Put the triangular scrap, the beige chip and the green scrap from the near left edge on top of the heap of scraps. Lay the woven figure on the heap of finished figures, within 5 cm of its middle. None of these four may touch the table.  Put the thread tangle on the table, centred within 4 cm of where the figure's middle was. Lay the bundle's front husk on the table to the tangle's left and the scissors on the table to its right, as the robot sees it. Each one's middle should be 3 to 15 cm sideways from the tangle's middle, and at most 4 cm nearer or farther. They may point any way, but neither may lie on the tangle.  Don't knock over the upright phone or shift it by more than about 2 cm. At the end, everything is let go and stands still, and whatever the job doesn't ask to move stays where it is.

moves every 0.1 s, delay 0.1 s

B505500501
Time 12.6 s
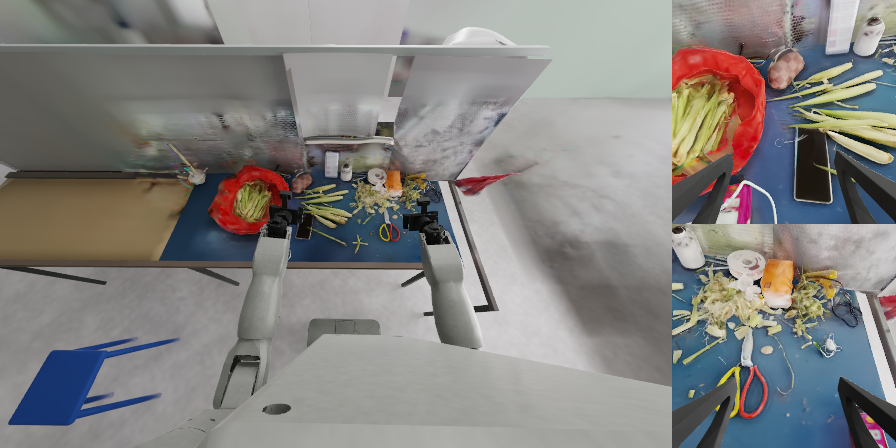C563 R591686354510563577599485500089e580653204 L450682361498561579599512493089e451653210 E500562

R498501499 L500503499 B510500500
R498501499 L500503499 B515500500
L500503499 B518500500
L500502499 B519500500
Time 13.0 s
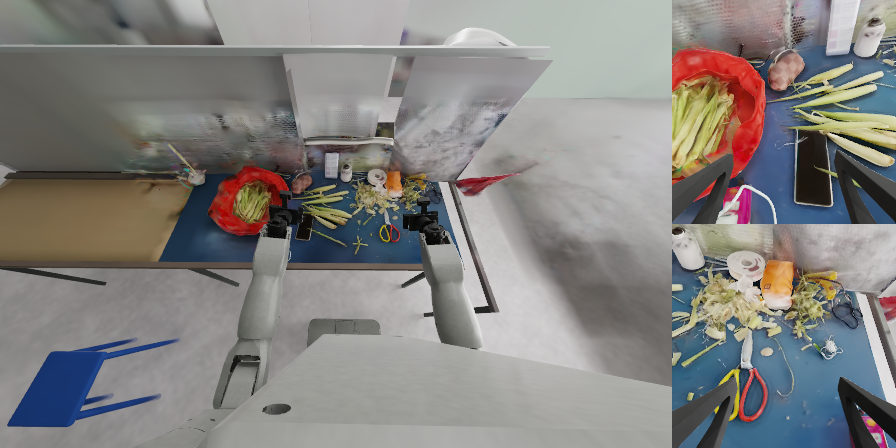C563 R591686355510563577599485500089e580653204 L450682362498561579599512493089e451653210 E500562

B519500500
B519500500
B519500500
B519500500
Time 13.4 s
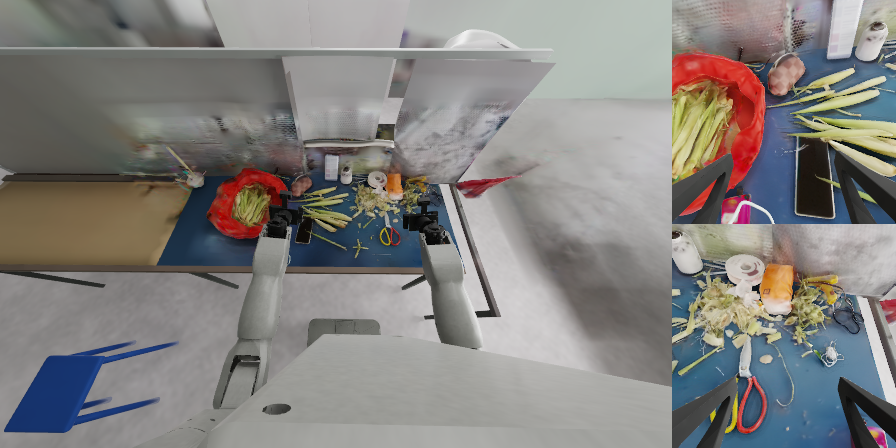C563 R586684359510563577599485500089e575651208 L445680366498561579599512493089e446651214 E500562

B519500500
B519500500
B519500500
B519500500
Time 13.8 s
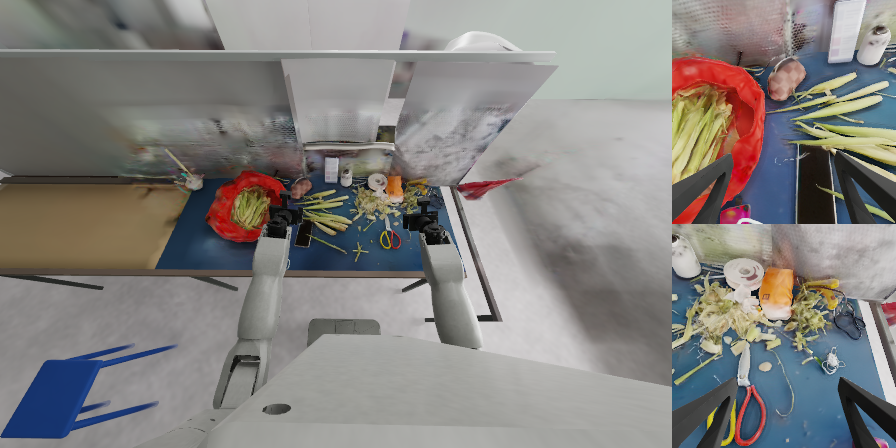C562 R589680357509563577599485501089e579647206 L448675363497561579599512494089e450647211 E500562

B519500500
B519500500
B519500500
B519500500
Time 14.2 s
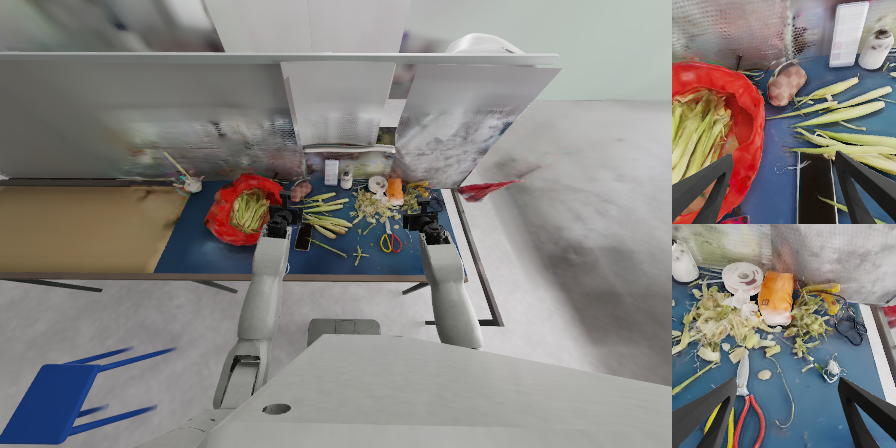C563 R589684357509563577599485501089e579651207 L448679364497561579599512494089e450651212 E500562

B519500500
B520500500
B520500500
B520500500
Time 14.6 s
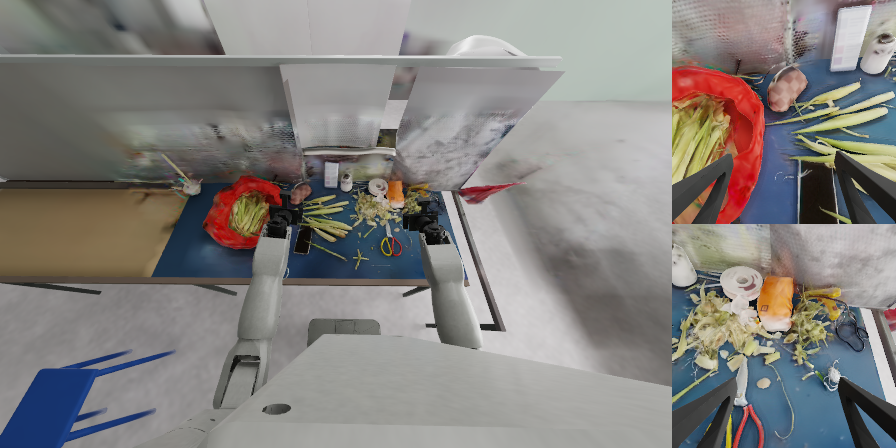C562 R586684357509563577599485501089e576651207 L445679364497561579599512494089e446651212 E500562

B519500500
B519500500
B519500500
B519500500
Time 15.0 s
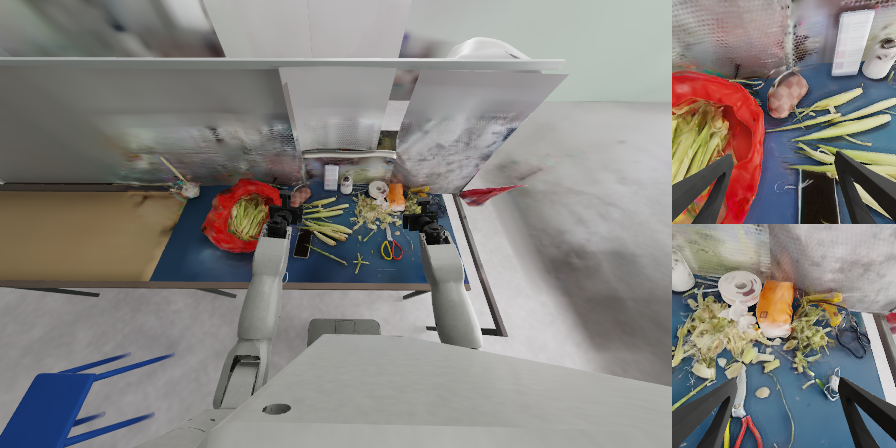C562 R587680358509563577599485500089e577647207 L446675364497561579599512494089e447647212 E500562

B519500500
B519500500
B519500500
B519500500
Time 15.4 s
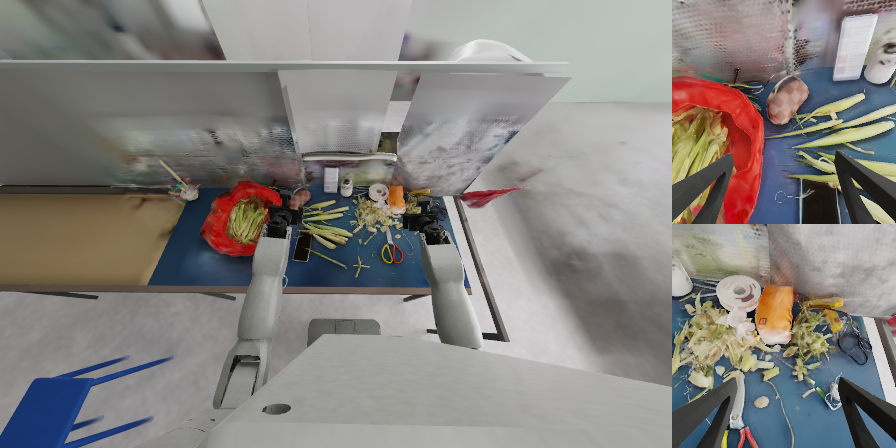C562 R588682361509563577599485502089e579650211 L447678366496561579599512495089e450650215 E500562

B519500500
B519500500
B519500500
B519500500
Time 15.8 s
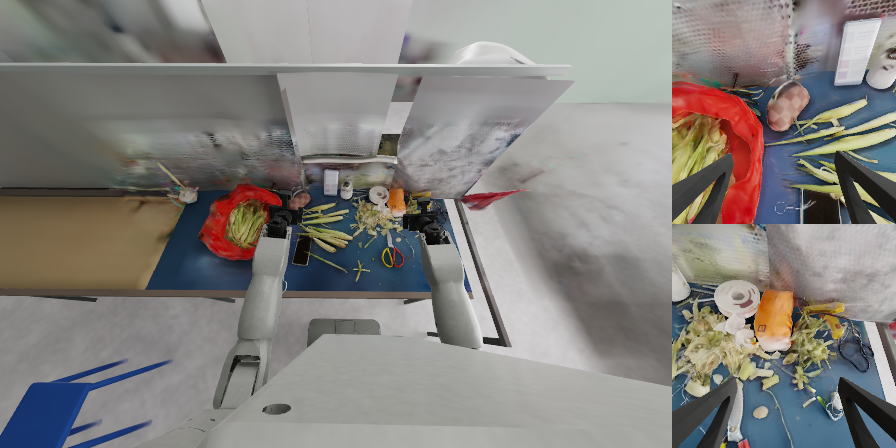C562 R589682357509563577599485500089e579649206 L448677363497561579599512494089e449649211 E500562

B515500500
B510500500
B505500500
hold
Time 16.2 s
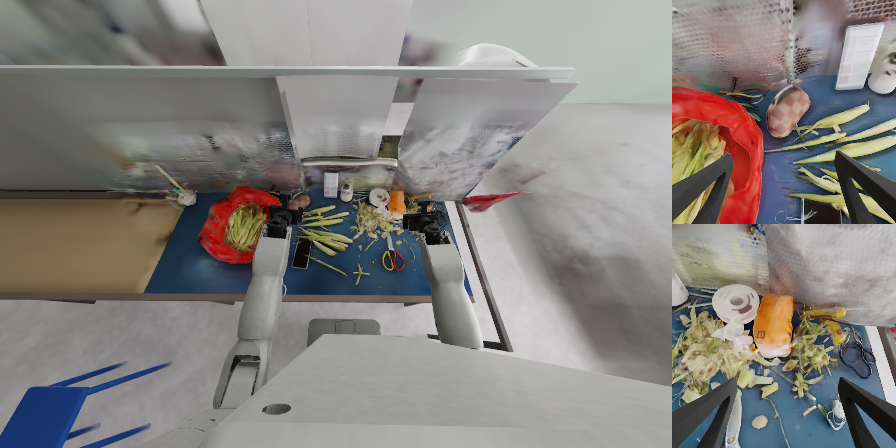C562 R589683358510563577599485500089e578650207 L448679365498561579599512494089e449650213 E500562

hold
hold
R498513494491499501491
R496525489482497501491
R495532487476496501483
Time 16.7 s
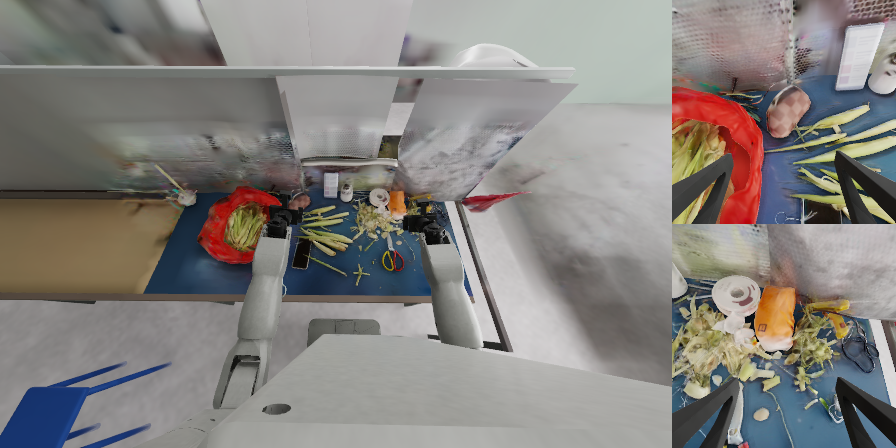C562 R588687355508570571599486502082e580650208 L448679365498561579599512494089e449650213 E500562

R499535486479494502488
R501517494485497500494
R503520490480498499489e646443555
R505530483470497498488e654424580
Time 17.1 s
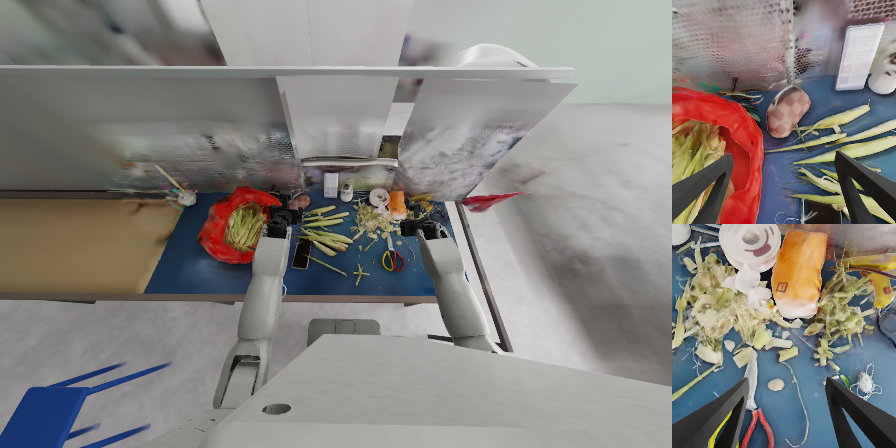C562 R584698352500583555599492511065e590648215 L448679365498561579599512494089e449650213 E500562

R509542476460496498482e650407606
R518558465450496496489e639391628
R534571457451498494493e618398617
R549581452453501491500e598407605
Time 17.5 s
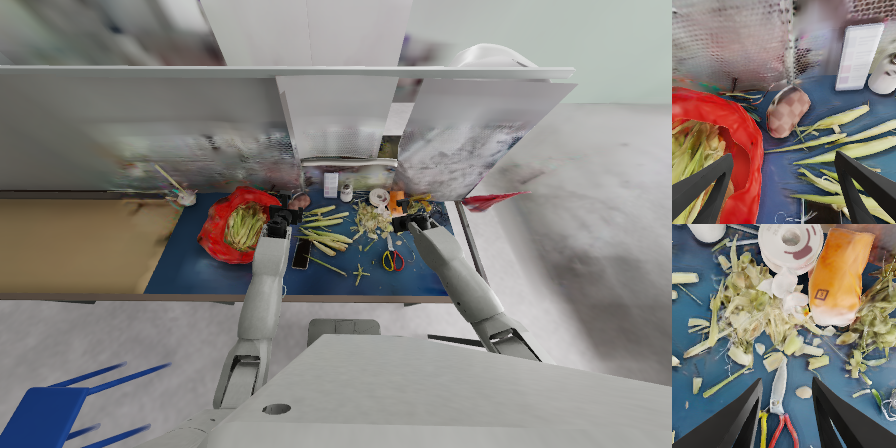C562 R570699355490588547598500521044e607641226 L448679365498561579599512494089e449650213 E500562

R565583452458503489500e584414593
R576581456463506488500e570422581
R583569462469508487500e559432567
R584555470475509487500e549441553
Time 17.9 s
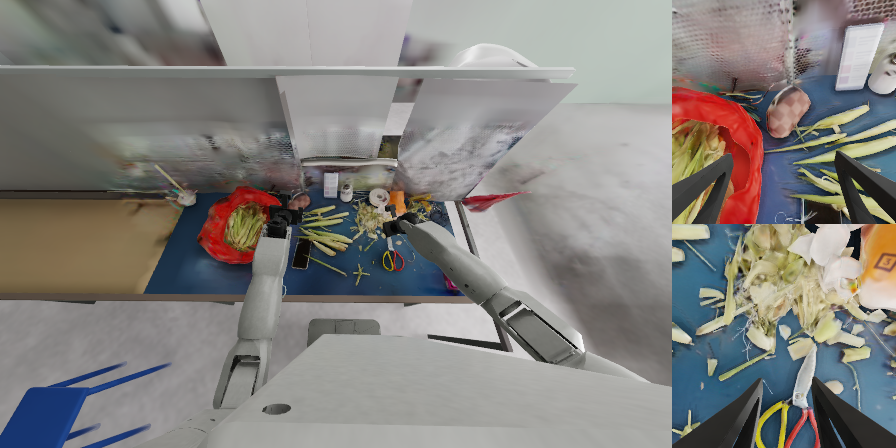C562 R563711350487595529596505527043e619632241 L448679365498561579599512494089e449650213 E500562

R580540478481509488500e540452541
R571526487487508490500e531462529
R555512497493506493500e521474518
R533500506498504496500e511486509
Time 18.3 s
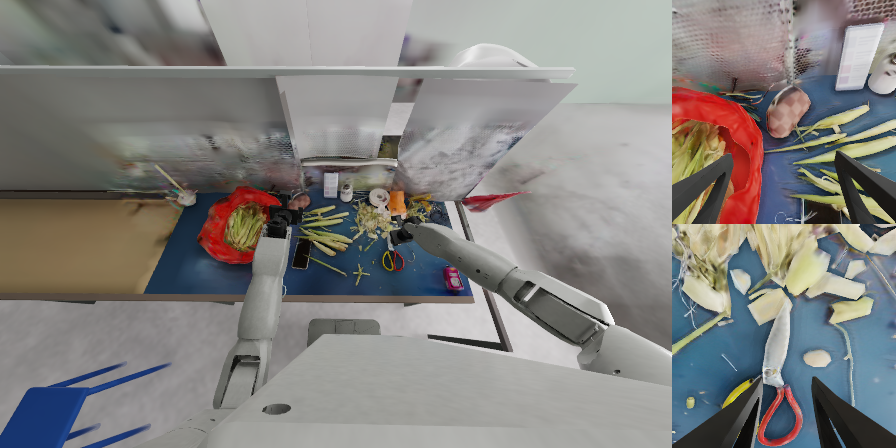C562 R578723341495599511598502522043e628621251 L448679365498561579599512494089e449650213 E500562

R510495508
R496498503
R495501499
R496502498
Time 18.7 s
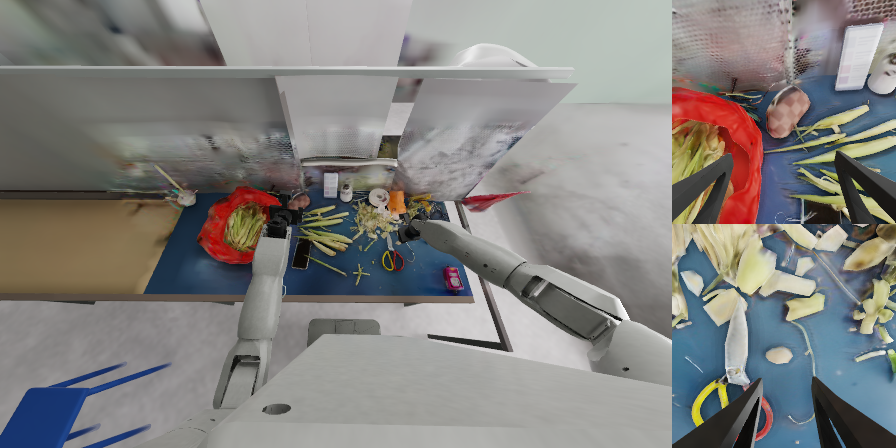C562 R586722344499599511598499519043e631618253 L448679365498561579599512494089e449650213 E500562

R498501499
hold
hold
R497508505500503500500
R494516509500506500500
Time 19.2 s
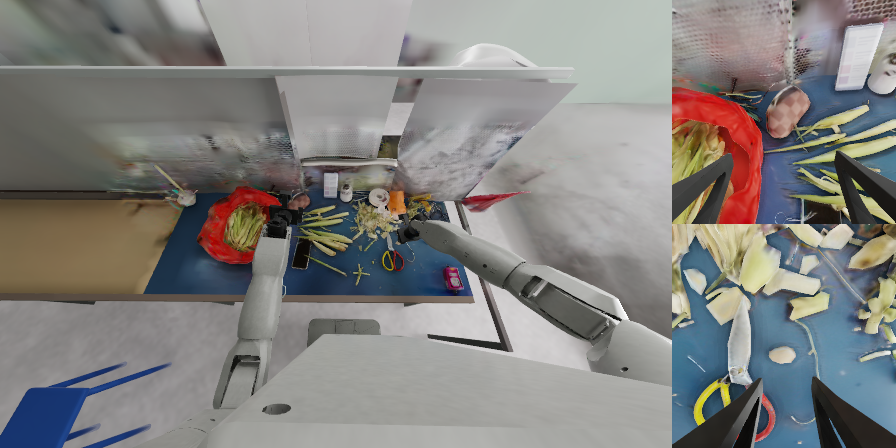C562 R585723344498599510598500518043e630618253 L448679365498561579599512494089e449650213 E500562

R494520507500504500500
R495519503e491498513
R501513502e498493514
R506506505
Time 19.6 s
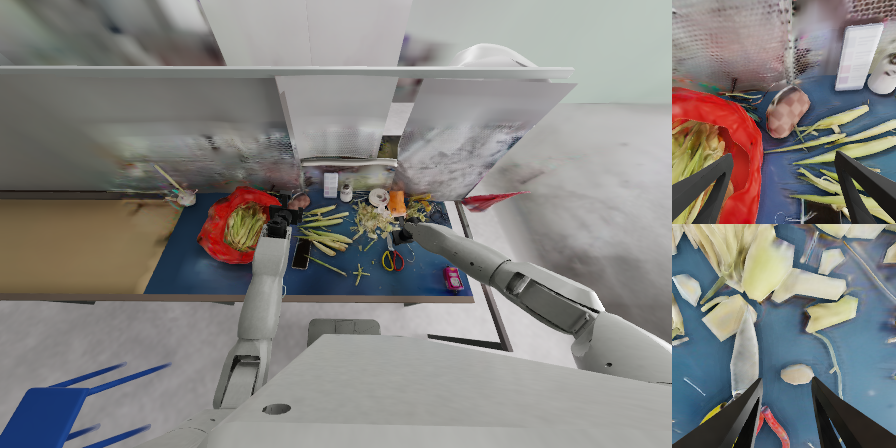C562 R581731343498600509599501515043e625621256 L448679365498561579599512494089e449650213 E500562

R505499511
R503500507
R500502503e501493509
R501503501e502492510
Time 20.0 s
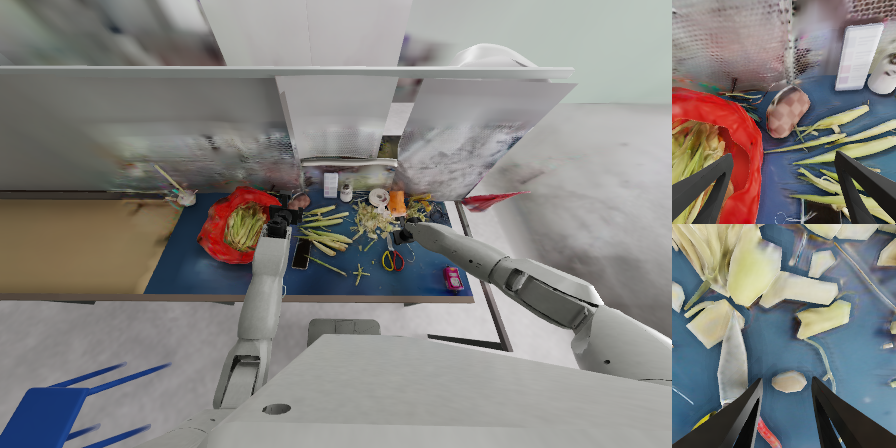C562 R582733345498599510599500514043e625619258 L448679365498561579599512494089e449650213 E500562

R503498505
R504497506
R504499502
R504500501
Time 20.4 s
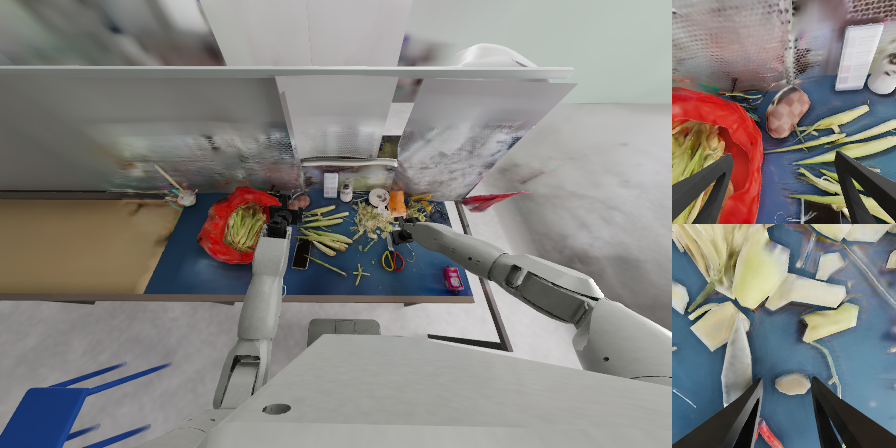C562 R582733345498599511599500515043e625618261 L448679365498561579599512494089e449650213 E500562

R504500501
R503500501
R502500501
hold
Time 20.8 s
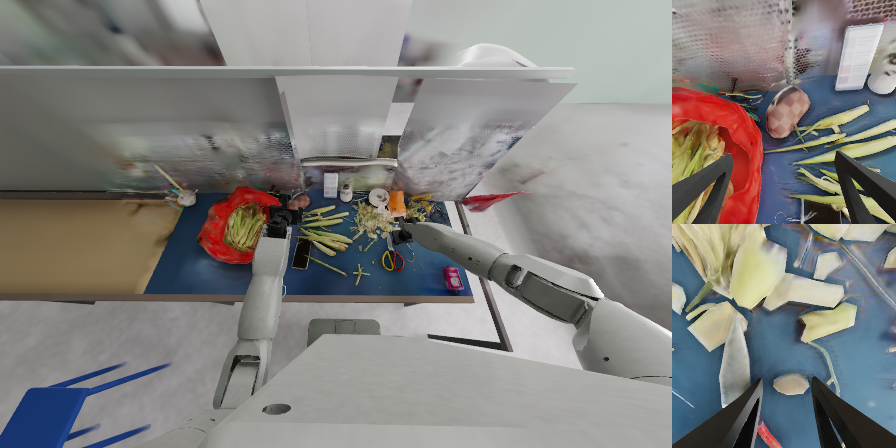C562 R582733345498599510599500515043e625618261 L448679365498561579599512494089e449650213 E500562

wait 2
R500500500
R501501499500501500500
R500502497
R499504495
R499505494e503494505
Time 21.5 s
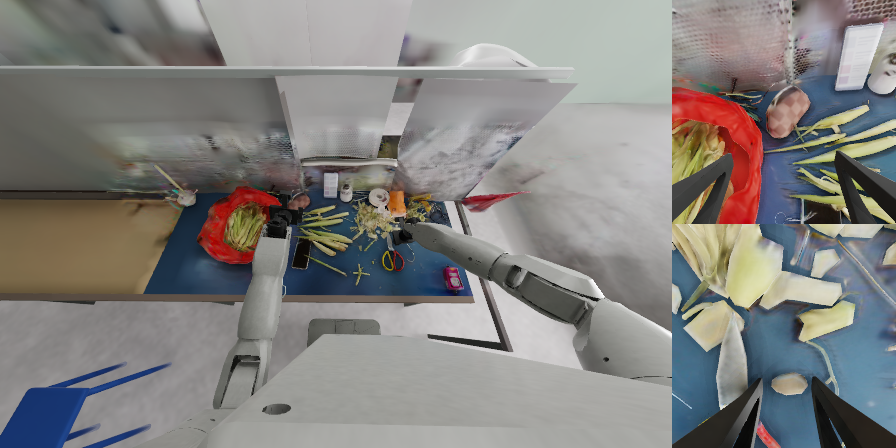C562 R583733345499599511599500514043e625617261 L448679365498561579599512494089e449650213 E500562

R498505494e503493506
R499503495
R498504494
R498506493
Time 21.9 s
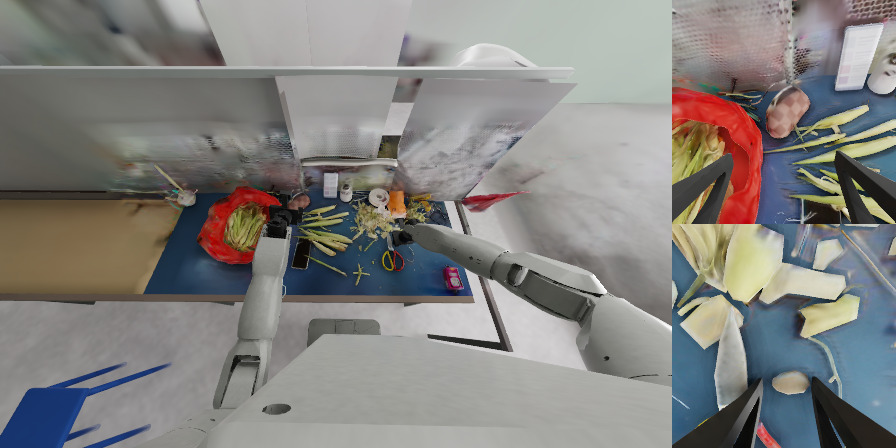C562 R582734344498599511599500513043e626616262 L448679365498561579599512494089e449650213 E500562

R498507491
R500500500
R500500500500500500500
hold
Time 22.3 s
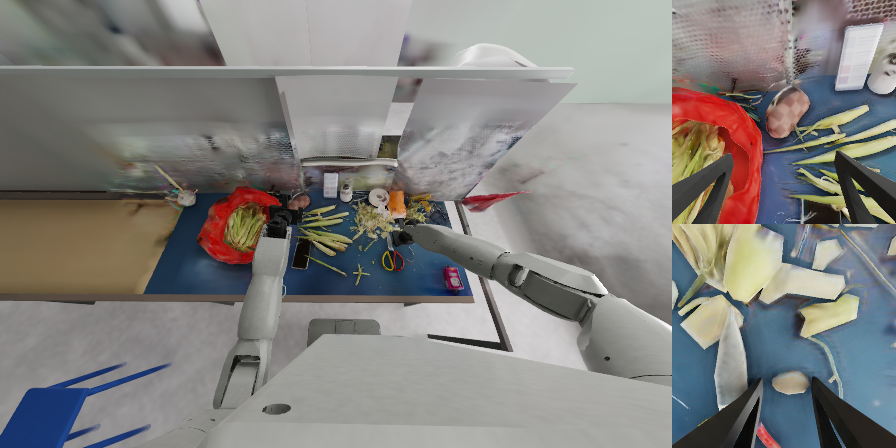C562 R582734344498599512599500513043e626616261 L448679365498561579599512494089e449650213 E500562

R499501499
R499501499
R499502498
R499502498500500500460
R499502498500500500460
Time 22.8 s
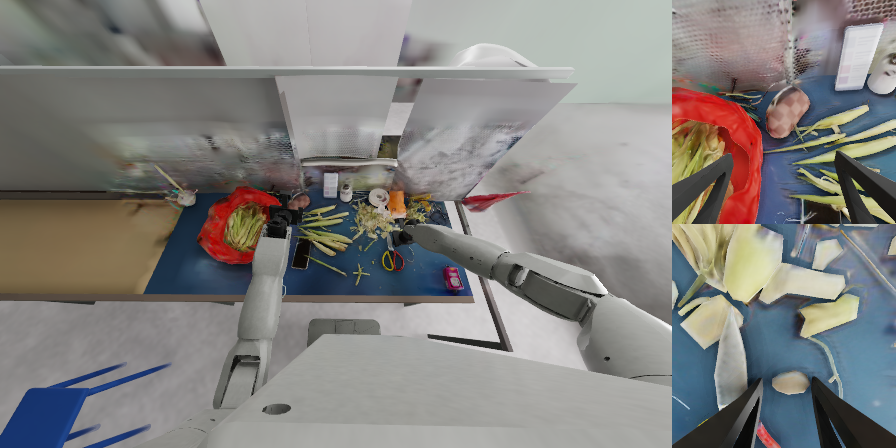C562 R582734344498599512599501513037e626616262 L448679365498561579599512494089e449650213 E500562

R500502499500500499469
R500502499500500499469
R501502499500500499469
R502502499
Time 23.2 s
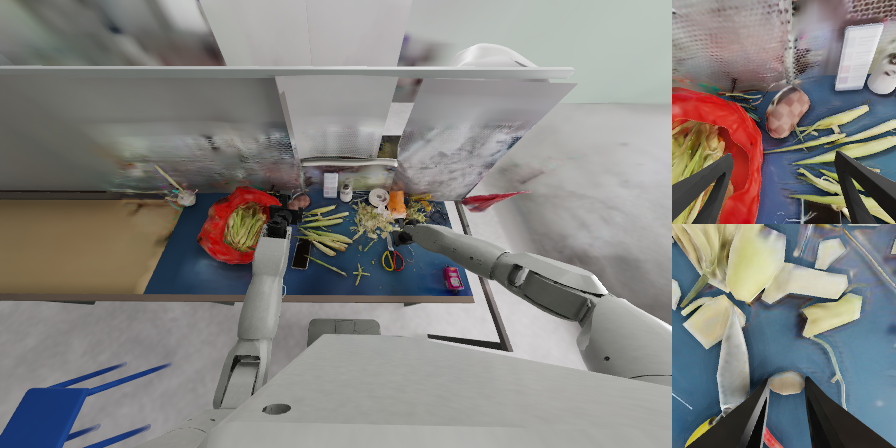C562 R582734344498599512599501513031e626616261 L448679365498561579599512494089e449650213 E500562

R501502499
R501502499
R501501499
R501501499
R501502499
R501502499
R501501499
R500487500
R501474500
R491460510
R487452524502500502490
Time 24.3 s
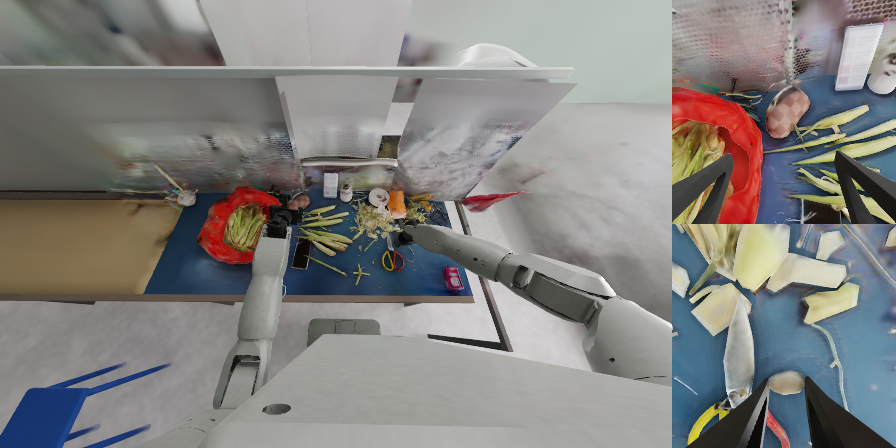C562 R582730342500599510599498513031e628615261 L448679365498561579599512494089e449650213 E500562

R471459544506500503490
R460471554509499503490e477494530
R451486556509499503490e463500535
R447492557509498504490
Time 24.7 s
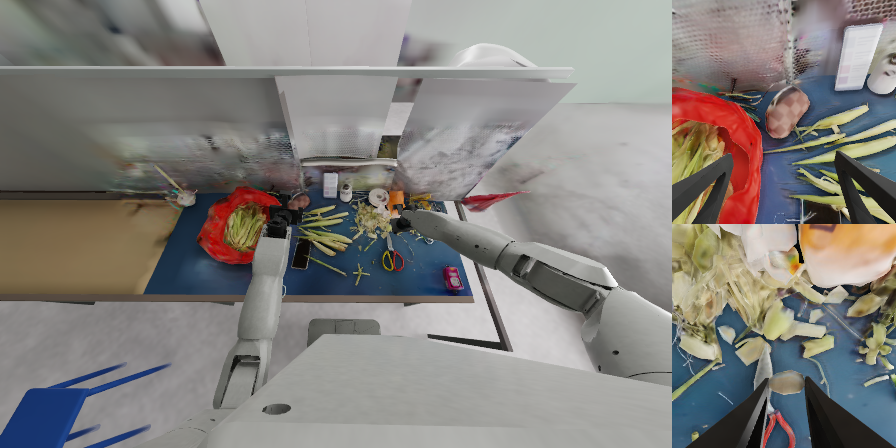C562 R575718358500598518599498512031e625612267 L448679365498561579599512494089e449650213 E500562

R447494559510499504490
R449495557510499503490
R453501550507499502490
R457505545505499502490
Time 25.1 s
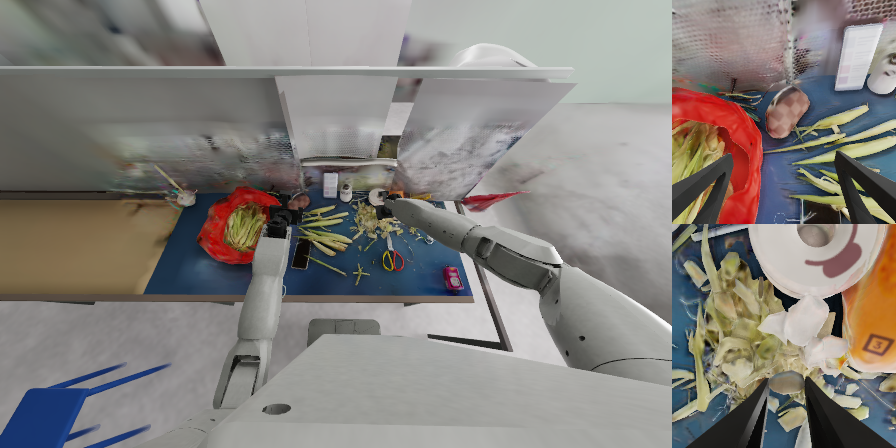C562 R559718379497595530599499513031e606614279 L448679365498561579599512494089e449650213 E500562

R469511530503499502490
R479515518e457504510
R488511508
R493507502
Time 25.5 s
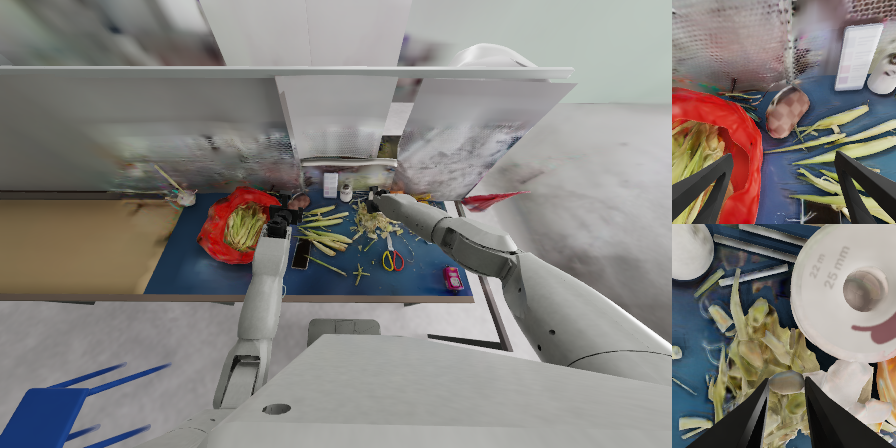C562 R550723389496594534599499514031e589615285 L448679365498561579599512494089e449650213 E500562

R497502501
R498499502
R497497502
R496497502
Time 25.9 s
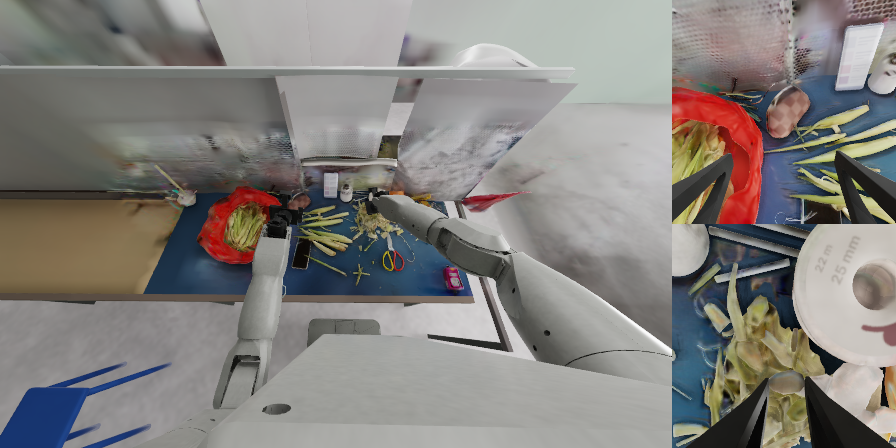C562 R550725389497594534599499513031e586616286 L448679365498561579599512494089e449650213 E500562

R496497502
R496497502
R497498502
R498499501
R498499501
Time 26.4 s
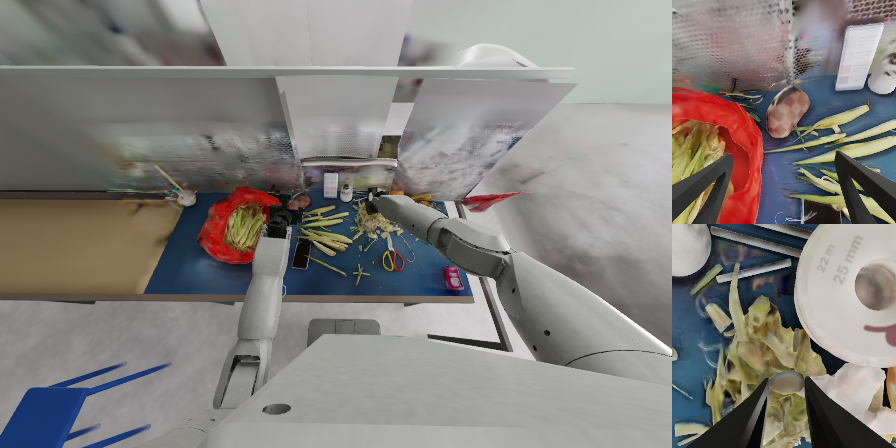C562 R550725389496594533599499514031e586616286 L448679365498561579599512494089e449650213 E500562

R498499500
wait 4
R500500500500500500514
R500500500500500500514
R500500500500500500513
hold
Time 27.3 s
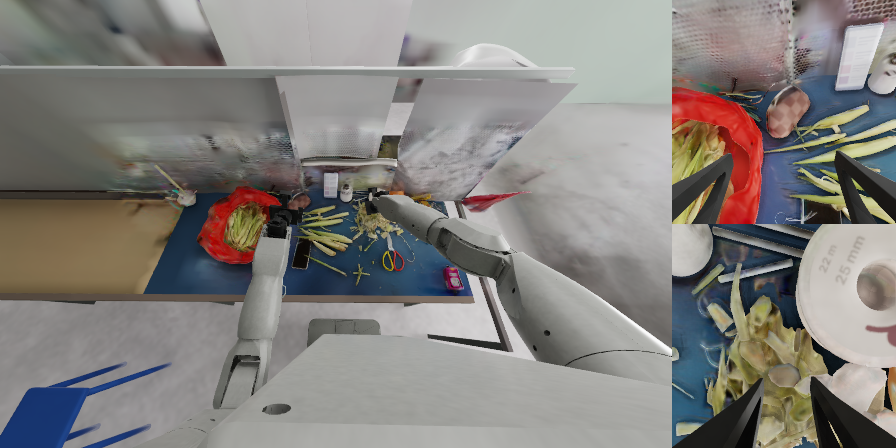C562 R549725389496594533599500514042e586616286 L448679365498561579599512494089e449650213 E500562

hold
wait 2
R500488498
R499476496
R496474478498501500500
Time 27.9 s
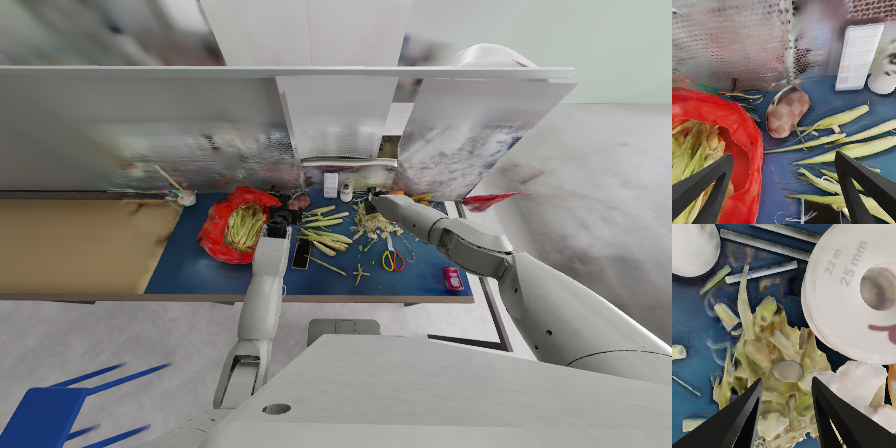C562 R547722388496594534599500514043e589615285 L448679365498561579599512494089e449650213 E500562

R497478461495502499500
R490491440489503500500
R487502427485504499500
R482507425484503499500
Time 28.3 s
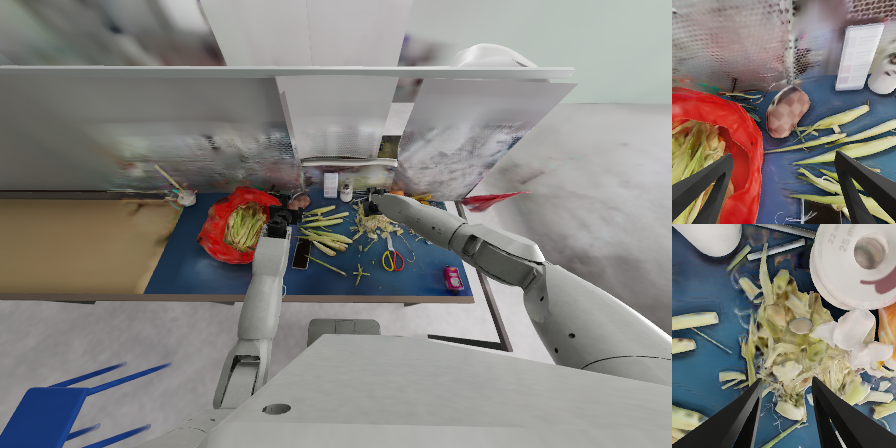C562 R544712374499597526600499509043e602616279 L448679365498561579599512494089e449650213 E500562

R479506426484503500500
R482507434486504499500
R484510438487503500500
R490519457493502500500e506495502
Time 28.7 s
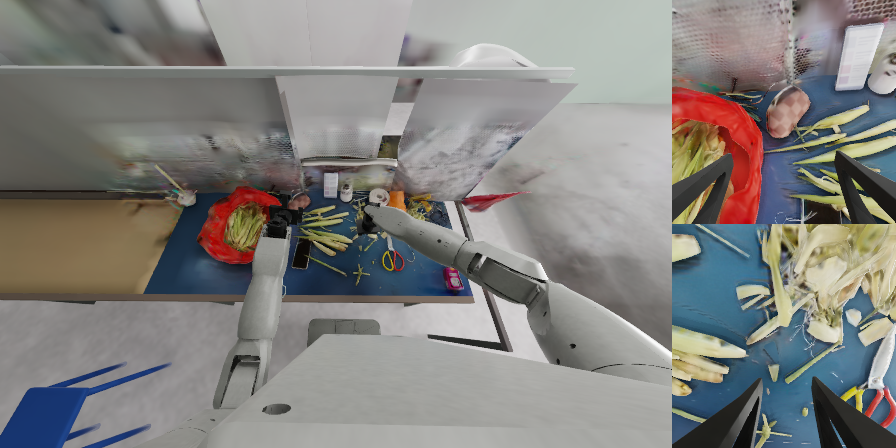C562 R535715346500600504600500504043e606622271 L448679365498561579599512494089e449650213 E500562

R498523477e503494506
R502520498
R502518506
R500512503
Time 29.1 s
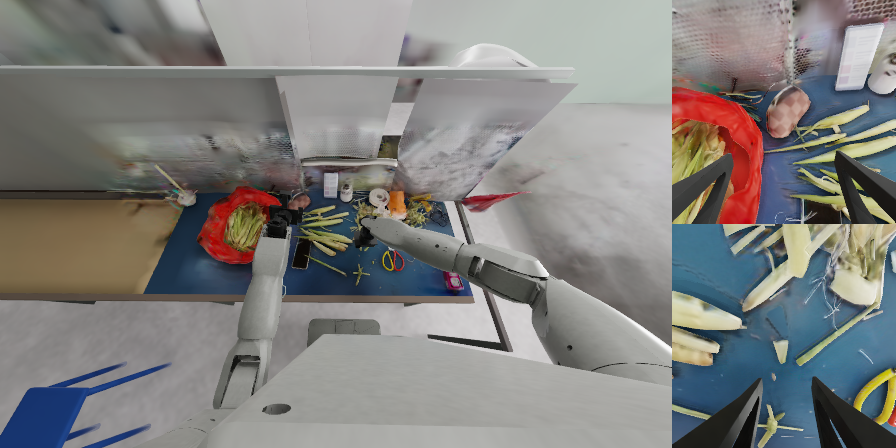C562 R534723336500600500600500503043e606621271 L448679365498561579599512494089e449650213 E500562

R496505498e496498505
R497502499e499497504
hold
R498498503
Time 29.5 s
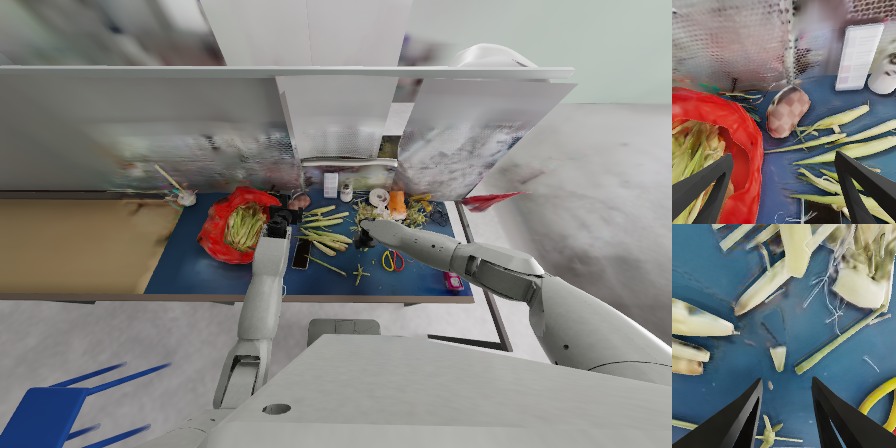C562 R534726335501600500600499503043e605621272 L448679365498561579599512494089e449650213 E500562

R498499502
R499500500
hold
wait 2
R495507505499498502483
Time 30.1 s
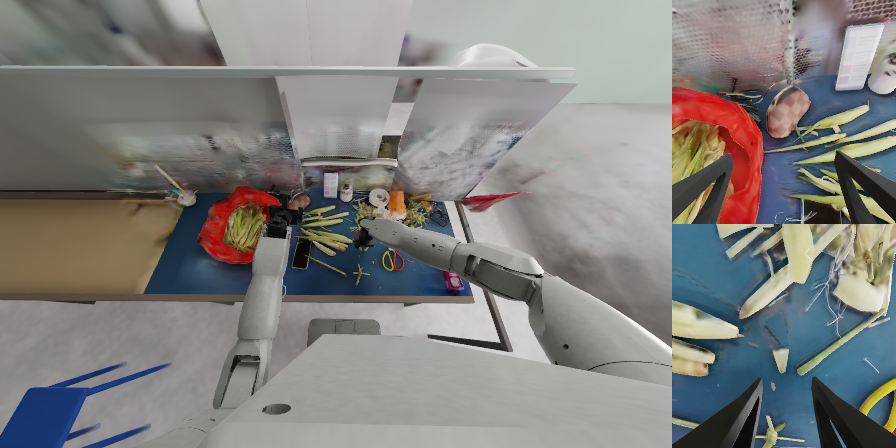C562 R533726336501600501600499503043e604621272 L448679365498561579599512494089e449650213 E500562

R490514510499497504483
R493516508499498502491
R496514502
R500511499e495497507
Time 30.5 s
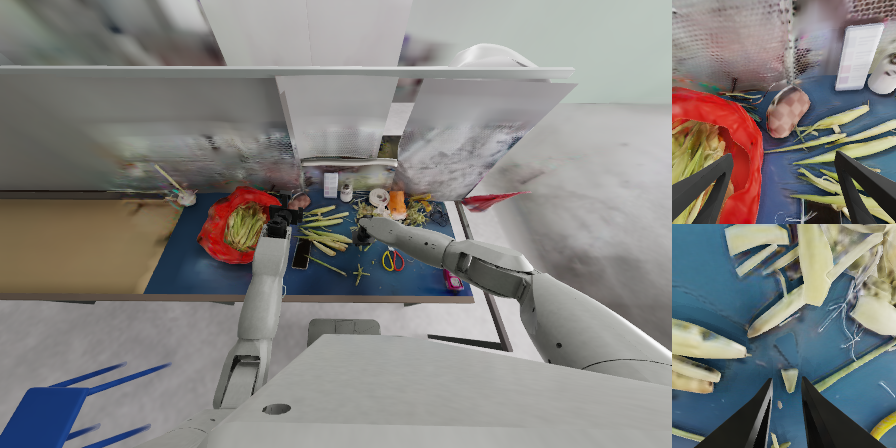C562 R531730340496600500600504505025e600622274 L448679365498561579599512494089e449650213 E500562

R502508498e498495507
R502503502
R500500505
R499500503
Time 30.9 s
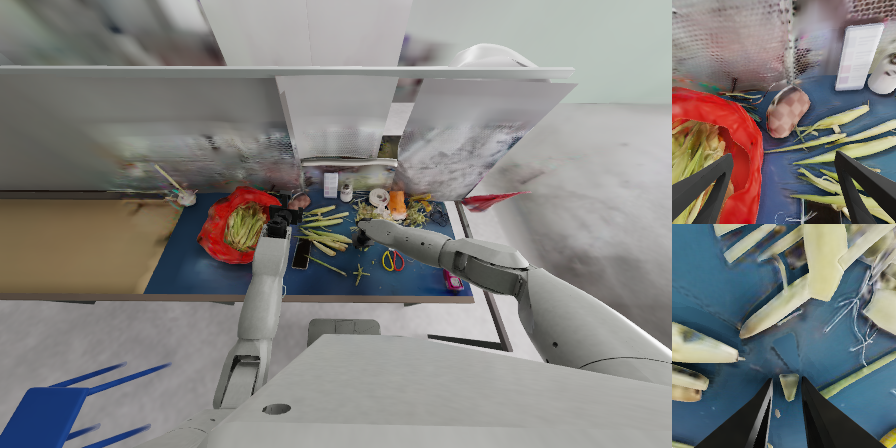C562 R531733339497600499600503506025e599621276 L448679365498561579599512494089e449650213 E500562

hold
hold
hold
hold
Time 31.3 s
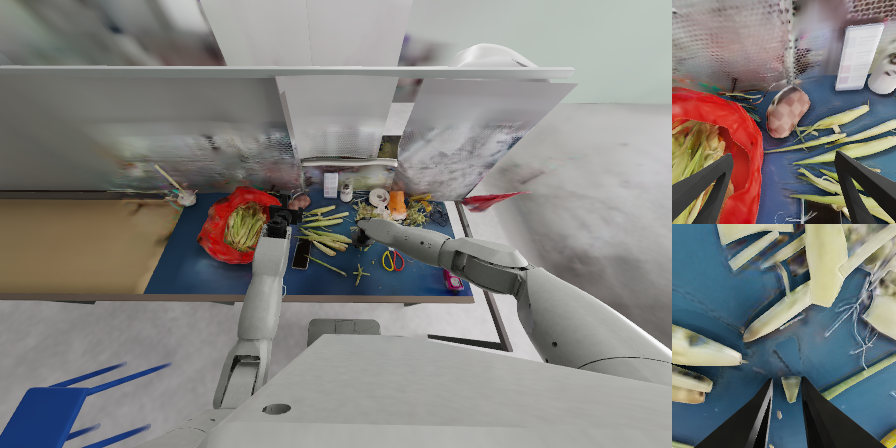C562 R531733339497600499600503506025e598621276 L448679365498561579599512494089e449650213 E500562

R501501499501501500500
R501501498
R503503496
R504504495
R506505495
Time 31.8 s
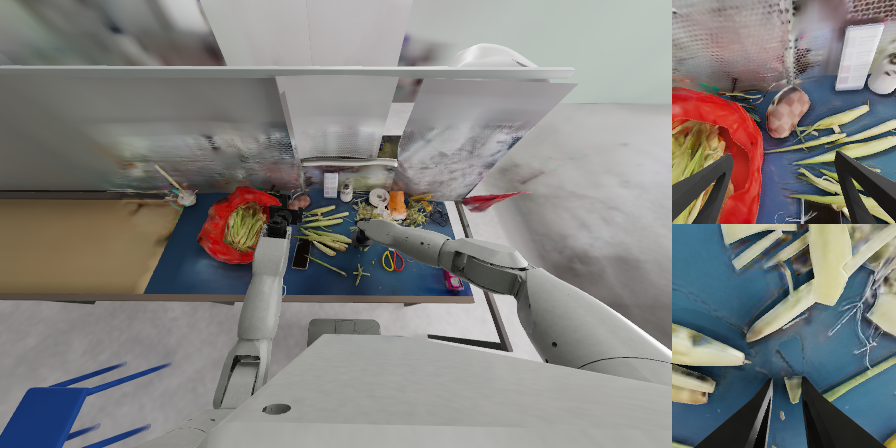C562 R530733339497600500600503505025e598621276 L448679365498561579599512494089e449650213 E500562

R505505495
R506506494
R506506492
R506507491
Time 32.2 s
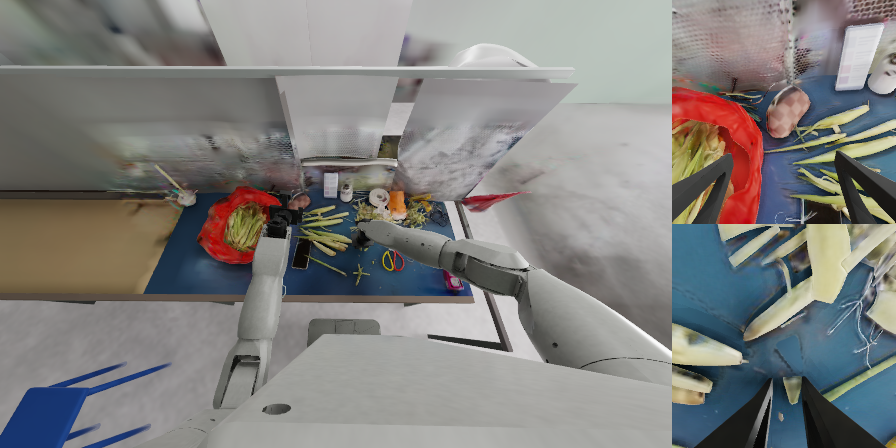C562 R531734339496600501600504505025e599621275 L448679365498561579599512494089e449650213 E500562

R507509489
R500500500500500500500
hold
R501501499
R502501499
R502502498
R502503498
R501503498500500500474
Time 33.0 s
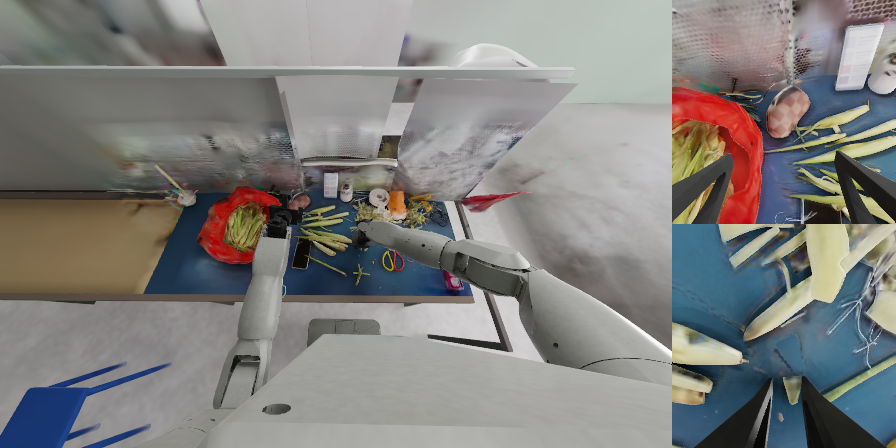C562 R531734339496600502600504505025e599621275 L448679365498561579599512494089e449650213 E500562

R501502498500500500474
R499503498500500501487
R502504496
R502503496
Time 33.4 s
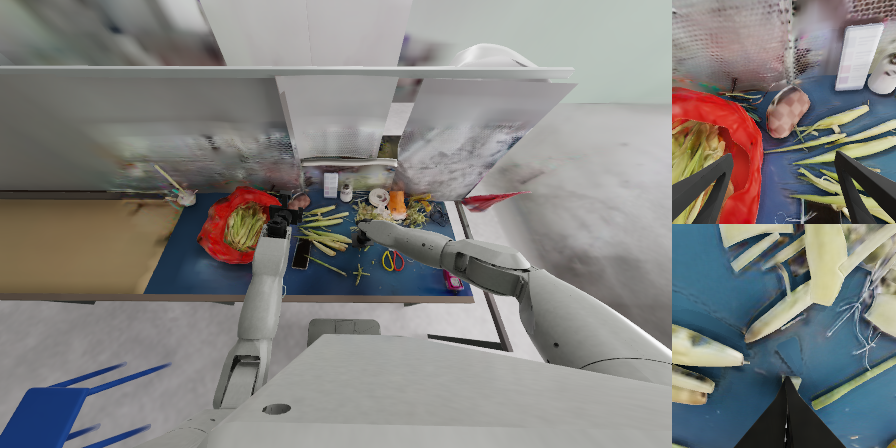C562 R530733339495600502600505504000e599621275 L448679365498561579599512494089e449650213 E500562

R502503496
R502503496
R501503496
R501503496
R501503497
R502503497
R502503497
R502503497
R502503497
R502498497499500497500
R502494497498500494500
R501495498498499496540
R497496501500499500540
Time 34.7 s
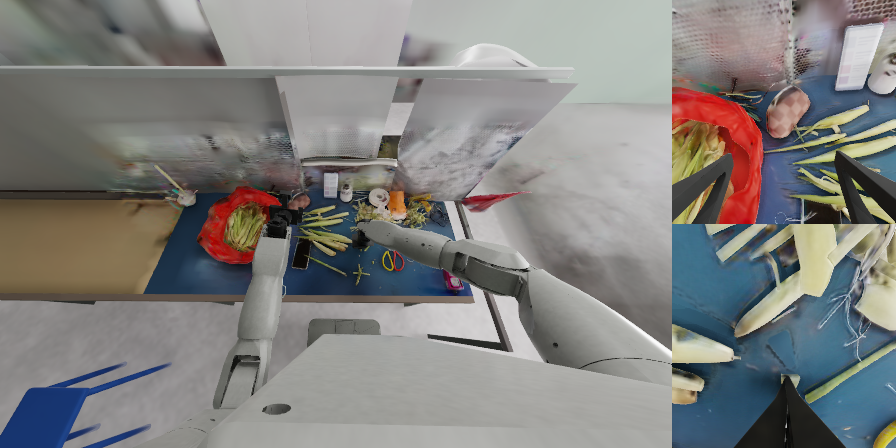C562 R532733337501600500600499504004e599621275 L448679365498561579599512494089e449650213 E500562

R496496503501500501533
R497496504500500501512
R496496505
R497495505
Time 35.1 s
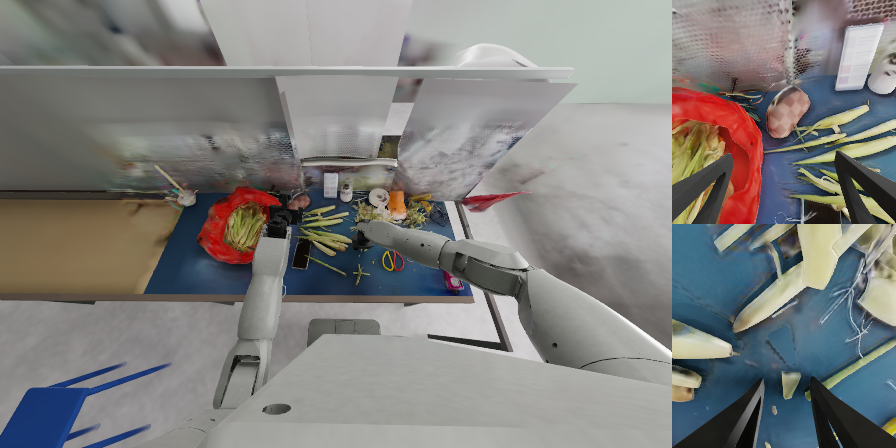C562 R532733337502600499600498505041e599621275 L448679365498561579599512494089e449650213 E500562

R497496503
R498498503
R499490502
R500482500
R501476499
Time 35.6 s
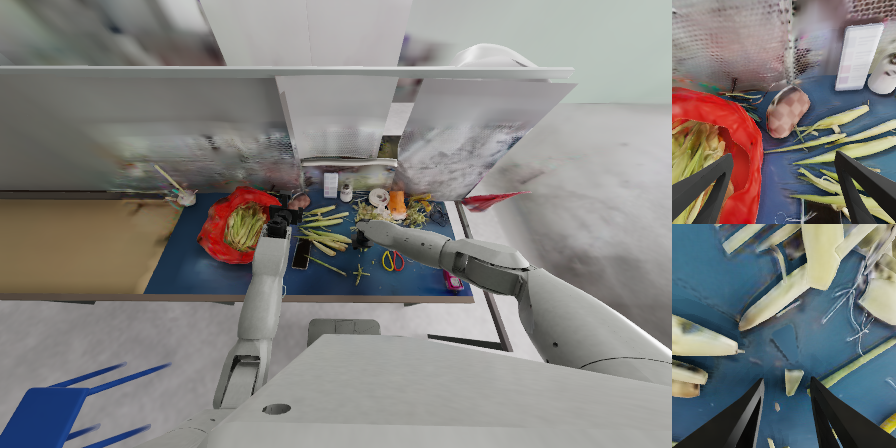C562 R530730336500600499600500506041e600620275 L448679365498561579599512494089e449650213 E500562

R507476501
R508491501
R506506501
R503508501
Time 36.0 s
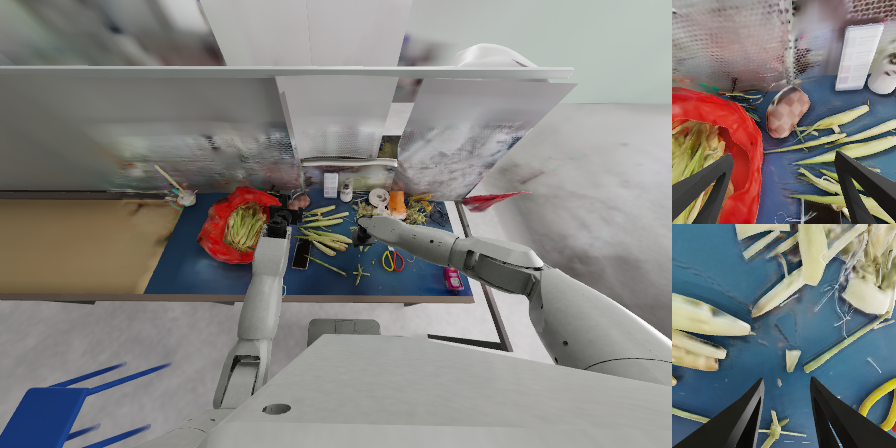C562 R532724337500600499600500505041e604619276 L448679365498561579599512494089e449650213 E500562

R500505498
R499502498
R499501498
hold
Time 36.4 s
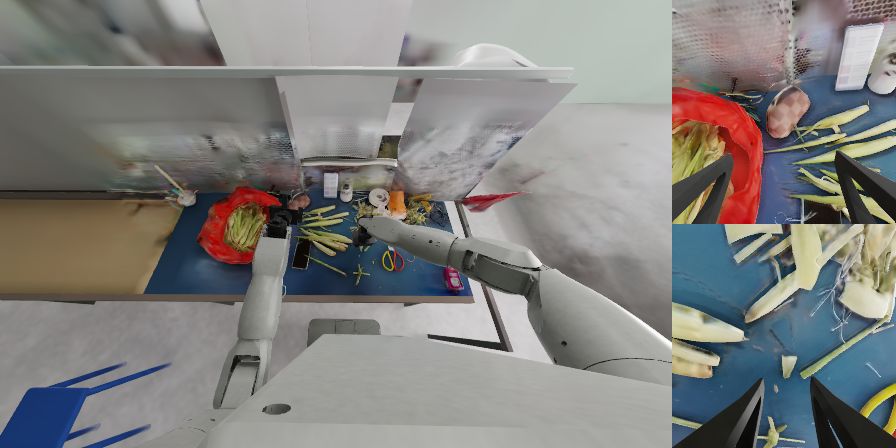C562 R532726337501600499600499505041e603619276 L448679365498561579599512494089e449650213 E500562

R500501498
hold
hold
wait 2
R499504503501511501488
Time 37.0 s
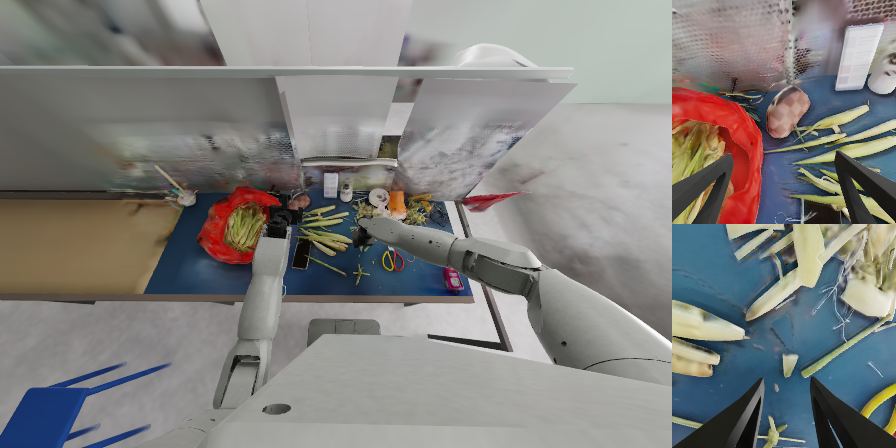C562 R532726337501600499600499505041e603619275 L448679365498561579599512494089e449650213 E500562

R497508504501521503488
R496512501500517503491
R498515499500508502500
R498512500500503501500
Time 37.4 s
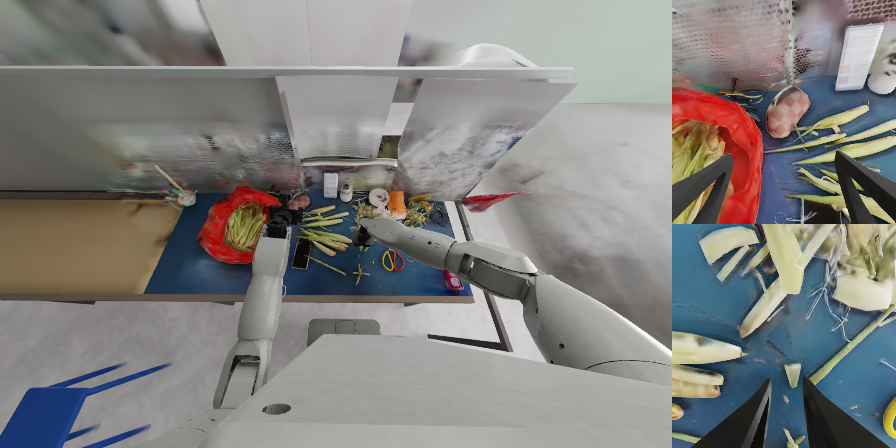C562 R532729338498600501599502485027e602622273 L448679365498561579599512494089e449650213 E500562

R498509500
R498506501e493506496
R499504501e495506495
R499504499
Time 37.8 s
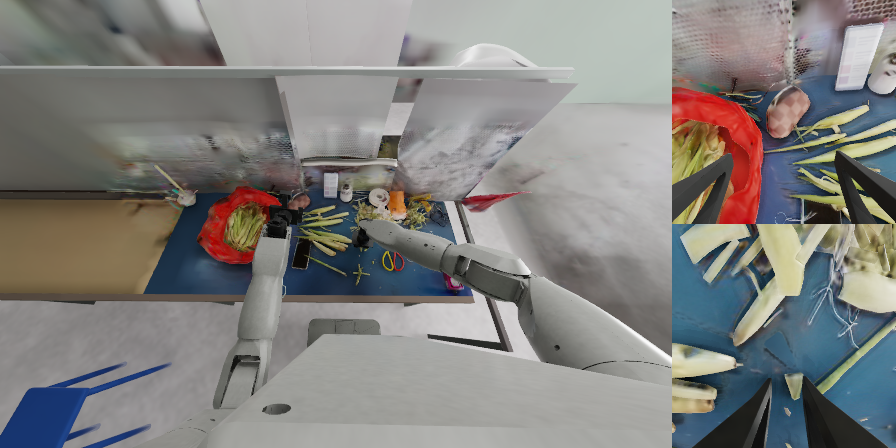C562 R531732339497600502599503483027e600624272 L448679365498561579599512494089e449650213 E500562

R500504498
hold
hold
hold
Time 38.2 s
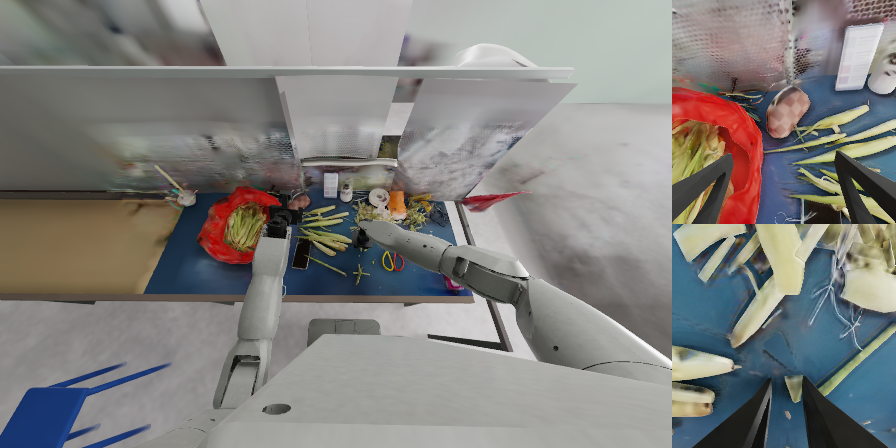C562 R531733338497600501599503483027e599625271 L448679365498561579599512494089e449650213 E500562

hold
R500496502
R500492503
R501495503
R502499504
R503502504
R502503503
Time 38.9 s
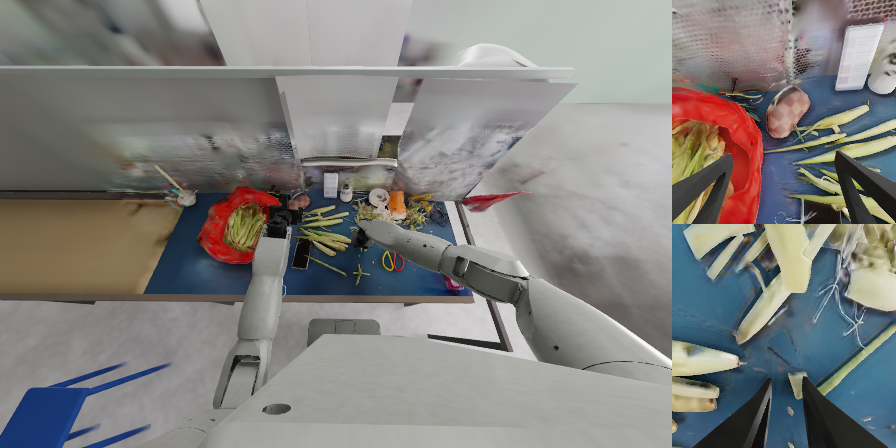C562 R531733338497600501599503484027e599624271 L448679365498561579599512494089e449650213 E500562

R500502501
R498501500
hold
hold
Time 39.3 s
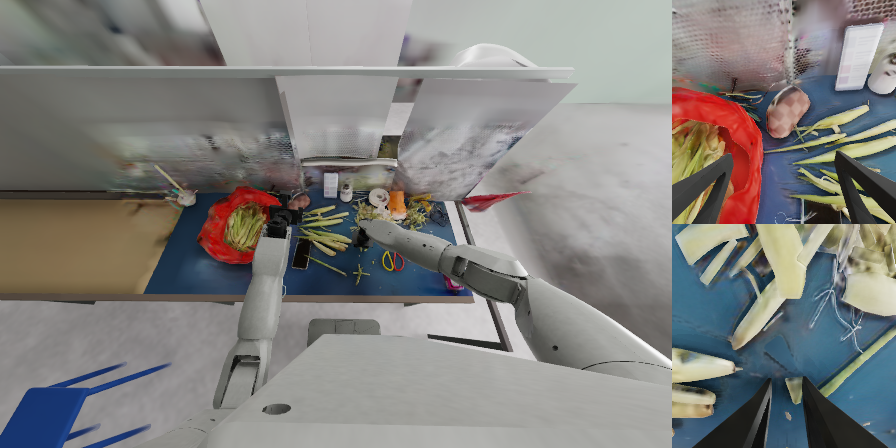C562 R531733339497600501599503483027e598625271 L448679365498561579599512494089e449650213 E500562

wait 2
R501501500
R501501499
R501502497
R502503496
R503504495
R503505494
R504506493
R505507492
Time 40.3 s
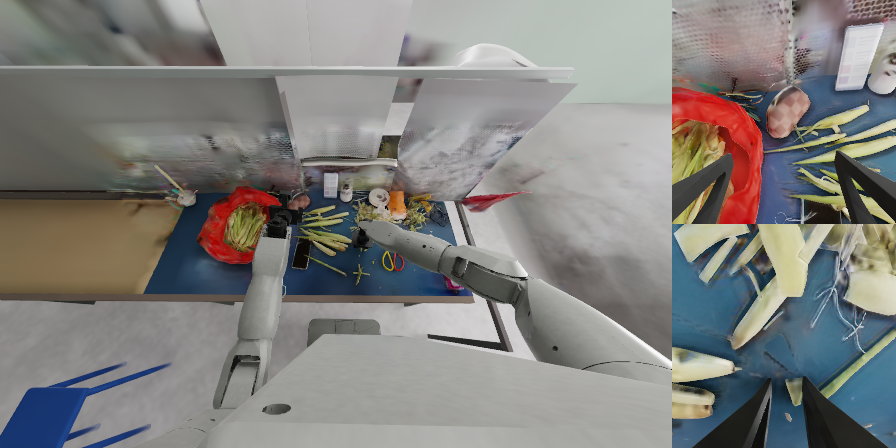C562 R531734339497600502599503484027e599625271 L448679365498561579599512494089e449650213 E500562

R506508490
R506509489
R506510487
R500500500500500500500
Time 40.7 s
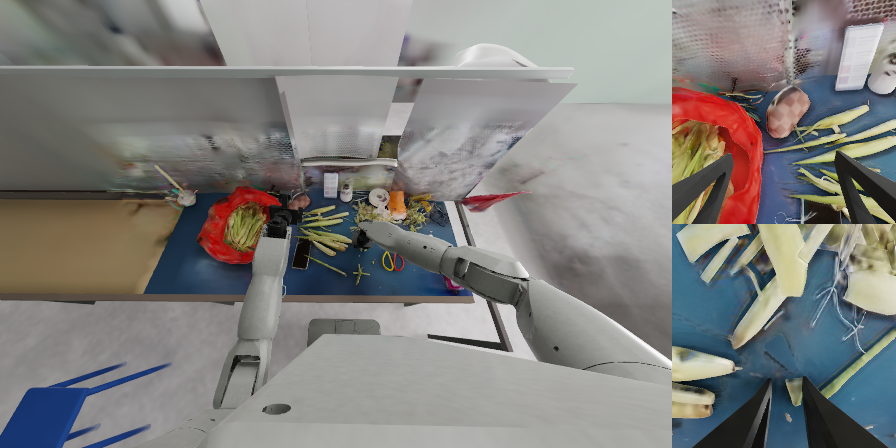C562 R531734338496600503599504484027e599625271 L448679365498561579599512494089e449650213 E500562

hold
R501501498
R502502499
R502503498
R502503498
R502503498
R502503498
R502503498
R502503498
R502503498
R502503498
R502503497
R502503498
R502503498498500496500
R502504497497501492500
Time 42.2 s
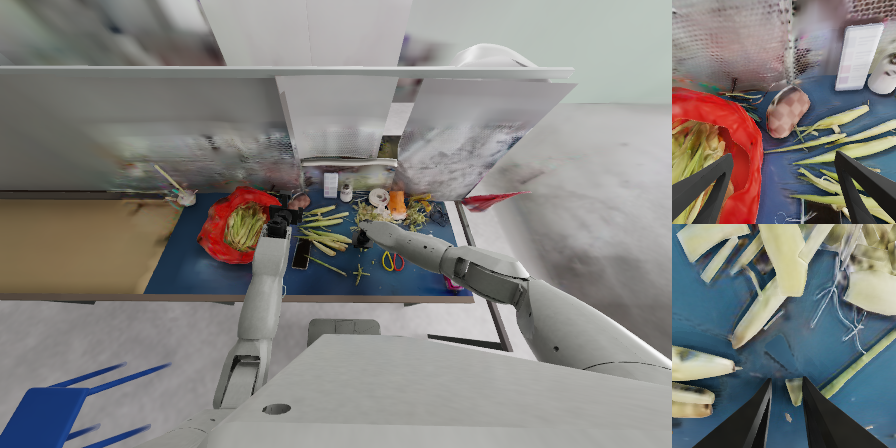C562 R531734339497600502599504484027e599625271 L448679365498561579599512494089e449650213 E500562

R502503497498500494473
R501503497499500498473
R499503498500500501488
R503504496
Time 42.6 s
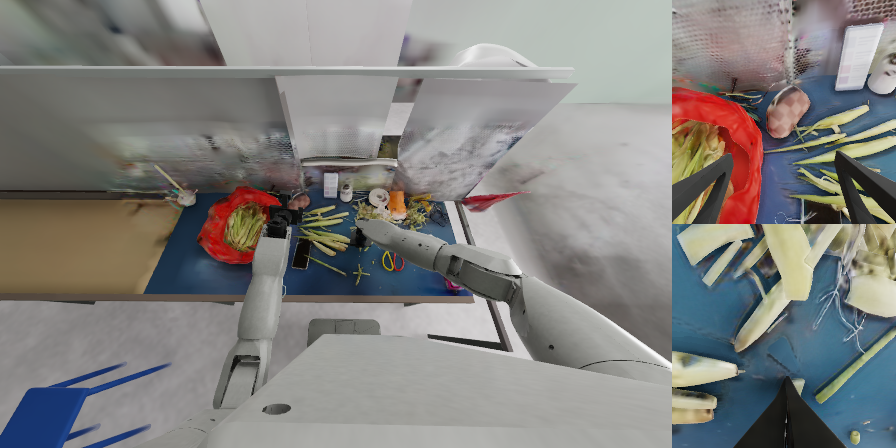C562 R531734339502600501599498484000e596625272 L448679365498561579599512494089e449650213 E500562

R503504495
R503504495
R502503496
R502503496
R502503496
R502503496
R502503496
R502503496
R502503496
R502503496
R502499496499500501500
R502494496498500502500
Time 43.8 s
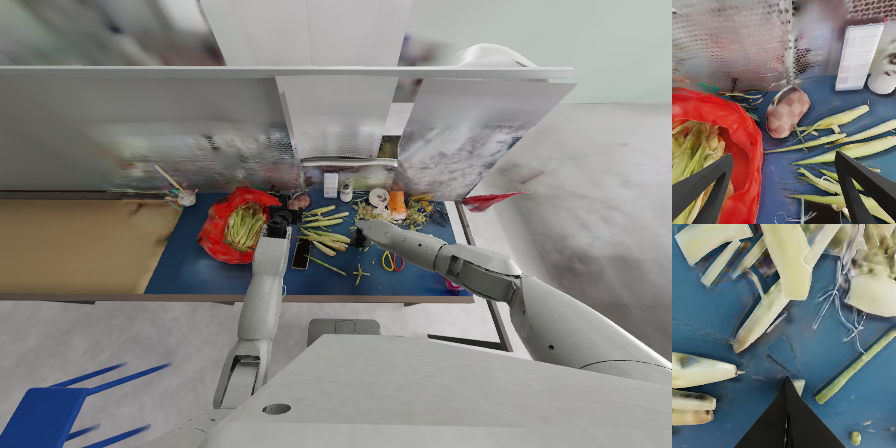C562 R531734339502600501599498484000e596625272 L448679365498561579599512494089e449650213 E500562

R503495497498500502540
R503497501500500501540
R500497504501501501533
R498496504501500501512
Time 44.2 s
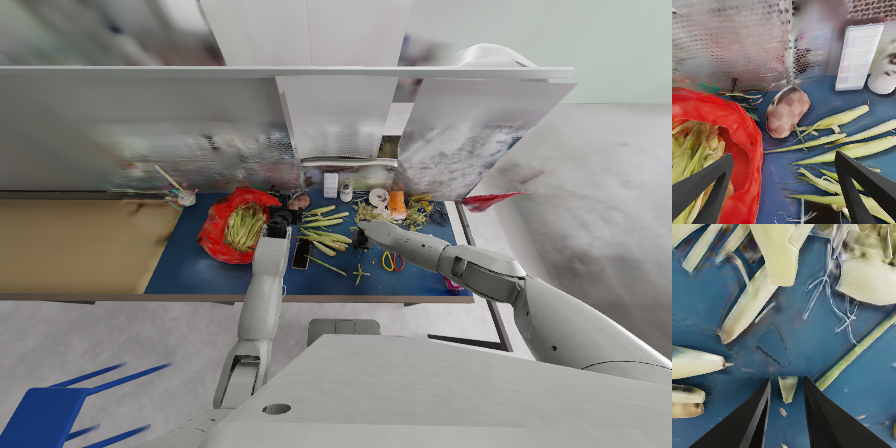C562 R532734337501600499599498484034e598625271 L448679365498561579599512494089e449650213 E500562

R498496505
R498495505
R499497504
R500498503
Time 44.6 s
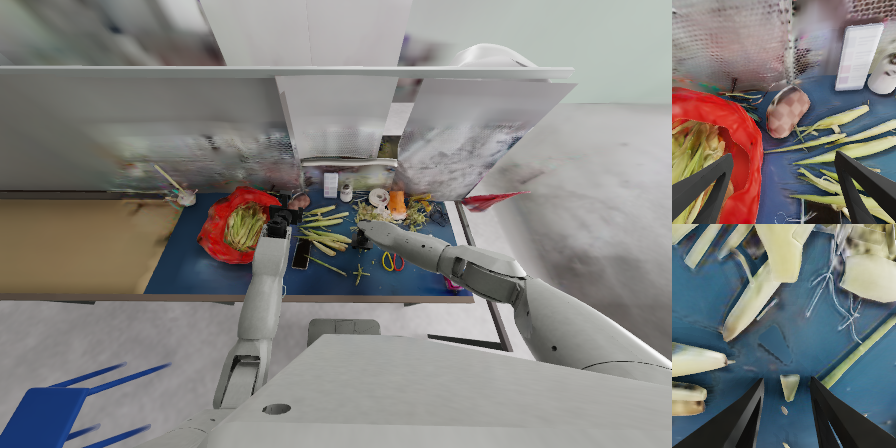C562 R532734336501600499599499484041e598625271 L448679365498561579599512494089e449650213 E500562

R500490501
R501481500
R502476499
R503475499
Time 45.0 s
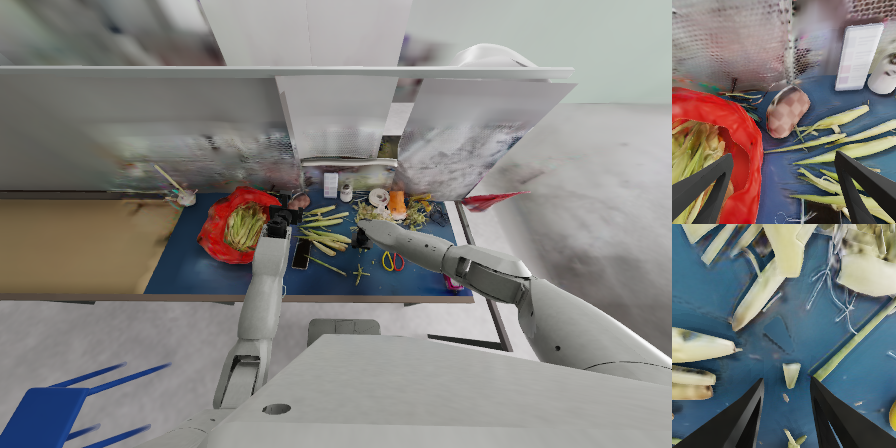C562 R531729336501600499599499485041e601624271 L448679365498561579599512494089e449650213 E500562

R502490499
R501505500
R500508500
R497504498
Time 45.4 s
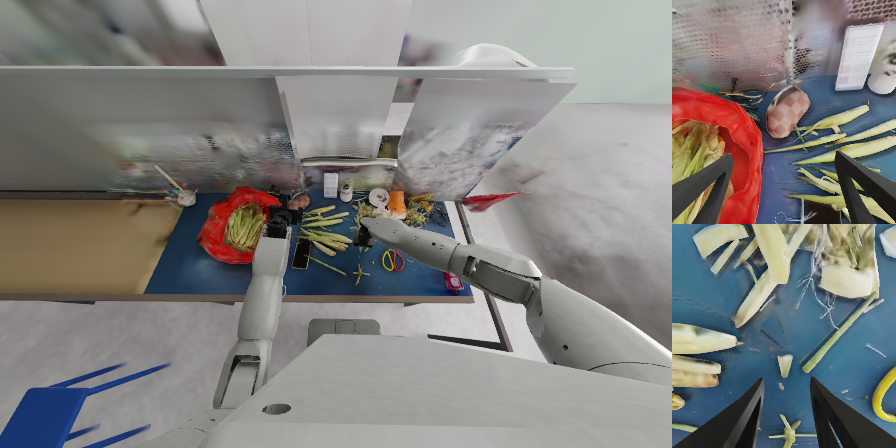C562 R533725337501600500599499483041e604622271 L448679365498561579599512494089e449650213 E500562

R495502497
R496501497
R496501498
R497501498
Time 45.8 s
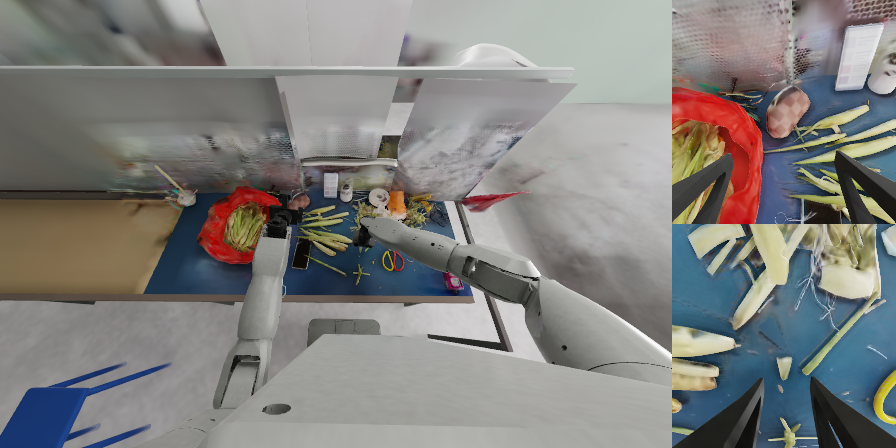C562 R533726337501600500599499483041e603623271 L448679365498561579599512494089e449650213 E500562

R498501499
hold
hold
hold
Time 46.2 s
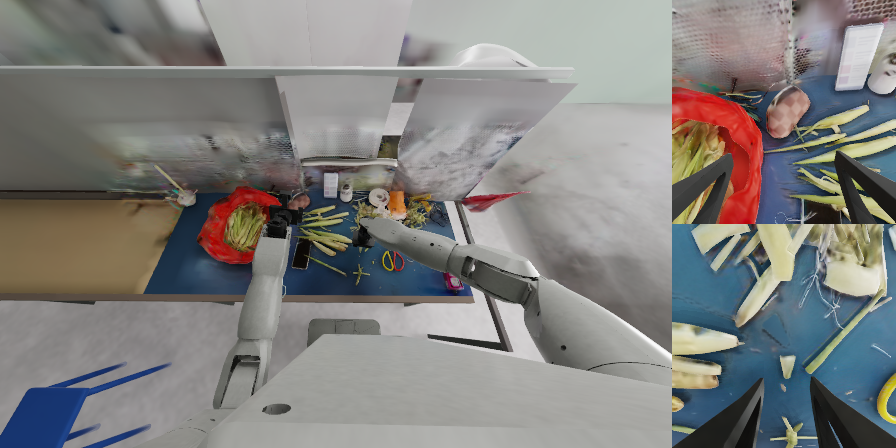C562 R532726336500600500599500484041e603623271 L448679365498561579599512494089e449650213 E500562

R499507503500504498486
R497515505500508497486
R495515503499506498492
R494512499
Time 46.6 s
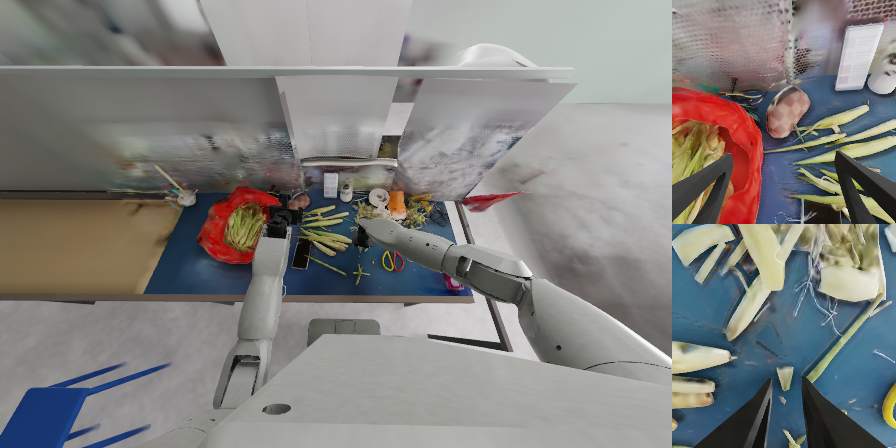C562 R532730337504600500598497478026e600624271 L448679365498561579599512494089e449650213 E500562

R498507501
R501505501
R502503501
R501502501
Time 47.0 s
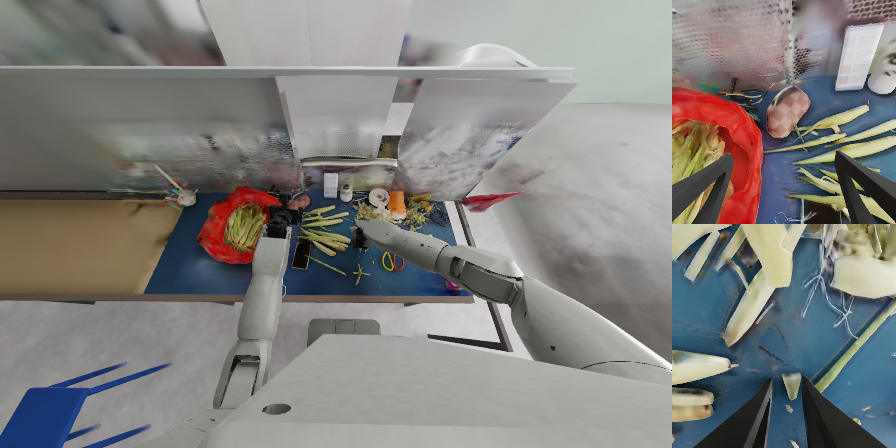C562 R531733337503600499597497477026e597625271 L448679365498561579599512494089e449650213 E500562

hold
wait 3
R500502499
R501503497501500501500
R502504495
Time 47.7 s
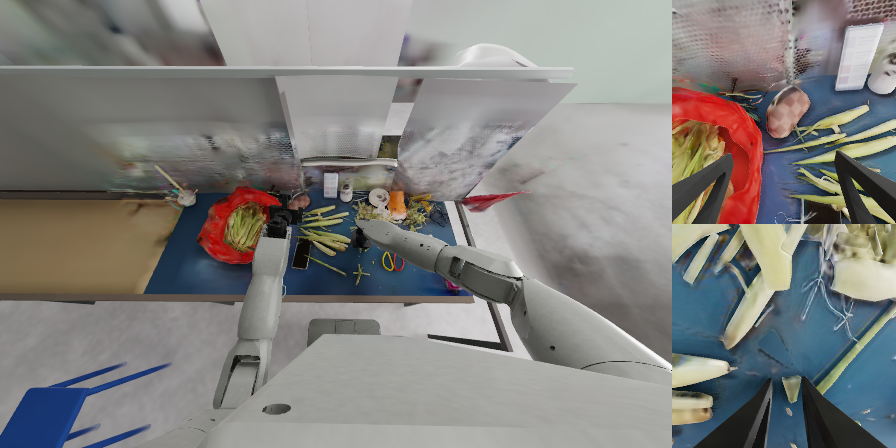C562 R531733337503600499597497477026e596626271 L448679365498561579599512494089e449650213 E500562

R504505493
R507505494
R507505494
R507507493
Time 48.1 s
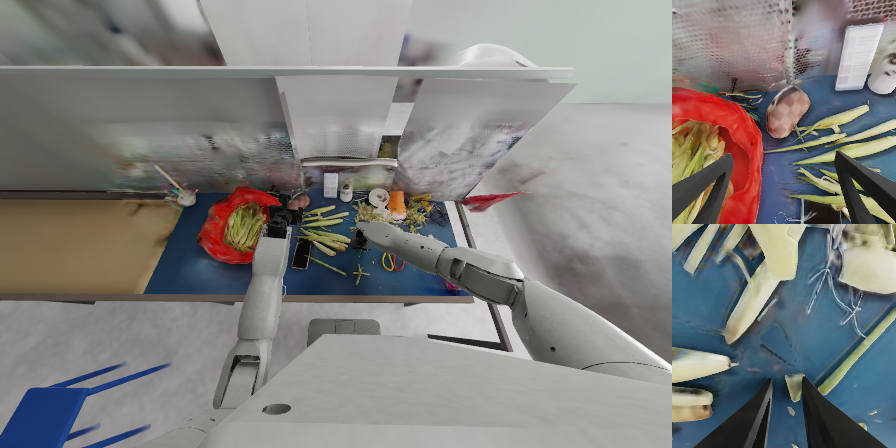C562 R531734336501600500597499477026e597626270 L448679365498561579599512494089e449650213 E500562

R507507491
R508508490
R508510489
R500500500500500500500
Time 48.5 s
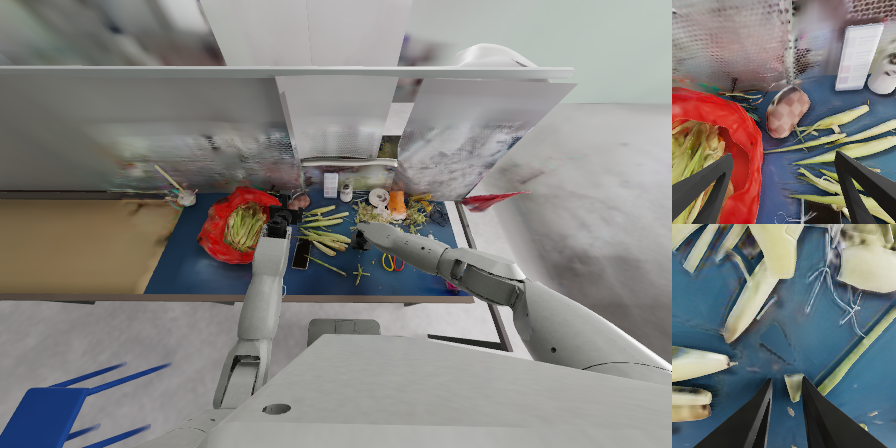C562 R531734336501600502597499477026e597626270 L448679365498561579599512494089e449650213 E500562

R500500500
R501501498
R502502499
R502502498
R503503498
R502503498
R502503498
R502503498
R502503498
R502503498
R502503498
R502503498
R502503498
R503503498498500496500
R503504498496500492500
R502503498497500493474
R501503498499500497474
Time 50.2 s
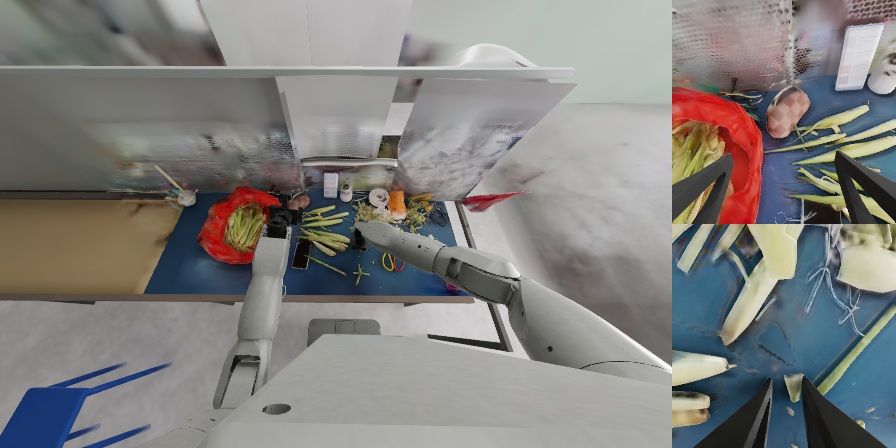C562 R531734336507600499597493478020e595626271 L448679365498561579599512494089e449650213 E500562

R502503498500501501487
R505505496
R505504495
R505504495
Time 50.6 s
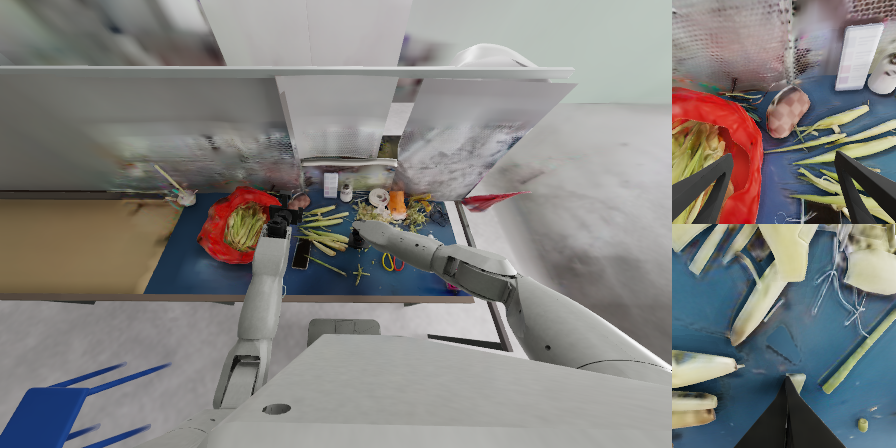C562 R530734337507600499597493477000e594626272 L448679365498561579599512494089e449650213 E500562

R505504496
R505504496
R505504496
R505504496
R505504496
R505504496
R505504496
R505504496
R505499496500500503500
R504495496500500507500
R506496497500501505540
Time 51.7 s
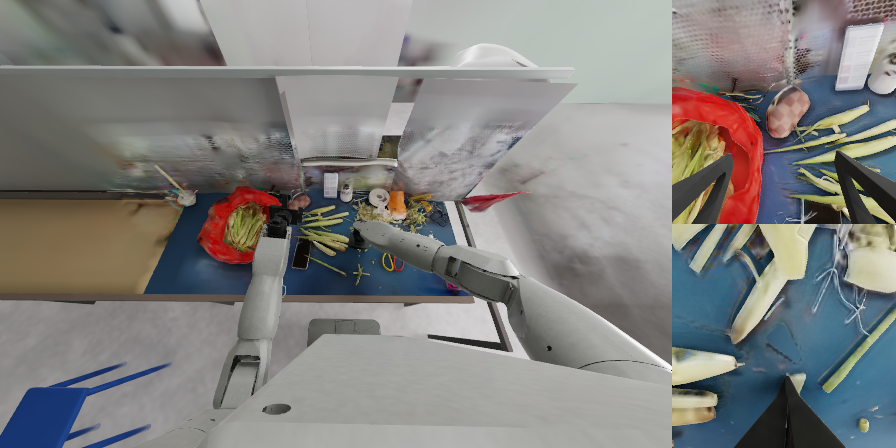C562 R530734336504600499597496478000e595626272 L448679365498561579599512494089e449650213 E500562

R505497500500501501540
R502498503500500500533
R498498503501500501512
R498497504
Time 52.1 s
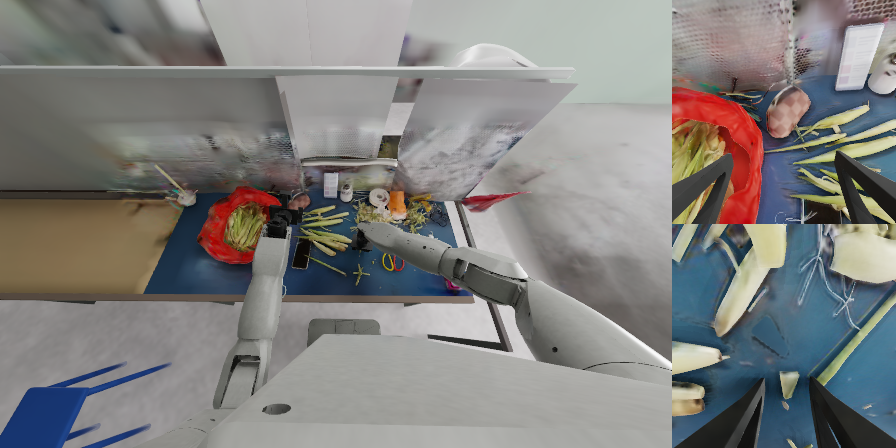C562 R532734334502600499597498477040e599625270 L448679365498561579599512494089e449650213 E500562

R498497504
R498498503
R499498502
R501490502
R502482502
R506477502
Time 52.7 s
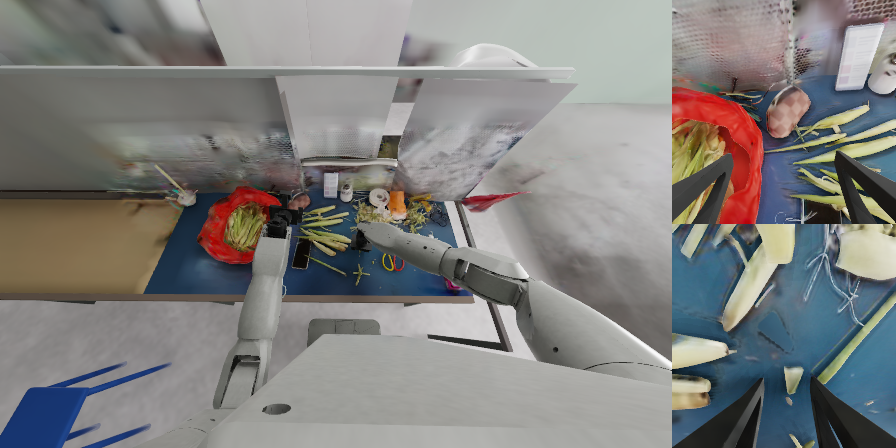C562 R531732334501600499598499478041e600625270 L448679365498561579599512494089e449650213 E500562

R508474505
R507489504
R506502507
R502506504
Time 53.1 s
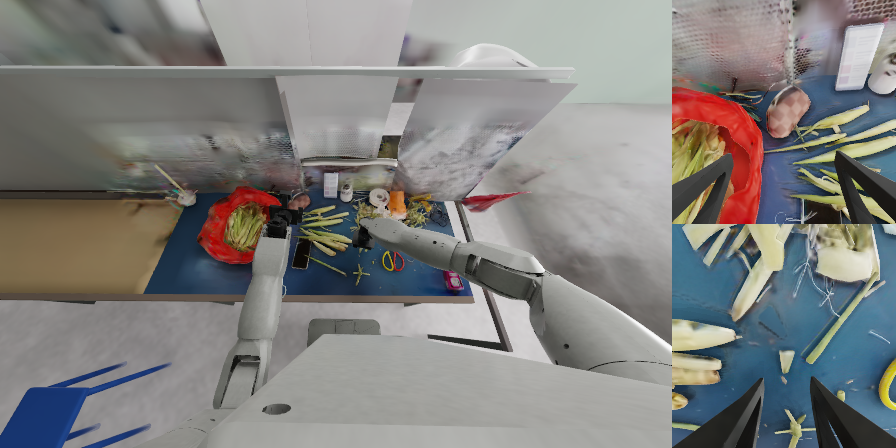C562 R533725335501600500597499477041e605621273 L448679365498561579599512494089e449650213 E500562

R499505497
R498502497
R498501498
hold
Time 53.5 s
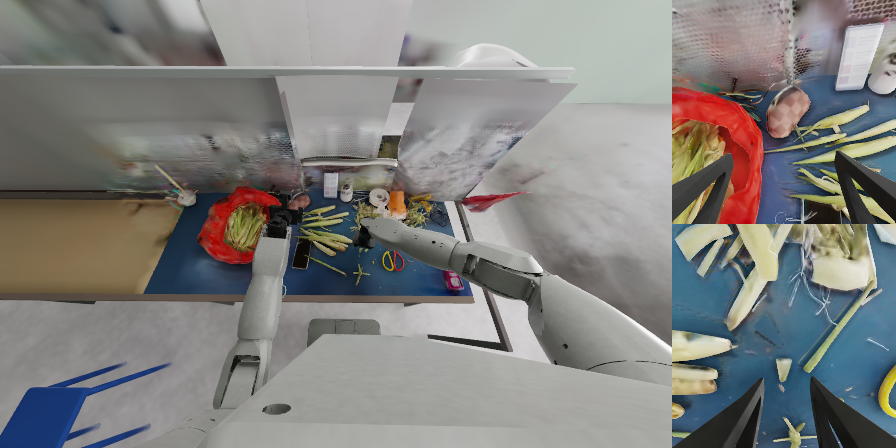C562 R533726336501600500597499477041e604621273 L448679365498561579599512494089e449650213 E500562

hold
hold
R497507501499504498486
R493514502499507496486
R492515500499505497492
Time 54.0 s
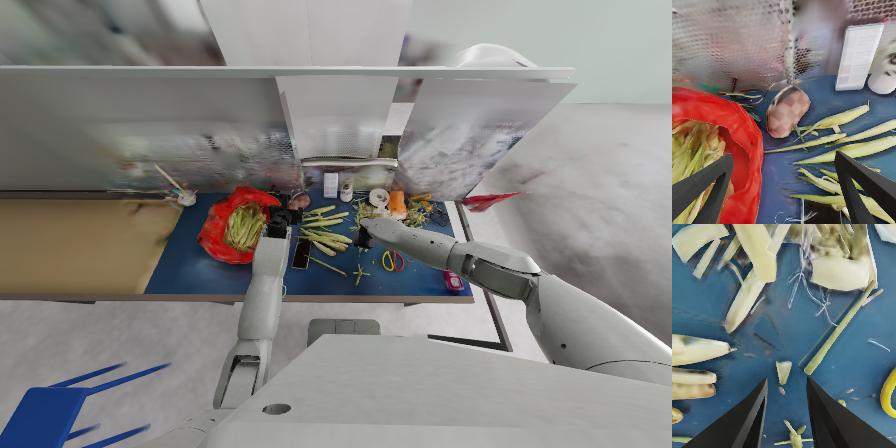C562 R533728336503600499596497474030e603621273 L448679365498561579599512494089e449650213 E500562

R493511500
R499507501
R504506501e497507493
R504504500e498508491
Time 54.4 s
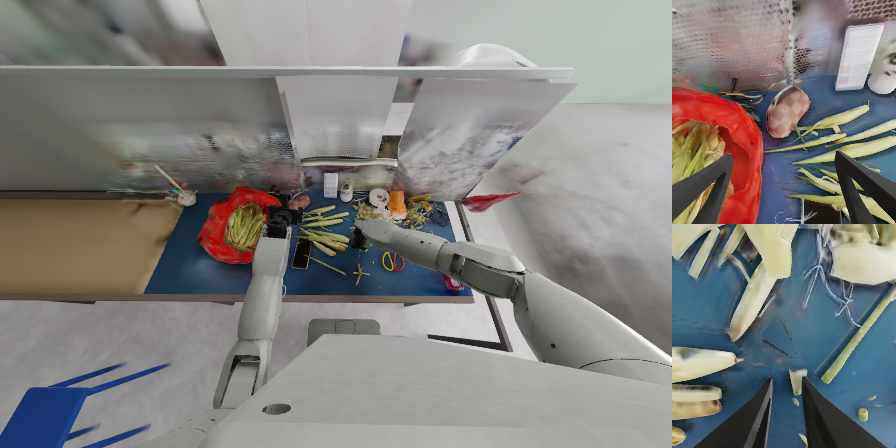C562 R530732336504600499596496471026e597623274 L448679365498561579599512494089e449650213 E500562

R502505497
R500503497
hold
hold
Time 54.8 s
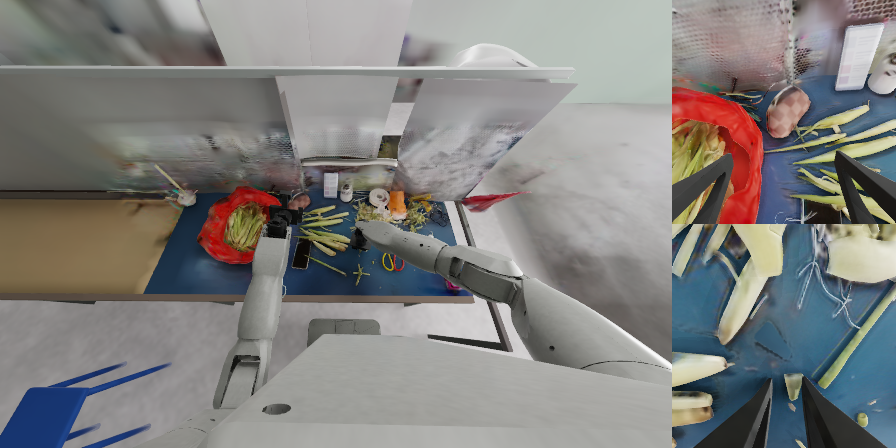C562 R531733336504600498596495471026e596625272 L448679365498561579599512494089e449650213 E500562

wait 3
R502498502
R504495504
R503497504
R502500504
R502503502
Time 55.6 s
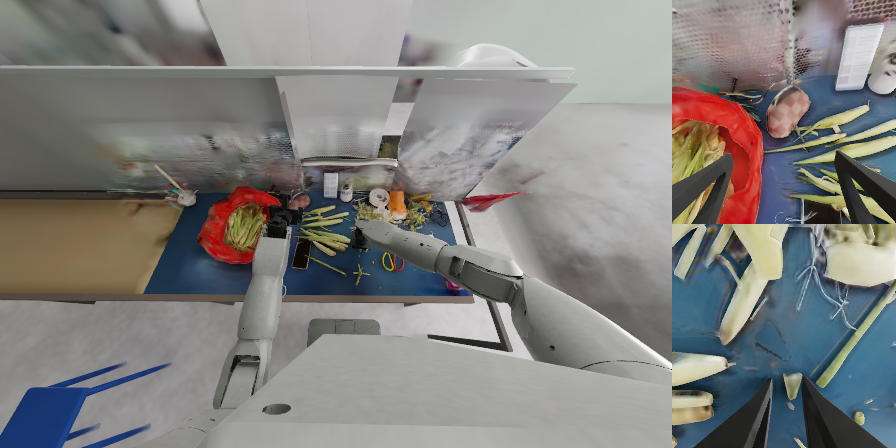C562 R531733336505600498596495471026e596625272 L448679365498561579599512494089e449650213 E500562

R501504501
R500502500e498505495
Re498505495
R497501497
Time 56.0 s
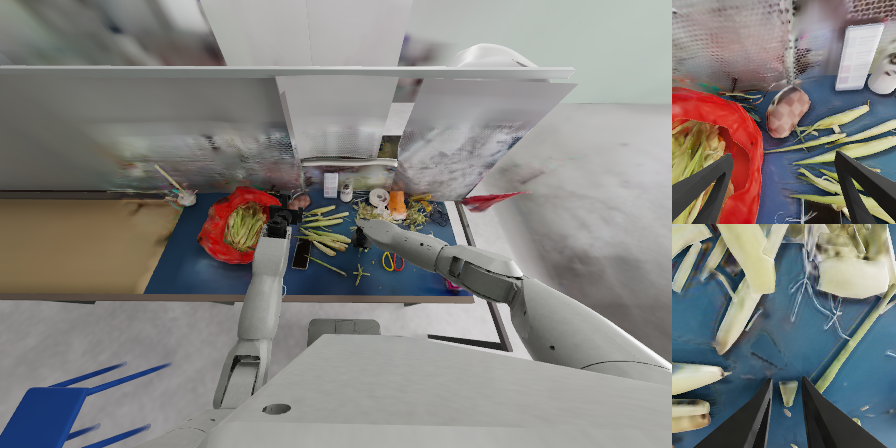C562 R533733338505600499595495471026e596625271 L448679365498561579599512494089e449650213 E500562

R498502497
R499501498
hold
hold
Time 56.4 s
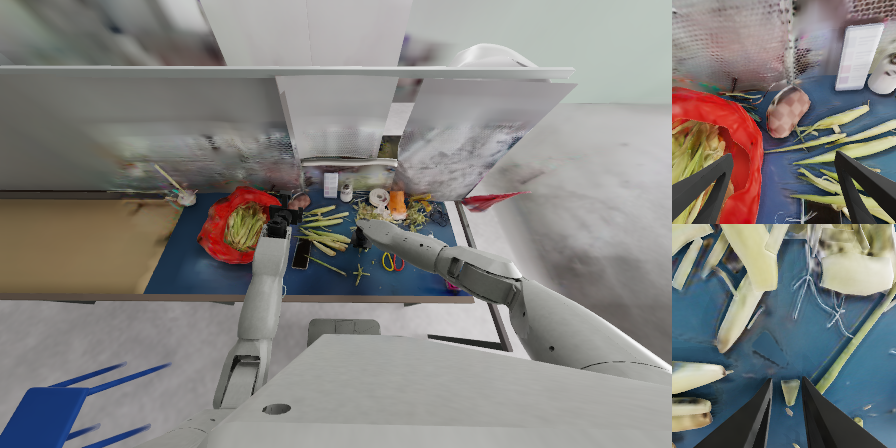C562 R532733337505600499595495471026e596626271 L448679365498561579599512494089e449650213 E500562

hold
R501502498
R502504496
R503504495
R503504496
R503504496
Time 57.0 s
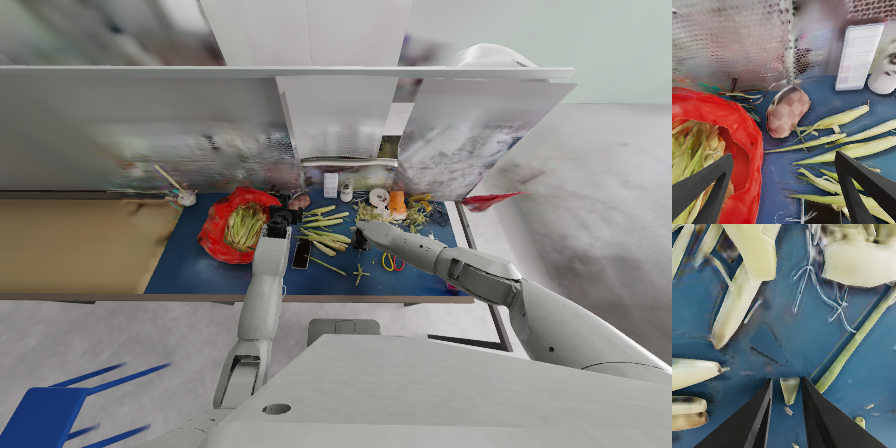C562 R532734336505600498596495471026e596626270 L448679365498561579599512494089e449650213 E500562

R505505495
R506506494
R506507492e504506491
R506508490e504506490
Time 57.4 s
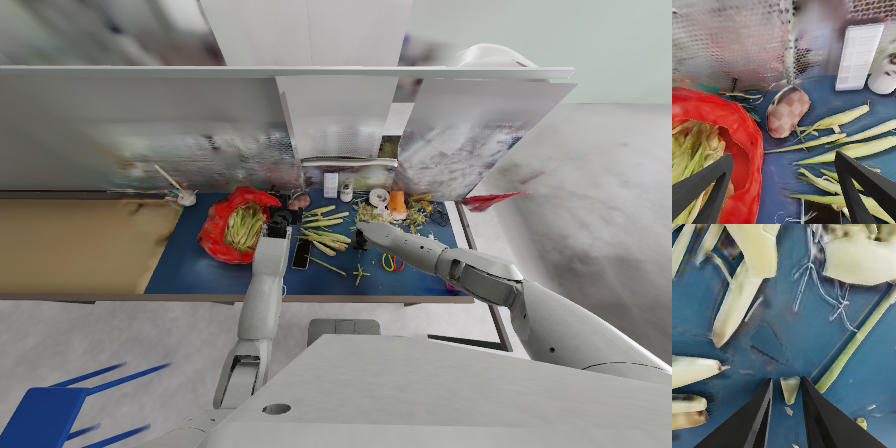C562 R532734336504600499596496471026e597627270 L448679365498561579599512494089e449650213 E500562

R506510488
R500500500500500500500
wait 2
R501501499
R501502498
R502503498
R502503498
R501503498
R501502498
R502502498
R502502499
R501502499
R501502498
R501502499
R501503498500500500494
R501504498500500500494
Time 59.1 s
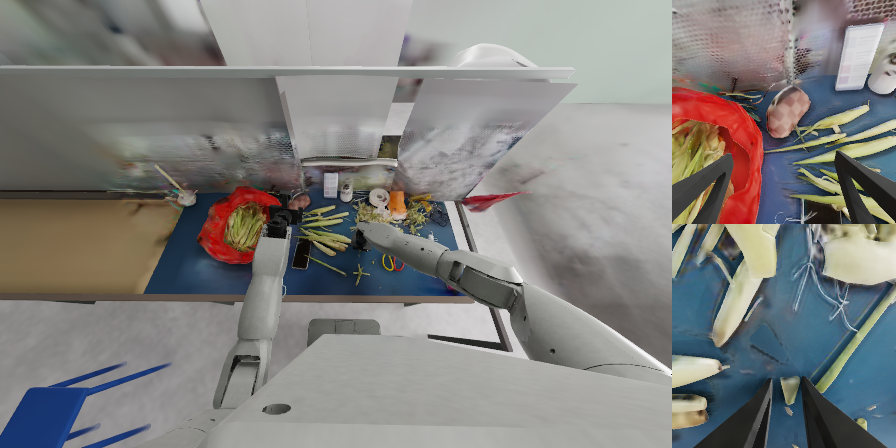C562 R532734336503600500596497471025e597628268 L448679365498561579599512494089e449650213 E500562

R502504498500500499492
R502504498500500499495
R503503497500500499493
R504503497500500499495
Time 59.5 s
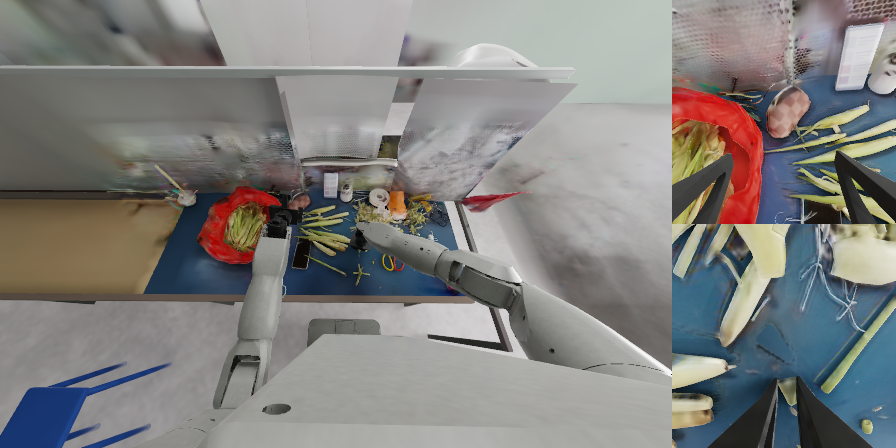C562 R531734336502600500596498471016e596628269 L448679365498561579599512494089e449650213 E500562

R504504497
R504504497
R504503497499500499506
R504503497
R504504497
R504503497
R504503497
R504504497
R504503497
R504503497
R503503497
R504491498
R504478499
R508464513502500500500
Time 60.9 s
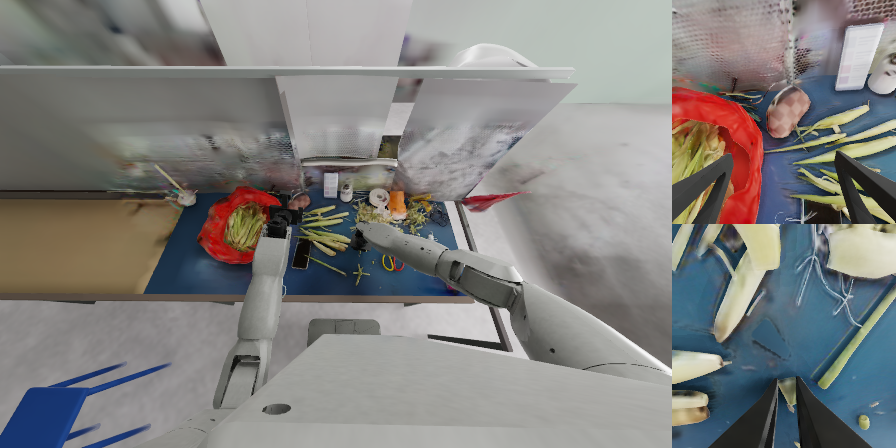C562 R531734333504600498596496471016e598626270 L448679365498561579599512494089e449650213 E500562

R511450536505500500500
R517453562511500499500
R520465572515499498500
R522483567515499498500
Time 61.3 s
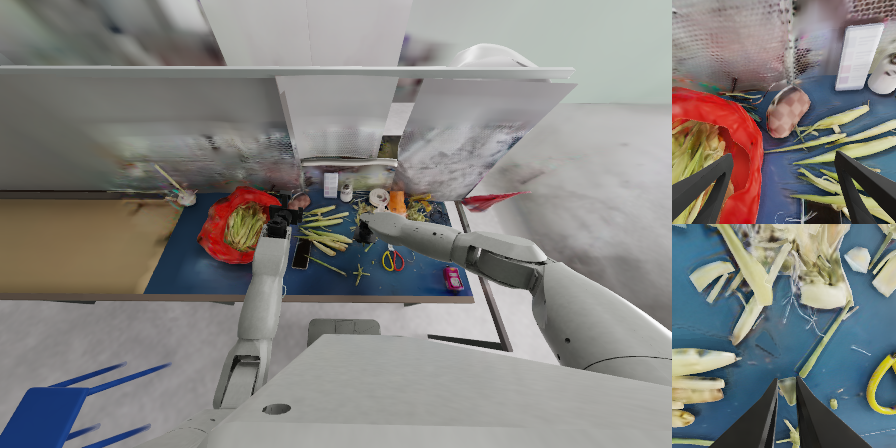C562 R536721345505600505596496473016e605616279 L448679365498561579599512494089e449650213 E500562

R523495559514499498500e492503501
R523499559514499497500e487506501
R517501556513499499500
R512504546509499499500
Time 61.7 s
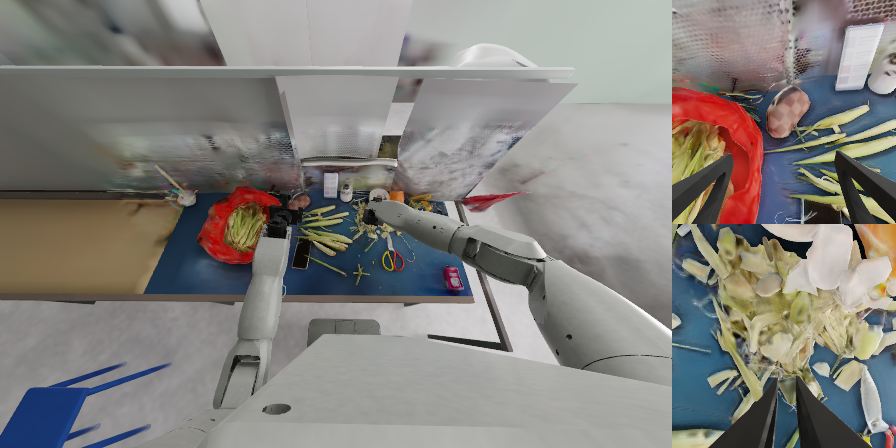C562 R548720369509596525596498473016e602614281 L448679365498561579599512494089e449650213 E500562

R509502544507499499500
R503505530504499500500
R497509515
R493509505
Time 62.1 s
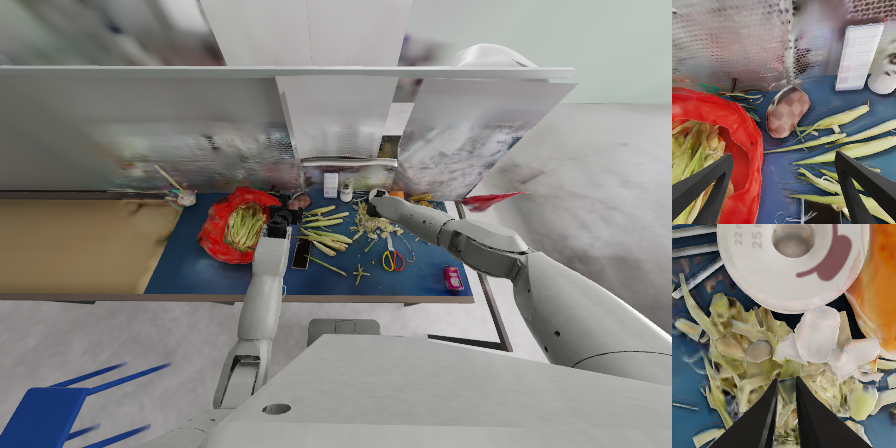C562 R554723383510594533596499474016e594614285 L448679365498561579599512494089e449650213 E500562

R493507500
R494502500
R497498503
R497497503
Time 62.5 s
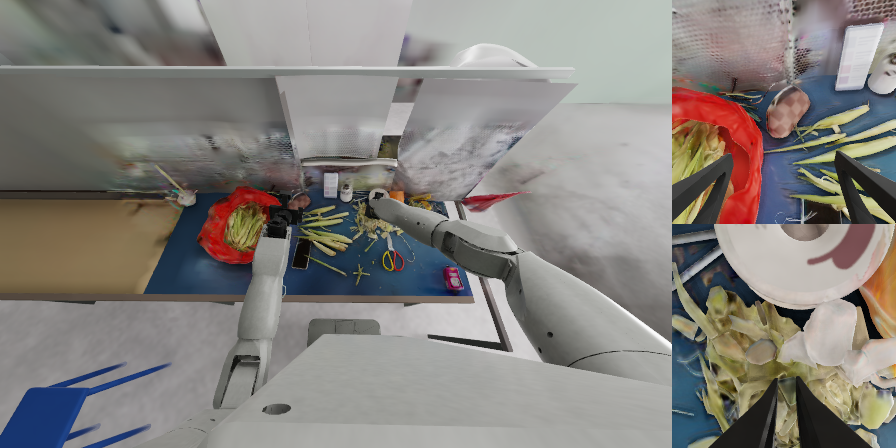C562 R553726382510594532597499474016e590615285 L448679365498561579599512494089e449650213 E500562

R496496504
R495496503
R495496503
R496497502
R498498502
R498498502
R499499501
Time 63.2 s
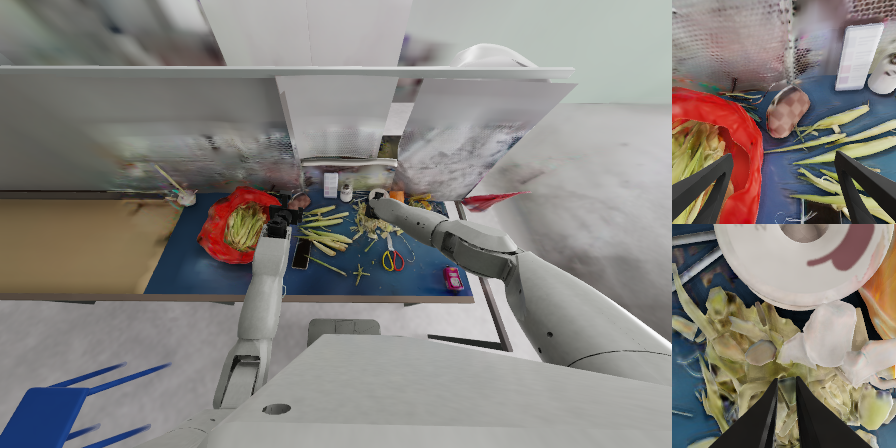C562 R553726382510594533597499474016e590615285 L448679365498561579599512494089e449650213 E500562

hold
hold
hold
R500500500500501500514
R500500500500501500514
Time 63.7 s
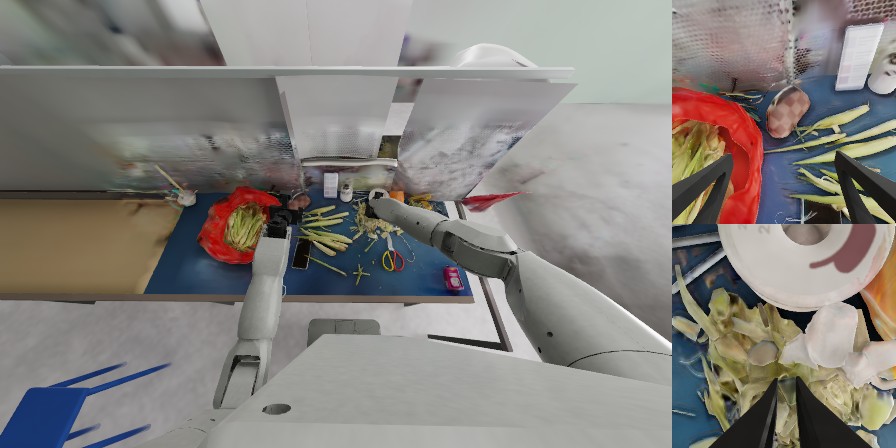C562 R552726382510594533597499474018e590615285 L448679365498561579599512494089e449650213 E500562

R500500500500500500510
hold
hold
hold
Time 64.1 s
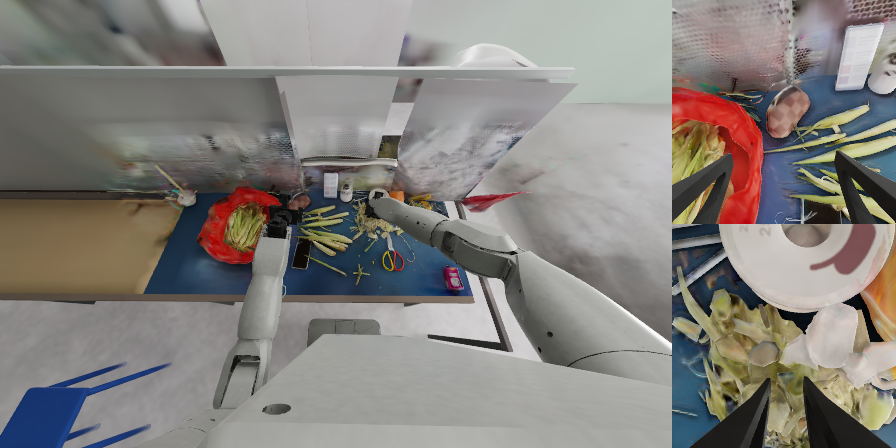C562 R552726383510594533597499474029e591615285 L448679365498561579599512494089e449650213 E500562

hold
R499488497
R499475495
R496471480501497501500
R499473466502495500500
R497484446501487500511
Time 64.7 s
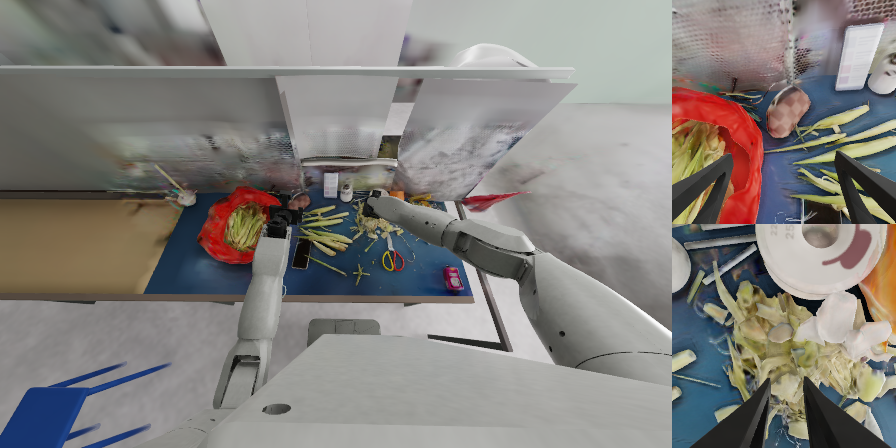C562 R547716378508594534597500478029e600613283 L448679365498561579599512494089e449650213 E500562

R494496433500480500511
R492504427499478499515e543504469
R491504430500479499510e536507467
R489504430500479501513
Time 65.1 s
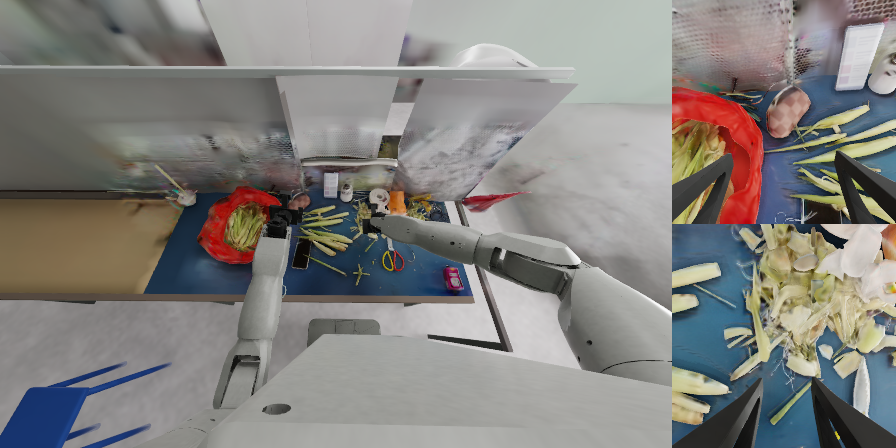C562 R542713353499593537600499505045e618612274 L448679365498561579599512494089e449650213 E500562

R488504428499478501509
R490501432500479500513e525506469
R489500436501479500509e521510465
R488505433500480500511
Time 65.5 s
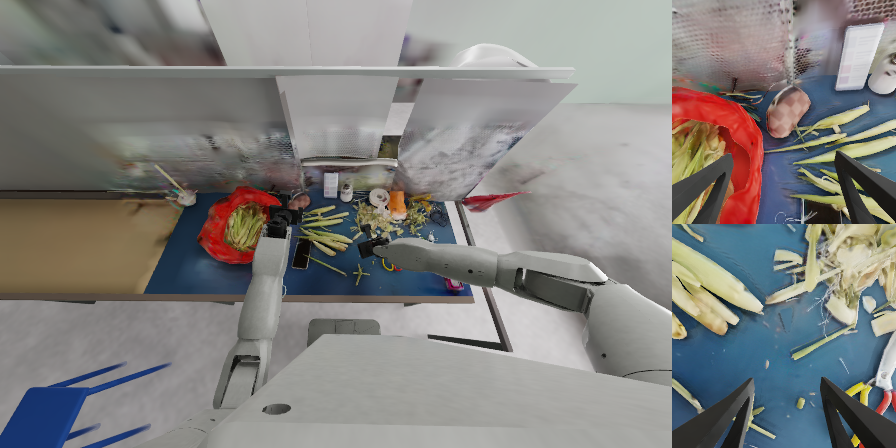C562 R535713328488592537594499535060e627613264 L448679365498561579599512494089e449650213 E500562

R490512428498482500508
R494515453498491500504e505514472
R498516477e498520472
R500521492e493519478
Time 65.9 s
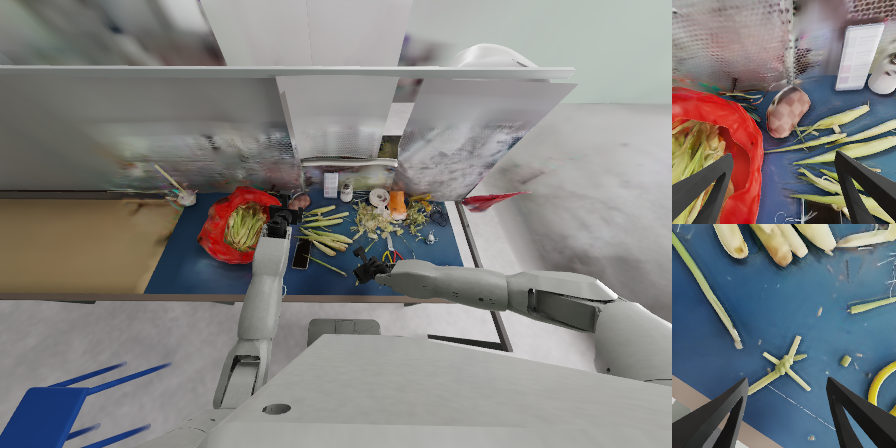C562 R530716306480593532585500553069e631616255 L448679365498561579599512494089e449650213 E500562

R501529489
R500520490
R499506498
R499499503
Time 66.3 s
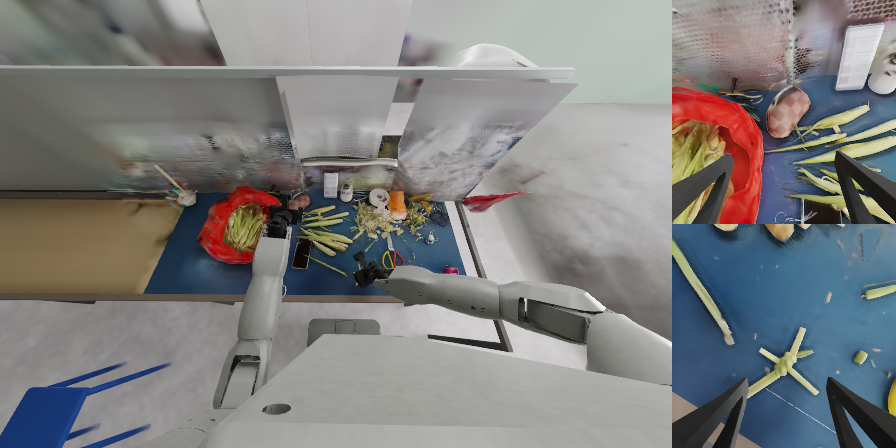C562 R531725303481593531585500552069e629621250 L448679365498561579599512494089e449650213 E500562

R500498504
R500499503
R500499502
hold
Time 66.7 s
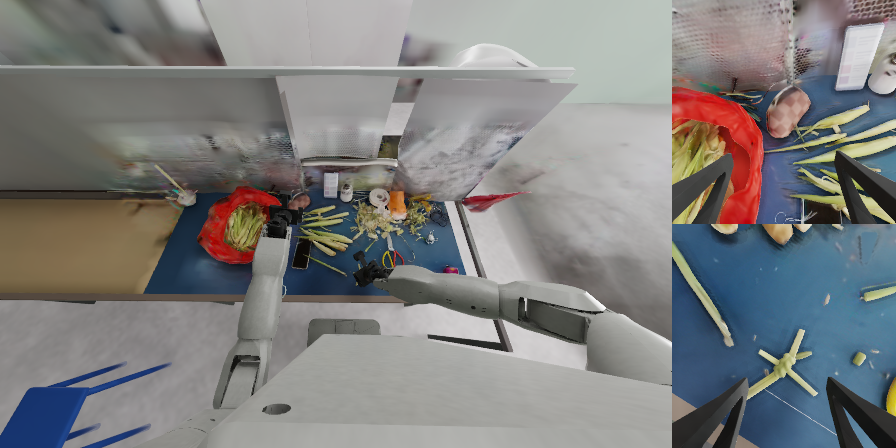C562 R531724303481593531585500552069e629621250 L448679365498561579599512494089e449650213 E500562

hold
hold
R497509502
R494518503
R495520501
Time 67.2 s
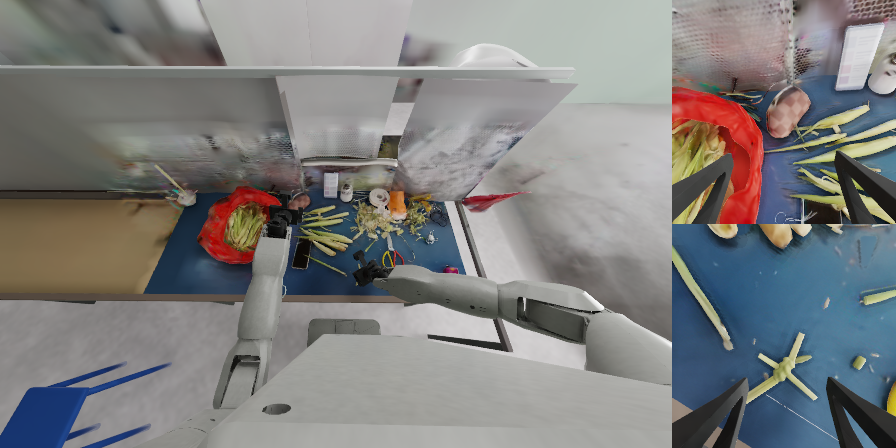C562 R530726306481593533585499552069e627622250 L448679365498561579599512494089e449650213 E500562

R496517498e490512491
R500514495e494510488
R502512491
R501509491
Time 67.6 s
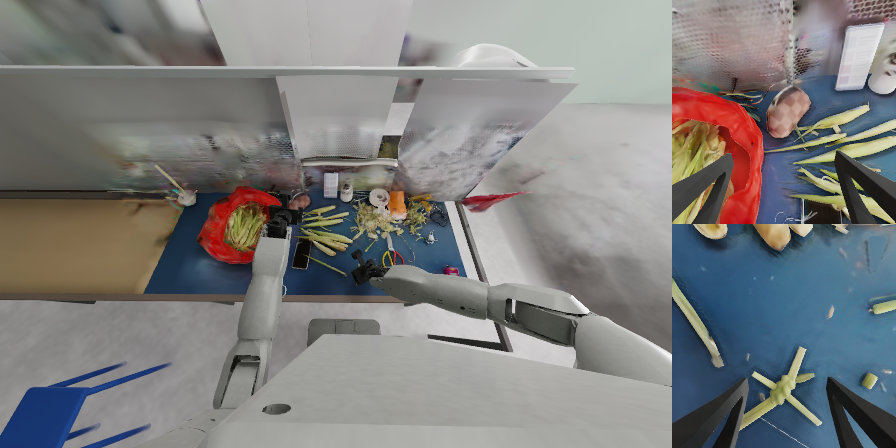C562 R529730306480592533586500552069e624625248 L448679365498561579599512494089e449650213 E500562

R500506497
R500504498500500499495
R499503497500500499495
R500503497500499500490
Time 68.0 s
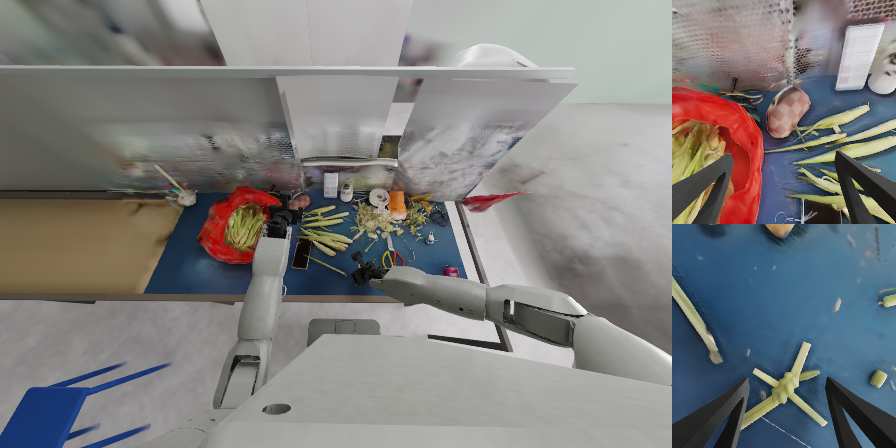C562 R529732306481593533586499552066e624626248 L448679365498561579599512494089e449650213 E500562

R500502498500499500490
R501502497500500500490
R502502497499500499490
R502502498499500499490
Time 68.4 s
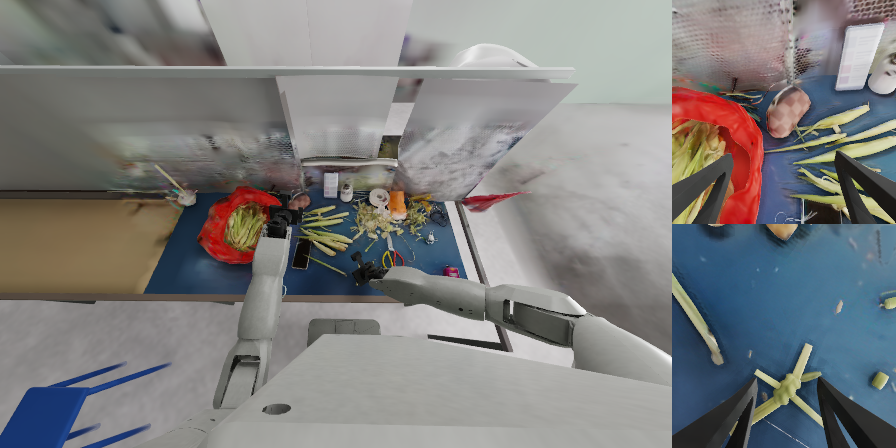C562 R528732306481592533585499552050e623626248 L448679365498561579599512494089e449650213 E500562

R501502498500500500490
R500501498500500500490
R500501499500500500490
R500500500500500500490
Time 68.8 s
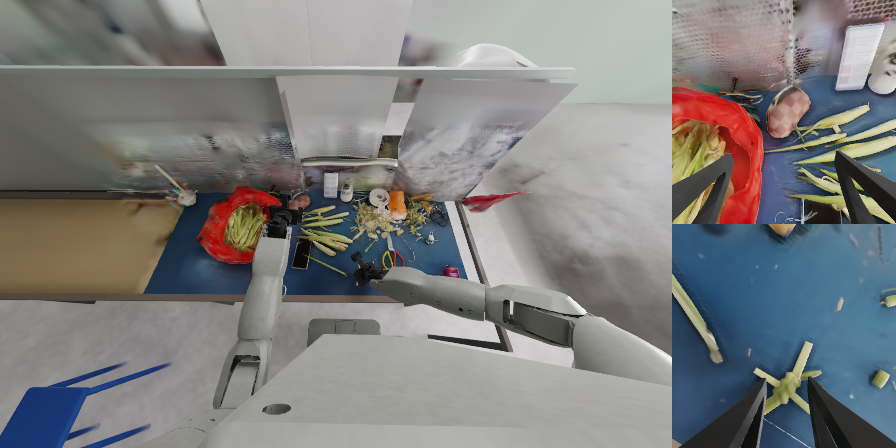C562 R529732305481592533585499552034e623626248 L448679365498561579599512494089e449650213 E500562

R500500500500500500490
R500500500500500500490
R500500500500500500490
R500500500500500500490
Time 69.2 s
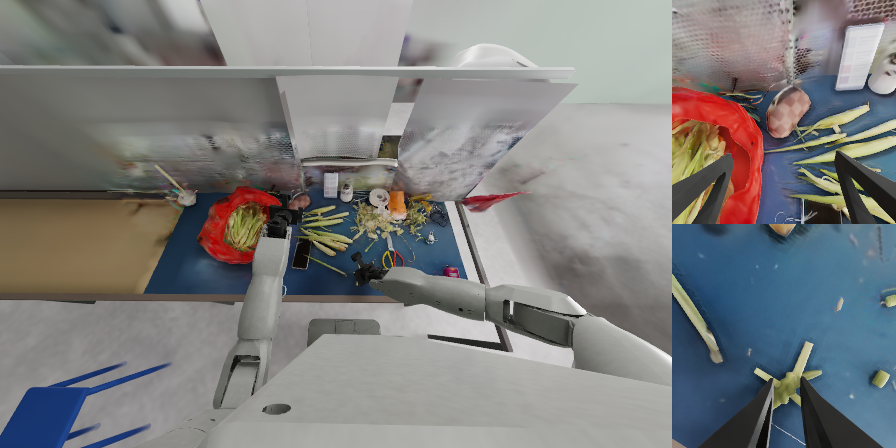C562 R529732305481592533585499552023e623626248 L448679365498561579599512494089e449650213 E500562

R500500500500500500495
R500500500500500500495
R500500500500500500495
R500500500500500500505
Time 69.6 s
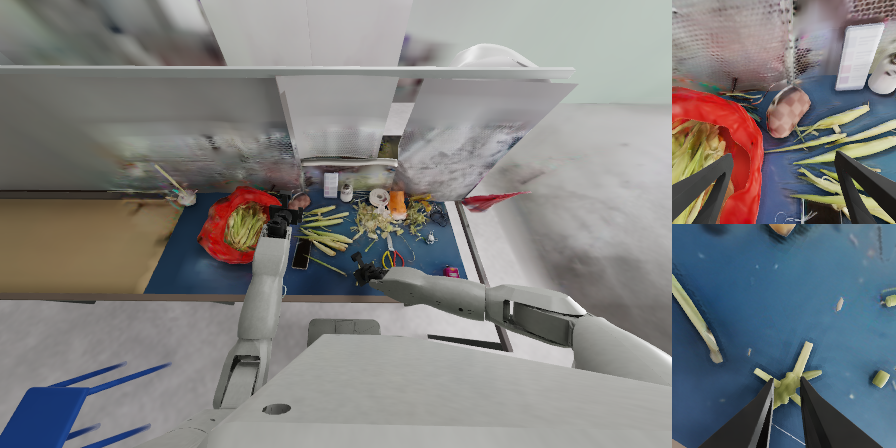C562 R529732305481592533585499552023e624626248 L448679365498561579599512494089e449650213 E500562

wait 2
R501486500
R501472501
R508457507
R517448519
R532456535502503500500e526480499
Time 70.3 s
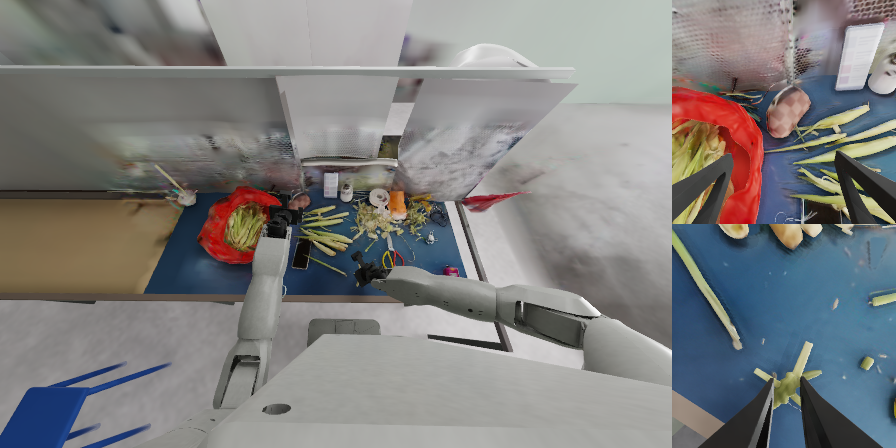C562 R529721304480593531585500553023e628623247 L448679365498561579599512494089e449650213 E500562

R542469544502506500500e524481498
R550488545501507499500
R552500541499506499500
R553502547500507499500
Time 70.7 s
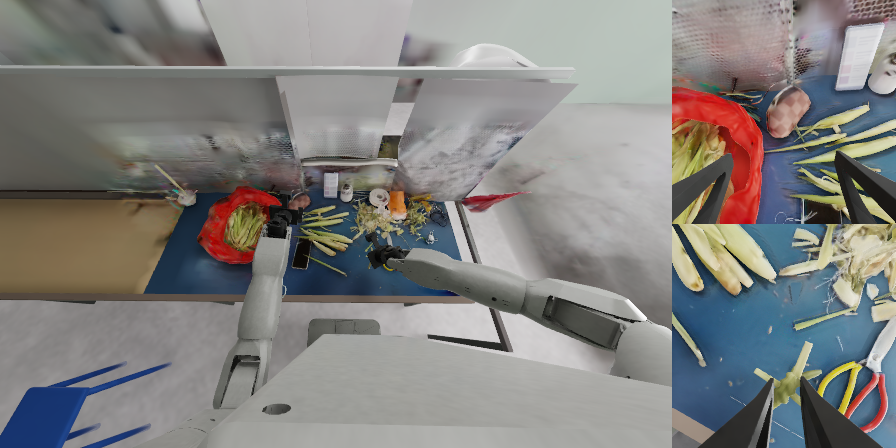C562 R544710320482592534588500547023e637615248 L448679365498561579599512494089e449650213 E500562

R553498552501507499500
R553495554502507500500
R552497552501507500500
R553499550501507499500e501494507
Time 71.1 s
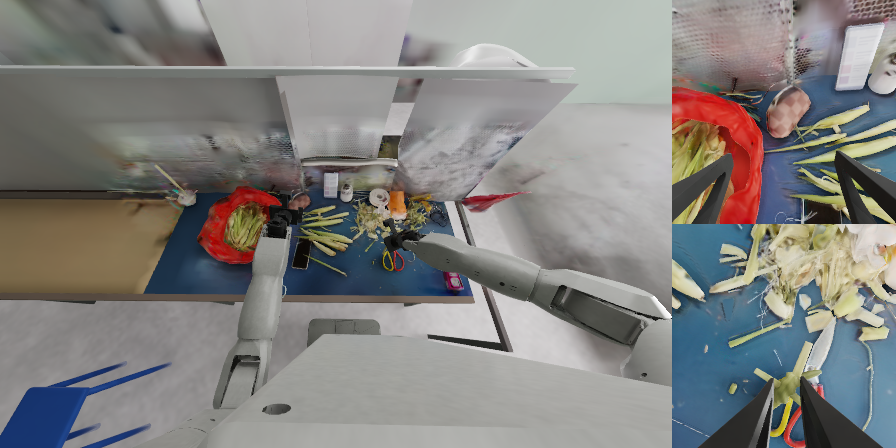C562 R564711338484592536592500539023e640610251 L448679365498561579599512494089e449650213 E500562

R551498550501507499500e498497508
R549498549501507500500
R548500548501507500500
R546499549501506500500
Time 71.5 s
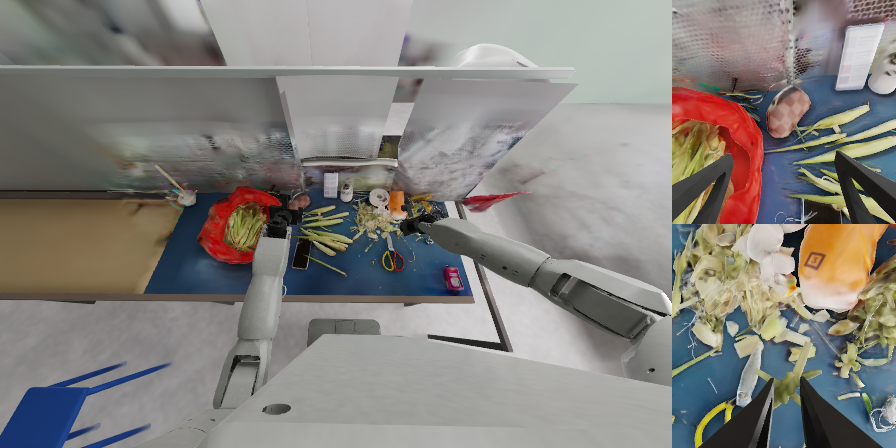C562 R585711356488592538595500530023e640608255 L448679365498561579599512494089e449650213 E500562

R546496551501506500500
R545496552501506500500
R543498550502506500500
R530508537501504500500
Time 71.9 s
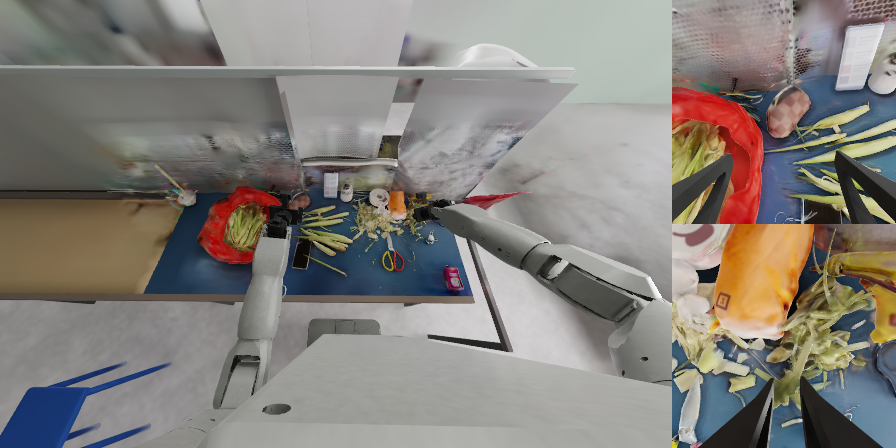C562 R605711374491592539598500522023e635607263 L448679365498561579599512494089e449650213 E500562

R517517526
R503521511
R494519503
R494511501
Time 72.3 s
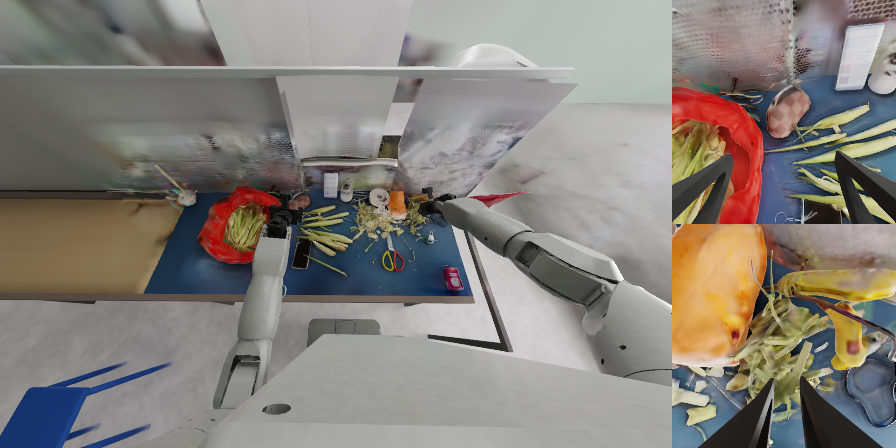C562 R613717383492592540598500519023e626608270 L448679365498561579599512494089e449650213 E500562

R498507501
R499504501
R500504501
R498503501
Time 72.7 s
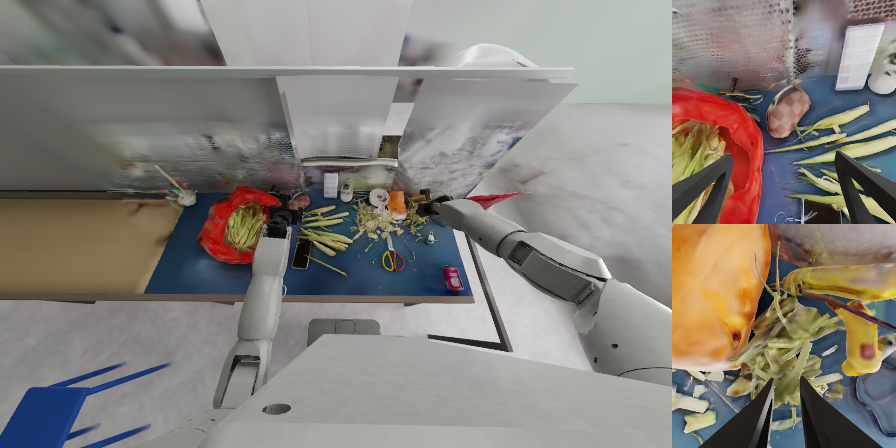C562 R613719383492591540598500519023e624610271 L448679365498561579599512494089e449650213 E500562

R496502501
R497500501
R499500500
Re499504497
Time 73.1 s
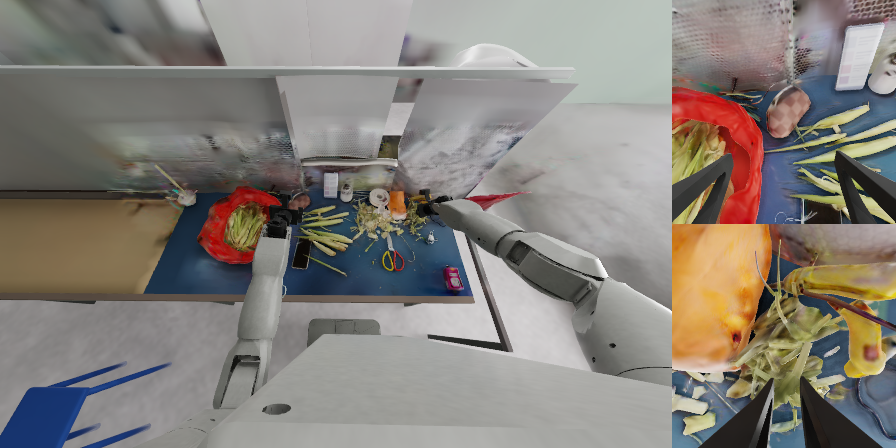C562 R612720383492591540598500519023e623610271 L448679365498561579599512494089e449650213 E500562

R499500500501500500520
R499502498500501500520
R498502499500500500513e501498502
Re501497503
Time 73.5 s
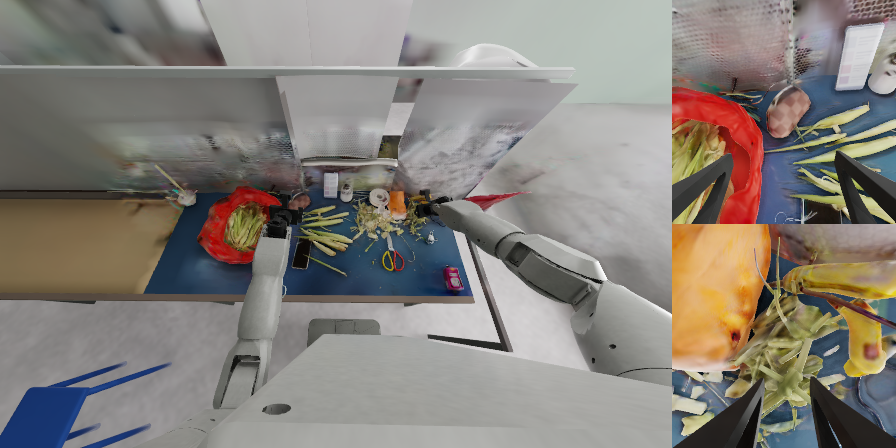C562 R612721382492591540598500519040e623611270 L448679365498561579599512494089e449650213 E500562

R501496504
R501495505
hold
R502489496
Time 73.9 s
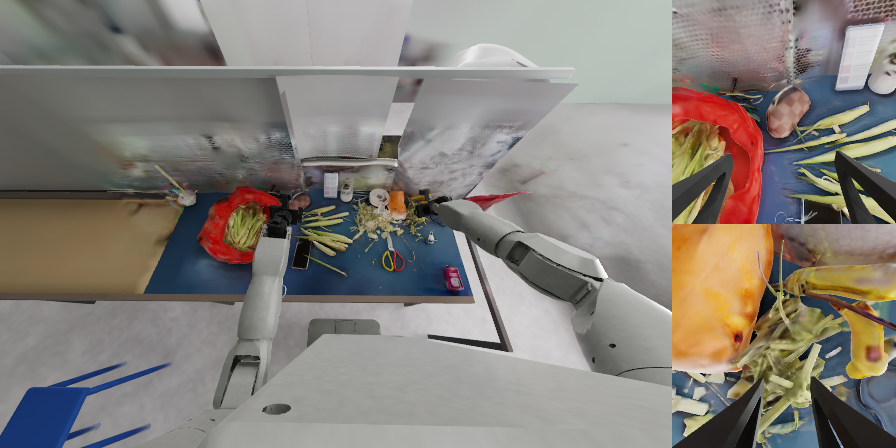C562 R612720383492591540598500519041e624610271 L448679365498561579599512494089e449650213 E500562

R502477495
R509476485499505500500
R519480478499510500500
R520491471499518501505
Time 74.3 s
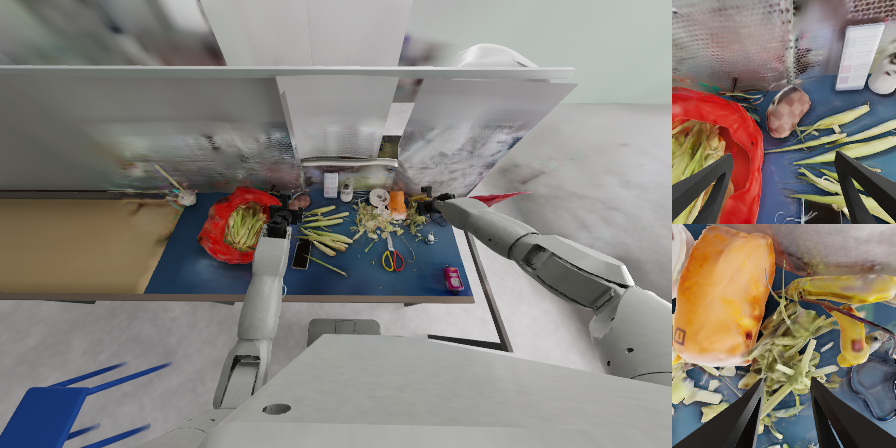C562 R612711382494591542599500515041e630608266 L448679365498561579599512494089e449650213 E500562

R518502466497525500505
R511508464497528501505
R505507467498527502500
R507506469498527502505e500519473
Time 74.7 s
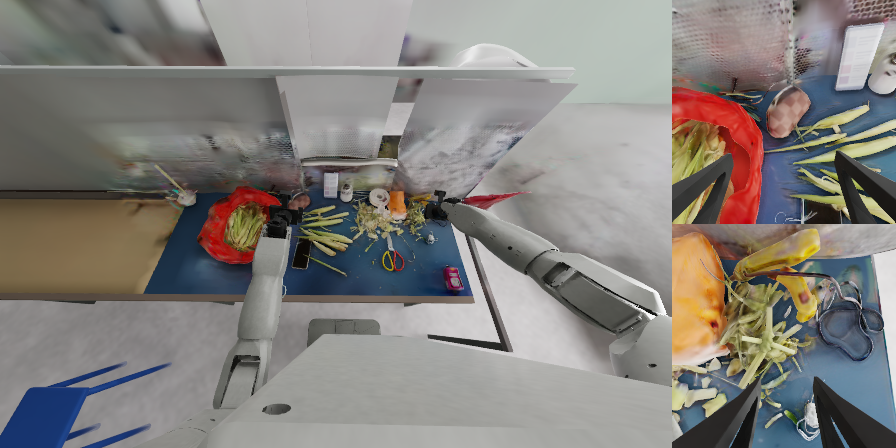C562 R619709371509591540598500478046e637610256 L448679365498561579599512494089e449650213 E500562

R510506469498528501500e498518475
R510509468498530501505
R504513467498528502500
R501515470498525502505
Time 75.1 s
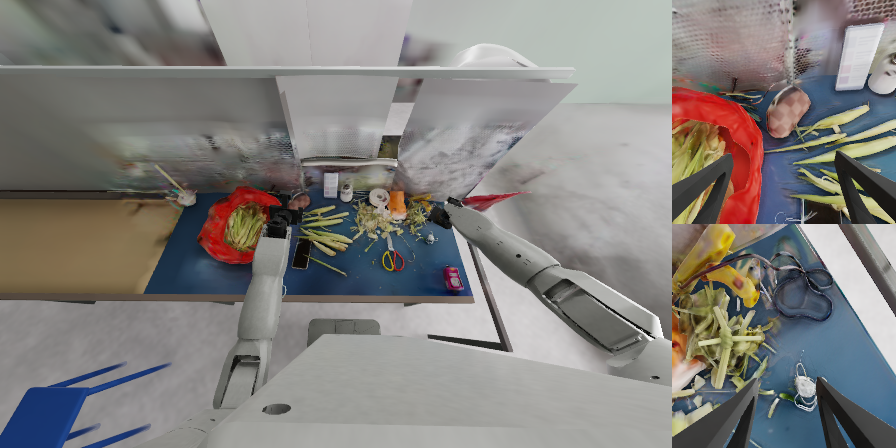C562 R626708361525592532580500440052e637615247 L448679365498561579599512494089e449650213 E500562

R503515472499523502500
R504524478499513501500
R503533483499503501500
R500534489
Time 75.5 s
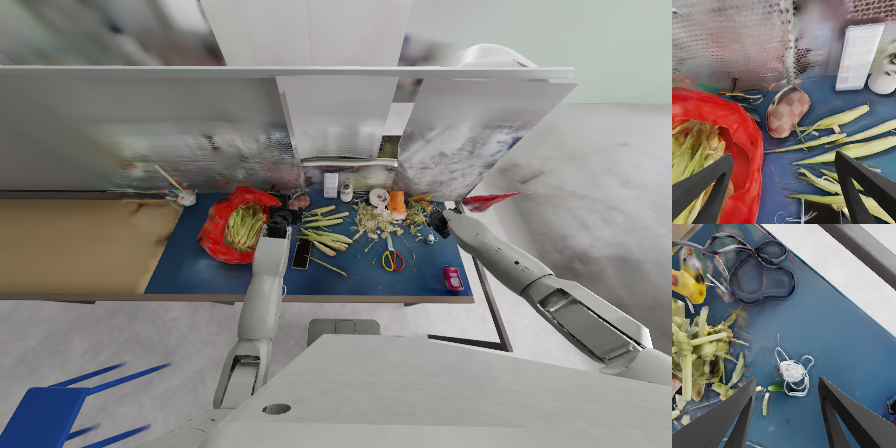C562 R628714353530592525562501421055e634620243 L448679365498561579599512494089e449650213 E500562

R498530492
R495517498
R495506500
R496500501e502497504
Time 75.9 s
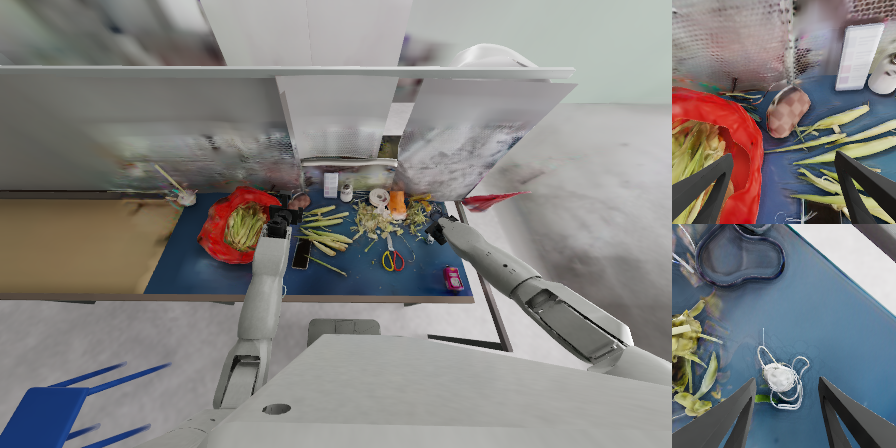C562 R629724349530593523562500421055e631622243 L448679365498561579599512494089e449650213 E500562

R498500501e503496504
hold
hold
hold
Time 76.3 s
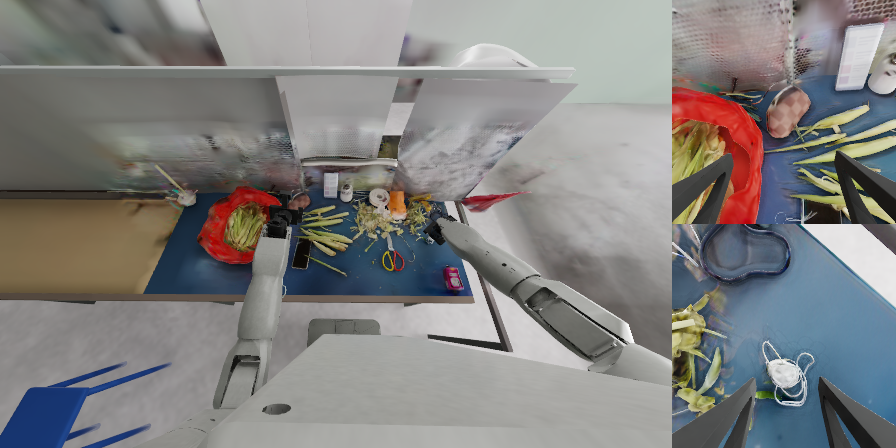C562 R627725350530593523562500422055e631622244 L448679365498561579599512494089e449650213 E500562

hold
hold
hold
hold
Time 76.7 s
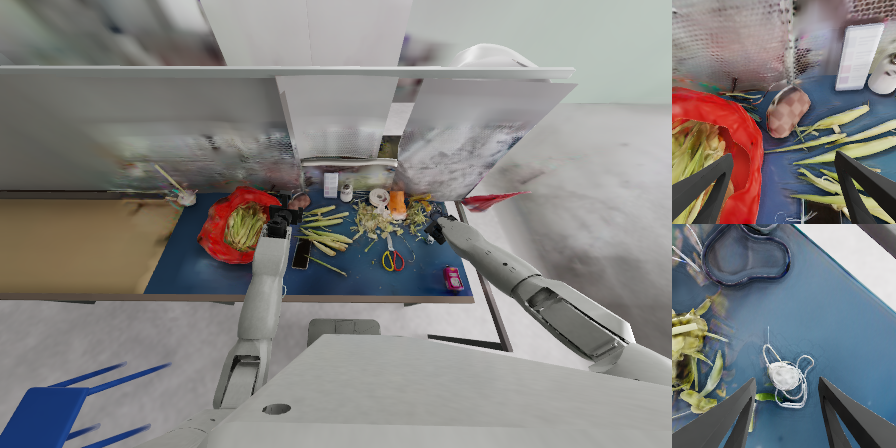C562 R628724350530593524562500422055e631622244 L448679365498561579599512494089e449650213 E500562

R501509503500498500509
R503517507500496500509
R502518504499497500505
R495515502
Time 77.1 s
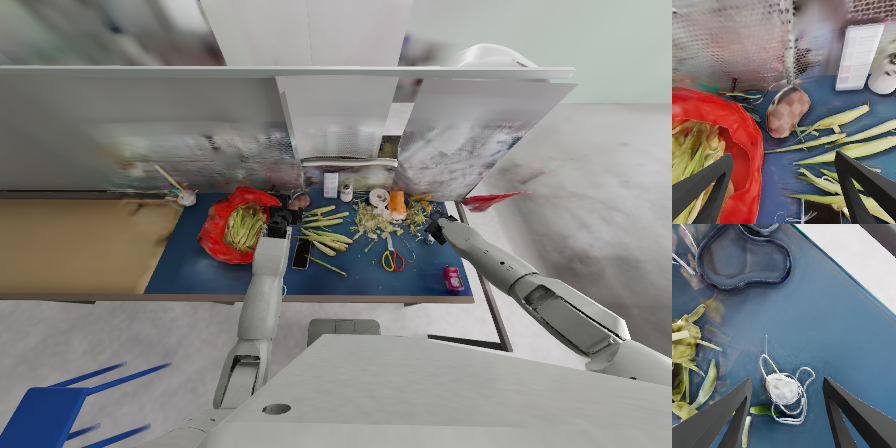C562 R630728351529592525564500423063e630622246 L448679365498561579599512494089e449650213 E500562

R493511501
R495508501
R497505500
R498504500
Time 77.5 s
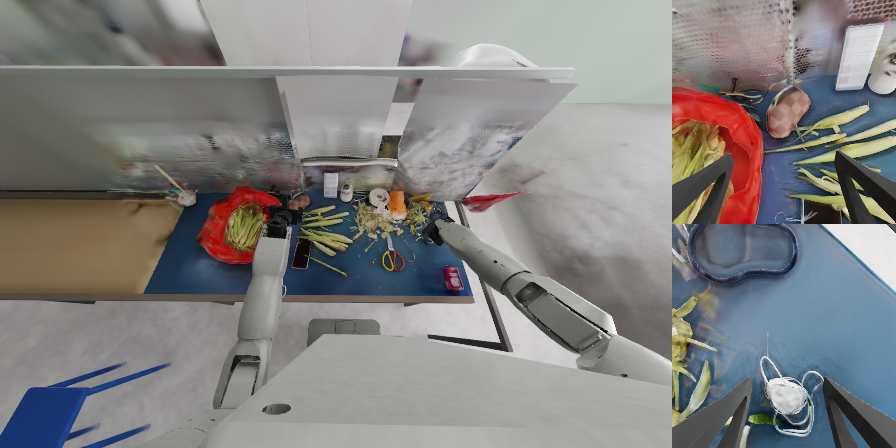C562 R629731352528593525564501423063e627624247 L448679365498561579599512494089e449650213 E500562

R497503500
R496502500
R496502500
R496501500
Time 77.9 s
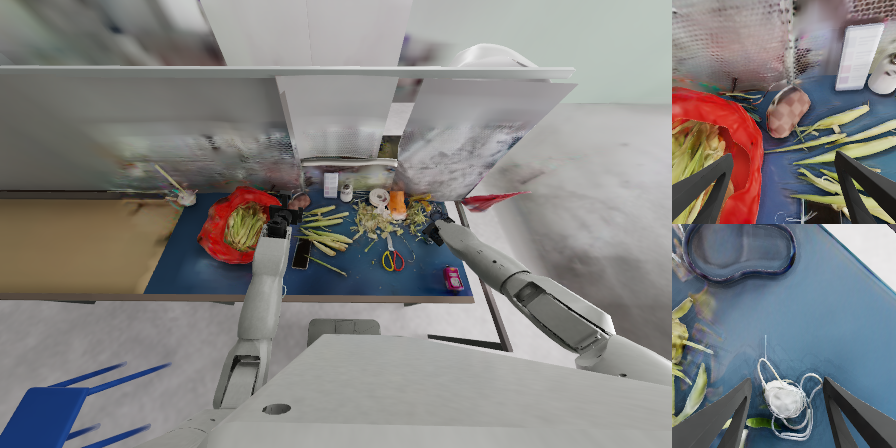C562 R630732352529593525564501423063e627624247 L448679365498561579599512494089e449650213 E500562

R497501500
hold
hold
hold
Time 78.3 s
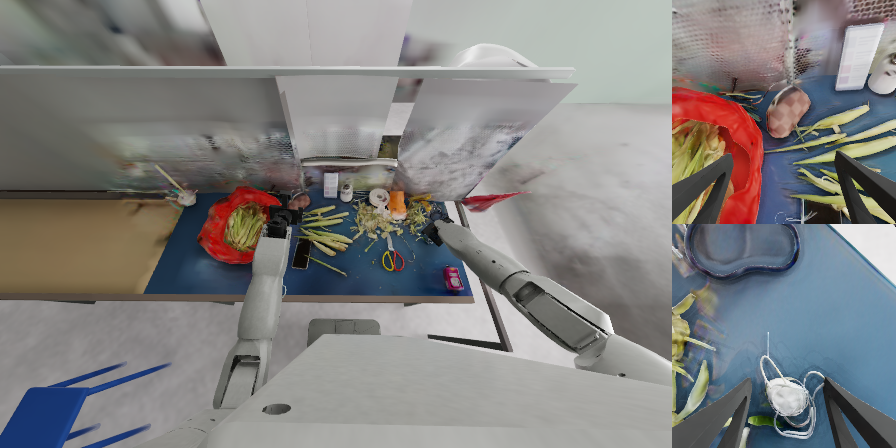C562 R629732352528593525565500424063e627624247 L448679365498561579599512494089e449650213 E500562

R499501499
R499501498
R498503497
R499504496
R498505495
R498506493
R497506494
R497506494
R497506494
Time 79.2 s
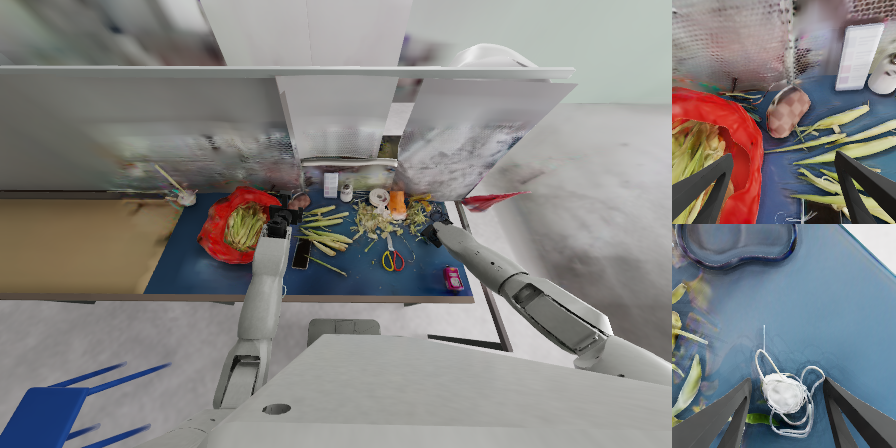C562 R628734350529593525565500424063e626624247 L448679365498561579599512494089e449650213 E500562

R500500500
R500500500
hold
hold
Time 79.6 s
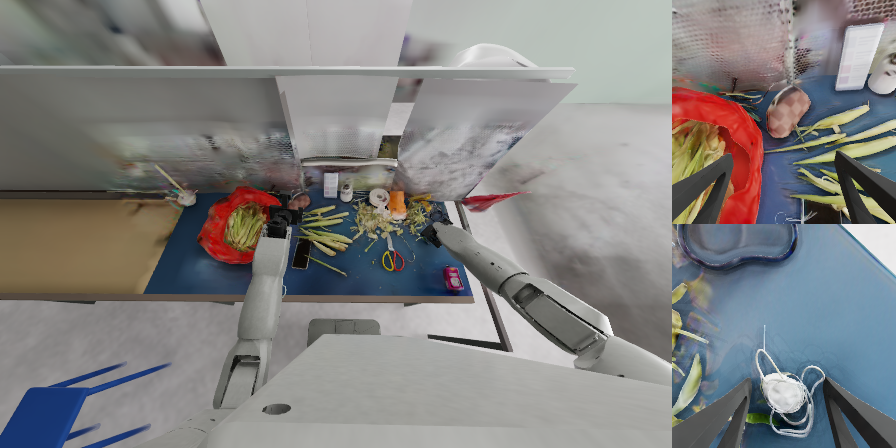C562 R628734350529592525565500424063e626624247 L448679365498561579599512494089e449650213 E500562

R500502498
R500503498
R500502499500500500460
R500502499500500500460
R501501498500501499460
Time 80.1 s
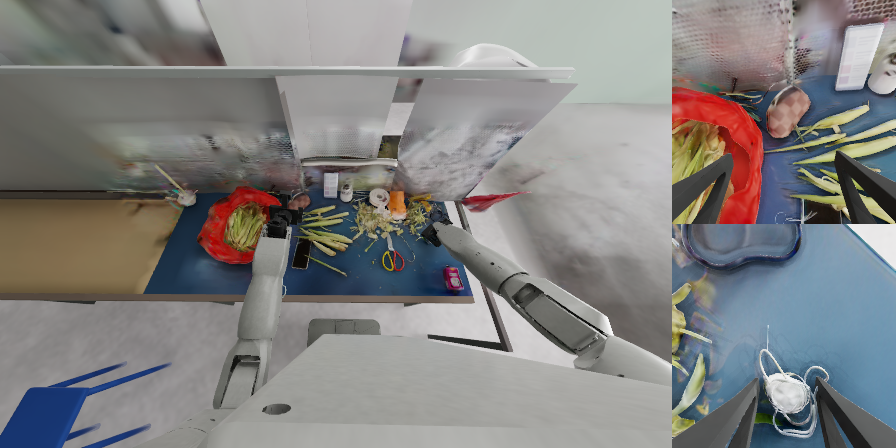C562 R627734351528593526565502424039e626624247 L448679365498561579599512494089e449650213 E500562

R502502497500501499471
R501502497499500499475
R501501497499500499475
R501501498500500499475
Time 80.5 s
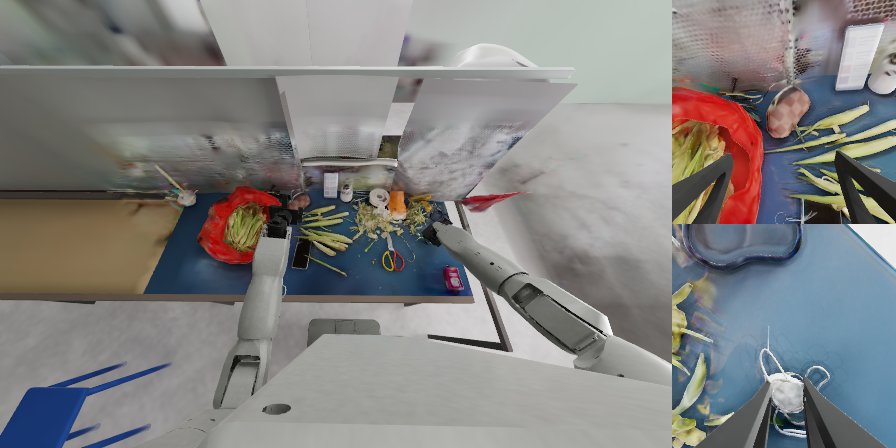C562 R627734351528592526565501424026e626625247 L448679365498561579599512494089e449650213 E500562

R501494498
R501488498
R501489500
R504492504
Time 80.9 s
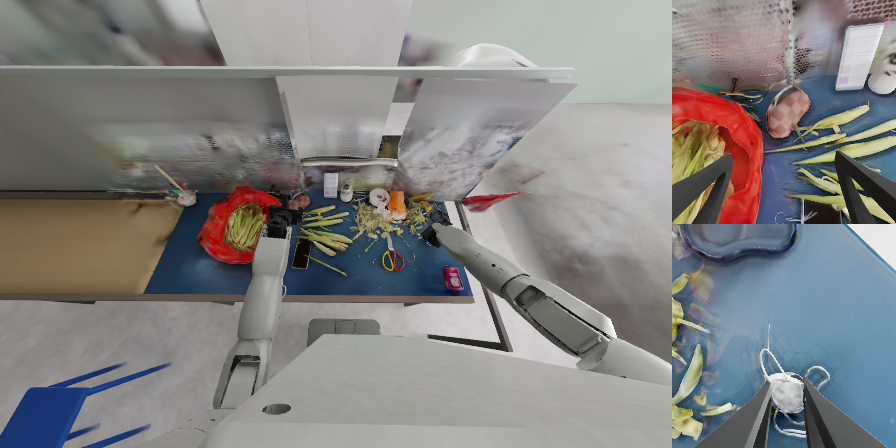C562 R627733349529593524565500424026e627624245 L448679365498561579599512494089e449650213 E500562

R502496504
R501496505
R500496505
R500496505
R500497504
R501497503
R501497503
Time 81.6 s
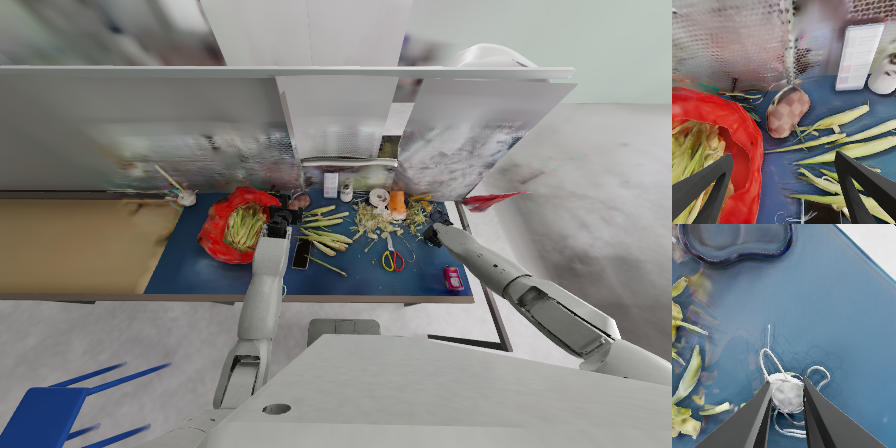C562 R627732349529592525565500424026e628624245 L448679365498561579599512494089e449650213 E500562

R501499502
hold
hold
hold
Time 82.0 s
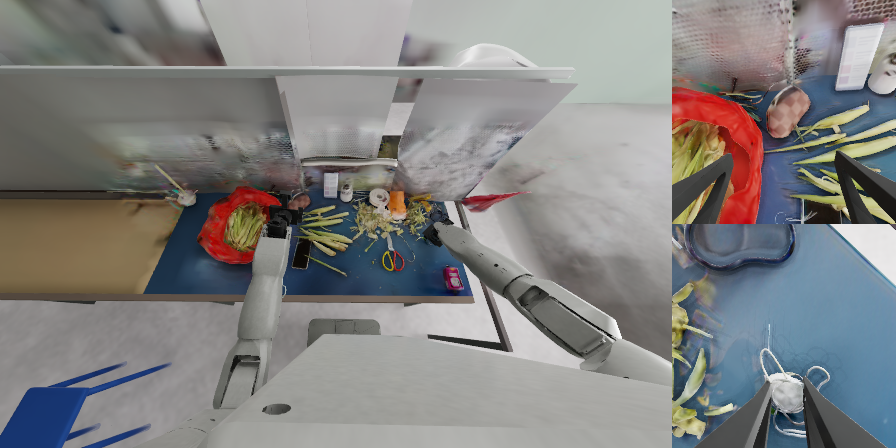C562 R628731349529592525565500424026e629623245 L448679365498561579599512494089e449650213 E500562

hold
R497488499
R494475497
R479472490500496500490
R467477482500492500490
R450490472499485500490
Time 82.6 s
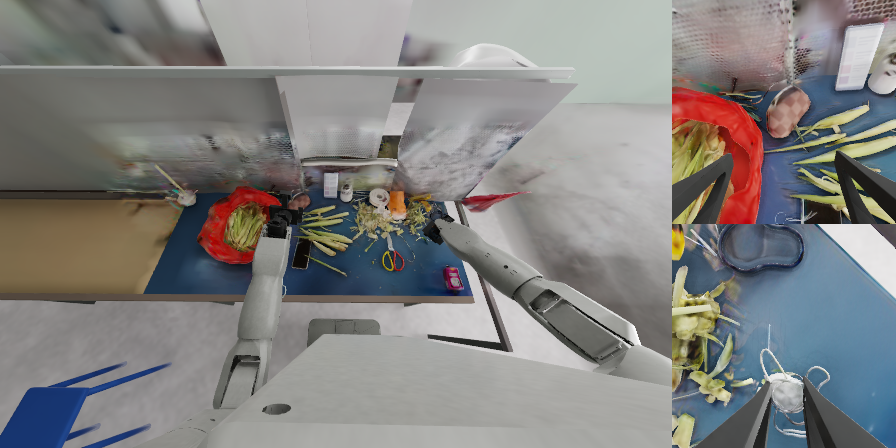C562 R622721349528592527567501426026e633621242 L448679365498561579599512494089e449650213 E500562

R441501465499481499490
R437505464499479500490
R439503466499480500490
R441501470499480500490
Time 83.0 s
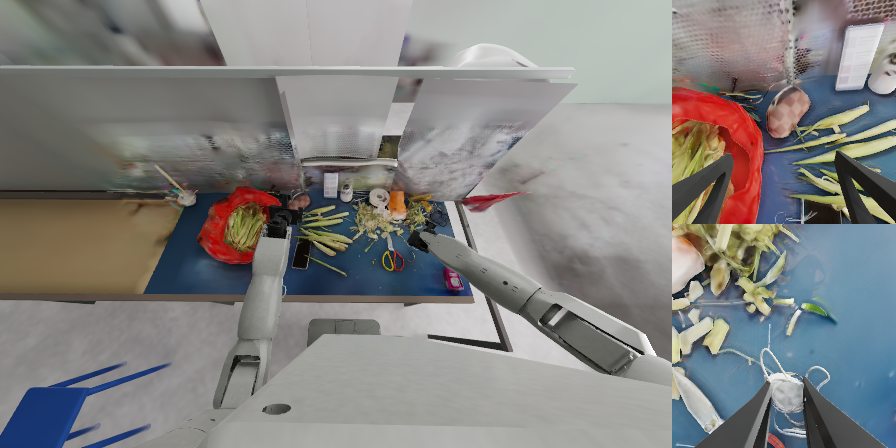C562 R598721337520592532584501446026e636621237 L448679365498561579599512494089e449650213 E500562

R441500471499480500490
R439499471500480500490
R436500470500480500490
R433501470499480501490
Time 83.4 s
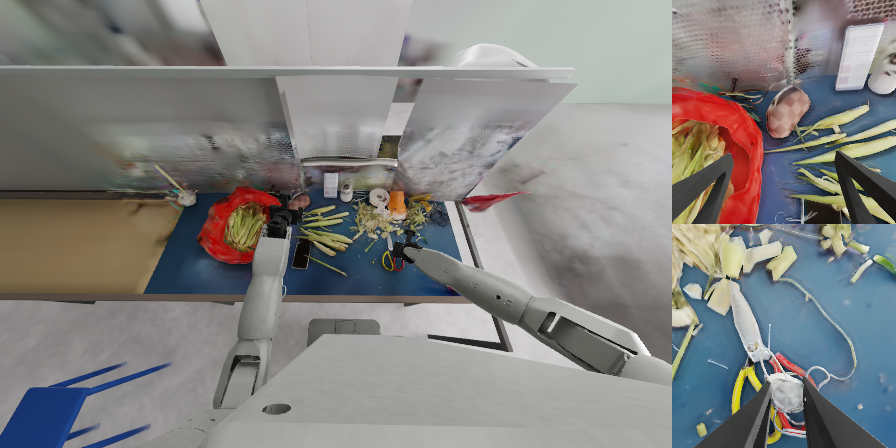C562 R575721326512592536596499471026e635623235 L448679365498561579599512494089e449650213 E500562

R433500471499480501490
R434498472500479501490e480516496
R433497473500479501490e478518495
R434503469500481501490
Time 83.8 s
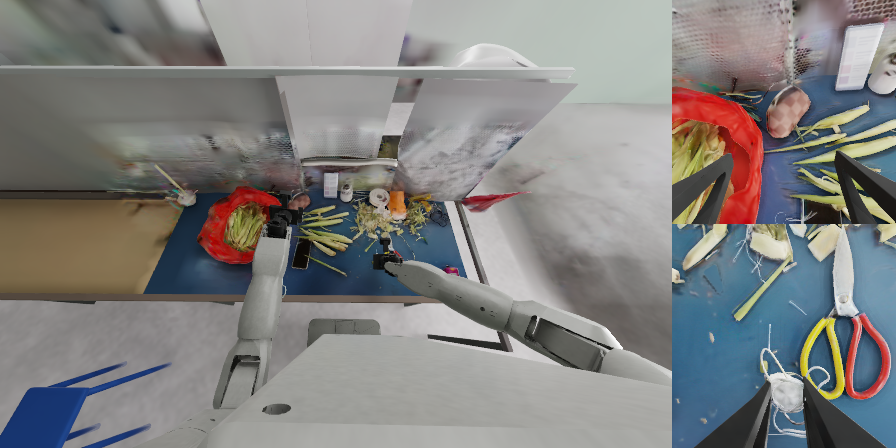C562 R550720316501593538600498500026e629627235 L448679365498561579599512494089e449650213 E500562

R434506467499481501490
R449513475499487501490
R463516486500494501490e473518494
R483517498e479514491
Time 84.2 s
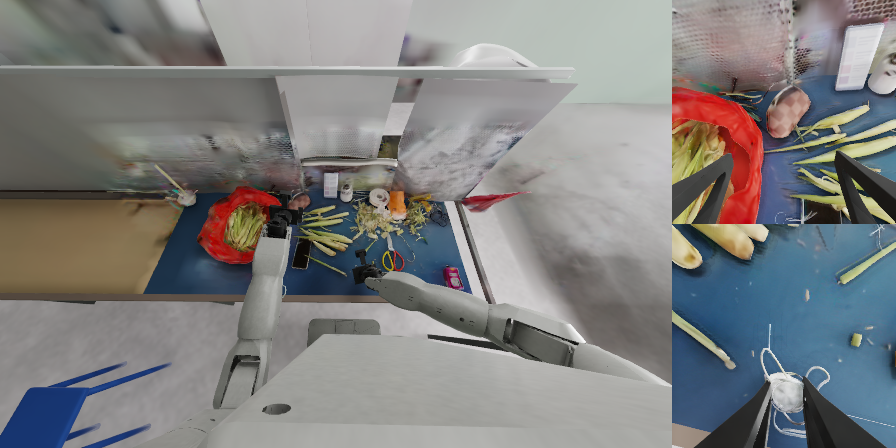C562 R527724305491593536597500522025e620633235 L448679365498561579599512494089e449650213 E500562

R493518495
R498515493
R500510496
R499506499
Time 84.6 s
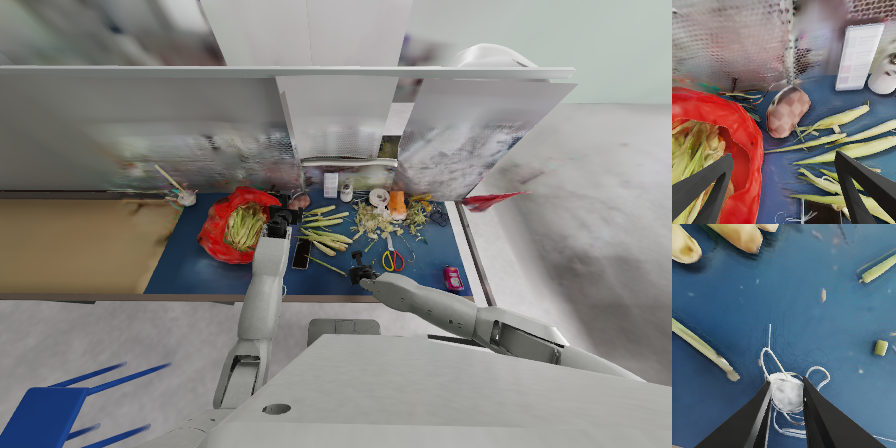C562 R526729305492593536597500522025e615636233 L448679365498561579599512494089e449650213 E500562

R497505498
R497503498e495504493
R498502498e496504493
R498502496
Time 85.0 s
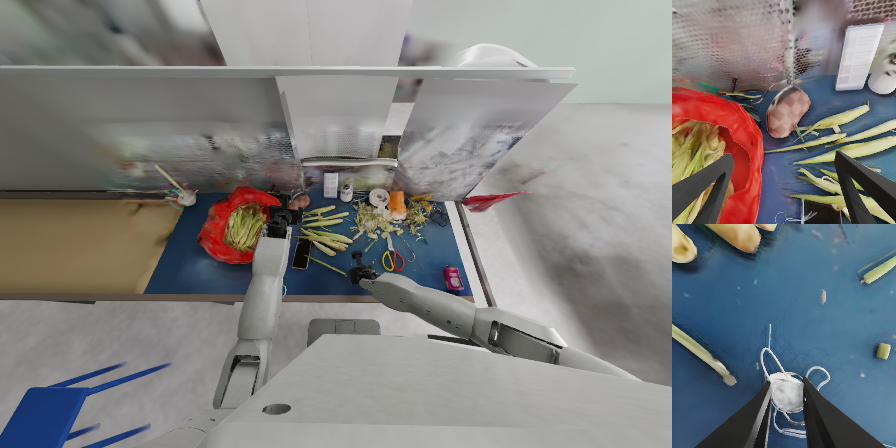C562 R526730306492593537598500522025e614637233 L448679365498561579599512494089e449650213 E500562

R498503495
R498502497
R499501498
hold
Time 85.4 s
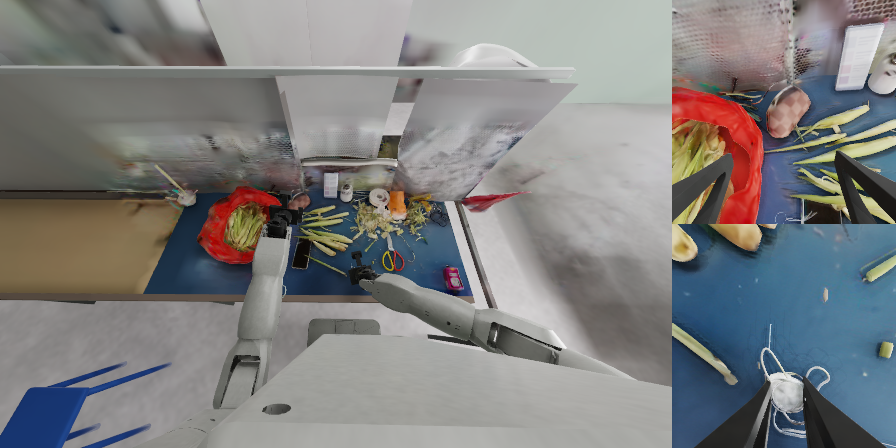C562 R525731305492593536598500522025e614637232 L448679365498561579599512494089e449650213 E500562

hold
hold
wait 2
R500500500500500500530 L496501486498504501500
R500500501500500500530 L492502472496508501500
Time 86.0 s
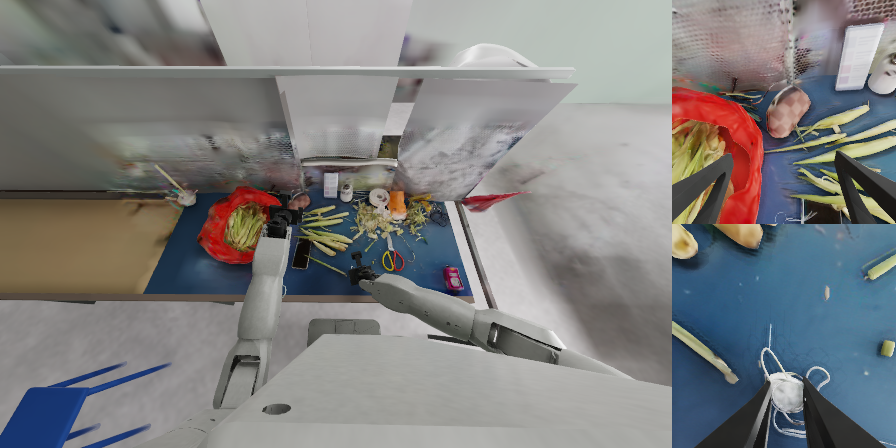C562 R525731305492593536597500522027e614637232 L449678365498561579599512493089e447650212 E500562

R500486500500500500526 L482505451492513503492
R499472500500500500507 L475508439490515504492
R490464508e499502494 L473508430489518504489e428474449
R486465517e489506497 L472508425488520505493e423464448
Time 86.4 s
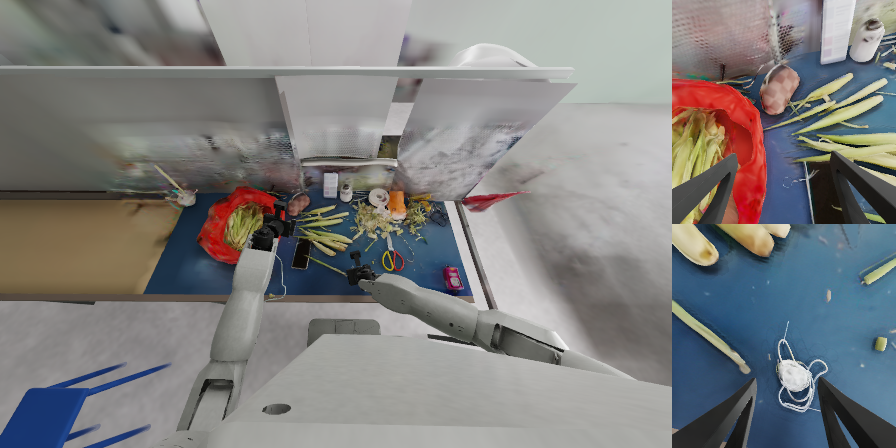C562 R523724304491593536597500523054e614637232 L444679349510567573596513475080e432646200 E500562

R474475521501489500500 L472508420487522505490e420455448
R461485518500476502500 L472507414486523505494e418445448
R463489528501471501494 L470507409485525505491e417435448
R472490541502472499494 L470507403484527505493e417426450
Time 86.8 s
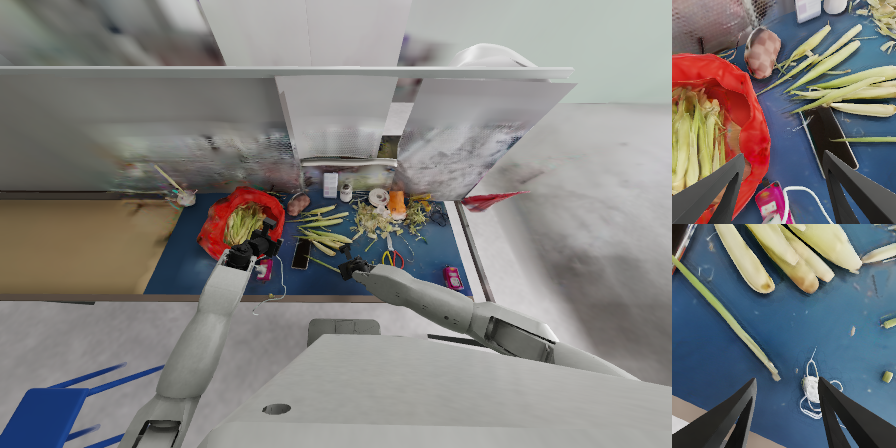C562 R512717309482593532590502544053e611637238 L436682328521576562589512455067e410635186 E500562

R471492543502471499493e487474569 L470510399484528505490e421419454
R465494540502468499500e482467576 L471514394483529505494e426414457
R459496540502464499495e474461582 L475522395482530505500e435418465
R456497544502461499500e464456586 L478530396482530504500e444424473
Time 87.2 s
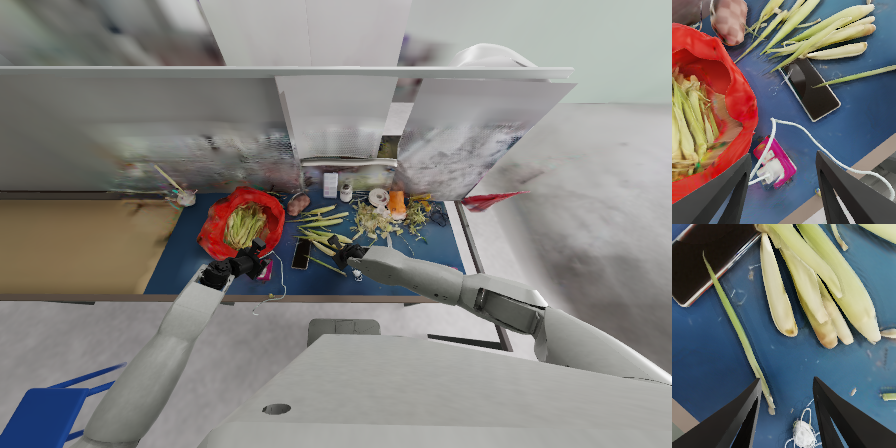C562 R503715319473593526573502568045e608630257 L428684306529583548577510437056e393619176 E500562

R460502544502469498500e460465571 L483532411484527504500e456439483
R463504546502477498500e456474557 L487533428486522503500e468456491
R473511538502485499500e461485538 L491523454491514502500e482474496
R483514526503494499500e471496517 L493510482496504502500
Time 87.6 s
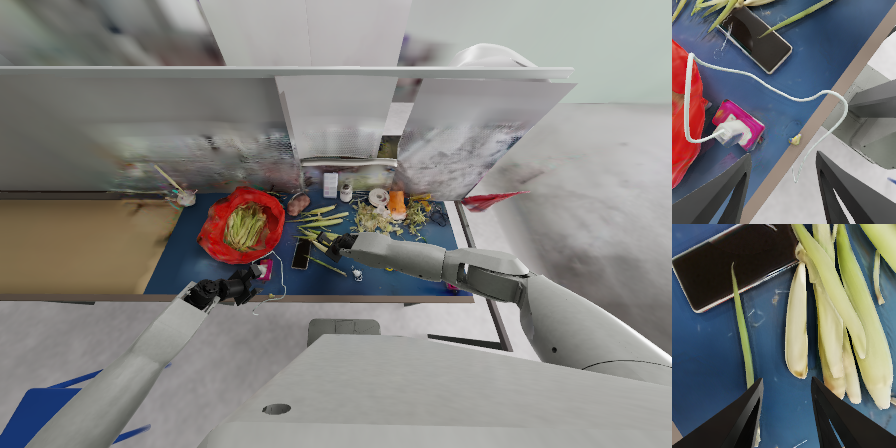C562 R493718328468593518552501586042e599624272 L423693282536590526557501418056e381604170 E500562

R494510509
R501509495 L501498502
R503505496
R503501501
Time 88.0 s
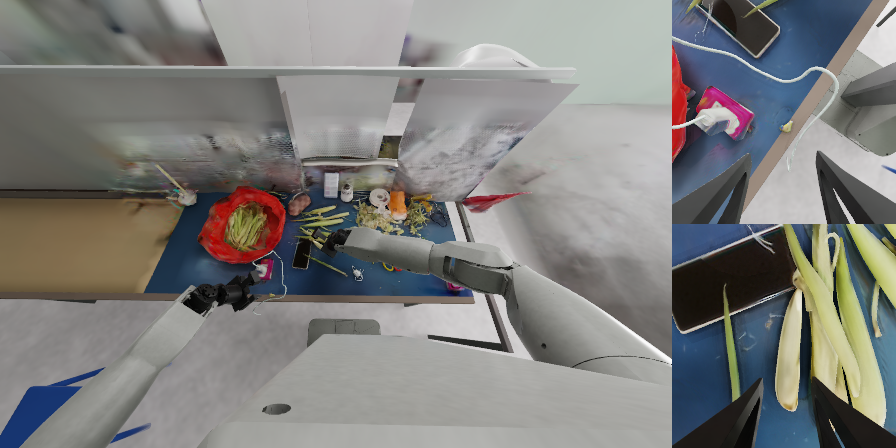C562 R489721332468593519549499587042e592623276 L422695279535591523555500417056e379601170 E500562

R502500502
R502500502
R502500502
R502500501
R502500501
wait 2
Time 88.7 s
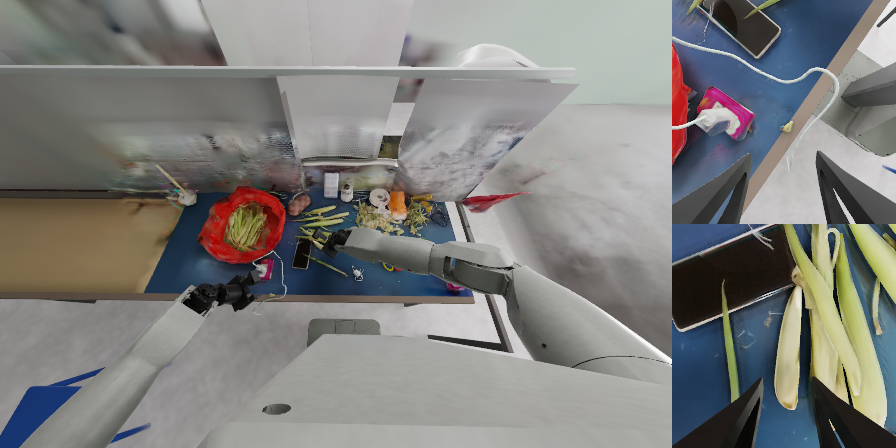C562 R489721332468593519549499587042e592623276 L422695279535591523555500417056e379601170 E500562

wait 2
R495511500
R492521501499501501500
R492523499
R491519494
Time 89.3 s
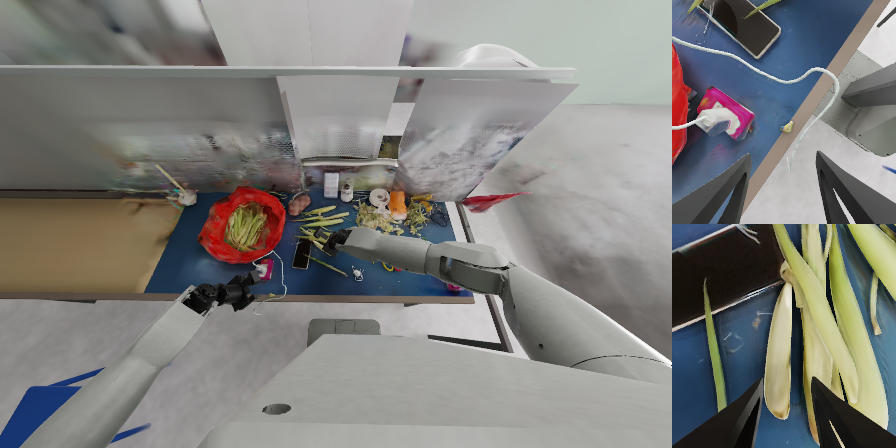C562 R490726335468593519551499586042e590624276 L422695279535591523555500417056e379601170 E500562

R494513494e491510490
R497509497e494509490
R498507496
R498507495
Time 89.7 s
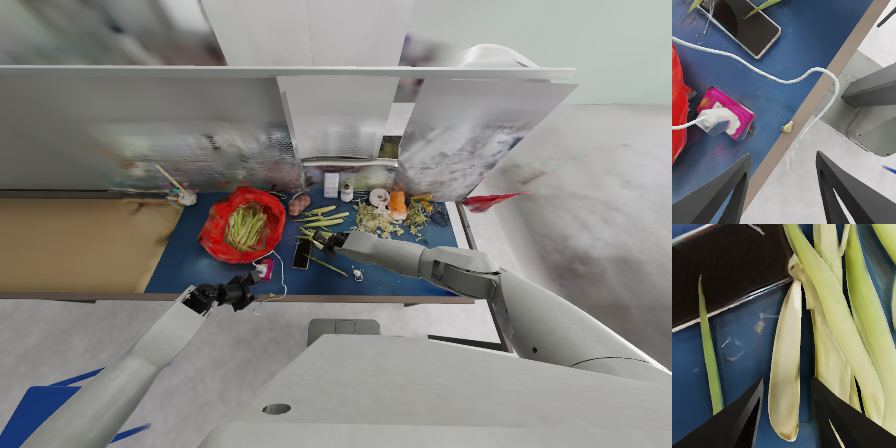C562 R488730333467593519550500586042e586627273 L422695279535591523555500417056e379601170 E500562

R497503498500499500495
R496501498501499500495
R497500498500500500490
R497500498500500501490
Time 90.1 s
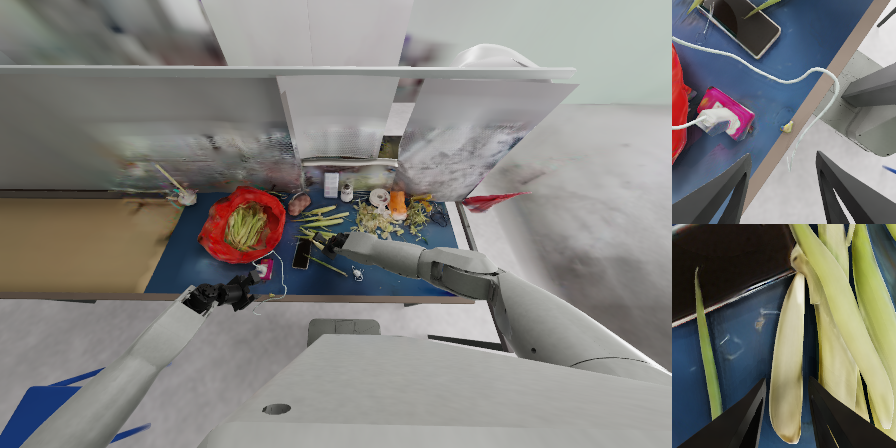C562 R488732333468593518550500587036e586627273 L422695279535591523555500417056e379601170 E500562

R497500498500499501490
R498501498500499500490
R498500499500500500490
R498500499500500500495
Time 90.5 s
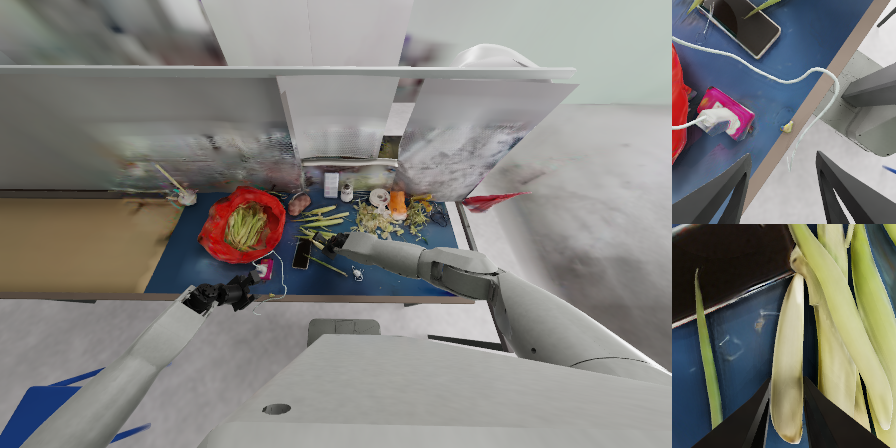C562 R488732333467593519550500587027e586627273 L422695279535591523555500417056e379601170 E500562

R498500499500500500495
R498500499500500500495
R498500499500500500505
hold
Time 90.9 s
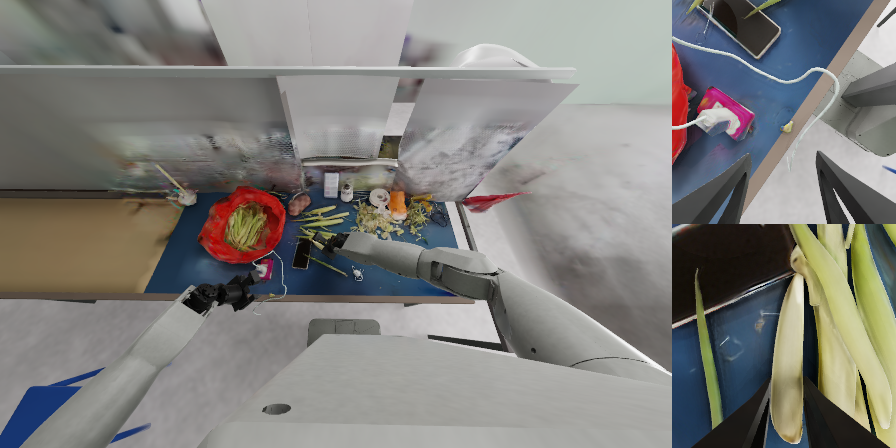C562 R488731333468593519550500587027e586627273 L422695279535591523555500417056e379601170 E500562

hold
hold
hold
R506498497
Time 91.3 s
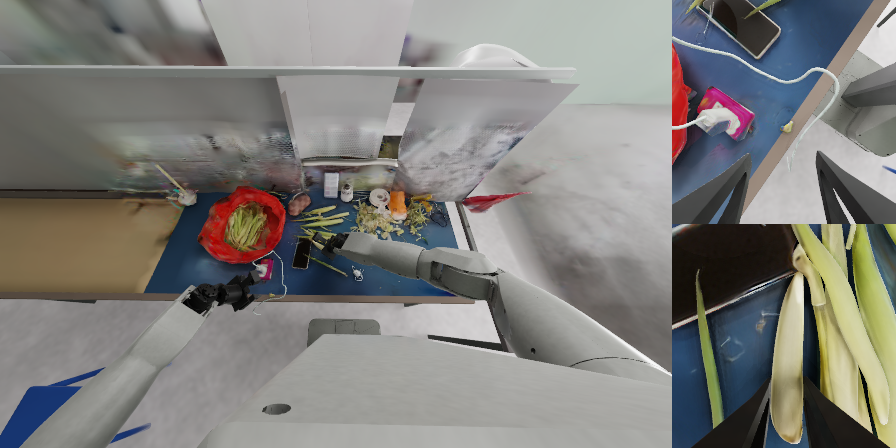C562 R488732333468593519550500587027e586627273 L422695279535591523555500417056e379601170 E500562

R511496494
R516497490
R521500490
R521499481
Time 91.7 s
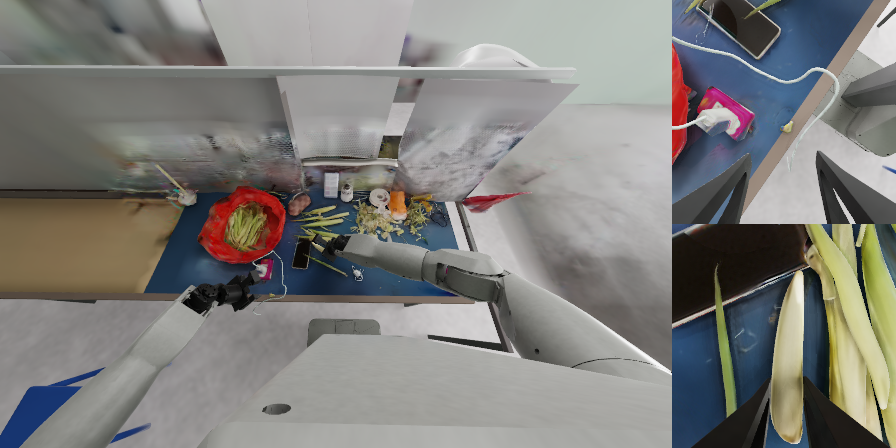C562 R490730329467592518549500587027e591628270 L422695279535591523555500417056e379601170 E500562

R517496471
R515495460499502500500e529509474
R516496456e529509471
R517497453
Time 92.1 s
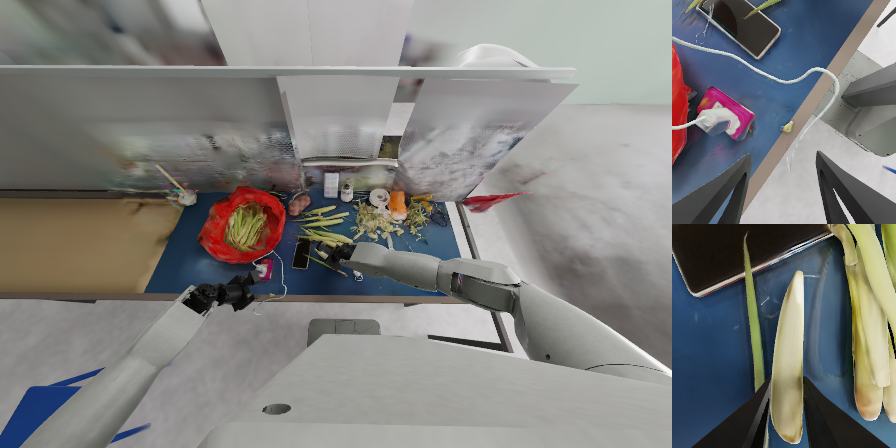C562 R493727318467592519550500586027e599629265 L422695279535591523555500417056e379601170 E500562

R518498453500501499500
R516500462
R514504467
R510508483
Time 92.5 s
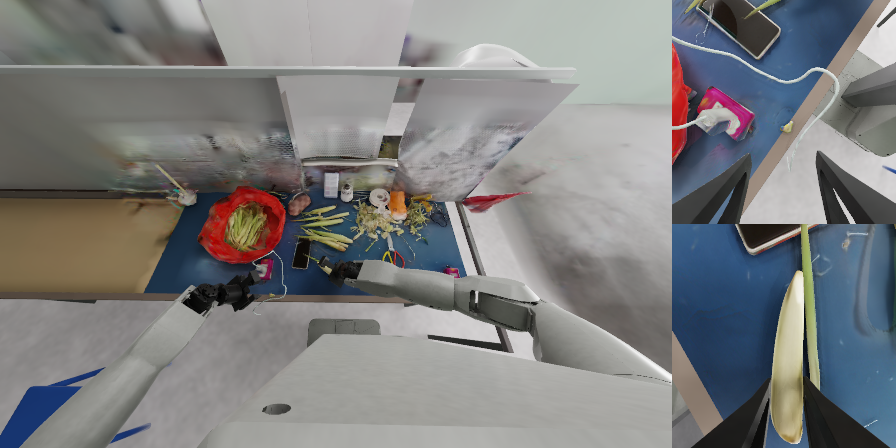C562 R497726300467592519551500586027e607632255 L422695279535591523555500417056e379601170 E500562

R508511496
R505509502
R503507503
R500504502
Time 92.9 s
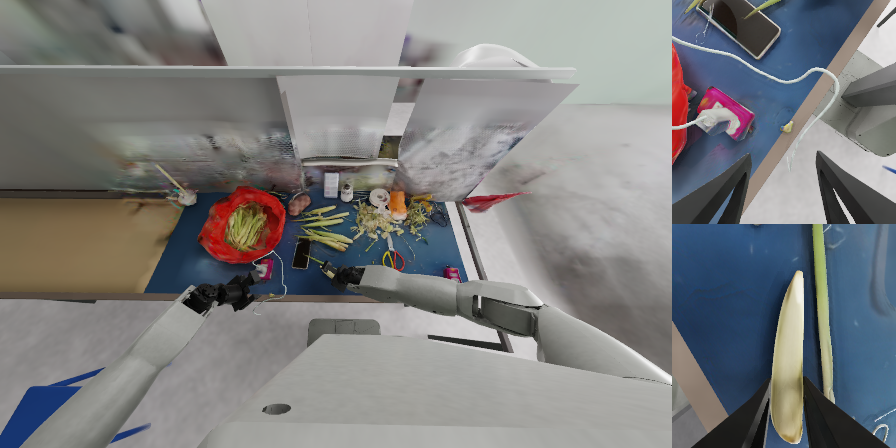C562 R500729298468593519552500586027e609632252 L422695279535591523555500417056e379601170 E500562

R500503502
R501502501
R502502501
R502501502
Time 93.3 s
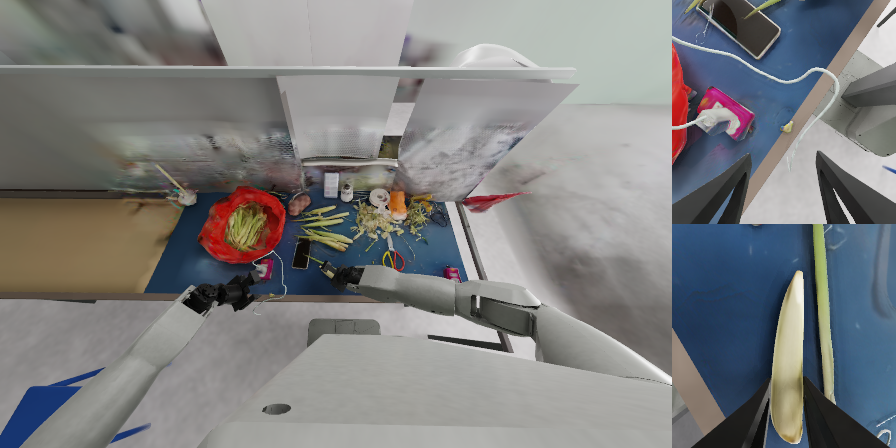C562 R499730298468593520552500586027e608632253 L422695279535591523555500417056e379601170 E500562

R502501502
R502501501
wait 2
R501500501500501500516
R501500501500501500516
R500500500500501500511
hold
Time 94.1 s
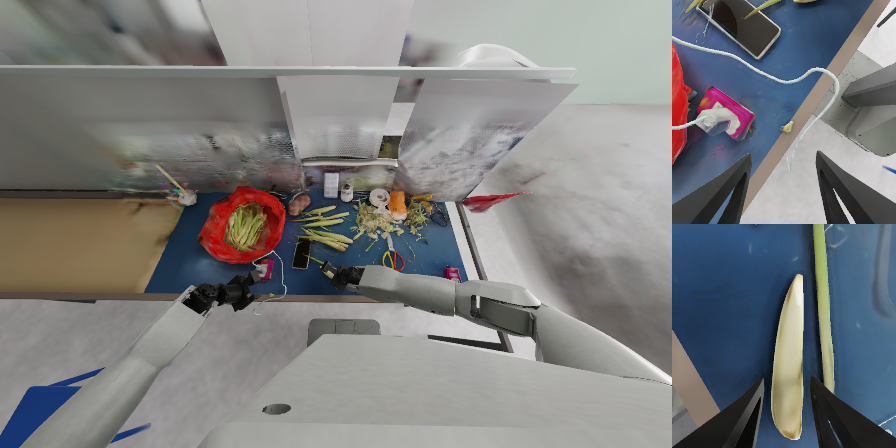C562 R499730298468593520552500586041e608632253 L422695279535591523555500417056e379601170 E500562

hold
hold
hold
R500487501
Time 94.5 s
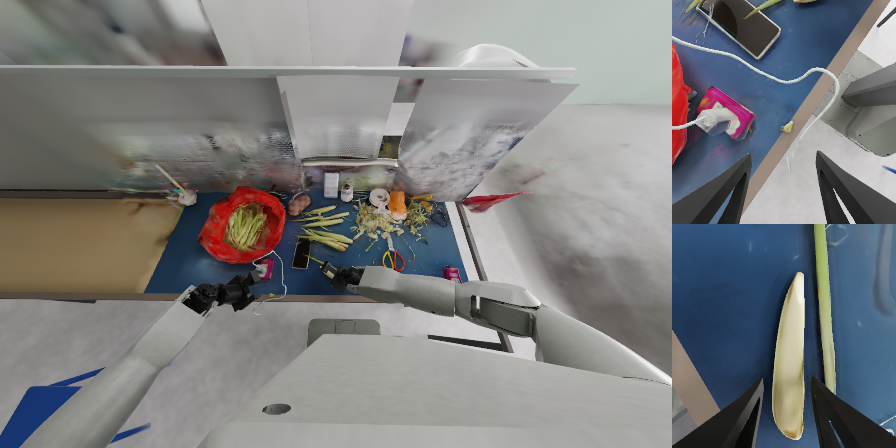C562 R499731298468593520552500585042e608632252 L422695279535591523555500417056e379601170 E500562

R500474500
R510466505
R520467511
R541476524500509499500e532482501
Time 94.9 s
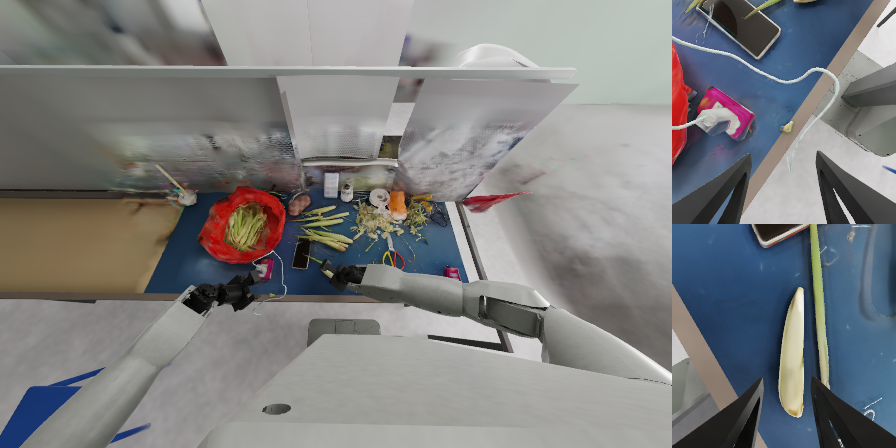C562 R499721297467592519552501586042e612631252 L422695279535591523555500417056e379601170 E500562

R554483533500519498500e533485492
R562493534501523498500
R561499529500524499500
R559505521498525500500
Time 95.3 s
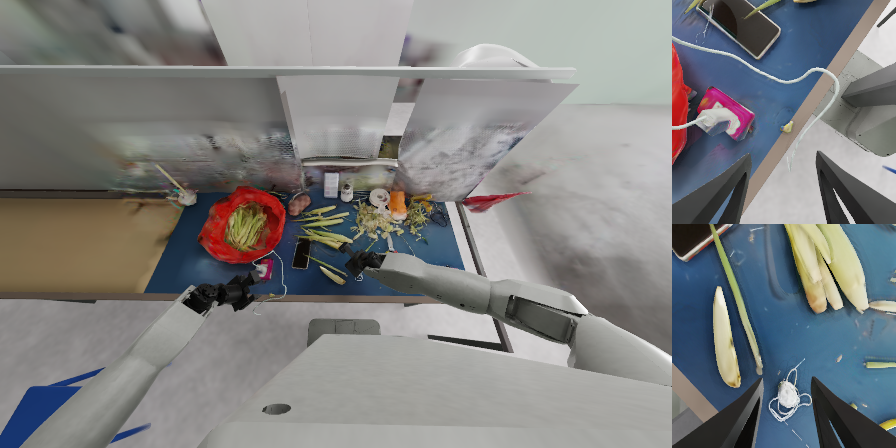C562 R520713313474592529573499569042e623625249 L422695279535591523555500417056e379601170 E500562

R558507520498525500500
R558505524499525499506
R559504527499525499506
R558503528500525499505
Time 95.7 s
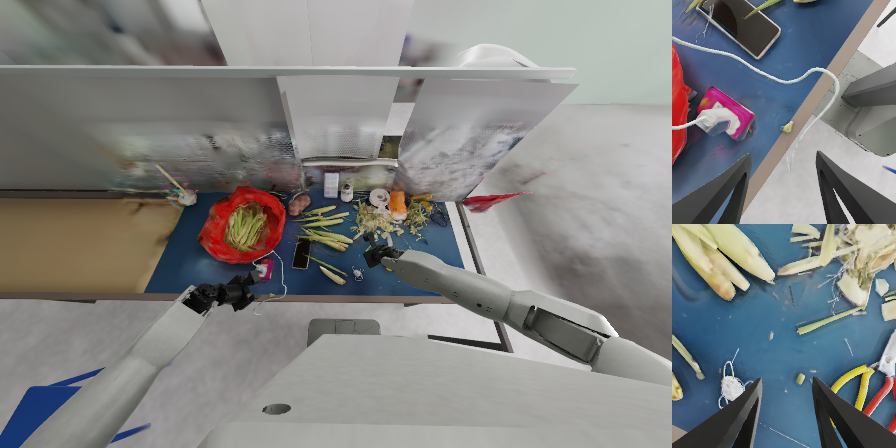C562 R542714322485593535592500538045e630625241 L422695279535591523555500417056e379601170 E500562

R559504527500525499500
R554505524499521499500
R550506521499518499500
R535510516499510499500
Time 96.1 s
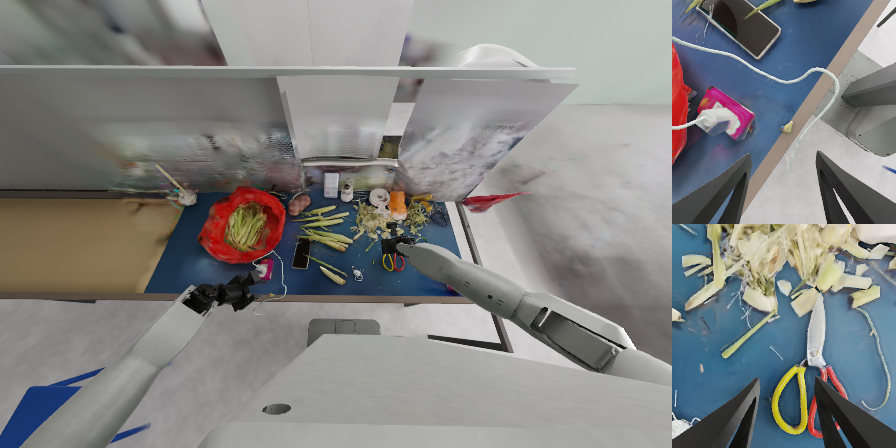C562 R564714334498593538600500506048e632624238 L422695279535591523555500417056e379601170 E500562

R523514510500503500500
R510518503e494506498
R504521500e490509497
R498516497
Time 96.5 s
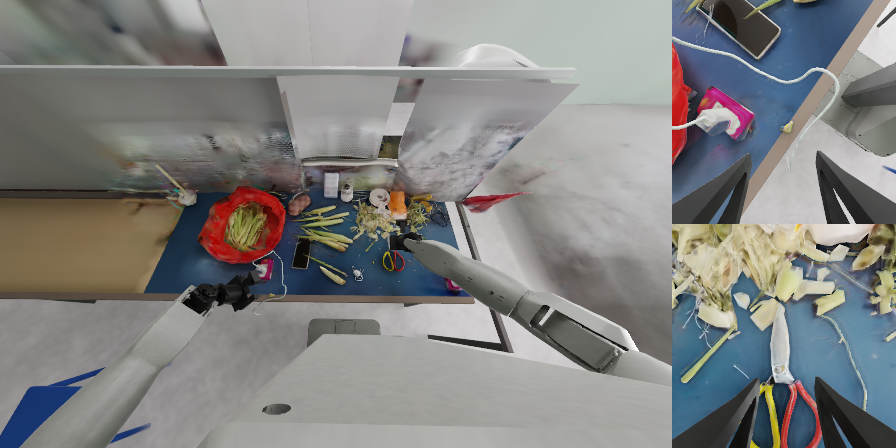C562 R574719338501592538600499499048e632624238 L422695279535591523555500417056e379601170 E500562

R494506497
R496500499
R498500500
hold
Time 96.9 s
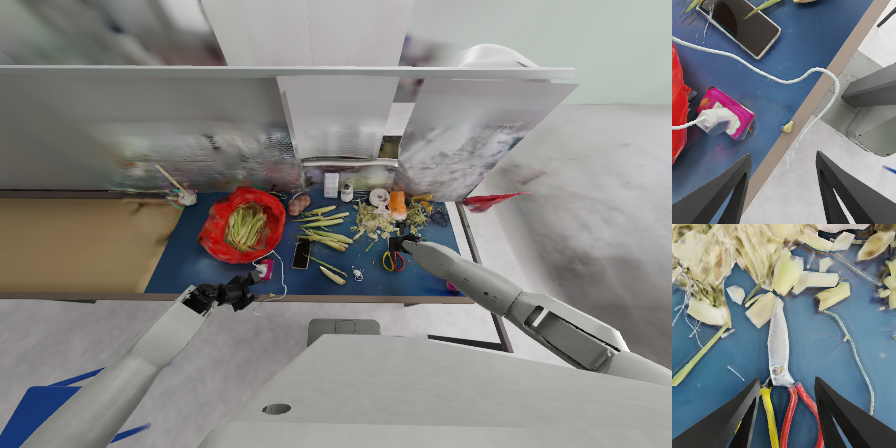C562 R574722337501593537600499499048e630625237 L422695279535591523555500417056e379601170 E500562

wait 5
R495508504500499500513
R492516508500499501513
R493520507499499501508
R497519504
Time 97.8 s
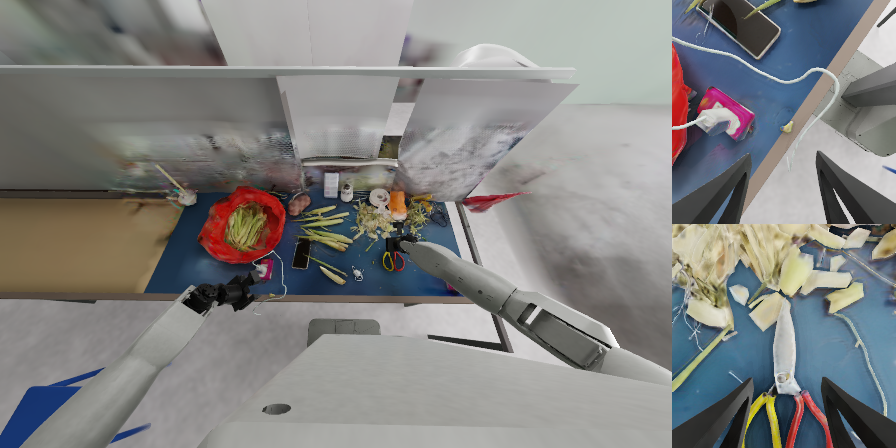C562 R572726339499593537600500501060e628627239 L422695279535591523555500417056e379601170 E500562

R501515502
R503511501
R501506501
R501504502
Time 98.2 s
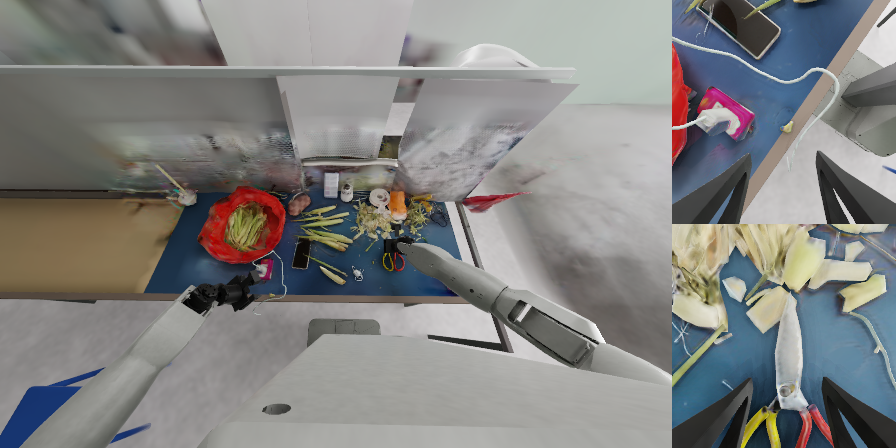C562 R571731339499593537600501502061e625628240 L422695279535591523555500417056e379601170 E500562

R500503502
R501503502
hold
hold
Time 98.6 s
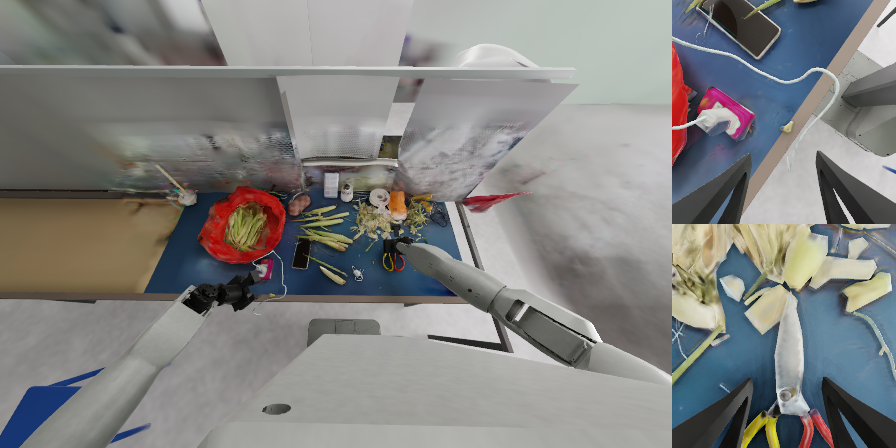C562 R571733339499593537600501502061e624629240 L422695279535591523555500417056e379601170 E500562

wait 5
R500501498501501499500
R500503496
R499504494
R499505492
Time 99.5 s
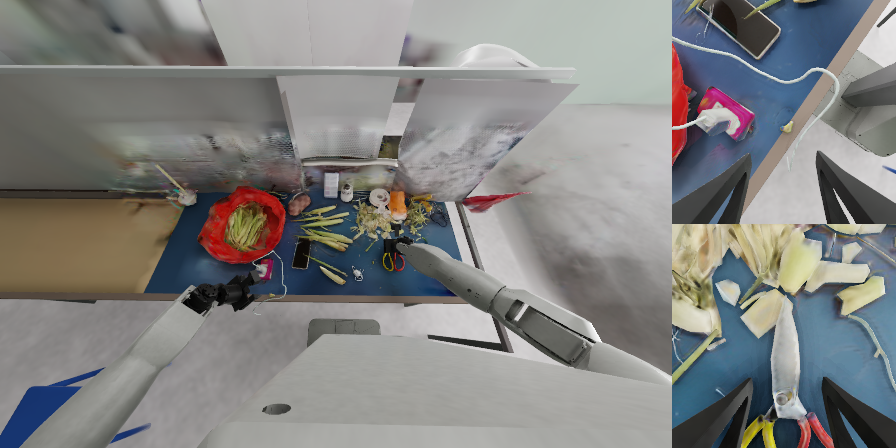C562 R572733340500592538600500500061e624629240 L422695279535591523556500417056e379601170 E500562

R499505492
R499505492
R500506492
R500507490
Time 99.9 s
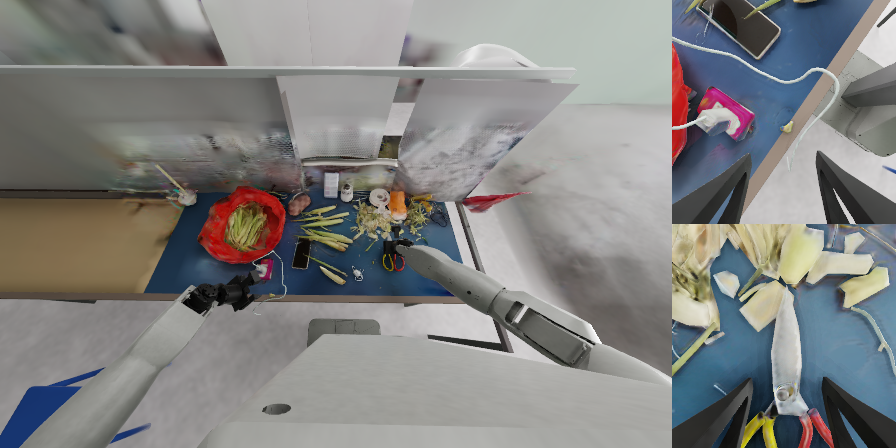C562 R572734338501592539600499500061e624629239 L422695279535591523555500417056e379601170 E500562

R500500500500500500500
R500500500
hold
R500502498
R500502497
R500503497
R500503498500500500460
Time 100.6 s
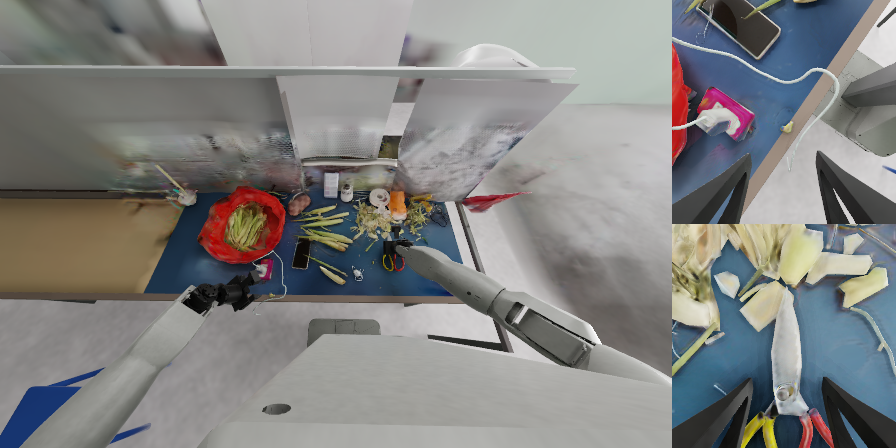C562 R572734338501592540600499500061e624629239 L422695279535591523556500417056e379601170 E500562

R500502499500500500460
R503502499500500499460
R504502498500500499466
R504501498500500499466
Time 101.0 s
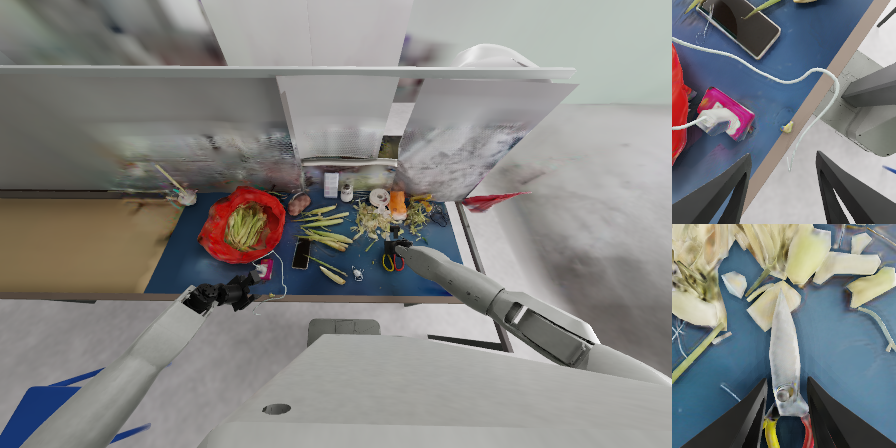C562 R570734338499592540600501500035e624630239 L422695279535591523556500417056e379601170 E500562

R503501499500500499466
R503496498
R503490498
R503491499
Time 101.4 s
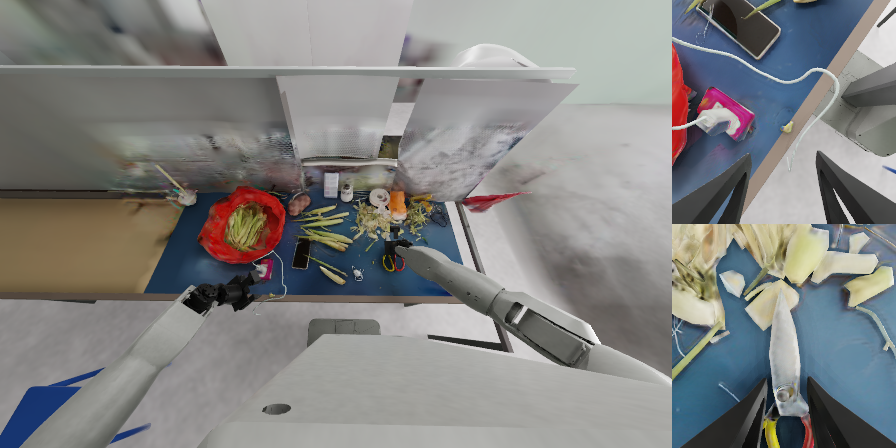C562 R571733338501592539600499501035e624630239 L422695279535591523556500417056e379601170 E500562

R500494502
R498496503
R497496504
R498496503
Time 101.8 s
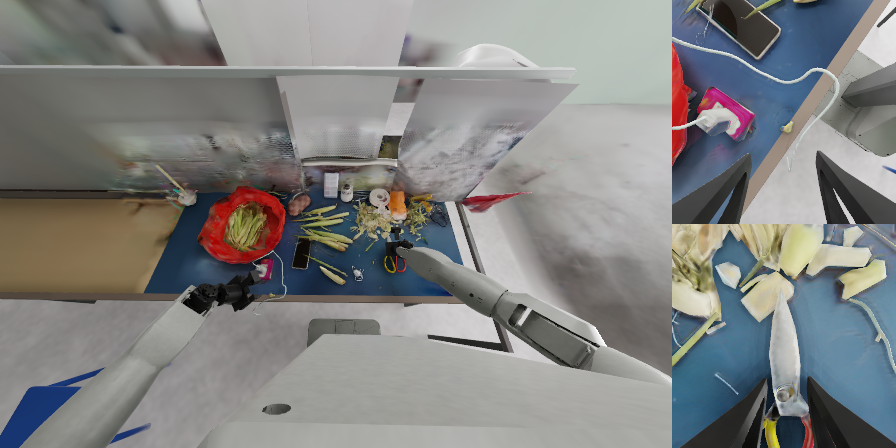C562 R572733336501592539600498501035e625629238 L422695279535591523556500417056e379601170 E500562

R499497503
R500498502
hold
hold
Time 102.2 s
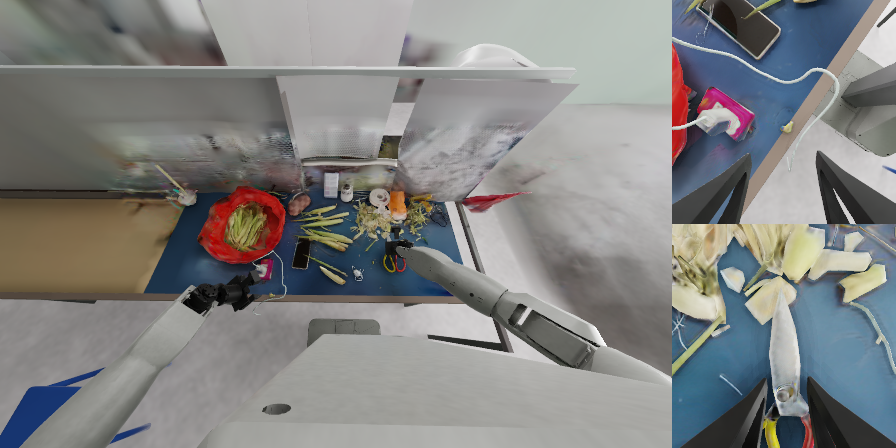C562 R571732337501592539600499501035e625629238 L422695279535591523556500417056e379601170 E500562

hold
R499490498
R498480496
R488480480500501501490
R481487464499502501490
R470499446497503501490
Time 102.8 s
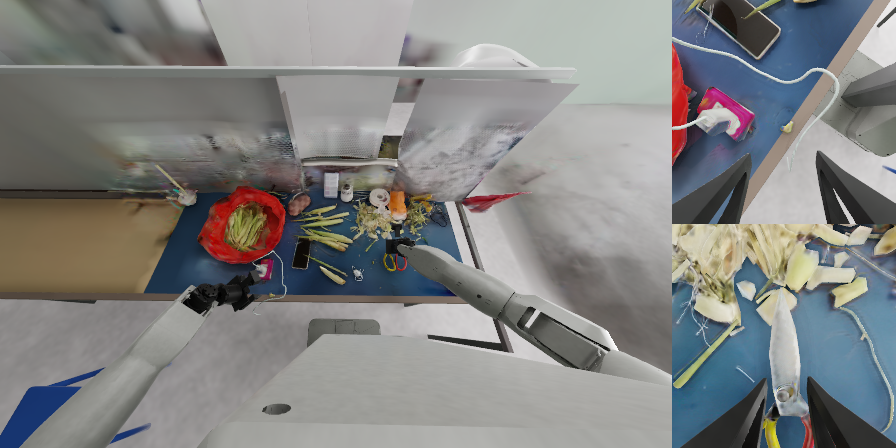C562 R569724335501591540600499499035e628628235 L422695279535591523556500417056e379601170 E500562

R464507436497503501490e493515462
R467511447498502502490e489516466
R470514457
R483515476
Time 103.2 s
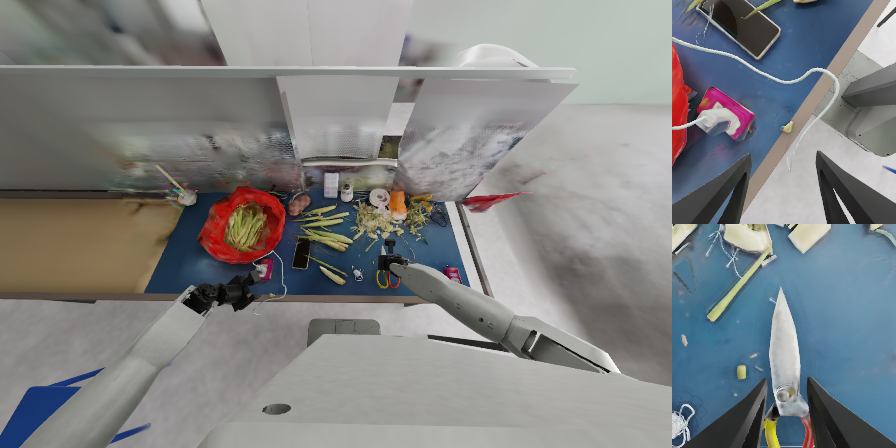C562 R558726315502593537600500495035e627631225 L422695279535591523556500417056e379601170 E500562

R493514493
R498510501
R499508501
R497505500e493506494
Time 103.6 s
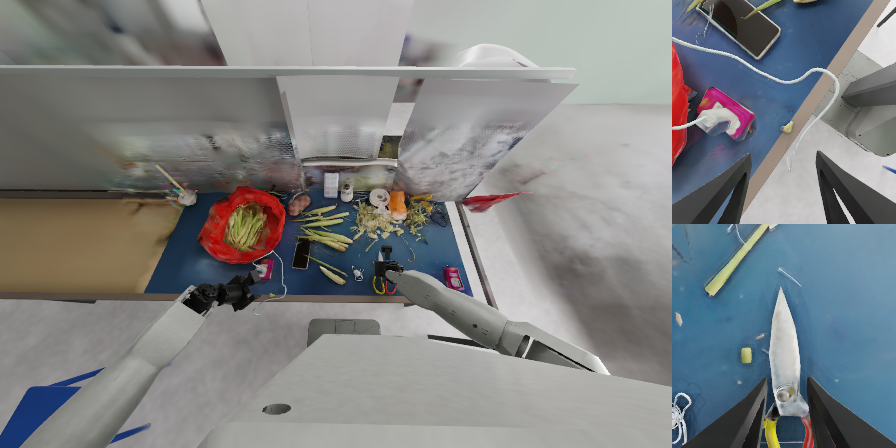C562 R556730311502593537600500495035e624633222 L422695279535591523556500417056e379601170 E500562

R495504500e492506493
R495504497
R495504494
R497503495
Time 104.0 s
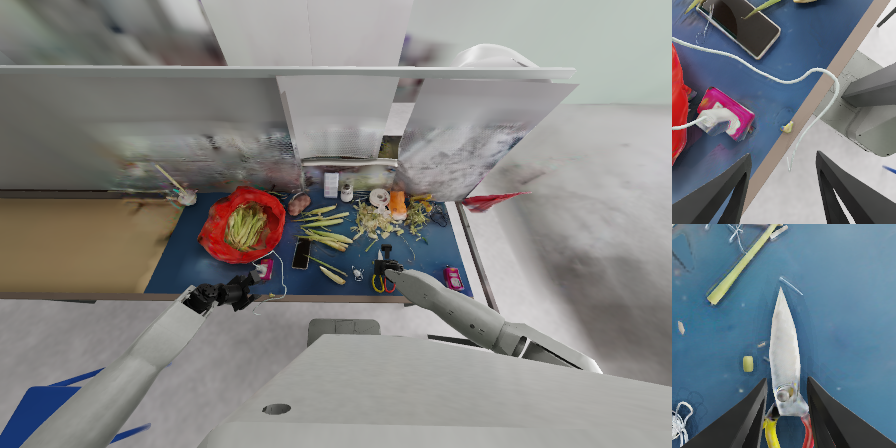C562 R556730313502592538600500494035e623635221 L422695279535591523556500417056e379601170 E500562

R497503496
R498502497
R498501498
hold
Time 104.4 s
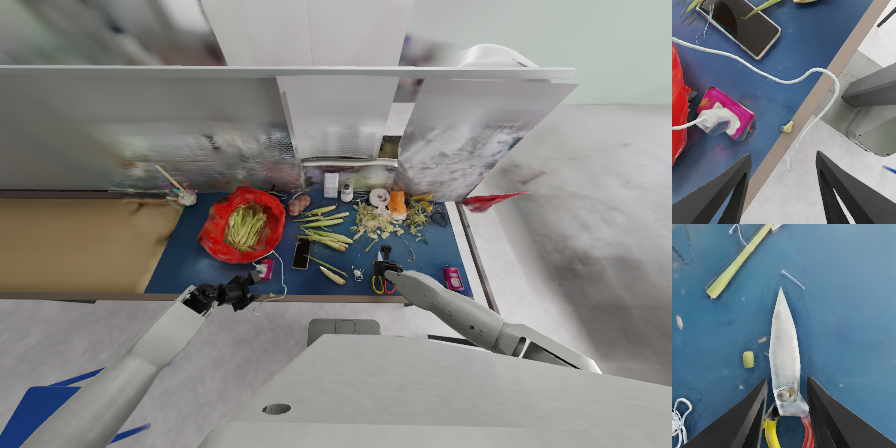C562 R555731312502593538600500495035e623635221 L422695279535591523556500417056e379601171 E500562

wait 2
R500500500500500500522 L501506500501511503500
R500500500500500500522 L502511500501523506500
R500489500500500500520 L500512502501528508500
R500477500 L494511507501528509500
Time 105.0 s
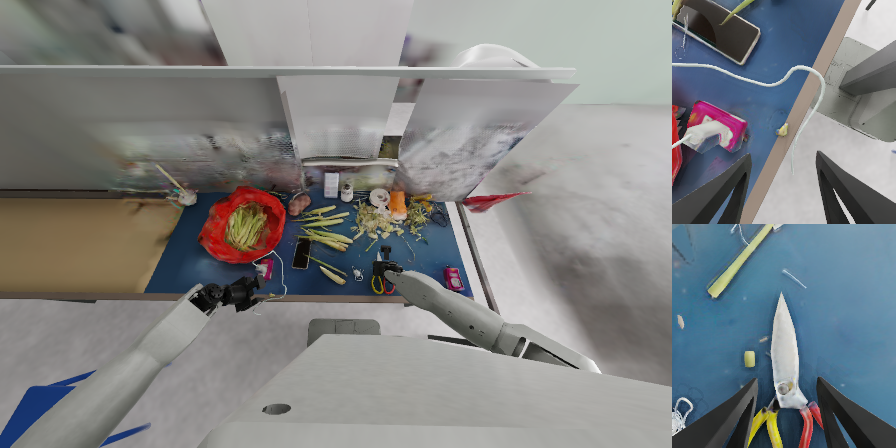C562 R555731312502593538600500495053e623634220 L425698277536592517538502407056e375599176 E500562

R505462498 L495510509502527508500
R516453499e520489485 L497510507502527508500
R529451496503493499500e535477482 L498510507502527508500
R534455489505486500500 L498510506501527507500
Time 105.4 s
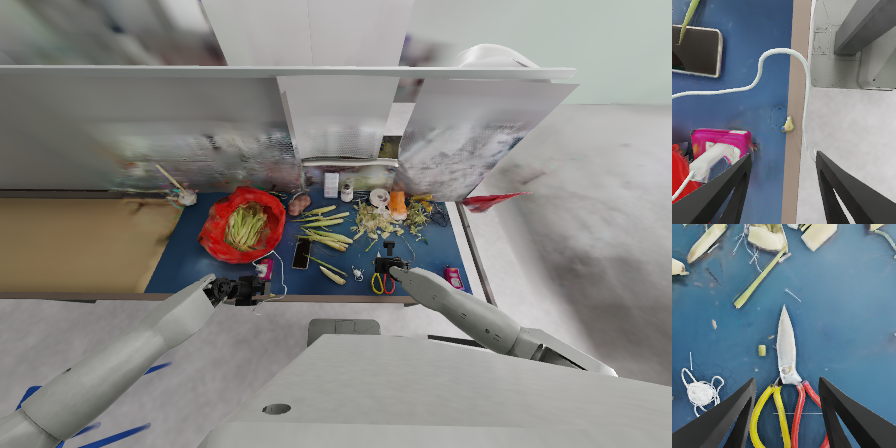C562 R556715312500592539600502496055e629631218 L425703278529595506499507400056e369596190 E500562

R539463483505482499500e556453487 L497510509502527507500
R545464487506482498500e556447489 L497510509502526508500
R539470490505485498500e546454491 L499510508502526508500
R533475493504488498500e536460494 L500511507501526507500
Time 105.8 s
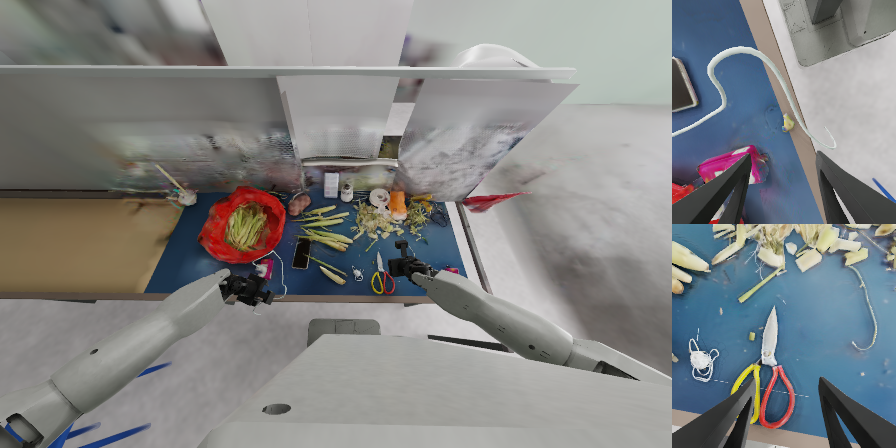C562 R566702308491589544599502516055e643619213 L425709279520598498460506409056e369599199 E500562

R522487496502494498500 L501512506501526507500
R511497498 L501512506502526507500
L501515505501519505500
L500518504500511503500
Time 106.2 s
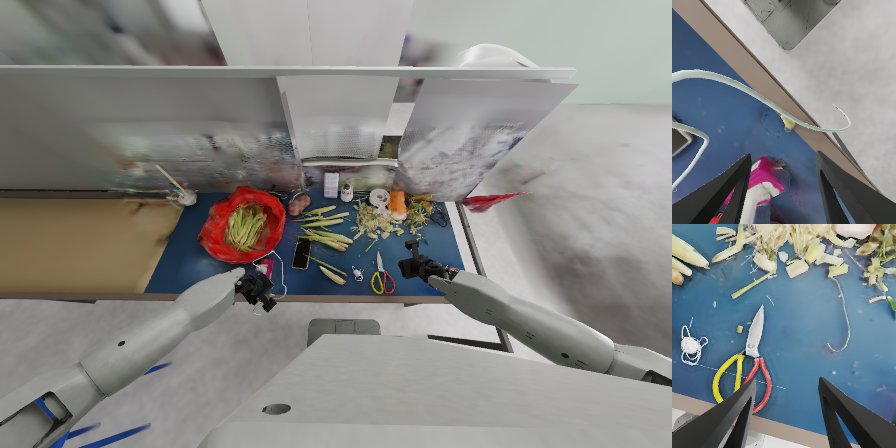C562 R573697307489588546597499523055e651610212 L426715280507600495427502432056e372604204 E500562

L500521502500504501500
L500521501
L500513500
L500505500
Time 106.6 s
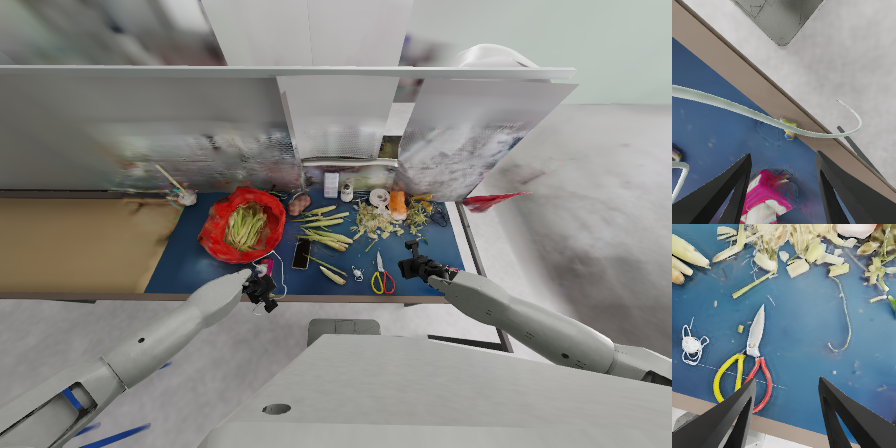C562 R573697307489588546597500524055e651610212 L425723280506600494425501434056e374608205 E500562

hold
hold
hold
hold
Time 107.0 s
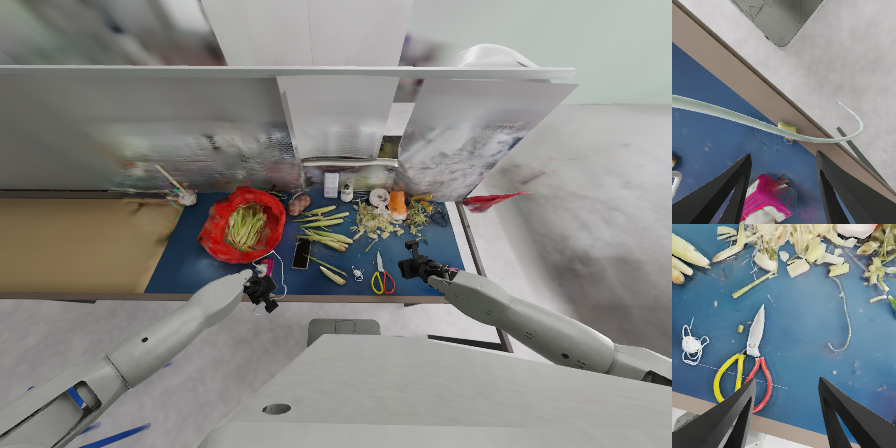C562 R573697307489588546597500524055e651610212 L425723280506600494425501434056e375609205 E500562

hold
L499511499500500500490
L498522499500500499490
L499522499500499499495
L502517498
L501510500
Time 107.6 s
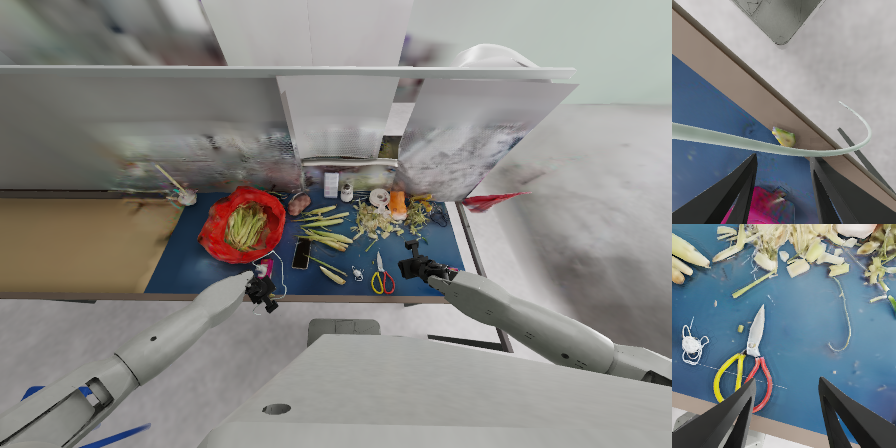C562 R573697307489588546597500524055e651610212 L424729280506600494425501434046e377612205 E500562

L502507502
L500505501
L500504500
L502503499
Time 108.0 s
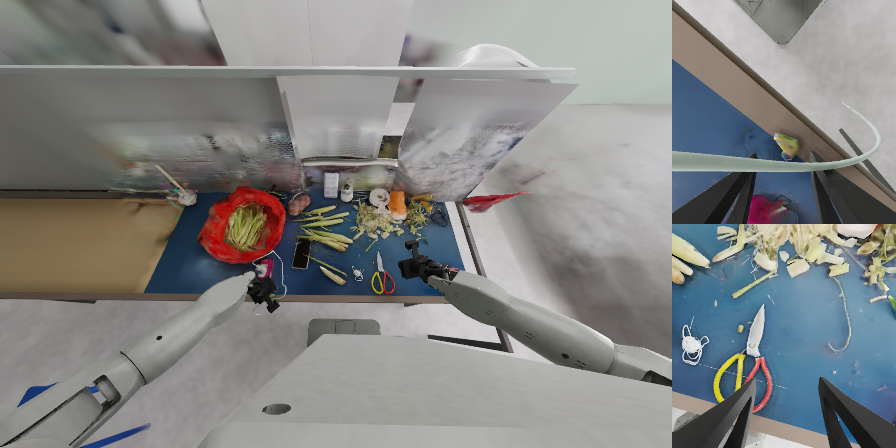C562 R573697307489588546597500524055e651610212 L424731281507600495425502434046e379614205 E500562

L501502499
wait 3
L501501498
L503501496
L503503494
L503504494
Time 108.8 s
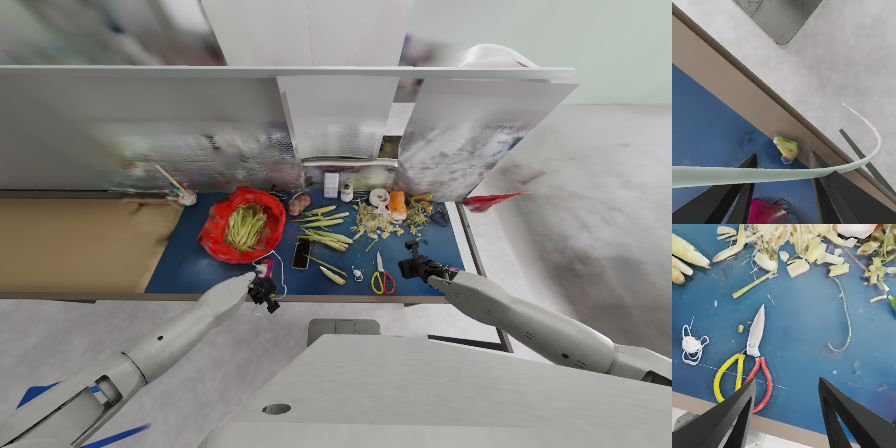C562 R573697307489588546597500524055e651610212 L425732280507600495425502434046e379614205 E500562

L503505493
L503505492
L503504493
L502504493
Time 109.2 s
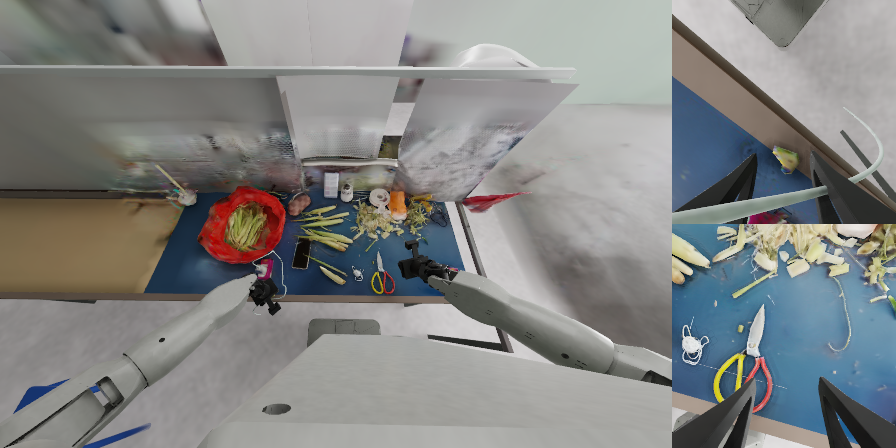C562 R573697307489588546597500524055e651610212 L426733278507600495424502435046e380615204 E500562

L503505493
L503505493
L502504494
L501504495
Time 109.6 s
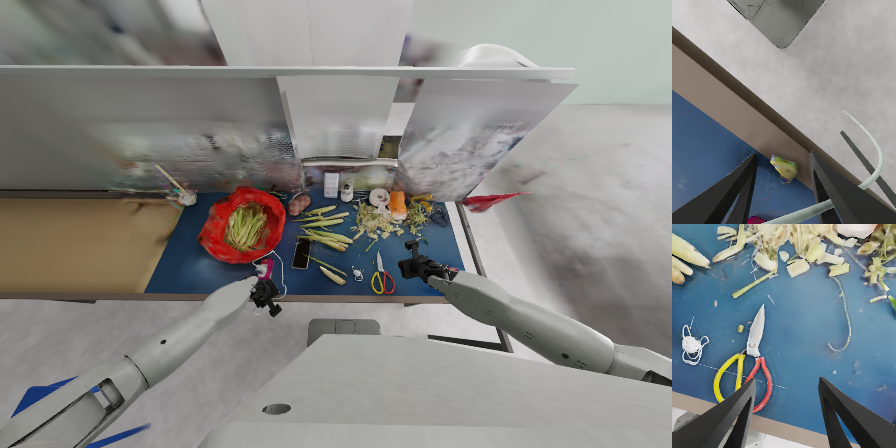C562 R573697307489588546597500524055e651610212 L427734277507600495424502435046e380615204 E500562

L500500500
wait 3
L498498502
L497495505499500501500
L495496507
L494498510
L495499509
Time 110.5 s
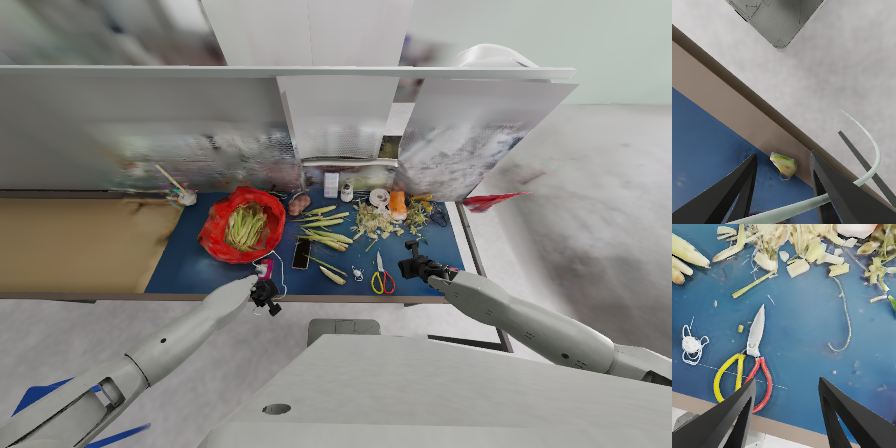C562 R573697307489588546597500524055e651610212 L426733278506600494424501435046e380615204 E500562

L497499505
hold
L501501498
L502502496
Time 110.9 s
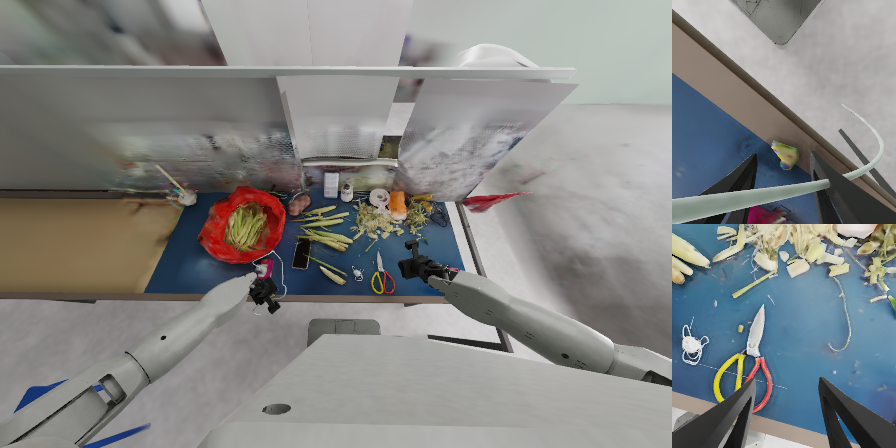C562 R573697307489588546597500524055e651610212 L425733280506600494424501435046e380615205 E500562

L502503495
L502503496
L502503496
L502503495
L501503496
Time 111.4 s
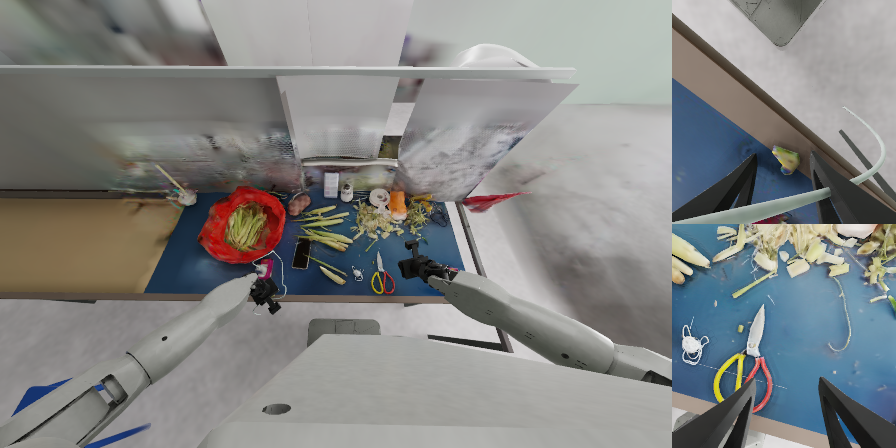C562 R573697307489588546597500524055e651610212 L425734279506600494424501435046e380615205 E500562

L500502497
L500501498
L500501498
L500502498
L500501498
L500501498
L500501498
L500502498499500501495
L500503498499500502495
L501503499499500501490
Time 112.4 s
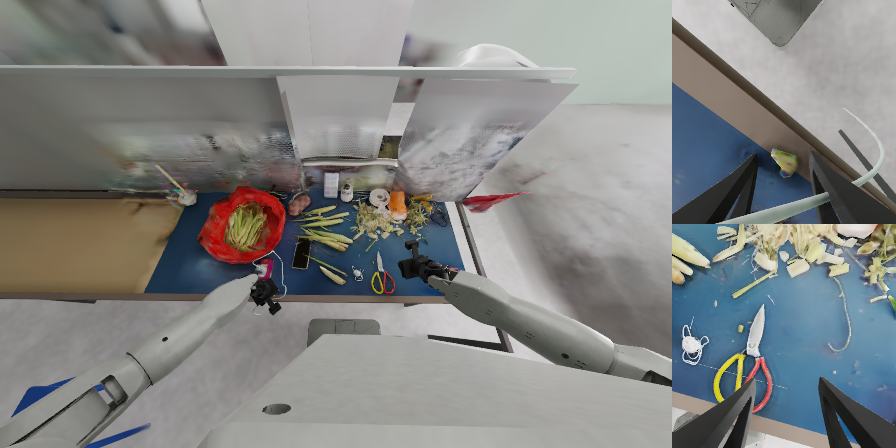C562 R573697307489588546597500524055e651610212 L425734279505600494424500435043e380616205 E500562

L501503500500500500490
L500502499500500500490
L500500496499500500490
L500500497499500500490
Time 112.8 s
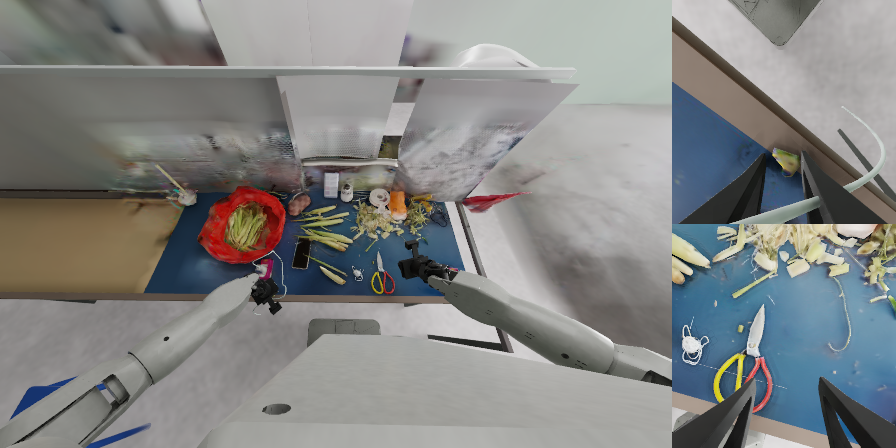C562 R573697307489588546597500524055e651610212 L426734279505600494424500435029e381616205 E500562

L499500497499500501490
L499500498500500501490
L499500498500500500490
L499500498499500500495
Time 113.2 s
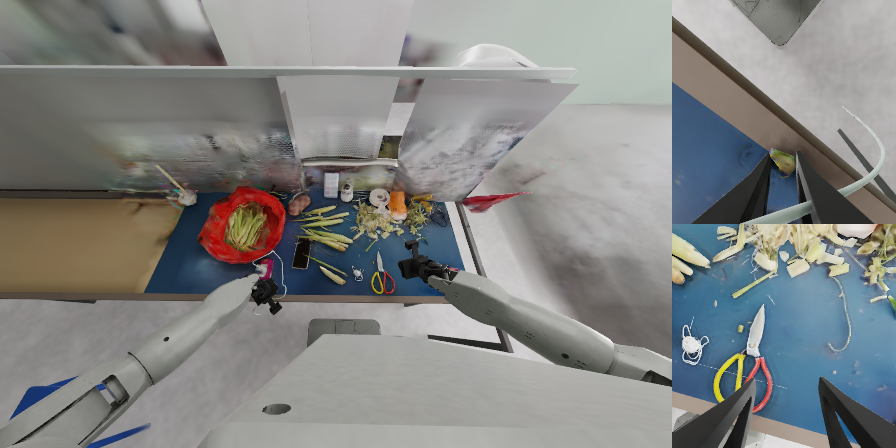C562 R573697307489588546597500524055e651610212 L426734279505600494425500434022e381616205 E500562

L499500498499500500495
L499500499499500500495
L499500499499500500505
hold
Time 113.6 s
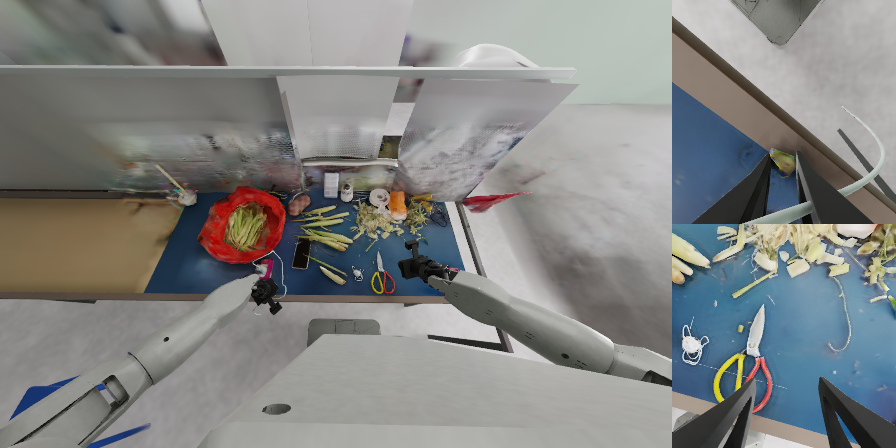C562 R573697307489588546597500524055e651610212 L426734279505600494425500434022e381616205 E500562

hold
hold
L500492500
L500484501
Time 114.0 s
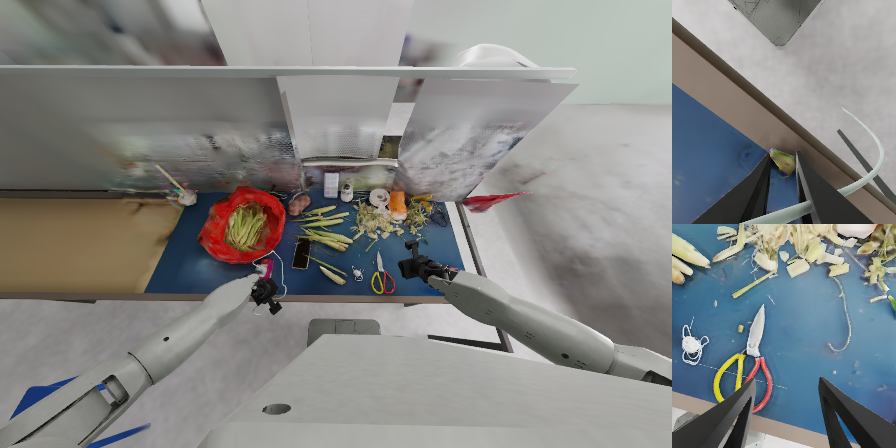C562 R573697307489588546597500524055e651610212 L425734278505600493425499434022e381616205 E500562

L499487503
L500493505
L500497506
L501498505
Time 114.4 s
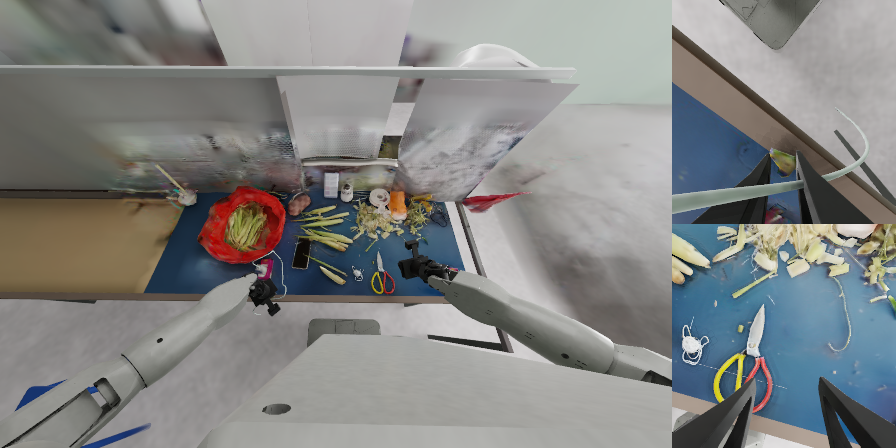C562 R573697307489588546597500524055e651610212 L425731277505600492424498435022e379614204 E500562

L502498505
L502498505
L501499504
L500499503
L500499502
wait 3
L500486501
L500472500
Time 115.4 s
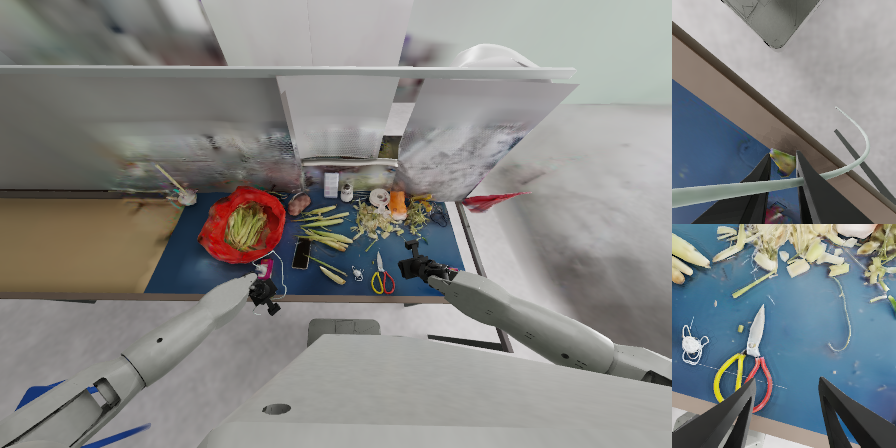C562 R573697307489588546597500524055e651610212 L426730278505600492424499434022e378613204 E500562

L502457502
L503451503
L514461509500495499500
L520474514499488496500
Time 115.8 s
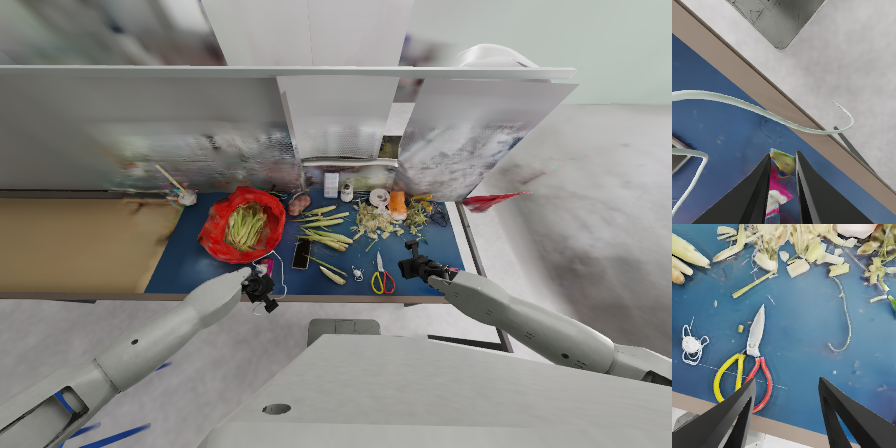C562 R573697307489588546597500524055e651610212 L428713280505600493426499433022e374607204 E500562

L527488516499480493500
L530493517499475491500
L531498517498473490500
L530500516498473490500
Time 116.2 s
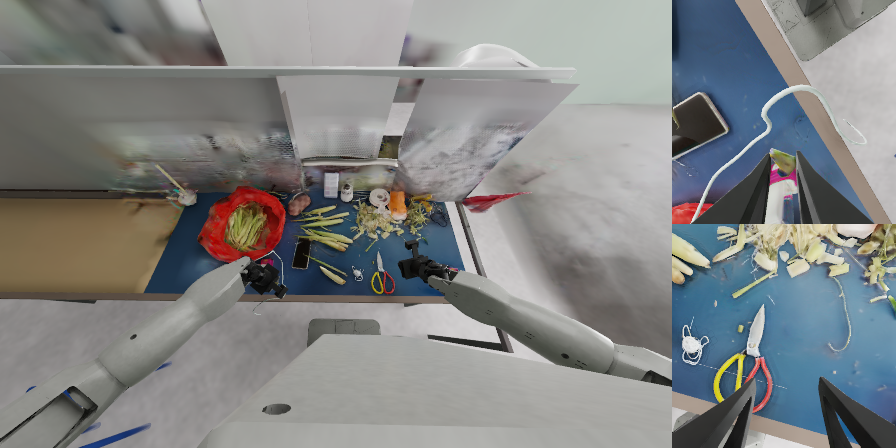C562 R573697307489588546597500524055e651610212 L437707288517598496449505414022e377611204 E500562

L529503515498473490500
L531503515498473490500
L531503516498472490500
L532502517498472490500
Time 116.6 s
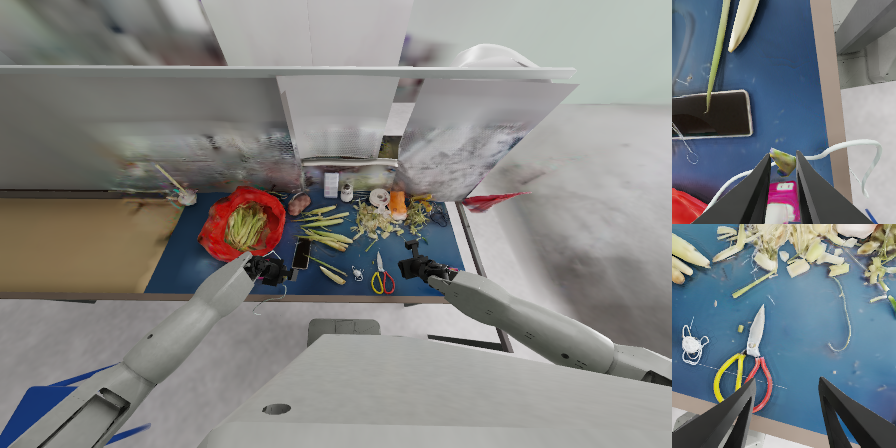C562 R573697307489588546597500524055e651610212 L448706296530595503487507401022e387621201 E500562

L531503516498473490500
L532503516499473489500
L532503516499473489500
L532503515498473490500e545525488
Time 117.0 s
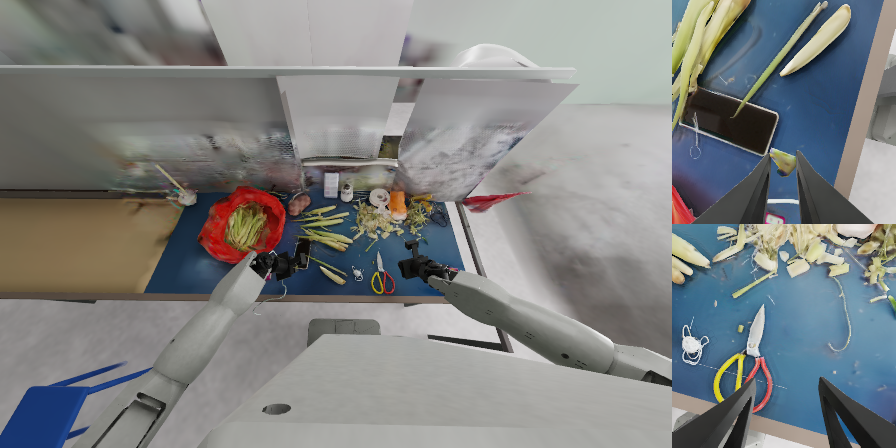C562 R573697307489588546597500524055e651610212 L458706305539591516528506404022e401632197 E500562

L535503517498485494500e534520504
L536501520499496497500
L542498534
L546495546
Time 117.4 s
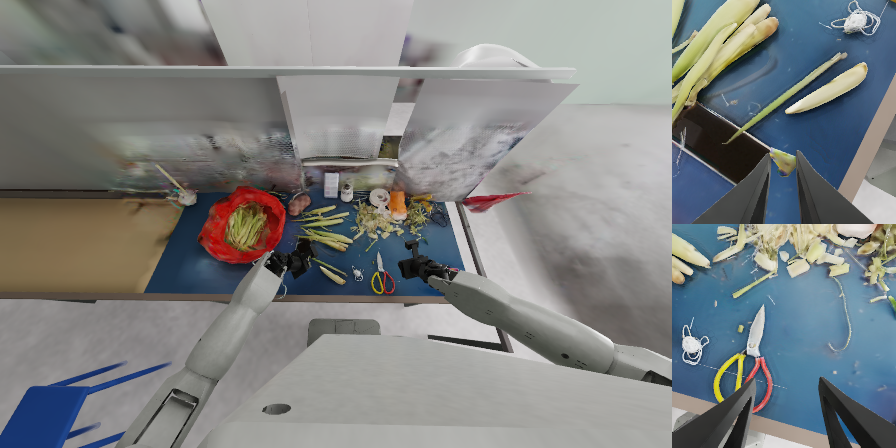C562 R573697307489588546597500524055e651610212 L471708310541589521545500411022e414640198 E500562

L555494549
L558494548
L556496547
L555496548
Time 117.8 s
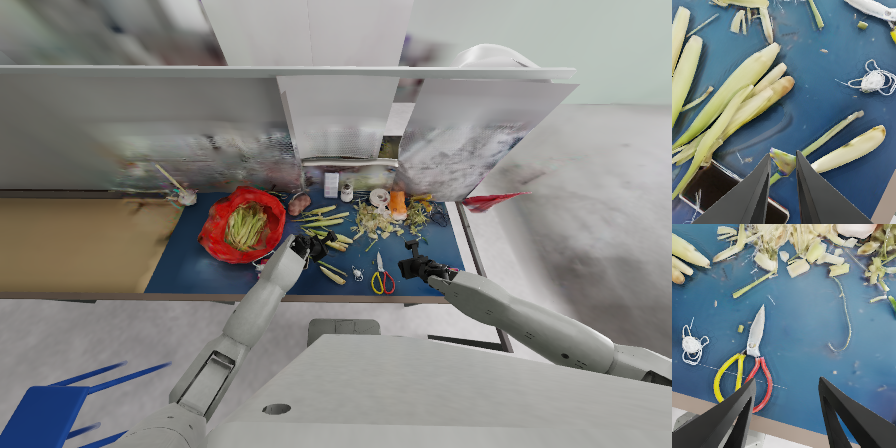C562 R573697307489588546597500524055e651610212 L494708329541588522546500411022e430646217 E500562

L556495547
L557495547
L557496546
L557496546e556494545
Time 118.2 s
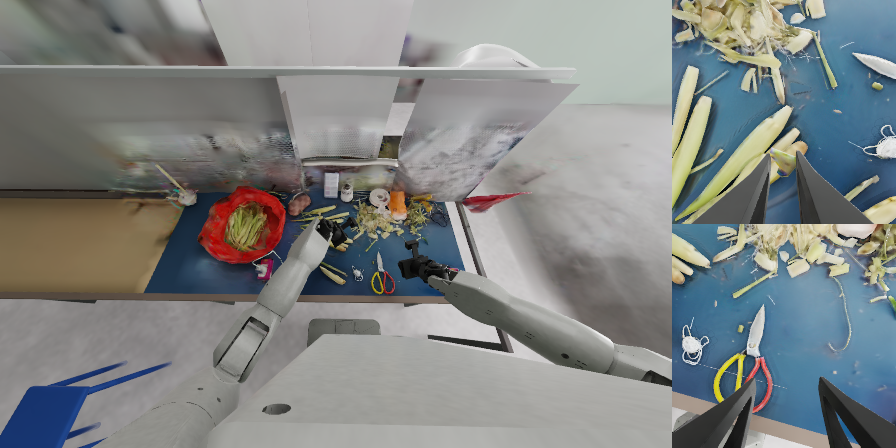C562 R573697307489588546597500524055e651610212 L513708343542588522546500411022e446647233 E500562

L558498545e558490545
L561500545
L563504545
L562505545
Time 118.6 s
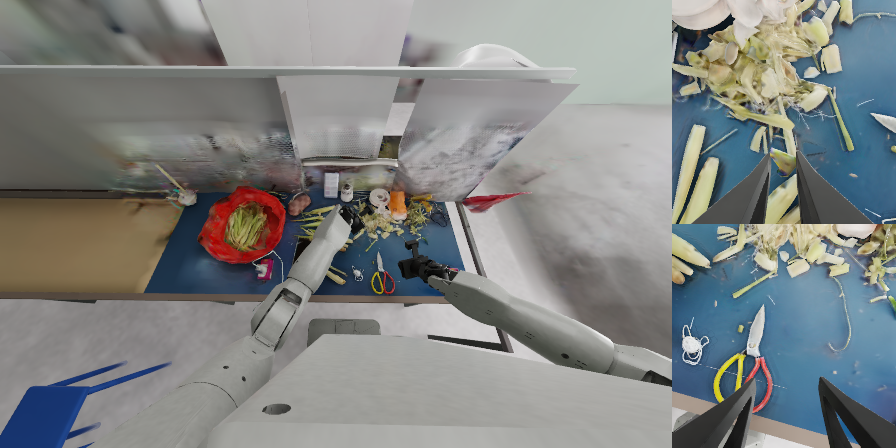C562 R573697307489588546597500524055e651610212 L533711359541589522547500412022e467643250 E500562

L553514539
L547523532
L530527520e538460545
L519528512e529463539
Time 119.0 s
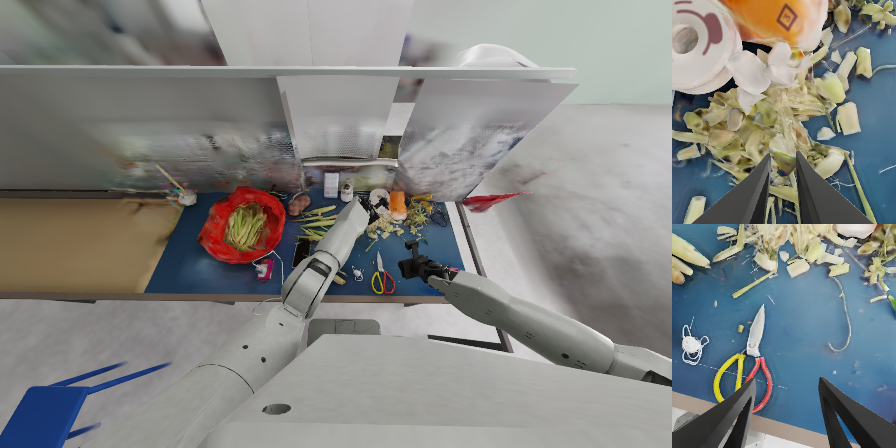C562 R573697307489588546597500524055e651610212 L550717372542588523546501411022e485631267 E500562

L508520506e519473527
L502511504e512482517
L502502503
L502499501
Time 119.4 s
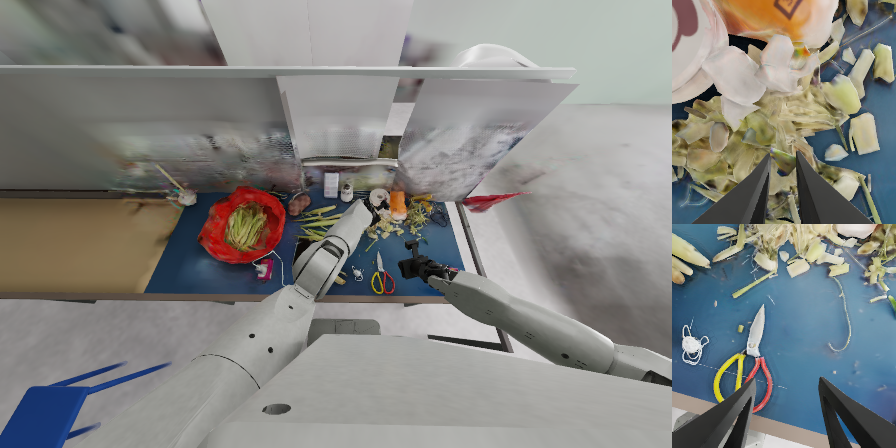C562 R573697307489588546597500524055e651610212 L553725374541588522546500411022e492622276 E500562

L503498501
L502500500
L502499500
L502499500
hold
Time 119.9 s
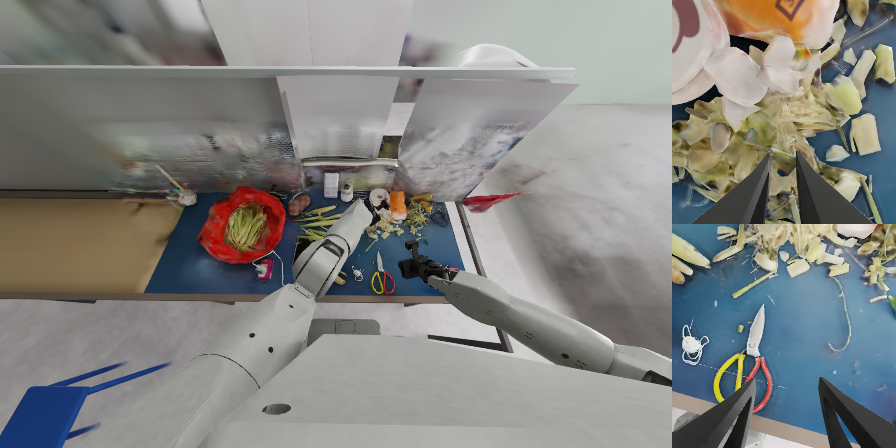C562 R573697307489588546597500524055e651610212 L553725374541588522546500411022e493622276 E500562

hold
L500500500500500500514
L500500500500500500514
L500500500500500500510
hold
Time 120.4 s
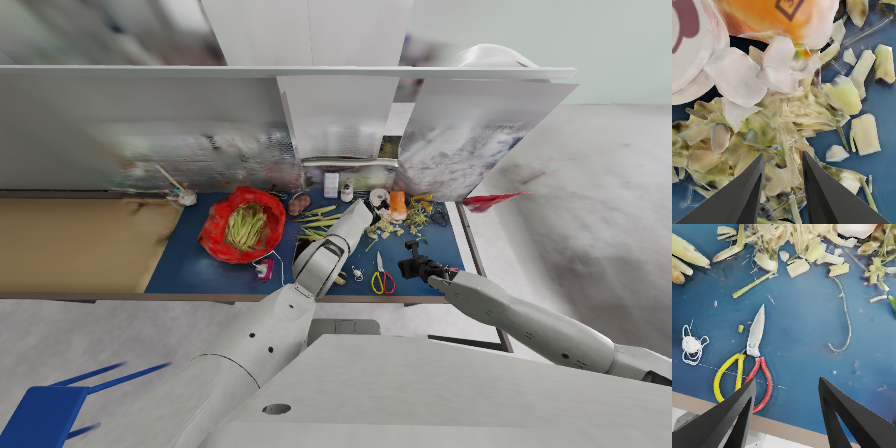C562 R573697307489588546597500524055e651610212 L553725374541588522546500411034e493622276 E500562

hold
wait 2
L500487500
L500475500
L494462493
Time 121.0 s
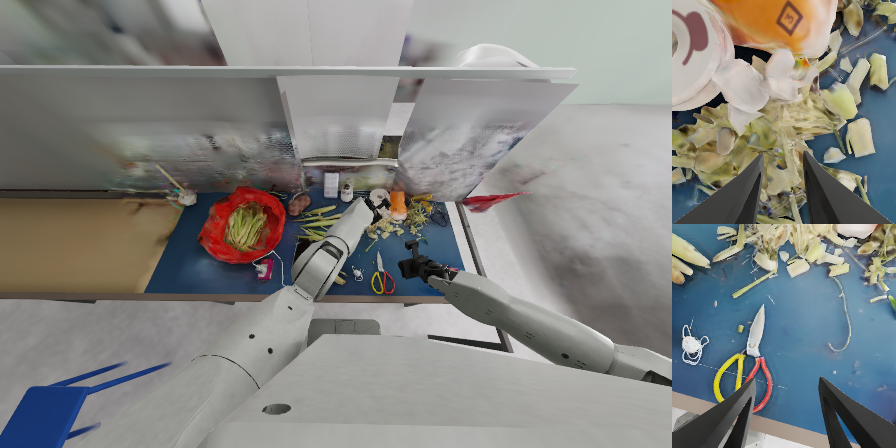C562 R573697307489588546597500524055e651610212 L555720375542588522546501411034e490624274 E500562

L487457485
L478461473e448534466
L475463466e445531465
L476473468e455524470
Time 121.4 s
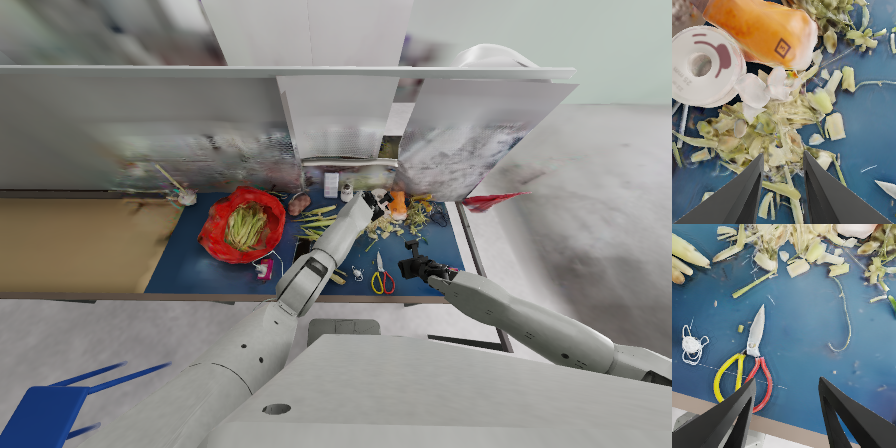C562 R573697307489588546597500524055e651610212 L552705370542588523546501411034e479634265 E500562

L478485473e467517475
L487497485
L495503494
L500502497
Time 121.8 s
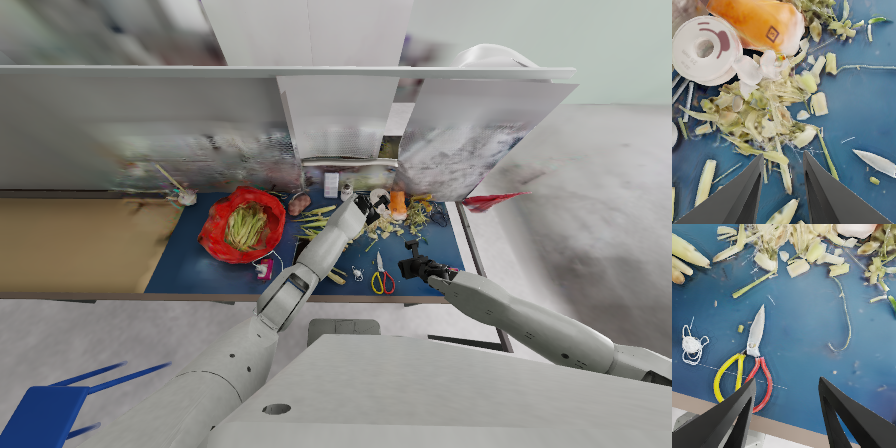C562 R573697307489588546597500524055e651610212 L545699362542588523546501411034e467640257 E500562

hold
hold
hold
hold
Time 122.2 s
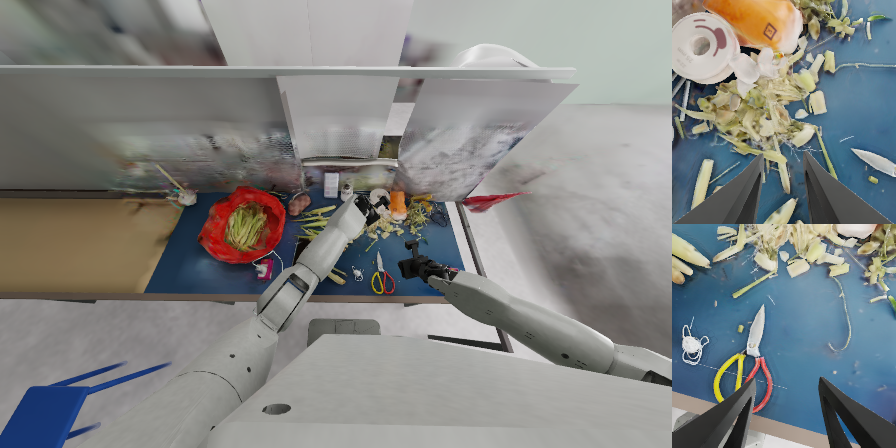C562 R573697307489588546597500524055e651610212 L545699362542588522546501411034e467640257 E500562

hold
hold
hold
hold
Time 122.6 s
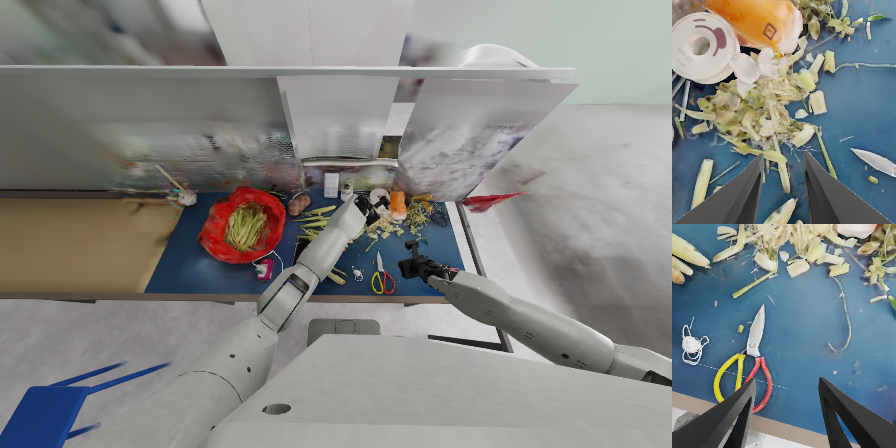C562 R573697307489588546597500524055e651610212 L545699362542588522546501411034e467640257 E500562

hold
hold
hold
hold
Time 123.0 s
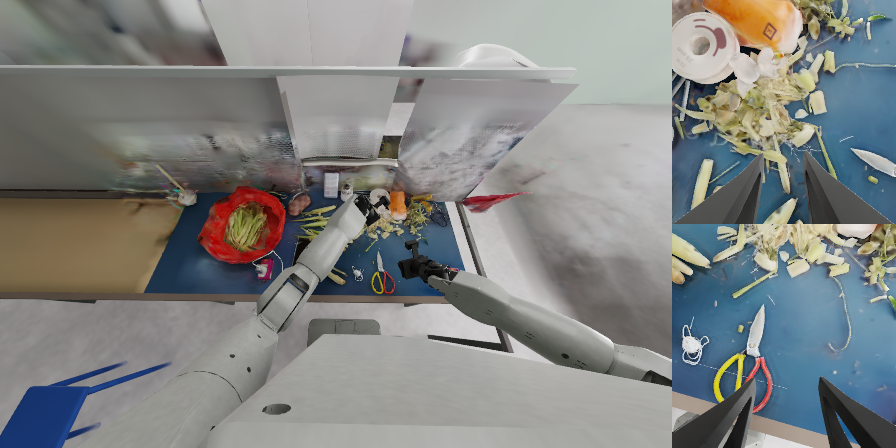C562 R573697307489588546597500524055e651610212 L545699362542588522546501411034e467640257 E500562

done
